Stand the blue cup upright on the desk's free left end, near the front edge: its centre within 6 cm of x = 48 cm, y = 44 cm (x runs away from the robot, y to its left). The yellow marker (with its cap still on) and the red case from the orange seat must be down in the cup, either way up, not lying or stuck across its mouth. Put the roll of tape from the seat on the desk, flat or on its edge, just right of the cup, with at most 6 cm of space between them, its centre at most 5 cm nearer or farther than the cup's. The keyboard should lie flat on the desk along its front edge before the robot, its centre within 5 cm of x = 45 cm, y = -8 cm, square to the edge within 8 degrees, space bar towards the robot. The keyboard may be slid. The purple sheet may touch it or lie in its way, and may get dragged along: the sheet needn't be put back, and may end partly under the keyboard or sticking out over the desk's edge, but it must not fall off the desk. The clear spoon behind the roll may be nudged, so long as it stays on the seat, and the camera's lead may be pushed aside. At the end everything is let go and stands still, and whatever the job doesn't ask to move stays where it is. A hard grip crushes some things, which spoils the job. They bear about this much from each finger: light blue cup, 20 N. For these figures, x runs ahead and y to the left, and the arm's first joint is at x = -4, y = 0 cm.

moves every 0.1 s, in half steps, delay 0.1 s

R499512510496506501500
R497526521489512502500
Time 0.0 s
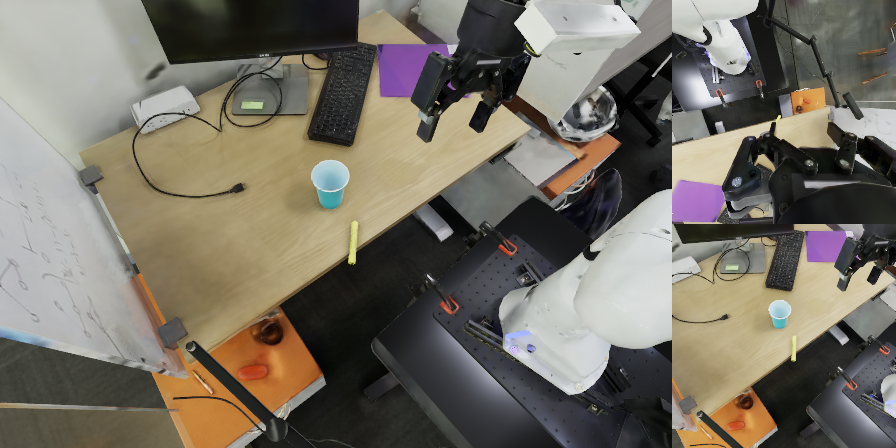C563 R536597335484594469413472459088e631543272

R496540534482518502500
R493552543478524503500
R486568558467534505500
R482582570461542507500
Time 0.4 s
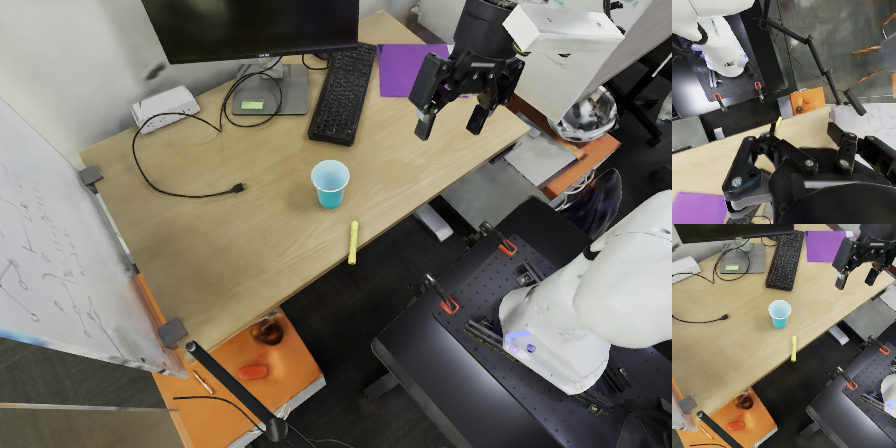C563 R537602339482592464411470467088e628541275

R480602585454550507500
R479618598447556507500
R478626607444560506500
R477632612441562506500
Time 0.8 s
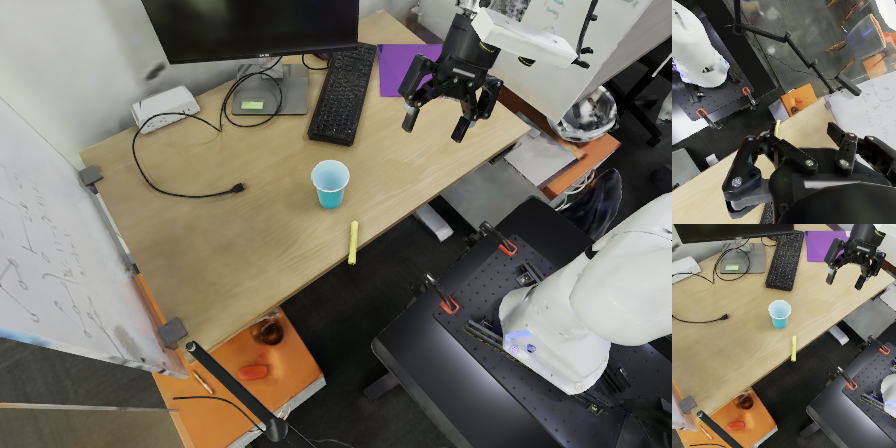C563 R535617351469581450407462496088e620537286

R477632617441562506500
R477632619442562507500
R477630627442560507500
R475632632443560509500
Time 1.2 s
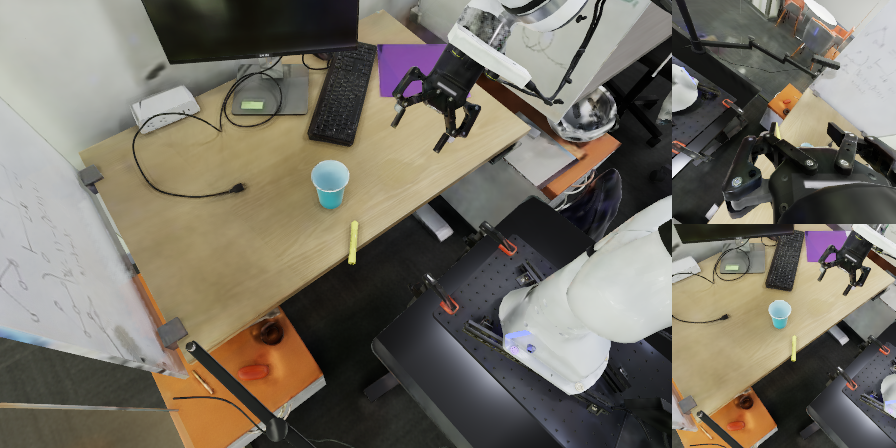C563 R533636365449564442414465536088e606535307

R477634634443558509500
R478634633443556509500
R478634625445552511500
R478634621445552511500
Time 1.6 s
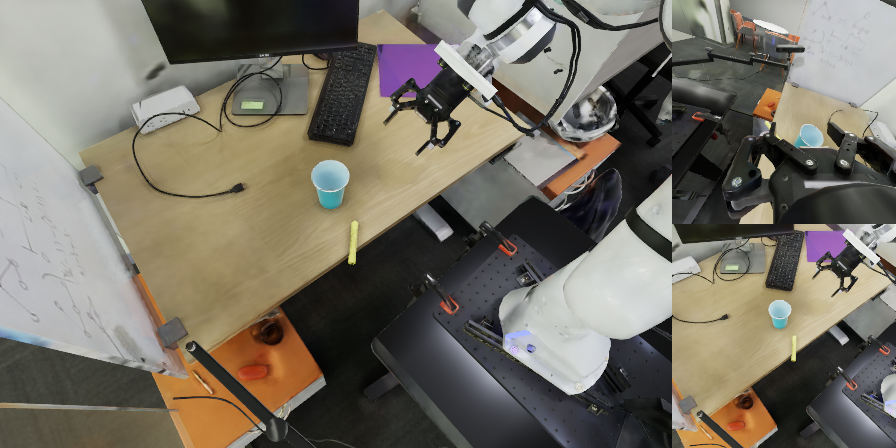C563 R531656382429546446432477570088e593542332

R474636604451544509500
R471636589455538508500
R463634563464528507500
R459632547473522506500
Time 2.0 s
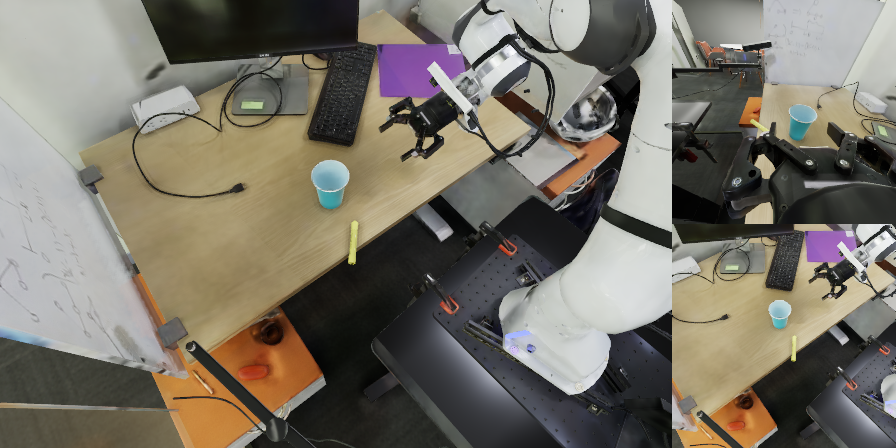C563 R528678395416533456451492587088e584559353

R458618528480514506500
R462604518487508506500
R470578516493504504500
R477558516
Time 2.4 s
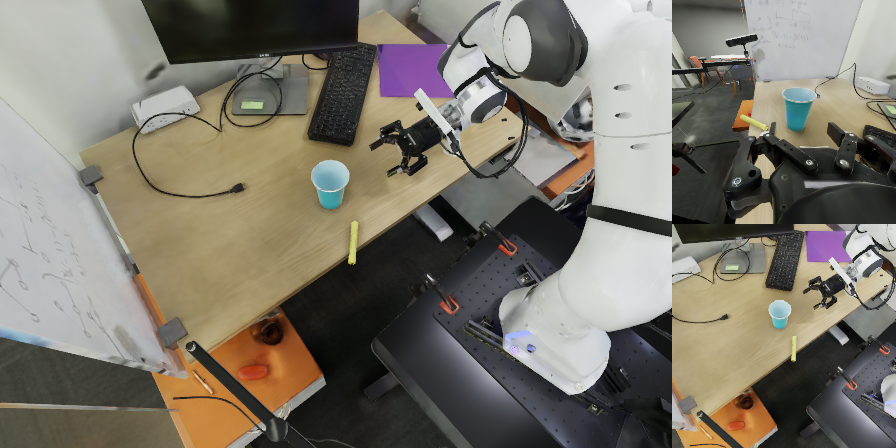C563 R523698397413528458457501590088e580574365

R483532518
R491512518
R492502517502504503500
R496496515502504503500
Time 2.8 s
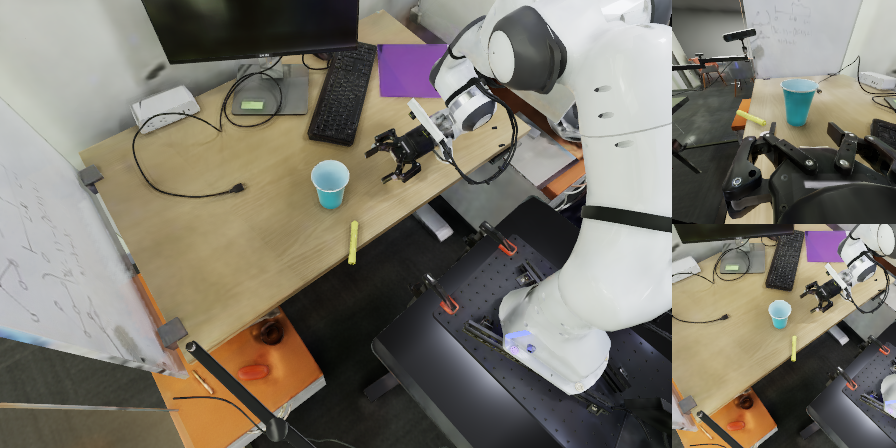C563 R521702397414527458456502590088e578579367

R496496515502504503500
R496496512501504504500
R497498509
R499500506
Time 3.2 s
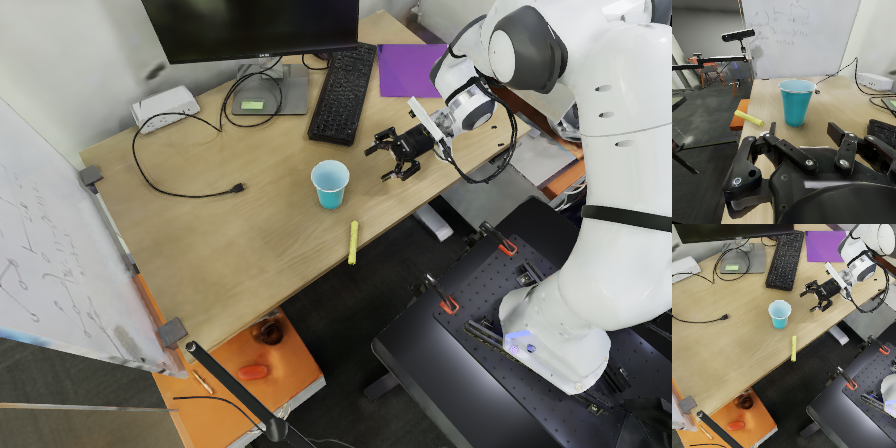C563 R521702399413527459457501590088e579579367

hold
hold
hold
hold
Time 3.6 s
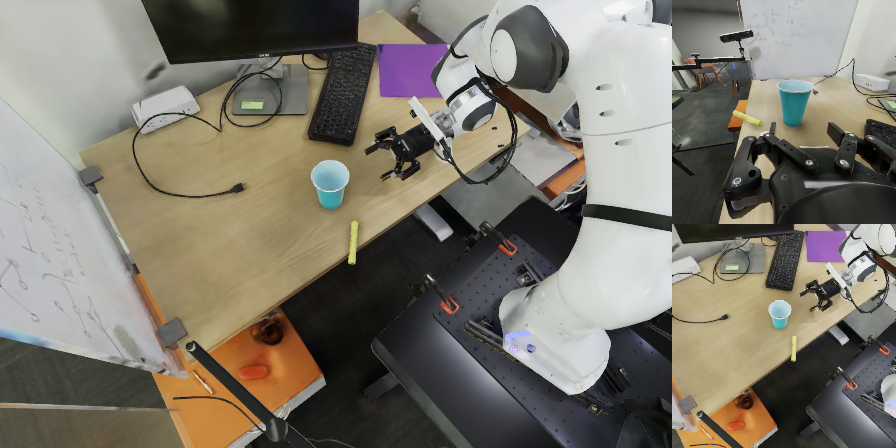C563 R521702399412526459458500591088e579580368

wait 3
R482512491
R464526483
R446542474
R436554469
R434552467
R436544469
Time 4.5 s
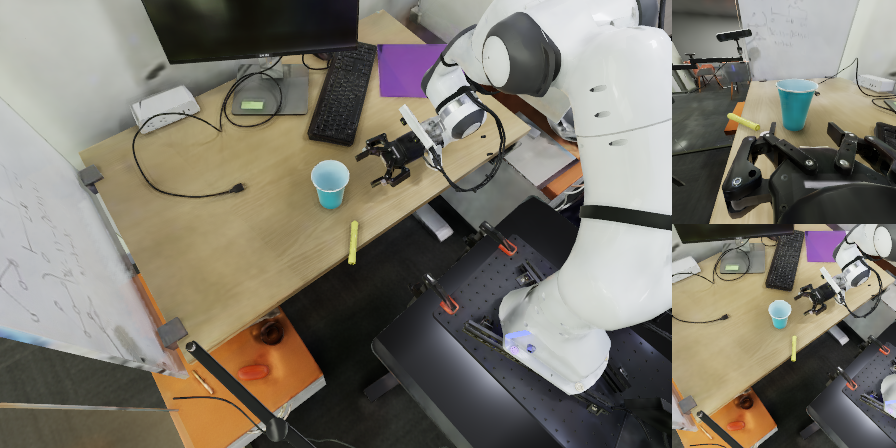C563 R512707395412524459458500591088e576583368

R442530474
R444520477
R448514480504500495500
R449510479504500495500
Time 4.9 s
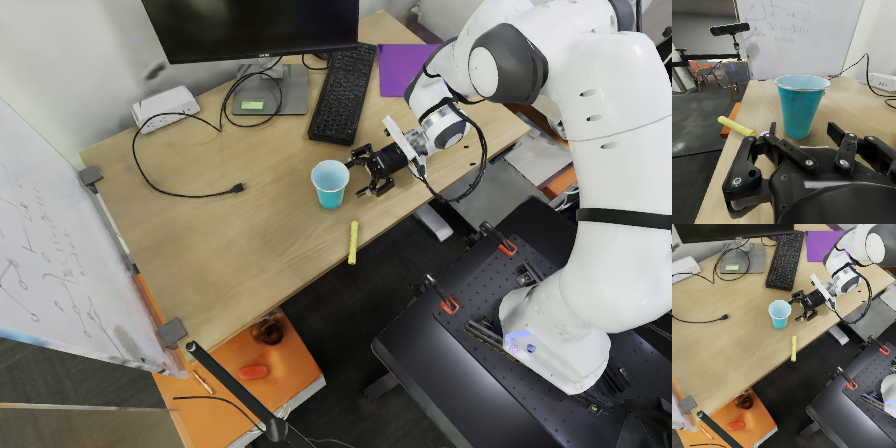C563 R504710391412524459458500591088e572586368

R451510477
R450510476
R457510479
R462510480
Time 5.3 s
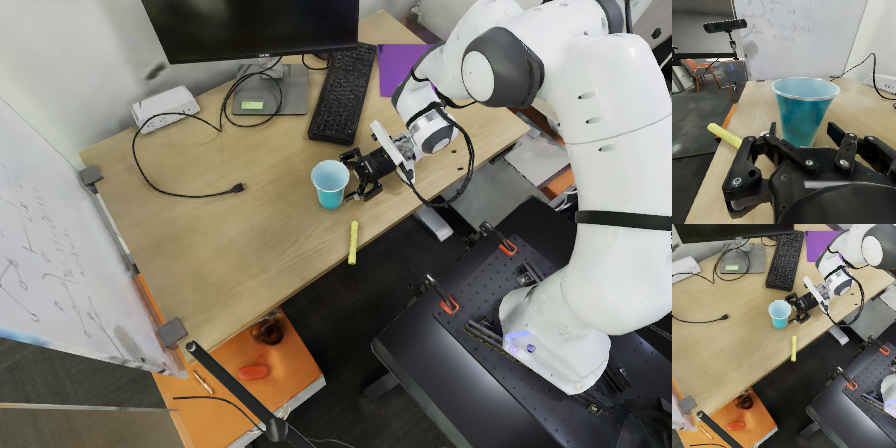C563 R496710388412524459458500591088e569586366

R479508487
R491508494
R499508498501502494493
R502508499501502494493
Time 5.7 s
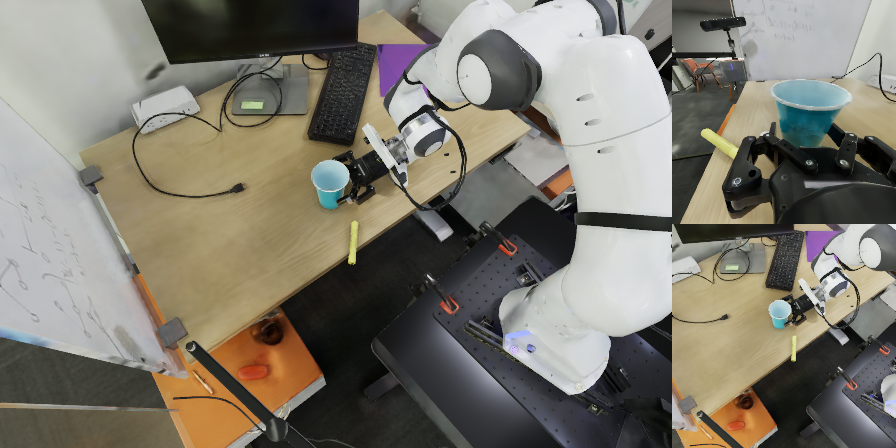C563 R492711386412524459458500591087e568586365

R502506499501502494495
R502506499
R501504497
R501502494
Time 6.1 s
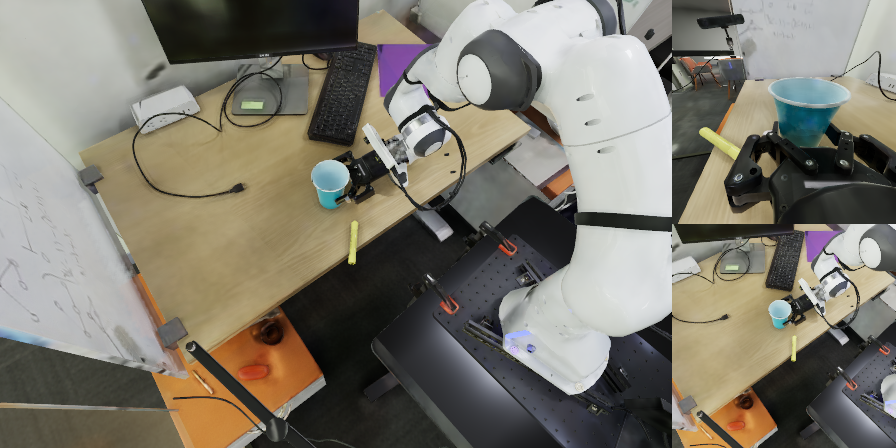C563 R493711387412525460458500591081e568586365

R501500494
R501498494
R501496497
R502494499
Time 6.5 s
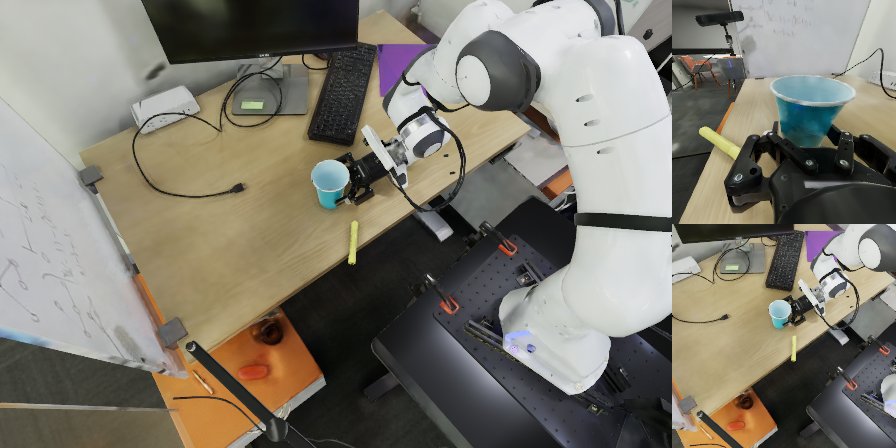C563 R492712386412526460458500591081e567585365

R501472502
R501450502
R501426502
R503408501
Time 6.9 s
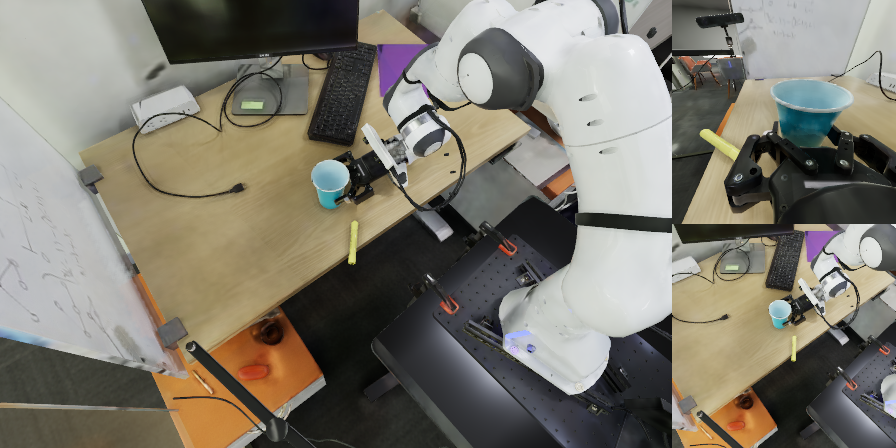C563 R492709386412526460458499591081e568583364

R505404497
R508408494
R511426491
R512446489
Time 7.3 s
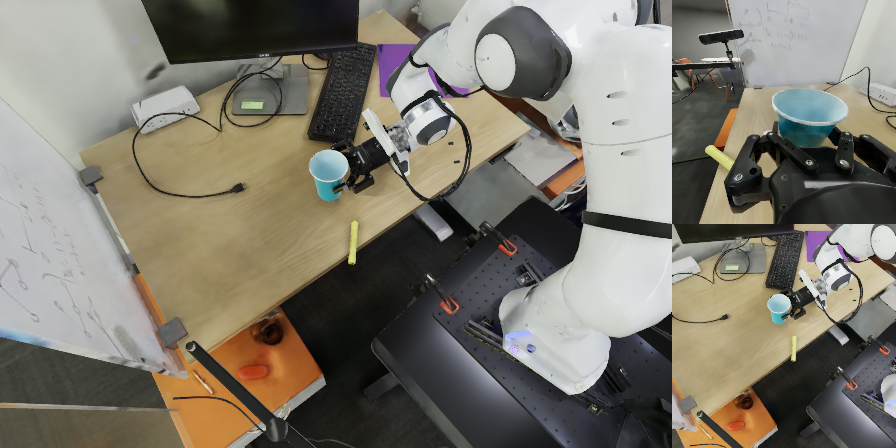C563 R491695387411525462460499592081e570574360

R512468489498496497500
R511486491498494497500
R511496491498494497500
R509500492498494497500
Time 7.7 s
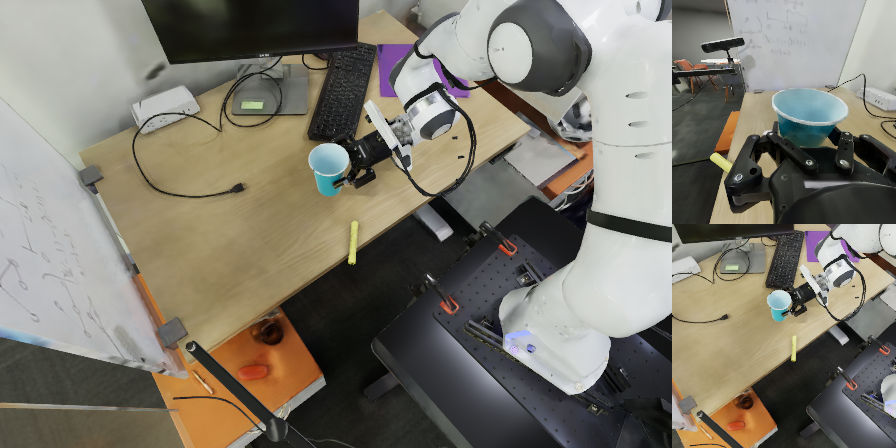C563 R491691387411525462461499592081e571570358

R510500493498494497500
R508498494498494497500
R507498496499494498500
R503496498
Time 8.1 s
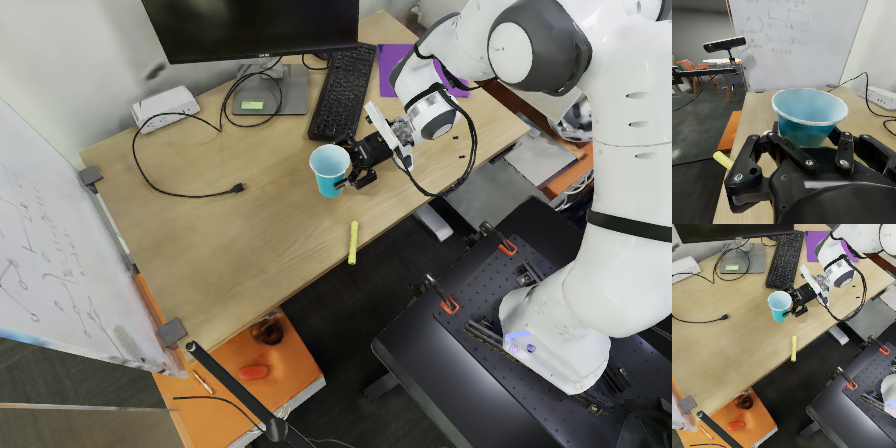C563 R492692386412526461459500591081e571569358

hold
hold
hold
hold
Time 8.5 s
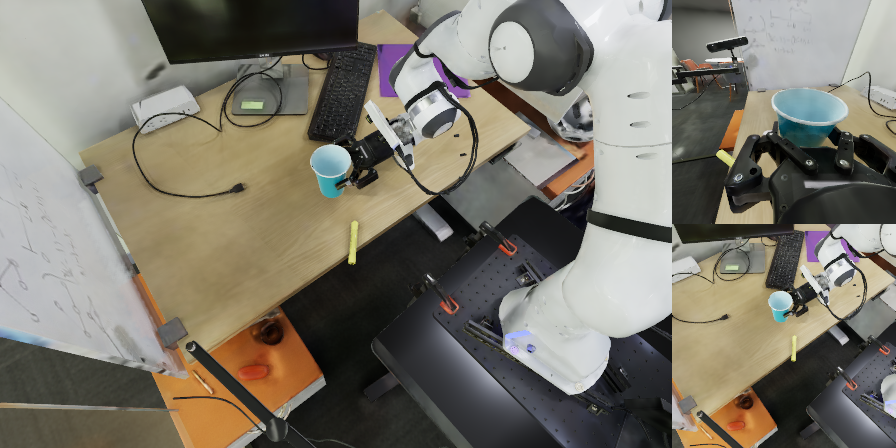C563 R493691386412526460458500591081e571569357

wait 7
R500504500
R488504489
R476504475500498500500
R457504454500494500500
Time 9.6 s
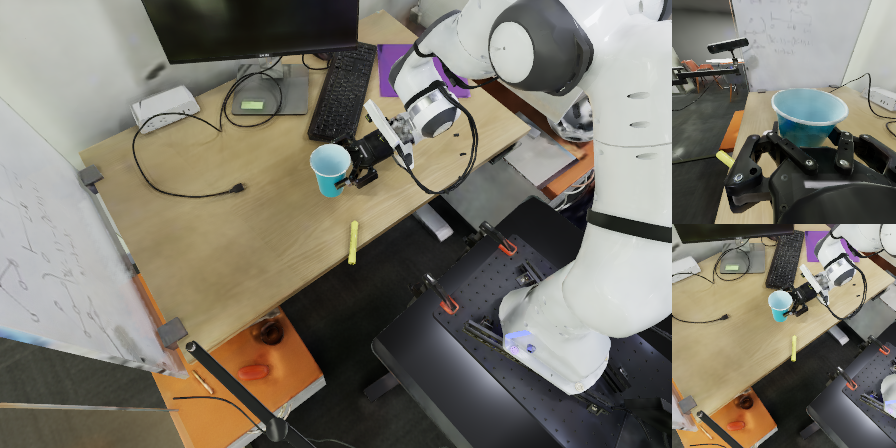C563 R492691385412526459458500591081e571569357

R444504439500494500500
R422506415500492500500
R406508399501492497500
R389512384502494496500
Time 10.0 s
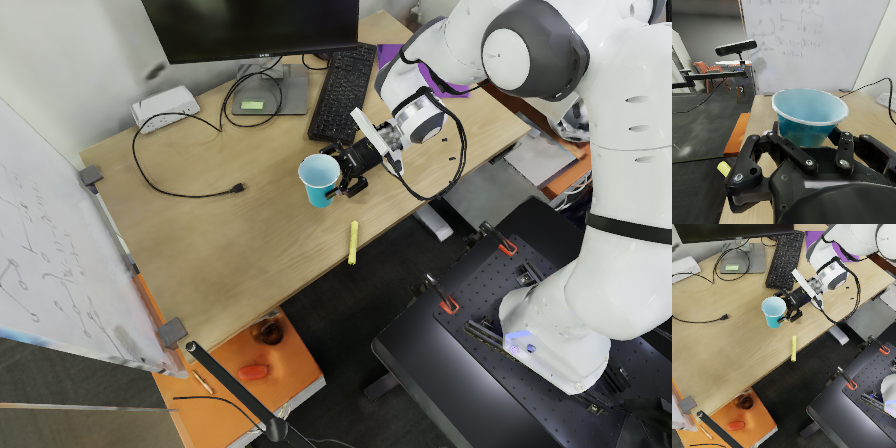C563 R483690374416524452450500587081e566569354

R381512373502492496500
R378512368502492496500
R378512368502492496500
R376512373503494498500
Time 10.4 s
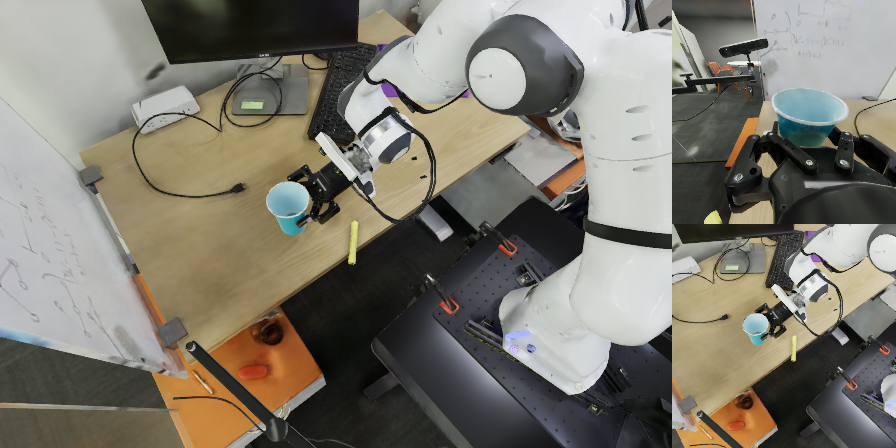C563 R467690355420524445444501583081e560569349

R373512378503494498500
R373516383503494498500
R375518386502494496500
R399544414502496496500
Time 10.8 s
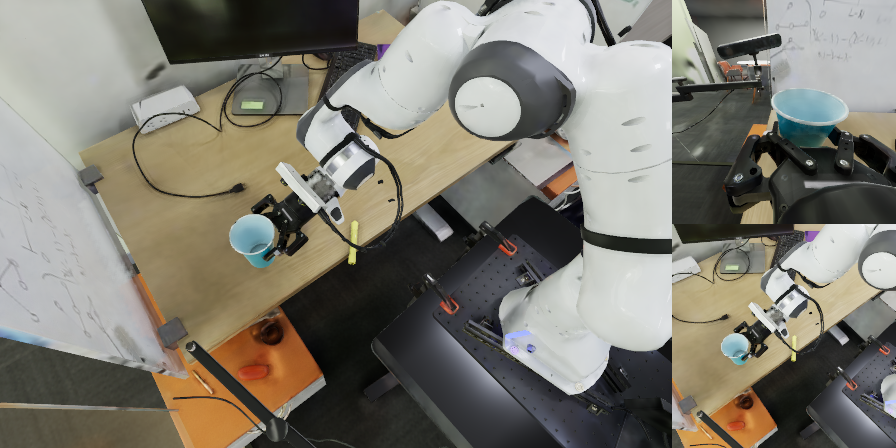C563 R450690334425525439437500578081e551571343

R422568441
R451584477
R469592501500508500500
R480580513500510500500
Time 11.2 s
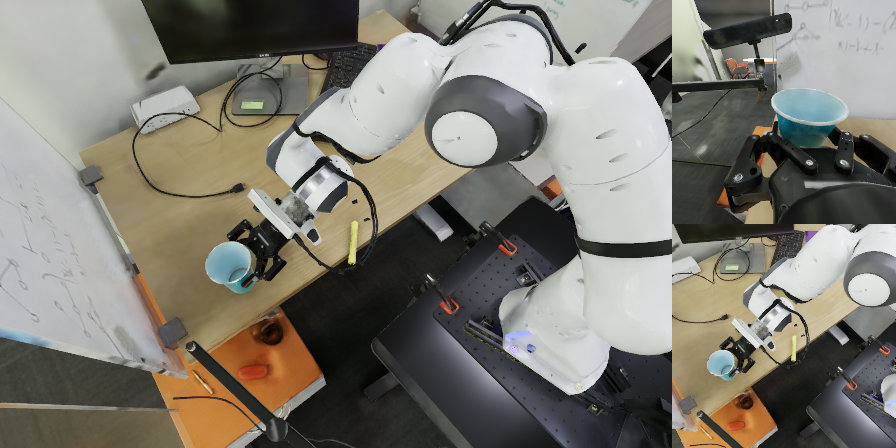C563 R440697322428526435433501574081e544578339

R484566516502508503500
R484550516505508504500
R486542514505508504500
R487528513505508504500
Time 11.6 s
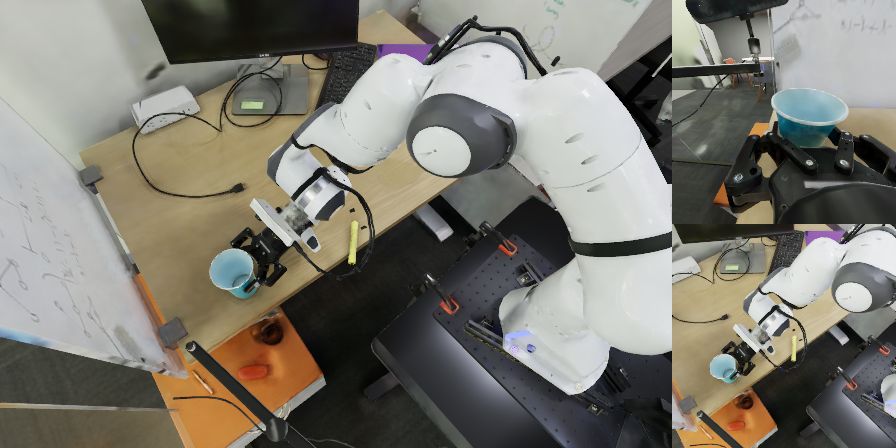C563 R439707323428526435434503575081e541586341

R489520512505508504500
R491512511505508504500
R492508510505508504500
R492506510505506504507
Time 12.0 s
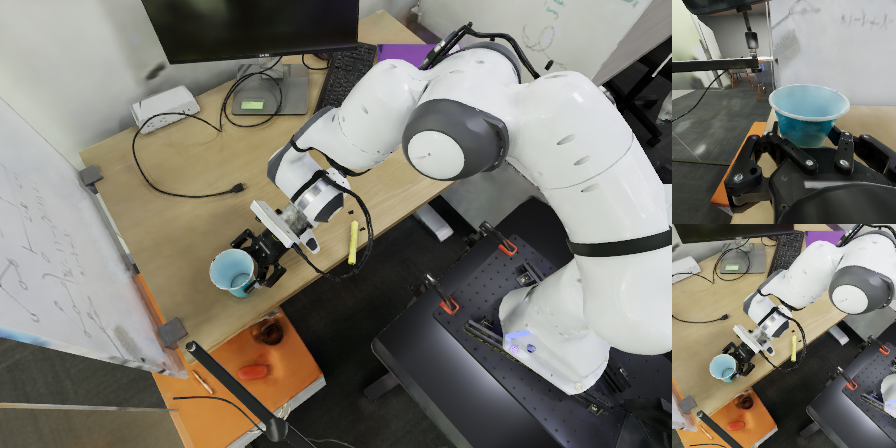C563 R438708323428526436434503575081e541588342

R494506509505506504507
R496508508504506502505
R497506507
R499504503
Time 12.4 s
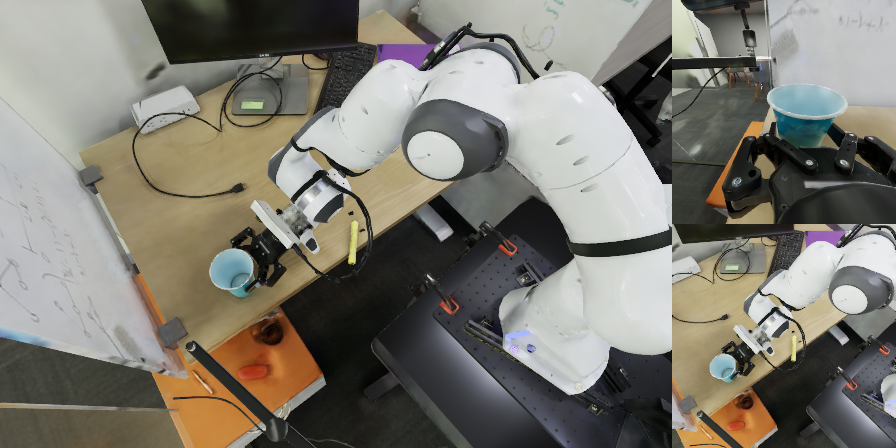C563 R438709324427526437435500576088e541588342

hold
hold
hold
hold
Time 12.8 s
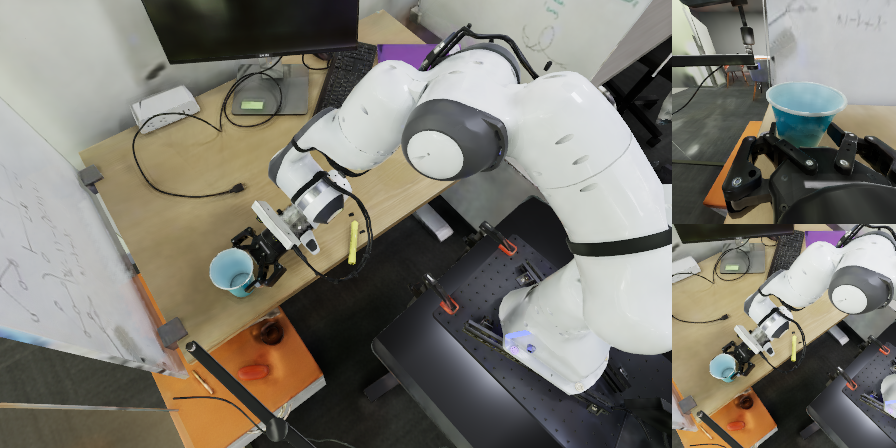C563 R438709324426526438436500577088e541589342

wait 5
R518498512
R534496525
R550492539
R563488547
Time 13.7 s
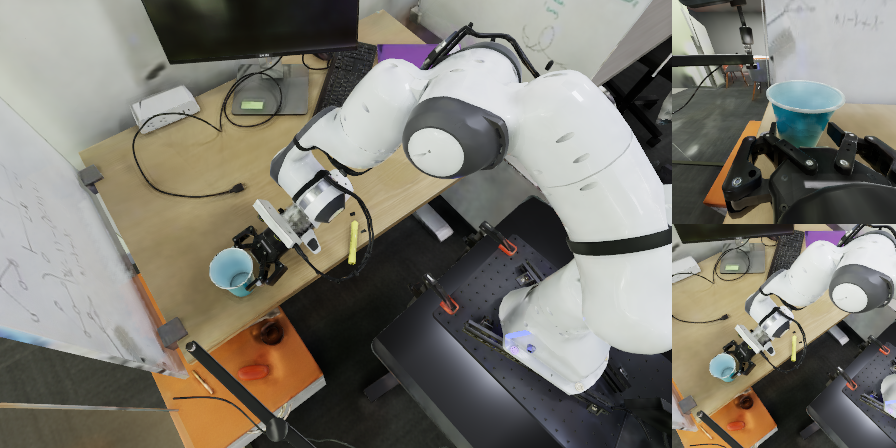C563 R439710327425526440438500578088e542588344

R573480547
R577474542500492500500
R589472529508482494500
R602472516517472489500
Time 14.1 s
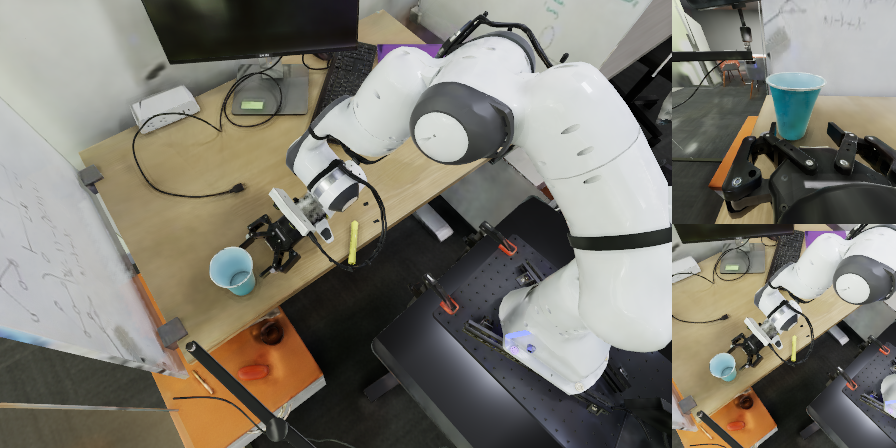C563 R447711335424528441438500579088e545586347

R613476492529456483482
R616478472539446476482
R610488452549438472485
R602496441556434469495
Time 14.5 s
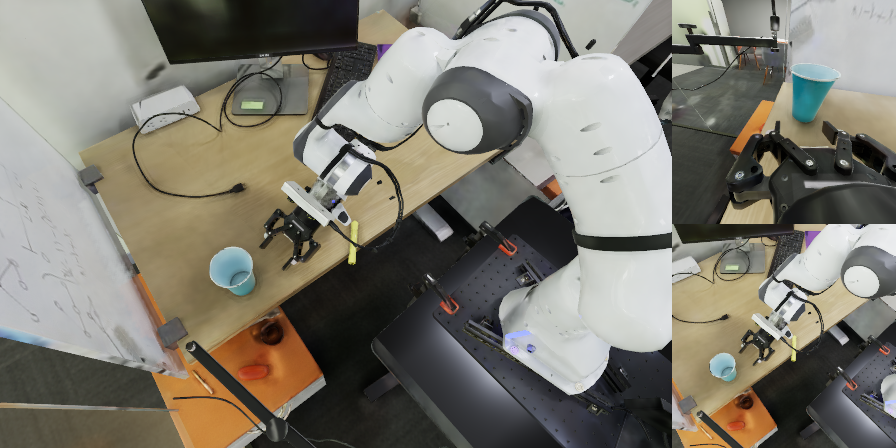C563 R463711336441544432422493562070e547578343

R590504433560430472500
R583510430561430473500
R574514434562432478500
R569518437563432482500
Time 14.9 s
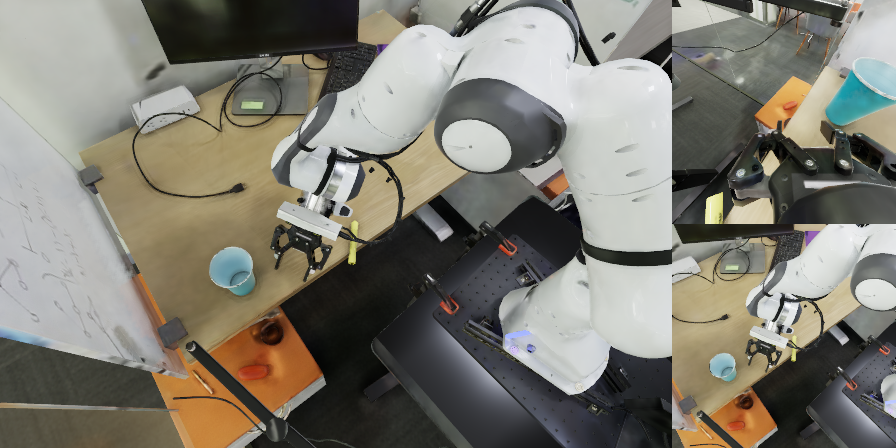C563 R473713326468567433406488533070e546570332

R560520438563432489500
R552522441562430492500
R539524443559430499500
R530524444558428504500
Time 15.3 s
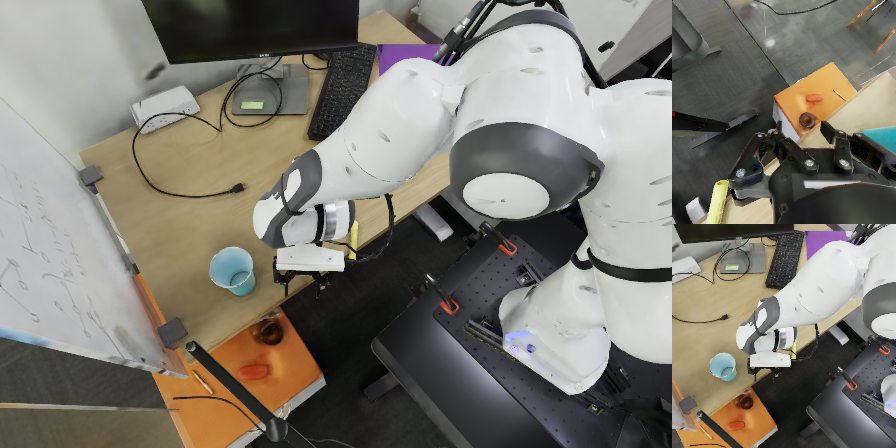C563 R479719315492586450401488494070e543565317

R516526446556428511500
R508528447555424514500
R495532450551422519500
R485538452549420523500
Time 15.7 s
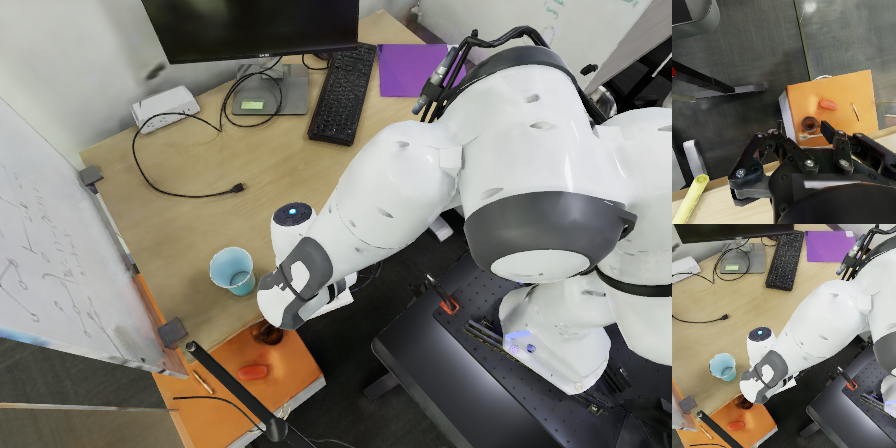C563 R481724305501597475410489457070e540565303

R472546454544420526500
R461552456541418528500
R447558456537418530500
R434562455534416533500
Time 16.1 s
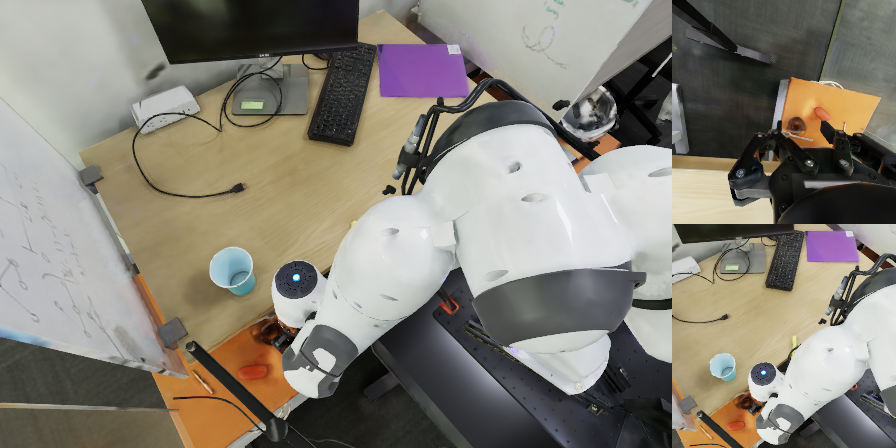C563 R477730296492600495435491424070e537570291

R416570453529416536500
R400578452525414537500
R389592457519418535500
R380602460515420533500
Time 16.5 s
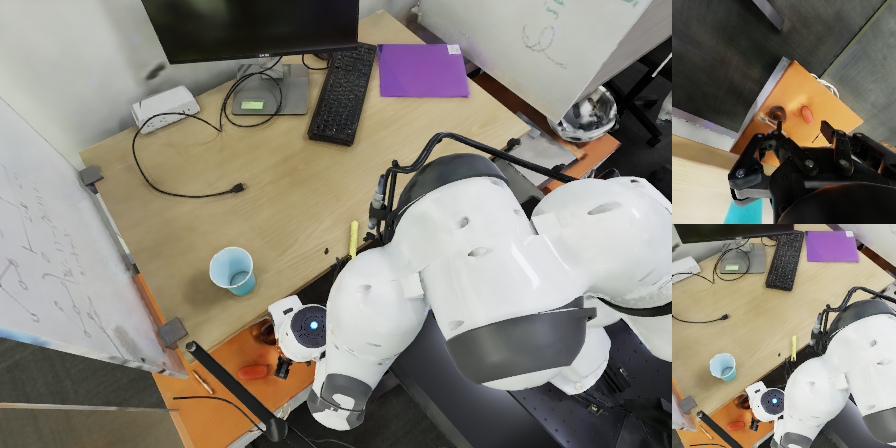C563 R468738288475597503473496404070e532581286

R391608474508436526500
R402610484505450521500
R425596492503466515500
R445580494502476511500
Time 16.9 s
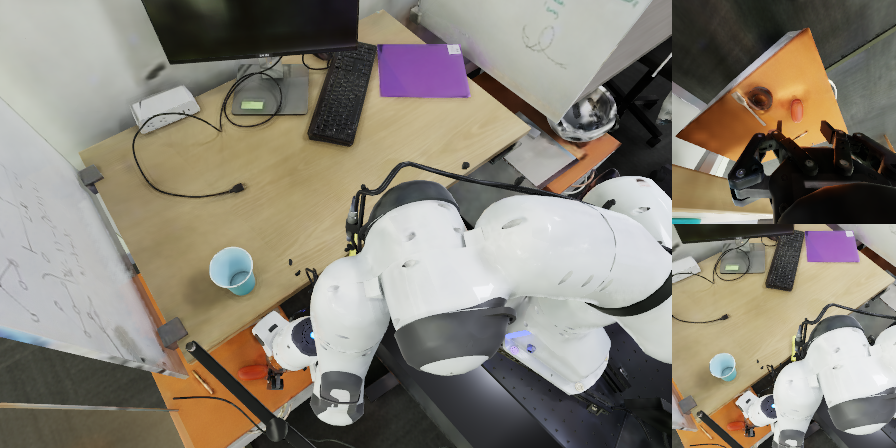C563 R455753284463593497504499400070e525600291

R461554492503484508500
R472530490502490506500
R477514491501492504500
R483506492501492502500
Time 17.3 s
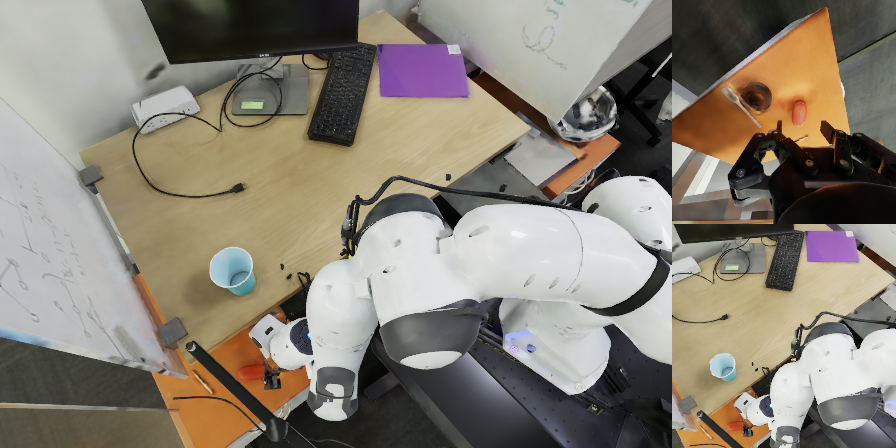C563 R452759283460592496508499400070e523608293

R487504494501492502500
R489506495501492502500
R493508497502494499500
R497508502
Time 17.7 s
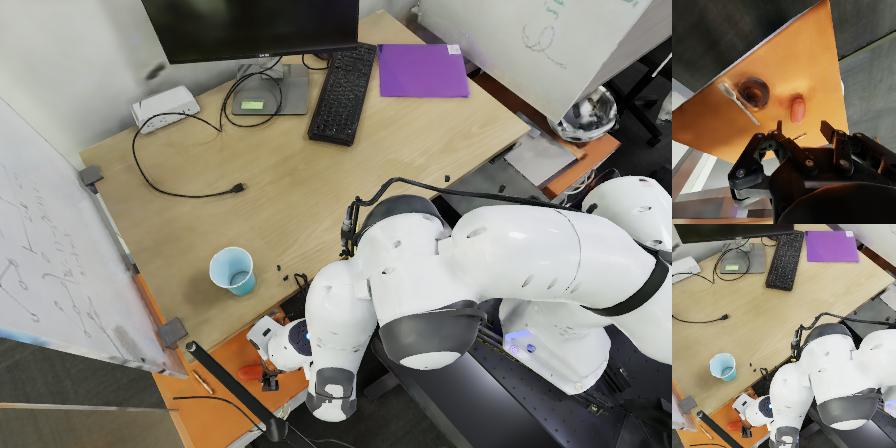C563 R450759282459591496510500400070e523609293

R498506504
R501504504
R502502503
hold
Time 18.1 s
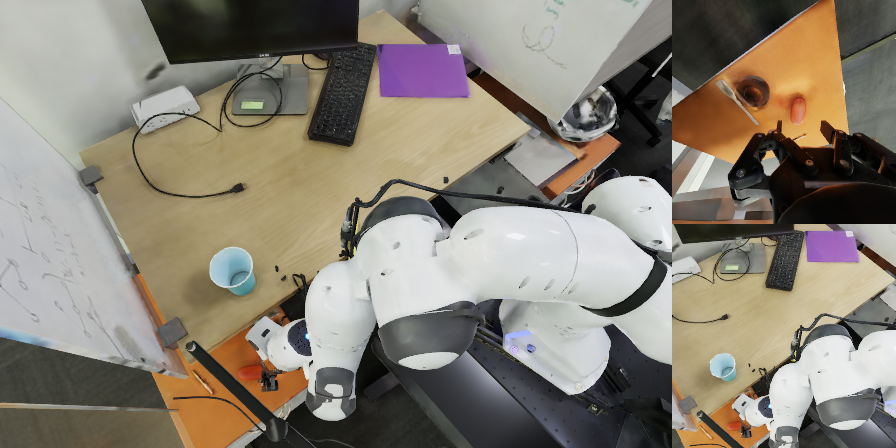C563 R450760282459591495511500401070e523610293

hold
hold
hold
hold
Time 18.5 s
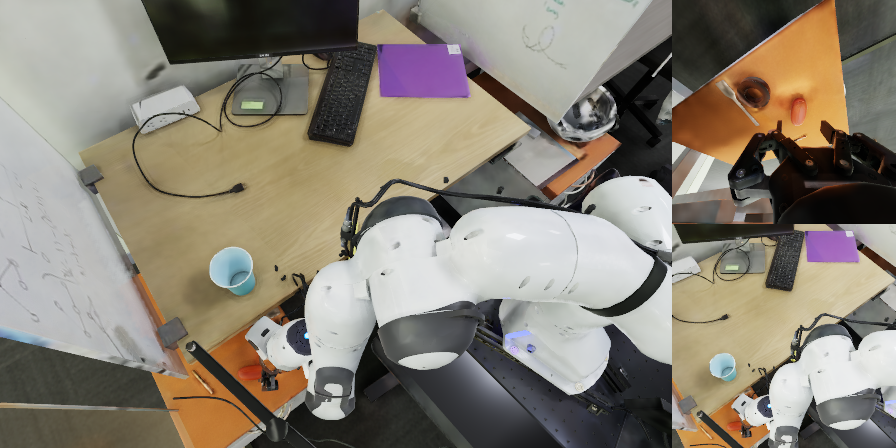C563 R450760283460592496511500401070e523610293

R494516494
R489536491
R484558487
R481574486
R485578488
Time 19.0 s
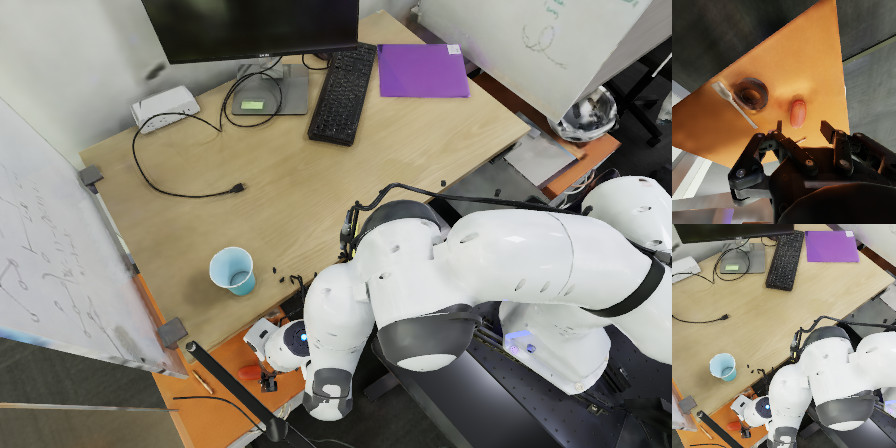C563 R449764282462592495512500401070e523613292

R484576491
R487566494
R488556496
R489538498
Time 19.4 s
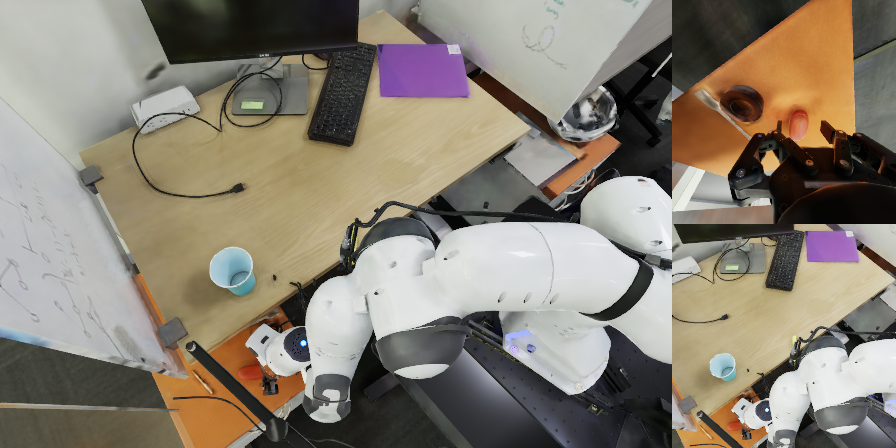C563 R449773281462592495512500401070e524623291

R491524497
R491514497
R493508497
R495506496
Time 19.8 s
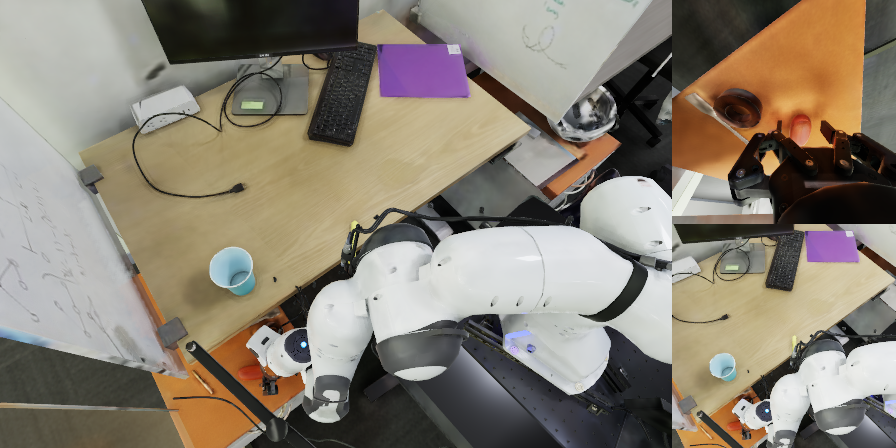C563 R448776281461592495512500401070e524627291

R498506497
R501506497499502503460
R502504499499502503460
R500502500499502503460
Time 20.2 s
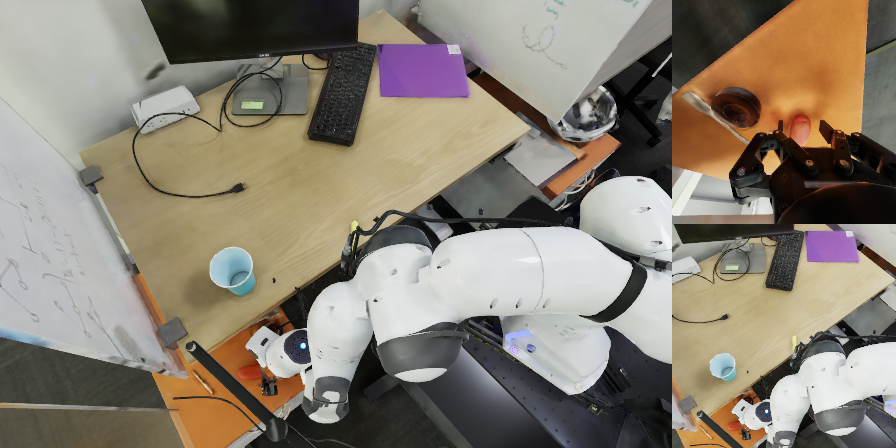C563 R448777280461592495512500401057e524628291

R498498501499502503460
R497496499499502503460
R497496499499502503462
R498496501499502503462
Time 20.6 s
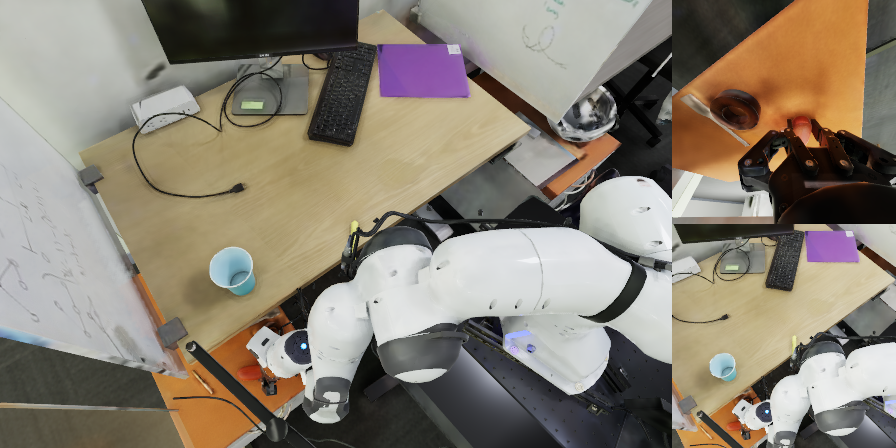C563 R448777280461592495511500401038e524628291

R500498500501500502462
hold
hold
hold
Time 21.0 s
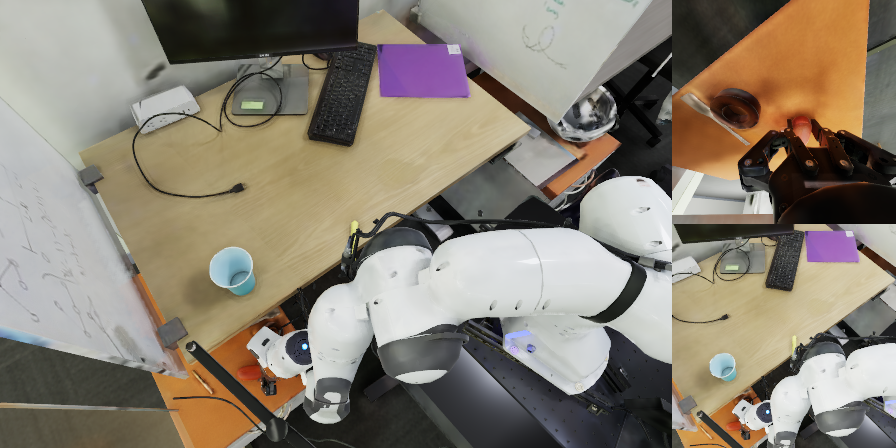C563 R447777280460591496511500401038e524628290

hold
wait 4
R506476501
R508452502
R517420503498502497490
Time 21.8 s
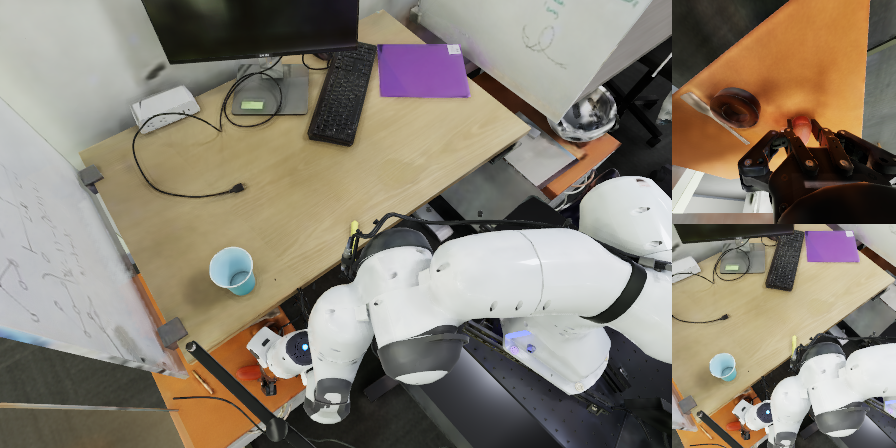C563 R447777280459591496511501401038e524627290

R527392504498504494490
R544360509494510487490
R561338515491518480490
R579322521487526473490
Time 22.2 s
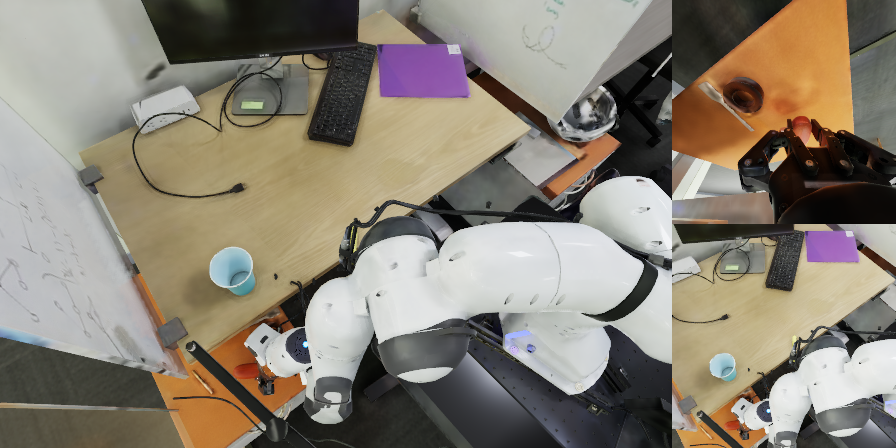C563 R447765281458591496509500400038e524616291

R595314523482532466490
R604308522479536461490
R607304522477540458490
R603300525475544456490
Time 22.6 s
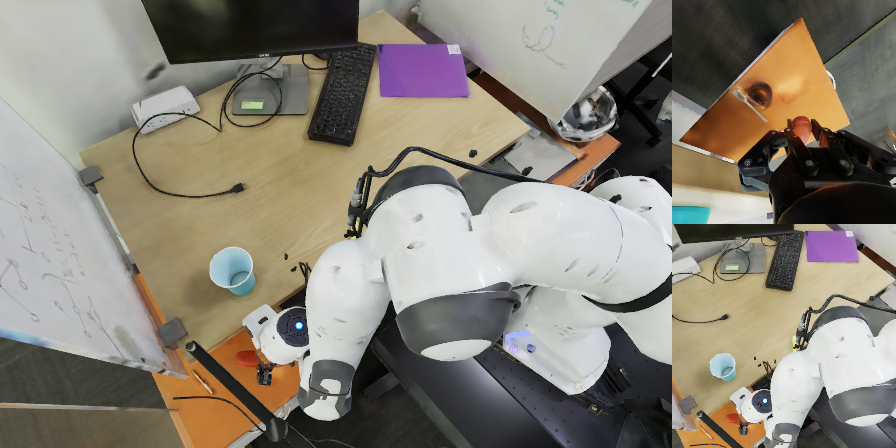C563 R454742285468595496491493401038e528590294

R599300525474548457490
R586298527474552457490
R576300534475556459490
R554304541476560461490
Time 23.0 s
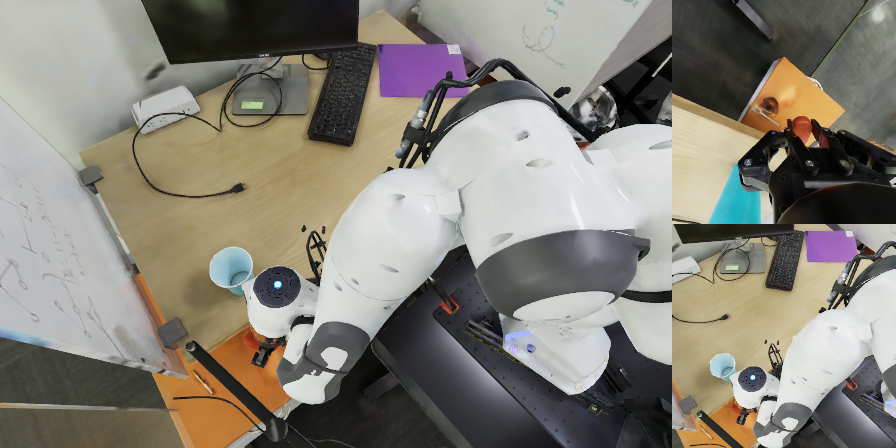C563 R463716290485598491465486408038e541565297

R536308546477564462490
R508322555478568464490
R482334560479570466490
R449360575480570467490
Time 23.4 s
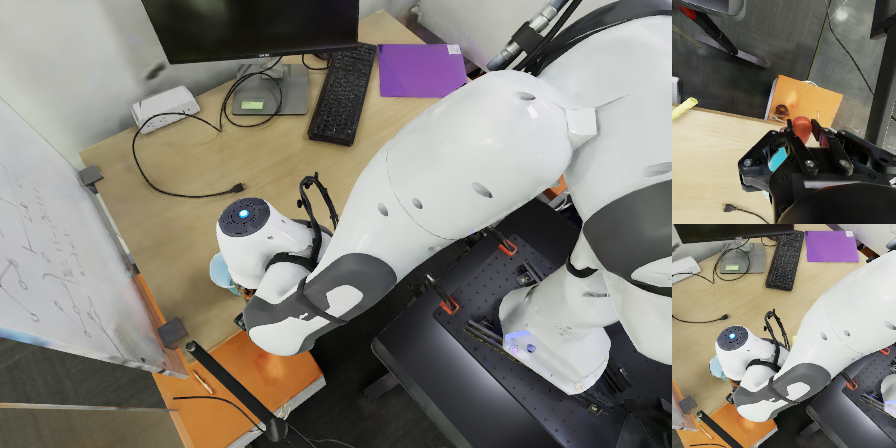C563 R465687301499598483430487430038e556550300

R427382588483572468490
R410418599484568470490
R397448605485564474490
R399484594486554478490
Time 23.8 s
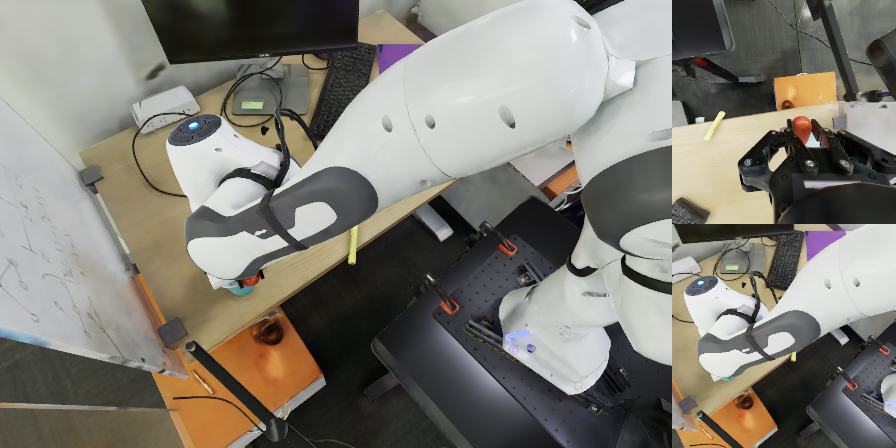C563 R457671315503597477410493458038e556550304

R404510584488544482490
R425526557488530486490
R441530537491520489490
R461520514490510492490
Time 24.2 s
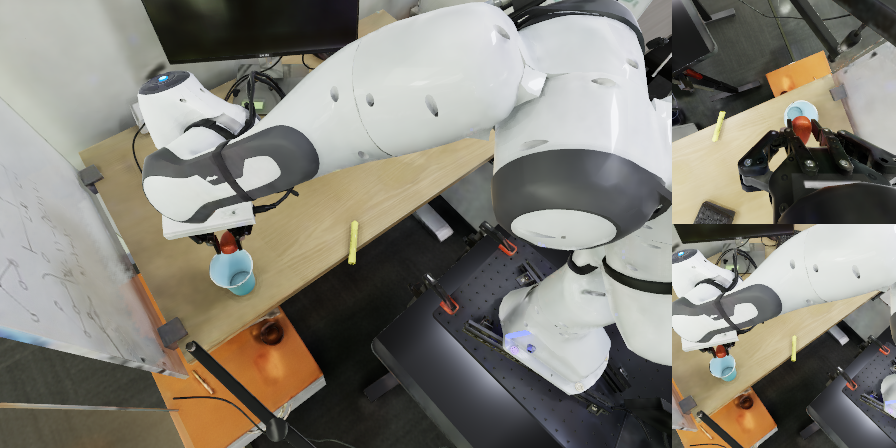C563 R446671329504596474402498480038e547558309

R476506500491504494490
R486496493491500497490
R491488489492500498490
R495488489492500498490
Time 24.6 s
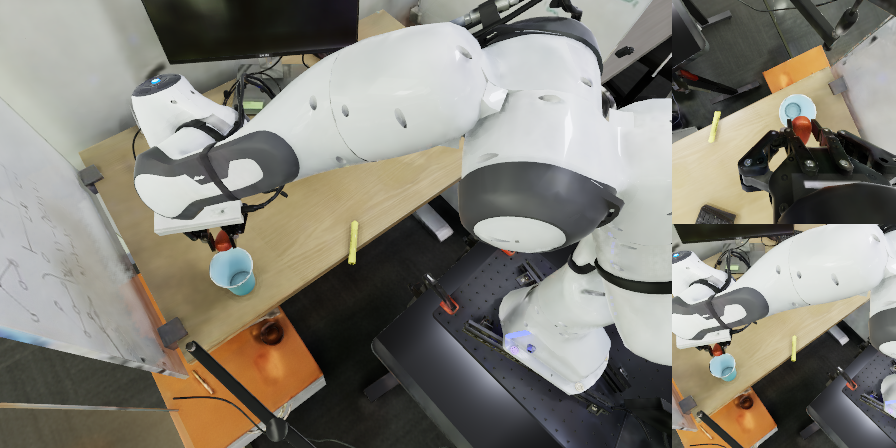C563 R442675331504596473401500483038e543563310

R498488489492500498490
R497492492492500498490
R498496497
hold
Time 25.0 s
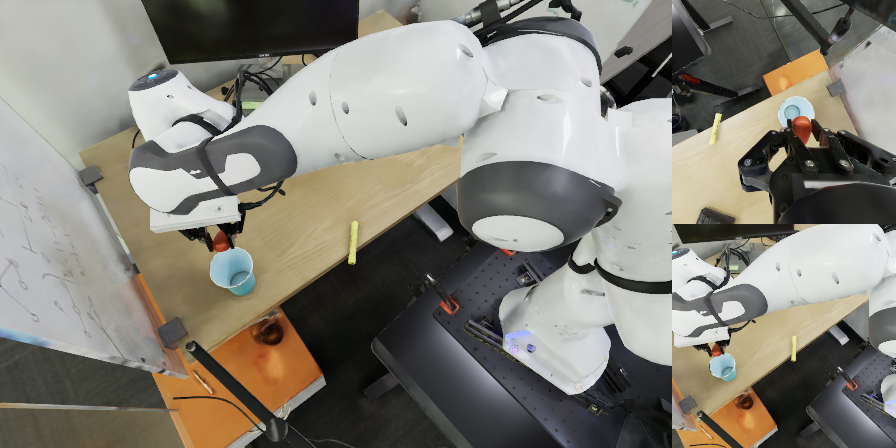C563 R442673330505595470401500484038e543563311

R498504497
R499504496
hold
hold
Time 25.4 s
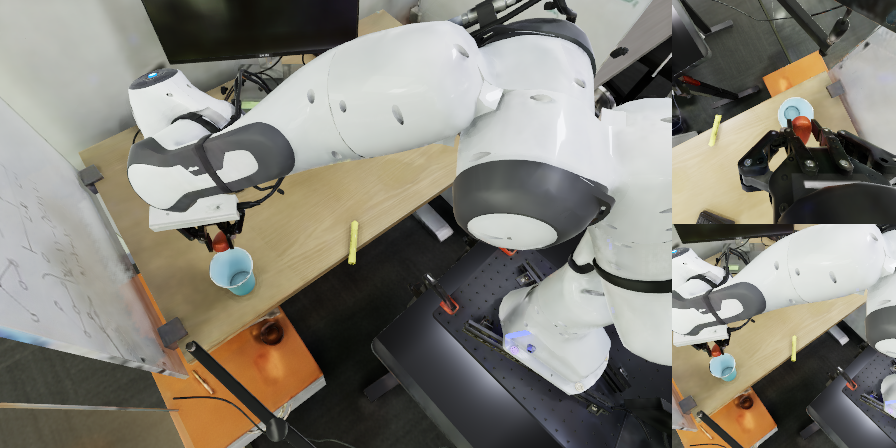C563 R441673330505595469401500484038e542564311

hold
hold
hold
hold
hold
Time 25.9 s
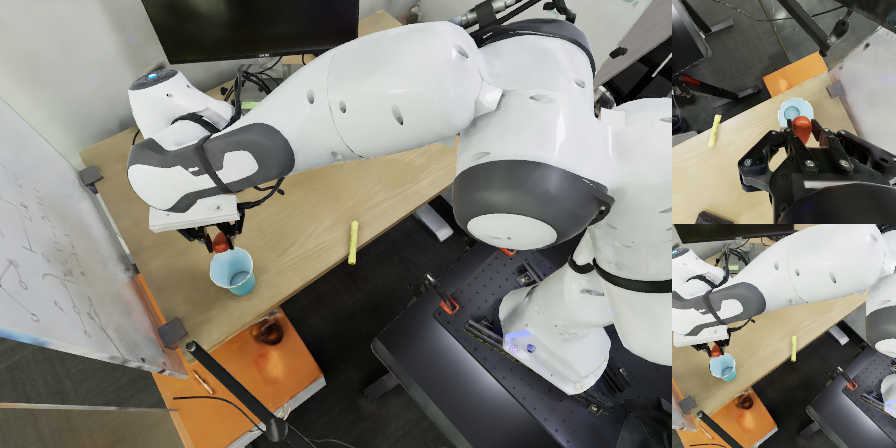C563 R441673330505595469401500483038e542564312

hold
hold
R501502494490500499490
R501506487479500497490
R504512481464500493490
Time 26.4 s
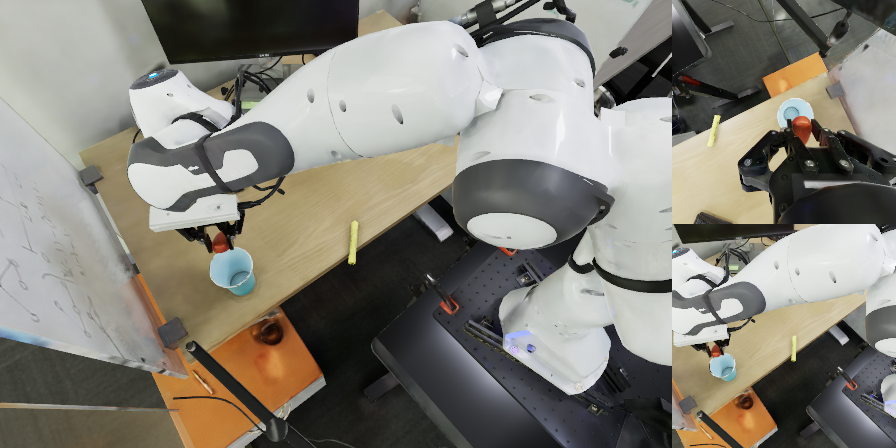C563 R441673329505594467401500483038e542565312

R502518477453500491490
R498522479453498491490
R493524483456498491490
R491522487467498493490
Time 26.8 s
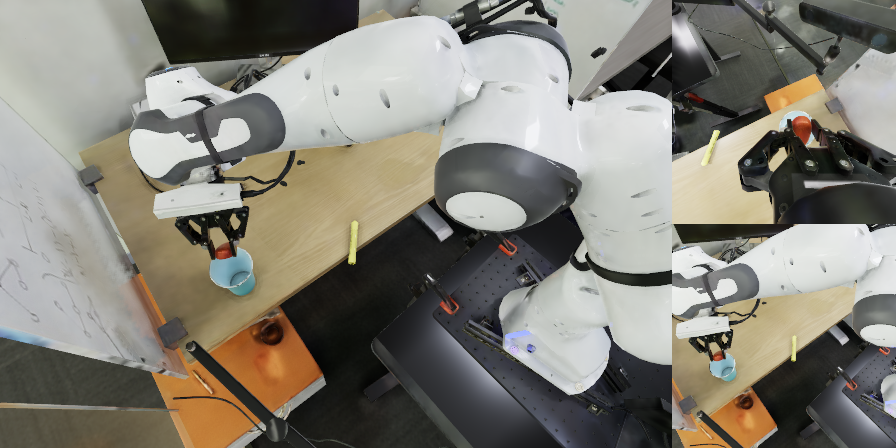C563 R443674325508585447401499483038e540569318

R489518488477498494490
R489512491487500494490
R492506491492500496490
R494526494
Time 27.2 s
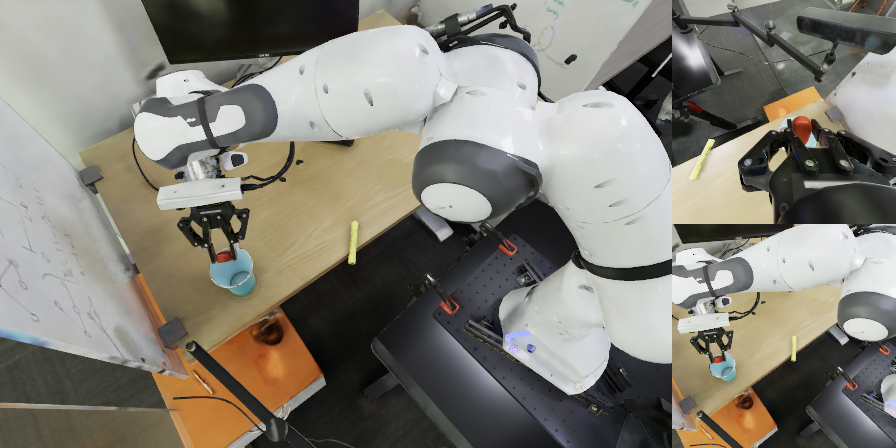C563 R442676324510577437401499483038e537576323

R498546497
R499568498
R498584501
R495588503
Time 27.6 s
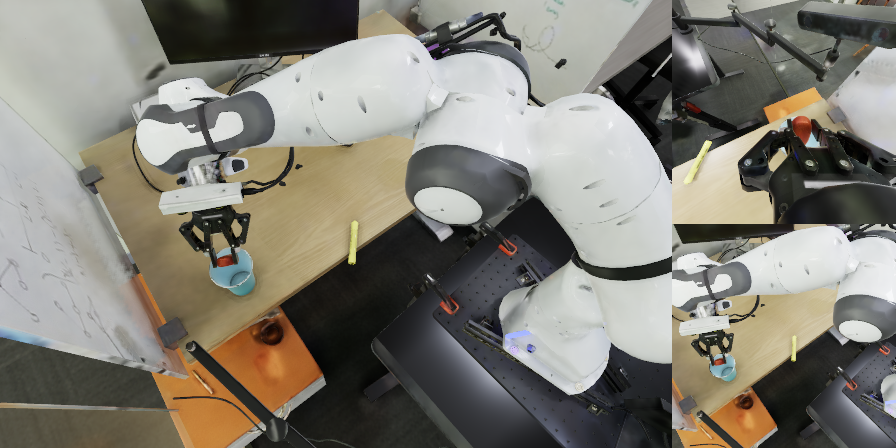C563 R443682323511576436402500482038e536579324

R491586504
R489572505
R488558503
R488548503
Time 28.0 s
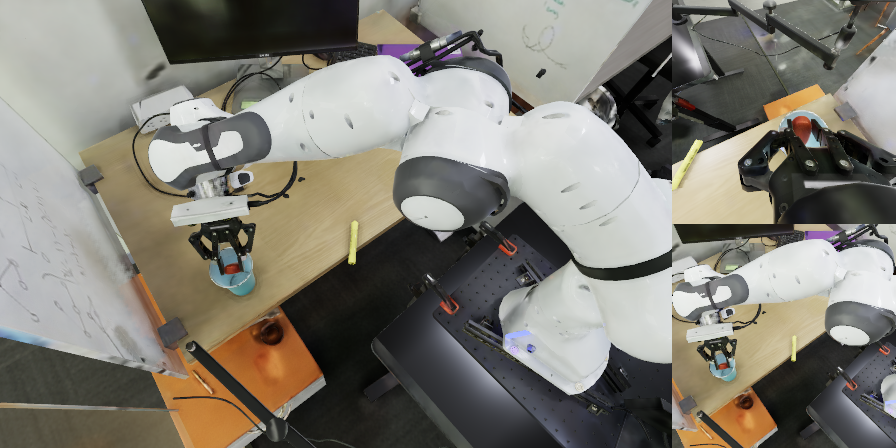C563 R444692323512575435402500482038e534584325

R489542505
R491532504
R491524504
R491518504503502501514
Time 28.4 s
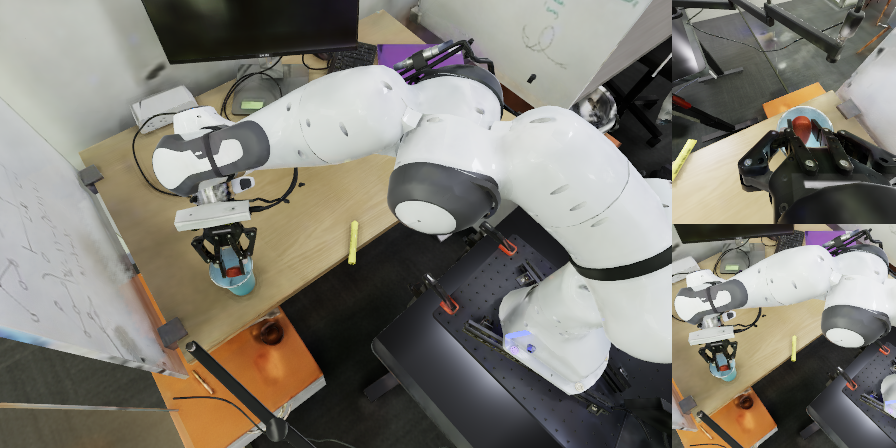C563 R443696323512576435402500482038e533587325

R491514504503502501511
R493514504503502501511
R493514504504502499505
R495514503
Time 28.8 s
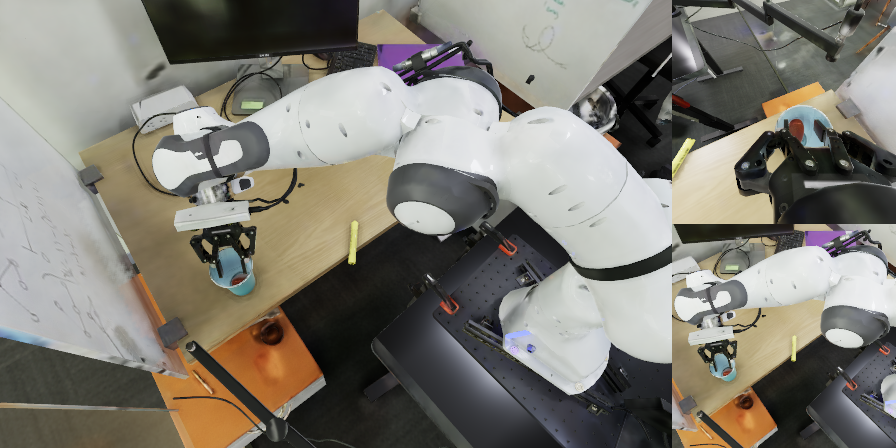C563 R443696323511576436402500482049e532588325

R497512502
R498508501
hold
hold
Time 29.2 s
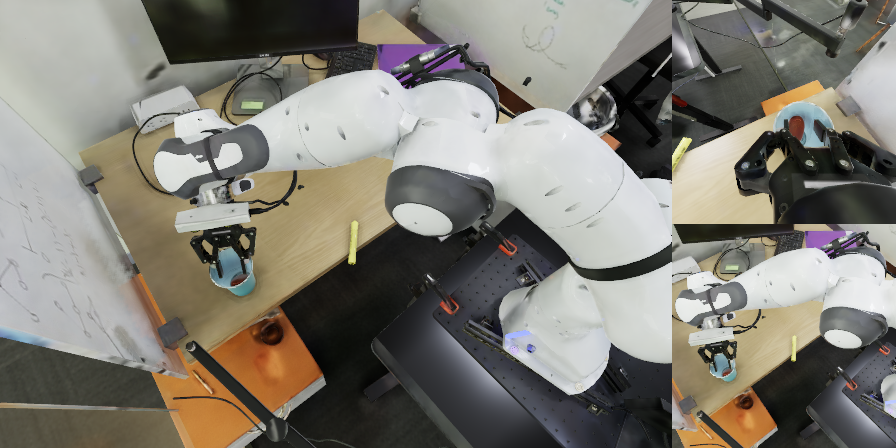C563 R442698324511576436401500483049e532589326

hold
hold
hold
hold
hold
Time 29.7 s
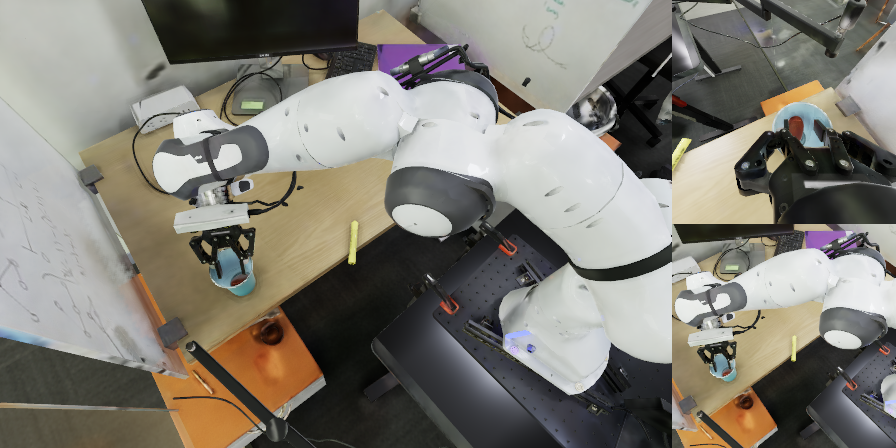C563 R442698323511576436401500483049e532589325

R504500502
R504500502
R504500502
R504500502
R504500502
hold
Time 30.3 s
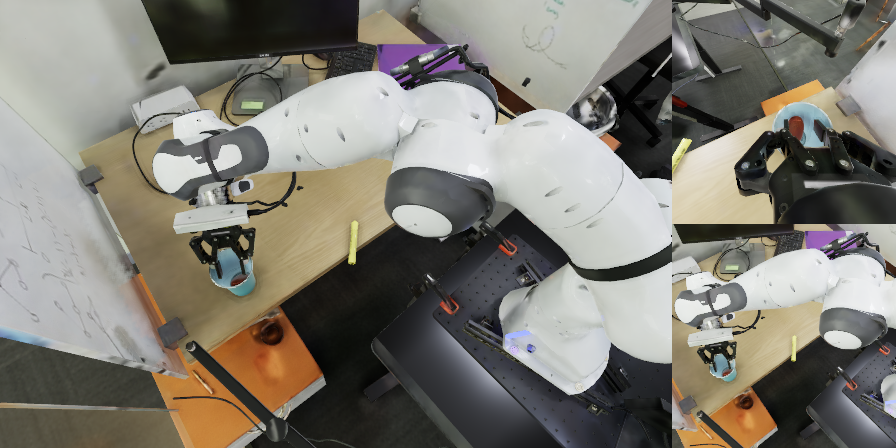C563 R442698323511577437401500483049e532589325

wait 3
R502476503
R500456507
R502434503501498502500
R506420498
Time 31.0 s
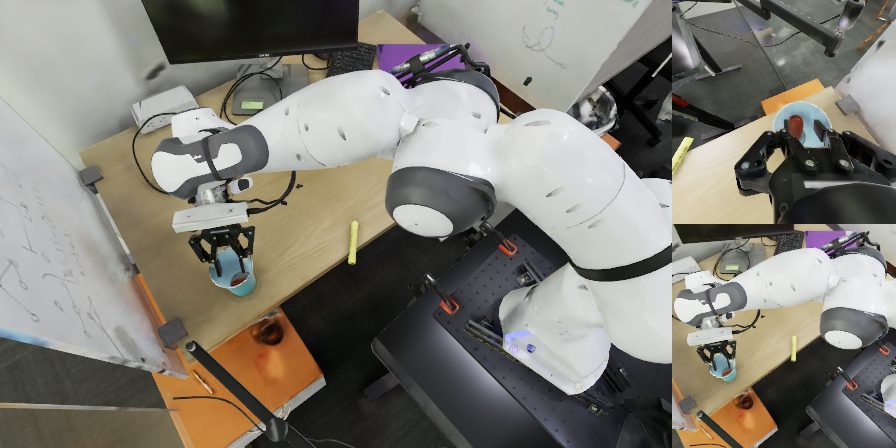C563 R441695325510578438401500484049e533586324

R528428467512486507539
R553444435523476513539
R581490409539464522536
R606526393549456530527
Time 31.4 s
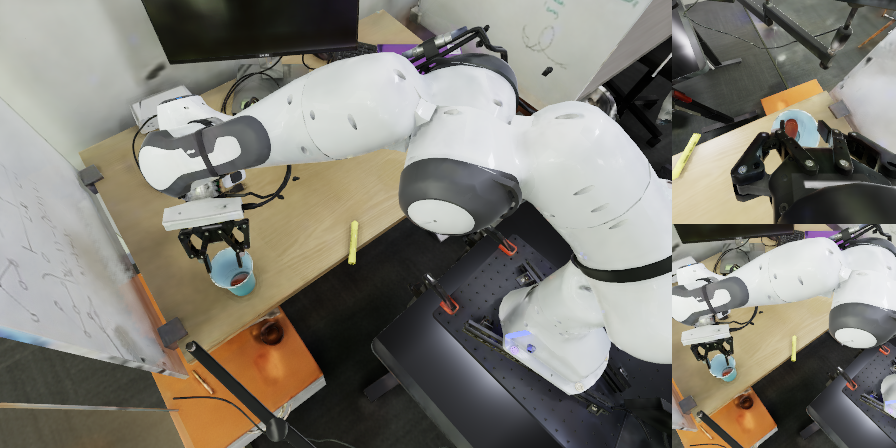C563 R441688320510584447403496476070e536577318

R624574405557456534518
R635604421559458535510
R631632448561464534500
R616642465561470534500
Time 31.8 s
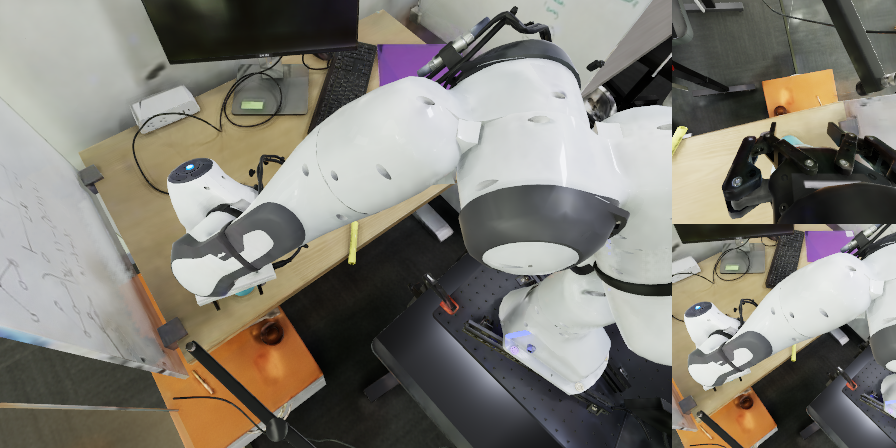C563 R450699307502596473409490459088e541565304

R588650477561478534500
R562654480563484533500
R531662482563492533500
R508672480561496534500
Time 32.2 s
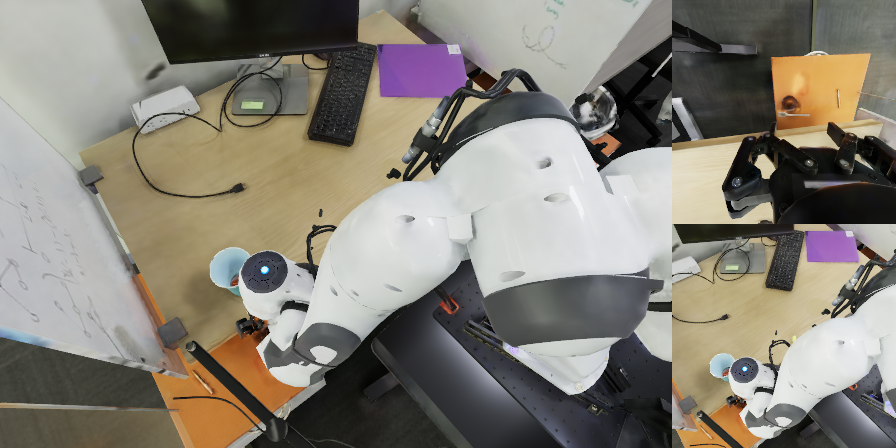C563 R463721301486599503416490447088e540569287

R487674487554498531500
R469672497549498530500
R456654513537500523500
R450636522528500520500
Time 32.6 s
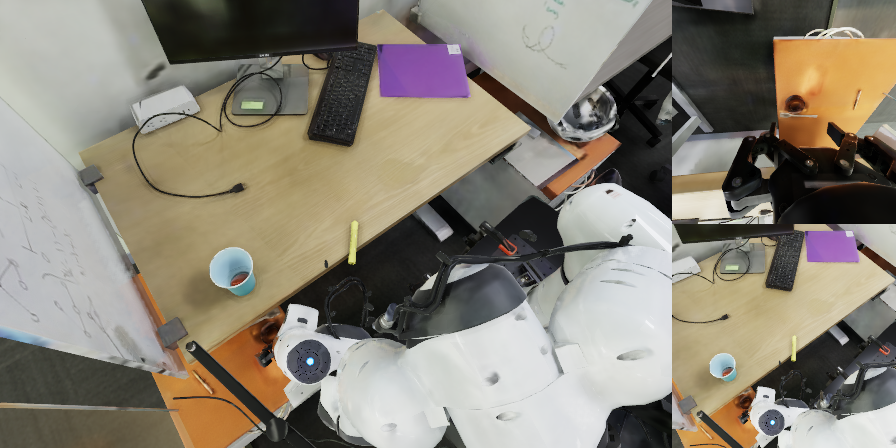C563 R465746296472591531418494443088e537596258

R453608527518500512500
R460584530510502508500
R471556525505502504500
R482534519
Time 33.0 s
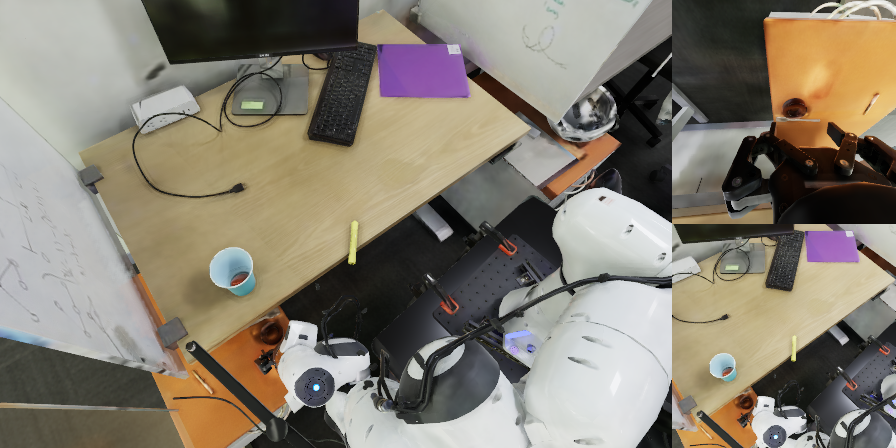C563 R460757298467587537419494442088e539614250

R492522513
R498518508
R504516509
R507518510
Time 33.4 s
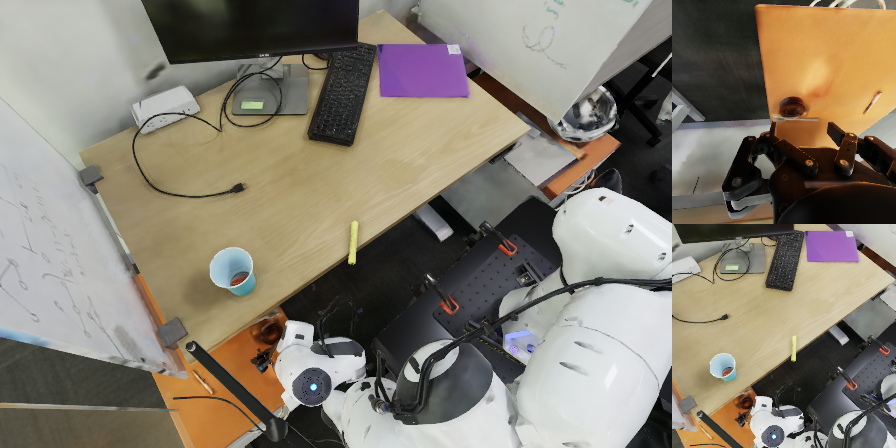C563 R458759299465586538419493441088e539618250

R508518509
R507514507
R504510502
hold
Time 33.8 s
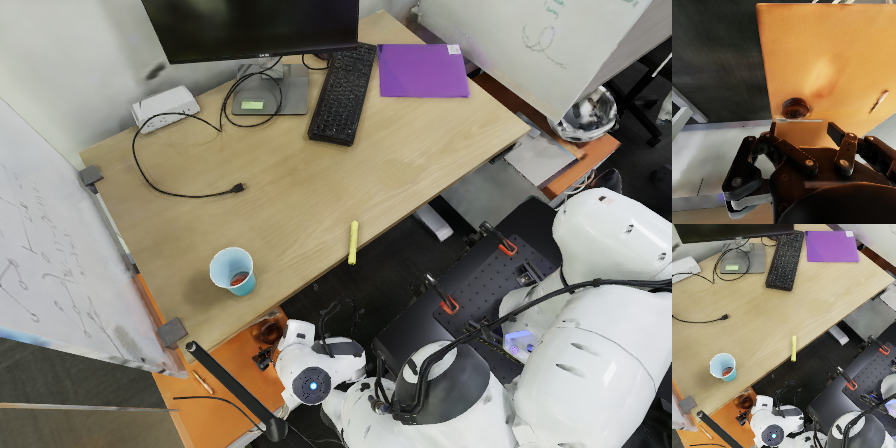C563 R459760300466586538418493443088e539620250

hold
hold
hold
R503498498
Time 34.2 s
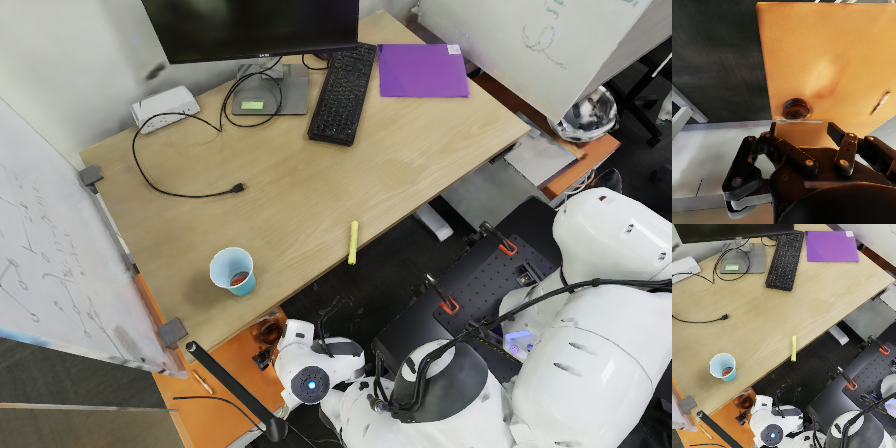C563 R458761300467586538418494443088e539620250

R503496498
R502496499
R502494499
R502494499
R502494499
R502496499
R503496501
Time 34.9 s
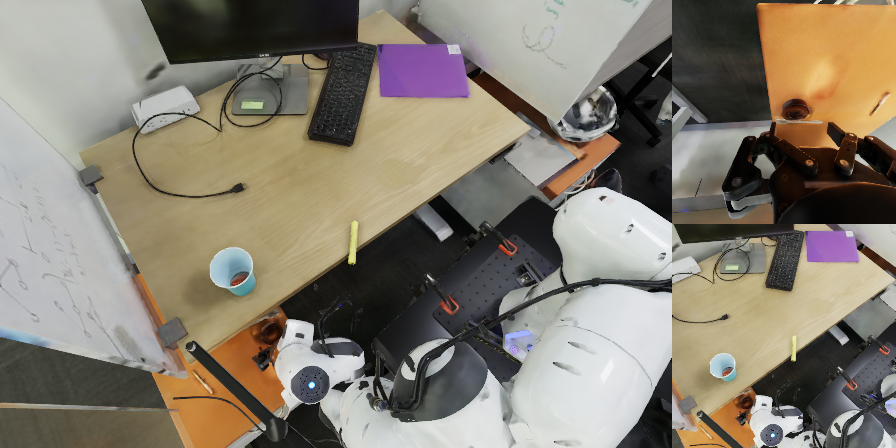C563 R458761300467586538418494443088e539620251

R503498501
R504498502
R506498501
R504498499
R503498501
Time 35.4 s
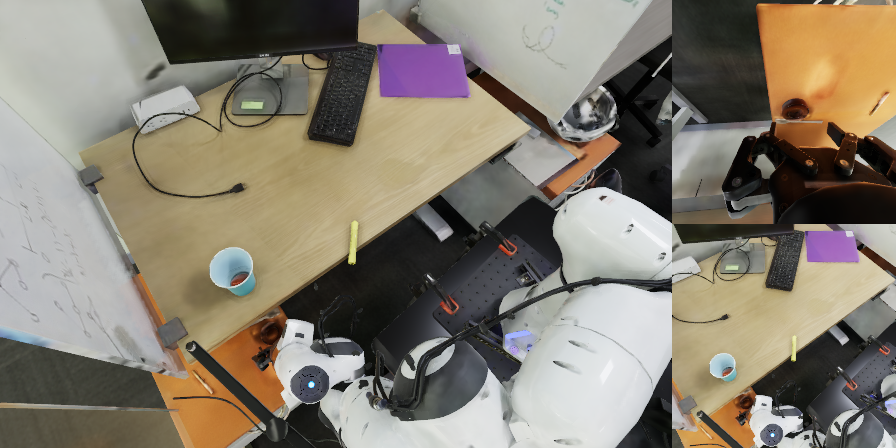C563 R459761300467587538418494443088e539619251

hold
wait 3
R489520509
R482540519
R476560528
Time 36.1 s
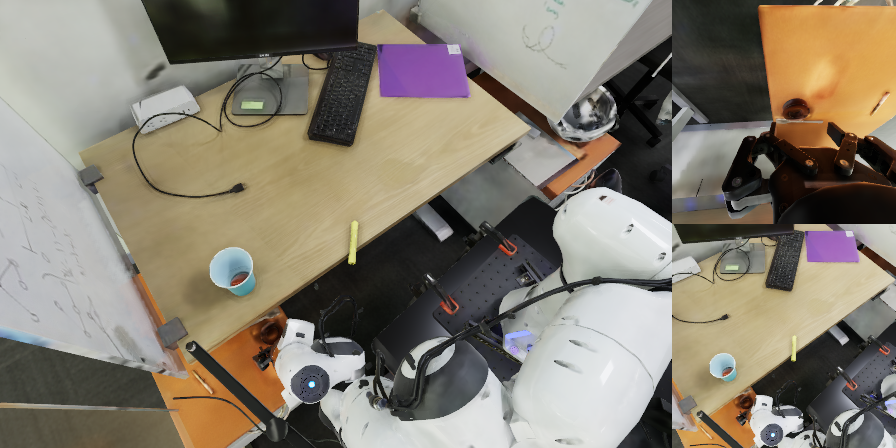C563 R459761300467587538418494443088e538620251

R467578534
R465582533
R464582529
R466574521
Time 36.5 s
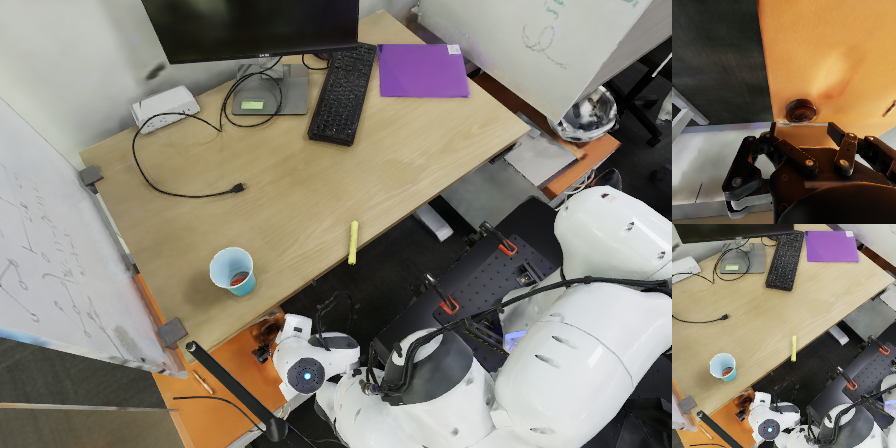C563 R457767305468587538417494444088e537625255

R468568517
R472552509
R477538506
R482526505
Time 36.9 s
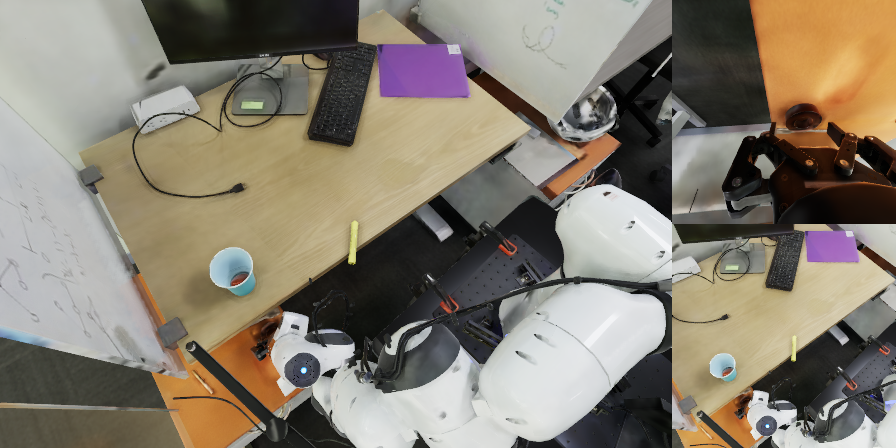C563 R454774307468587537417493444088e536632258

R485520503
R488518503
R491516504
R495514503501500502460
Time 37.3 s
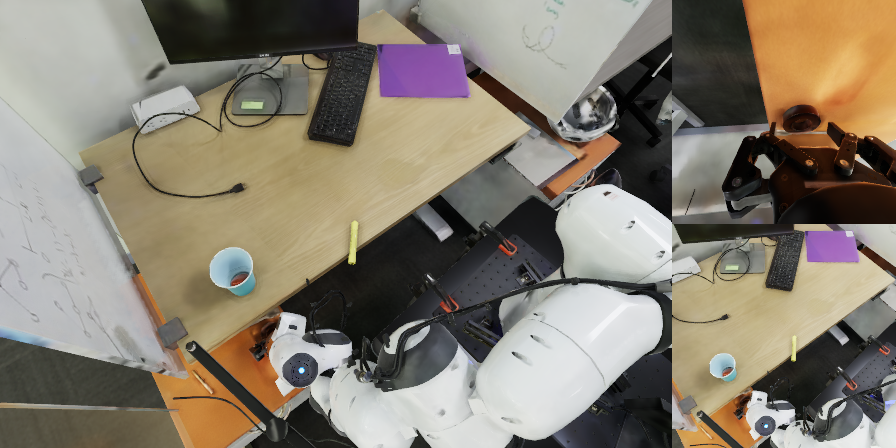C563 R453775307467587537418494443088e536634259

R498510504501500502460
R500504500501502502460
R500498500499502503460
R501496497498502501460
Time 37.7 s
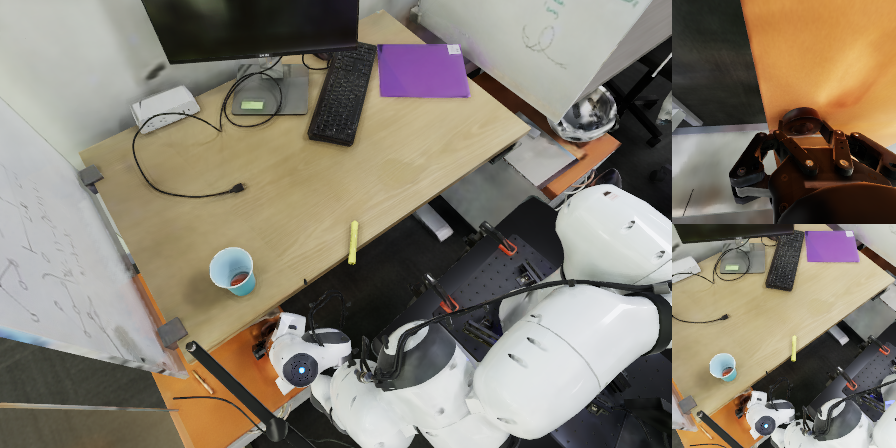C563 R452777308467586538418494443065e536637260

R501496497500500500460
R501496497500500500460
R502496499500500500460
R502496499
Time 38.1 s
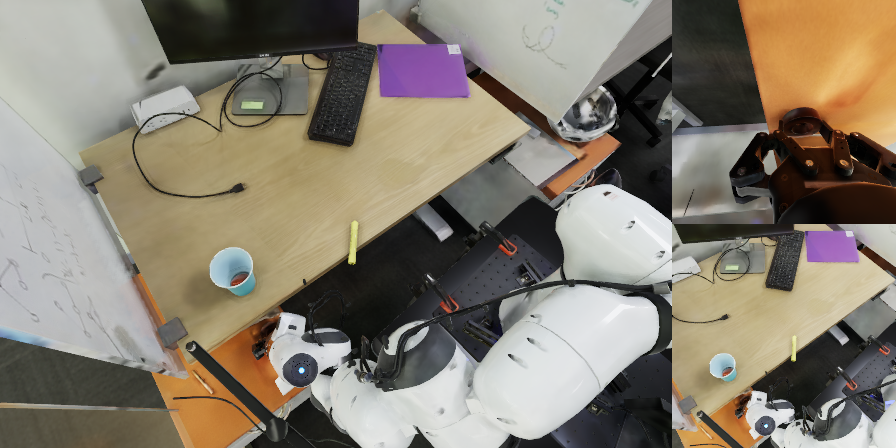C563 R452777307467586538418493443065e536637259

R502496499
R502496499
R502496499
R502496499
R503496501
R503496501
R503496501
R503496501
R503496501
R503496501
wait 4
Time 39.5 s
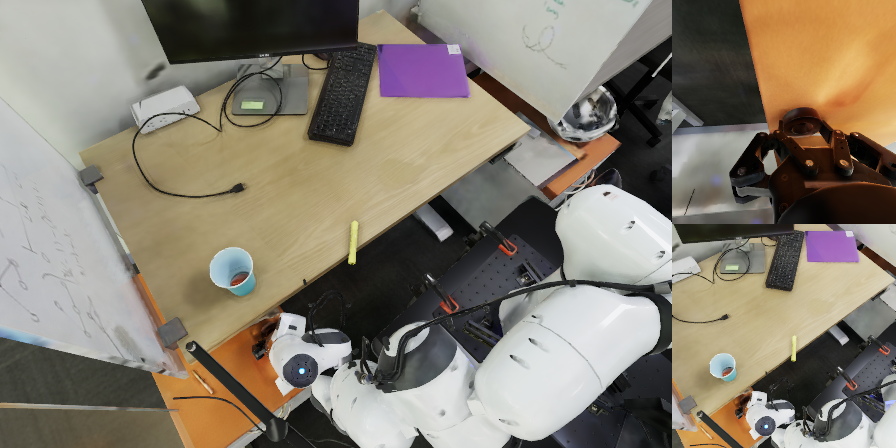C563 R452777307467586538418494443065e536636259

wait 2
R502478496
R506454494
R512422482498496497490
R518398473496490493490
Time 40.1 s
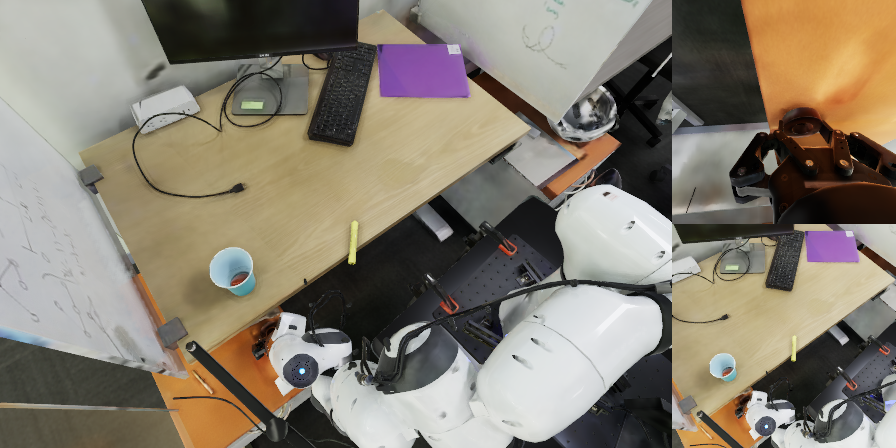C563 R452774307466586538418493443065e536633258

R534372458492478484490
R548352446487468477490
R566334448484458472490
R578320455483450471490
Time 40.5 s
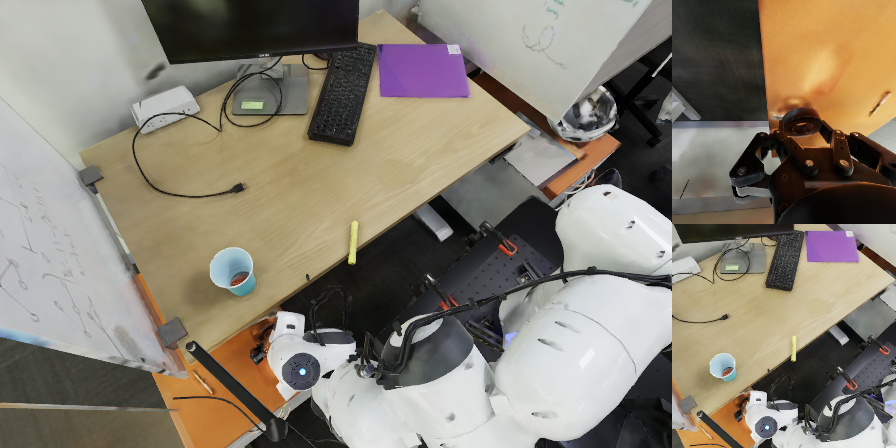C563 R455759302468588534423496436065e534615258

R592314479485442474490
R601312500486436478490
R602322537489432488490
R597332570492428496490
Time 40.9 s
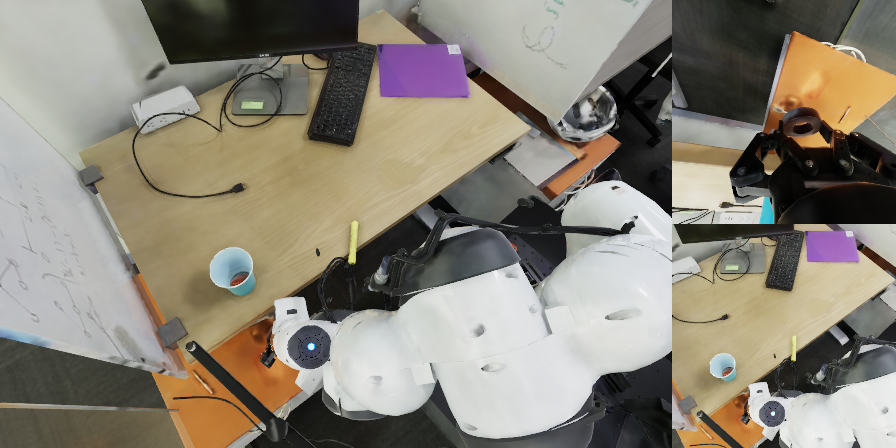C563 R467732298472594518446500416065e536581276

R574354610494428506490
R550374640497430514490
R507404661500434522490
R472430673502436528490
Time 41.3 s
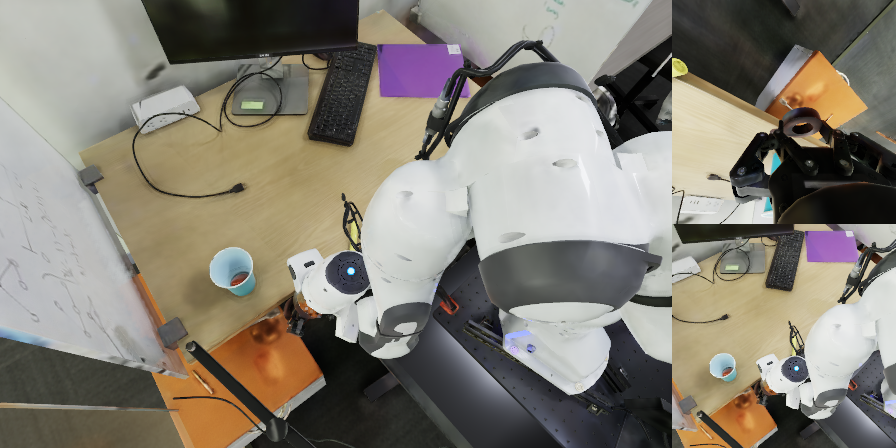C563 R477716312466594505475496403065e543563300

R435462662505442528490
R407486649508446526490
R393512617508458523490
R391538592508466516490
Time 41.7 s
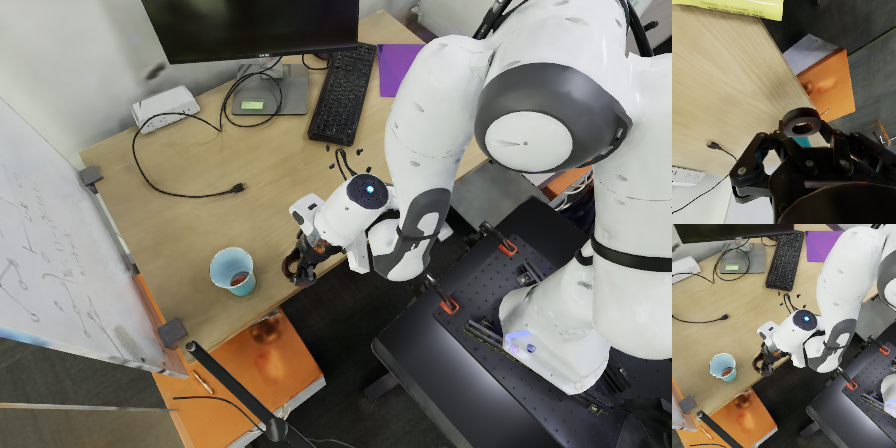C563 R473707333455589494504496400065e551562329

R409560559507478510490
R431570537504486507490
R450570526503492505490
R464564522502496503490
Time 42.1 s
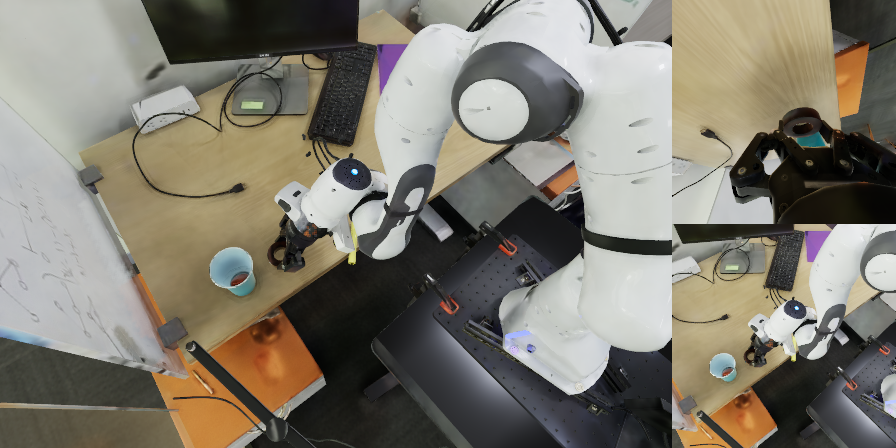C563 R464712340452587491516498401065e551570341

R470552523
R473544528503500505490
R474532529505500504490
R477524530506500506490
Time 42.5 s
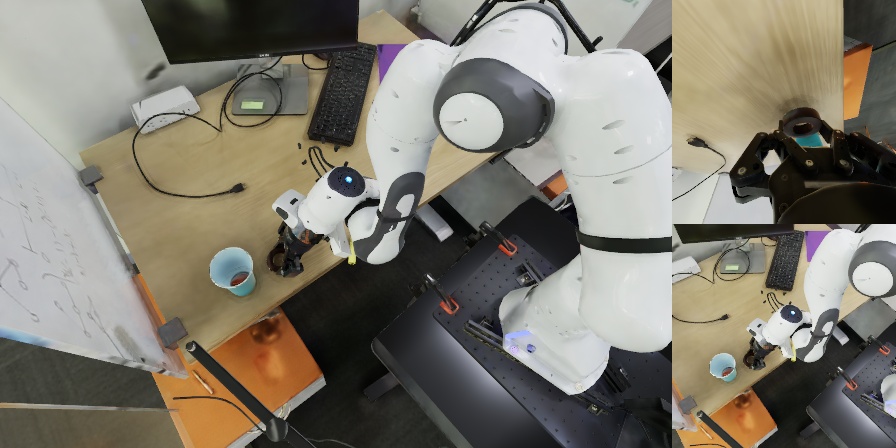C563 R463719339453588489517497402065e548576343

R477518530506500506490
R478514532504502507490e490522507
R478514532503502505515e494522509
R480512531503502505515
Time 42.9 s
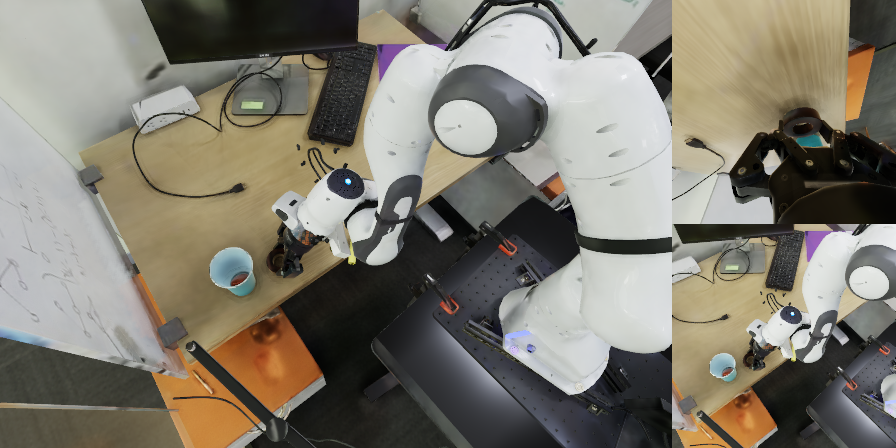C563 R463719340453588490518498402065e547577342

R484512523502502503515
R488510518502502503508
R494508509
R497504502
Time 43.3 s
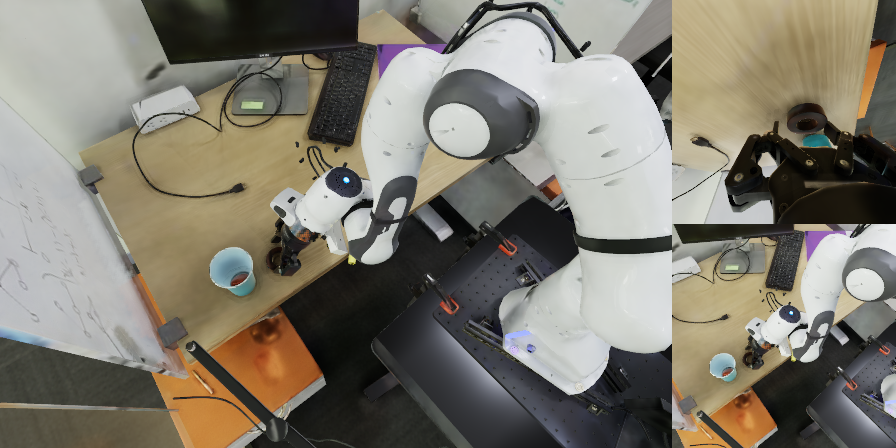C563 R460721343451587491517500401079e546579343

R499502498e502500503
R501498497
R502496496
R507496493
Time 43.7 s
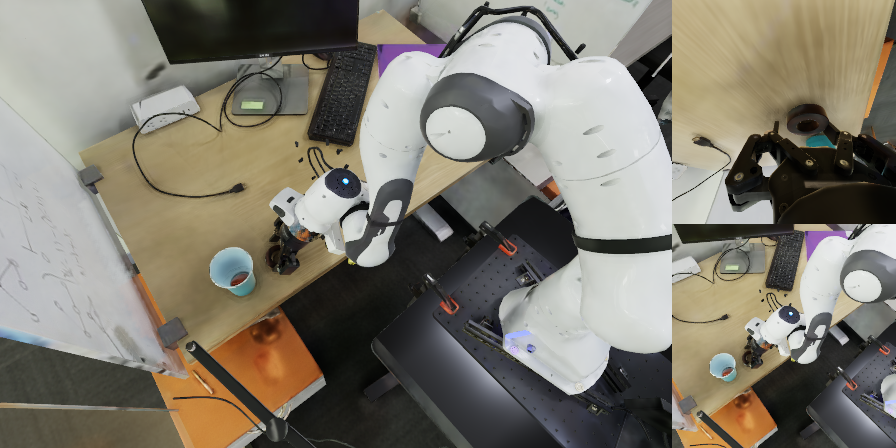C563 R459721344450586492517501401078e546580343

R511496495
R511496498
R509496499
R506496501
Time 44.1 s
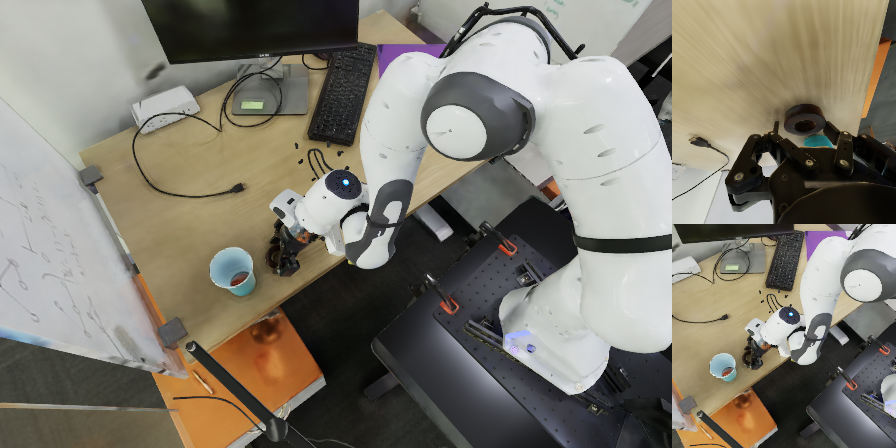C563 R460722343450586492517500401078e546580343

R504496502
R503494501
R501496502
R501496502
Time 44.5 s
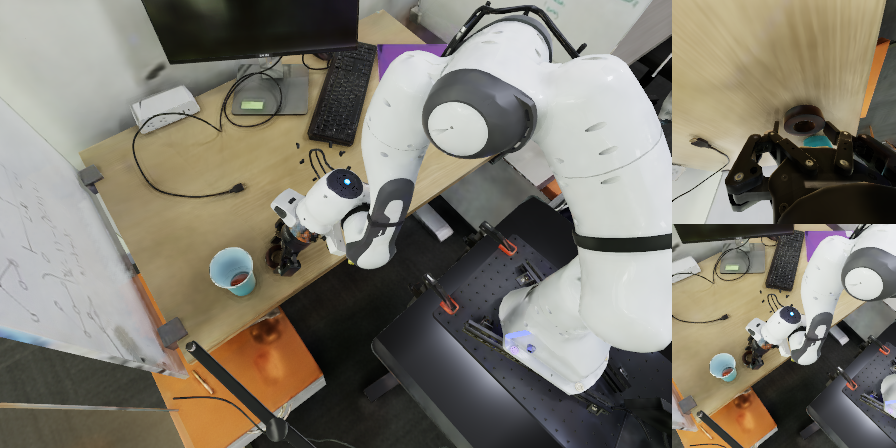C563 R460721343450586492517500401078e546580344

hold
hold
hold
hold
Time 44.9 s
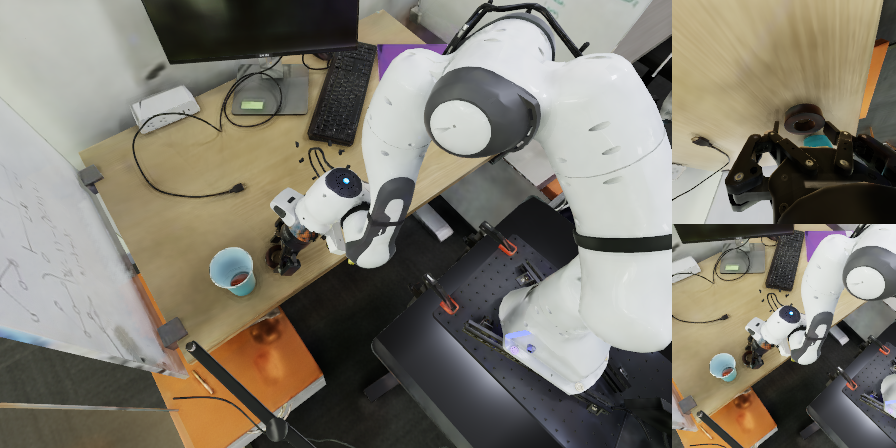C563 R460721343451587492517500401078e547578344

hold
R500480500
R500460500
R508442497502496496500
R518430495506492491500
R543440488518478481471
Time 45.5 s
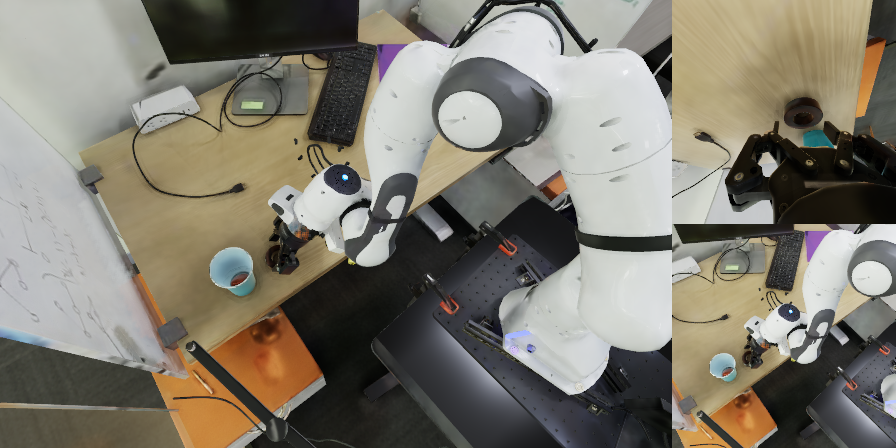C563 R460716343452587492517500402078e550574343

R563454482527466472471
R581472477536454464475
R591480475541446458484
R594484475545440455494
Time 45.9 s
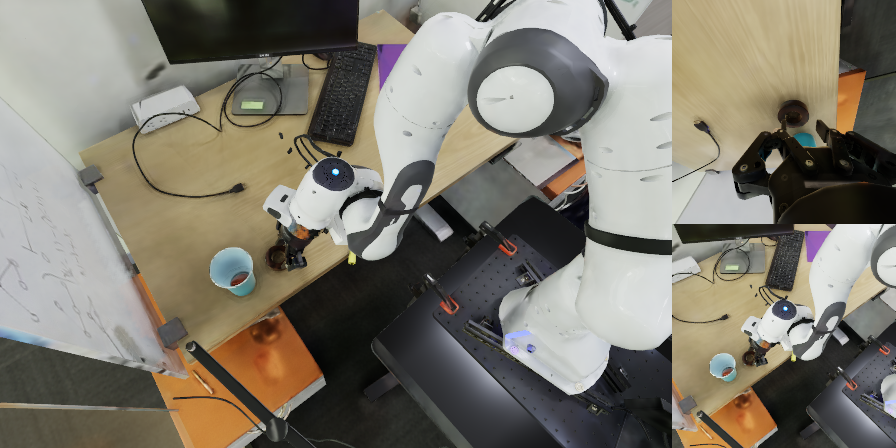C563 R468712340466594496533508406053e554565339

R594484478548438456500
R589480481548436456500
R585476484549436458500
R582470489550434459500
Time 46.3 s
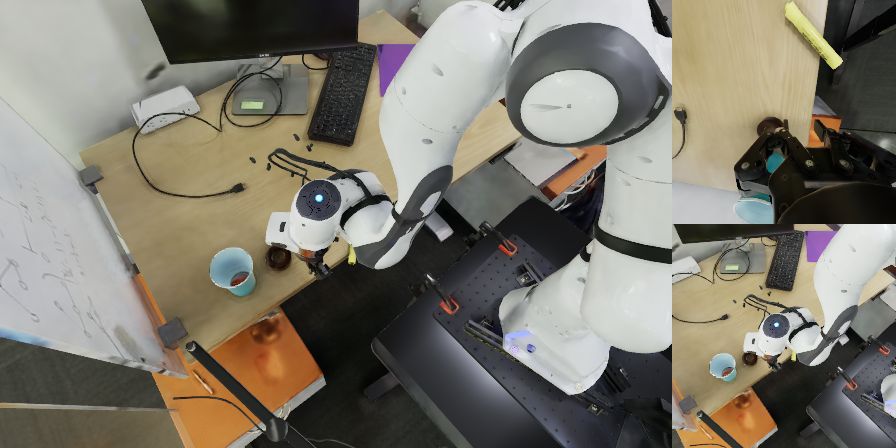C563 R483711336490599511563515424050e557557330

R577464492548434460500
R573458494549434462500
R570454496549434462500
R565456500549436465500
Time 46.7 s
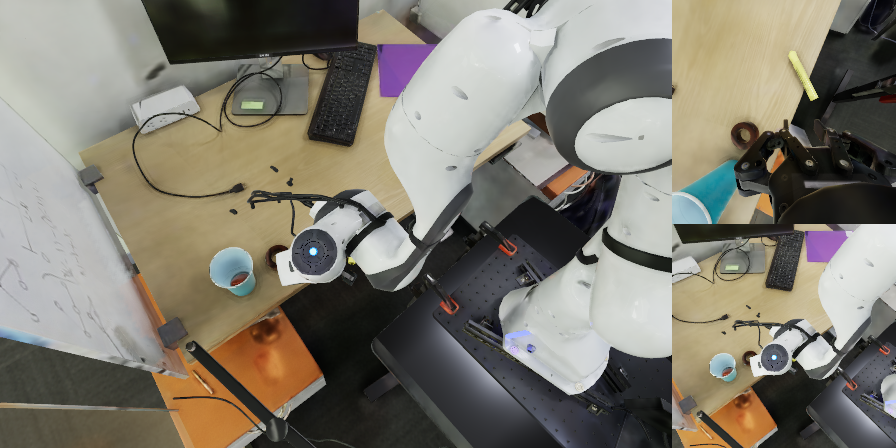C563 R498708334507594534587511451050e559551320

R557460503546438469500
R545482513539446476500
R533504524534452482500
R515522529522466490500
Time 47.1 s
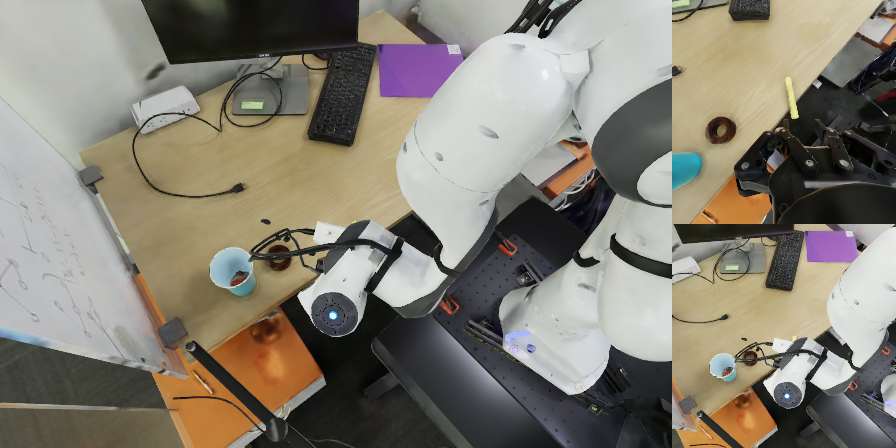C563 R510704334511582557598501479050e560548312

R498536530513480498500
R485534520505490504500
R476530511502494506500
R472522502500496507500
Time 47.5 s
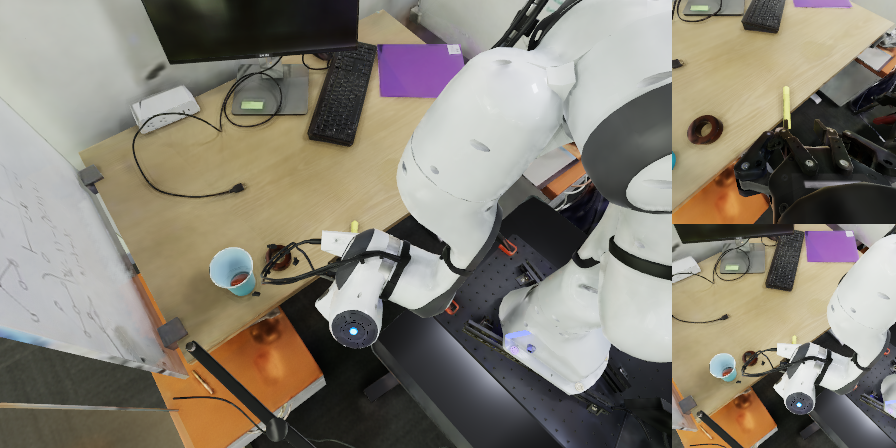C563 R515705338509576564599496490050e558549312

R467518498499498510500
R466516496499498510500
R466516496499498510500
R471516496498498508500
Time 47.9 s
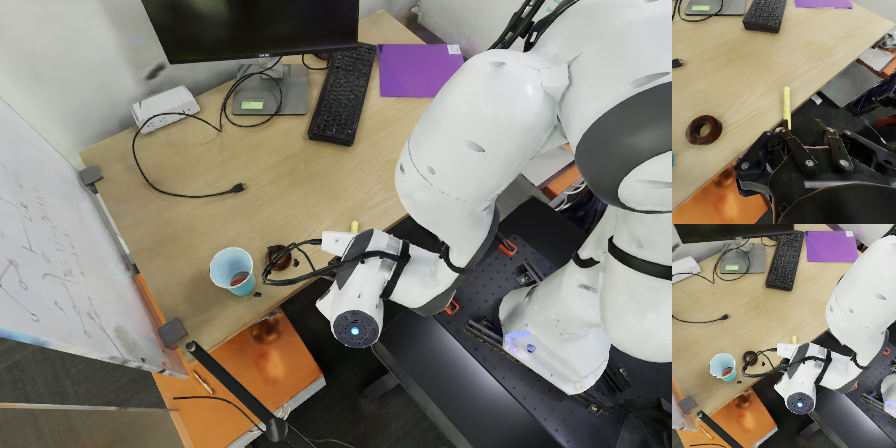C563 R514706339508576565600497491050e558550312

R479516495
R488512496
R495508496
hold
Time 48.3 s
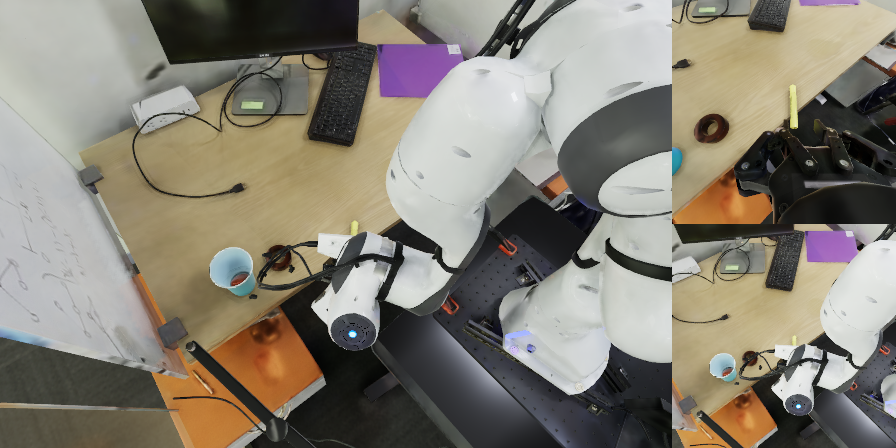C563 R511708338505576565600500492050e555551312

hold
R502496499
R502496499
R503494501
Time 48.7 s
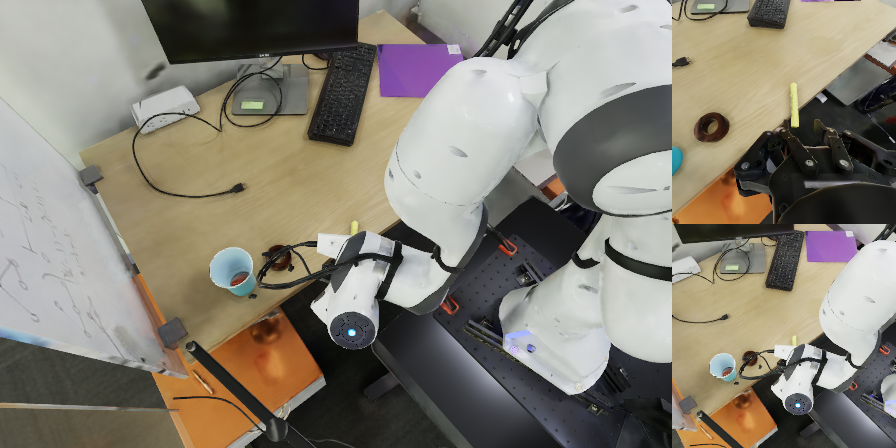C563 R510708338505577564600500492050e555552312

R503494501
R503494501
R503494501
R503494501
R503494501
R503496501
R503496501
R504498499
R504498499
hold
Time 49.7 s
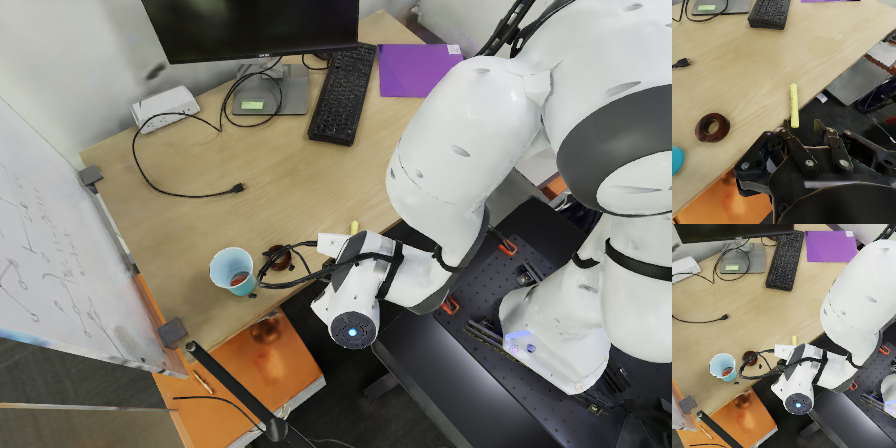C563 R511708338505577564600500492050e555551312

hold
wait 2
R499512520
R498524540
R498538554
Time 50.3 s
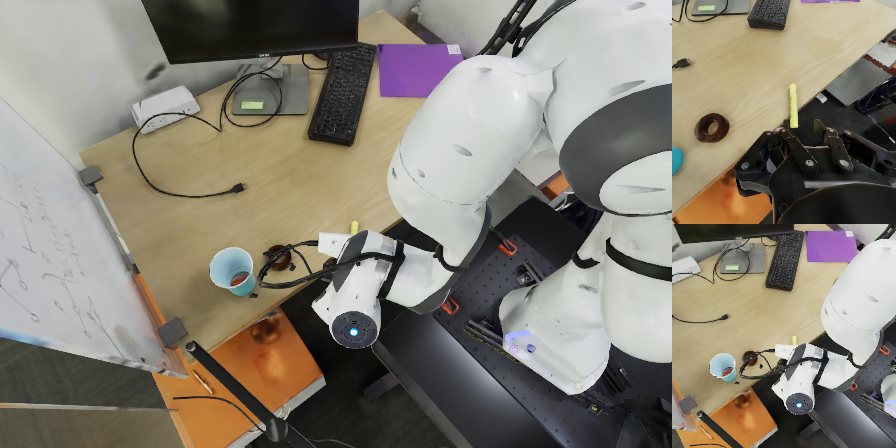C563 R511708339505576564600500492050e556551313

R498554562
R496564551
R492570539
R489570527
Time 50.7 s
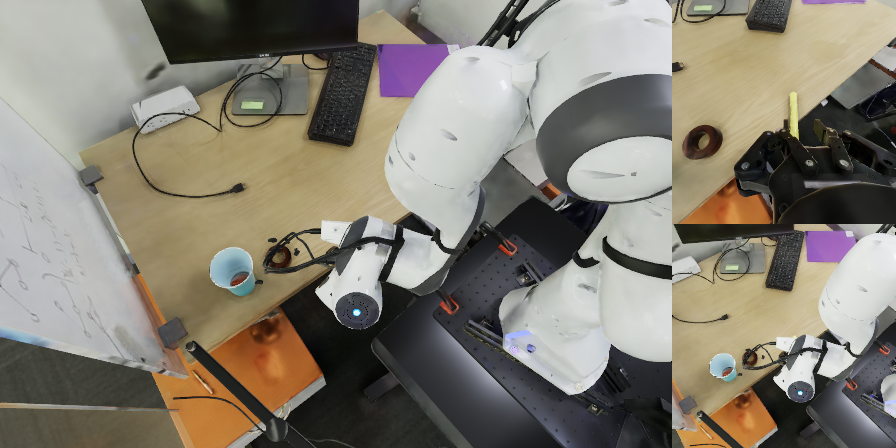C563 R512711347505576564600500493050e554554316

R487568521
R487554513
R488540511
R490530507
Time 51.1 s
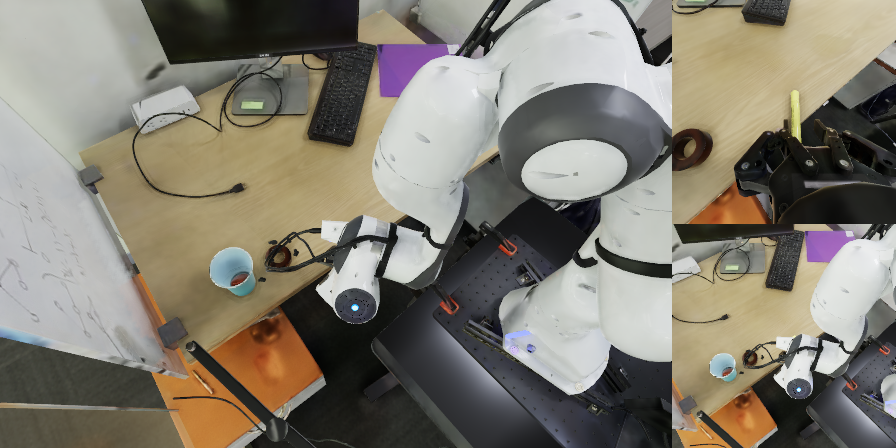C563 R512718350505577564600499493050e550558319

R489522505
R491520504
R491520504
R493518504500502500460
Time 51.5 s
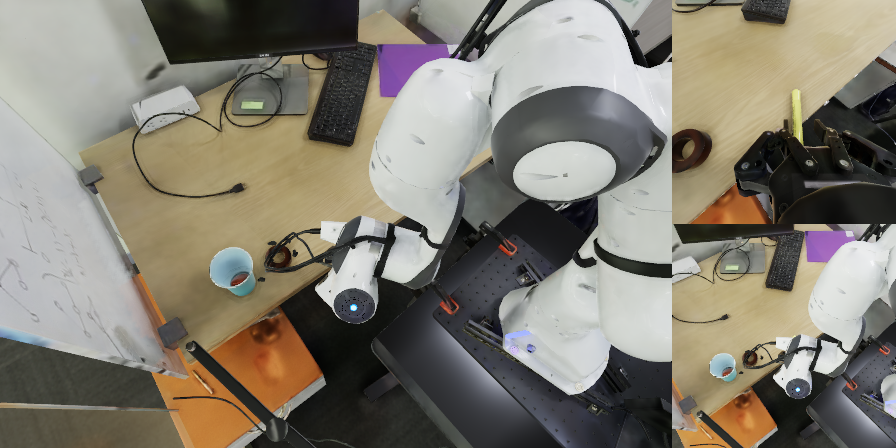C563 R512718350505577564600500493050e549559319

R495516503500502500460
R497510502500502500460
R498504501500500500463
R500498500500500500472
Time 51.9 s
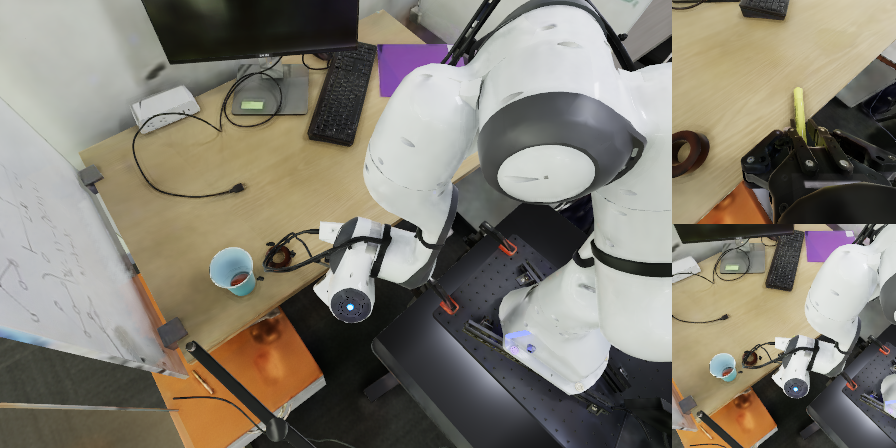C563 R511721351506577564600500491018e547561320

R500494500500500500482
R502494499500500500483
R502494499500500500483
R502494499500500500483
R502494499
R502494499
R502494499
R502494499
R502494499
R502494499
R502496499
R504496499
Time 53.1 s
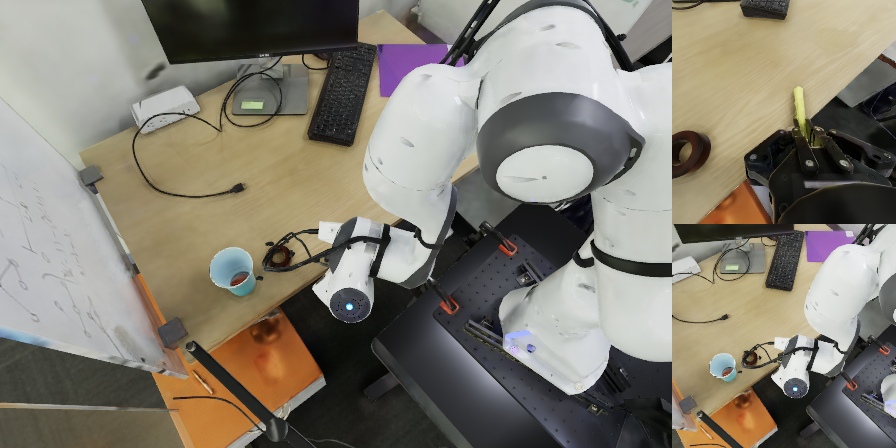C563 R510721351505577564600500491017e547561320

R504498499
R504498499
hold
hold
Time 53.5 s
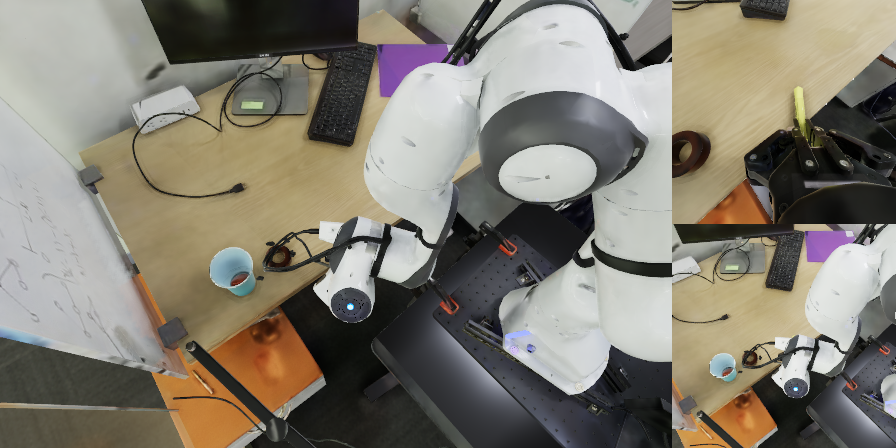C563 R511720351505577564600500491017e548561320

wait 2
R500478500
R500454500
R484428494492502496490
R468408488483502492490
R433392480464502490490
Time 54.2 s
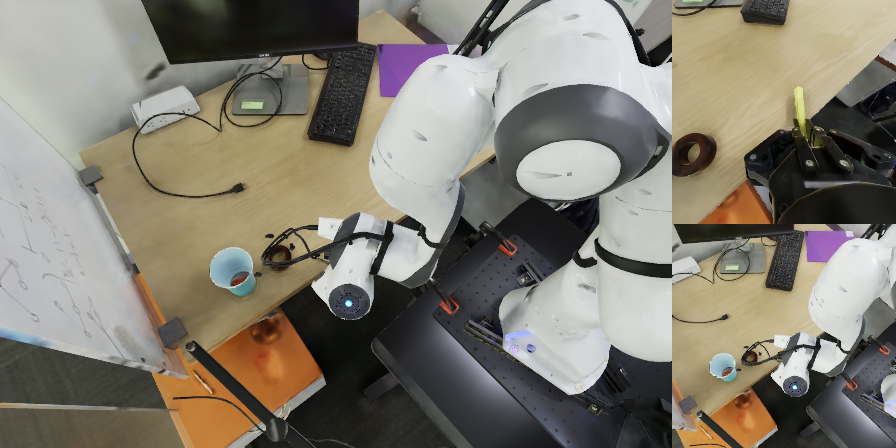C563 R510715350507578562600499490017e551557319

R408386475451504487490
R385384472442504489490
R367388471437502492490
R361394465435500496490
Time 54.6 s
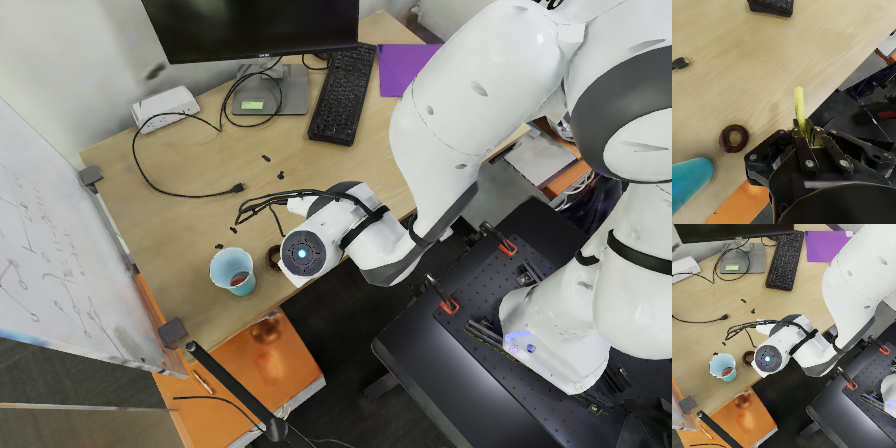C563 R494696345513591538599491487017e562548318

R365400463433498497490
R371398459431498498490
R373396458428496500490
R375390454422494502490
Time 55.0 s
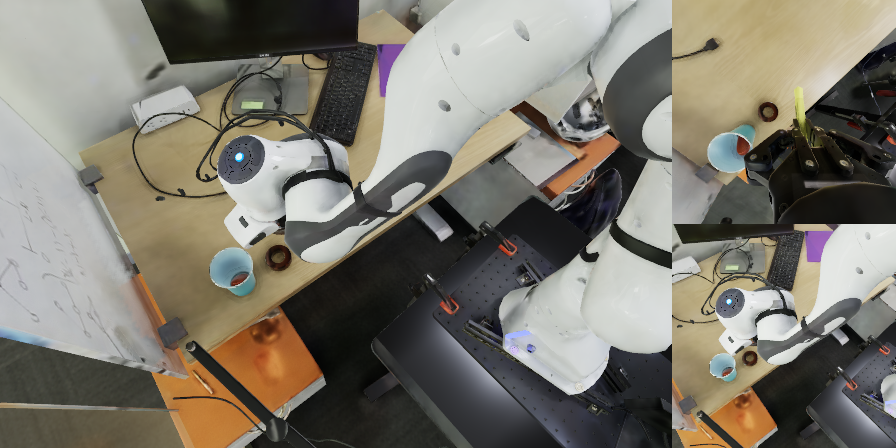C563 R477680341511599512599490488017e566547321

R377388453415494506490
R382394454410492512490
R386402456403490517490
R391458460411490519490
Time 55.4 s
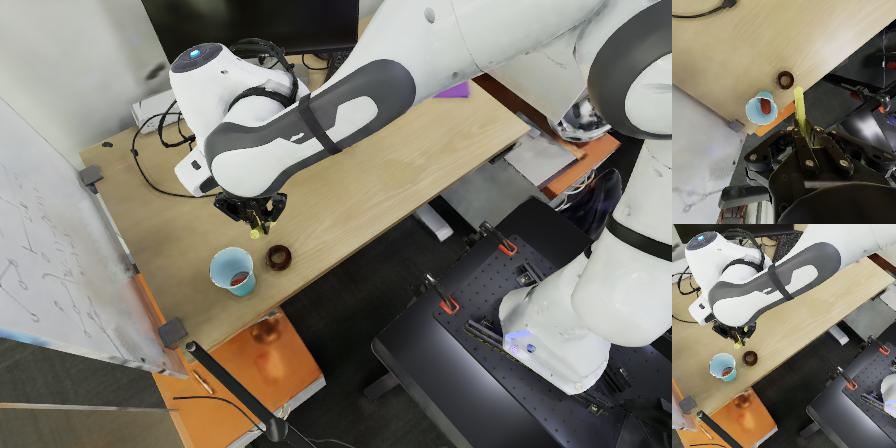C563 R462661334506597476599492493017e565550327

R389512461420490517490
R402560465440492511490
R414584466454494507490
R433574472469496504490
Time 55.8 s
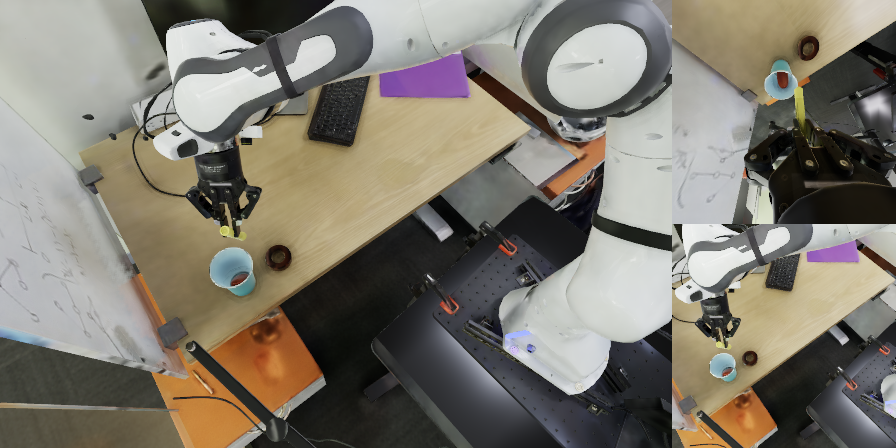C563 R449660330500585448600498498017e559561339

R445556479478496503490
R461530488485496503490
R473512496489496502490
R484504501491496501490
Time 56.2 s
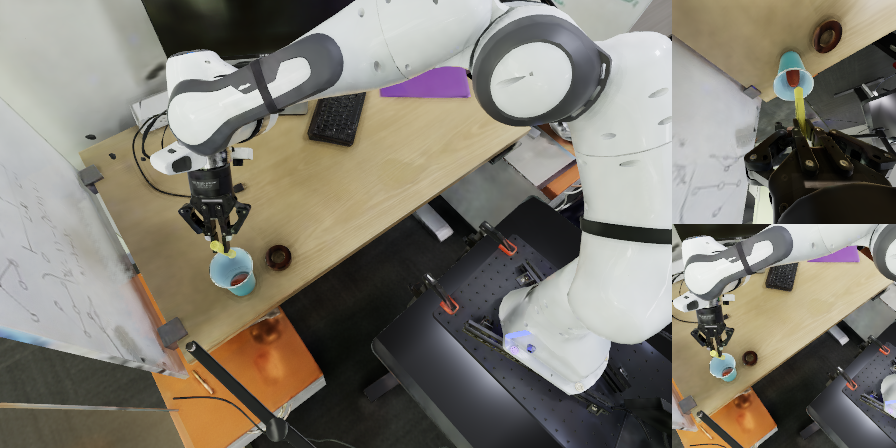C563 R443669327500581441600499498017e553571344

R491502504493496500490
R495504503493496500490
R498506501493496500490
R497508499493496500490
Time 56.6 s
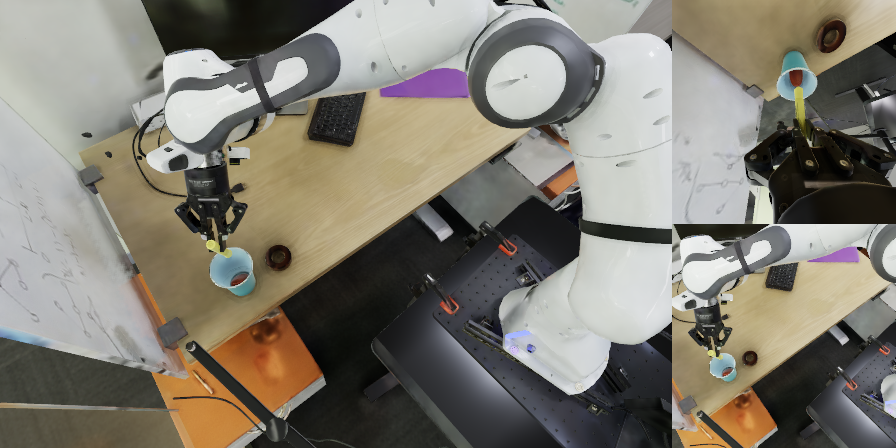C563 R441669327499580440600500499017e552573344

R497506499
hold
hold
hold
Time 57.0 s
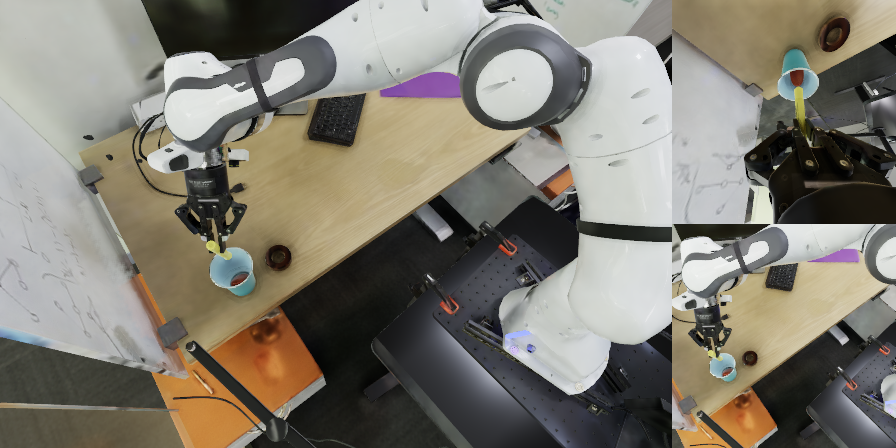C563 R441670327500578438600500500017e551575345

R503496501
R506498501
R506500501
R507500503
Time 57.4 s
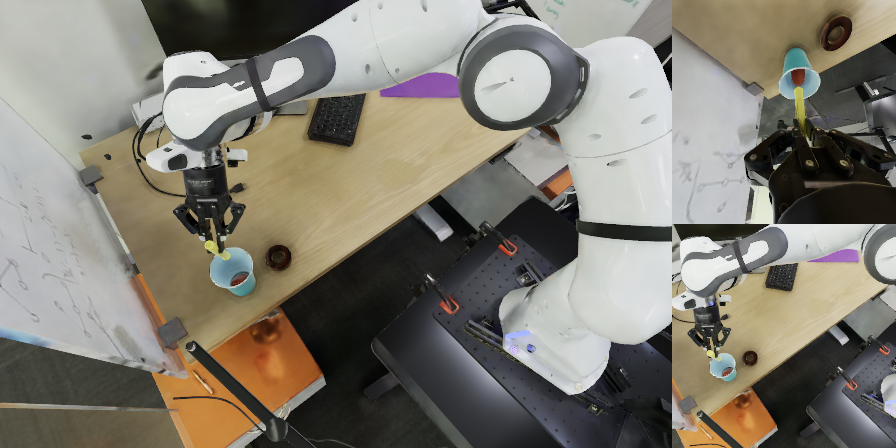C563 R440669327500578438600500500017e551575345

R507500503
R506500501
R507500500
R506500498
R506500498
R504500499
R504500499
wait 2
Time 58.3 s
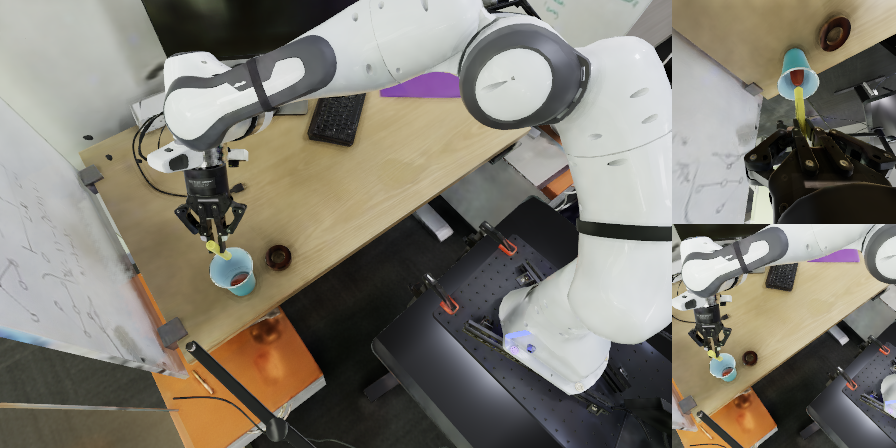C563 R441670327500578438600500500017e551575345

hold
hold
hold
hold
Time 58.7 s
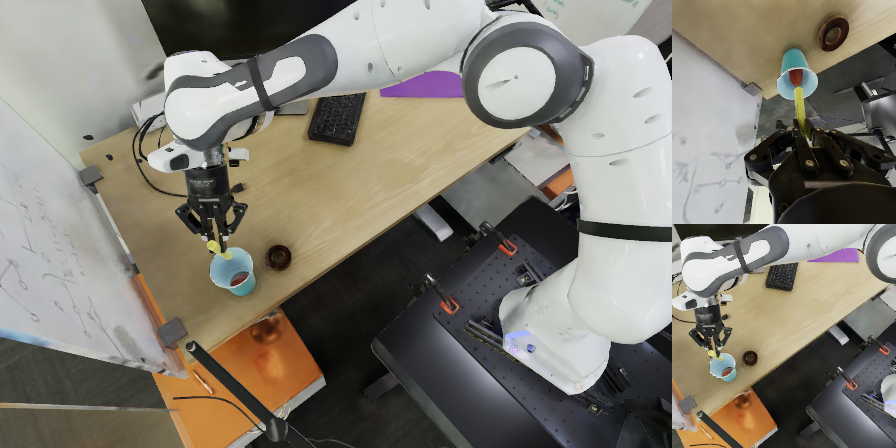C563 R442669327501578438600500501017e551575345

R497502502
R497522502
R497542502
R494564502
R491580501
R488588501
R487592499
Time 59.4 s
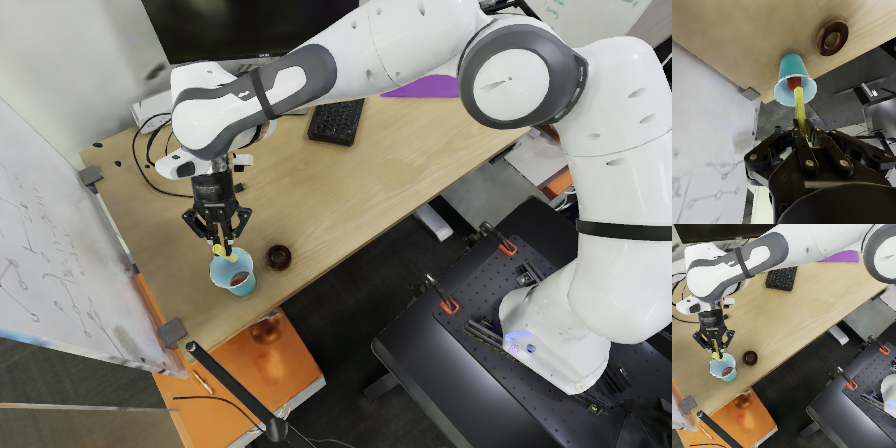C563 R443676327501579439600499500017e551576346

R484588498
R484582498
R482568498
R483556500
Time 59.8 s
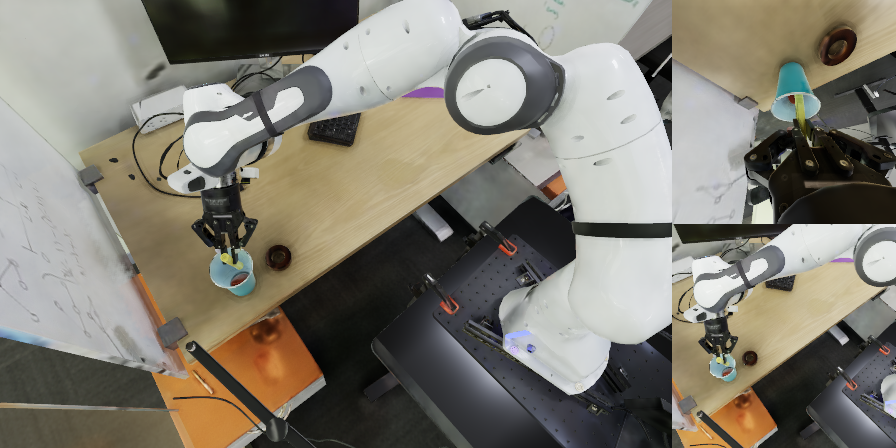C563 R443687327501579438600499499017e549581348

R481548501
R479544502
R479536502
R479528502
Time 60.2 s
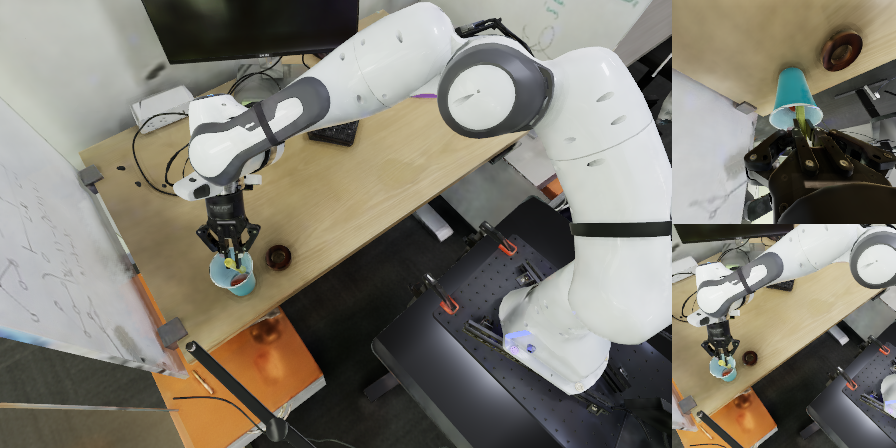C563 R444692327501578438600499499017e548584349

R478522503501500502514
R478518503501500502511
R478516503501500502511
R479516502
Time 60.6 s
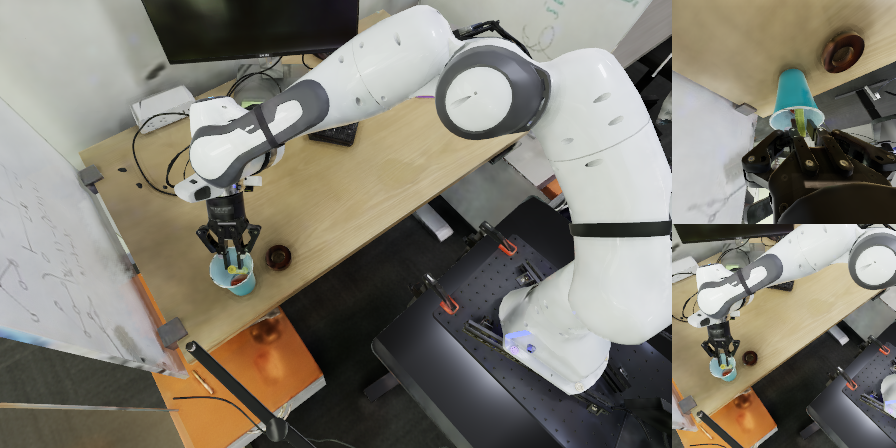C563 R443693327501579438600499499028e547585349

R483516500
R488514501
R493508500
hold
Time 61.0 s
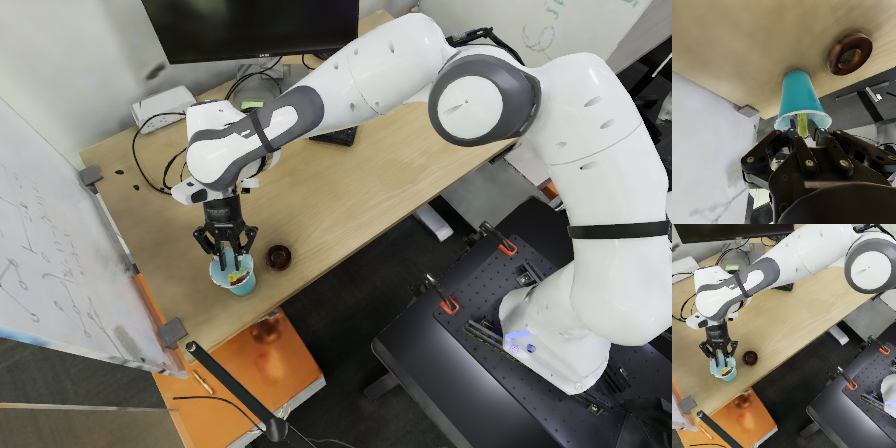C563 R441695327500579439600499499028e546587348

R501496502
R504494502
R504494499
R506496498
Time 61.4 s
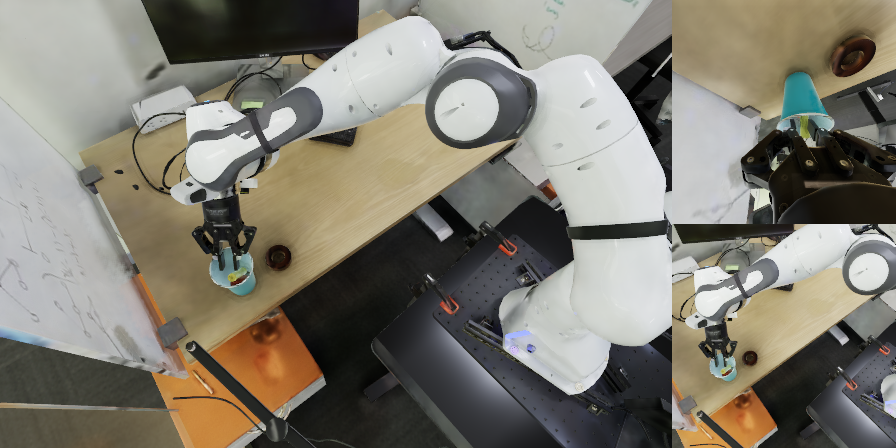C563 R440696327500579438600500499028e545588348

R506496498
R506496498
R506496498
R506496498
R506496498
R506496498
R506496498
R506496498
R506496498
R504496499
R504498499
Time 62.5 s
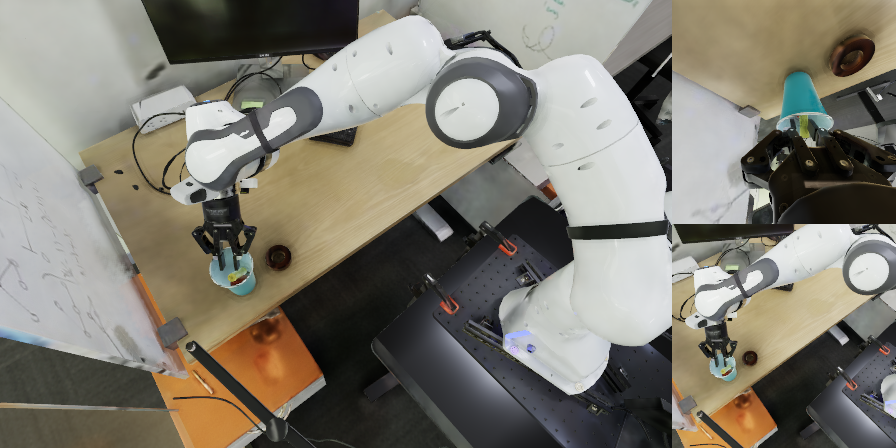C563 R440695327500579438600499499028e545588348

hold
hold
hold
hold
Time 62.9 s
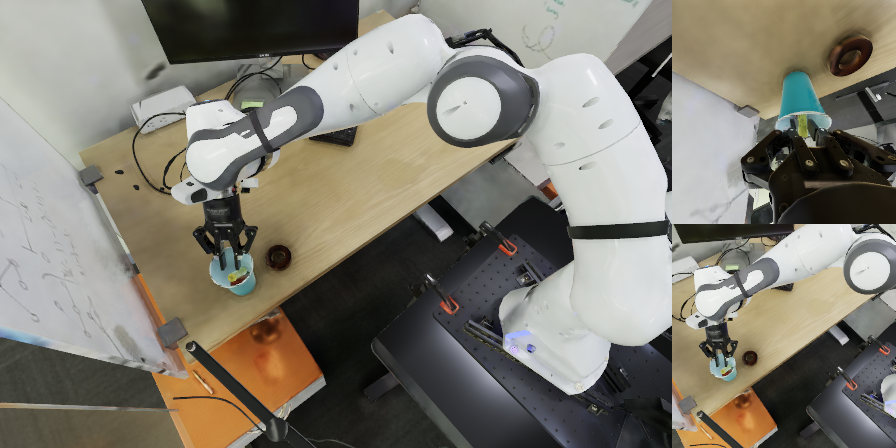C563 R441695327500579439600499500028e546587348

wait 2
R497478502
R497456507
R500438517500504500500
R502428528503510498500
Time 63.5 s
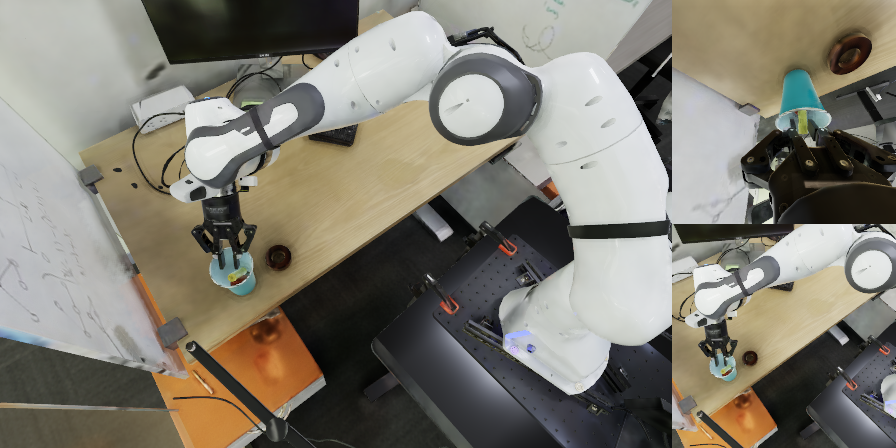C563 R441692327500579438600500500028e547586348

R505442557507530493500
R507456579510548486500
R512476608512568482472
R510492630515582483472
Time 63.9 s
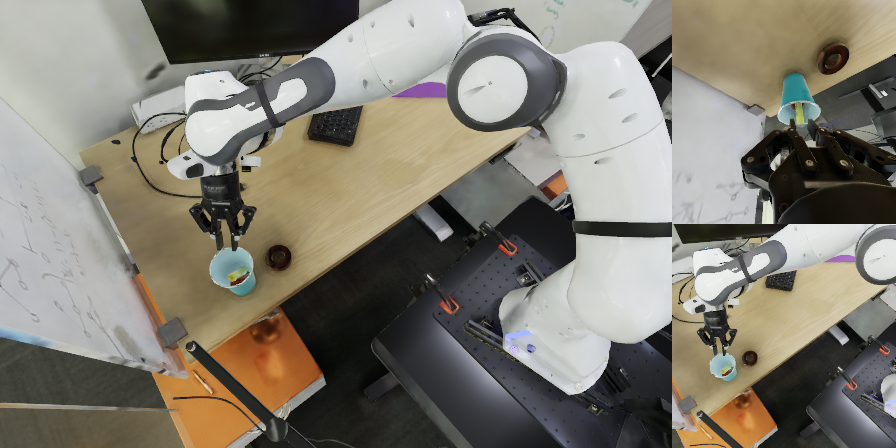C563 R441684336495581442599497488026e551580349

R514504643515592483476
R514510647515596483485
R516512646512598482494
R517514643512598482500
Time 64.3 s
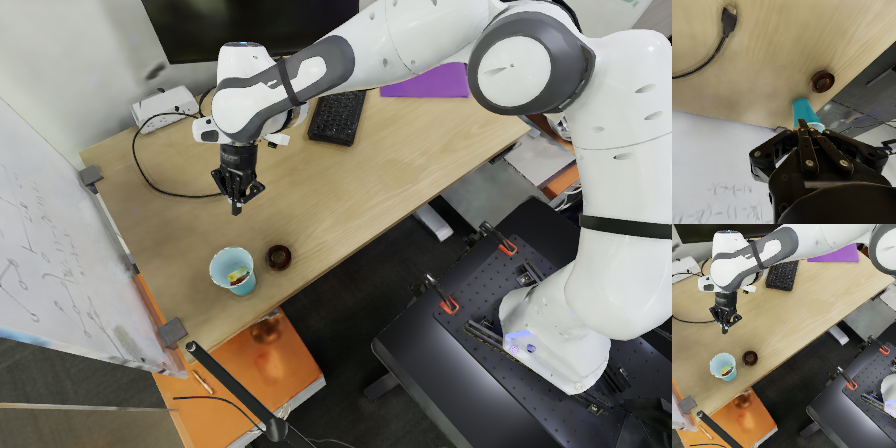C563 R444685362479587456583492444000e557574350

R515516641510600483500e503474479
R514516640509600484500
R516518639507600488500
R514518635508600490500
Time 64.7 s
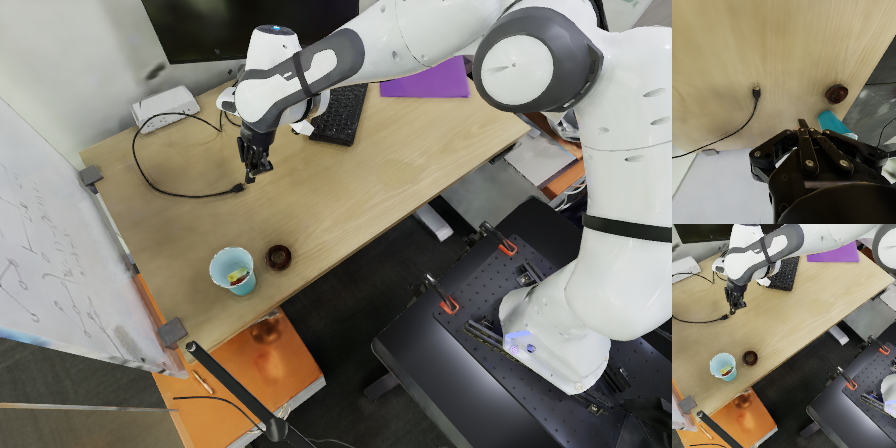C563 R449688384470592473547490412000e558571350

R515520634504600492500
R517522633504600495500
R518522630503600498500
R518526630504600499500
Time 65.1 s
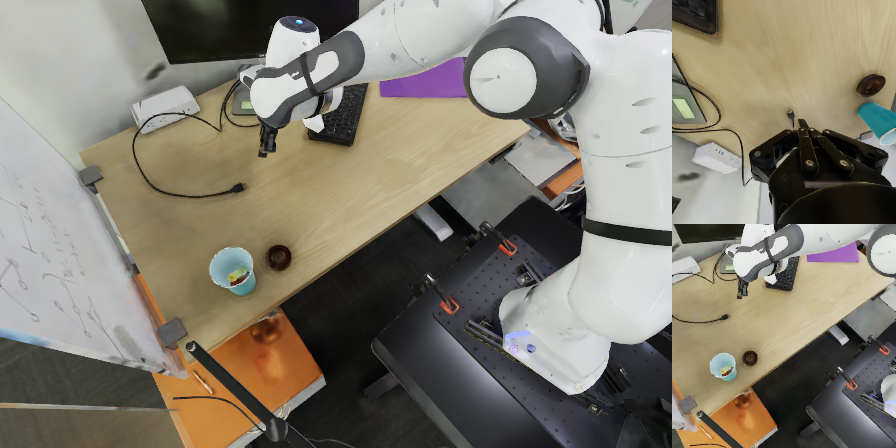C563 R454691403466594490507492401000e557571349

R515530627505600504500
R513536626506600506500
R511538625508600509500
R510540626512598511500
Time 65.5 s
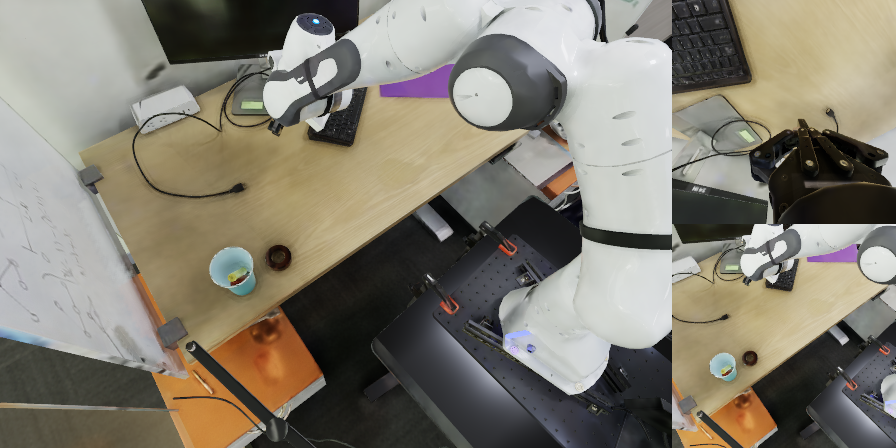C563 R461693423467594509460495409000e554573347

R507538625516596513500
R506538624519596514500
R508538623523594516500
R506538621527592515500
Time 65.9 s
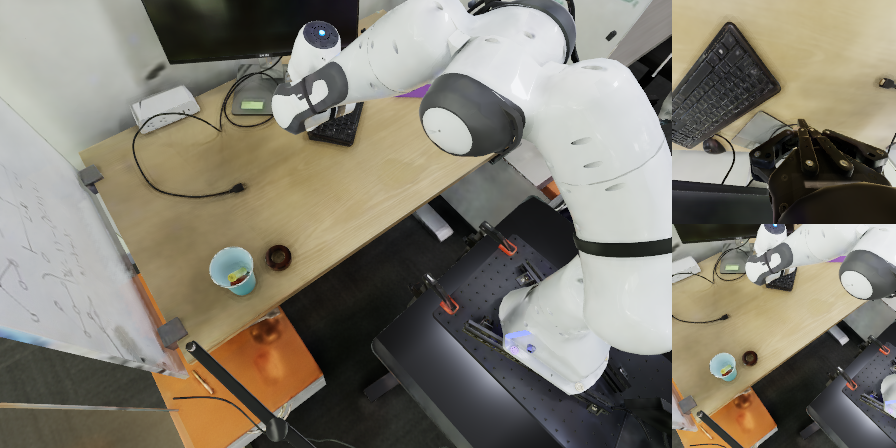C563 R469697441474592530422498438000e547580344

R505538619533588514500
R504538618538586513500
R499540614544580512500
R495546607544576509500
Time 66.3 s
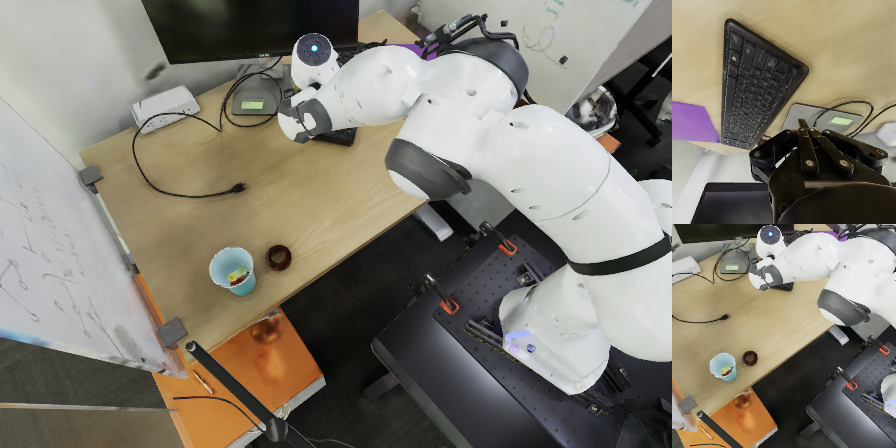C563 R479700459490586551402500481000e537594339

R487552595541562504500
R478558585537550502500
R466564564528532503500
R458568545520516501500
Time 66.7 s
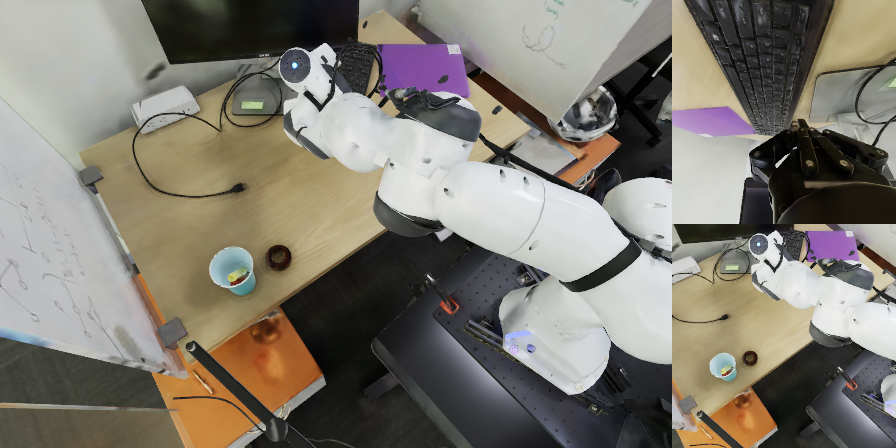C563 R487702476512574566402500518000e533615337

R451560521511504502500e538586546
R448548501504498502500e530556533
R447534490
R446526481499494503500
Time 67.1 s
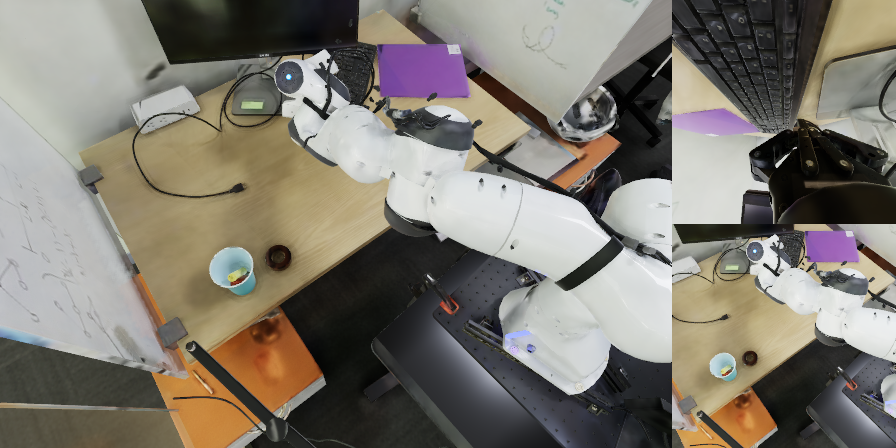C563 R488707483516570570403498524000e537626343

R448524477499494503500
R452526475
R457526476
R464516483
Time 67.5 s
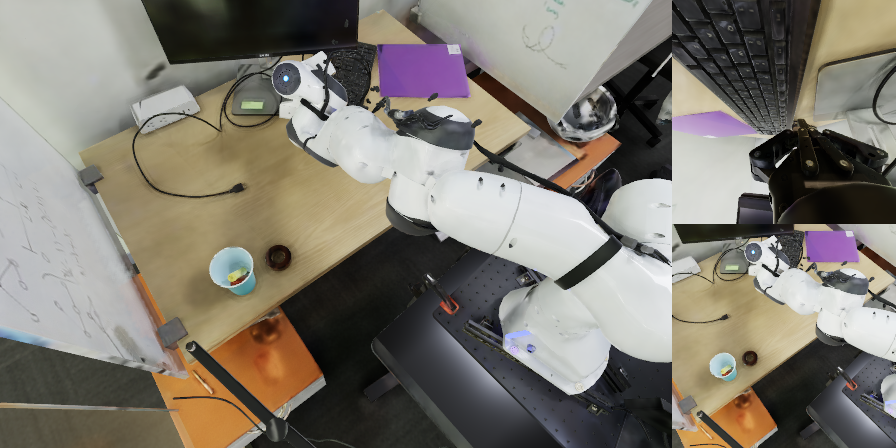C563 R485709481516570570403498524000e537627344

R477506491
R489498498
R497494502
R502494503
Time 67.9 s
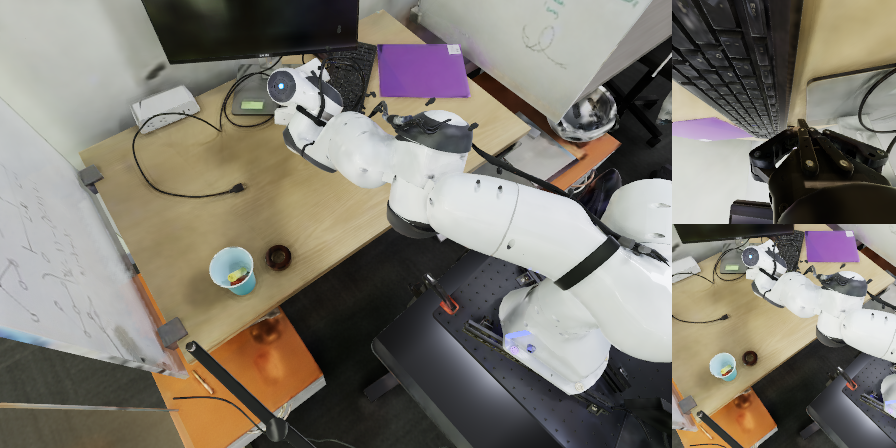C563 R481711479514570570402497522000e538629343

R504494502
R504496502
R502496499
R502496499
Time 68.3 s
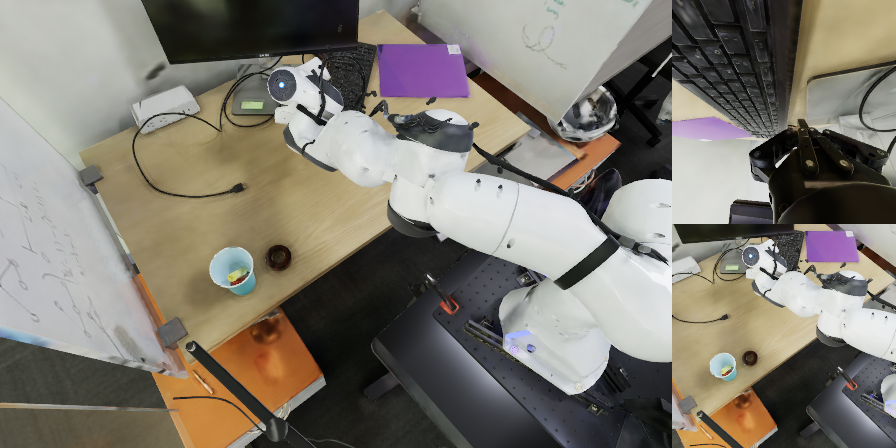C563 R481710480514570570402497522000e538629344

R502496499
R502496499
R502496499
hold
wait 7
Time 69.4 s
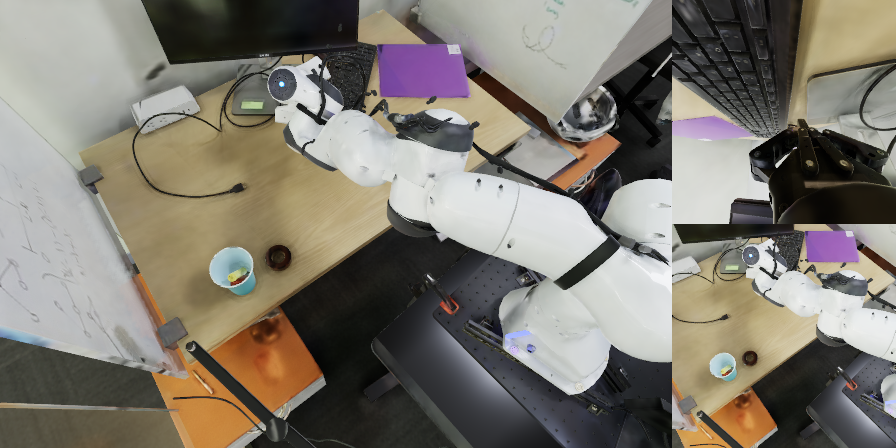C563 R482710480514570570403497522000e538629344

hold
hold
hold
hold
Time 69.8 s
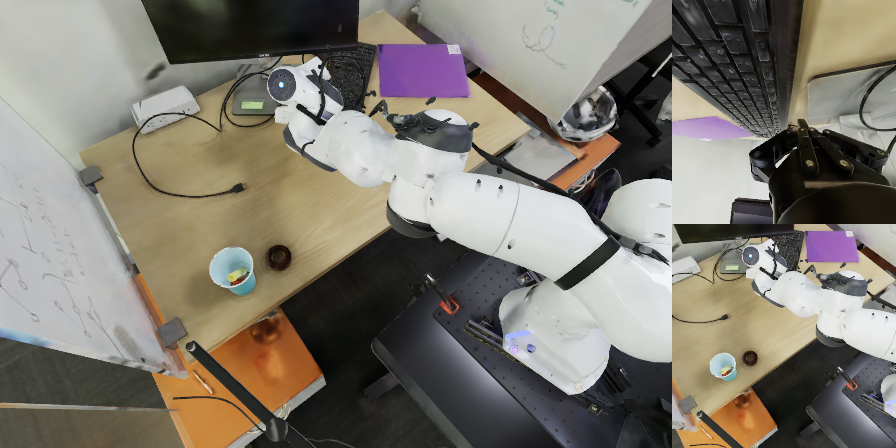C563 R482710480514570570403498522000e538629343

hold
R497514499
R497530499
R496542498
R496554498500502500500
R494554499
R491550501e533534535
R493536504e530526533
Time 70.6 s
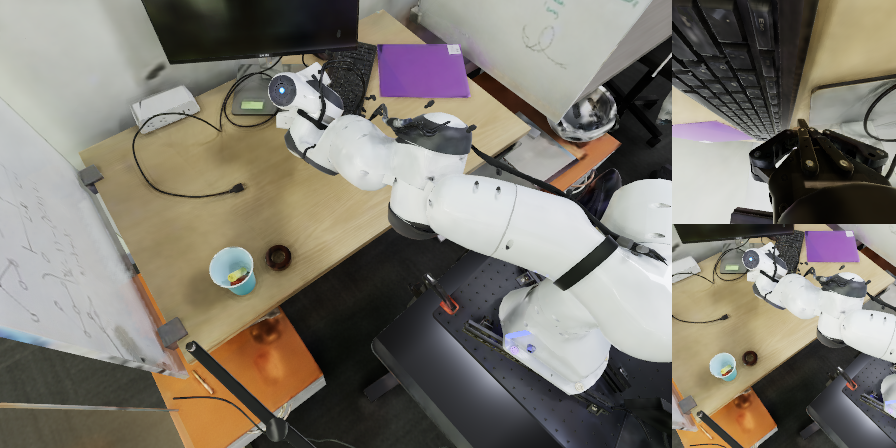C563 R482715478515570570402499522000e538631344

R492524506501504504500
R492512506500504507500
R491510504500504507500
R507510493497502507500
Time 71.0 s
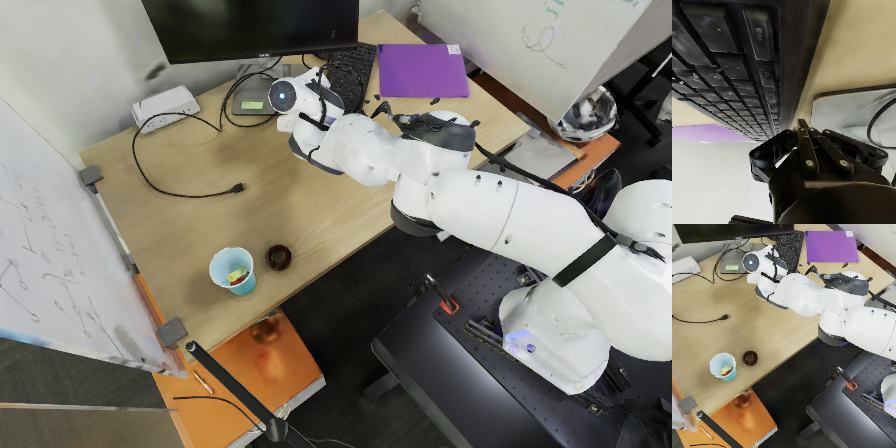C563 R482717479515570570402500521000e540632346

R523510484494500506500
R538508467488492508500
R548500449483486507500
R560500431476482504500
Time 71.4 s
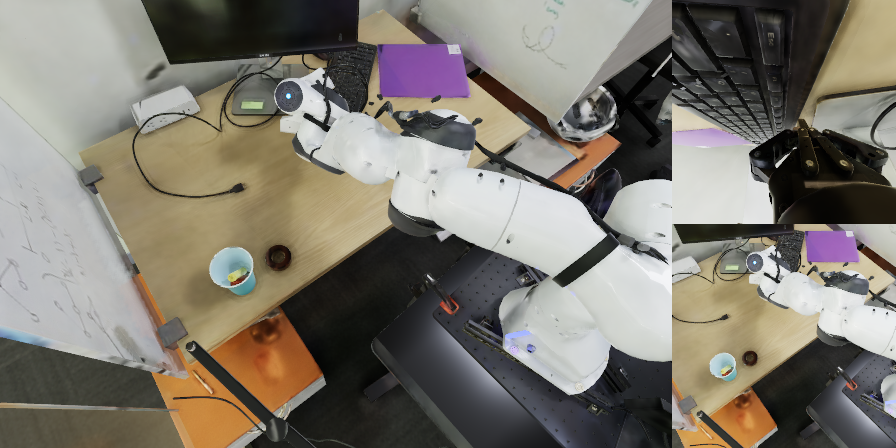C563 R484718478511571569402497519000e539629345

R571500416472482502500
R578502409469482501500
R581500405469482501500
R582498407469482501500
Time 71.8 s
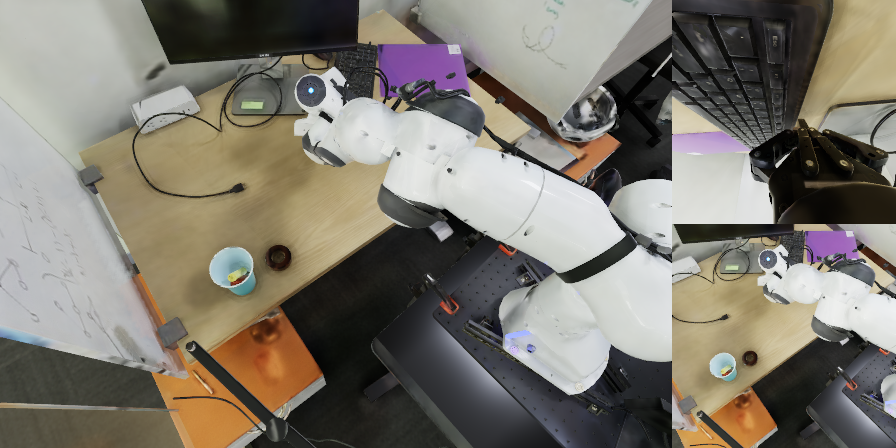C563 R490719471504578562400497509000e536615343

R581494409469482501500
R585490414471482500500
R585486419476482500500
R587484422480482499500
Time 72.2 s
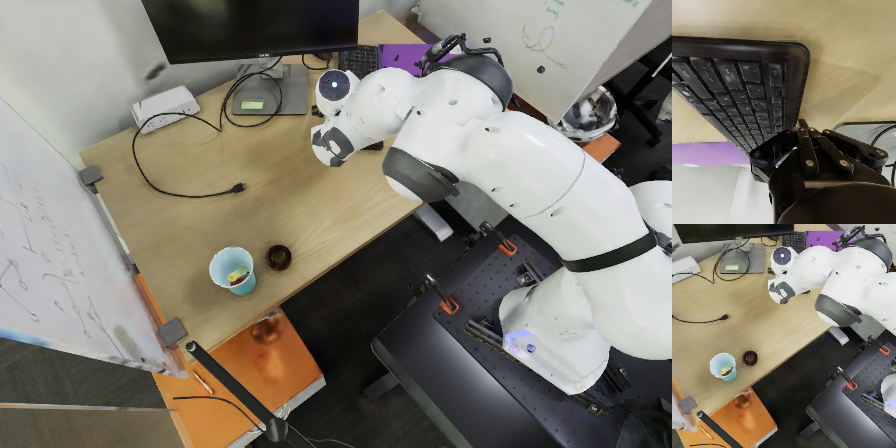C563 R498720460498586551400498500000e539600345

R590484425483484500500e564394527
R591486427486484500500
R592486429487486499500
R594486432488486501500
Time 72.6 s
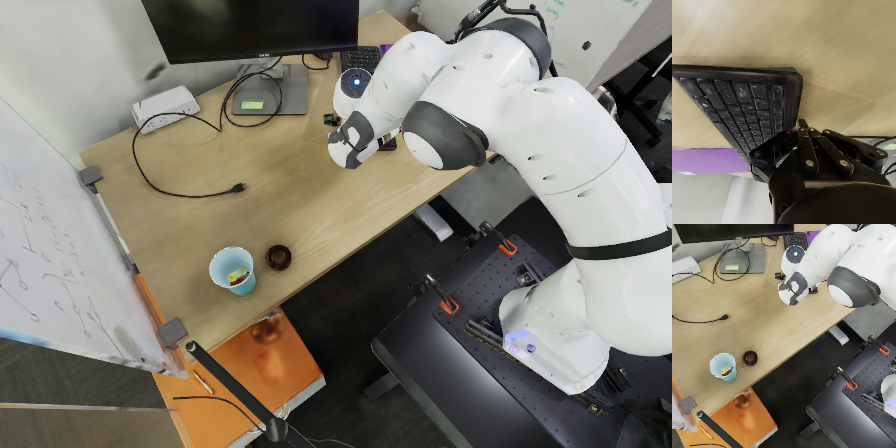C563 R506720450494590544400498490000e546588348

R594486435490488499500
R584486446492490498500
R578486458492494498500
R561488473
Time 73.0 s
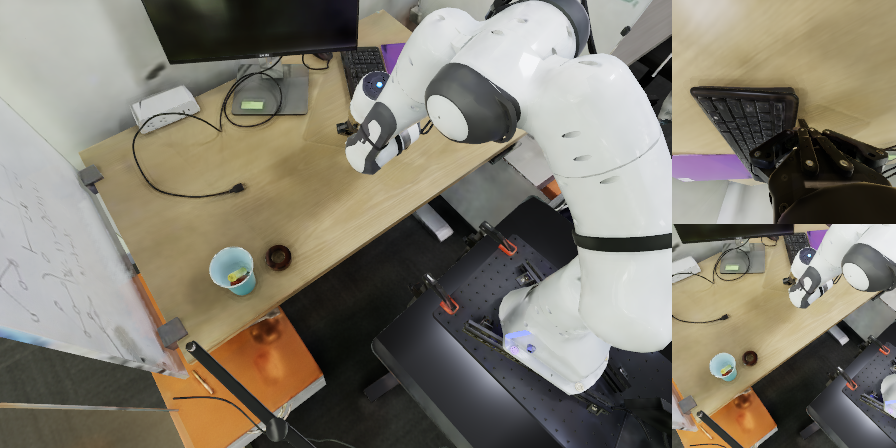C563 R515720440491592538402498482000e553579351

R547488488
R539490498
R536492503
R522476504
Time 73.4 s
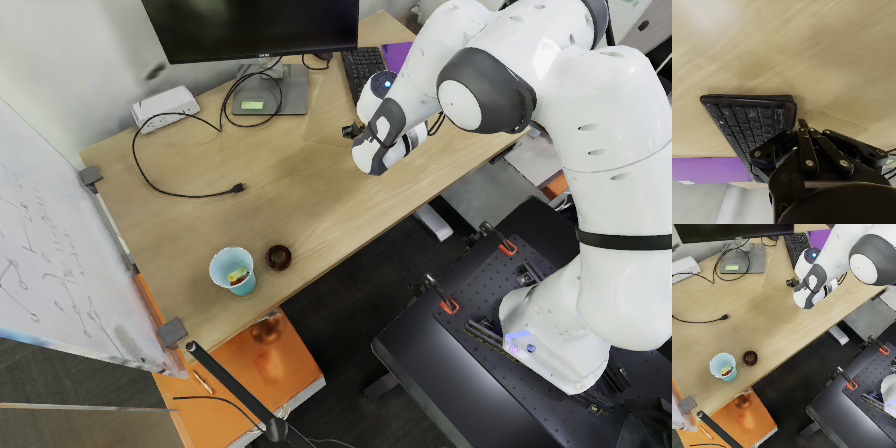C563 R517719437491593536402498481000e555576351

R509458506
R518440527504504499500
R527428547506504498500
R544444569506504498500
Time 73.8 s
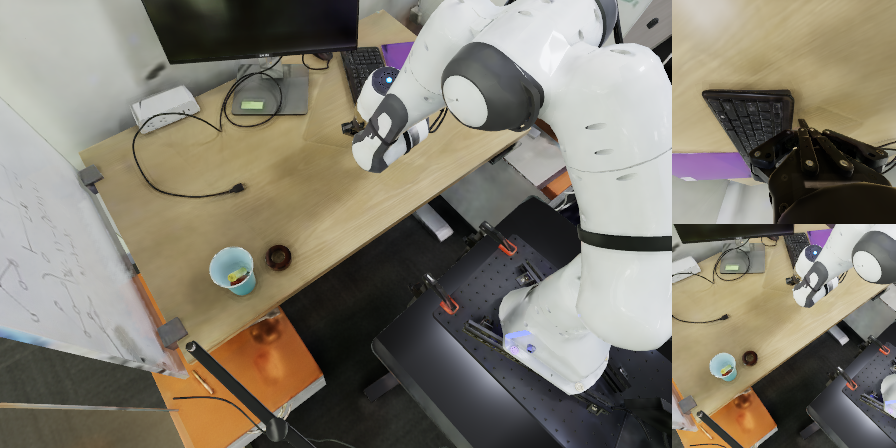C563 R517714439489592538402496481000e557574350

R556462583507502496500
R561482594508502497500
R549494576
R542500580
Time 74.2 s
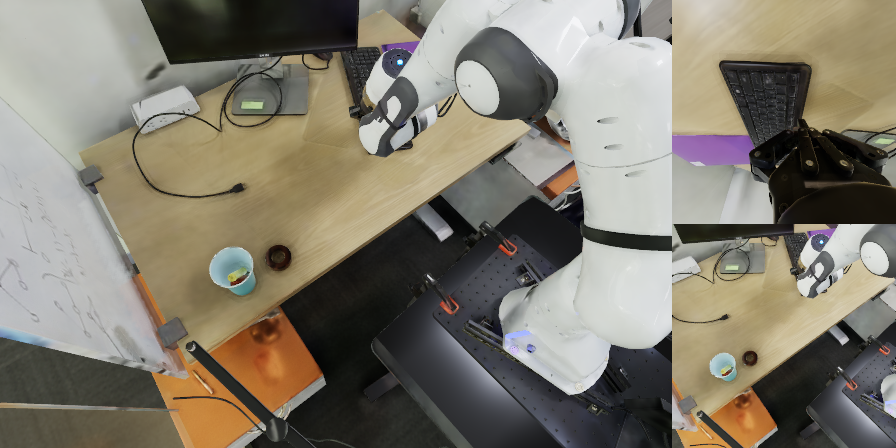C563 R523708448490590542402498481000e560571352

R535506585506502498500
R535508599506502498500
R542512609509502499500
R545514614509502499500
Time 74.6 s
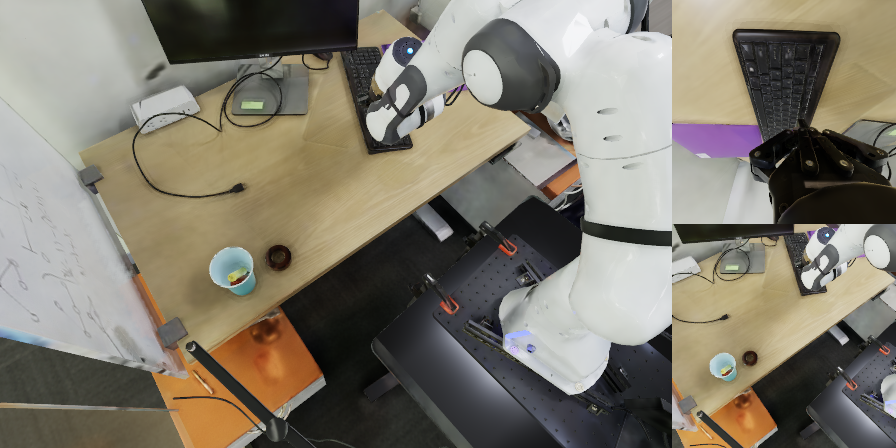C563 R528706458490589544402498481000e564573356

R546514616509502499500
R533514589506502498500
R530514588506502498500
R529514589
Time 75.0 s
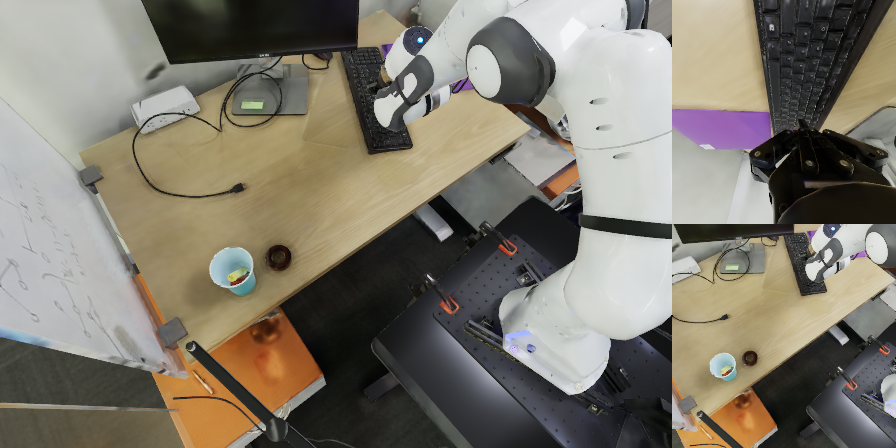C563 R535705471490587548402499482000e568578362

R534512600506502498500
R542512609507502500500
R548514615509502499500
R546516611509502499500
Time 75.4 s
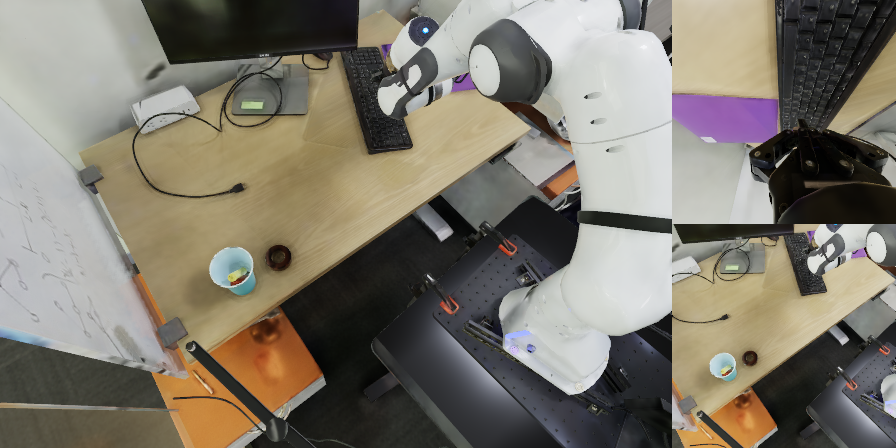C563 R539704482490585551402500482000e572583366

R542518609509502499500
R536518604507502500500
R527518588507500500500
R525518577
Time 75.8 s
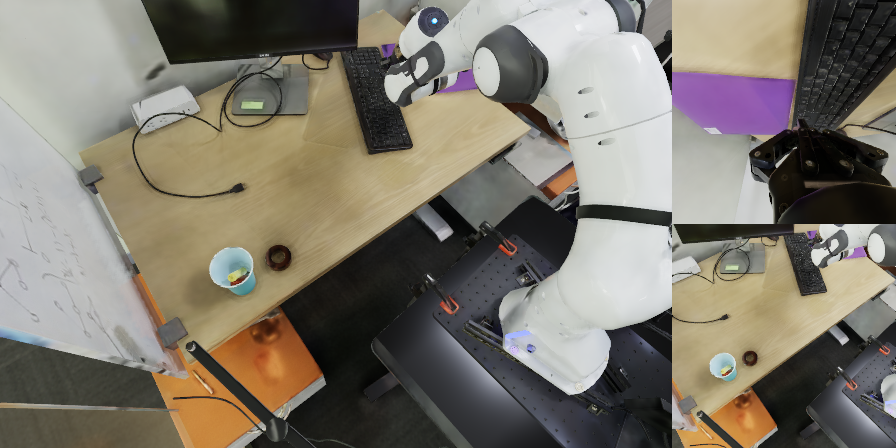C563 R545704495491583555402501482000e576589371

R523518566
R519518557503502498500
R516516549
R513518542
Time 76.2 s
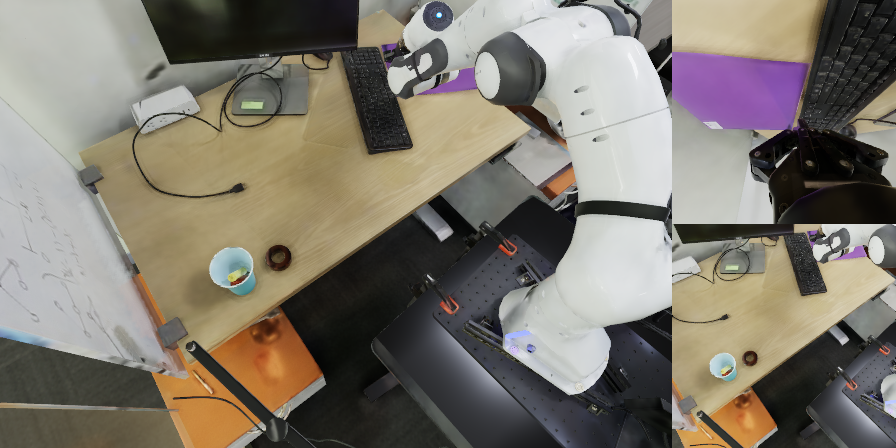C563 R548704502491582557402501482000e579595374

R510518532
R513518530502500499500
R513518530
R513518527
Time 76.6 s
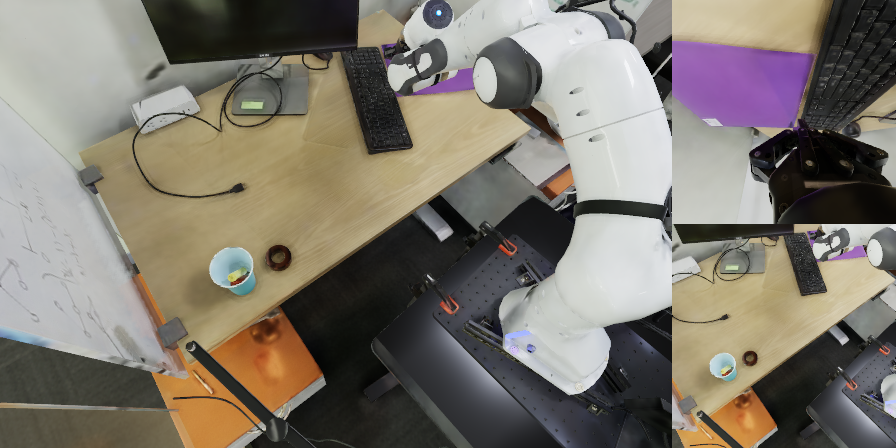C563 R549704506491581557402502482000e580597375

R515518529
R515516529
R512516525502502499500
R510518522
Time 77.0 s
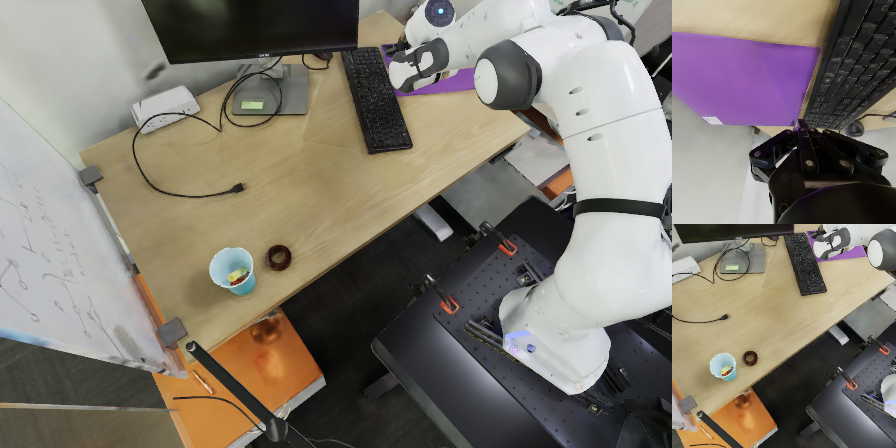C563 R550703508491581558402502482000e581599375

R508520516
R506520513
R508518512
R508516512
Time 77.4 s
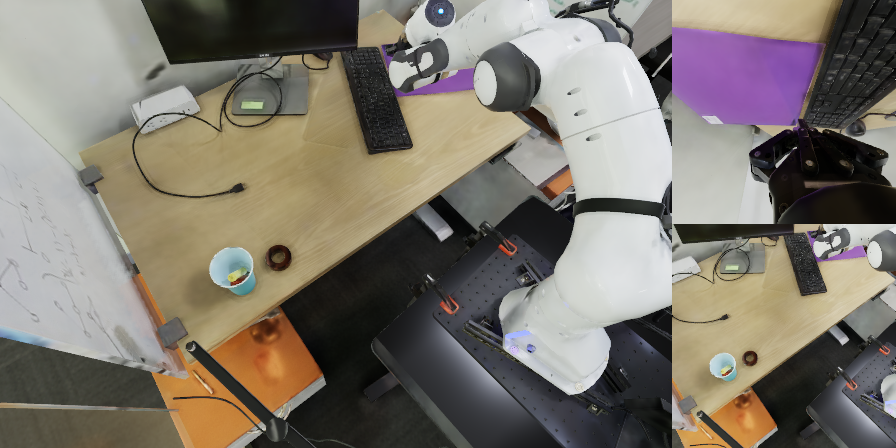C563 R550704509491581558402502482000e581601376

R508514509
R507510507
R505506504
hold
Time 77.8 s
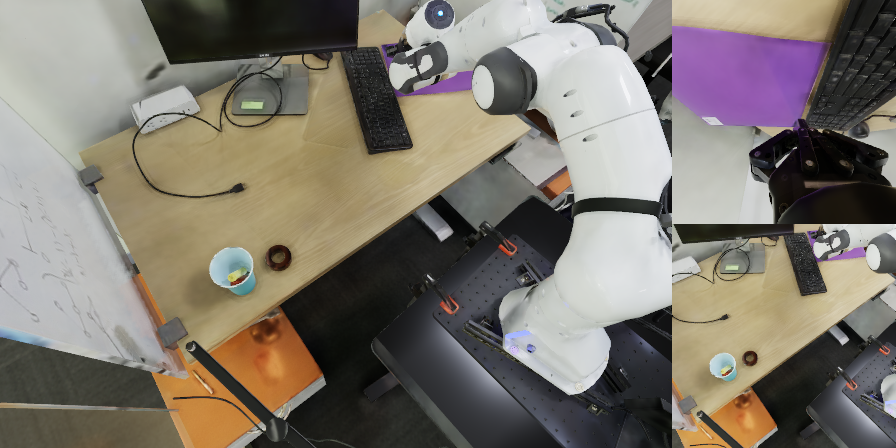C563 R551706510491581559402502482000e582603376

hold
hold
hold
hold
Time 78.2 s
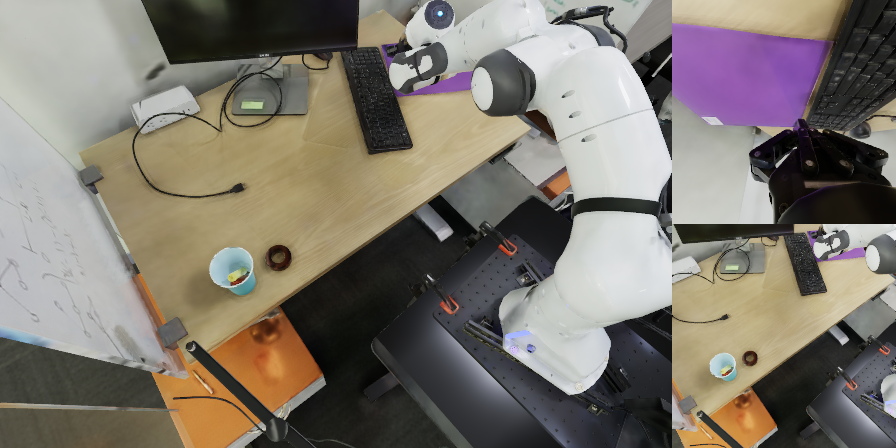C563 R551706511491581559402502482000e581604376

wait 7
R499510484496500501500
R498524472493500500500
R496536462490500499500
R494542456490498499500
R494538458491498501500
R495532465493498500500
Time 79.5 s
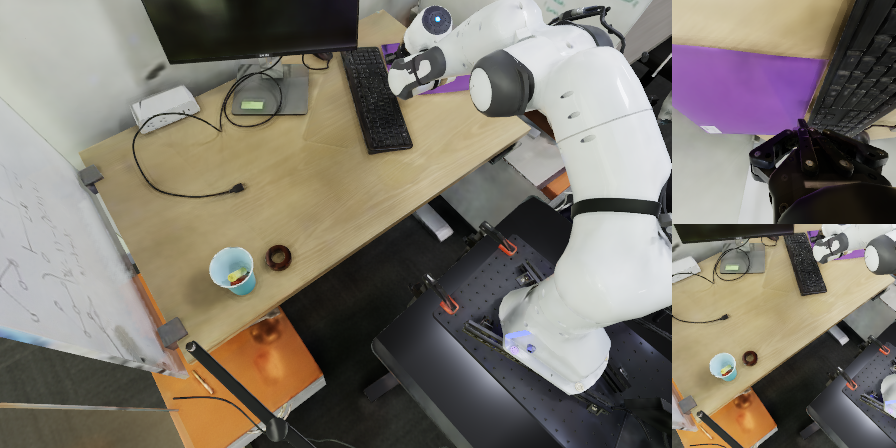C563 R551712506492583555402503482000e581604376

R496522476
R496514486
R496526493
R495540496
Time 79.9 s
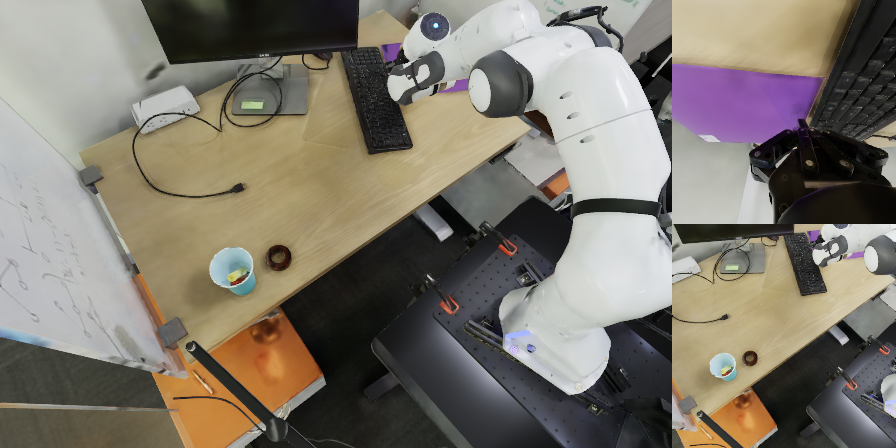C563 R551716503493585553402503482000e580604376

R494550499
R494554502
R491542508505500504500
R488528515506500506500
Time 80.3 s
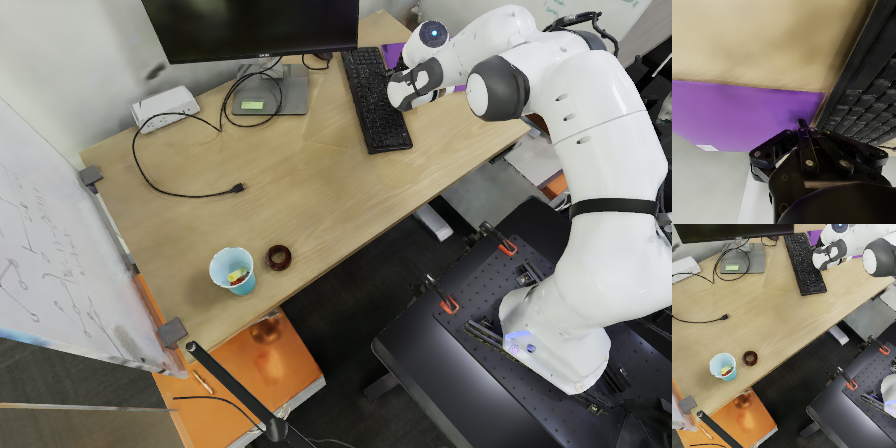C563 R551721501493586551402503481000e580606376

R491524511505500504500
R494522509
R494522506
R494522506
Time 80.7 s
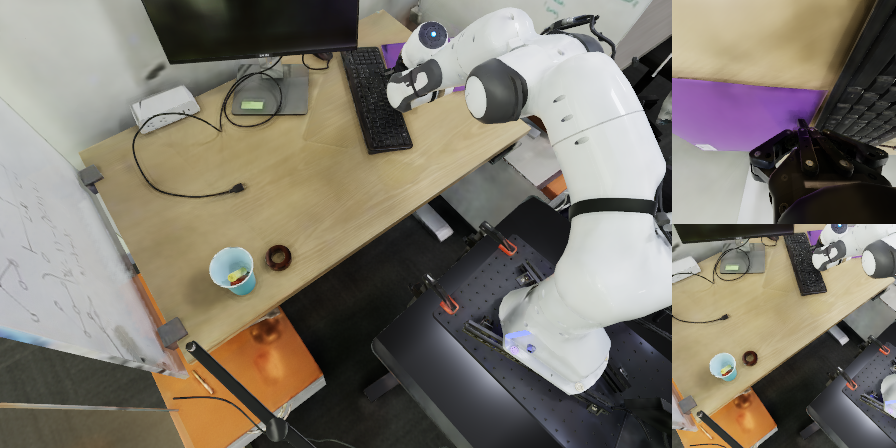C563 R551721502493585552402503482000e580608376

R482522502
R469522497
R461522485
R457522471
R460526459
R465526449
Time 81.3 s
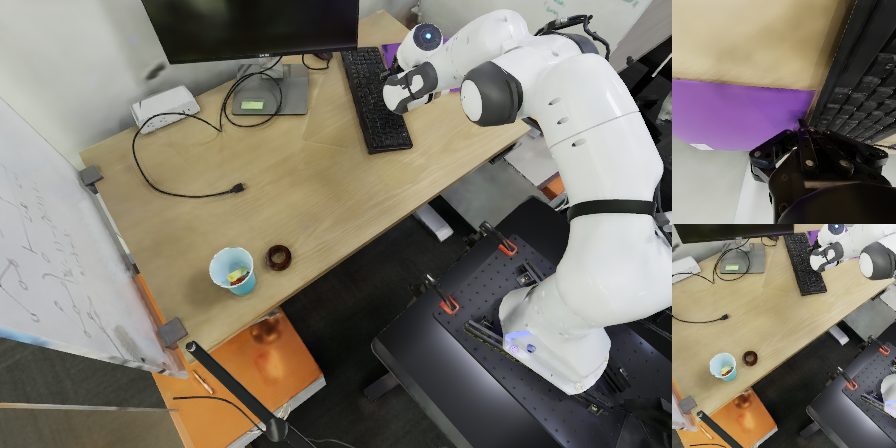C563 R547721501493585553402503482000e578608375

R465528437
R460530426
R456530416495498503500
R457528411495500503500
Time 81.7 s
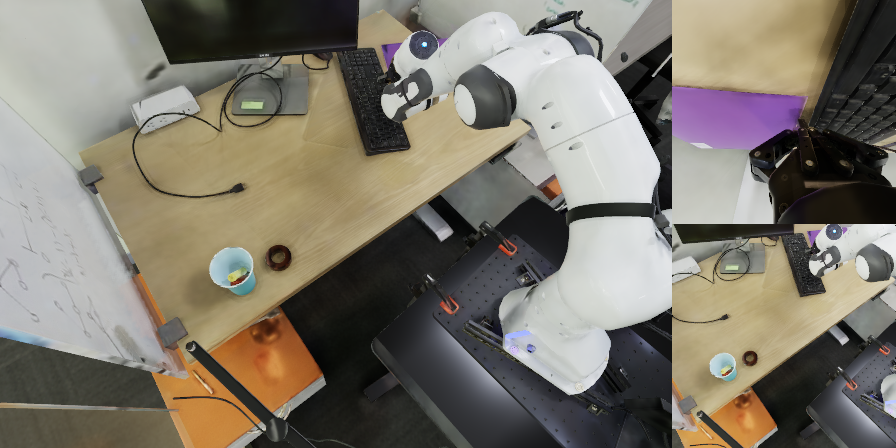C563 R545721498493583556402504482000e574606374

R458528408493500504500
R460526411495502503500
R460530411494502502500
R460526411494502502500
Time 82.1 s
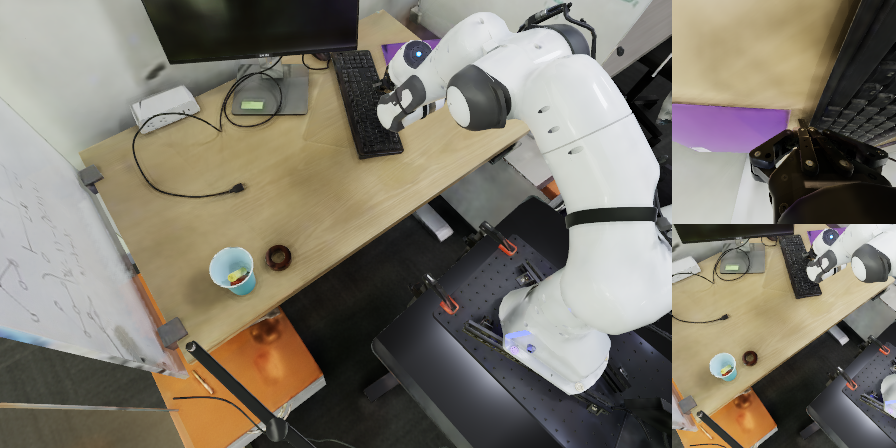C563 R541722491493583556402503483000e569603371

R457526404494504502500e448472465
R449528392494506502500
R448532393494506502500
R454532399494504502500
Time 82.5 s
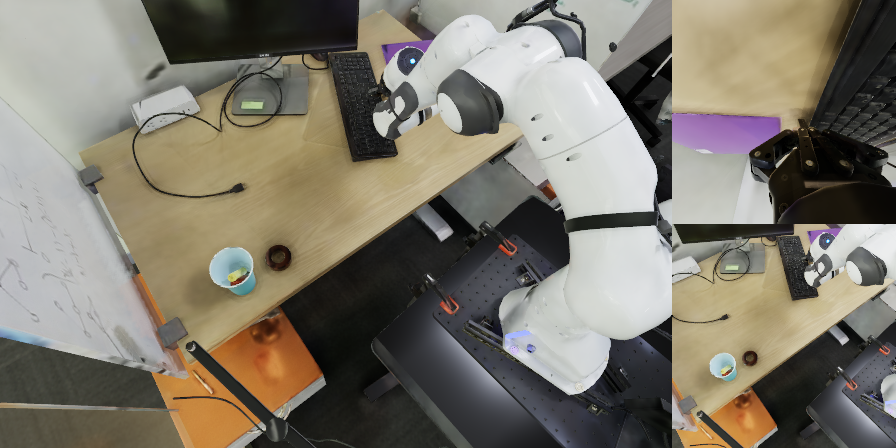C563 R538722485495583556401503486000e564600368

R461536406494504502500
R461534403493506504500e452486460
R454536391493508504500
R451540391494506502500
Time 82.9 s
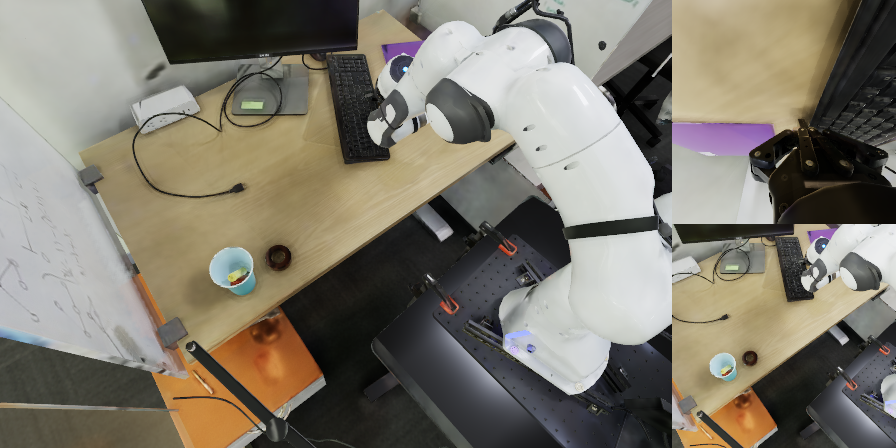C563 R534722478497582557400502492000e557598363

R454542399492502498500
R462540407492502498500
R471542425492502498500
R479540437490500499500
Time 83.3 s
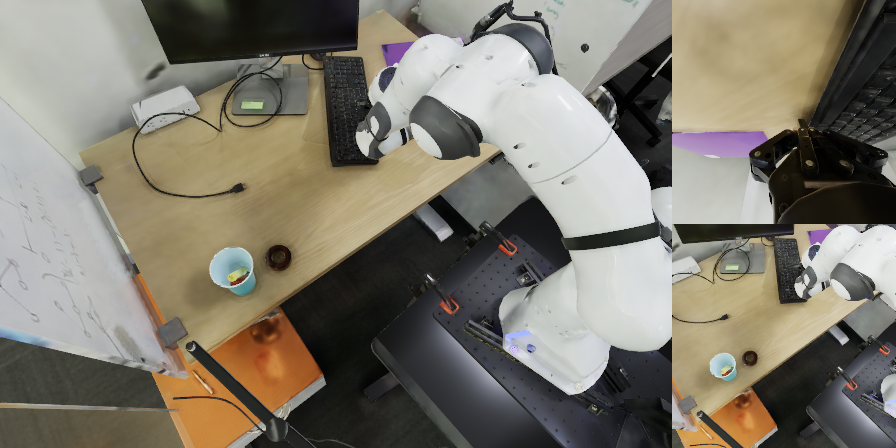C563 R530722471498582557400502494000e551597357

R484540448491498501500
R486534454491498501500
R494512456491498501500
R503490457491498501500
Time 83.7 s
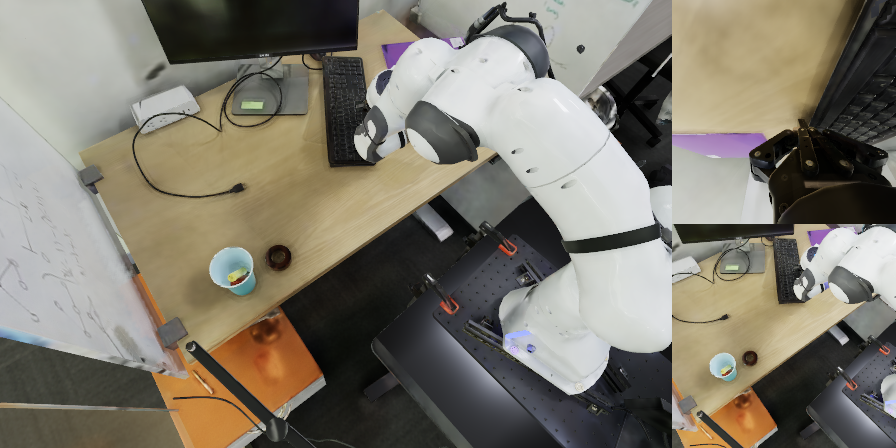C563 R529722469499582557400503495000e549596355

R507458459491498501500
R507432467493498500500
R478426486497496502500
R451432499501494502500e496456476
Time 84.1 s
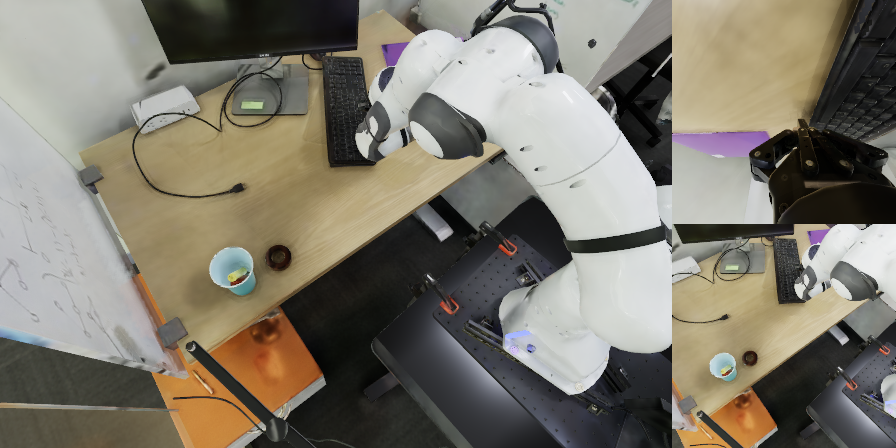C563 R531717467499583556400502496000e549592354

R436452505503492501500
R422476514506494501500
R413492525508496502500
R405502537511496502500
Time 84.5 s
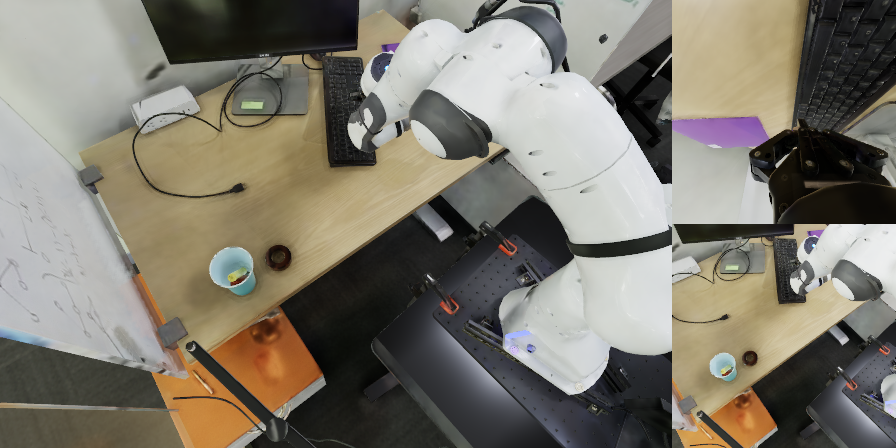C563 R523708468497582558400500495000e548588350

R424514537510498501500
R420520542513498501500
R416520547513498501500
R405518552514498503500
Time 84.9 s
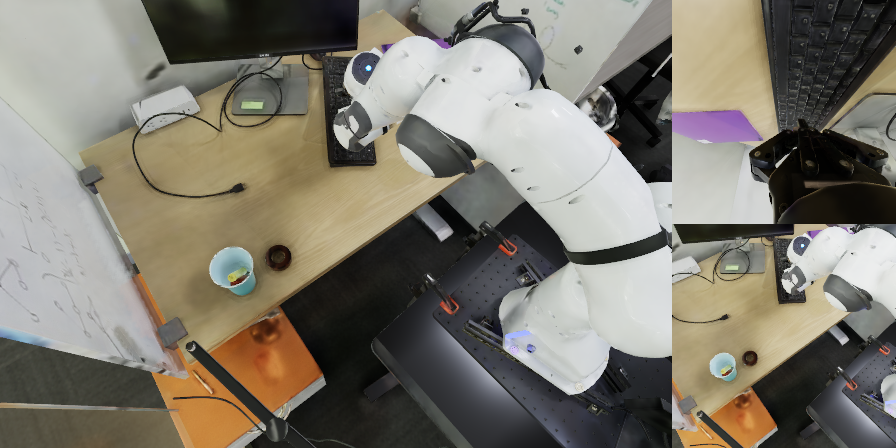C563 R512707471497579561400500495000e543593348

R420520542511496502500
R415522542511496502500
R420522542511496502500
R421522544511498502500
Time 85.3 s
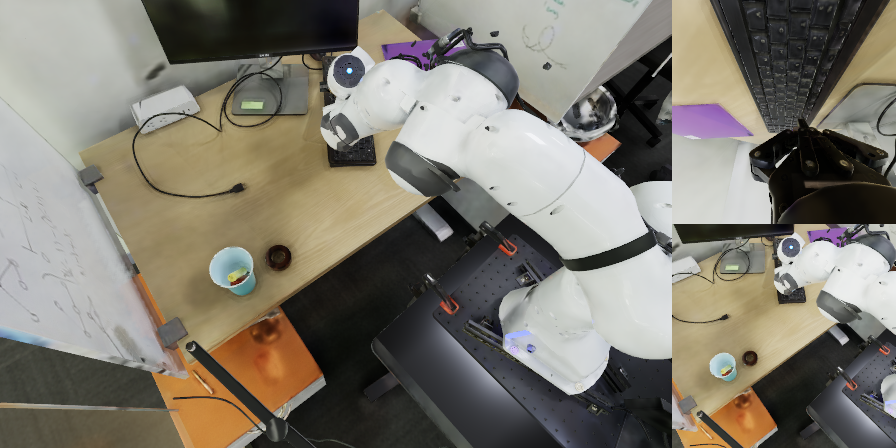C563 R502707476496576565400499495000e540602346

R425524539511496502500
R432528531511496502500
R441530527508496502500
R450532522506496501500
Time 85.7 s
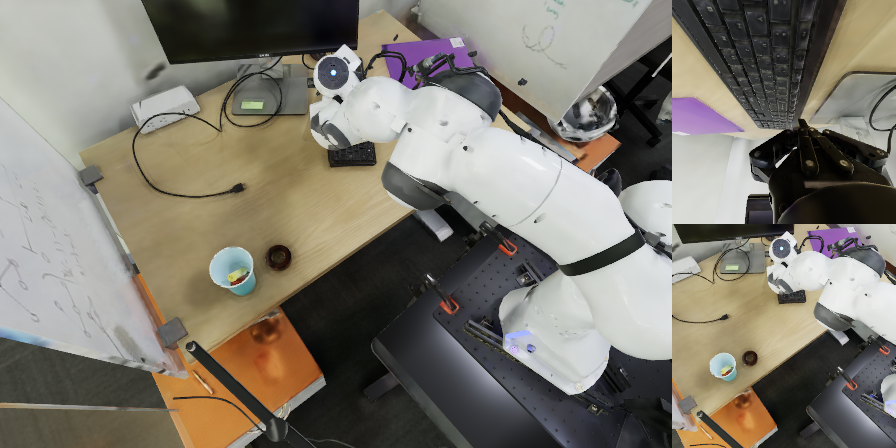C563 R492707481495572569400498495000e538611346

R462532516
R467530515
R471530515504496502500
R475530512
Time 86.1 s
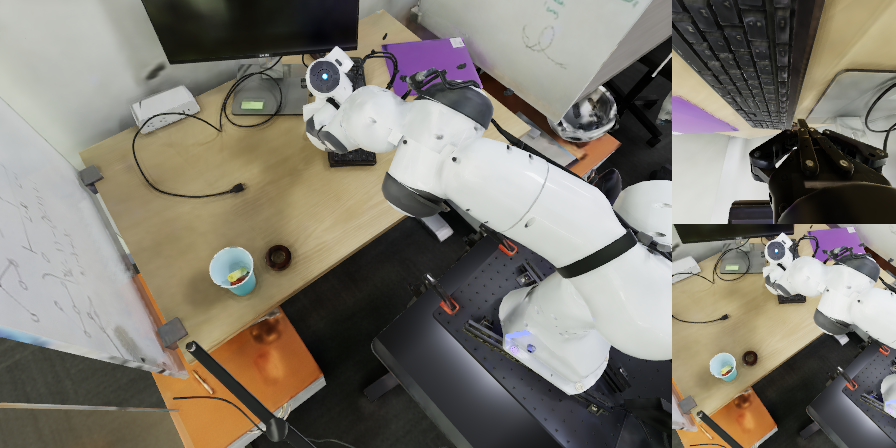C563 R489708483495571570400499495000e538616346

R475532512
R475534512
R476532511
R481530511
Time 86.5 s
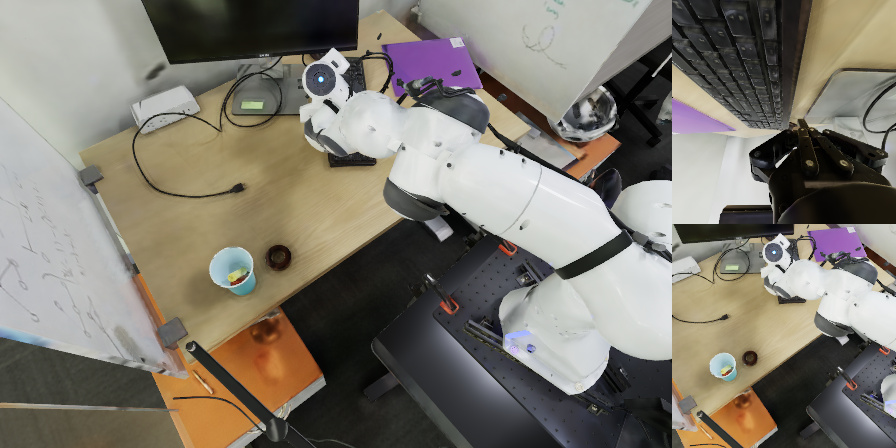C563 R486709484495570571400499495000e539620347

R486530507
R489532505
R491532504
R500500500500500500500
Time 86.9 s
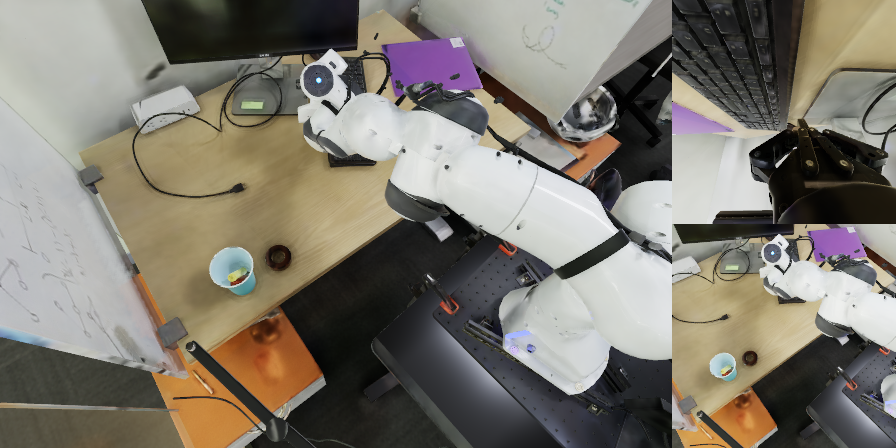C563 R485710484495570572400498494000e540622348

R500500500
hold
R498508494
R499514491
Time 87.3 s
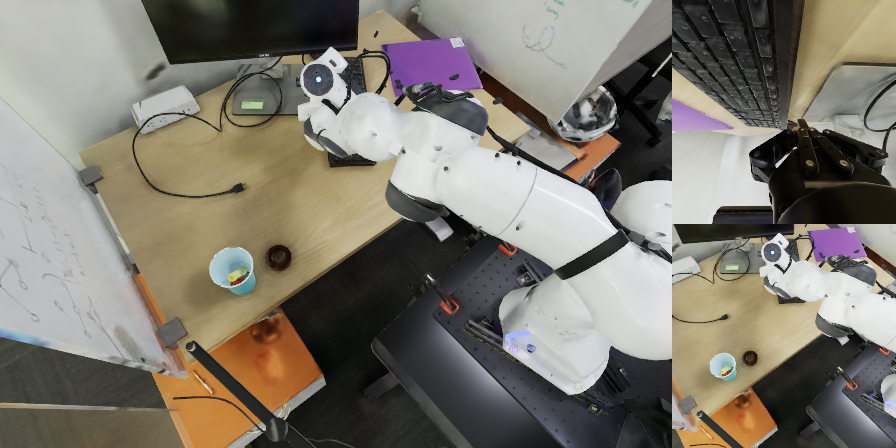C563 R485709486495569573400499495000e540622348

R499514491
R499514491
R499514491
R498512494
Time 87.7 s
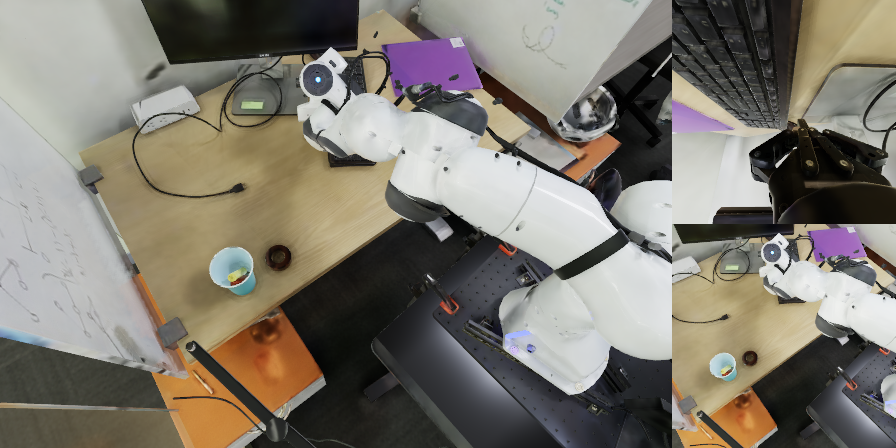C563 R485710485495569572400498495000e539622348

R501508497
hold
hold
hold
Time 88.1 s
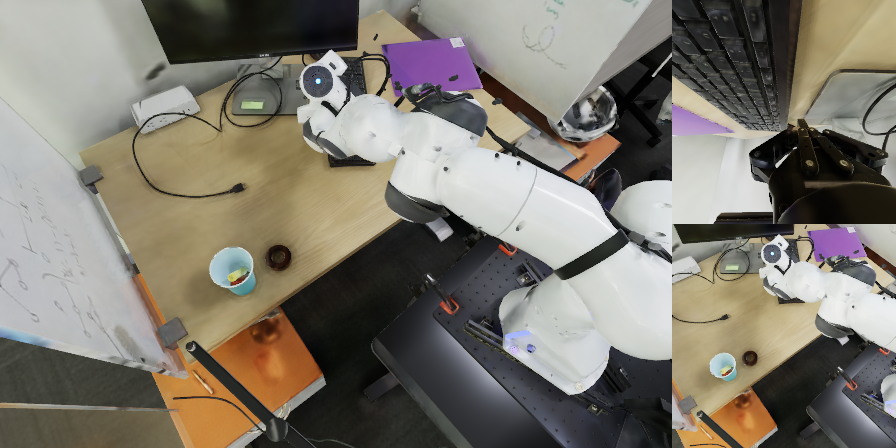C563 R485711484495570571400498495000e539623347

hold
hold
hold
R498518504
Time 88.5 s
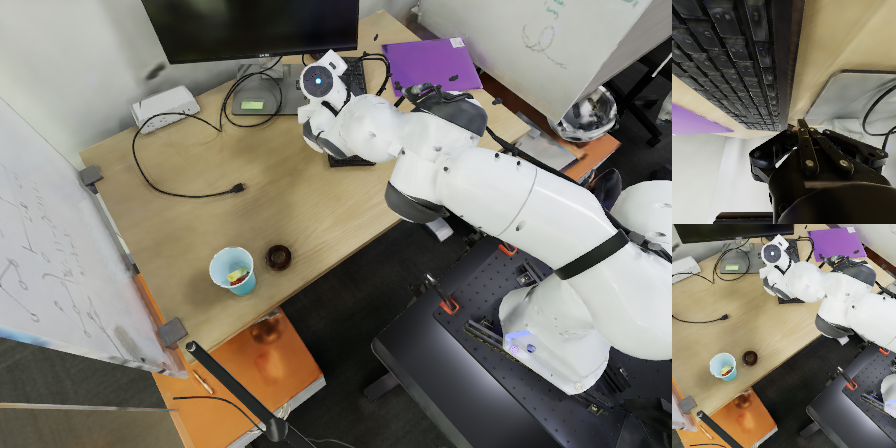C563 R485711484495570571400499495000e539623347

R493540504
R492550506
R488554508
R488538511
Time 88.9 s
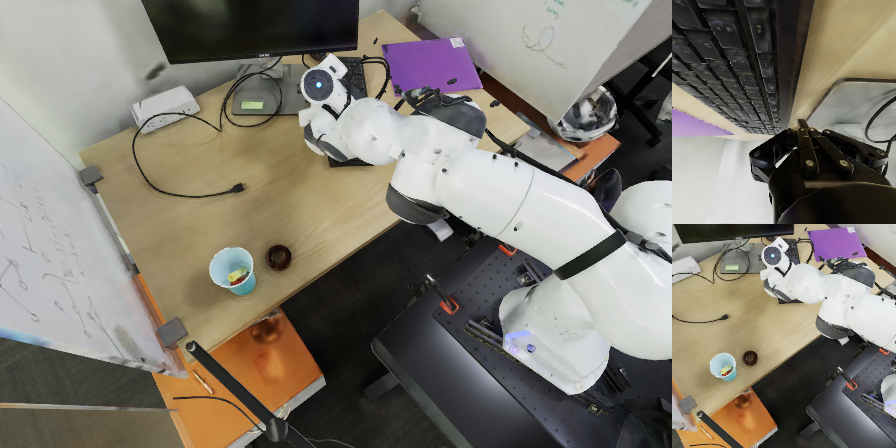C563 R486715484496570571400500494000e540625348

R488520511
R488506511503502505500
R489500509503502505500
R508498504
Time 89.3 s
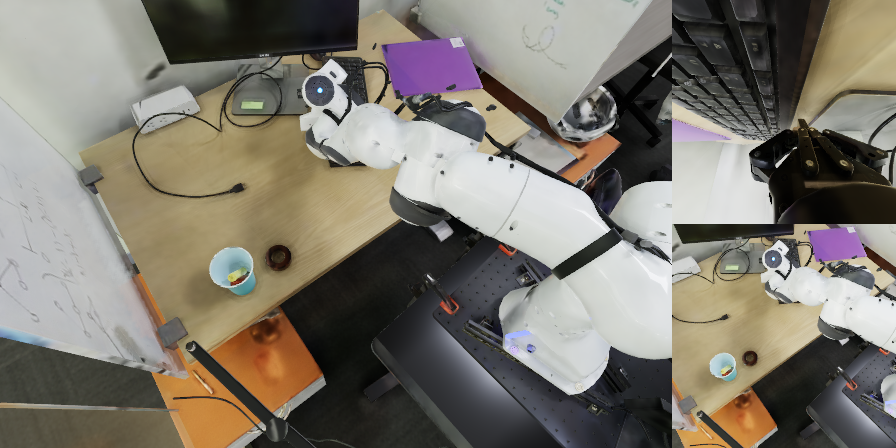C563 R485718484495571571400499493000e542629349

R528498498501504504500
R548498482495504503500
R563496465489502502500
R574492448483500500500
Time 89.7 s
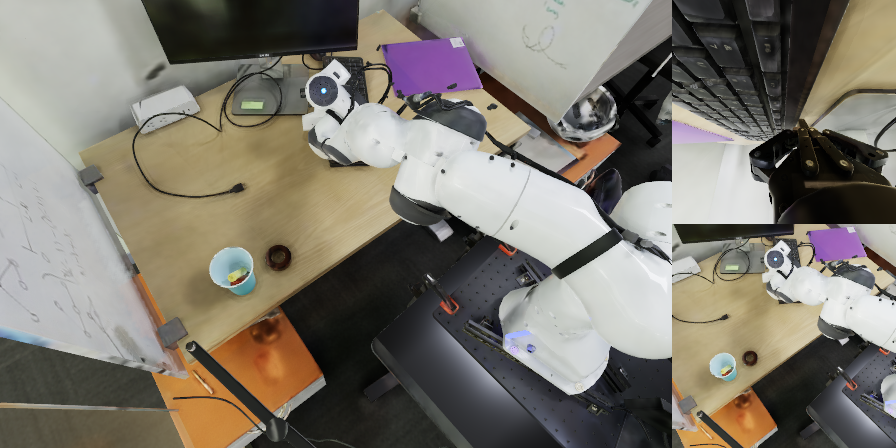C563 R488719484494570571400498494000e542627349

R585492436476500497500
R588492426473498496500
R586490420473496496500
R586490416472492495500
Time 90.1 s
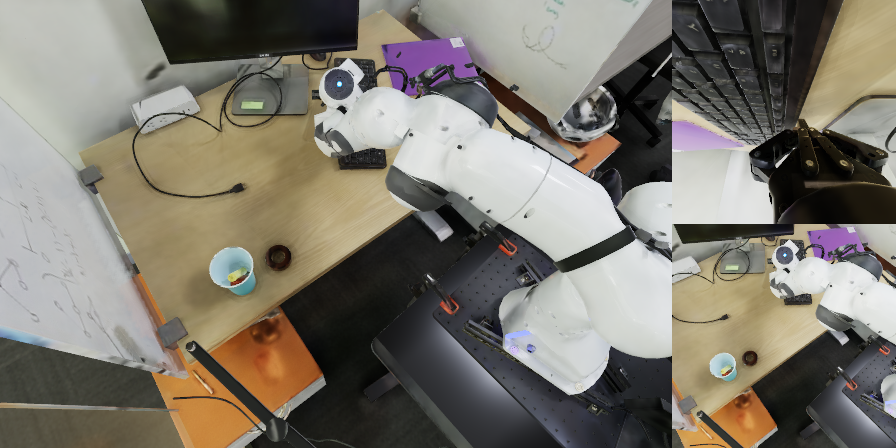C563 R499719479494577563400497495000e542614351

R587492410472490495500e544358523
R588492409472486495500e558362529
R590490411472484495500
R588488412475484495500
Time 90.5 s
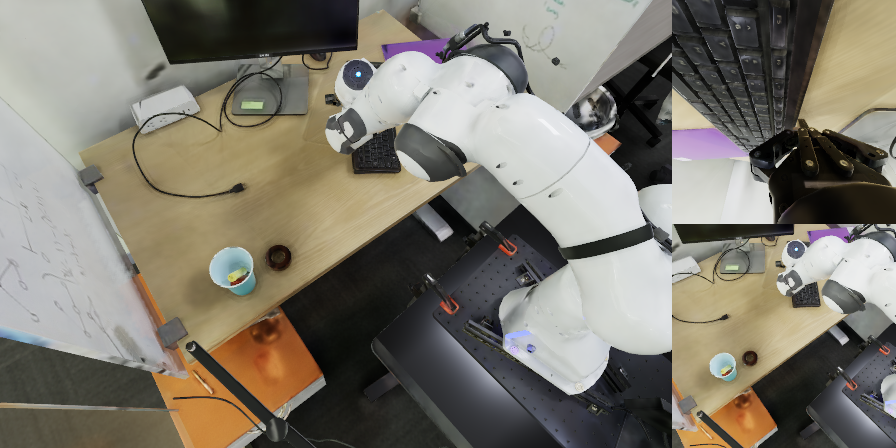C563 R507719472493583555400497492000e546602354

R586486413478482496500
R575486421483484497500
R566488427488484496500
R550490442492488496500
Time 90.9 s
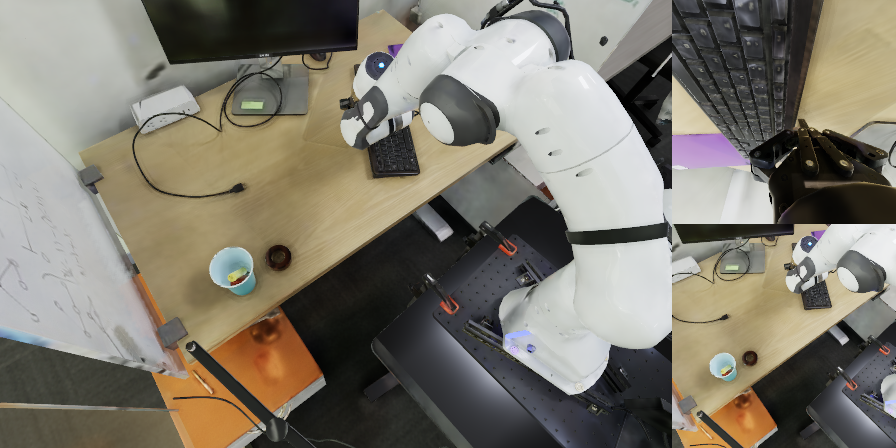C563 R517719465491588546401497486000e554590358

R535492455495492496500
R524496464498494497500
R519496471
R507478474
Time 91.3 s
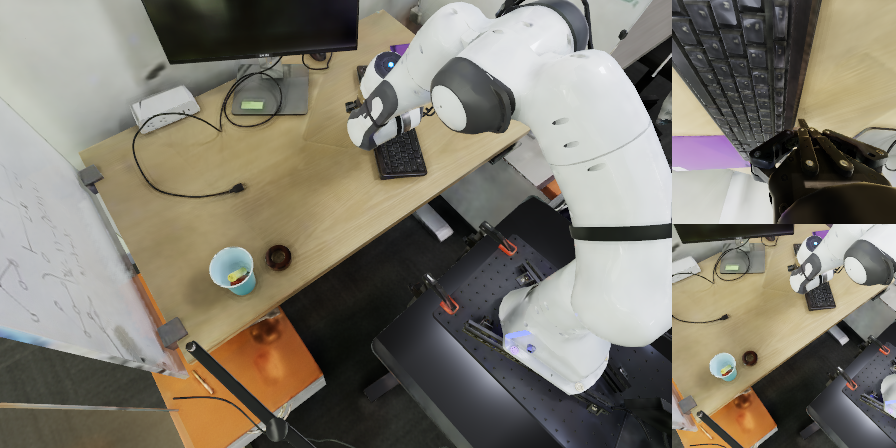C563 R520718461490589544401497484000e557586358

R493460476
R512440485
R530426494
R565440504497500495500
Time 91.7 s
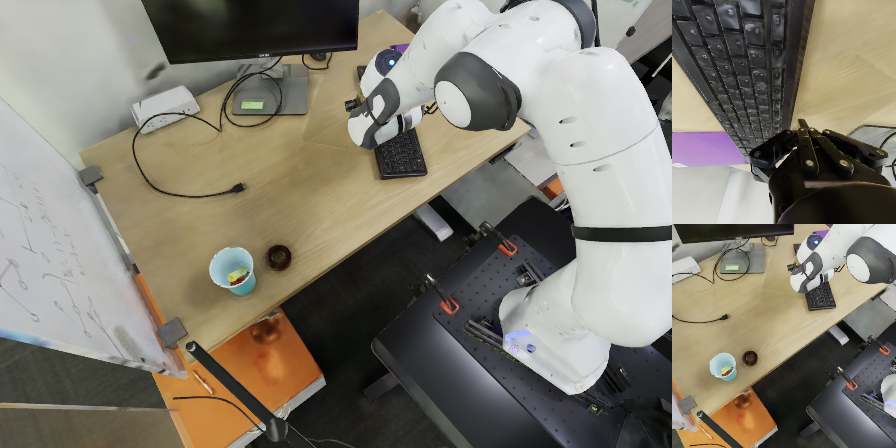C563 R520713460489589545402497482000e559582358

R590458512494500494500
R602476516493498493500
R602486516493498493500
R597490515494498494500
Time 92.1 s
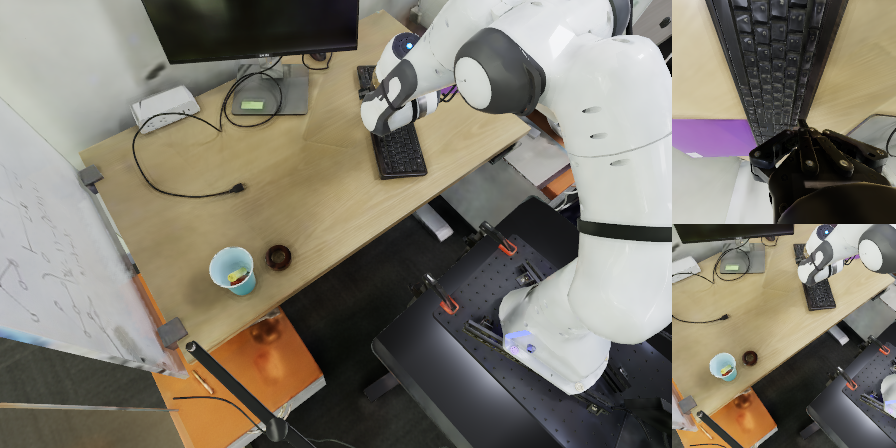C563 R531708464491589544401499483000e564577359

R585492512492498496500
R581490513492496496500
R575490512493496497500
R566488509495498496500
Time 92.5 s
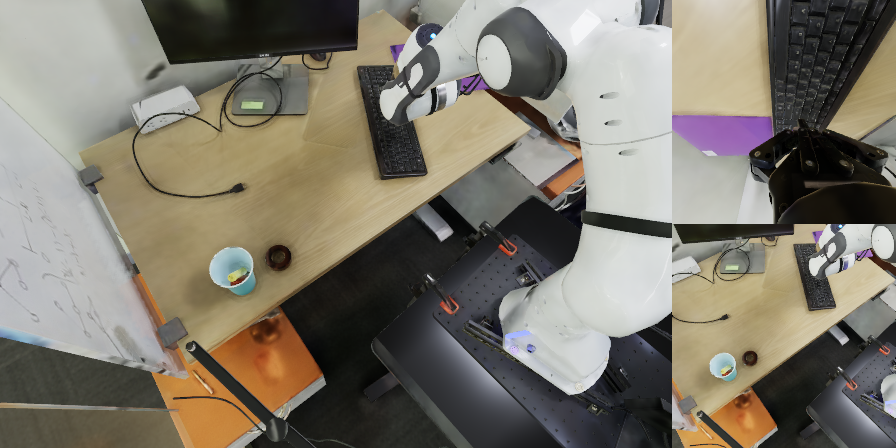C563 R545707469493590543401500483000e572576362

R555490506495498496500
R543492500495498496500
R532494498494496499500
R527494497494496499500
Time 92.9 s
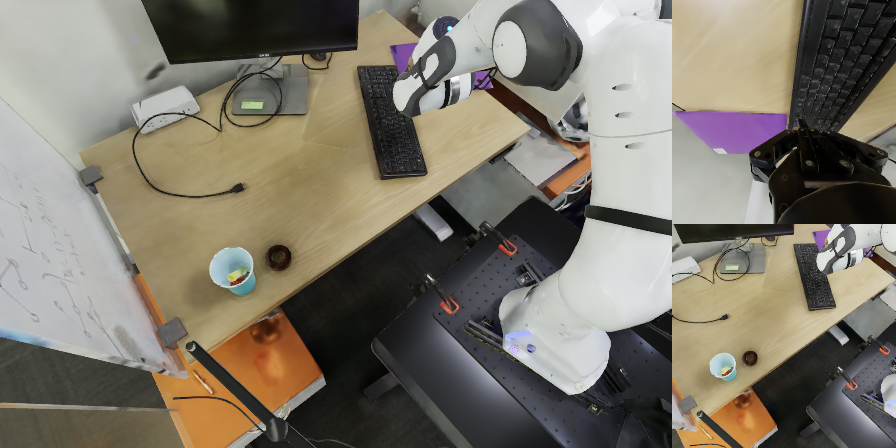C563 R554706472494590543401502483000e578575364

R524494496
R524494496
R519494497
R518496495
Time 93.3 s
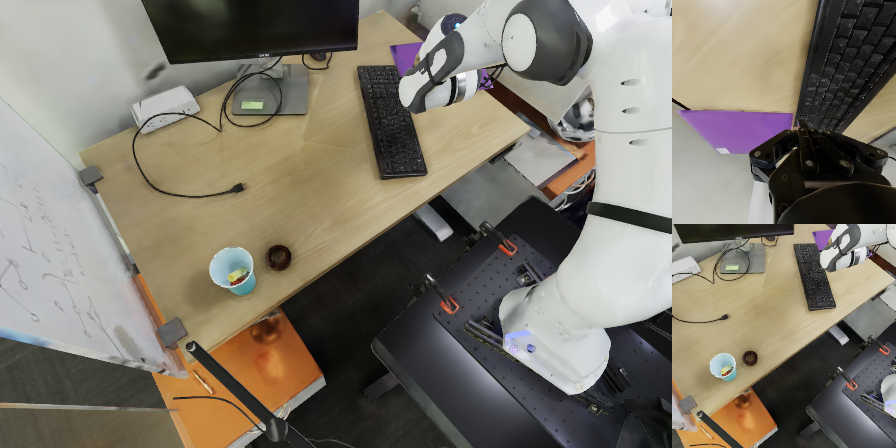C563 R558706473494590542402501483000e581574365

R518496495
R516496494
R510496493
R504496492
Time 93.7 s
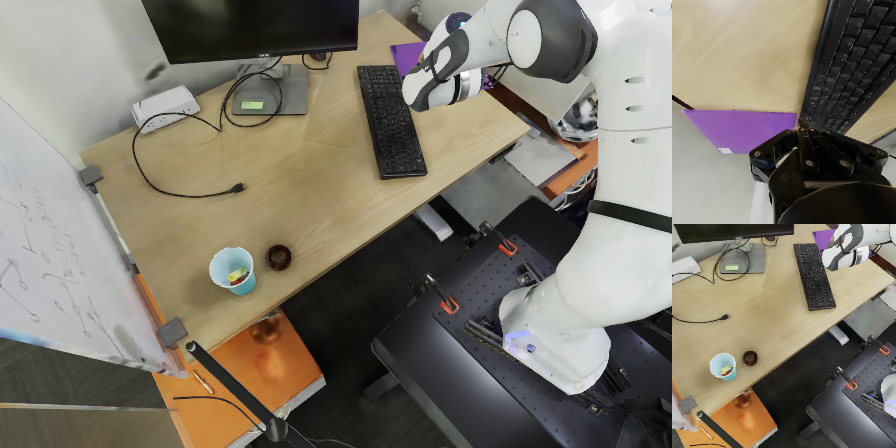C563 R560706473494591542402501482000e582574366

R502496492
R502496492
R503496493
R504498495
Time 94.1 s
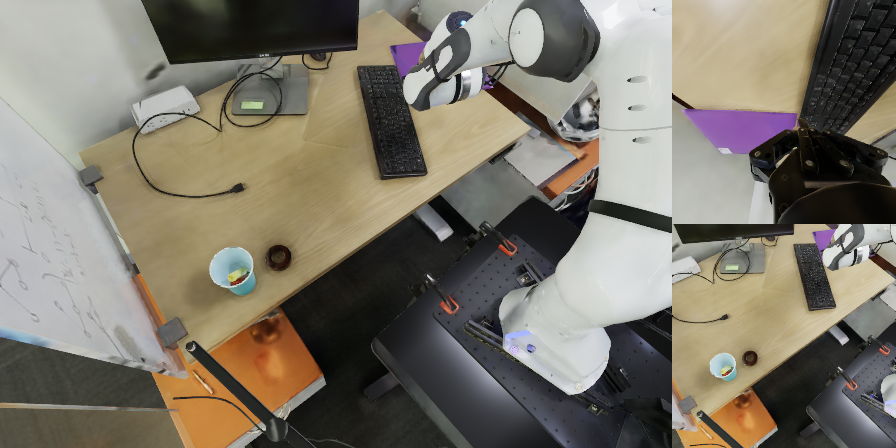C563 R560706473494591541402502481000e583574366

R502498496
R501500494
R499502496
hold
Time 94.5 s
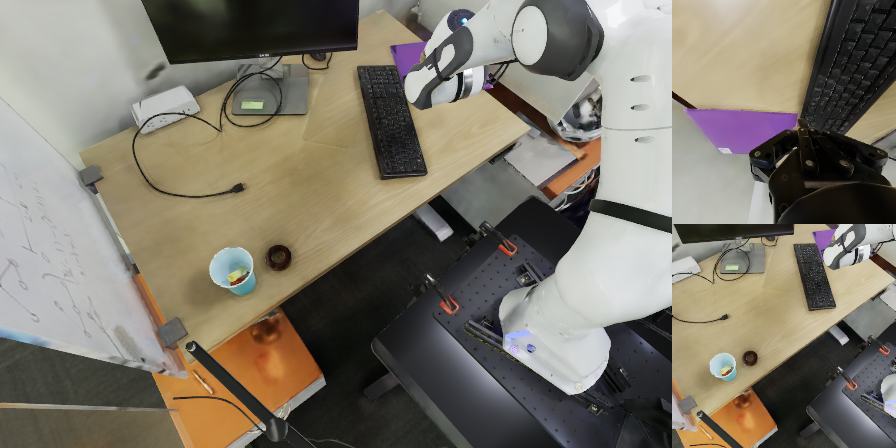C563 R561705473494591540402502481000e583573365

hold
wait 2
R504510509502504499500
R507526517502506499500
R511540524502508499500
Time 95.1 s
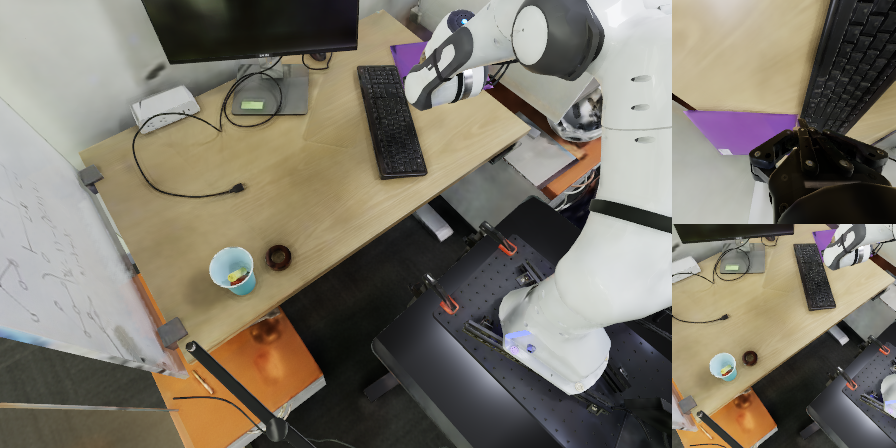C563 R561705472494591540402501482000e583574366

R515552529502508499500
R512556535503506498500
R508554538504506499500
R505544535504504499500
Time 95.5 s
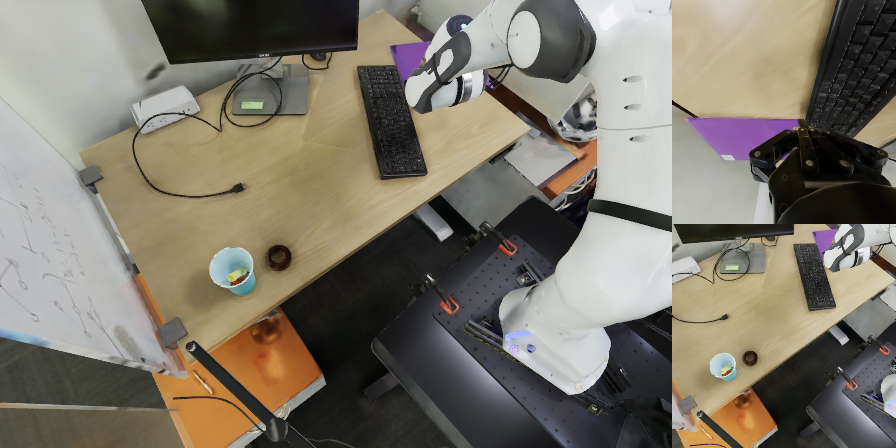C563 R563710472495592539401501485000e583576367

R501536533506504498500
R500546529506502498500
R499562527506502498500
R498570526507500500500
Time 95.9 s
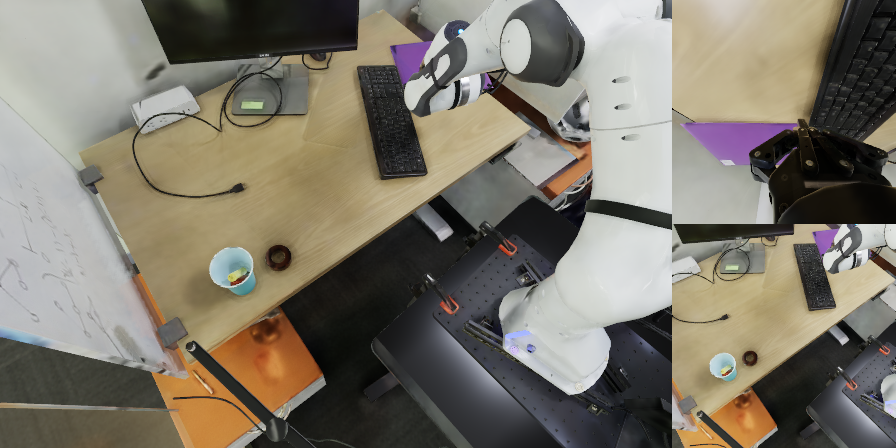C563 R563714473496592538401502486000e582580369

R496572527507500500500
R497558528507500500500
R497542528507502500500
R497530528508502502500
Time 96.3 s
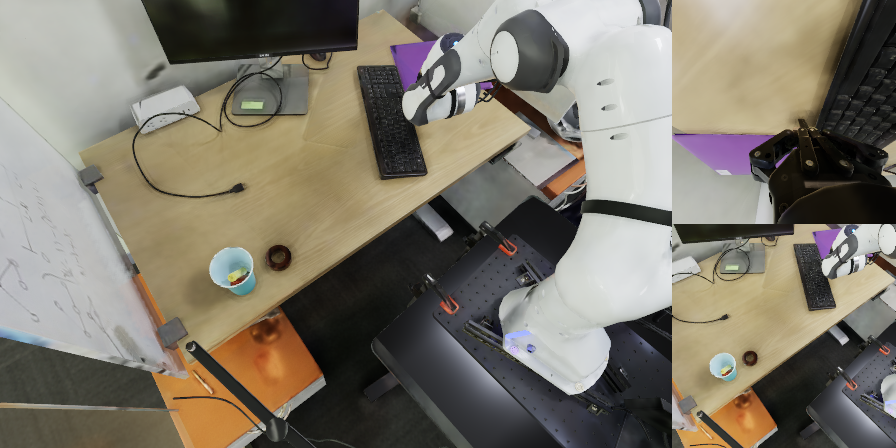C563 R563722474496592538401502485000e582585371

R498528526507502500500
R500530522506502501500
R499530520
R487530513
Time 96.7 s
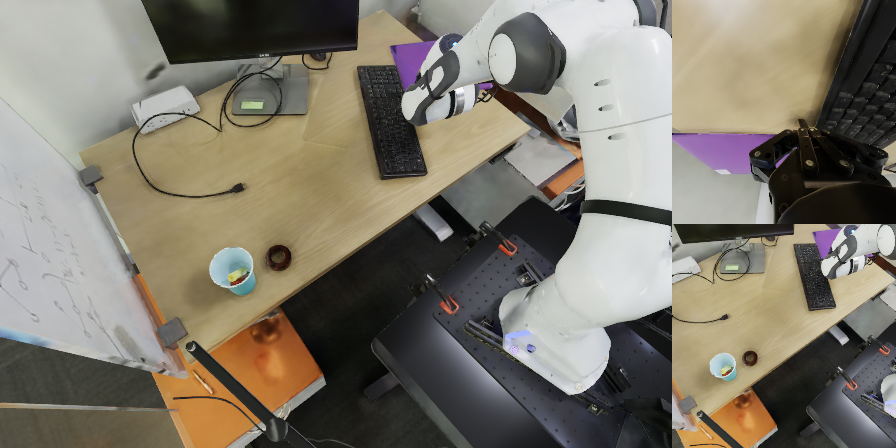C563 R563722475496592539401502486000e581586371

R475528510
R464530497
R456532484
R457536471
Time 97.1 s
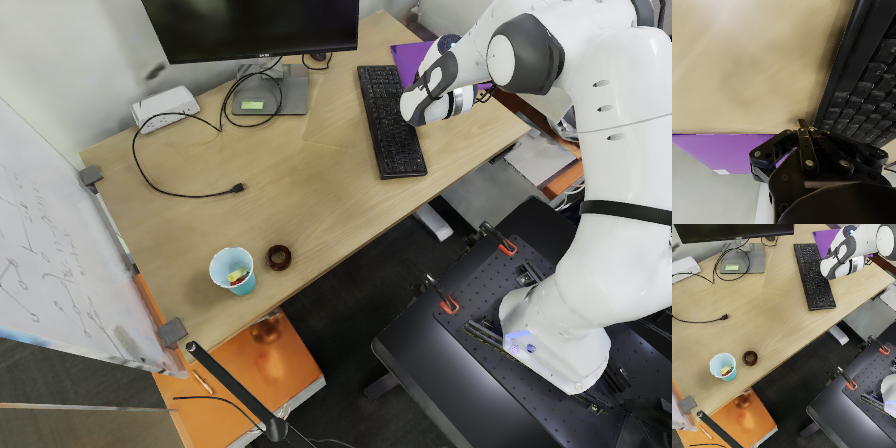C563 R561722474496592539401501486000e580586371

R462540461
R459538450
R455538441
R453532430
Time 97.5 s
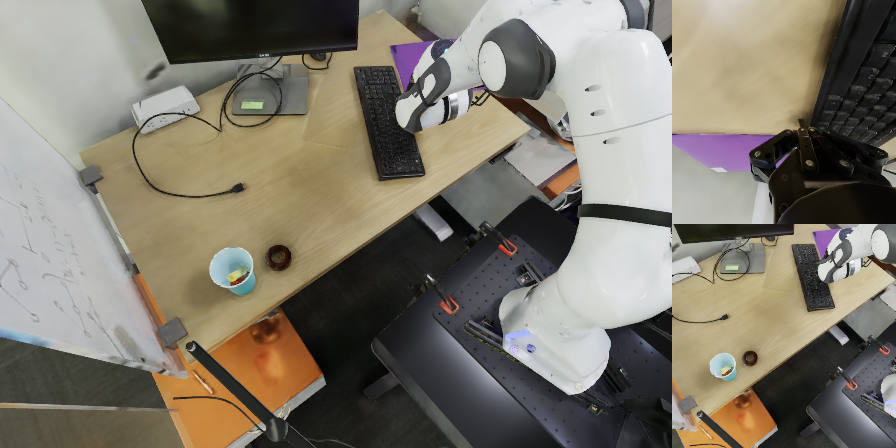C563 R557722472496591542401502486000e576586369

R450534422497504499500
R453530419497504499500
R453532419496506498500
R455532419496506498500
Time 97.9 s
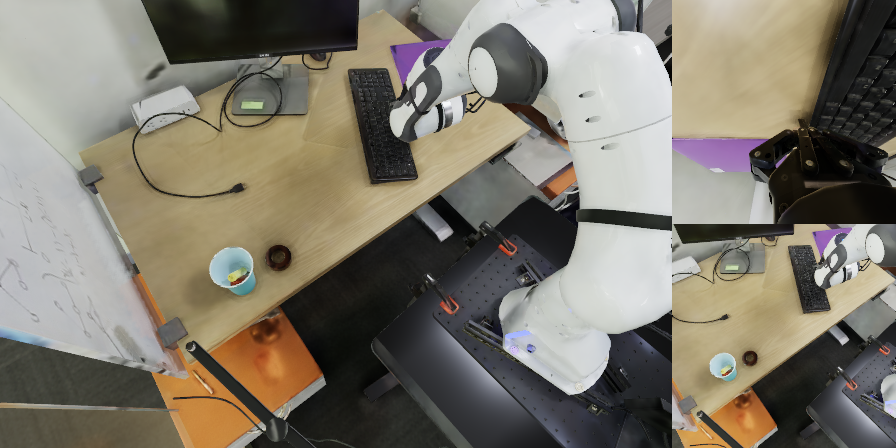C563 R552722466496590543401502487000e571584367

R455530415496508498500e437498463
R448532405496510498500
R446530406496508498500
R454532413497510499500
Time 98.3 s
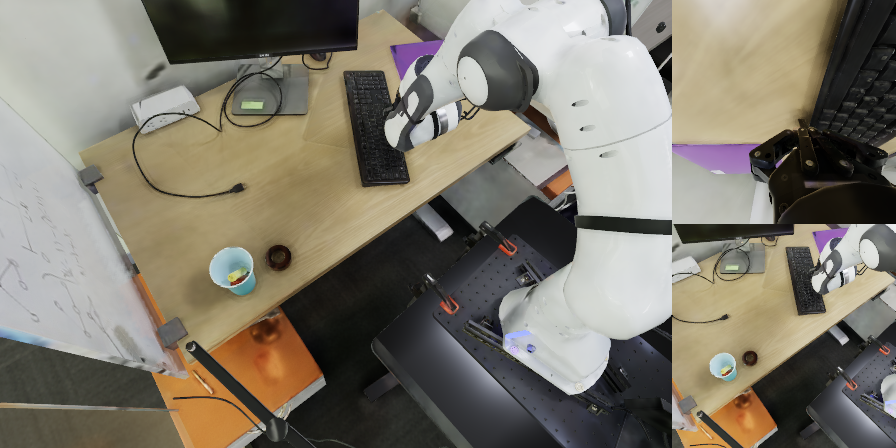C563 R547722459498590543400502491000e566583363

R460526419497510499500e439502456
R458526415496512498500
R452524414496510498500
R454522420496510498500
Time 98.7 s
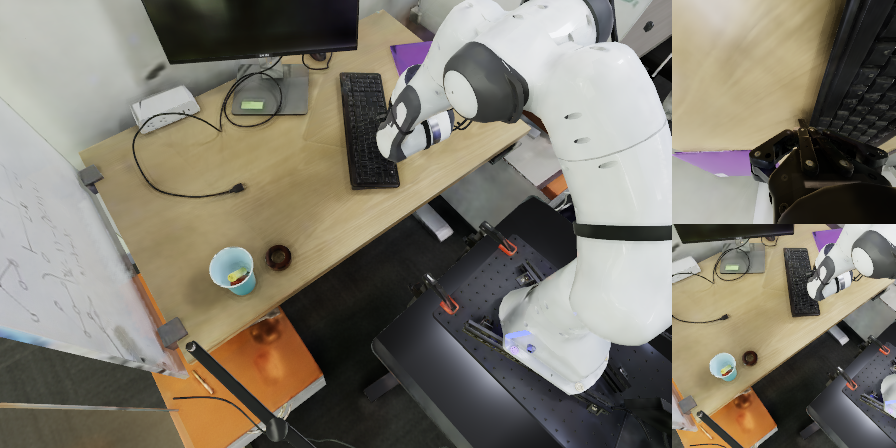C563 R543722453499590543400502495000e560581358

R457522425496510498500e440504451
R458522422496512498500
R453526423496512498500
R453524426496512498500
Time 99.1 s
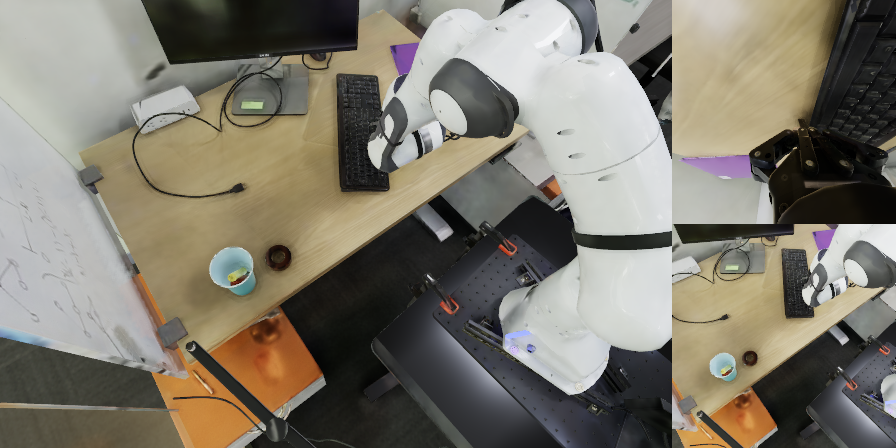C563 R538722445502590543400502501000e553580351

R455526429496512498500
R454524432496512498500
R455528434496512498500
R455532436496512498500
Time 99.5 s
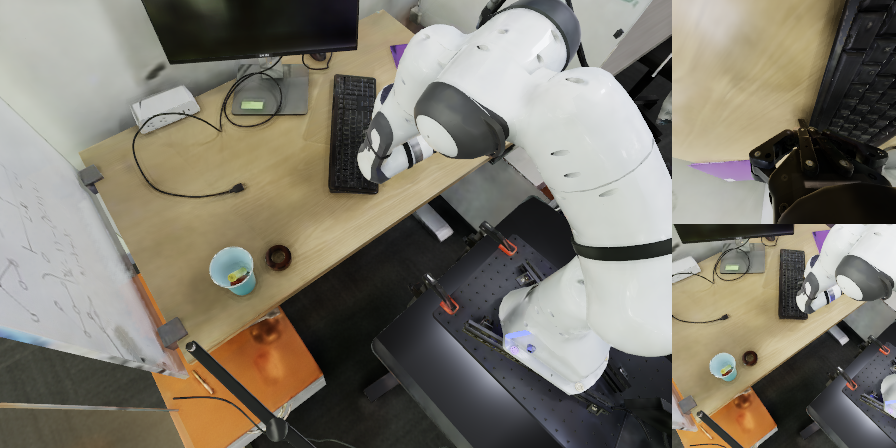C563 R533722437504591542400501507000e547580345

R456534438497510499500
R451534434497514499500e442532435
R439538423498514497500e432536420
R437536424498512497500
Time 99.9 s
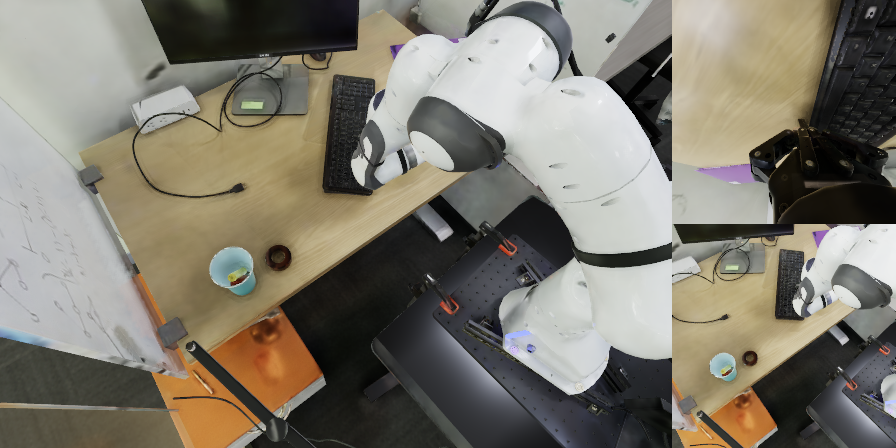C563 R530722433505591542401500511000e543580339

R437534427498512497500e433538415
R437534427499510496500e434538416
R439538435499506496500
R454542454499506496500
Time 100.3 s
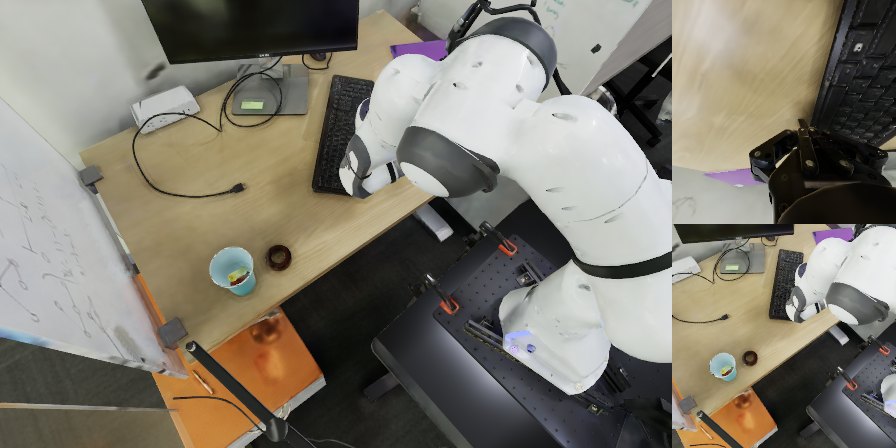C563 R524722425507591541401501516000e539580332

R469542468499506496500
R471542471501508497500e465544466
R464540468499506496500
R464538468499504496500
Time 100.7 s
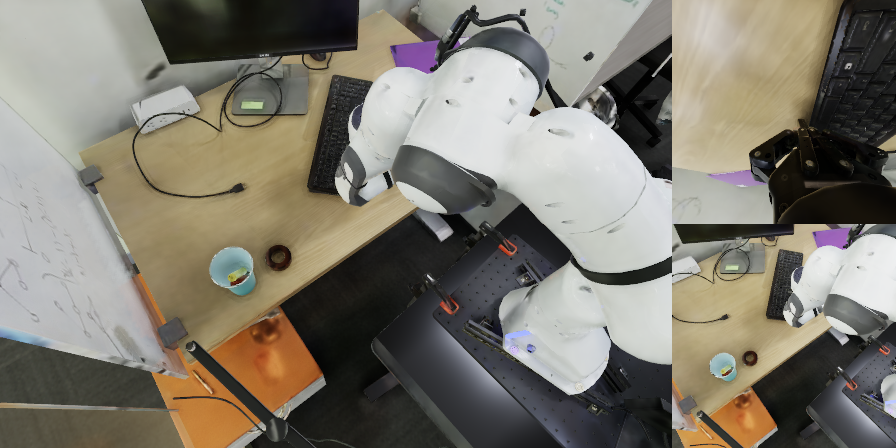C563 R523722423509591541402501519000e537580328

R464536468
R462534468499504498500
R464530471e473532467
R465530473
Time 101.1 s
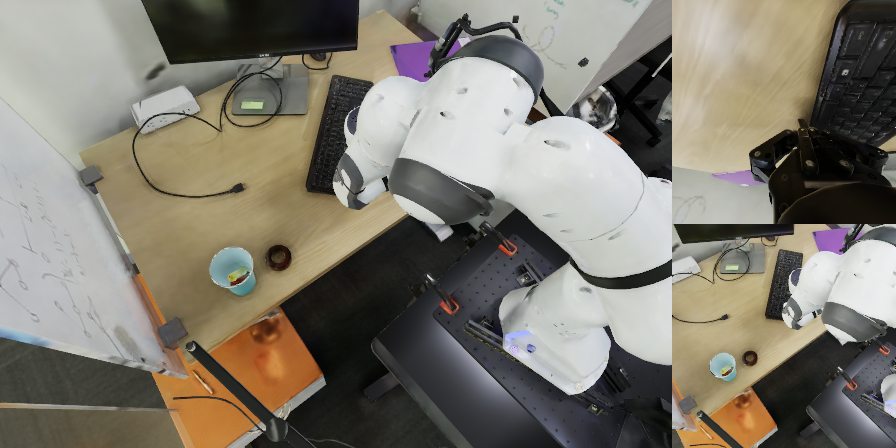C563 R522722421510591541402501521000e535581325

R468530478
R473528485
R476528490
R500500500
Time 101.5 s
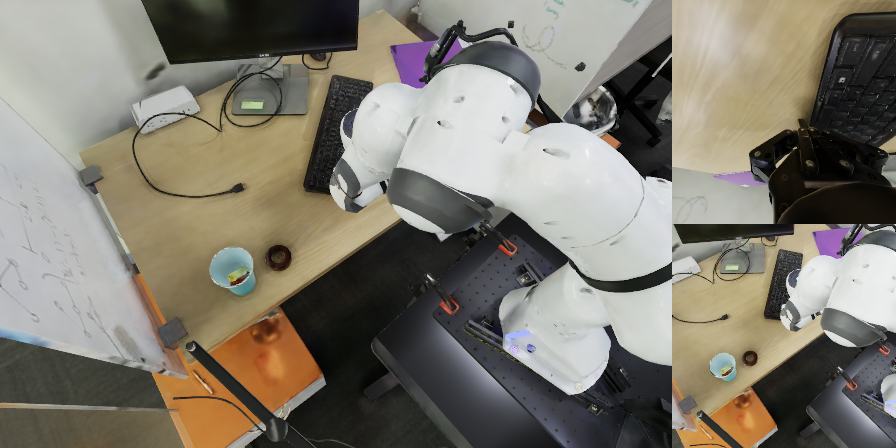C563 R520722419511591541402502522000e535581323

hold
hold
hold
hold
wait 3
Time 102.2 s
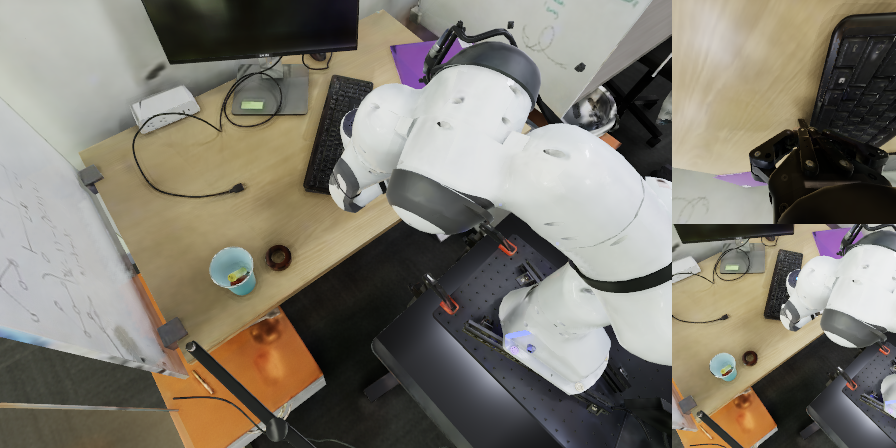C563 R521722419511591540403502523000e534581323

R498500504
R498500504
R499500506
R497500507
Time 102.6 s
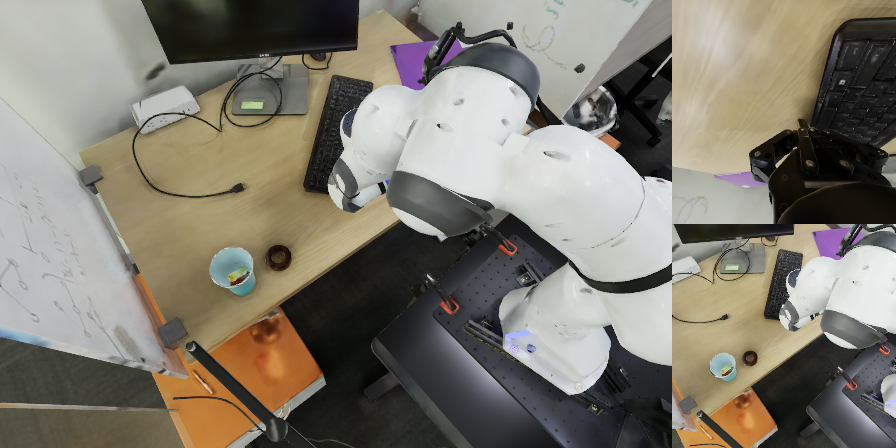C563 R521722419511591540402502522000e534581322

R497500507
R497500507
R497500507
R497500507
R497500507
R496500505
R498500504
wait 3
R497478495501502502500
R495458489
R493430486
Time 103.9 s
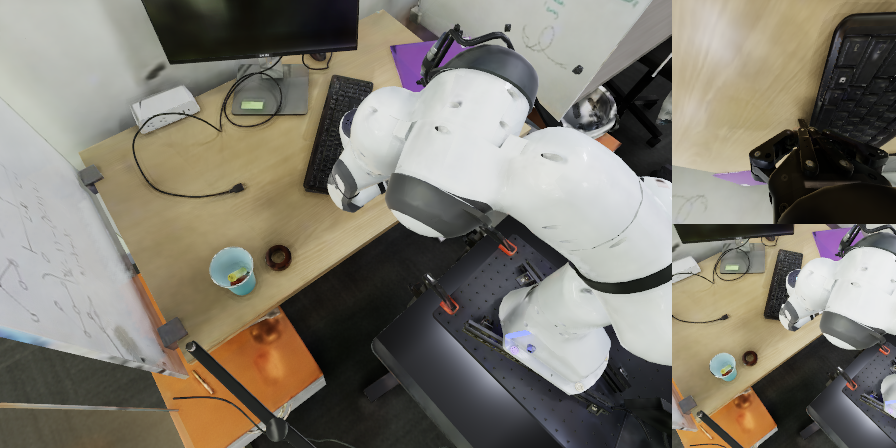C563 R520721420511590541402502521000e534581321

R493408476498504504500
R476406507501504504500
R461416538503506505500
R442440582509506503500
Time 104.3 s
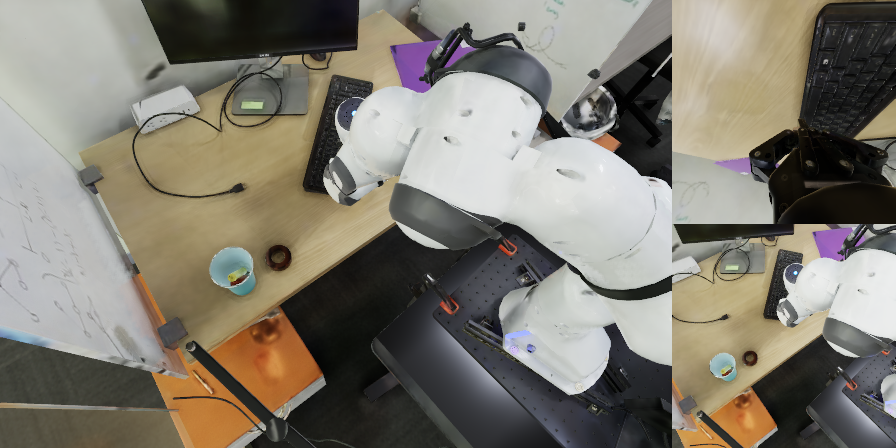C563 R517711423511589545402501521000e534578317

R427464617514506500500
R414484642519504497500
R410500659523504494500
R410510667524502493500
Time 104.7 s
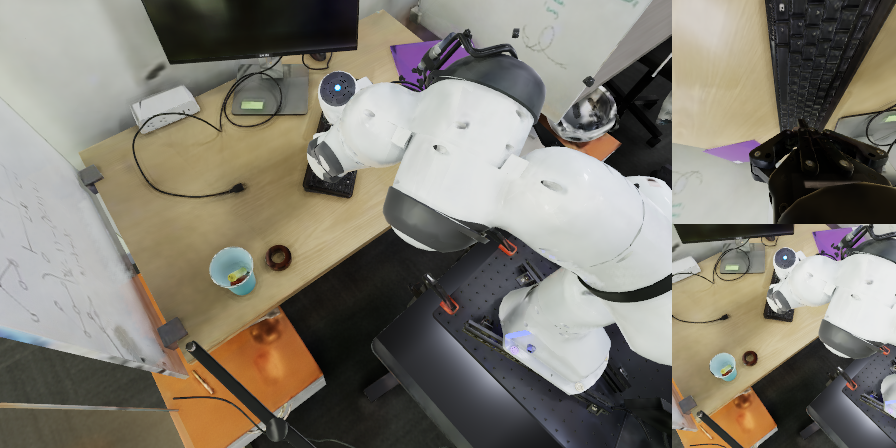C563 R506702437509586550402497522000e533583318

R410512671524502493500
R419510656524502493500
R426508641522504493500
R441508609516504494500
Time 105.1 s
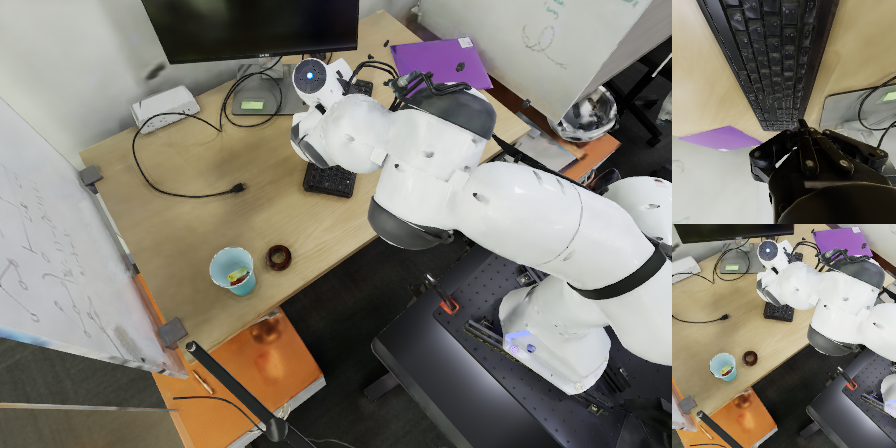C563 R494702459510580560402496522000e529600326

R453506584514502496500
R467504563509502496500
R477500549508504497500
R485498542506504498500
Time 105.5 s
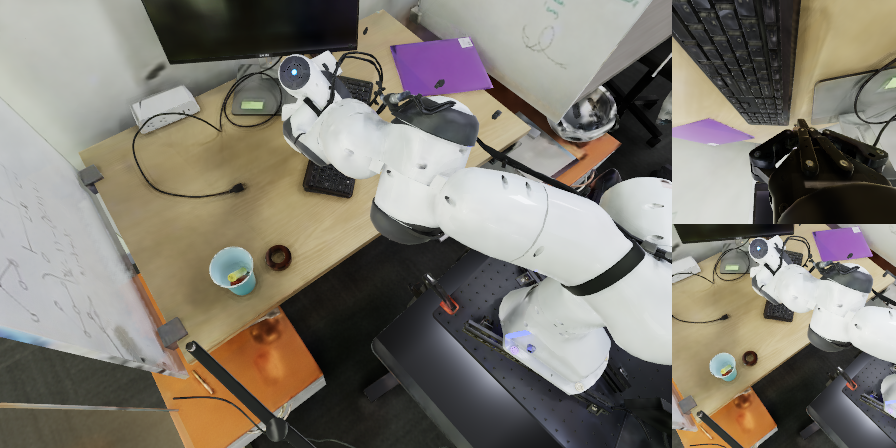C563 R487703470511576564402496521000e531612333

R487494538506504498500
R494494531505504497500
R501494523505504497500
R504494517503504498500
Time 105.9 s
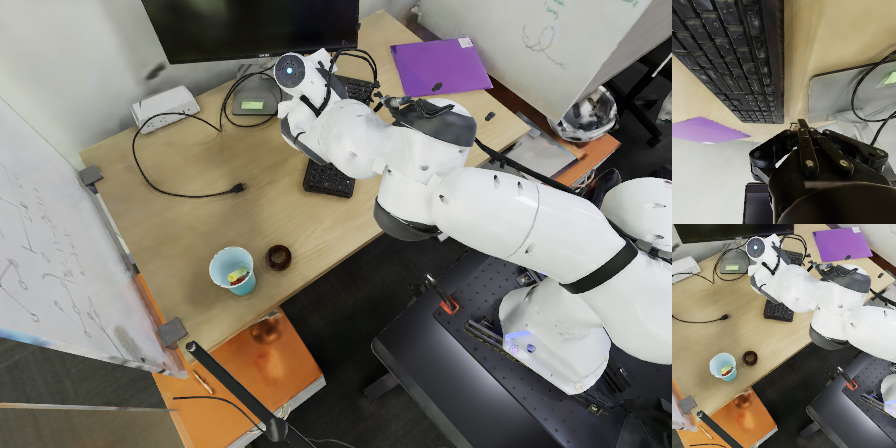C563 R484703474510575566402496521000e532616336

R506494513502506496500
R508494512502506496500
R508494512502506496500
R508494512
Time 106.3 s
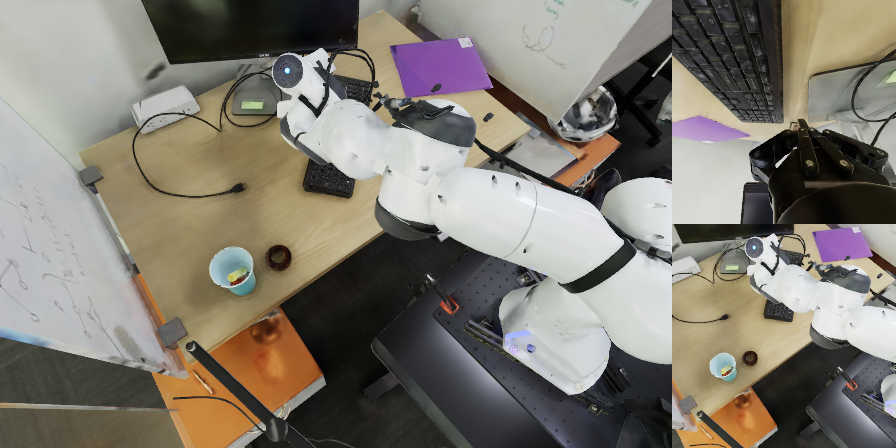C563 R484703475512574566402497522000e532617337

R506496508
R504498502
R500500500
hold
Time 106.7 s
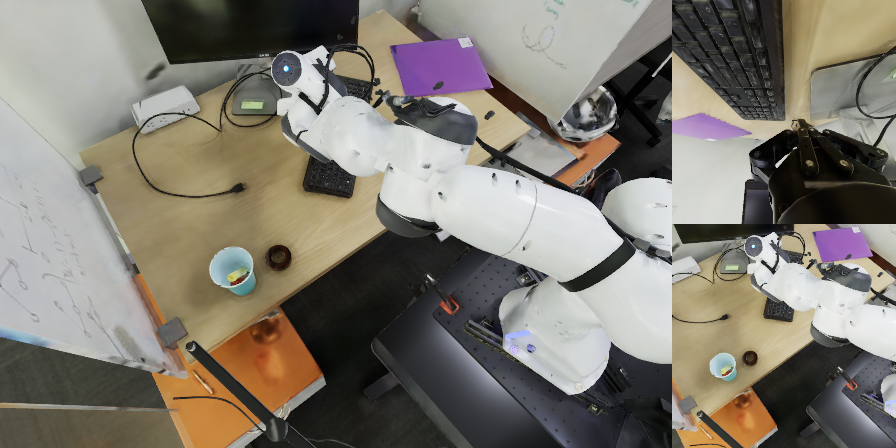C563 R485702476513574566403497523000e533617338

R498502497
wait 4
R505510511503498501500
R510526525504496499500
R513538537507496500500
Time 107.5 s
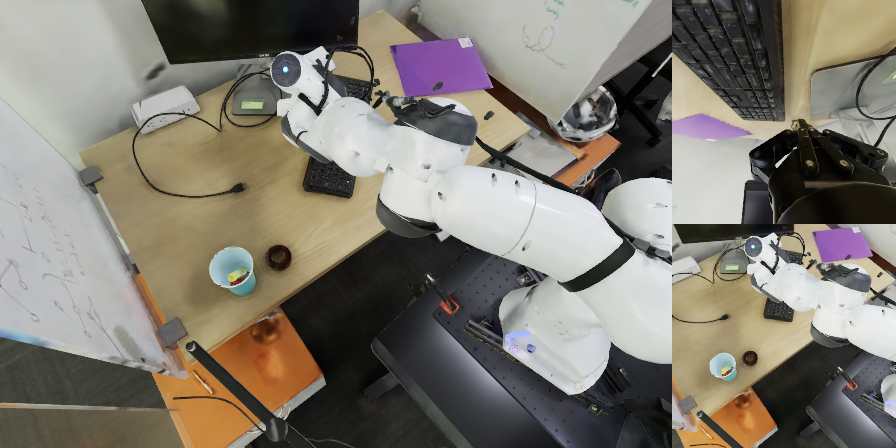C563 R485703476514574566403497523000e533618339

R513548549510494501500
R508544548510494501500
R500540543511492502500
R492528532509492503500
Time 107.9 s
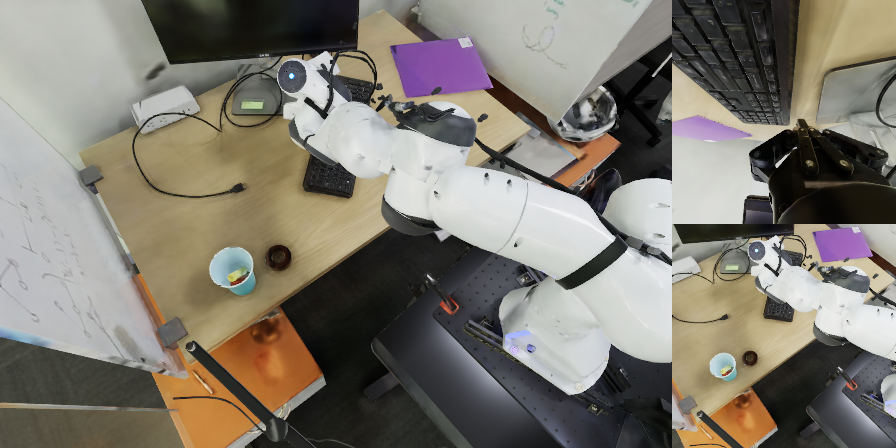C563 R489709480515572568403499523000e536624342

R486518522507492503500e522522526
R486526514505494504500e522522526
R485538510503496505500
R487550509502496506500
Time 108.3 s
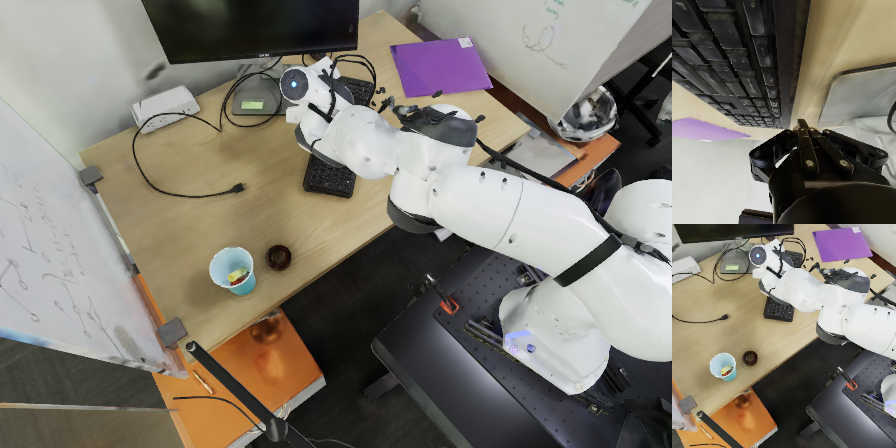C563 R489714483515570570402499521000e539629346

R488560508502496506500
R489558505499496506500
R490552507
R490532507
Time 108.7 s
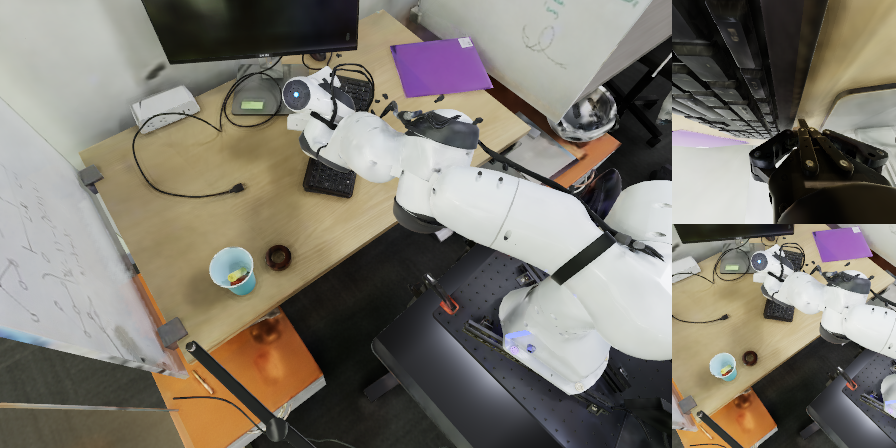C563 R488720483514570571402499520000e542634348

R492526503e524516522
R496526501e517510515
R494526499499498506500
R514526493494500509500
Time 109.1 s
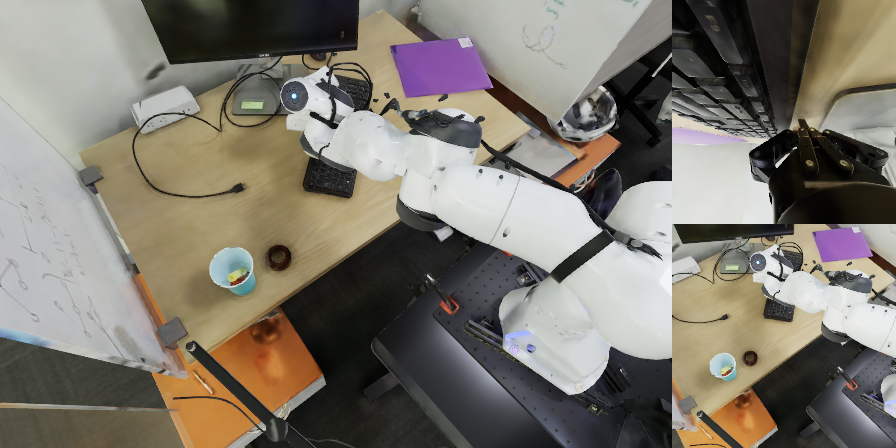C563 R488720484514568572402499520000e544635350

R532524483491502508500e481466489
R555522470485510510500
R578520458480516509500
R593518445476520507500
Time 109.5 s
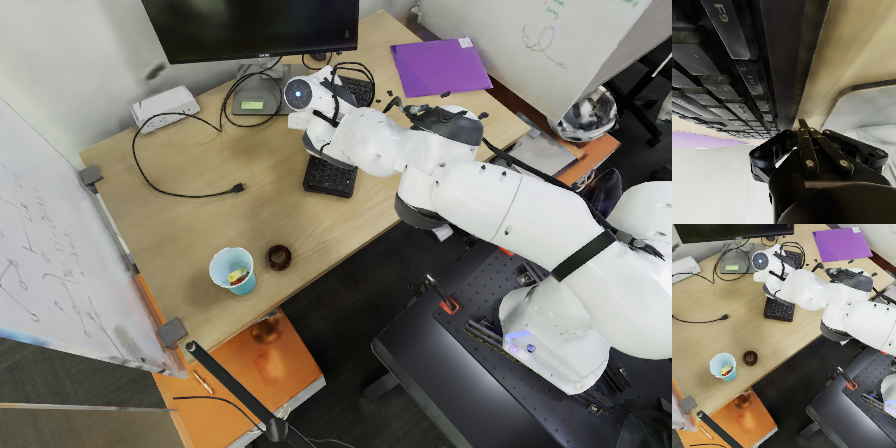C563 R490720484513571570403495523000e543632350

R603516431472522505500
R603516421470522506500
R603512409467524508500e475374473
R624518390461530510500e475354473
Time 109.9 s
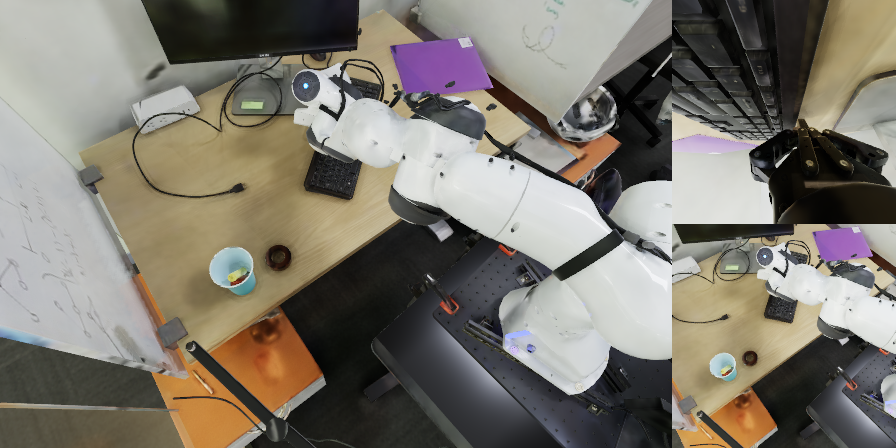C563 R498720483516574565405494530000e540624348

R606512395463526510500e478366474
R591516391465520509500
R576514391468518510500
R573516390471518510500
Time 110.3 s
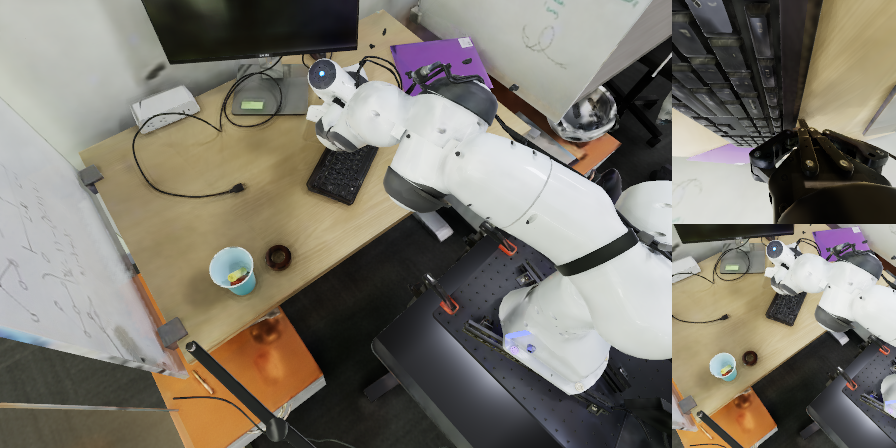C563 R512721475521582553410495544000e539612347

R578514390471520510500
R578518387473520511500
R579516384475522510500
R578520380477522508500
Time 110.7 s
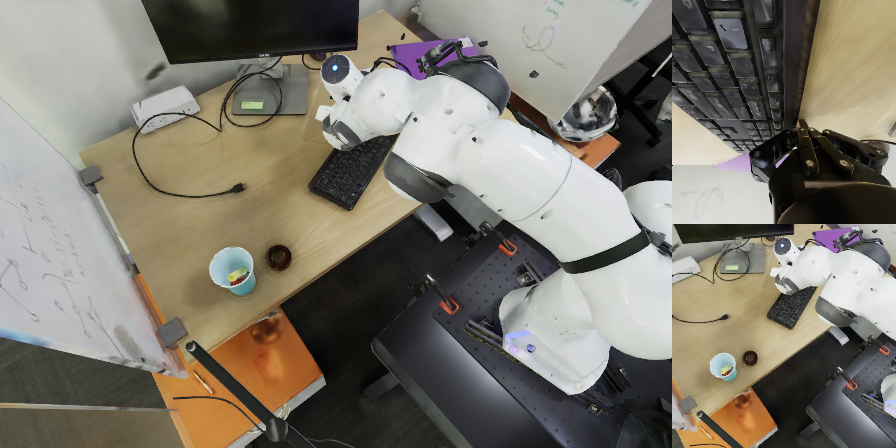C563 R520722468523586546415494552000e539605346

R579520377478522510500
R577522374480524509500
R577520371481524511500
R582518361479528512500e510414472
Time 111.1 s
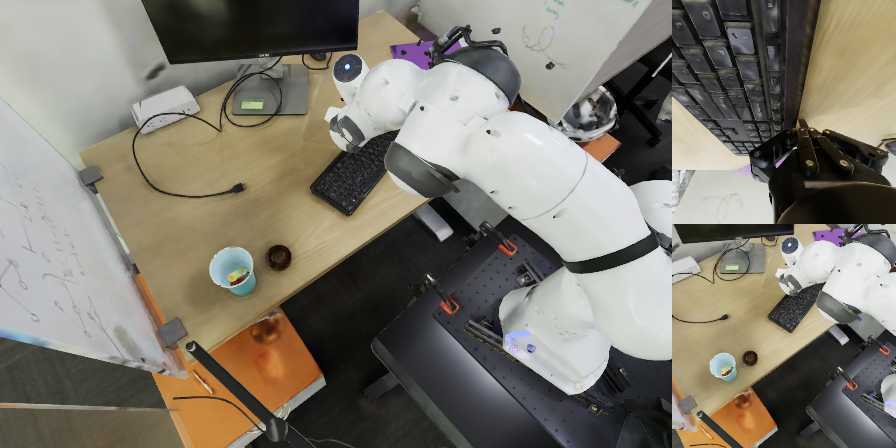C563 R528722462524588541420495559000e539597344

R581518362479528512500e510416472
R567516373480520509500
R557520377483520507500
R555522381487522506500
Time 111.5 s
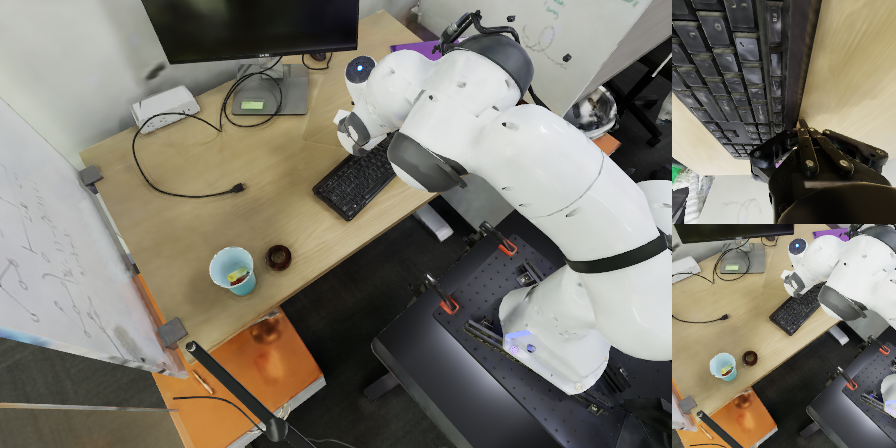C563 R535722454525590535425495566000e540593343

R560516371488526508500e500442461
R572512353488530508500
R577520345487532509500e499432452
R578524339486530507500e499432452
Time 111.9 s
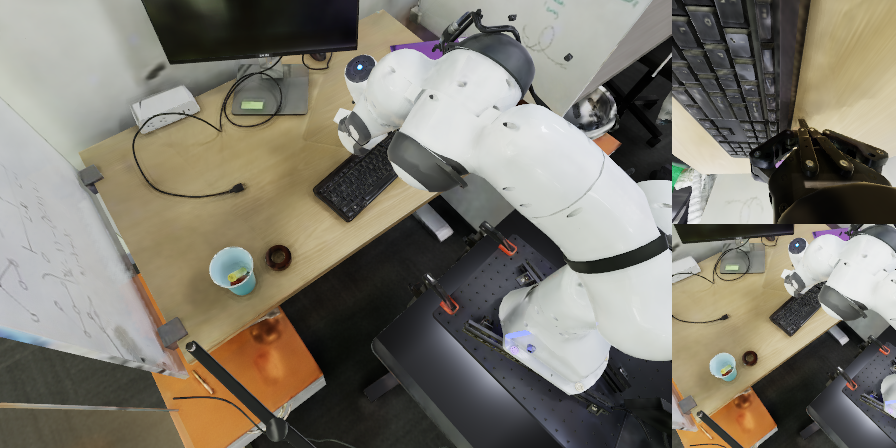C563 R537722453526590535427494569000e540592342

R558522360486522507500
R546524382486516504500e502458470
R549528383489518505500
R541522396488514503500
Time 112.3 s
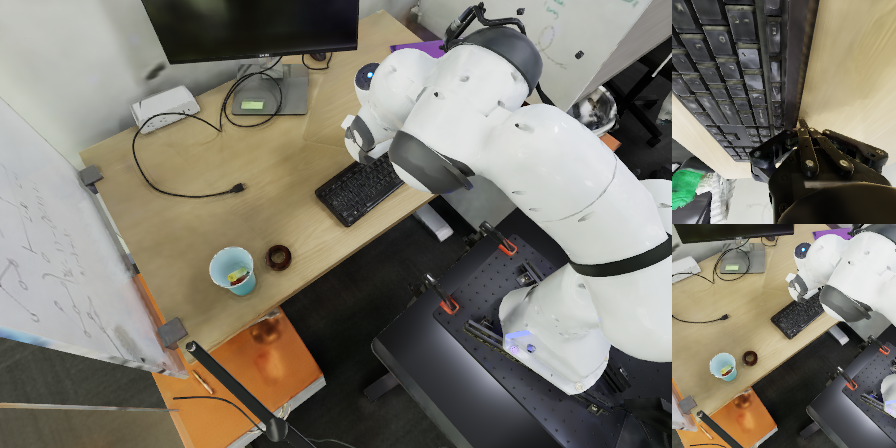C563 R543722444527591531434494575000e539587339

R533518406488510503500e502466477
R532520408489510502500
R526518417489508502500
R516496434489506502500e505464479
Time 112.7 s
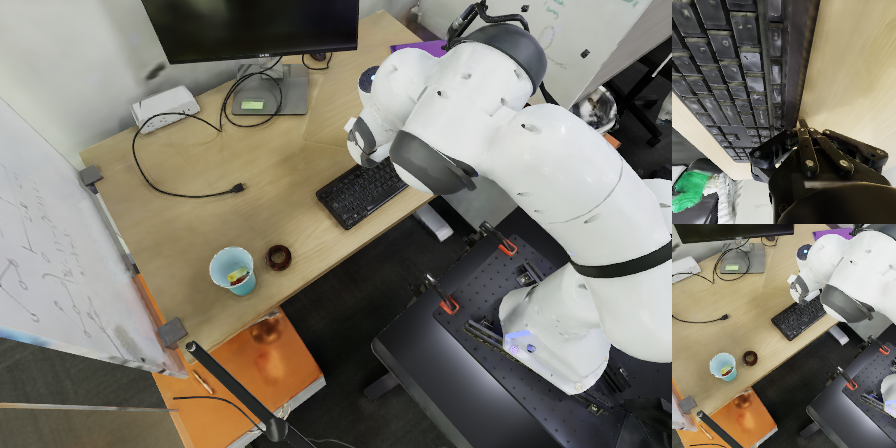C563 R544722441528591530436494577000e539586338

R511474442489506502500
R507446449489504502500
R502418460492504503500
R501386458493502504540
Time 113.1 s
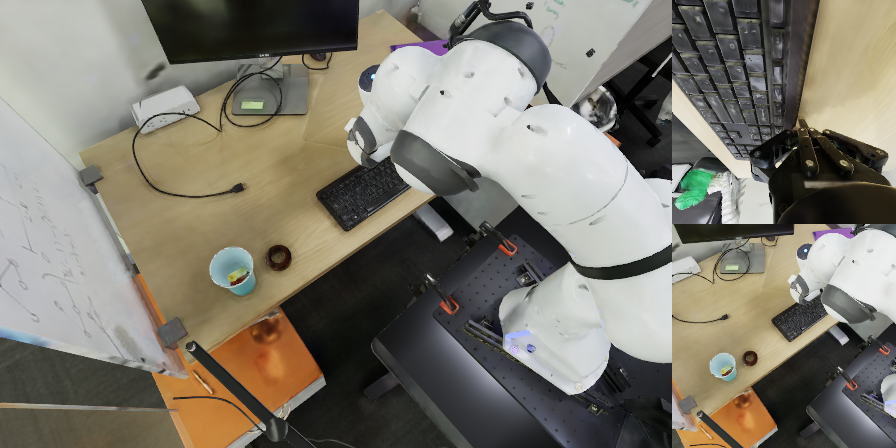C563 R545719439529592528437496578000e539583336

R502364456493502504540
R501360441493500504540
R503364428492500506540
R502384424492500506540
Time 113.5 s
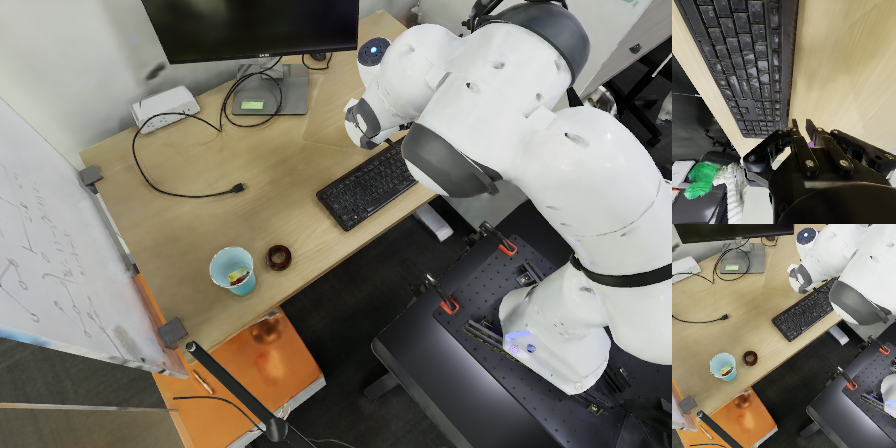C563 R544701438530591528438496578026e542573328

R504404423493500507540
R505430432493500507540
R506450441494500506540
R504472452493500504531
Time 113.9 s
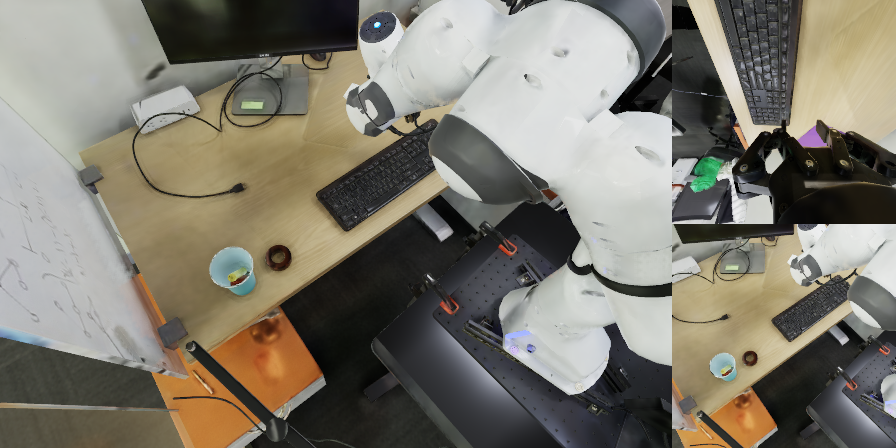C563 R544686432529592528438496579065e546562320

R503488462493500504523
R502496467493500504514
R503498472496500505505
R500500500500500500500
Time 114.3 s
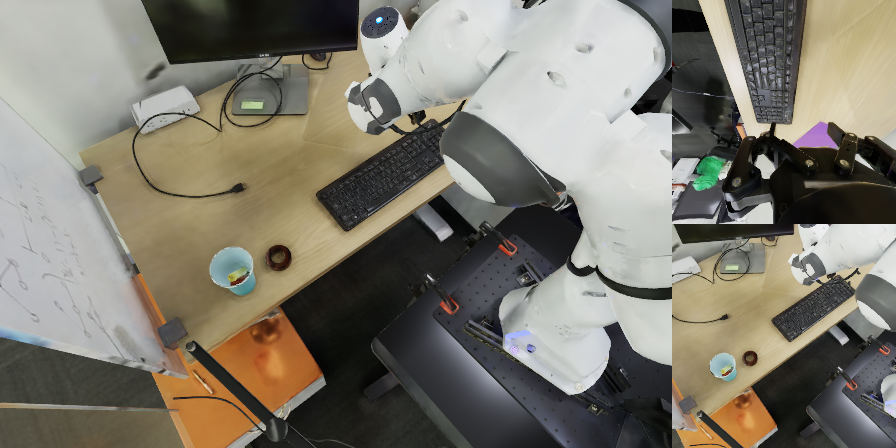C563 R544684430529592527438497579088e548560318

R500500500
hold
hold
hold
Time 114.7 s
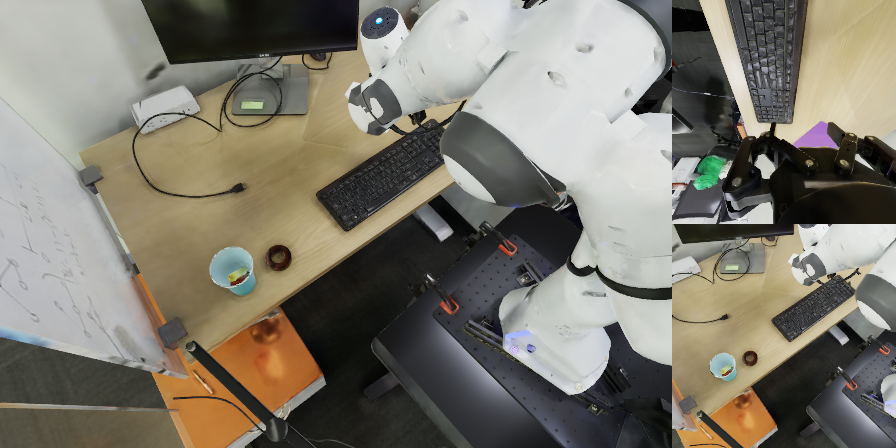C563 R545684430530592527439497579088e548560318

hold
hold
hold
hold
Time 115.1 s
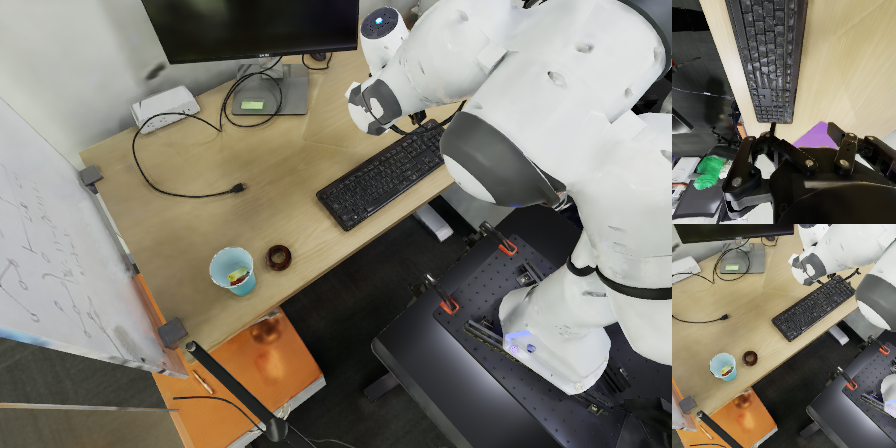C563 R545684430530592527438497579088e548560318

hold
hold
hold
hold
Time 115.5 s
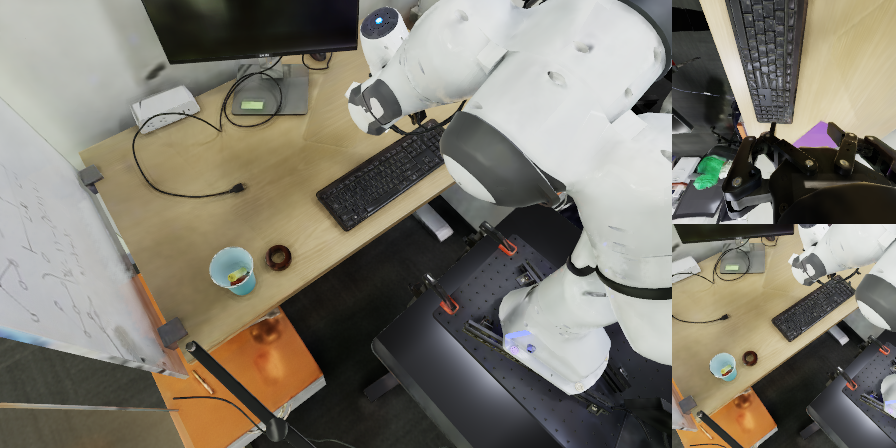C563 R545684431530592527438497579088e548560318

hold
hold
hold
hold
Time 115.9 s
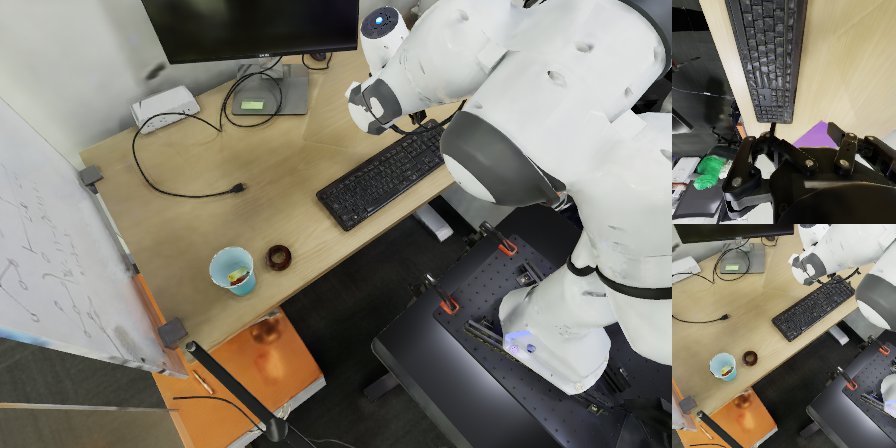C563 R545684431530592527438497579088e548560318

done
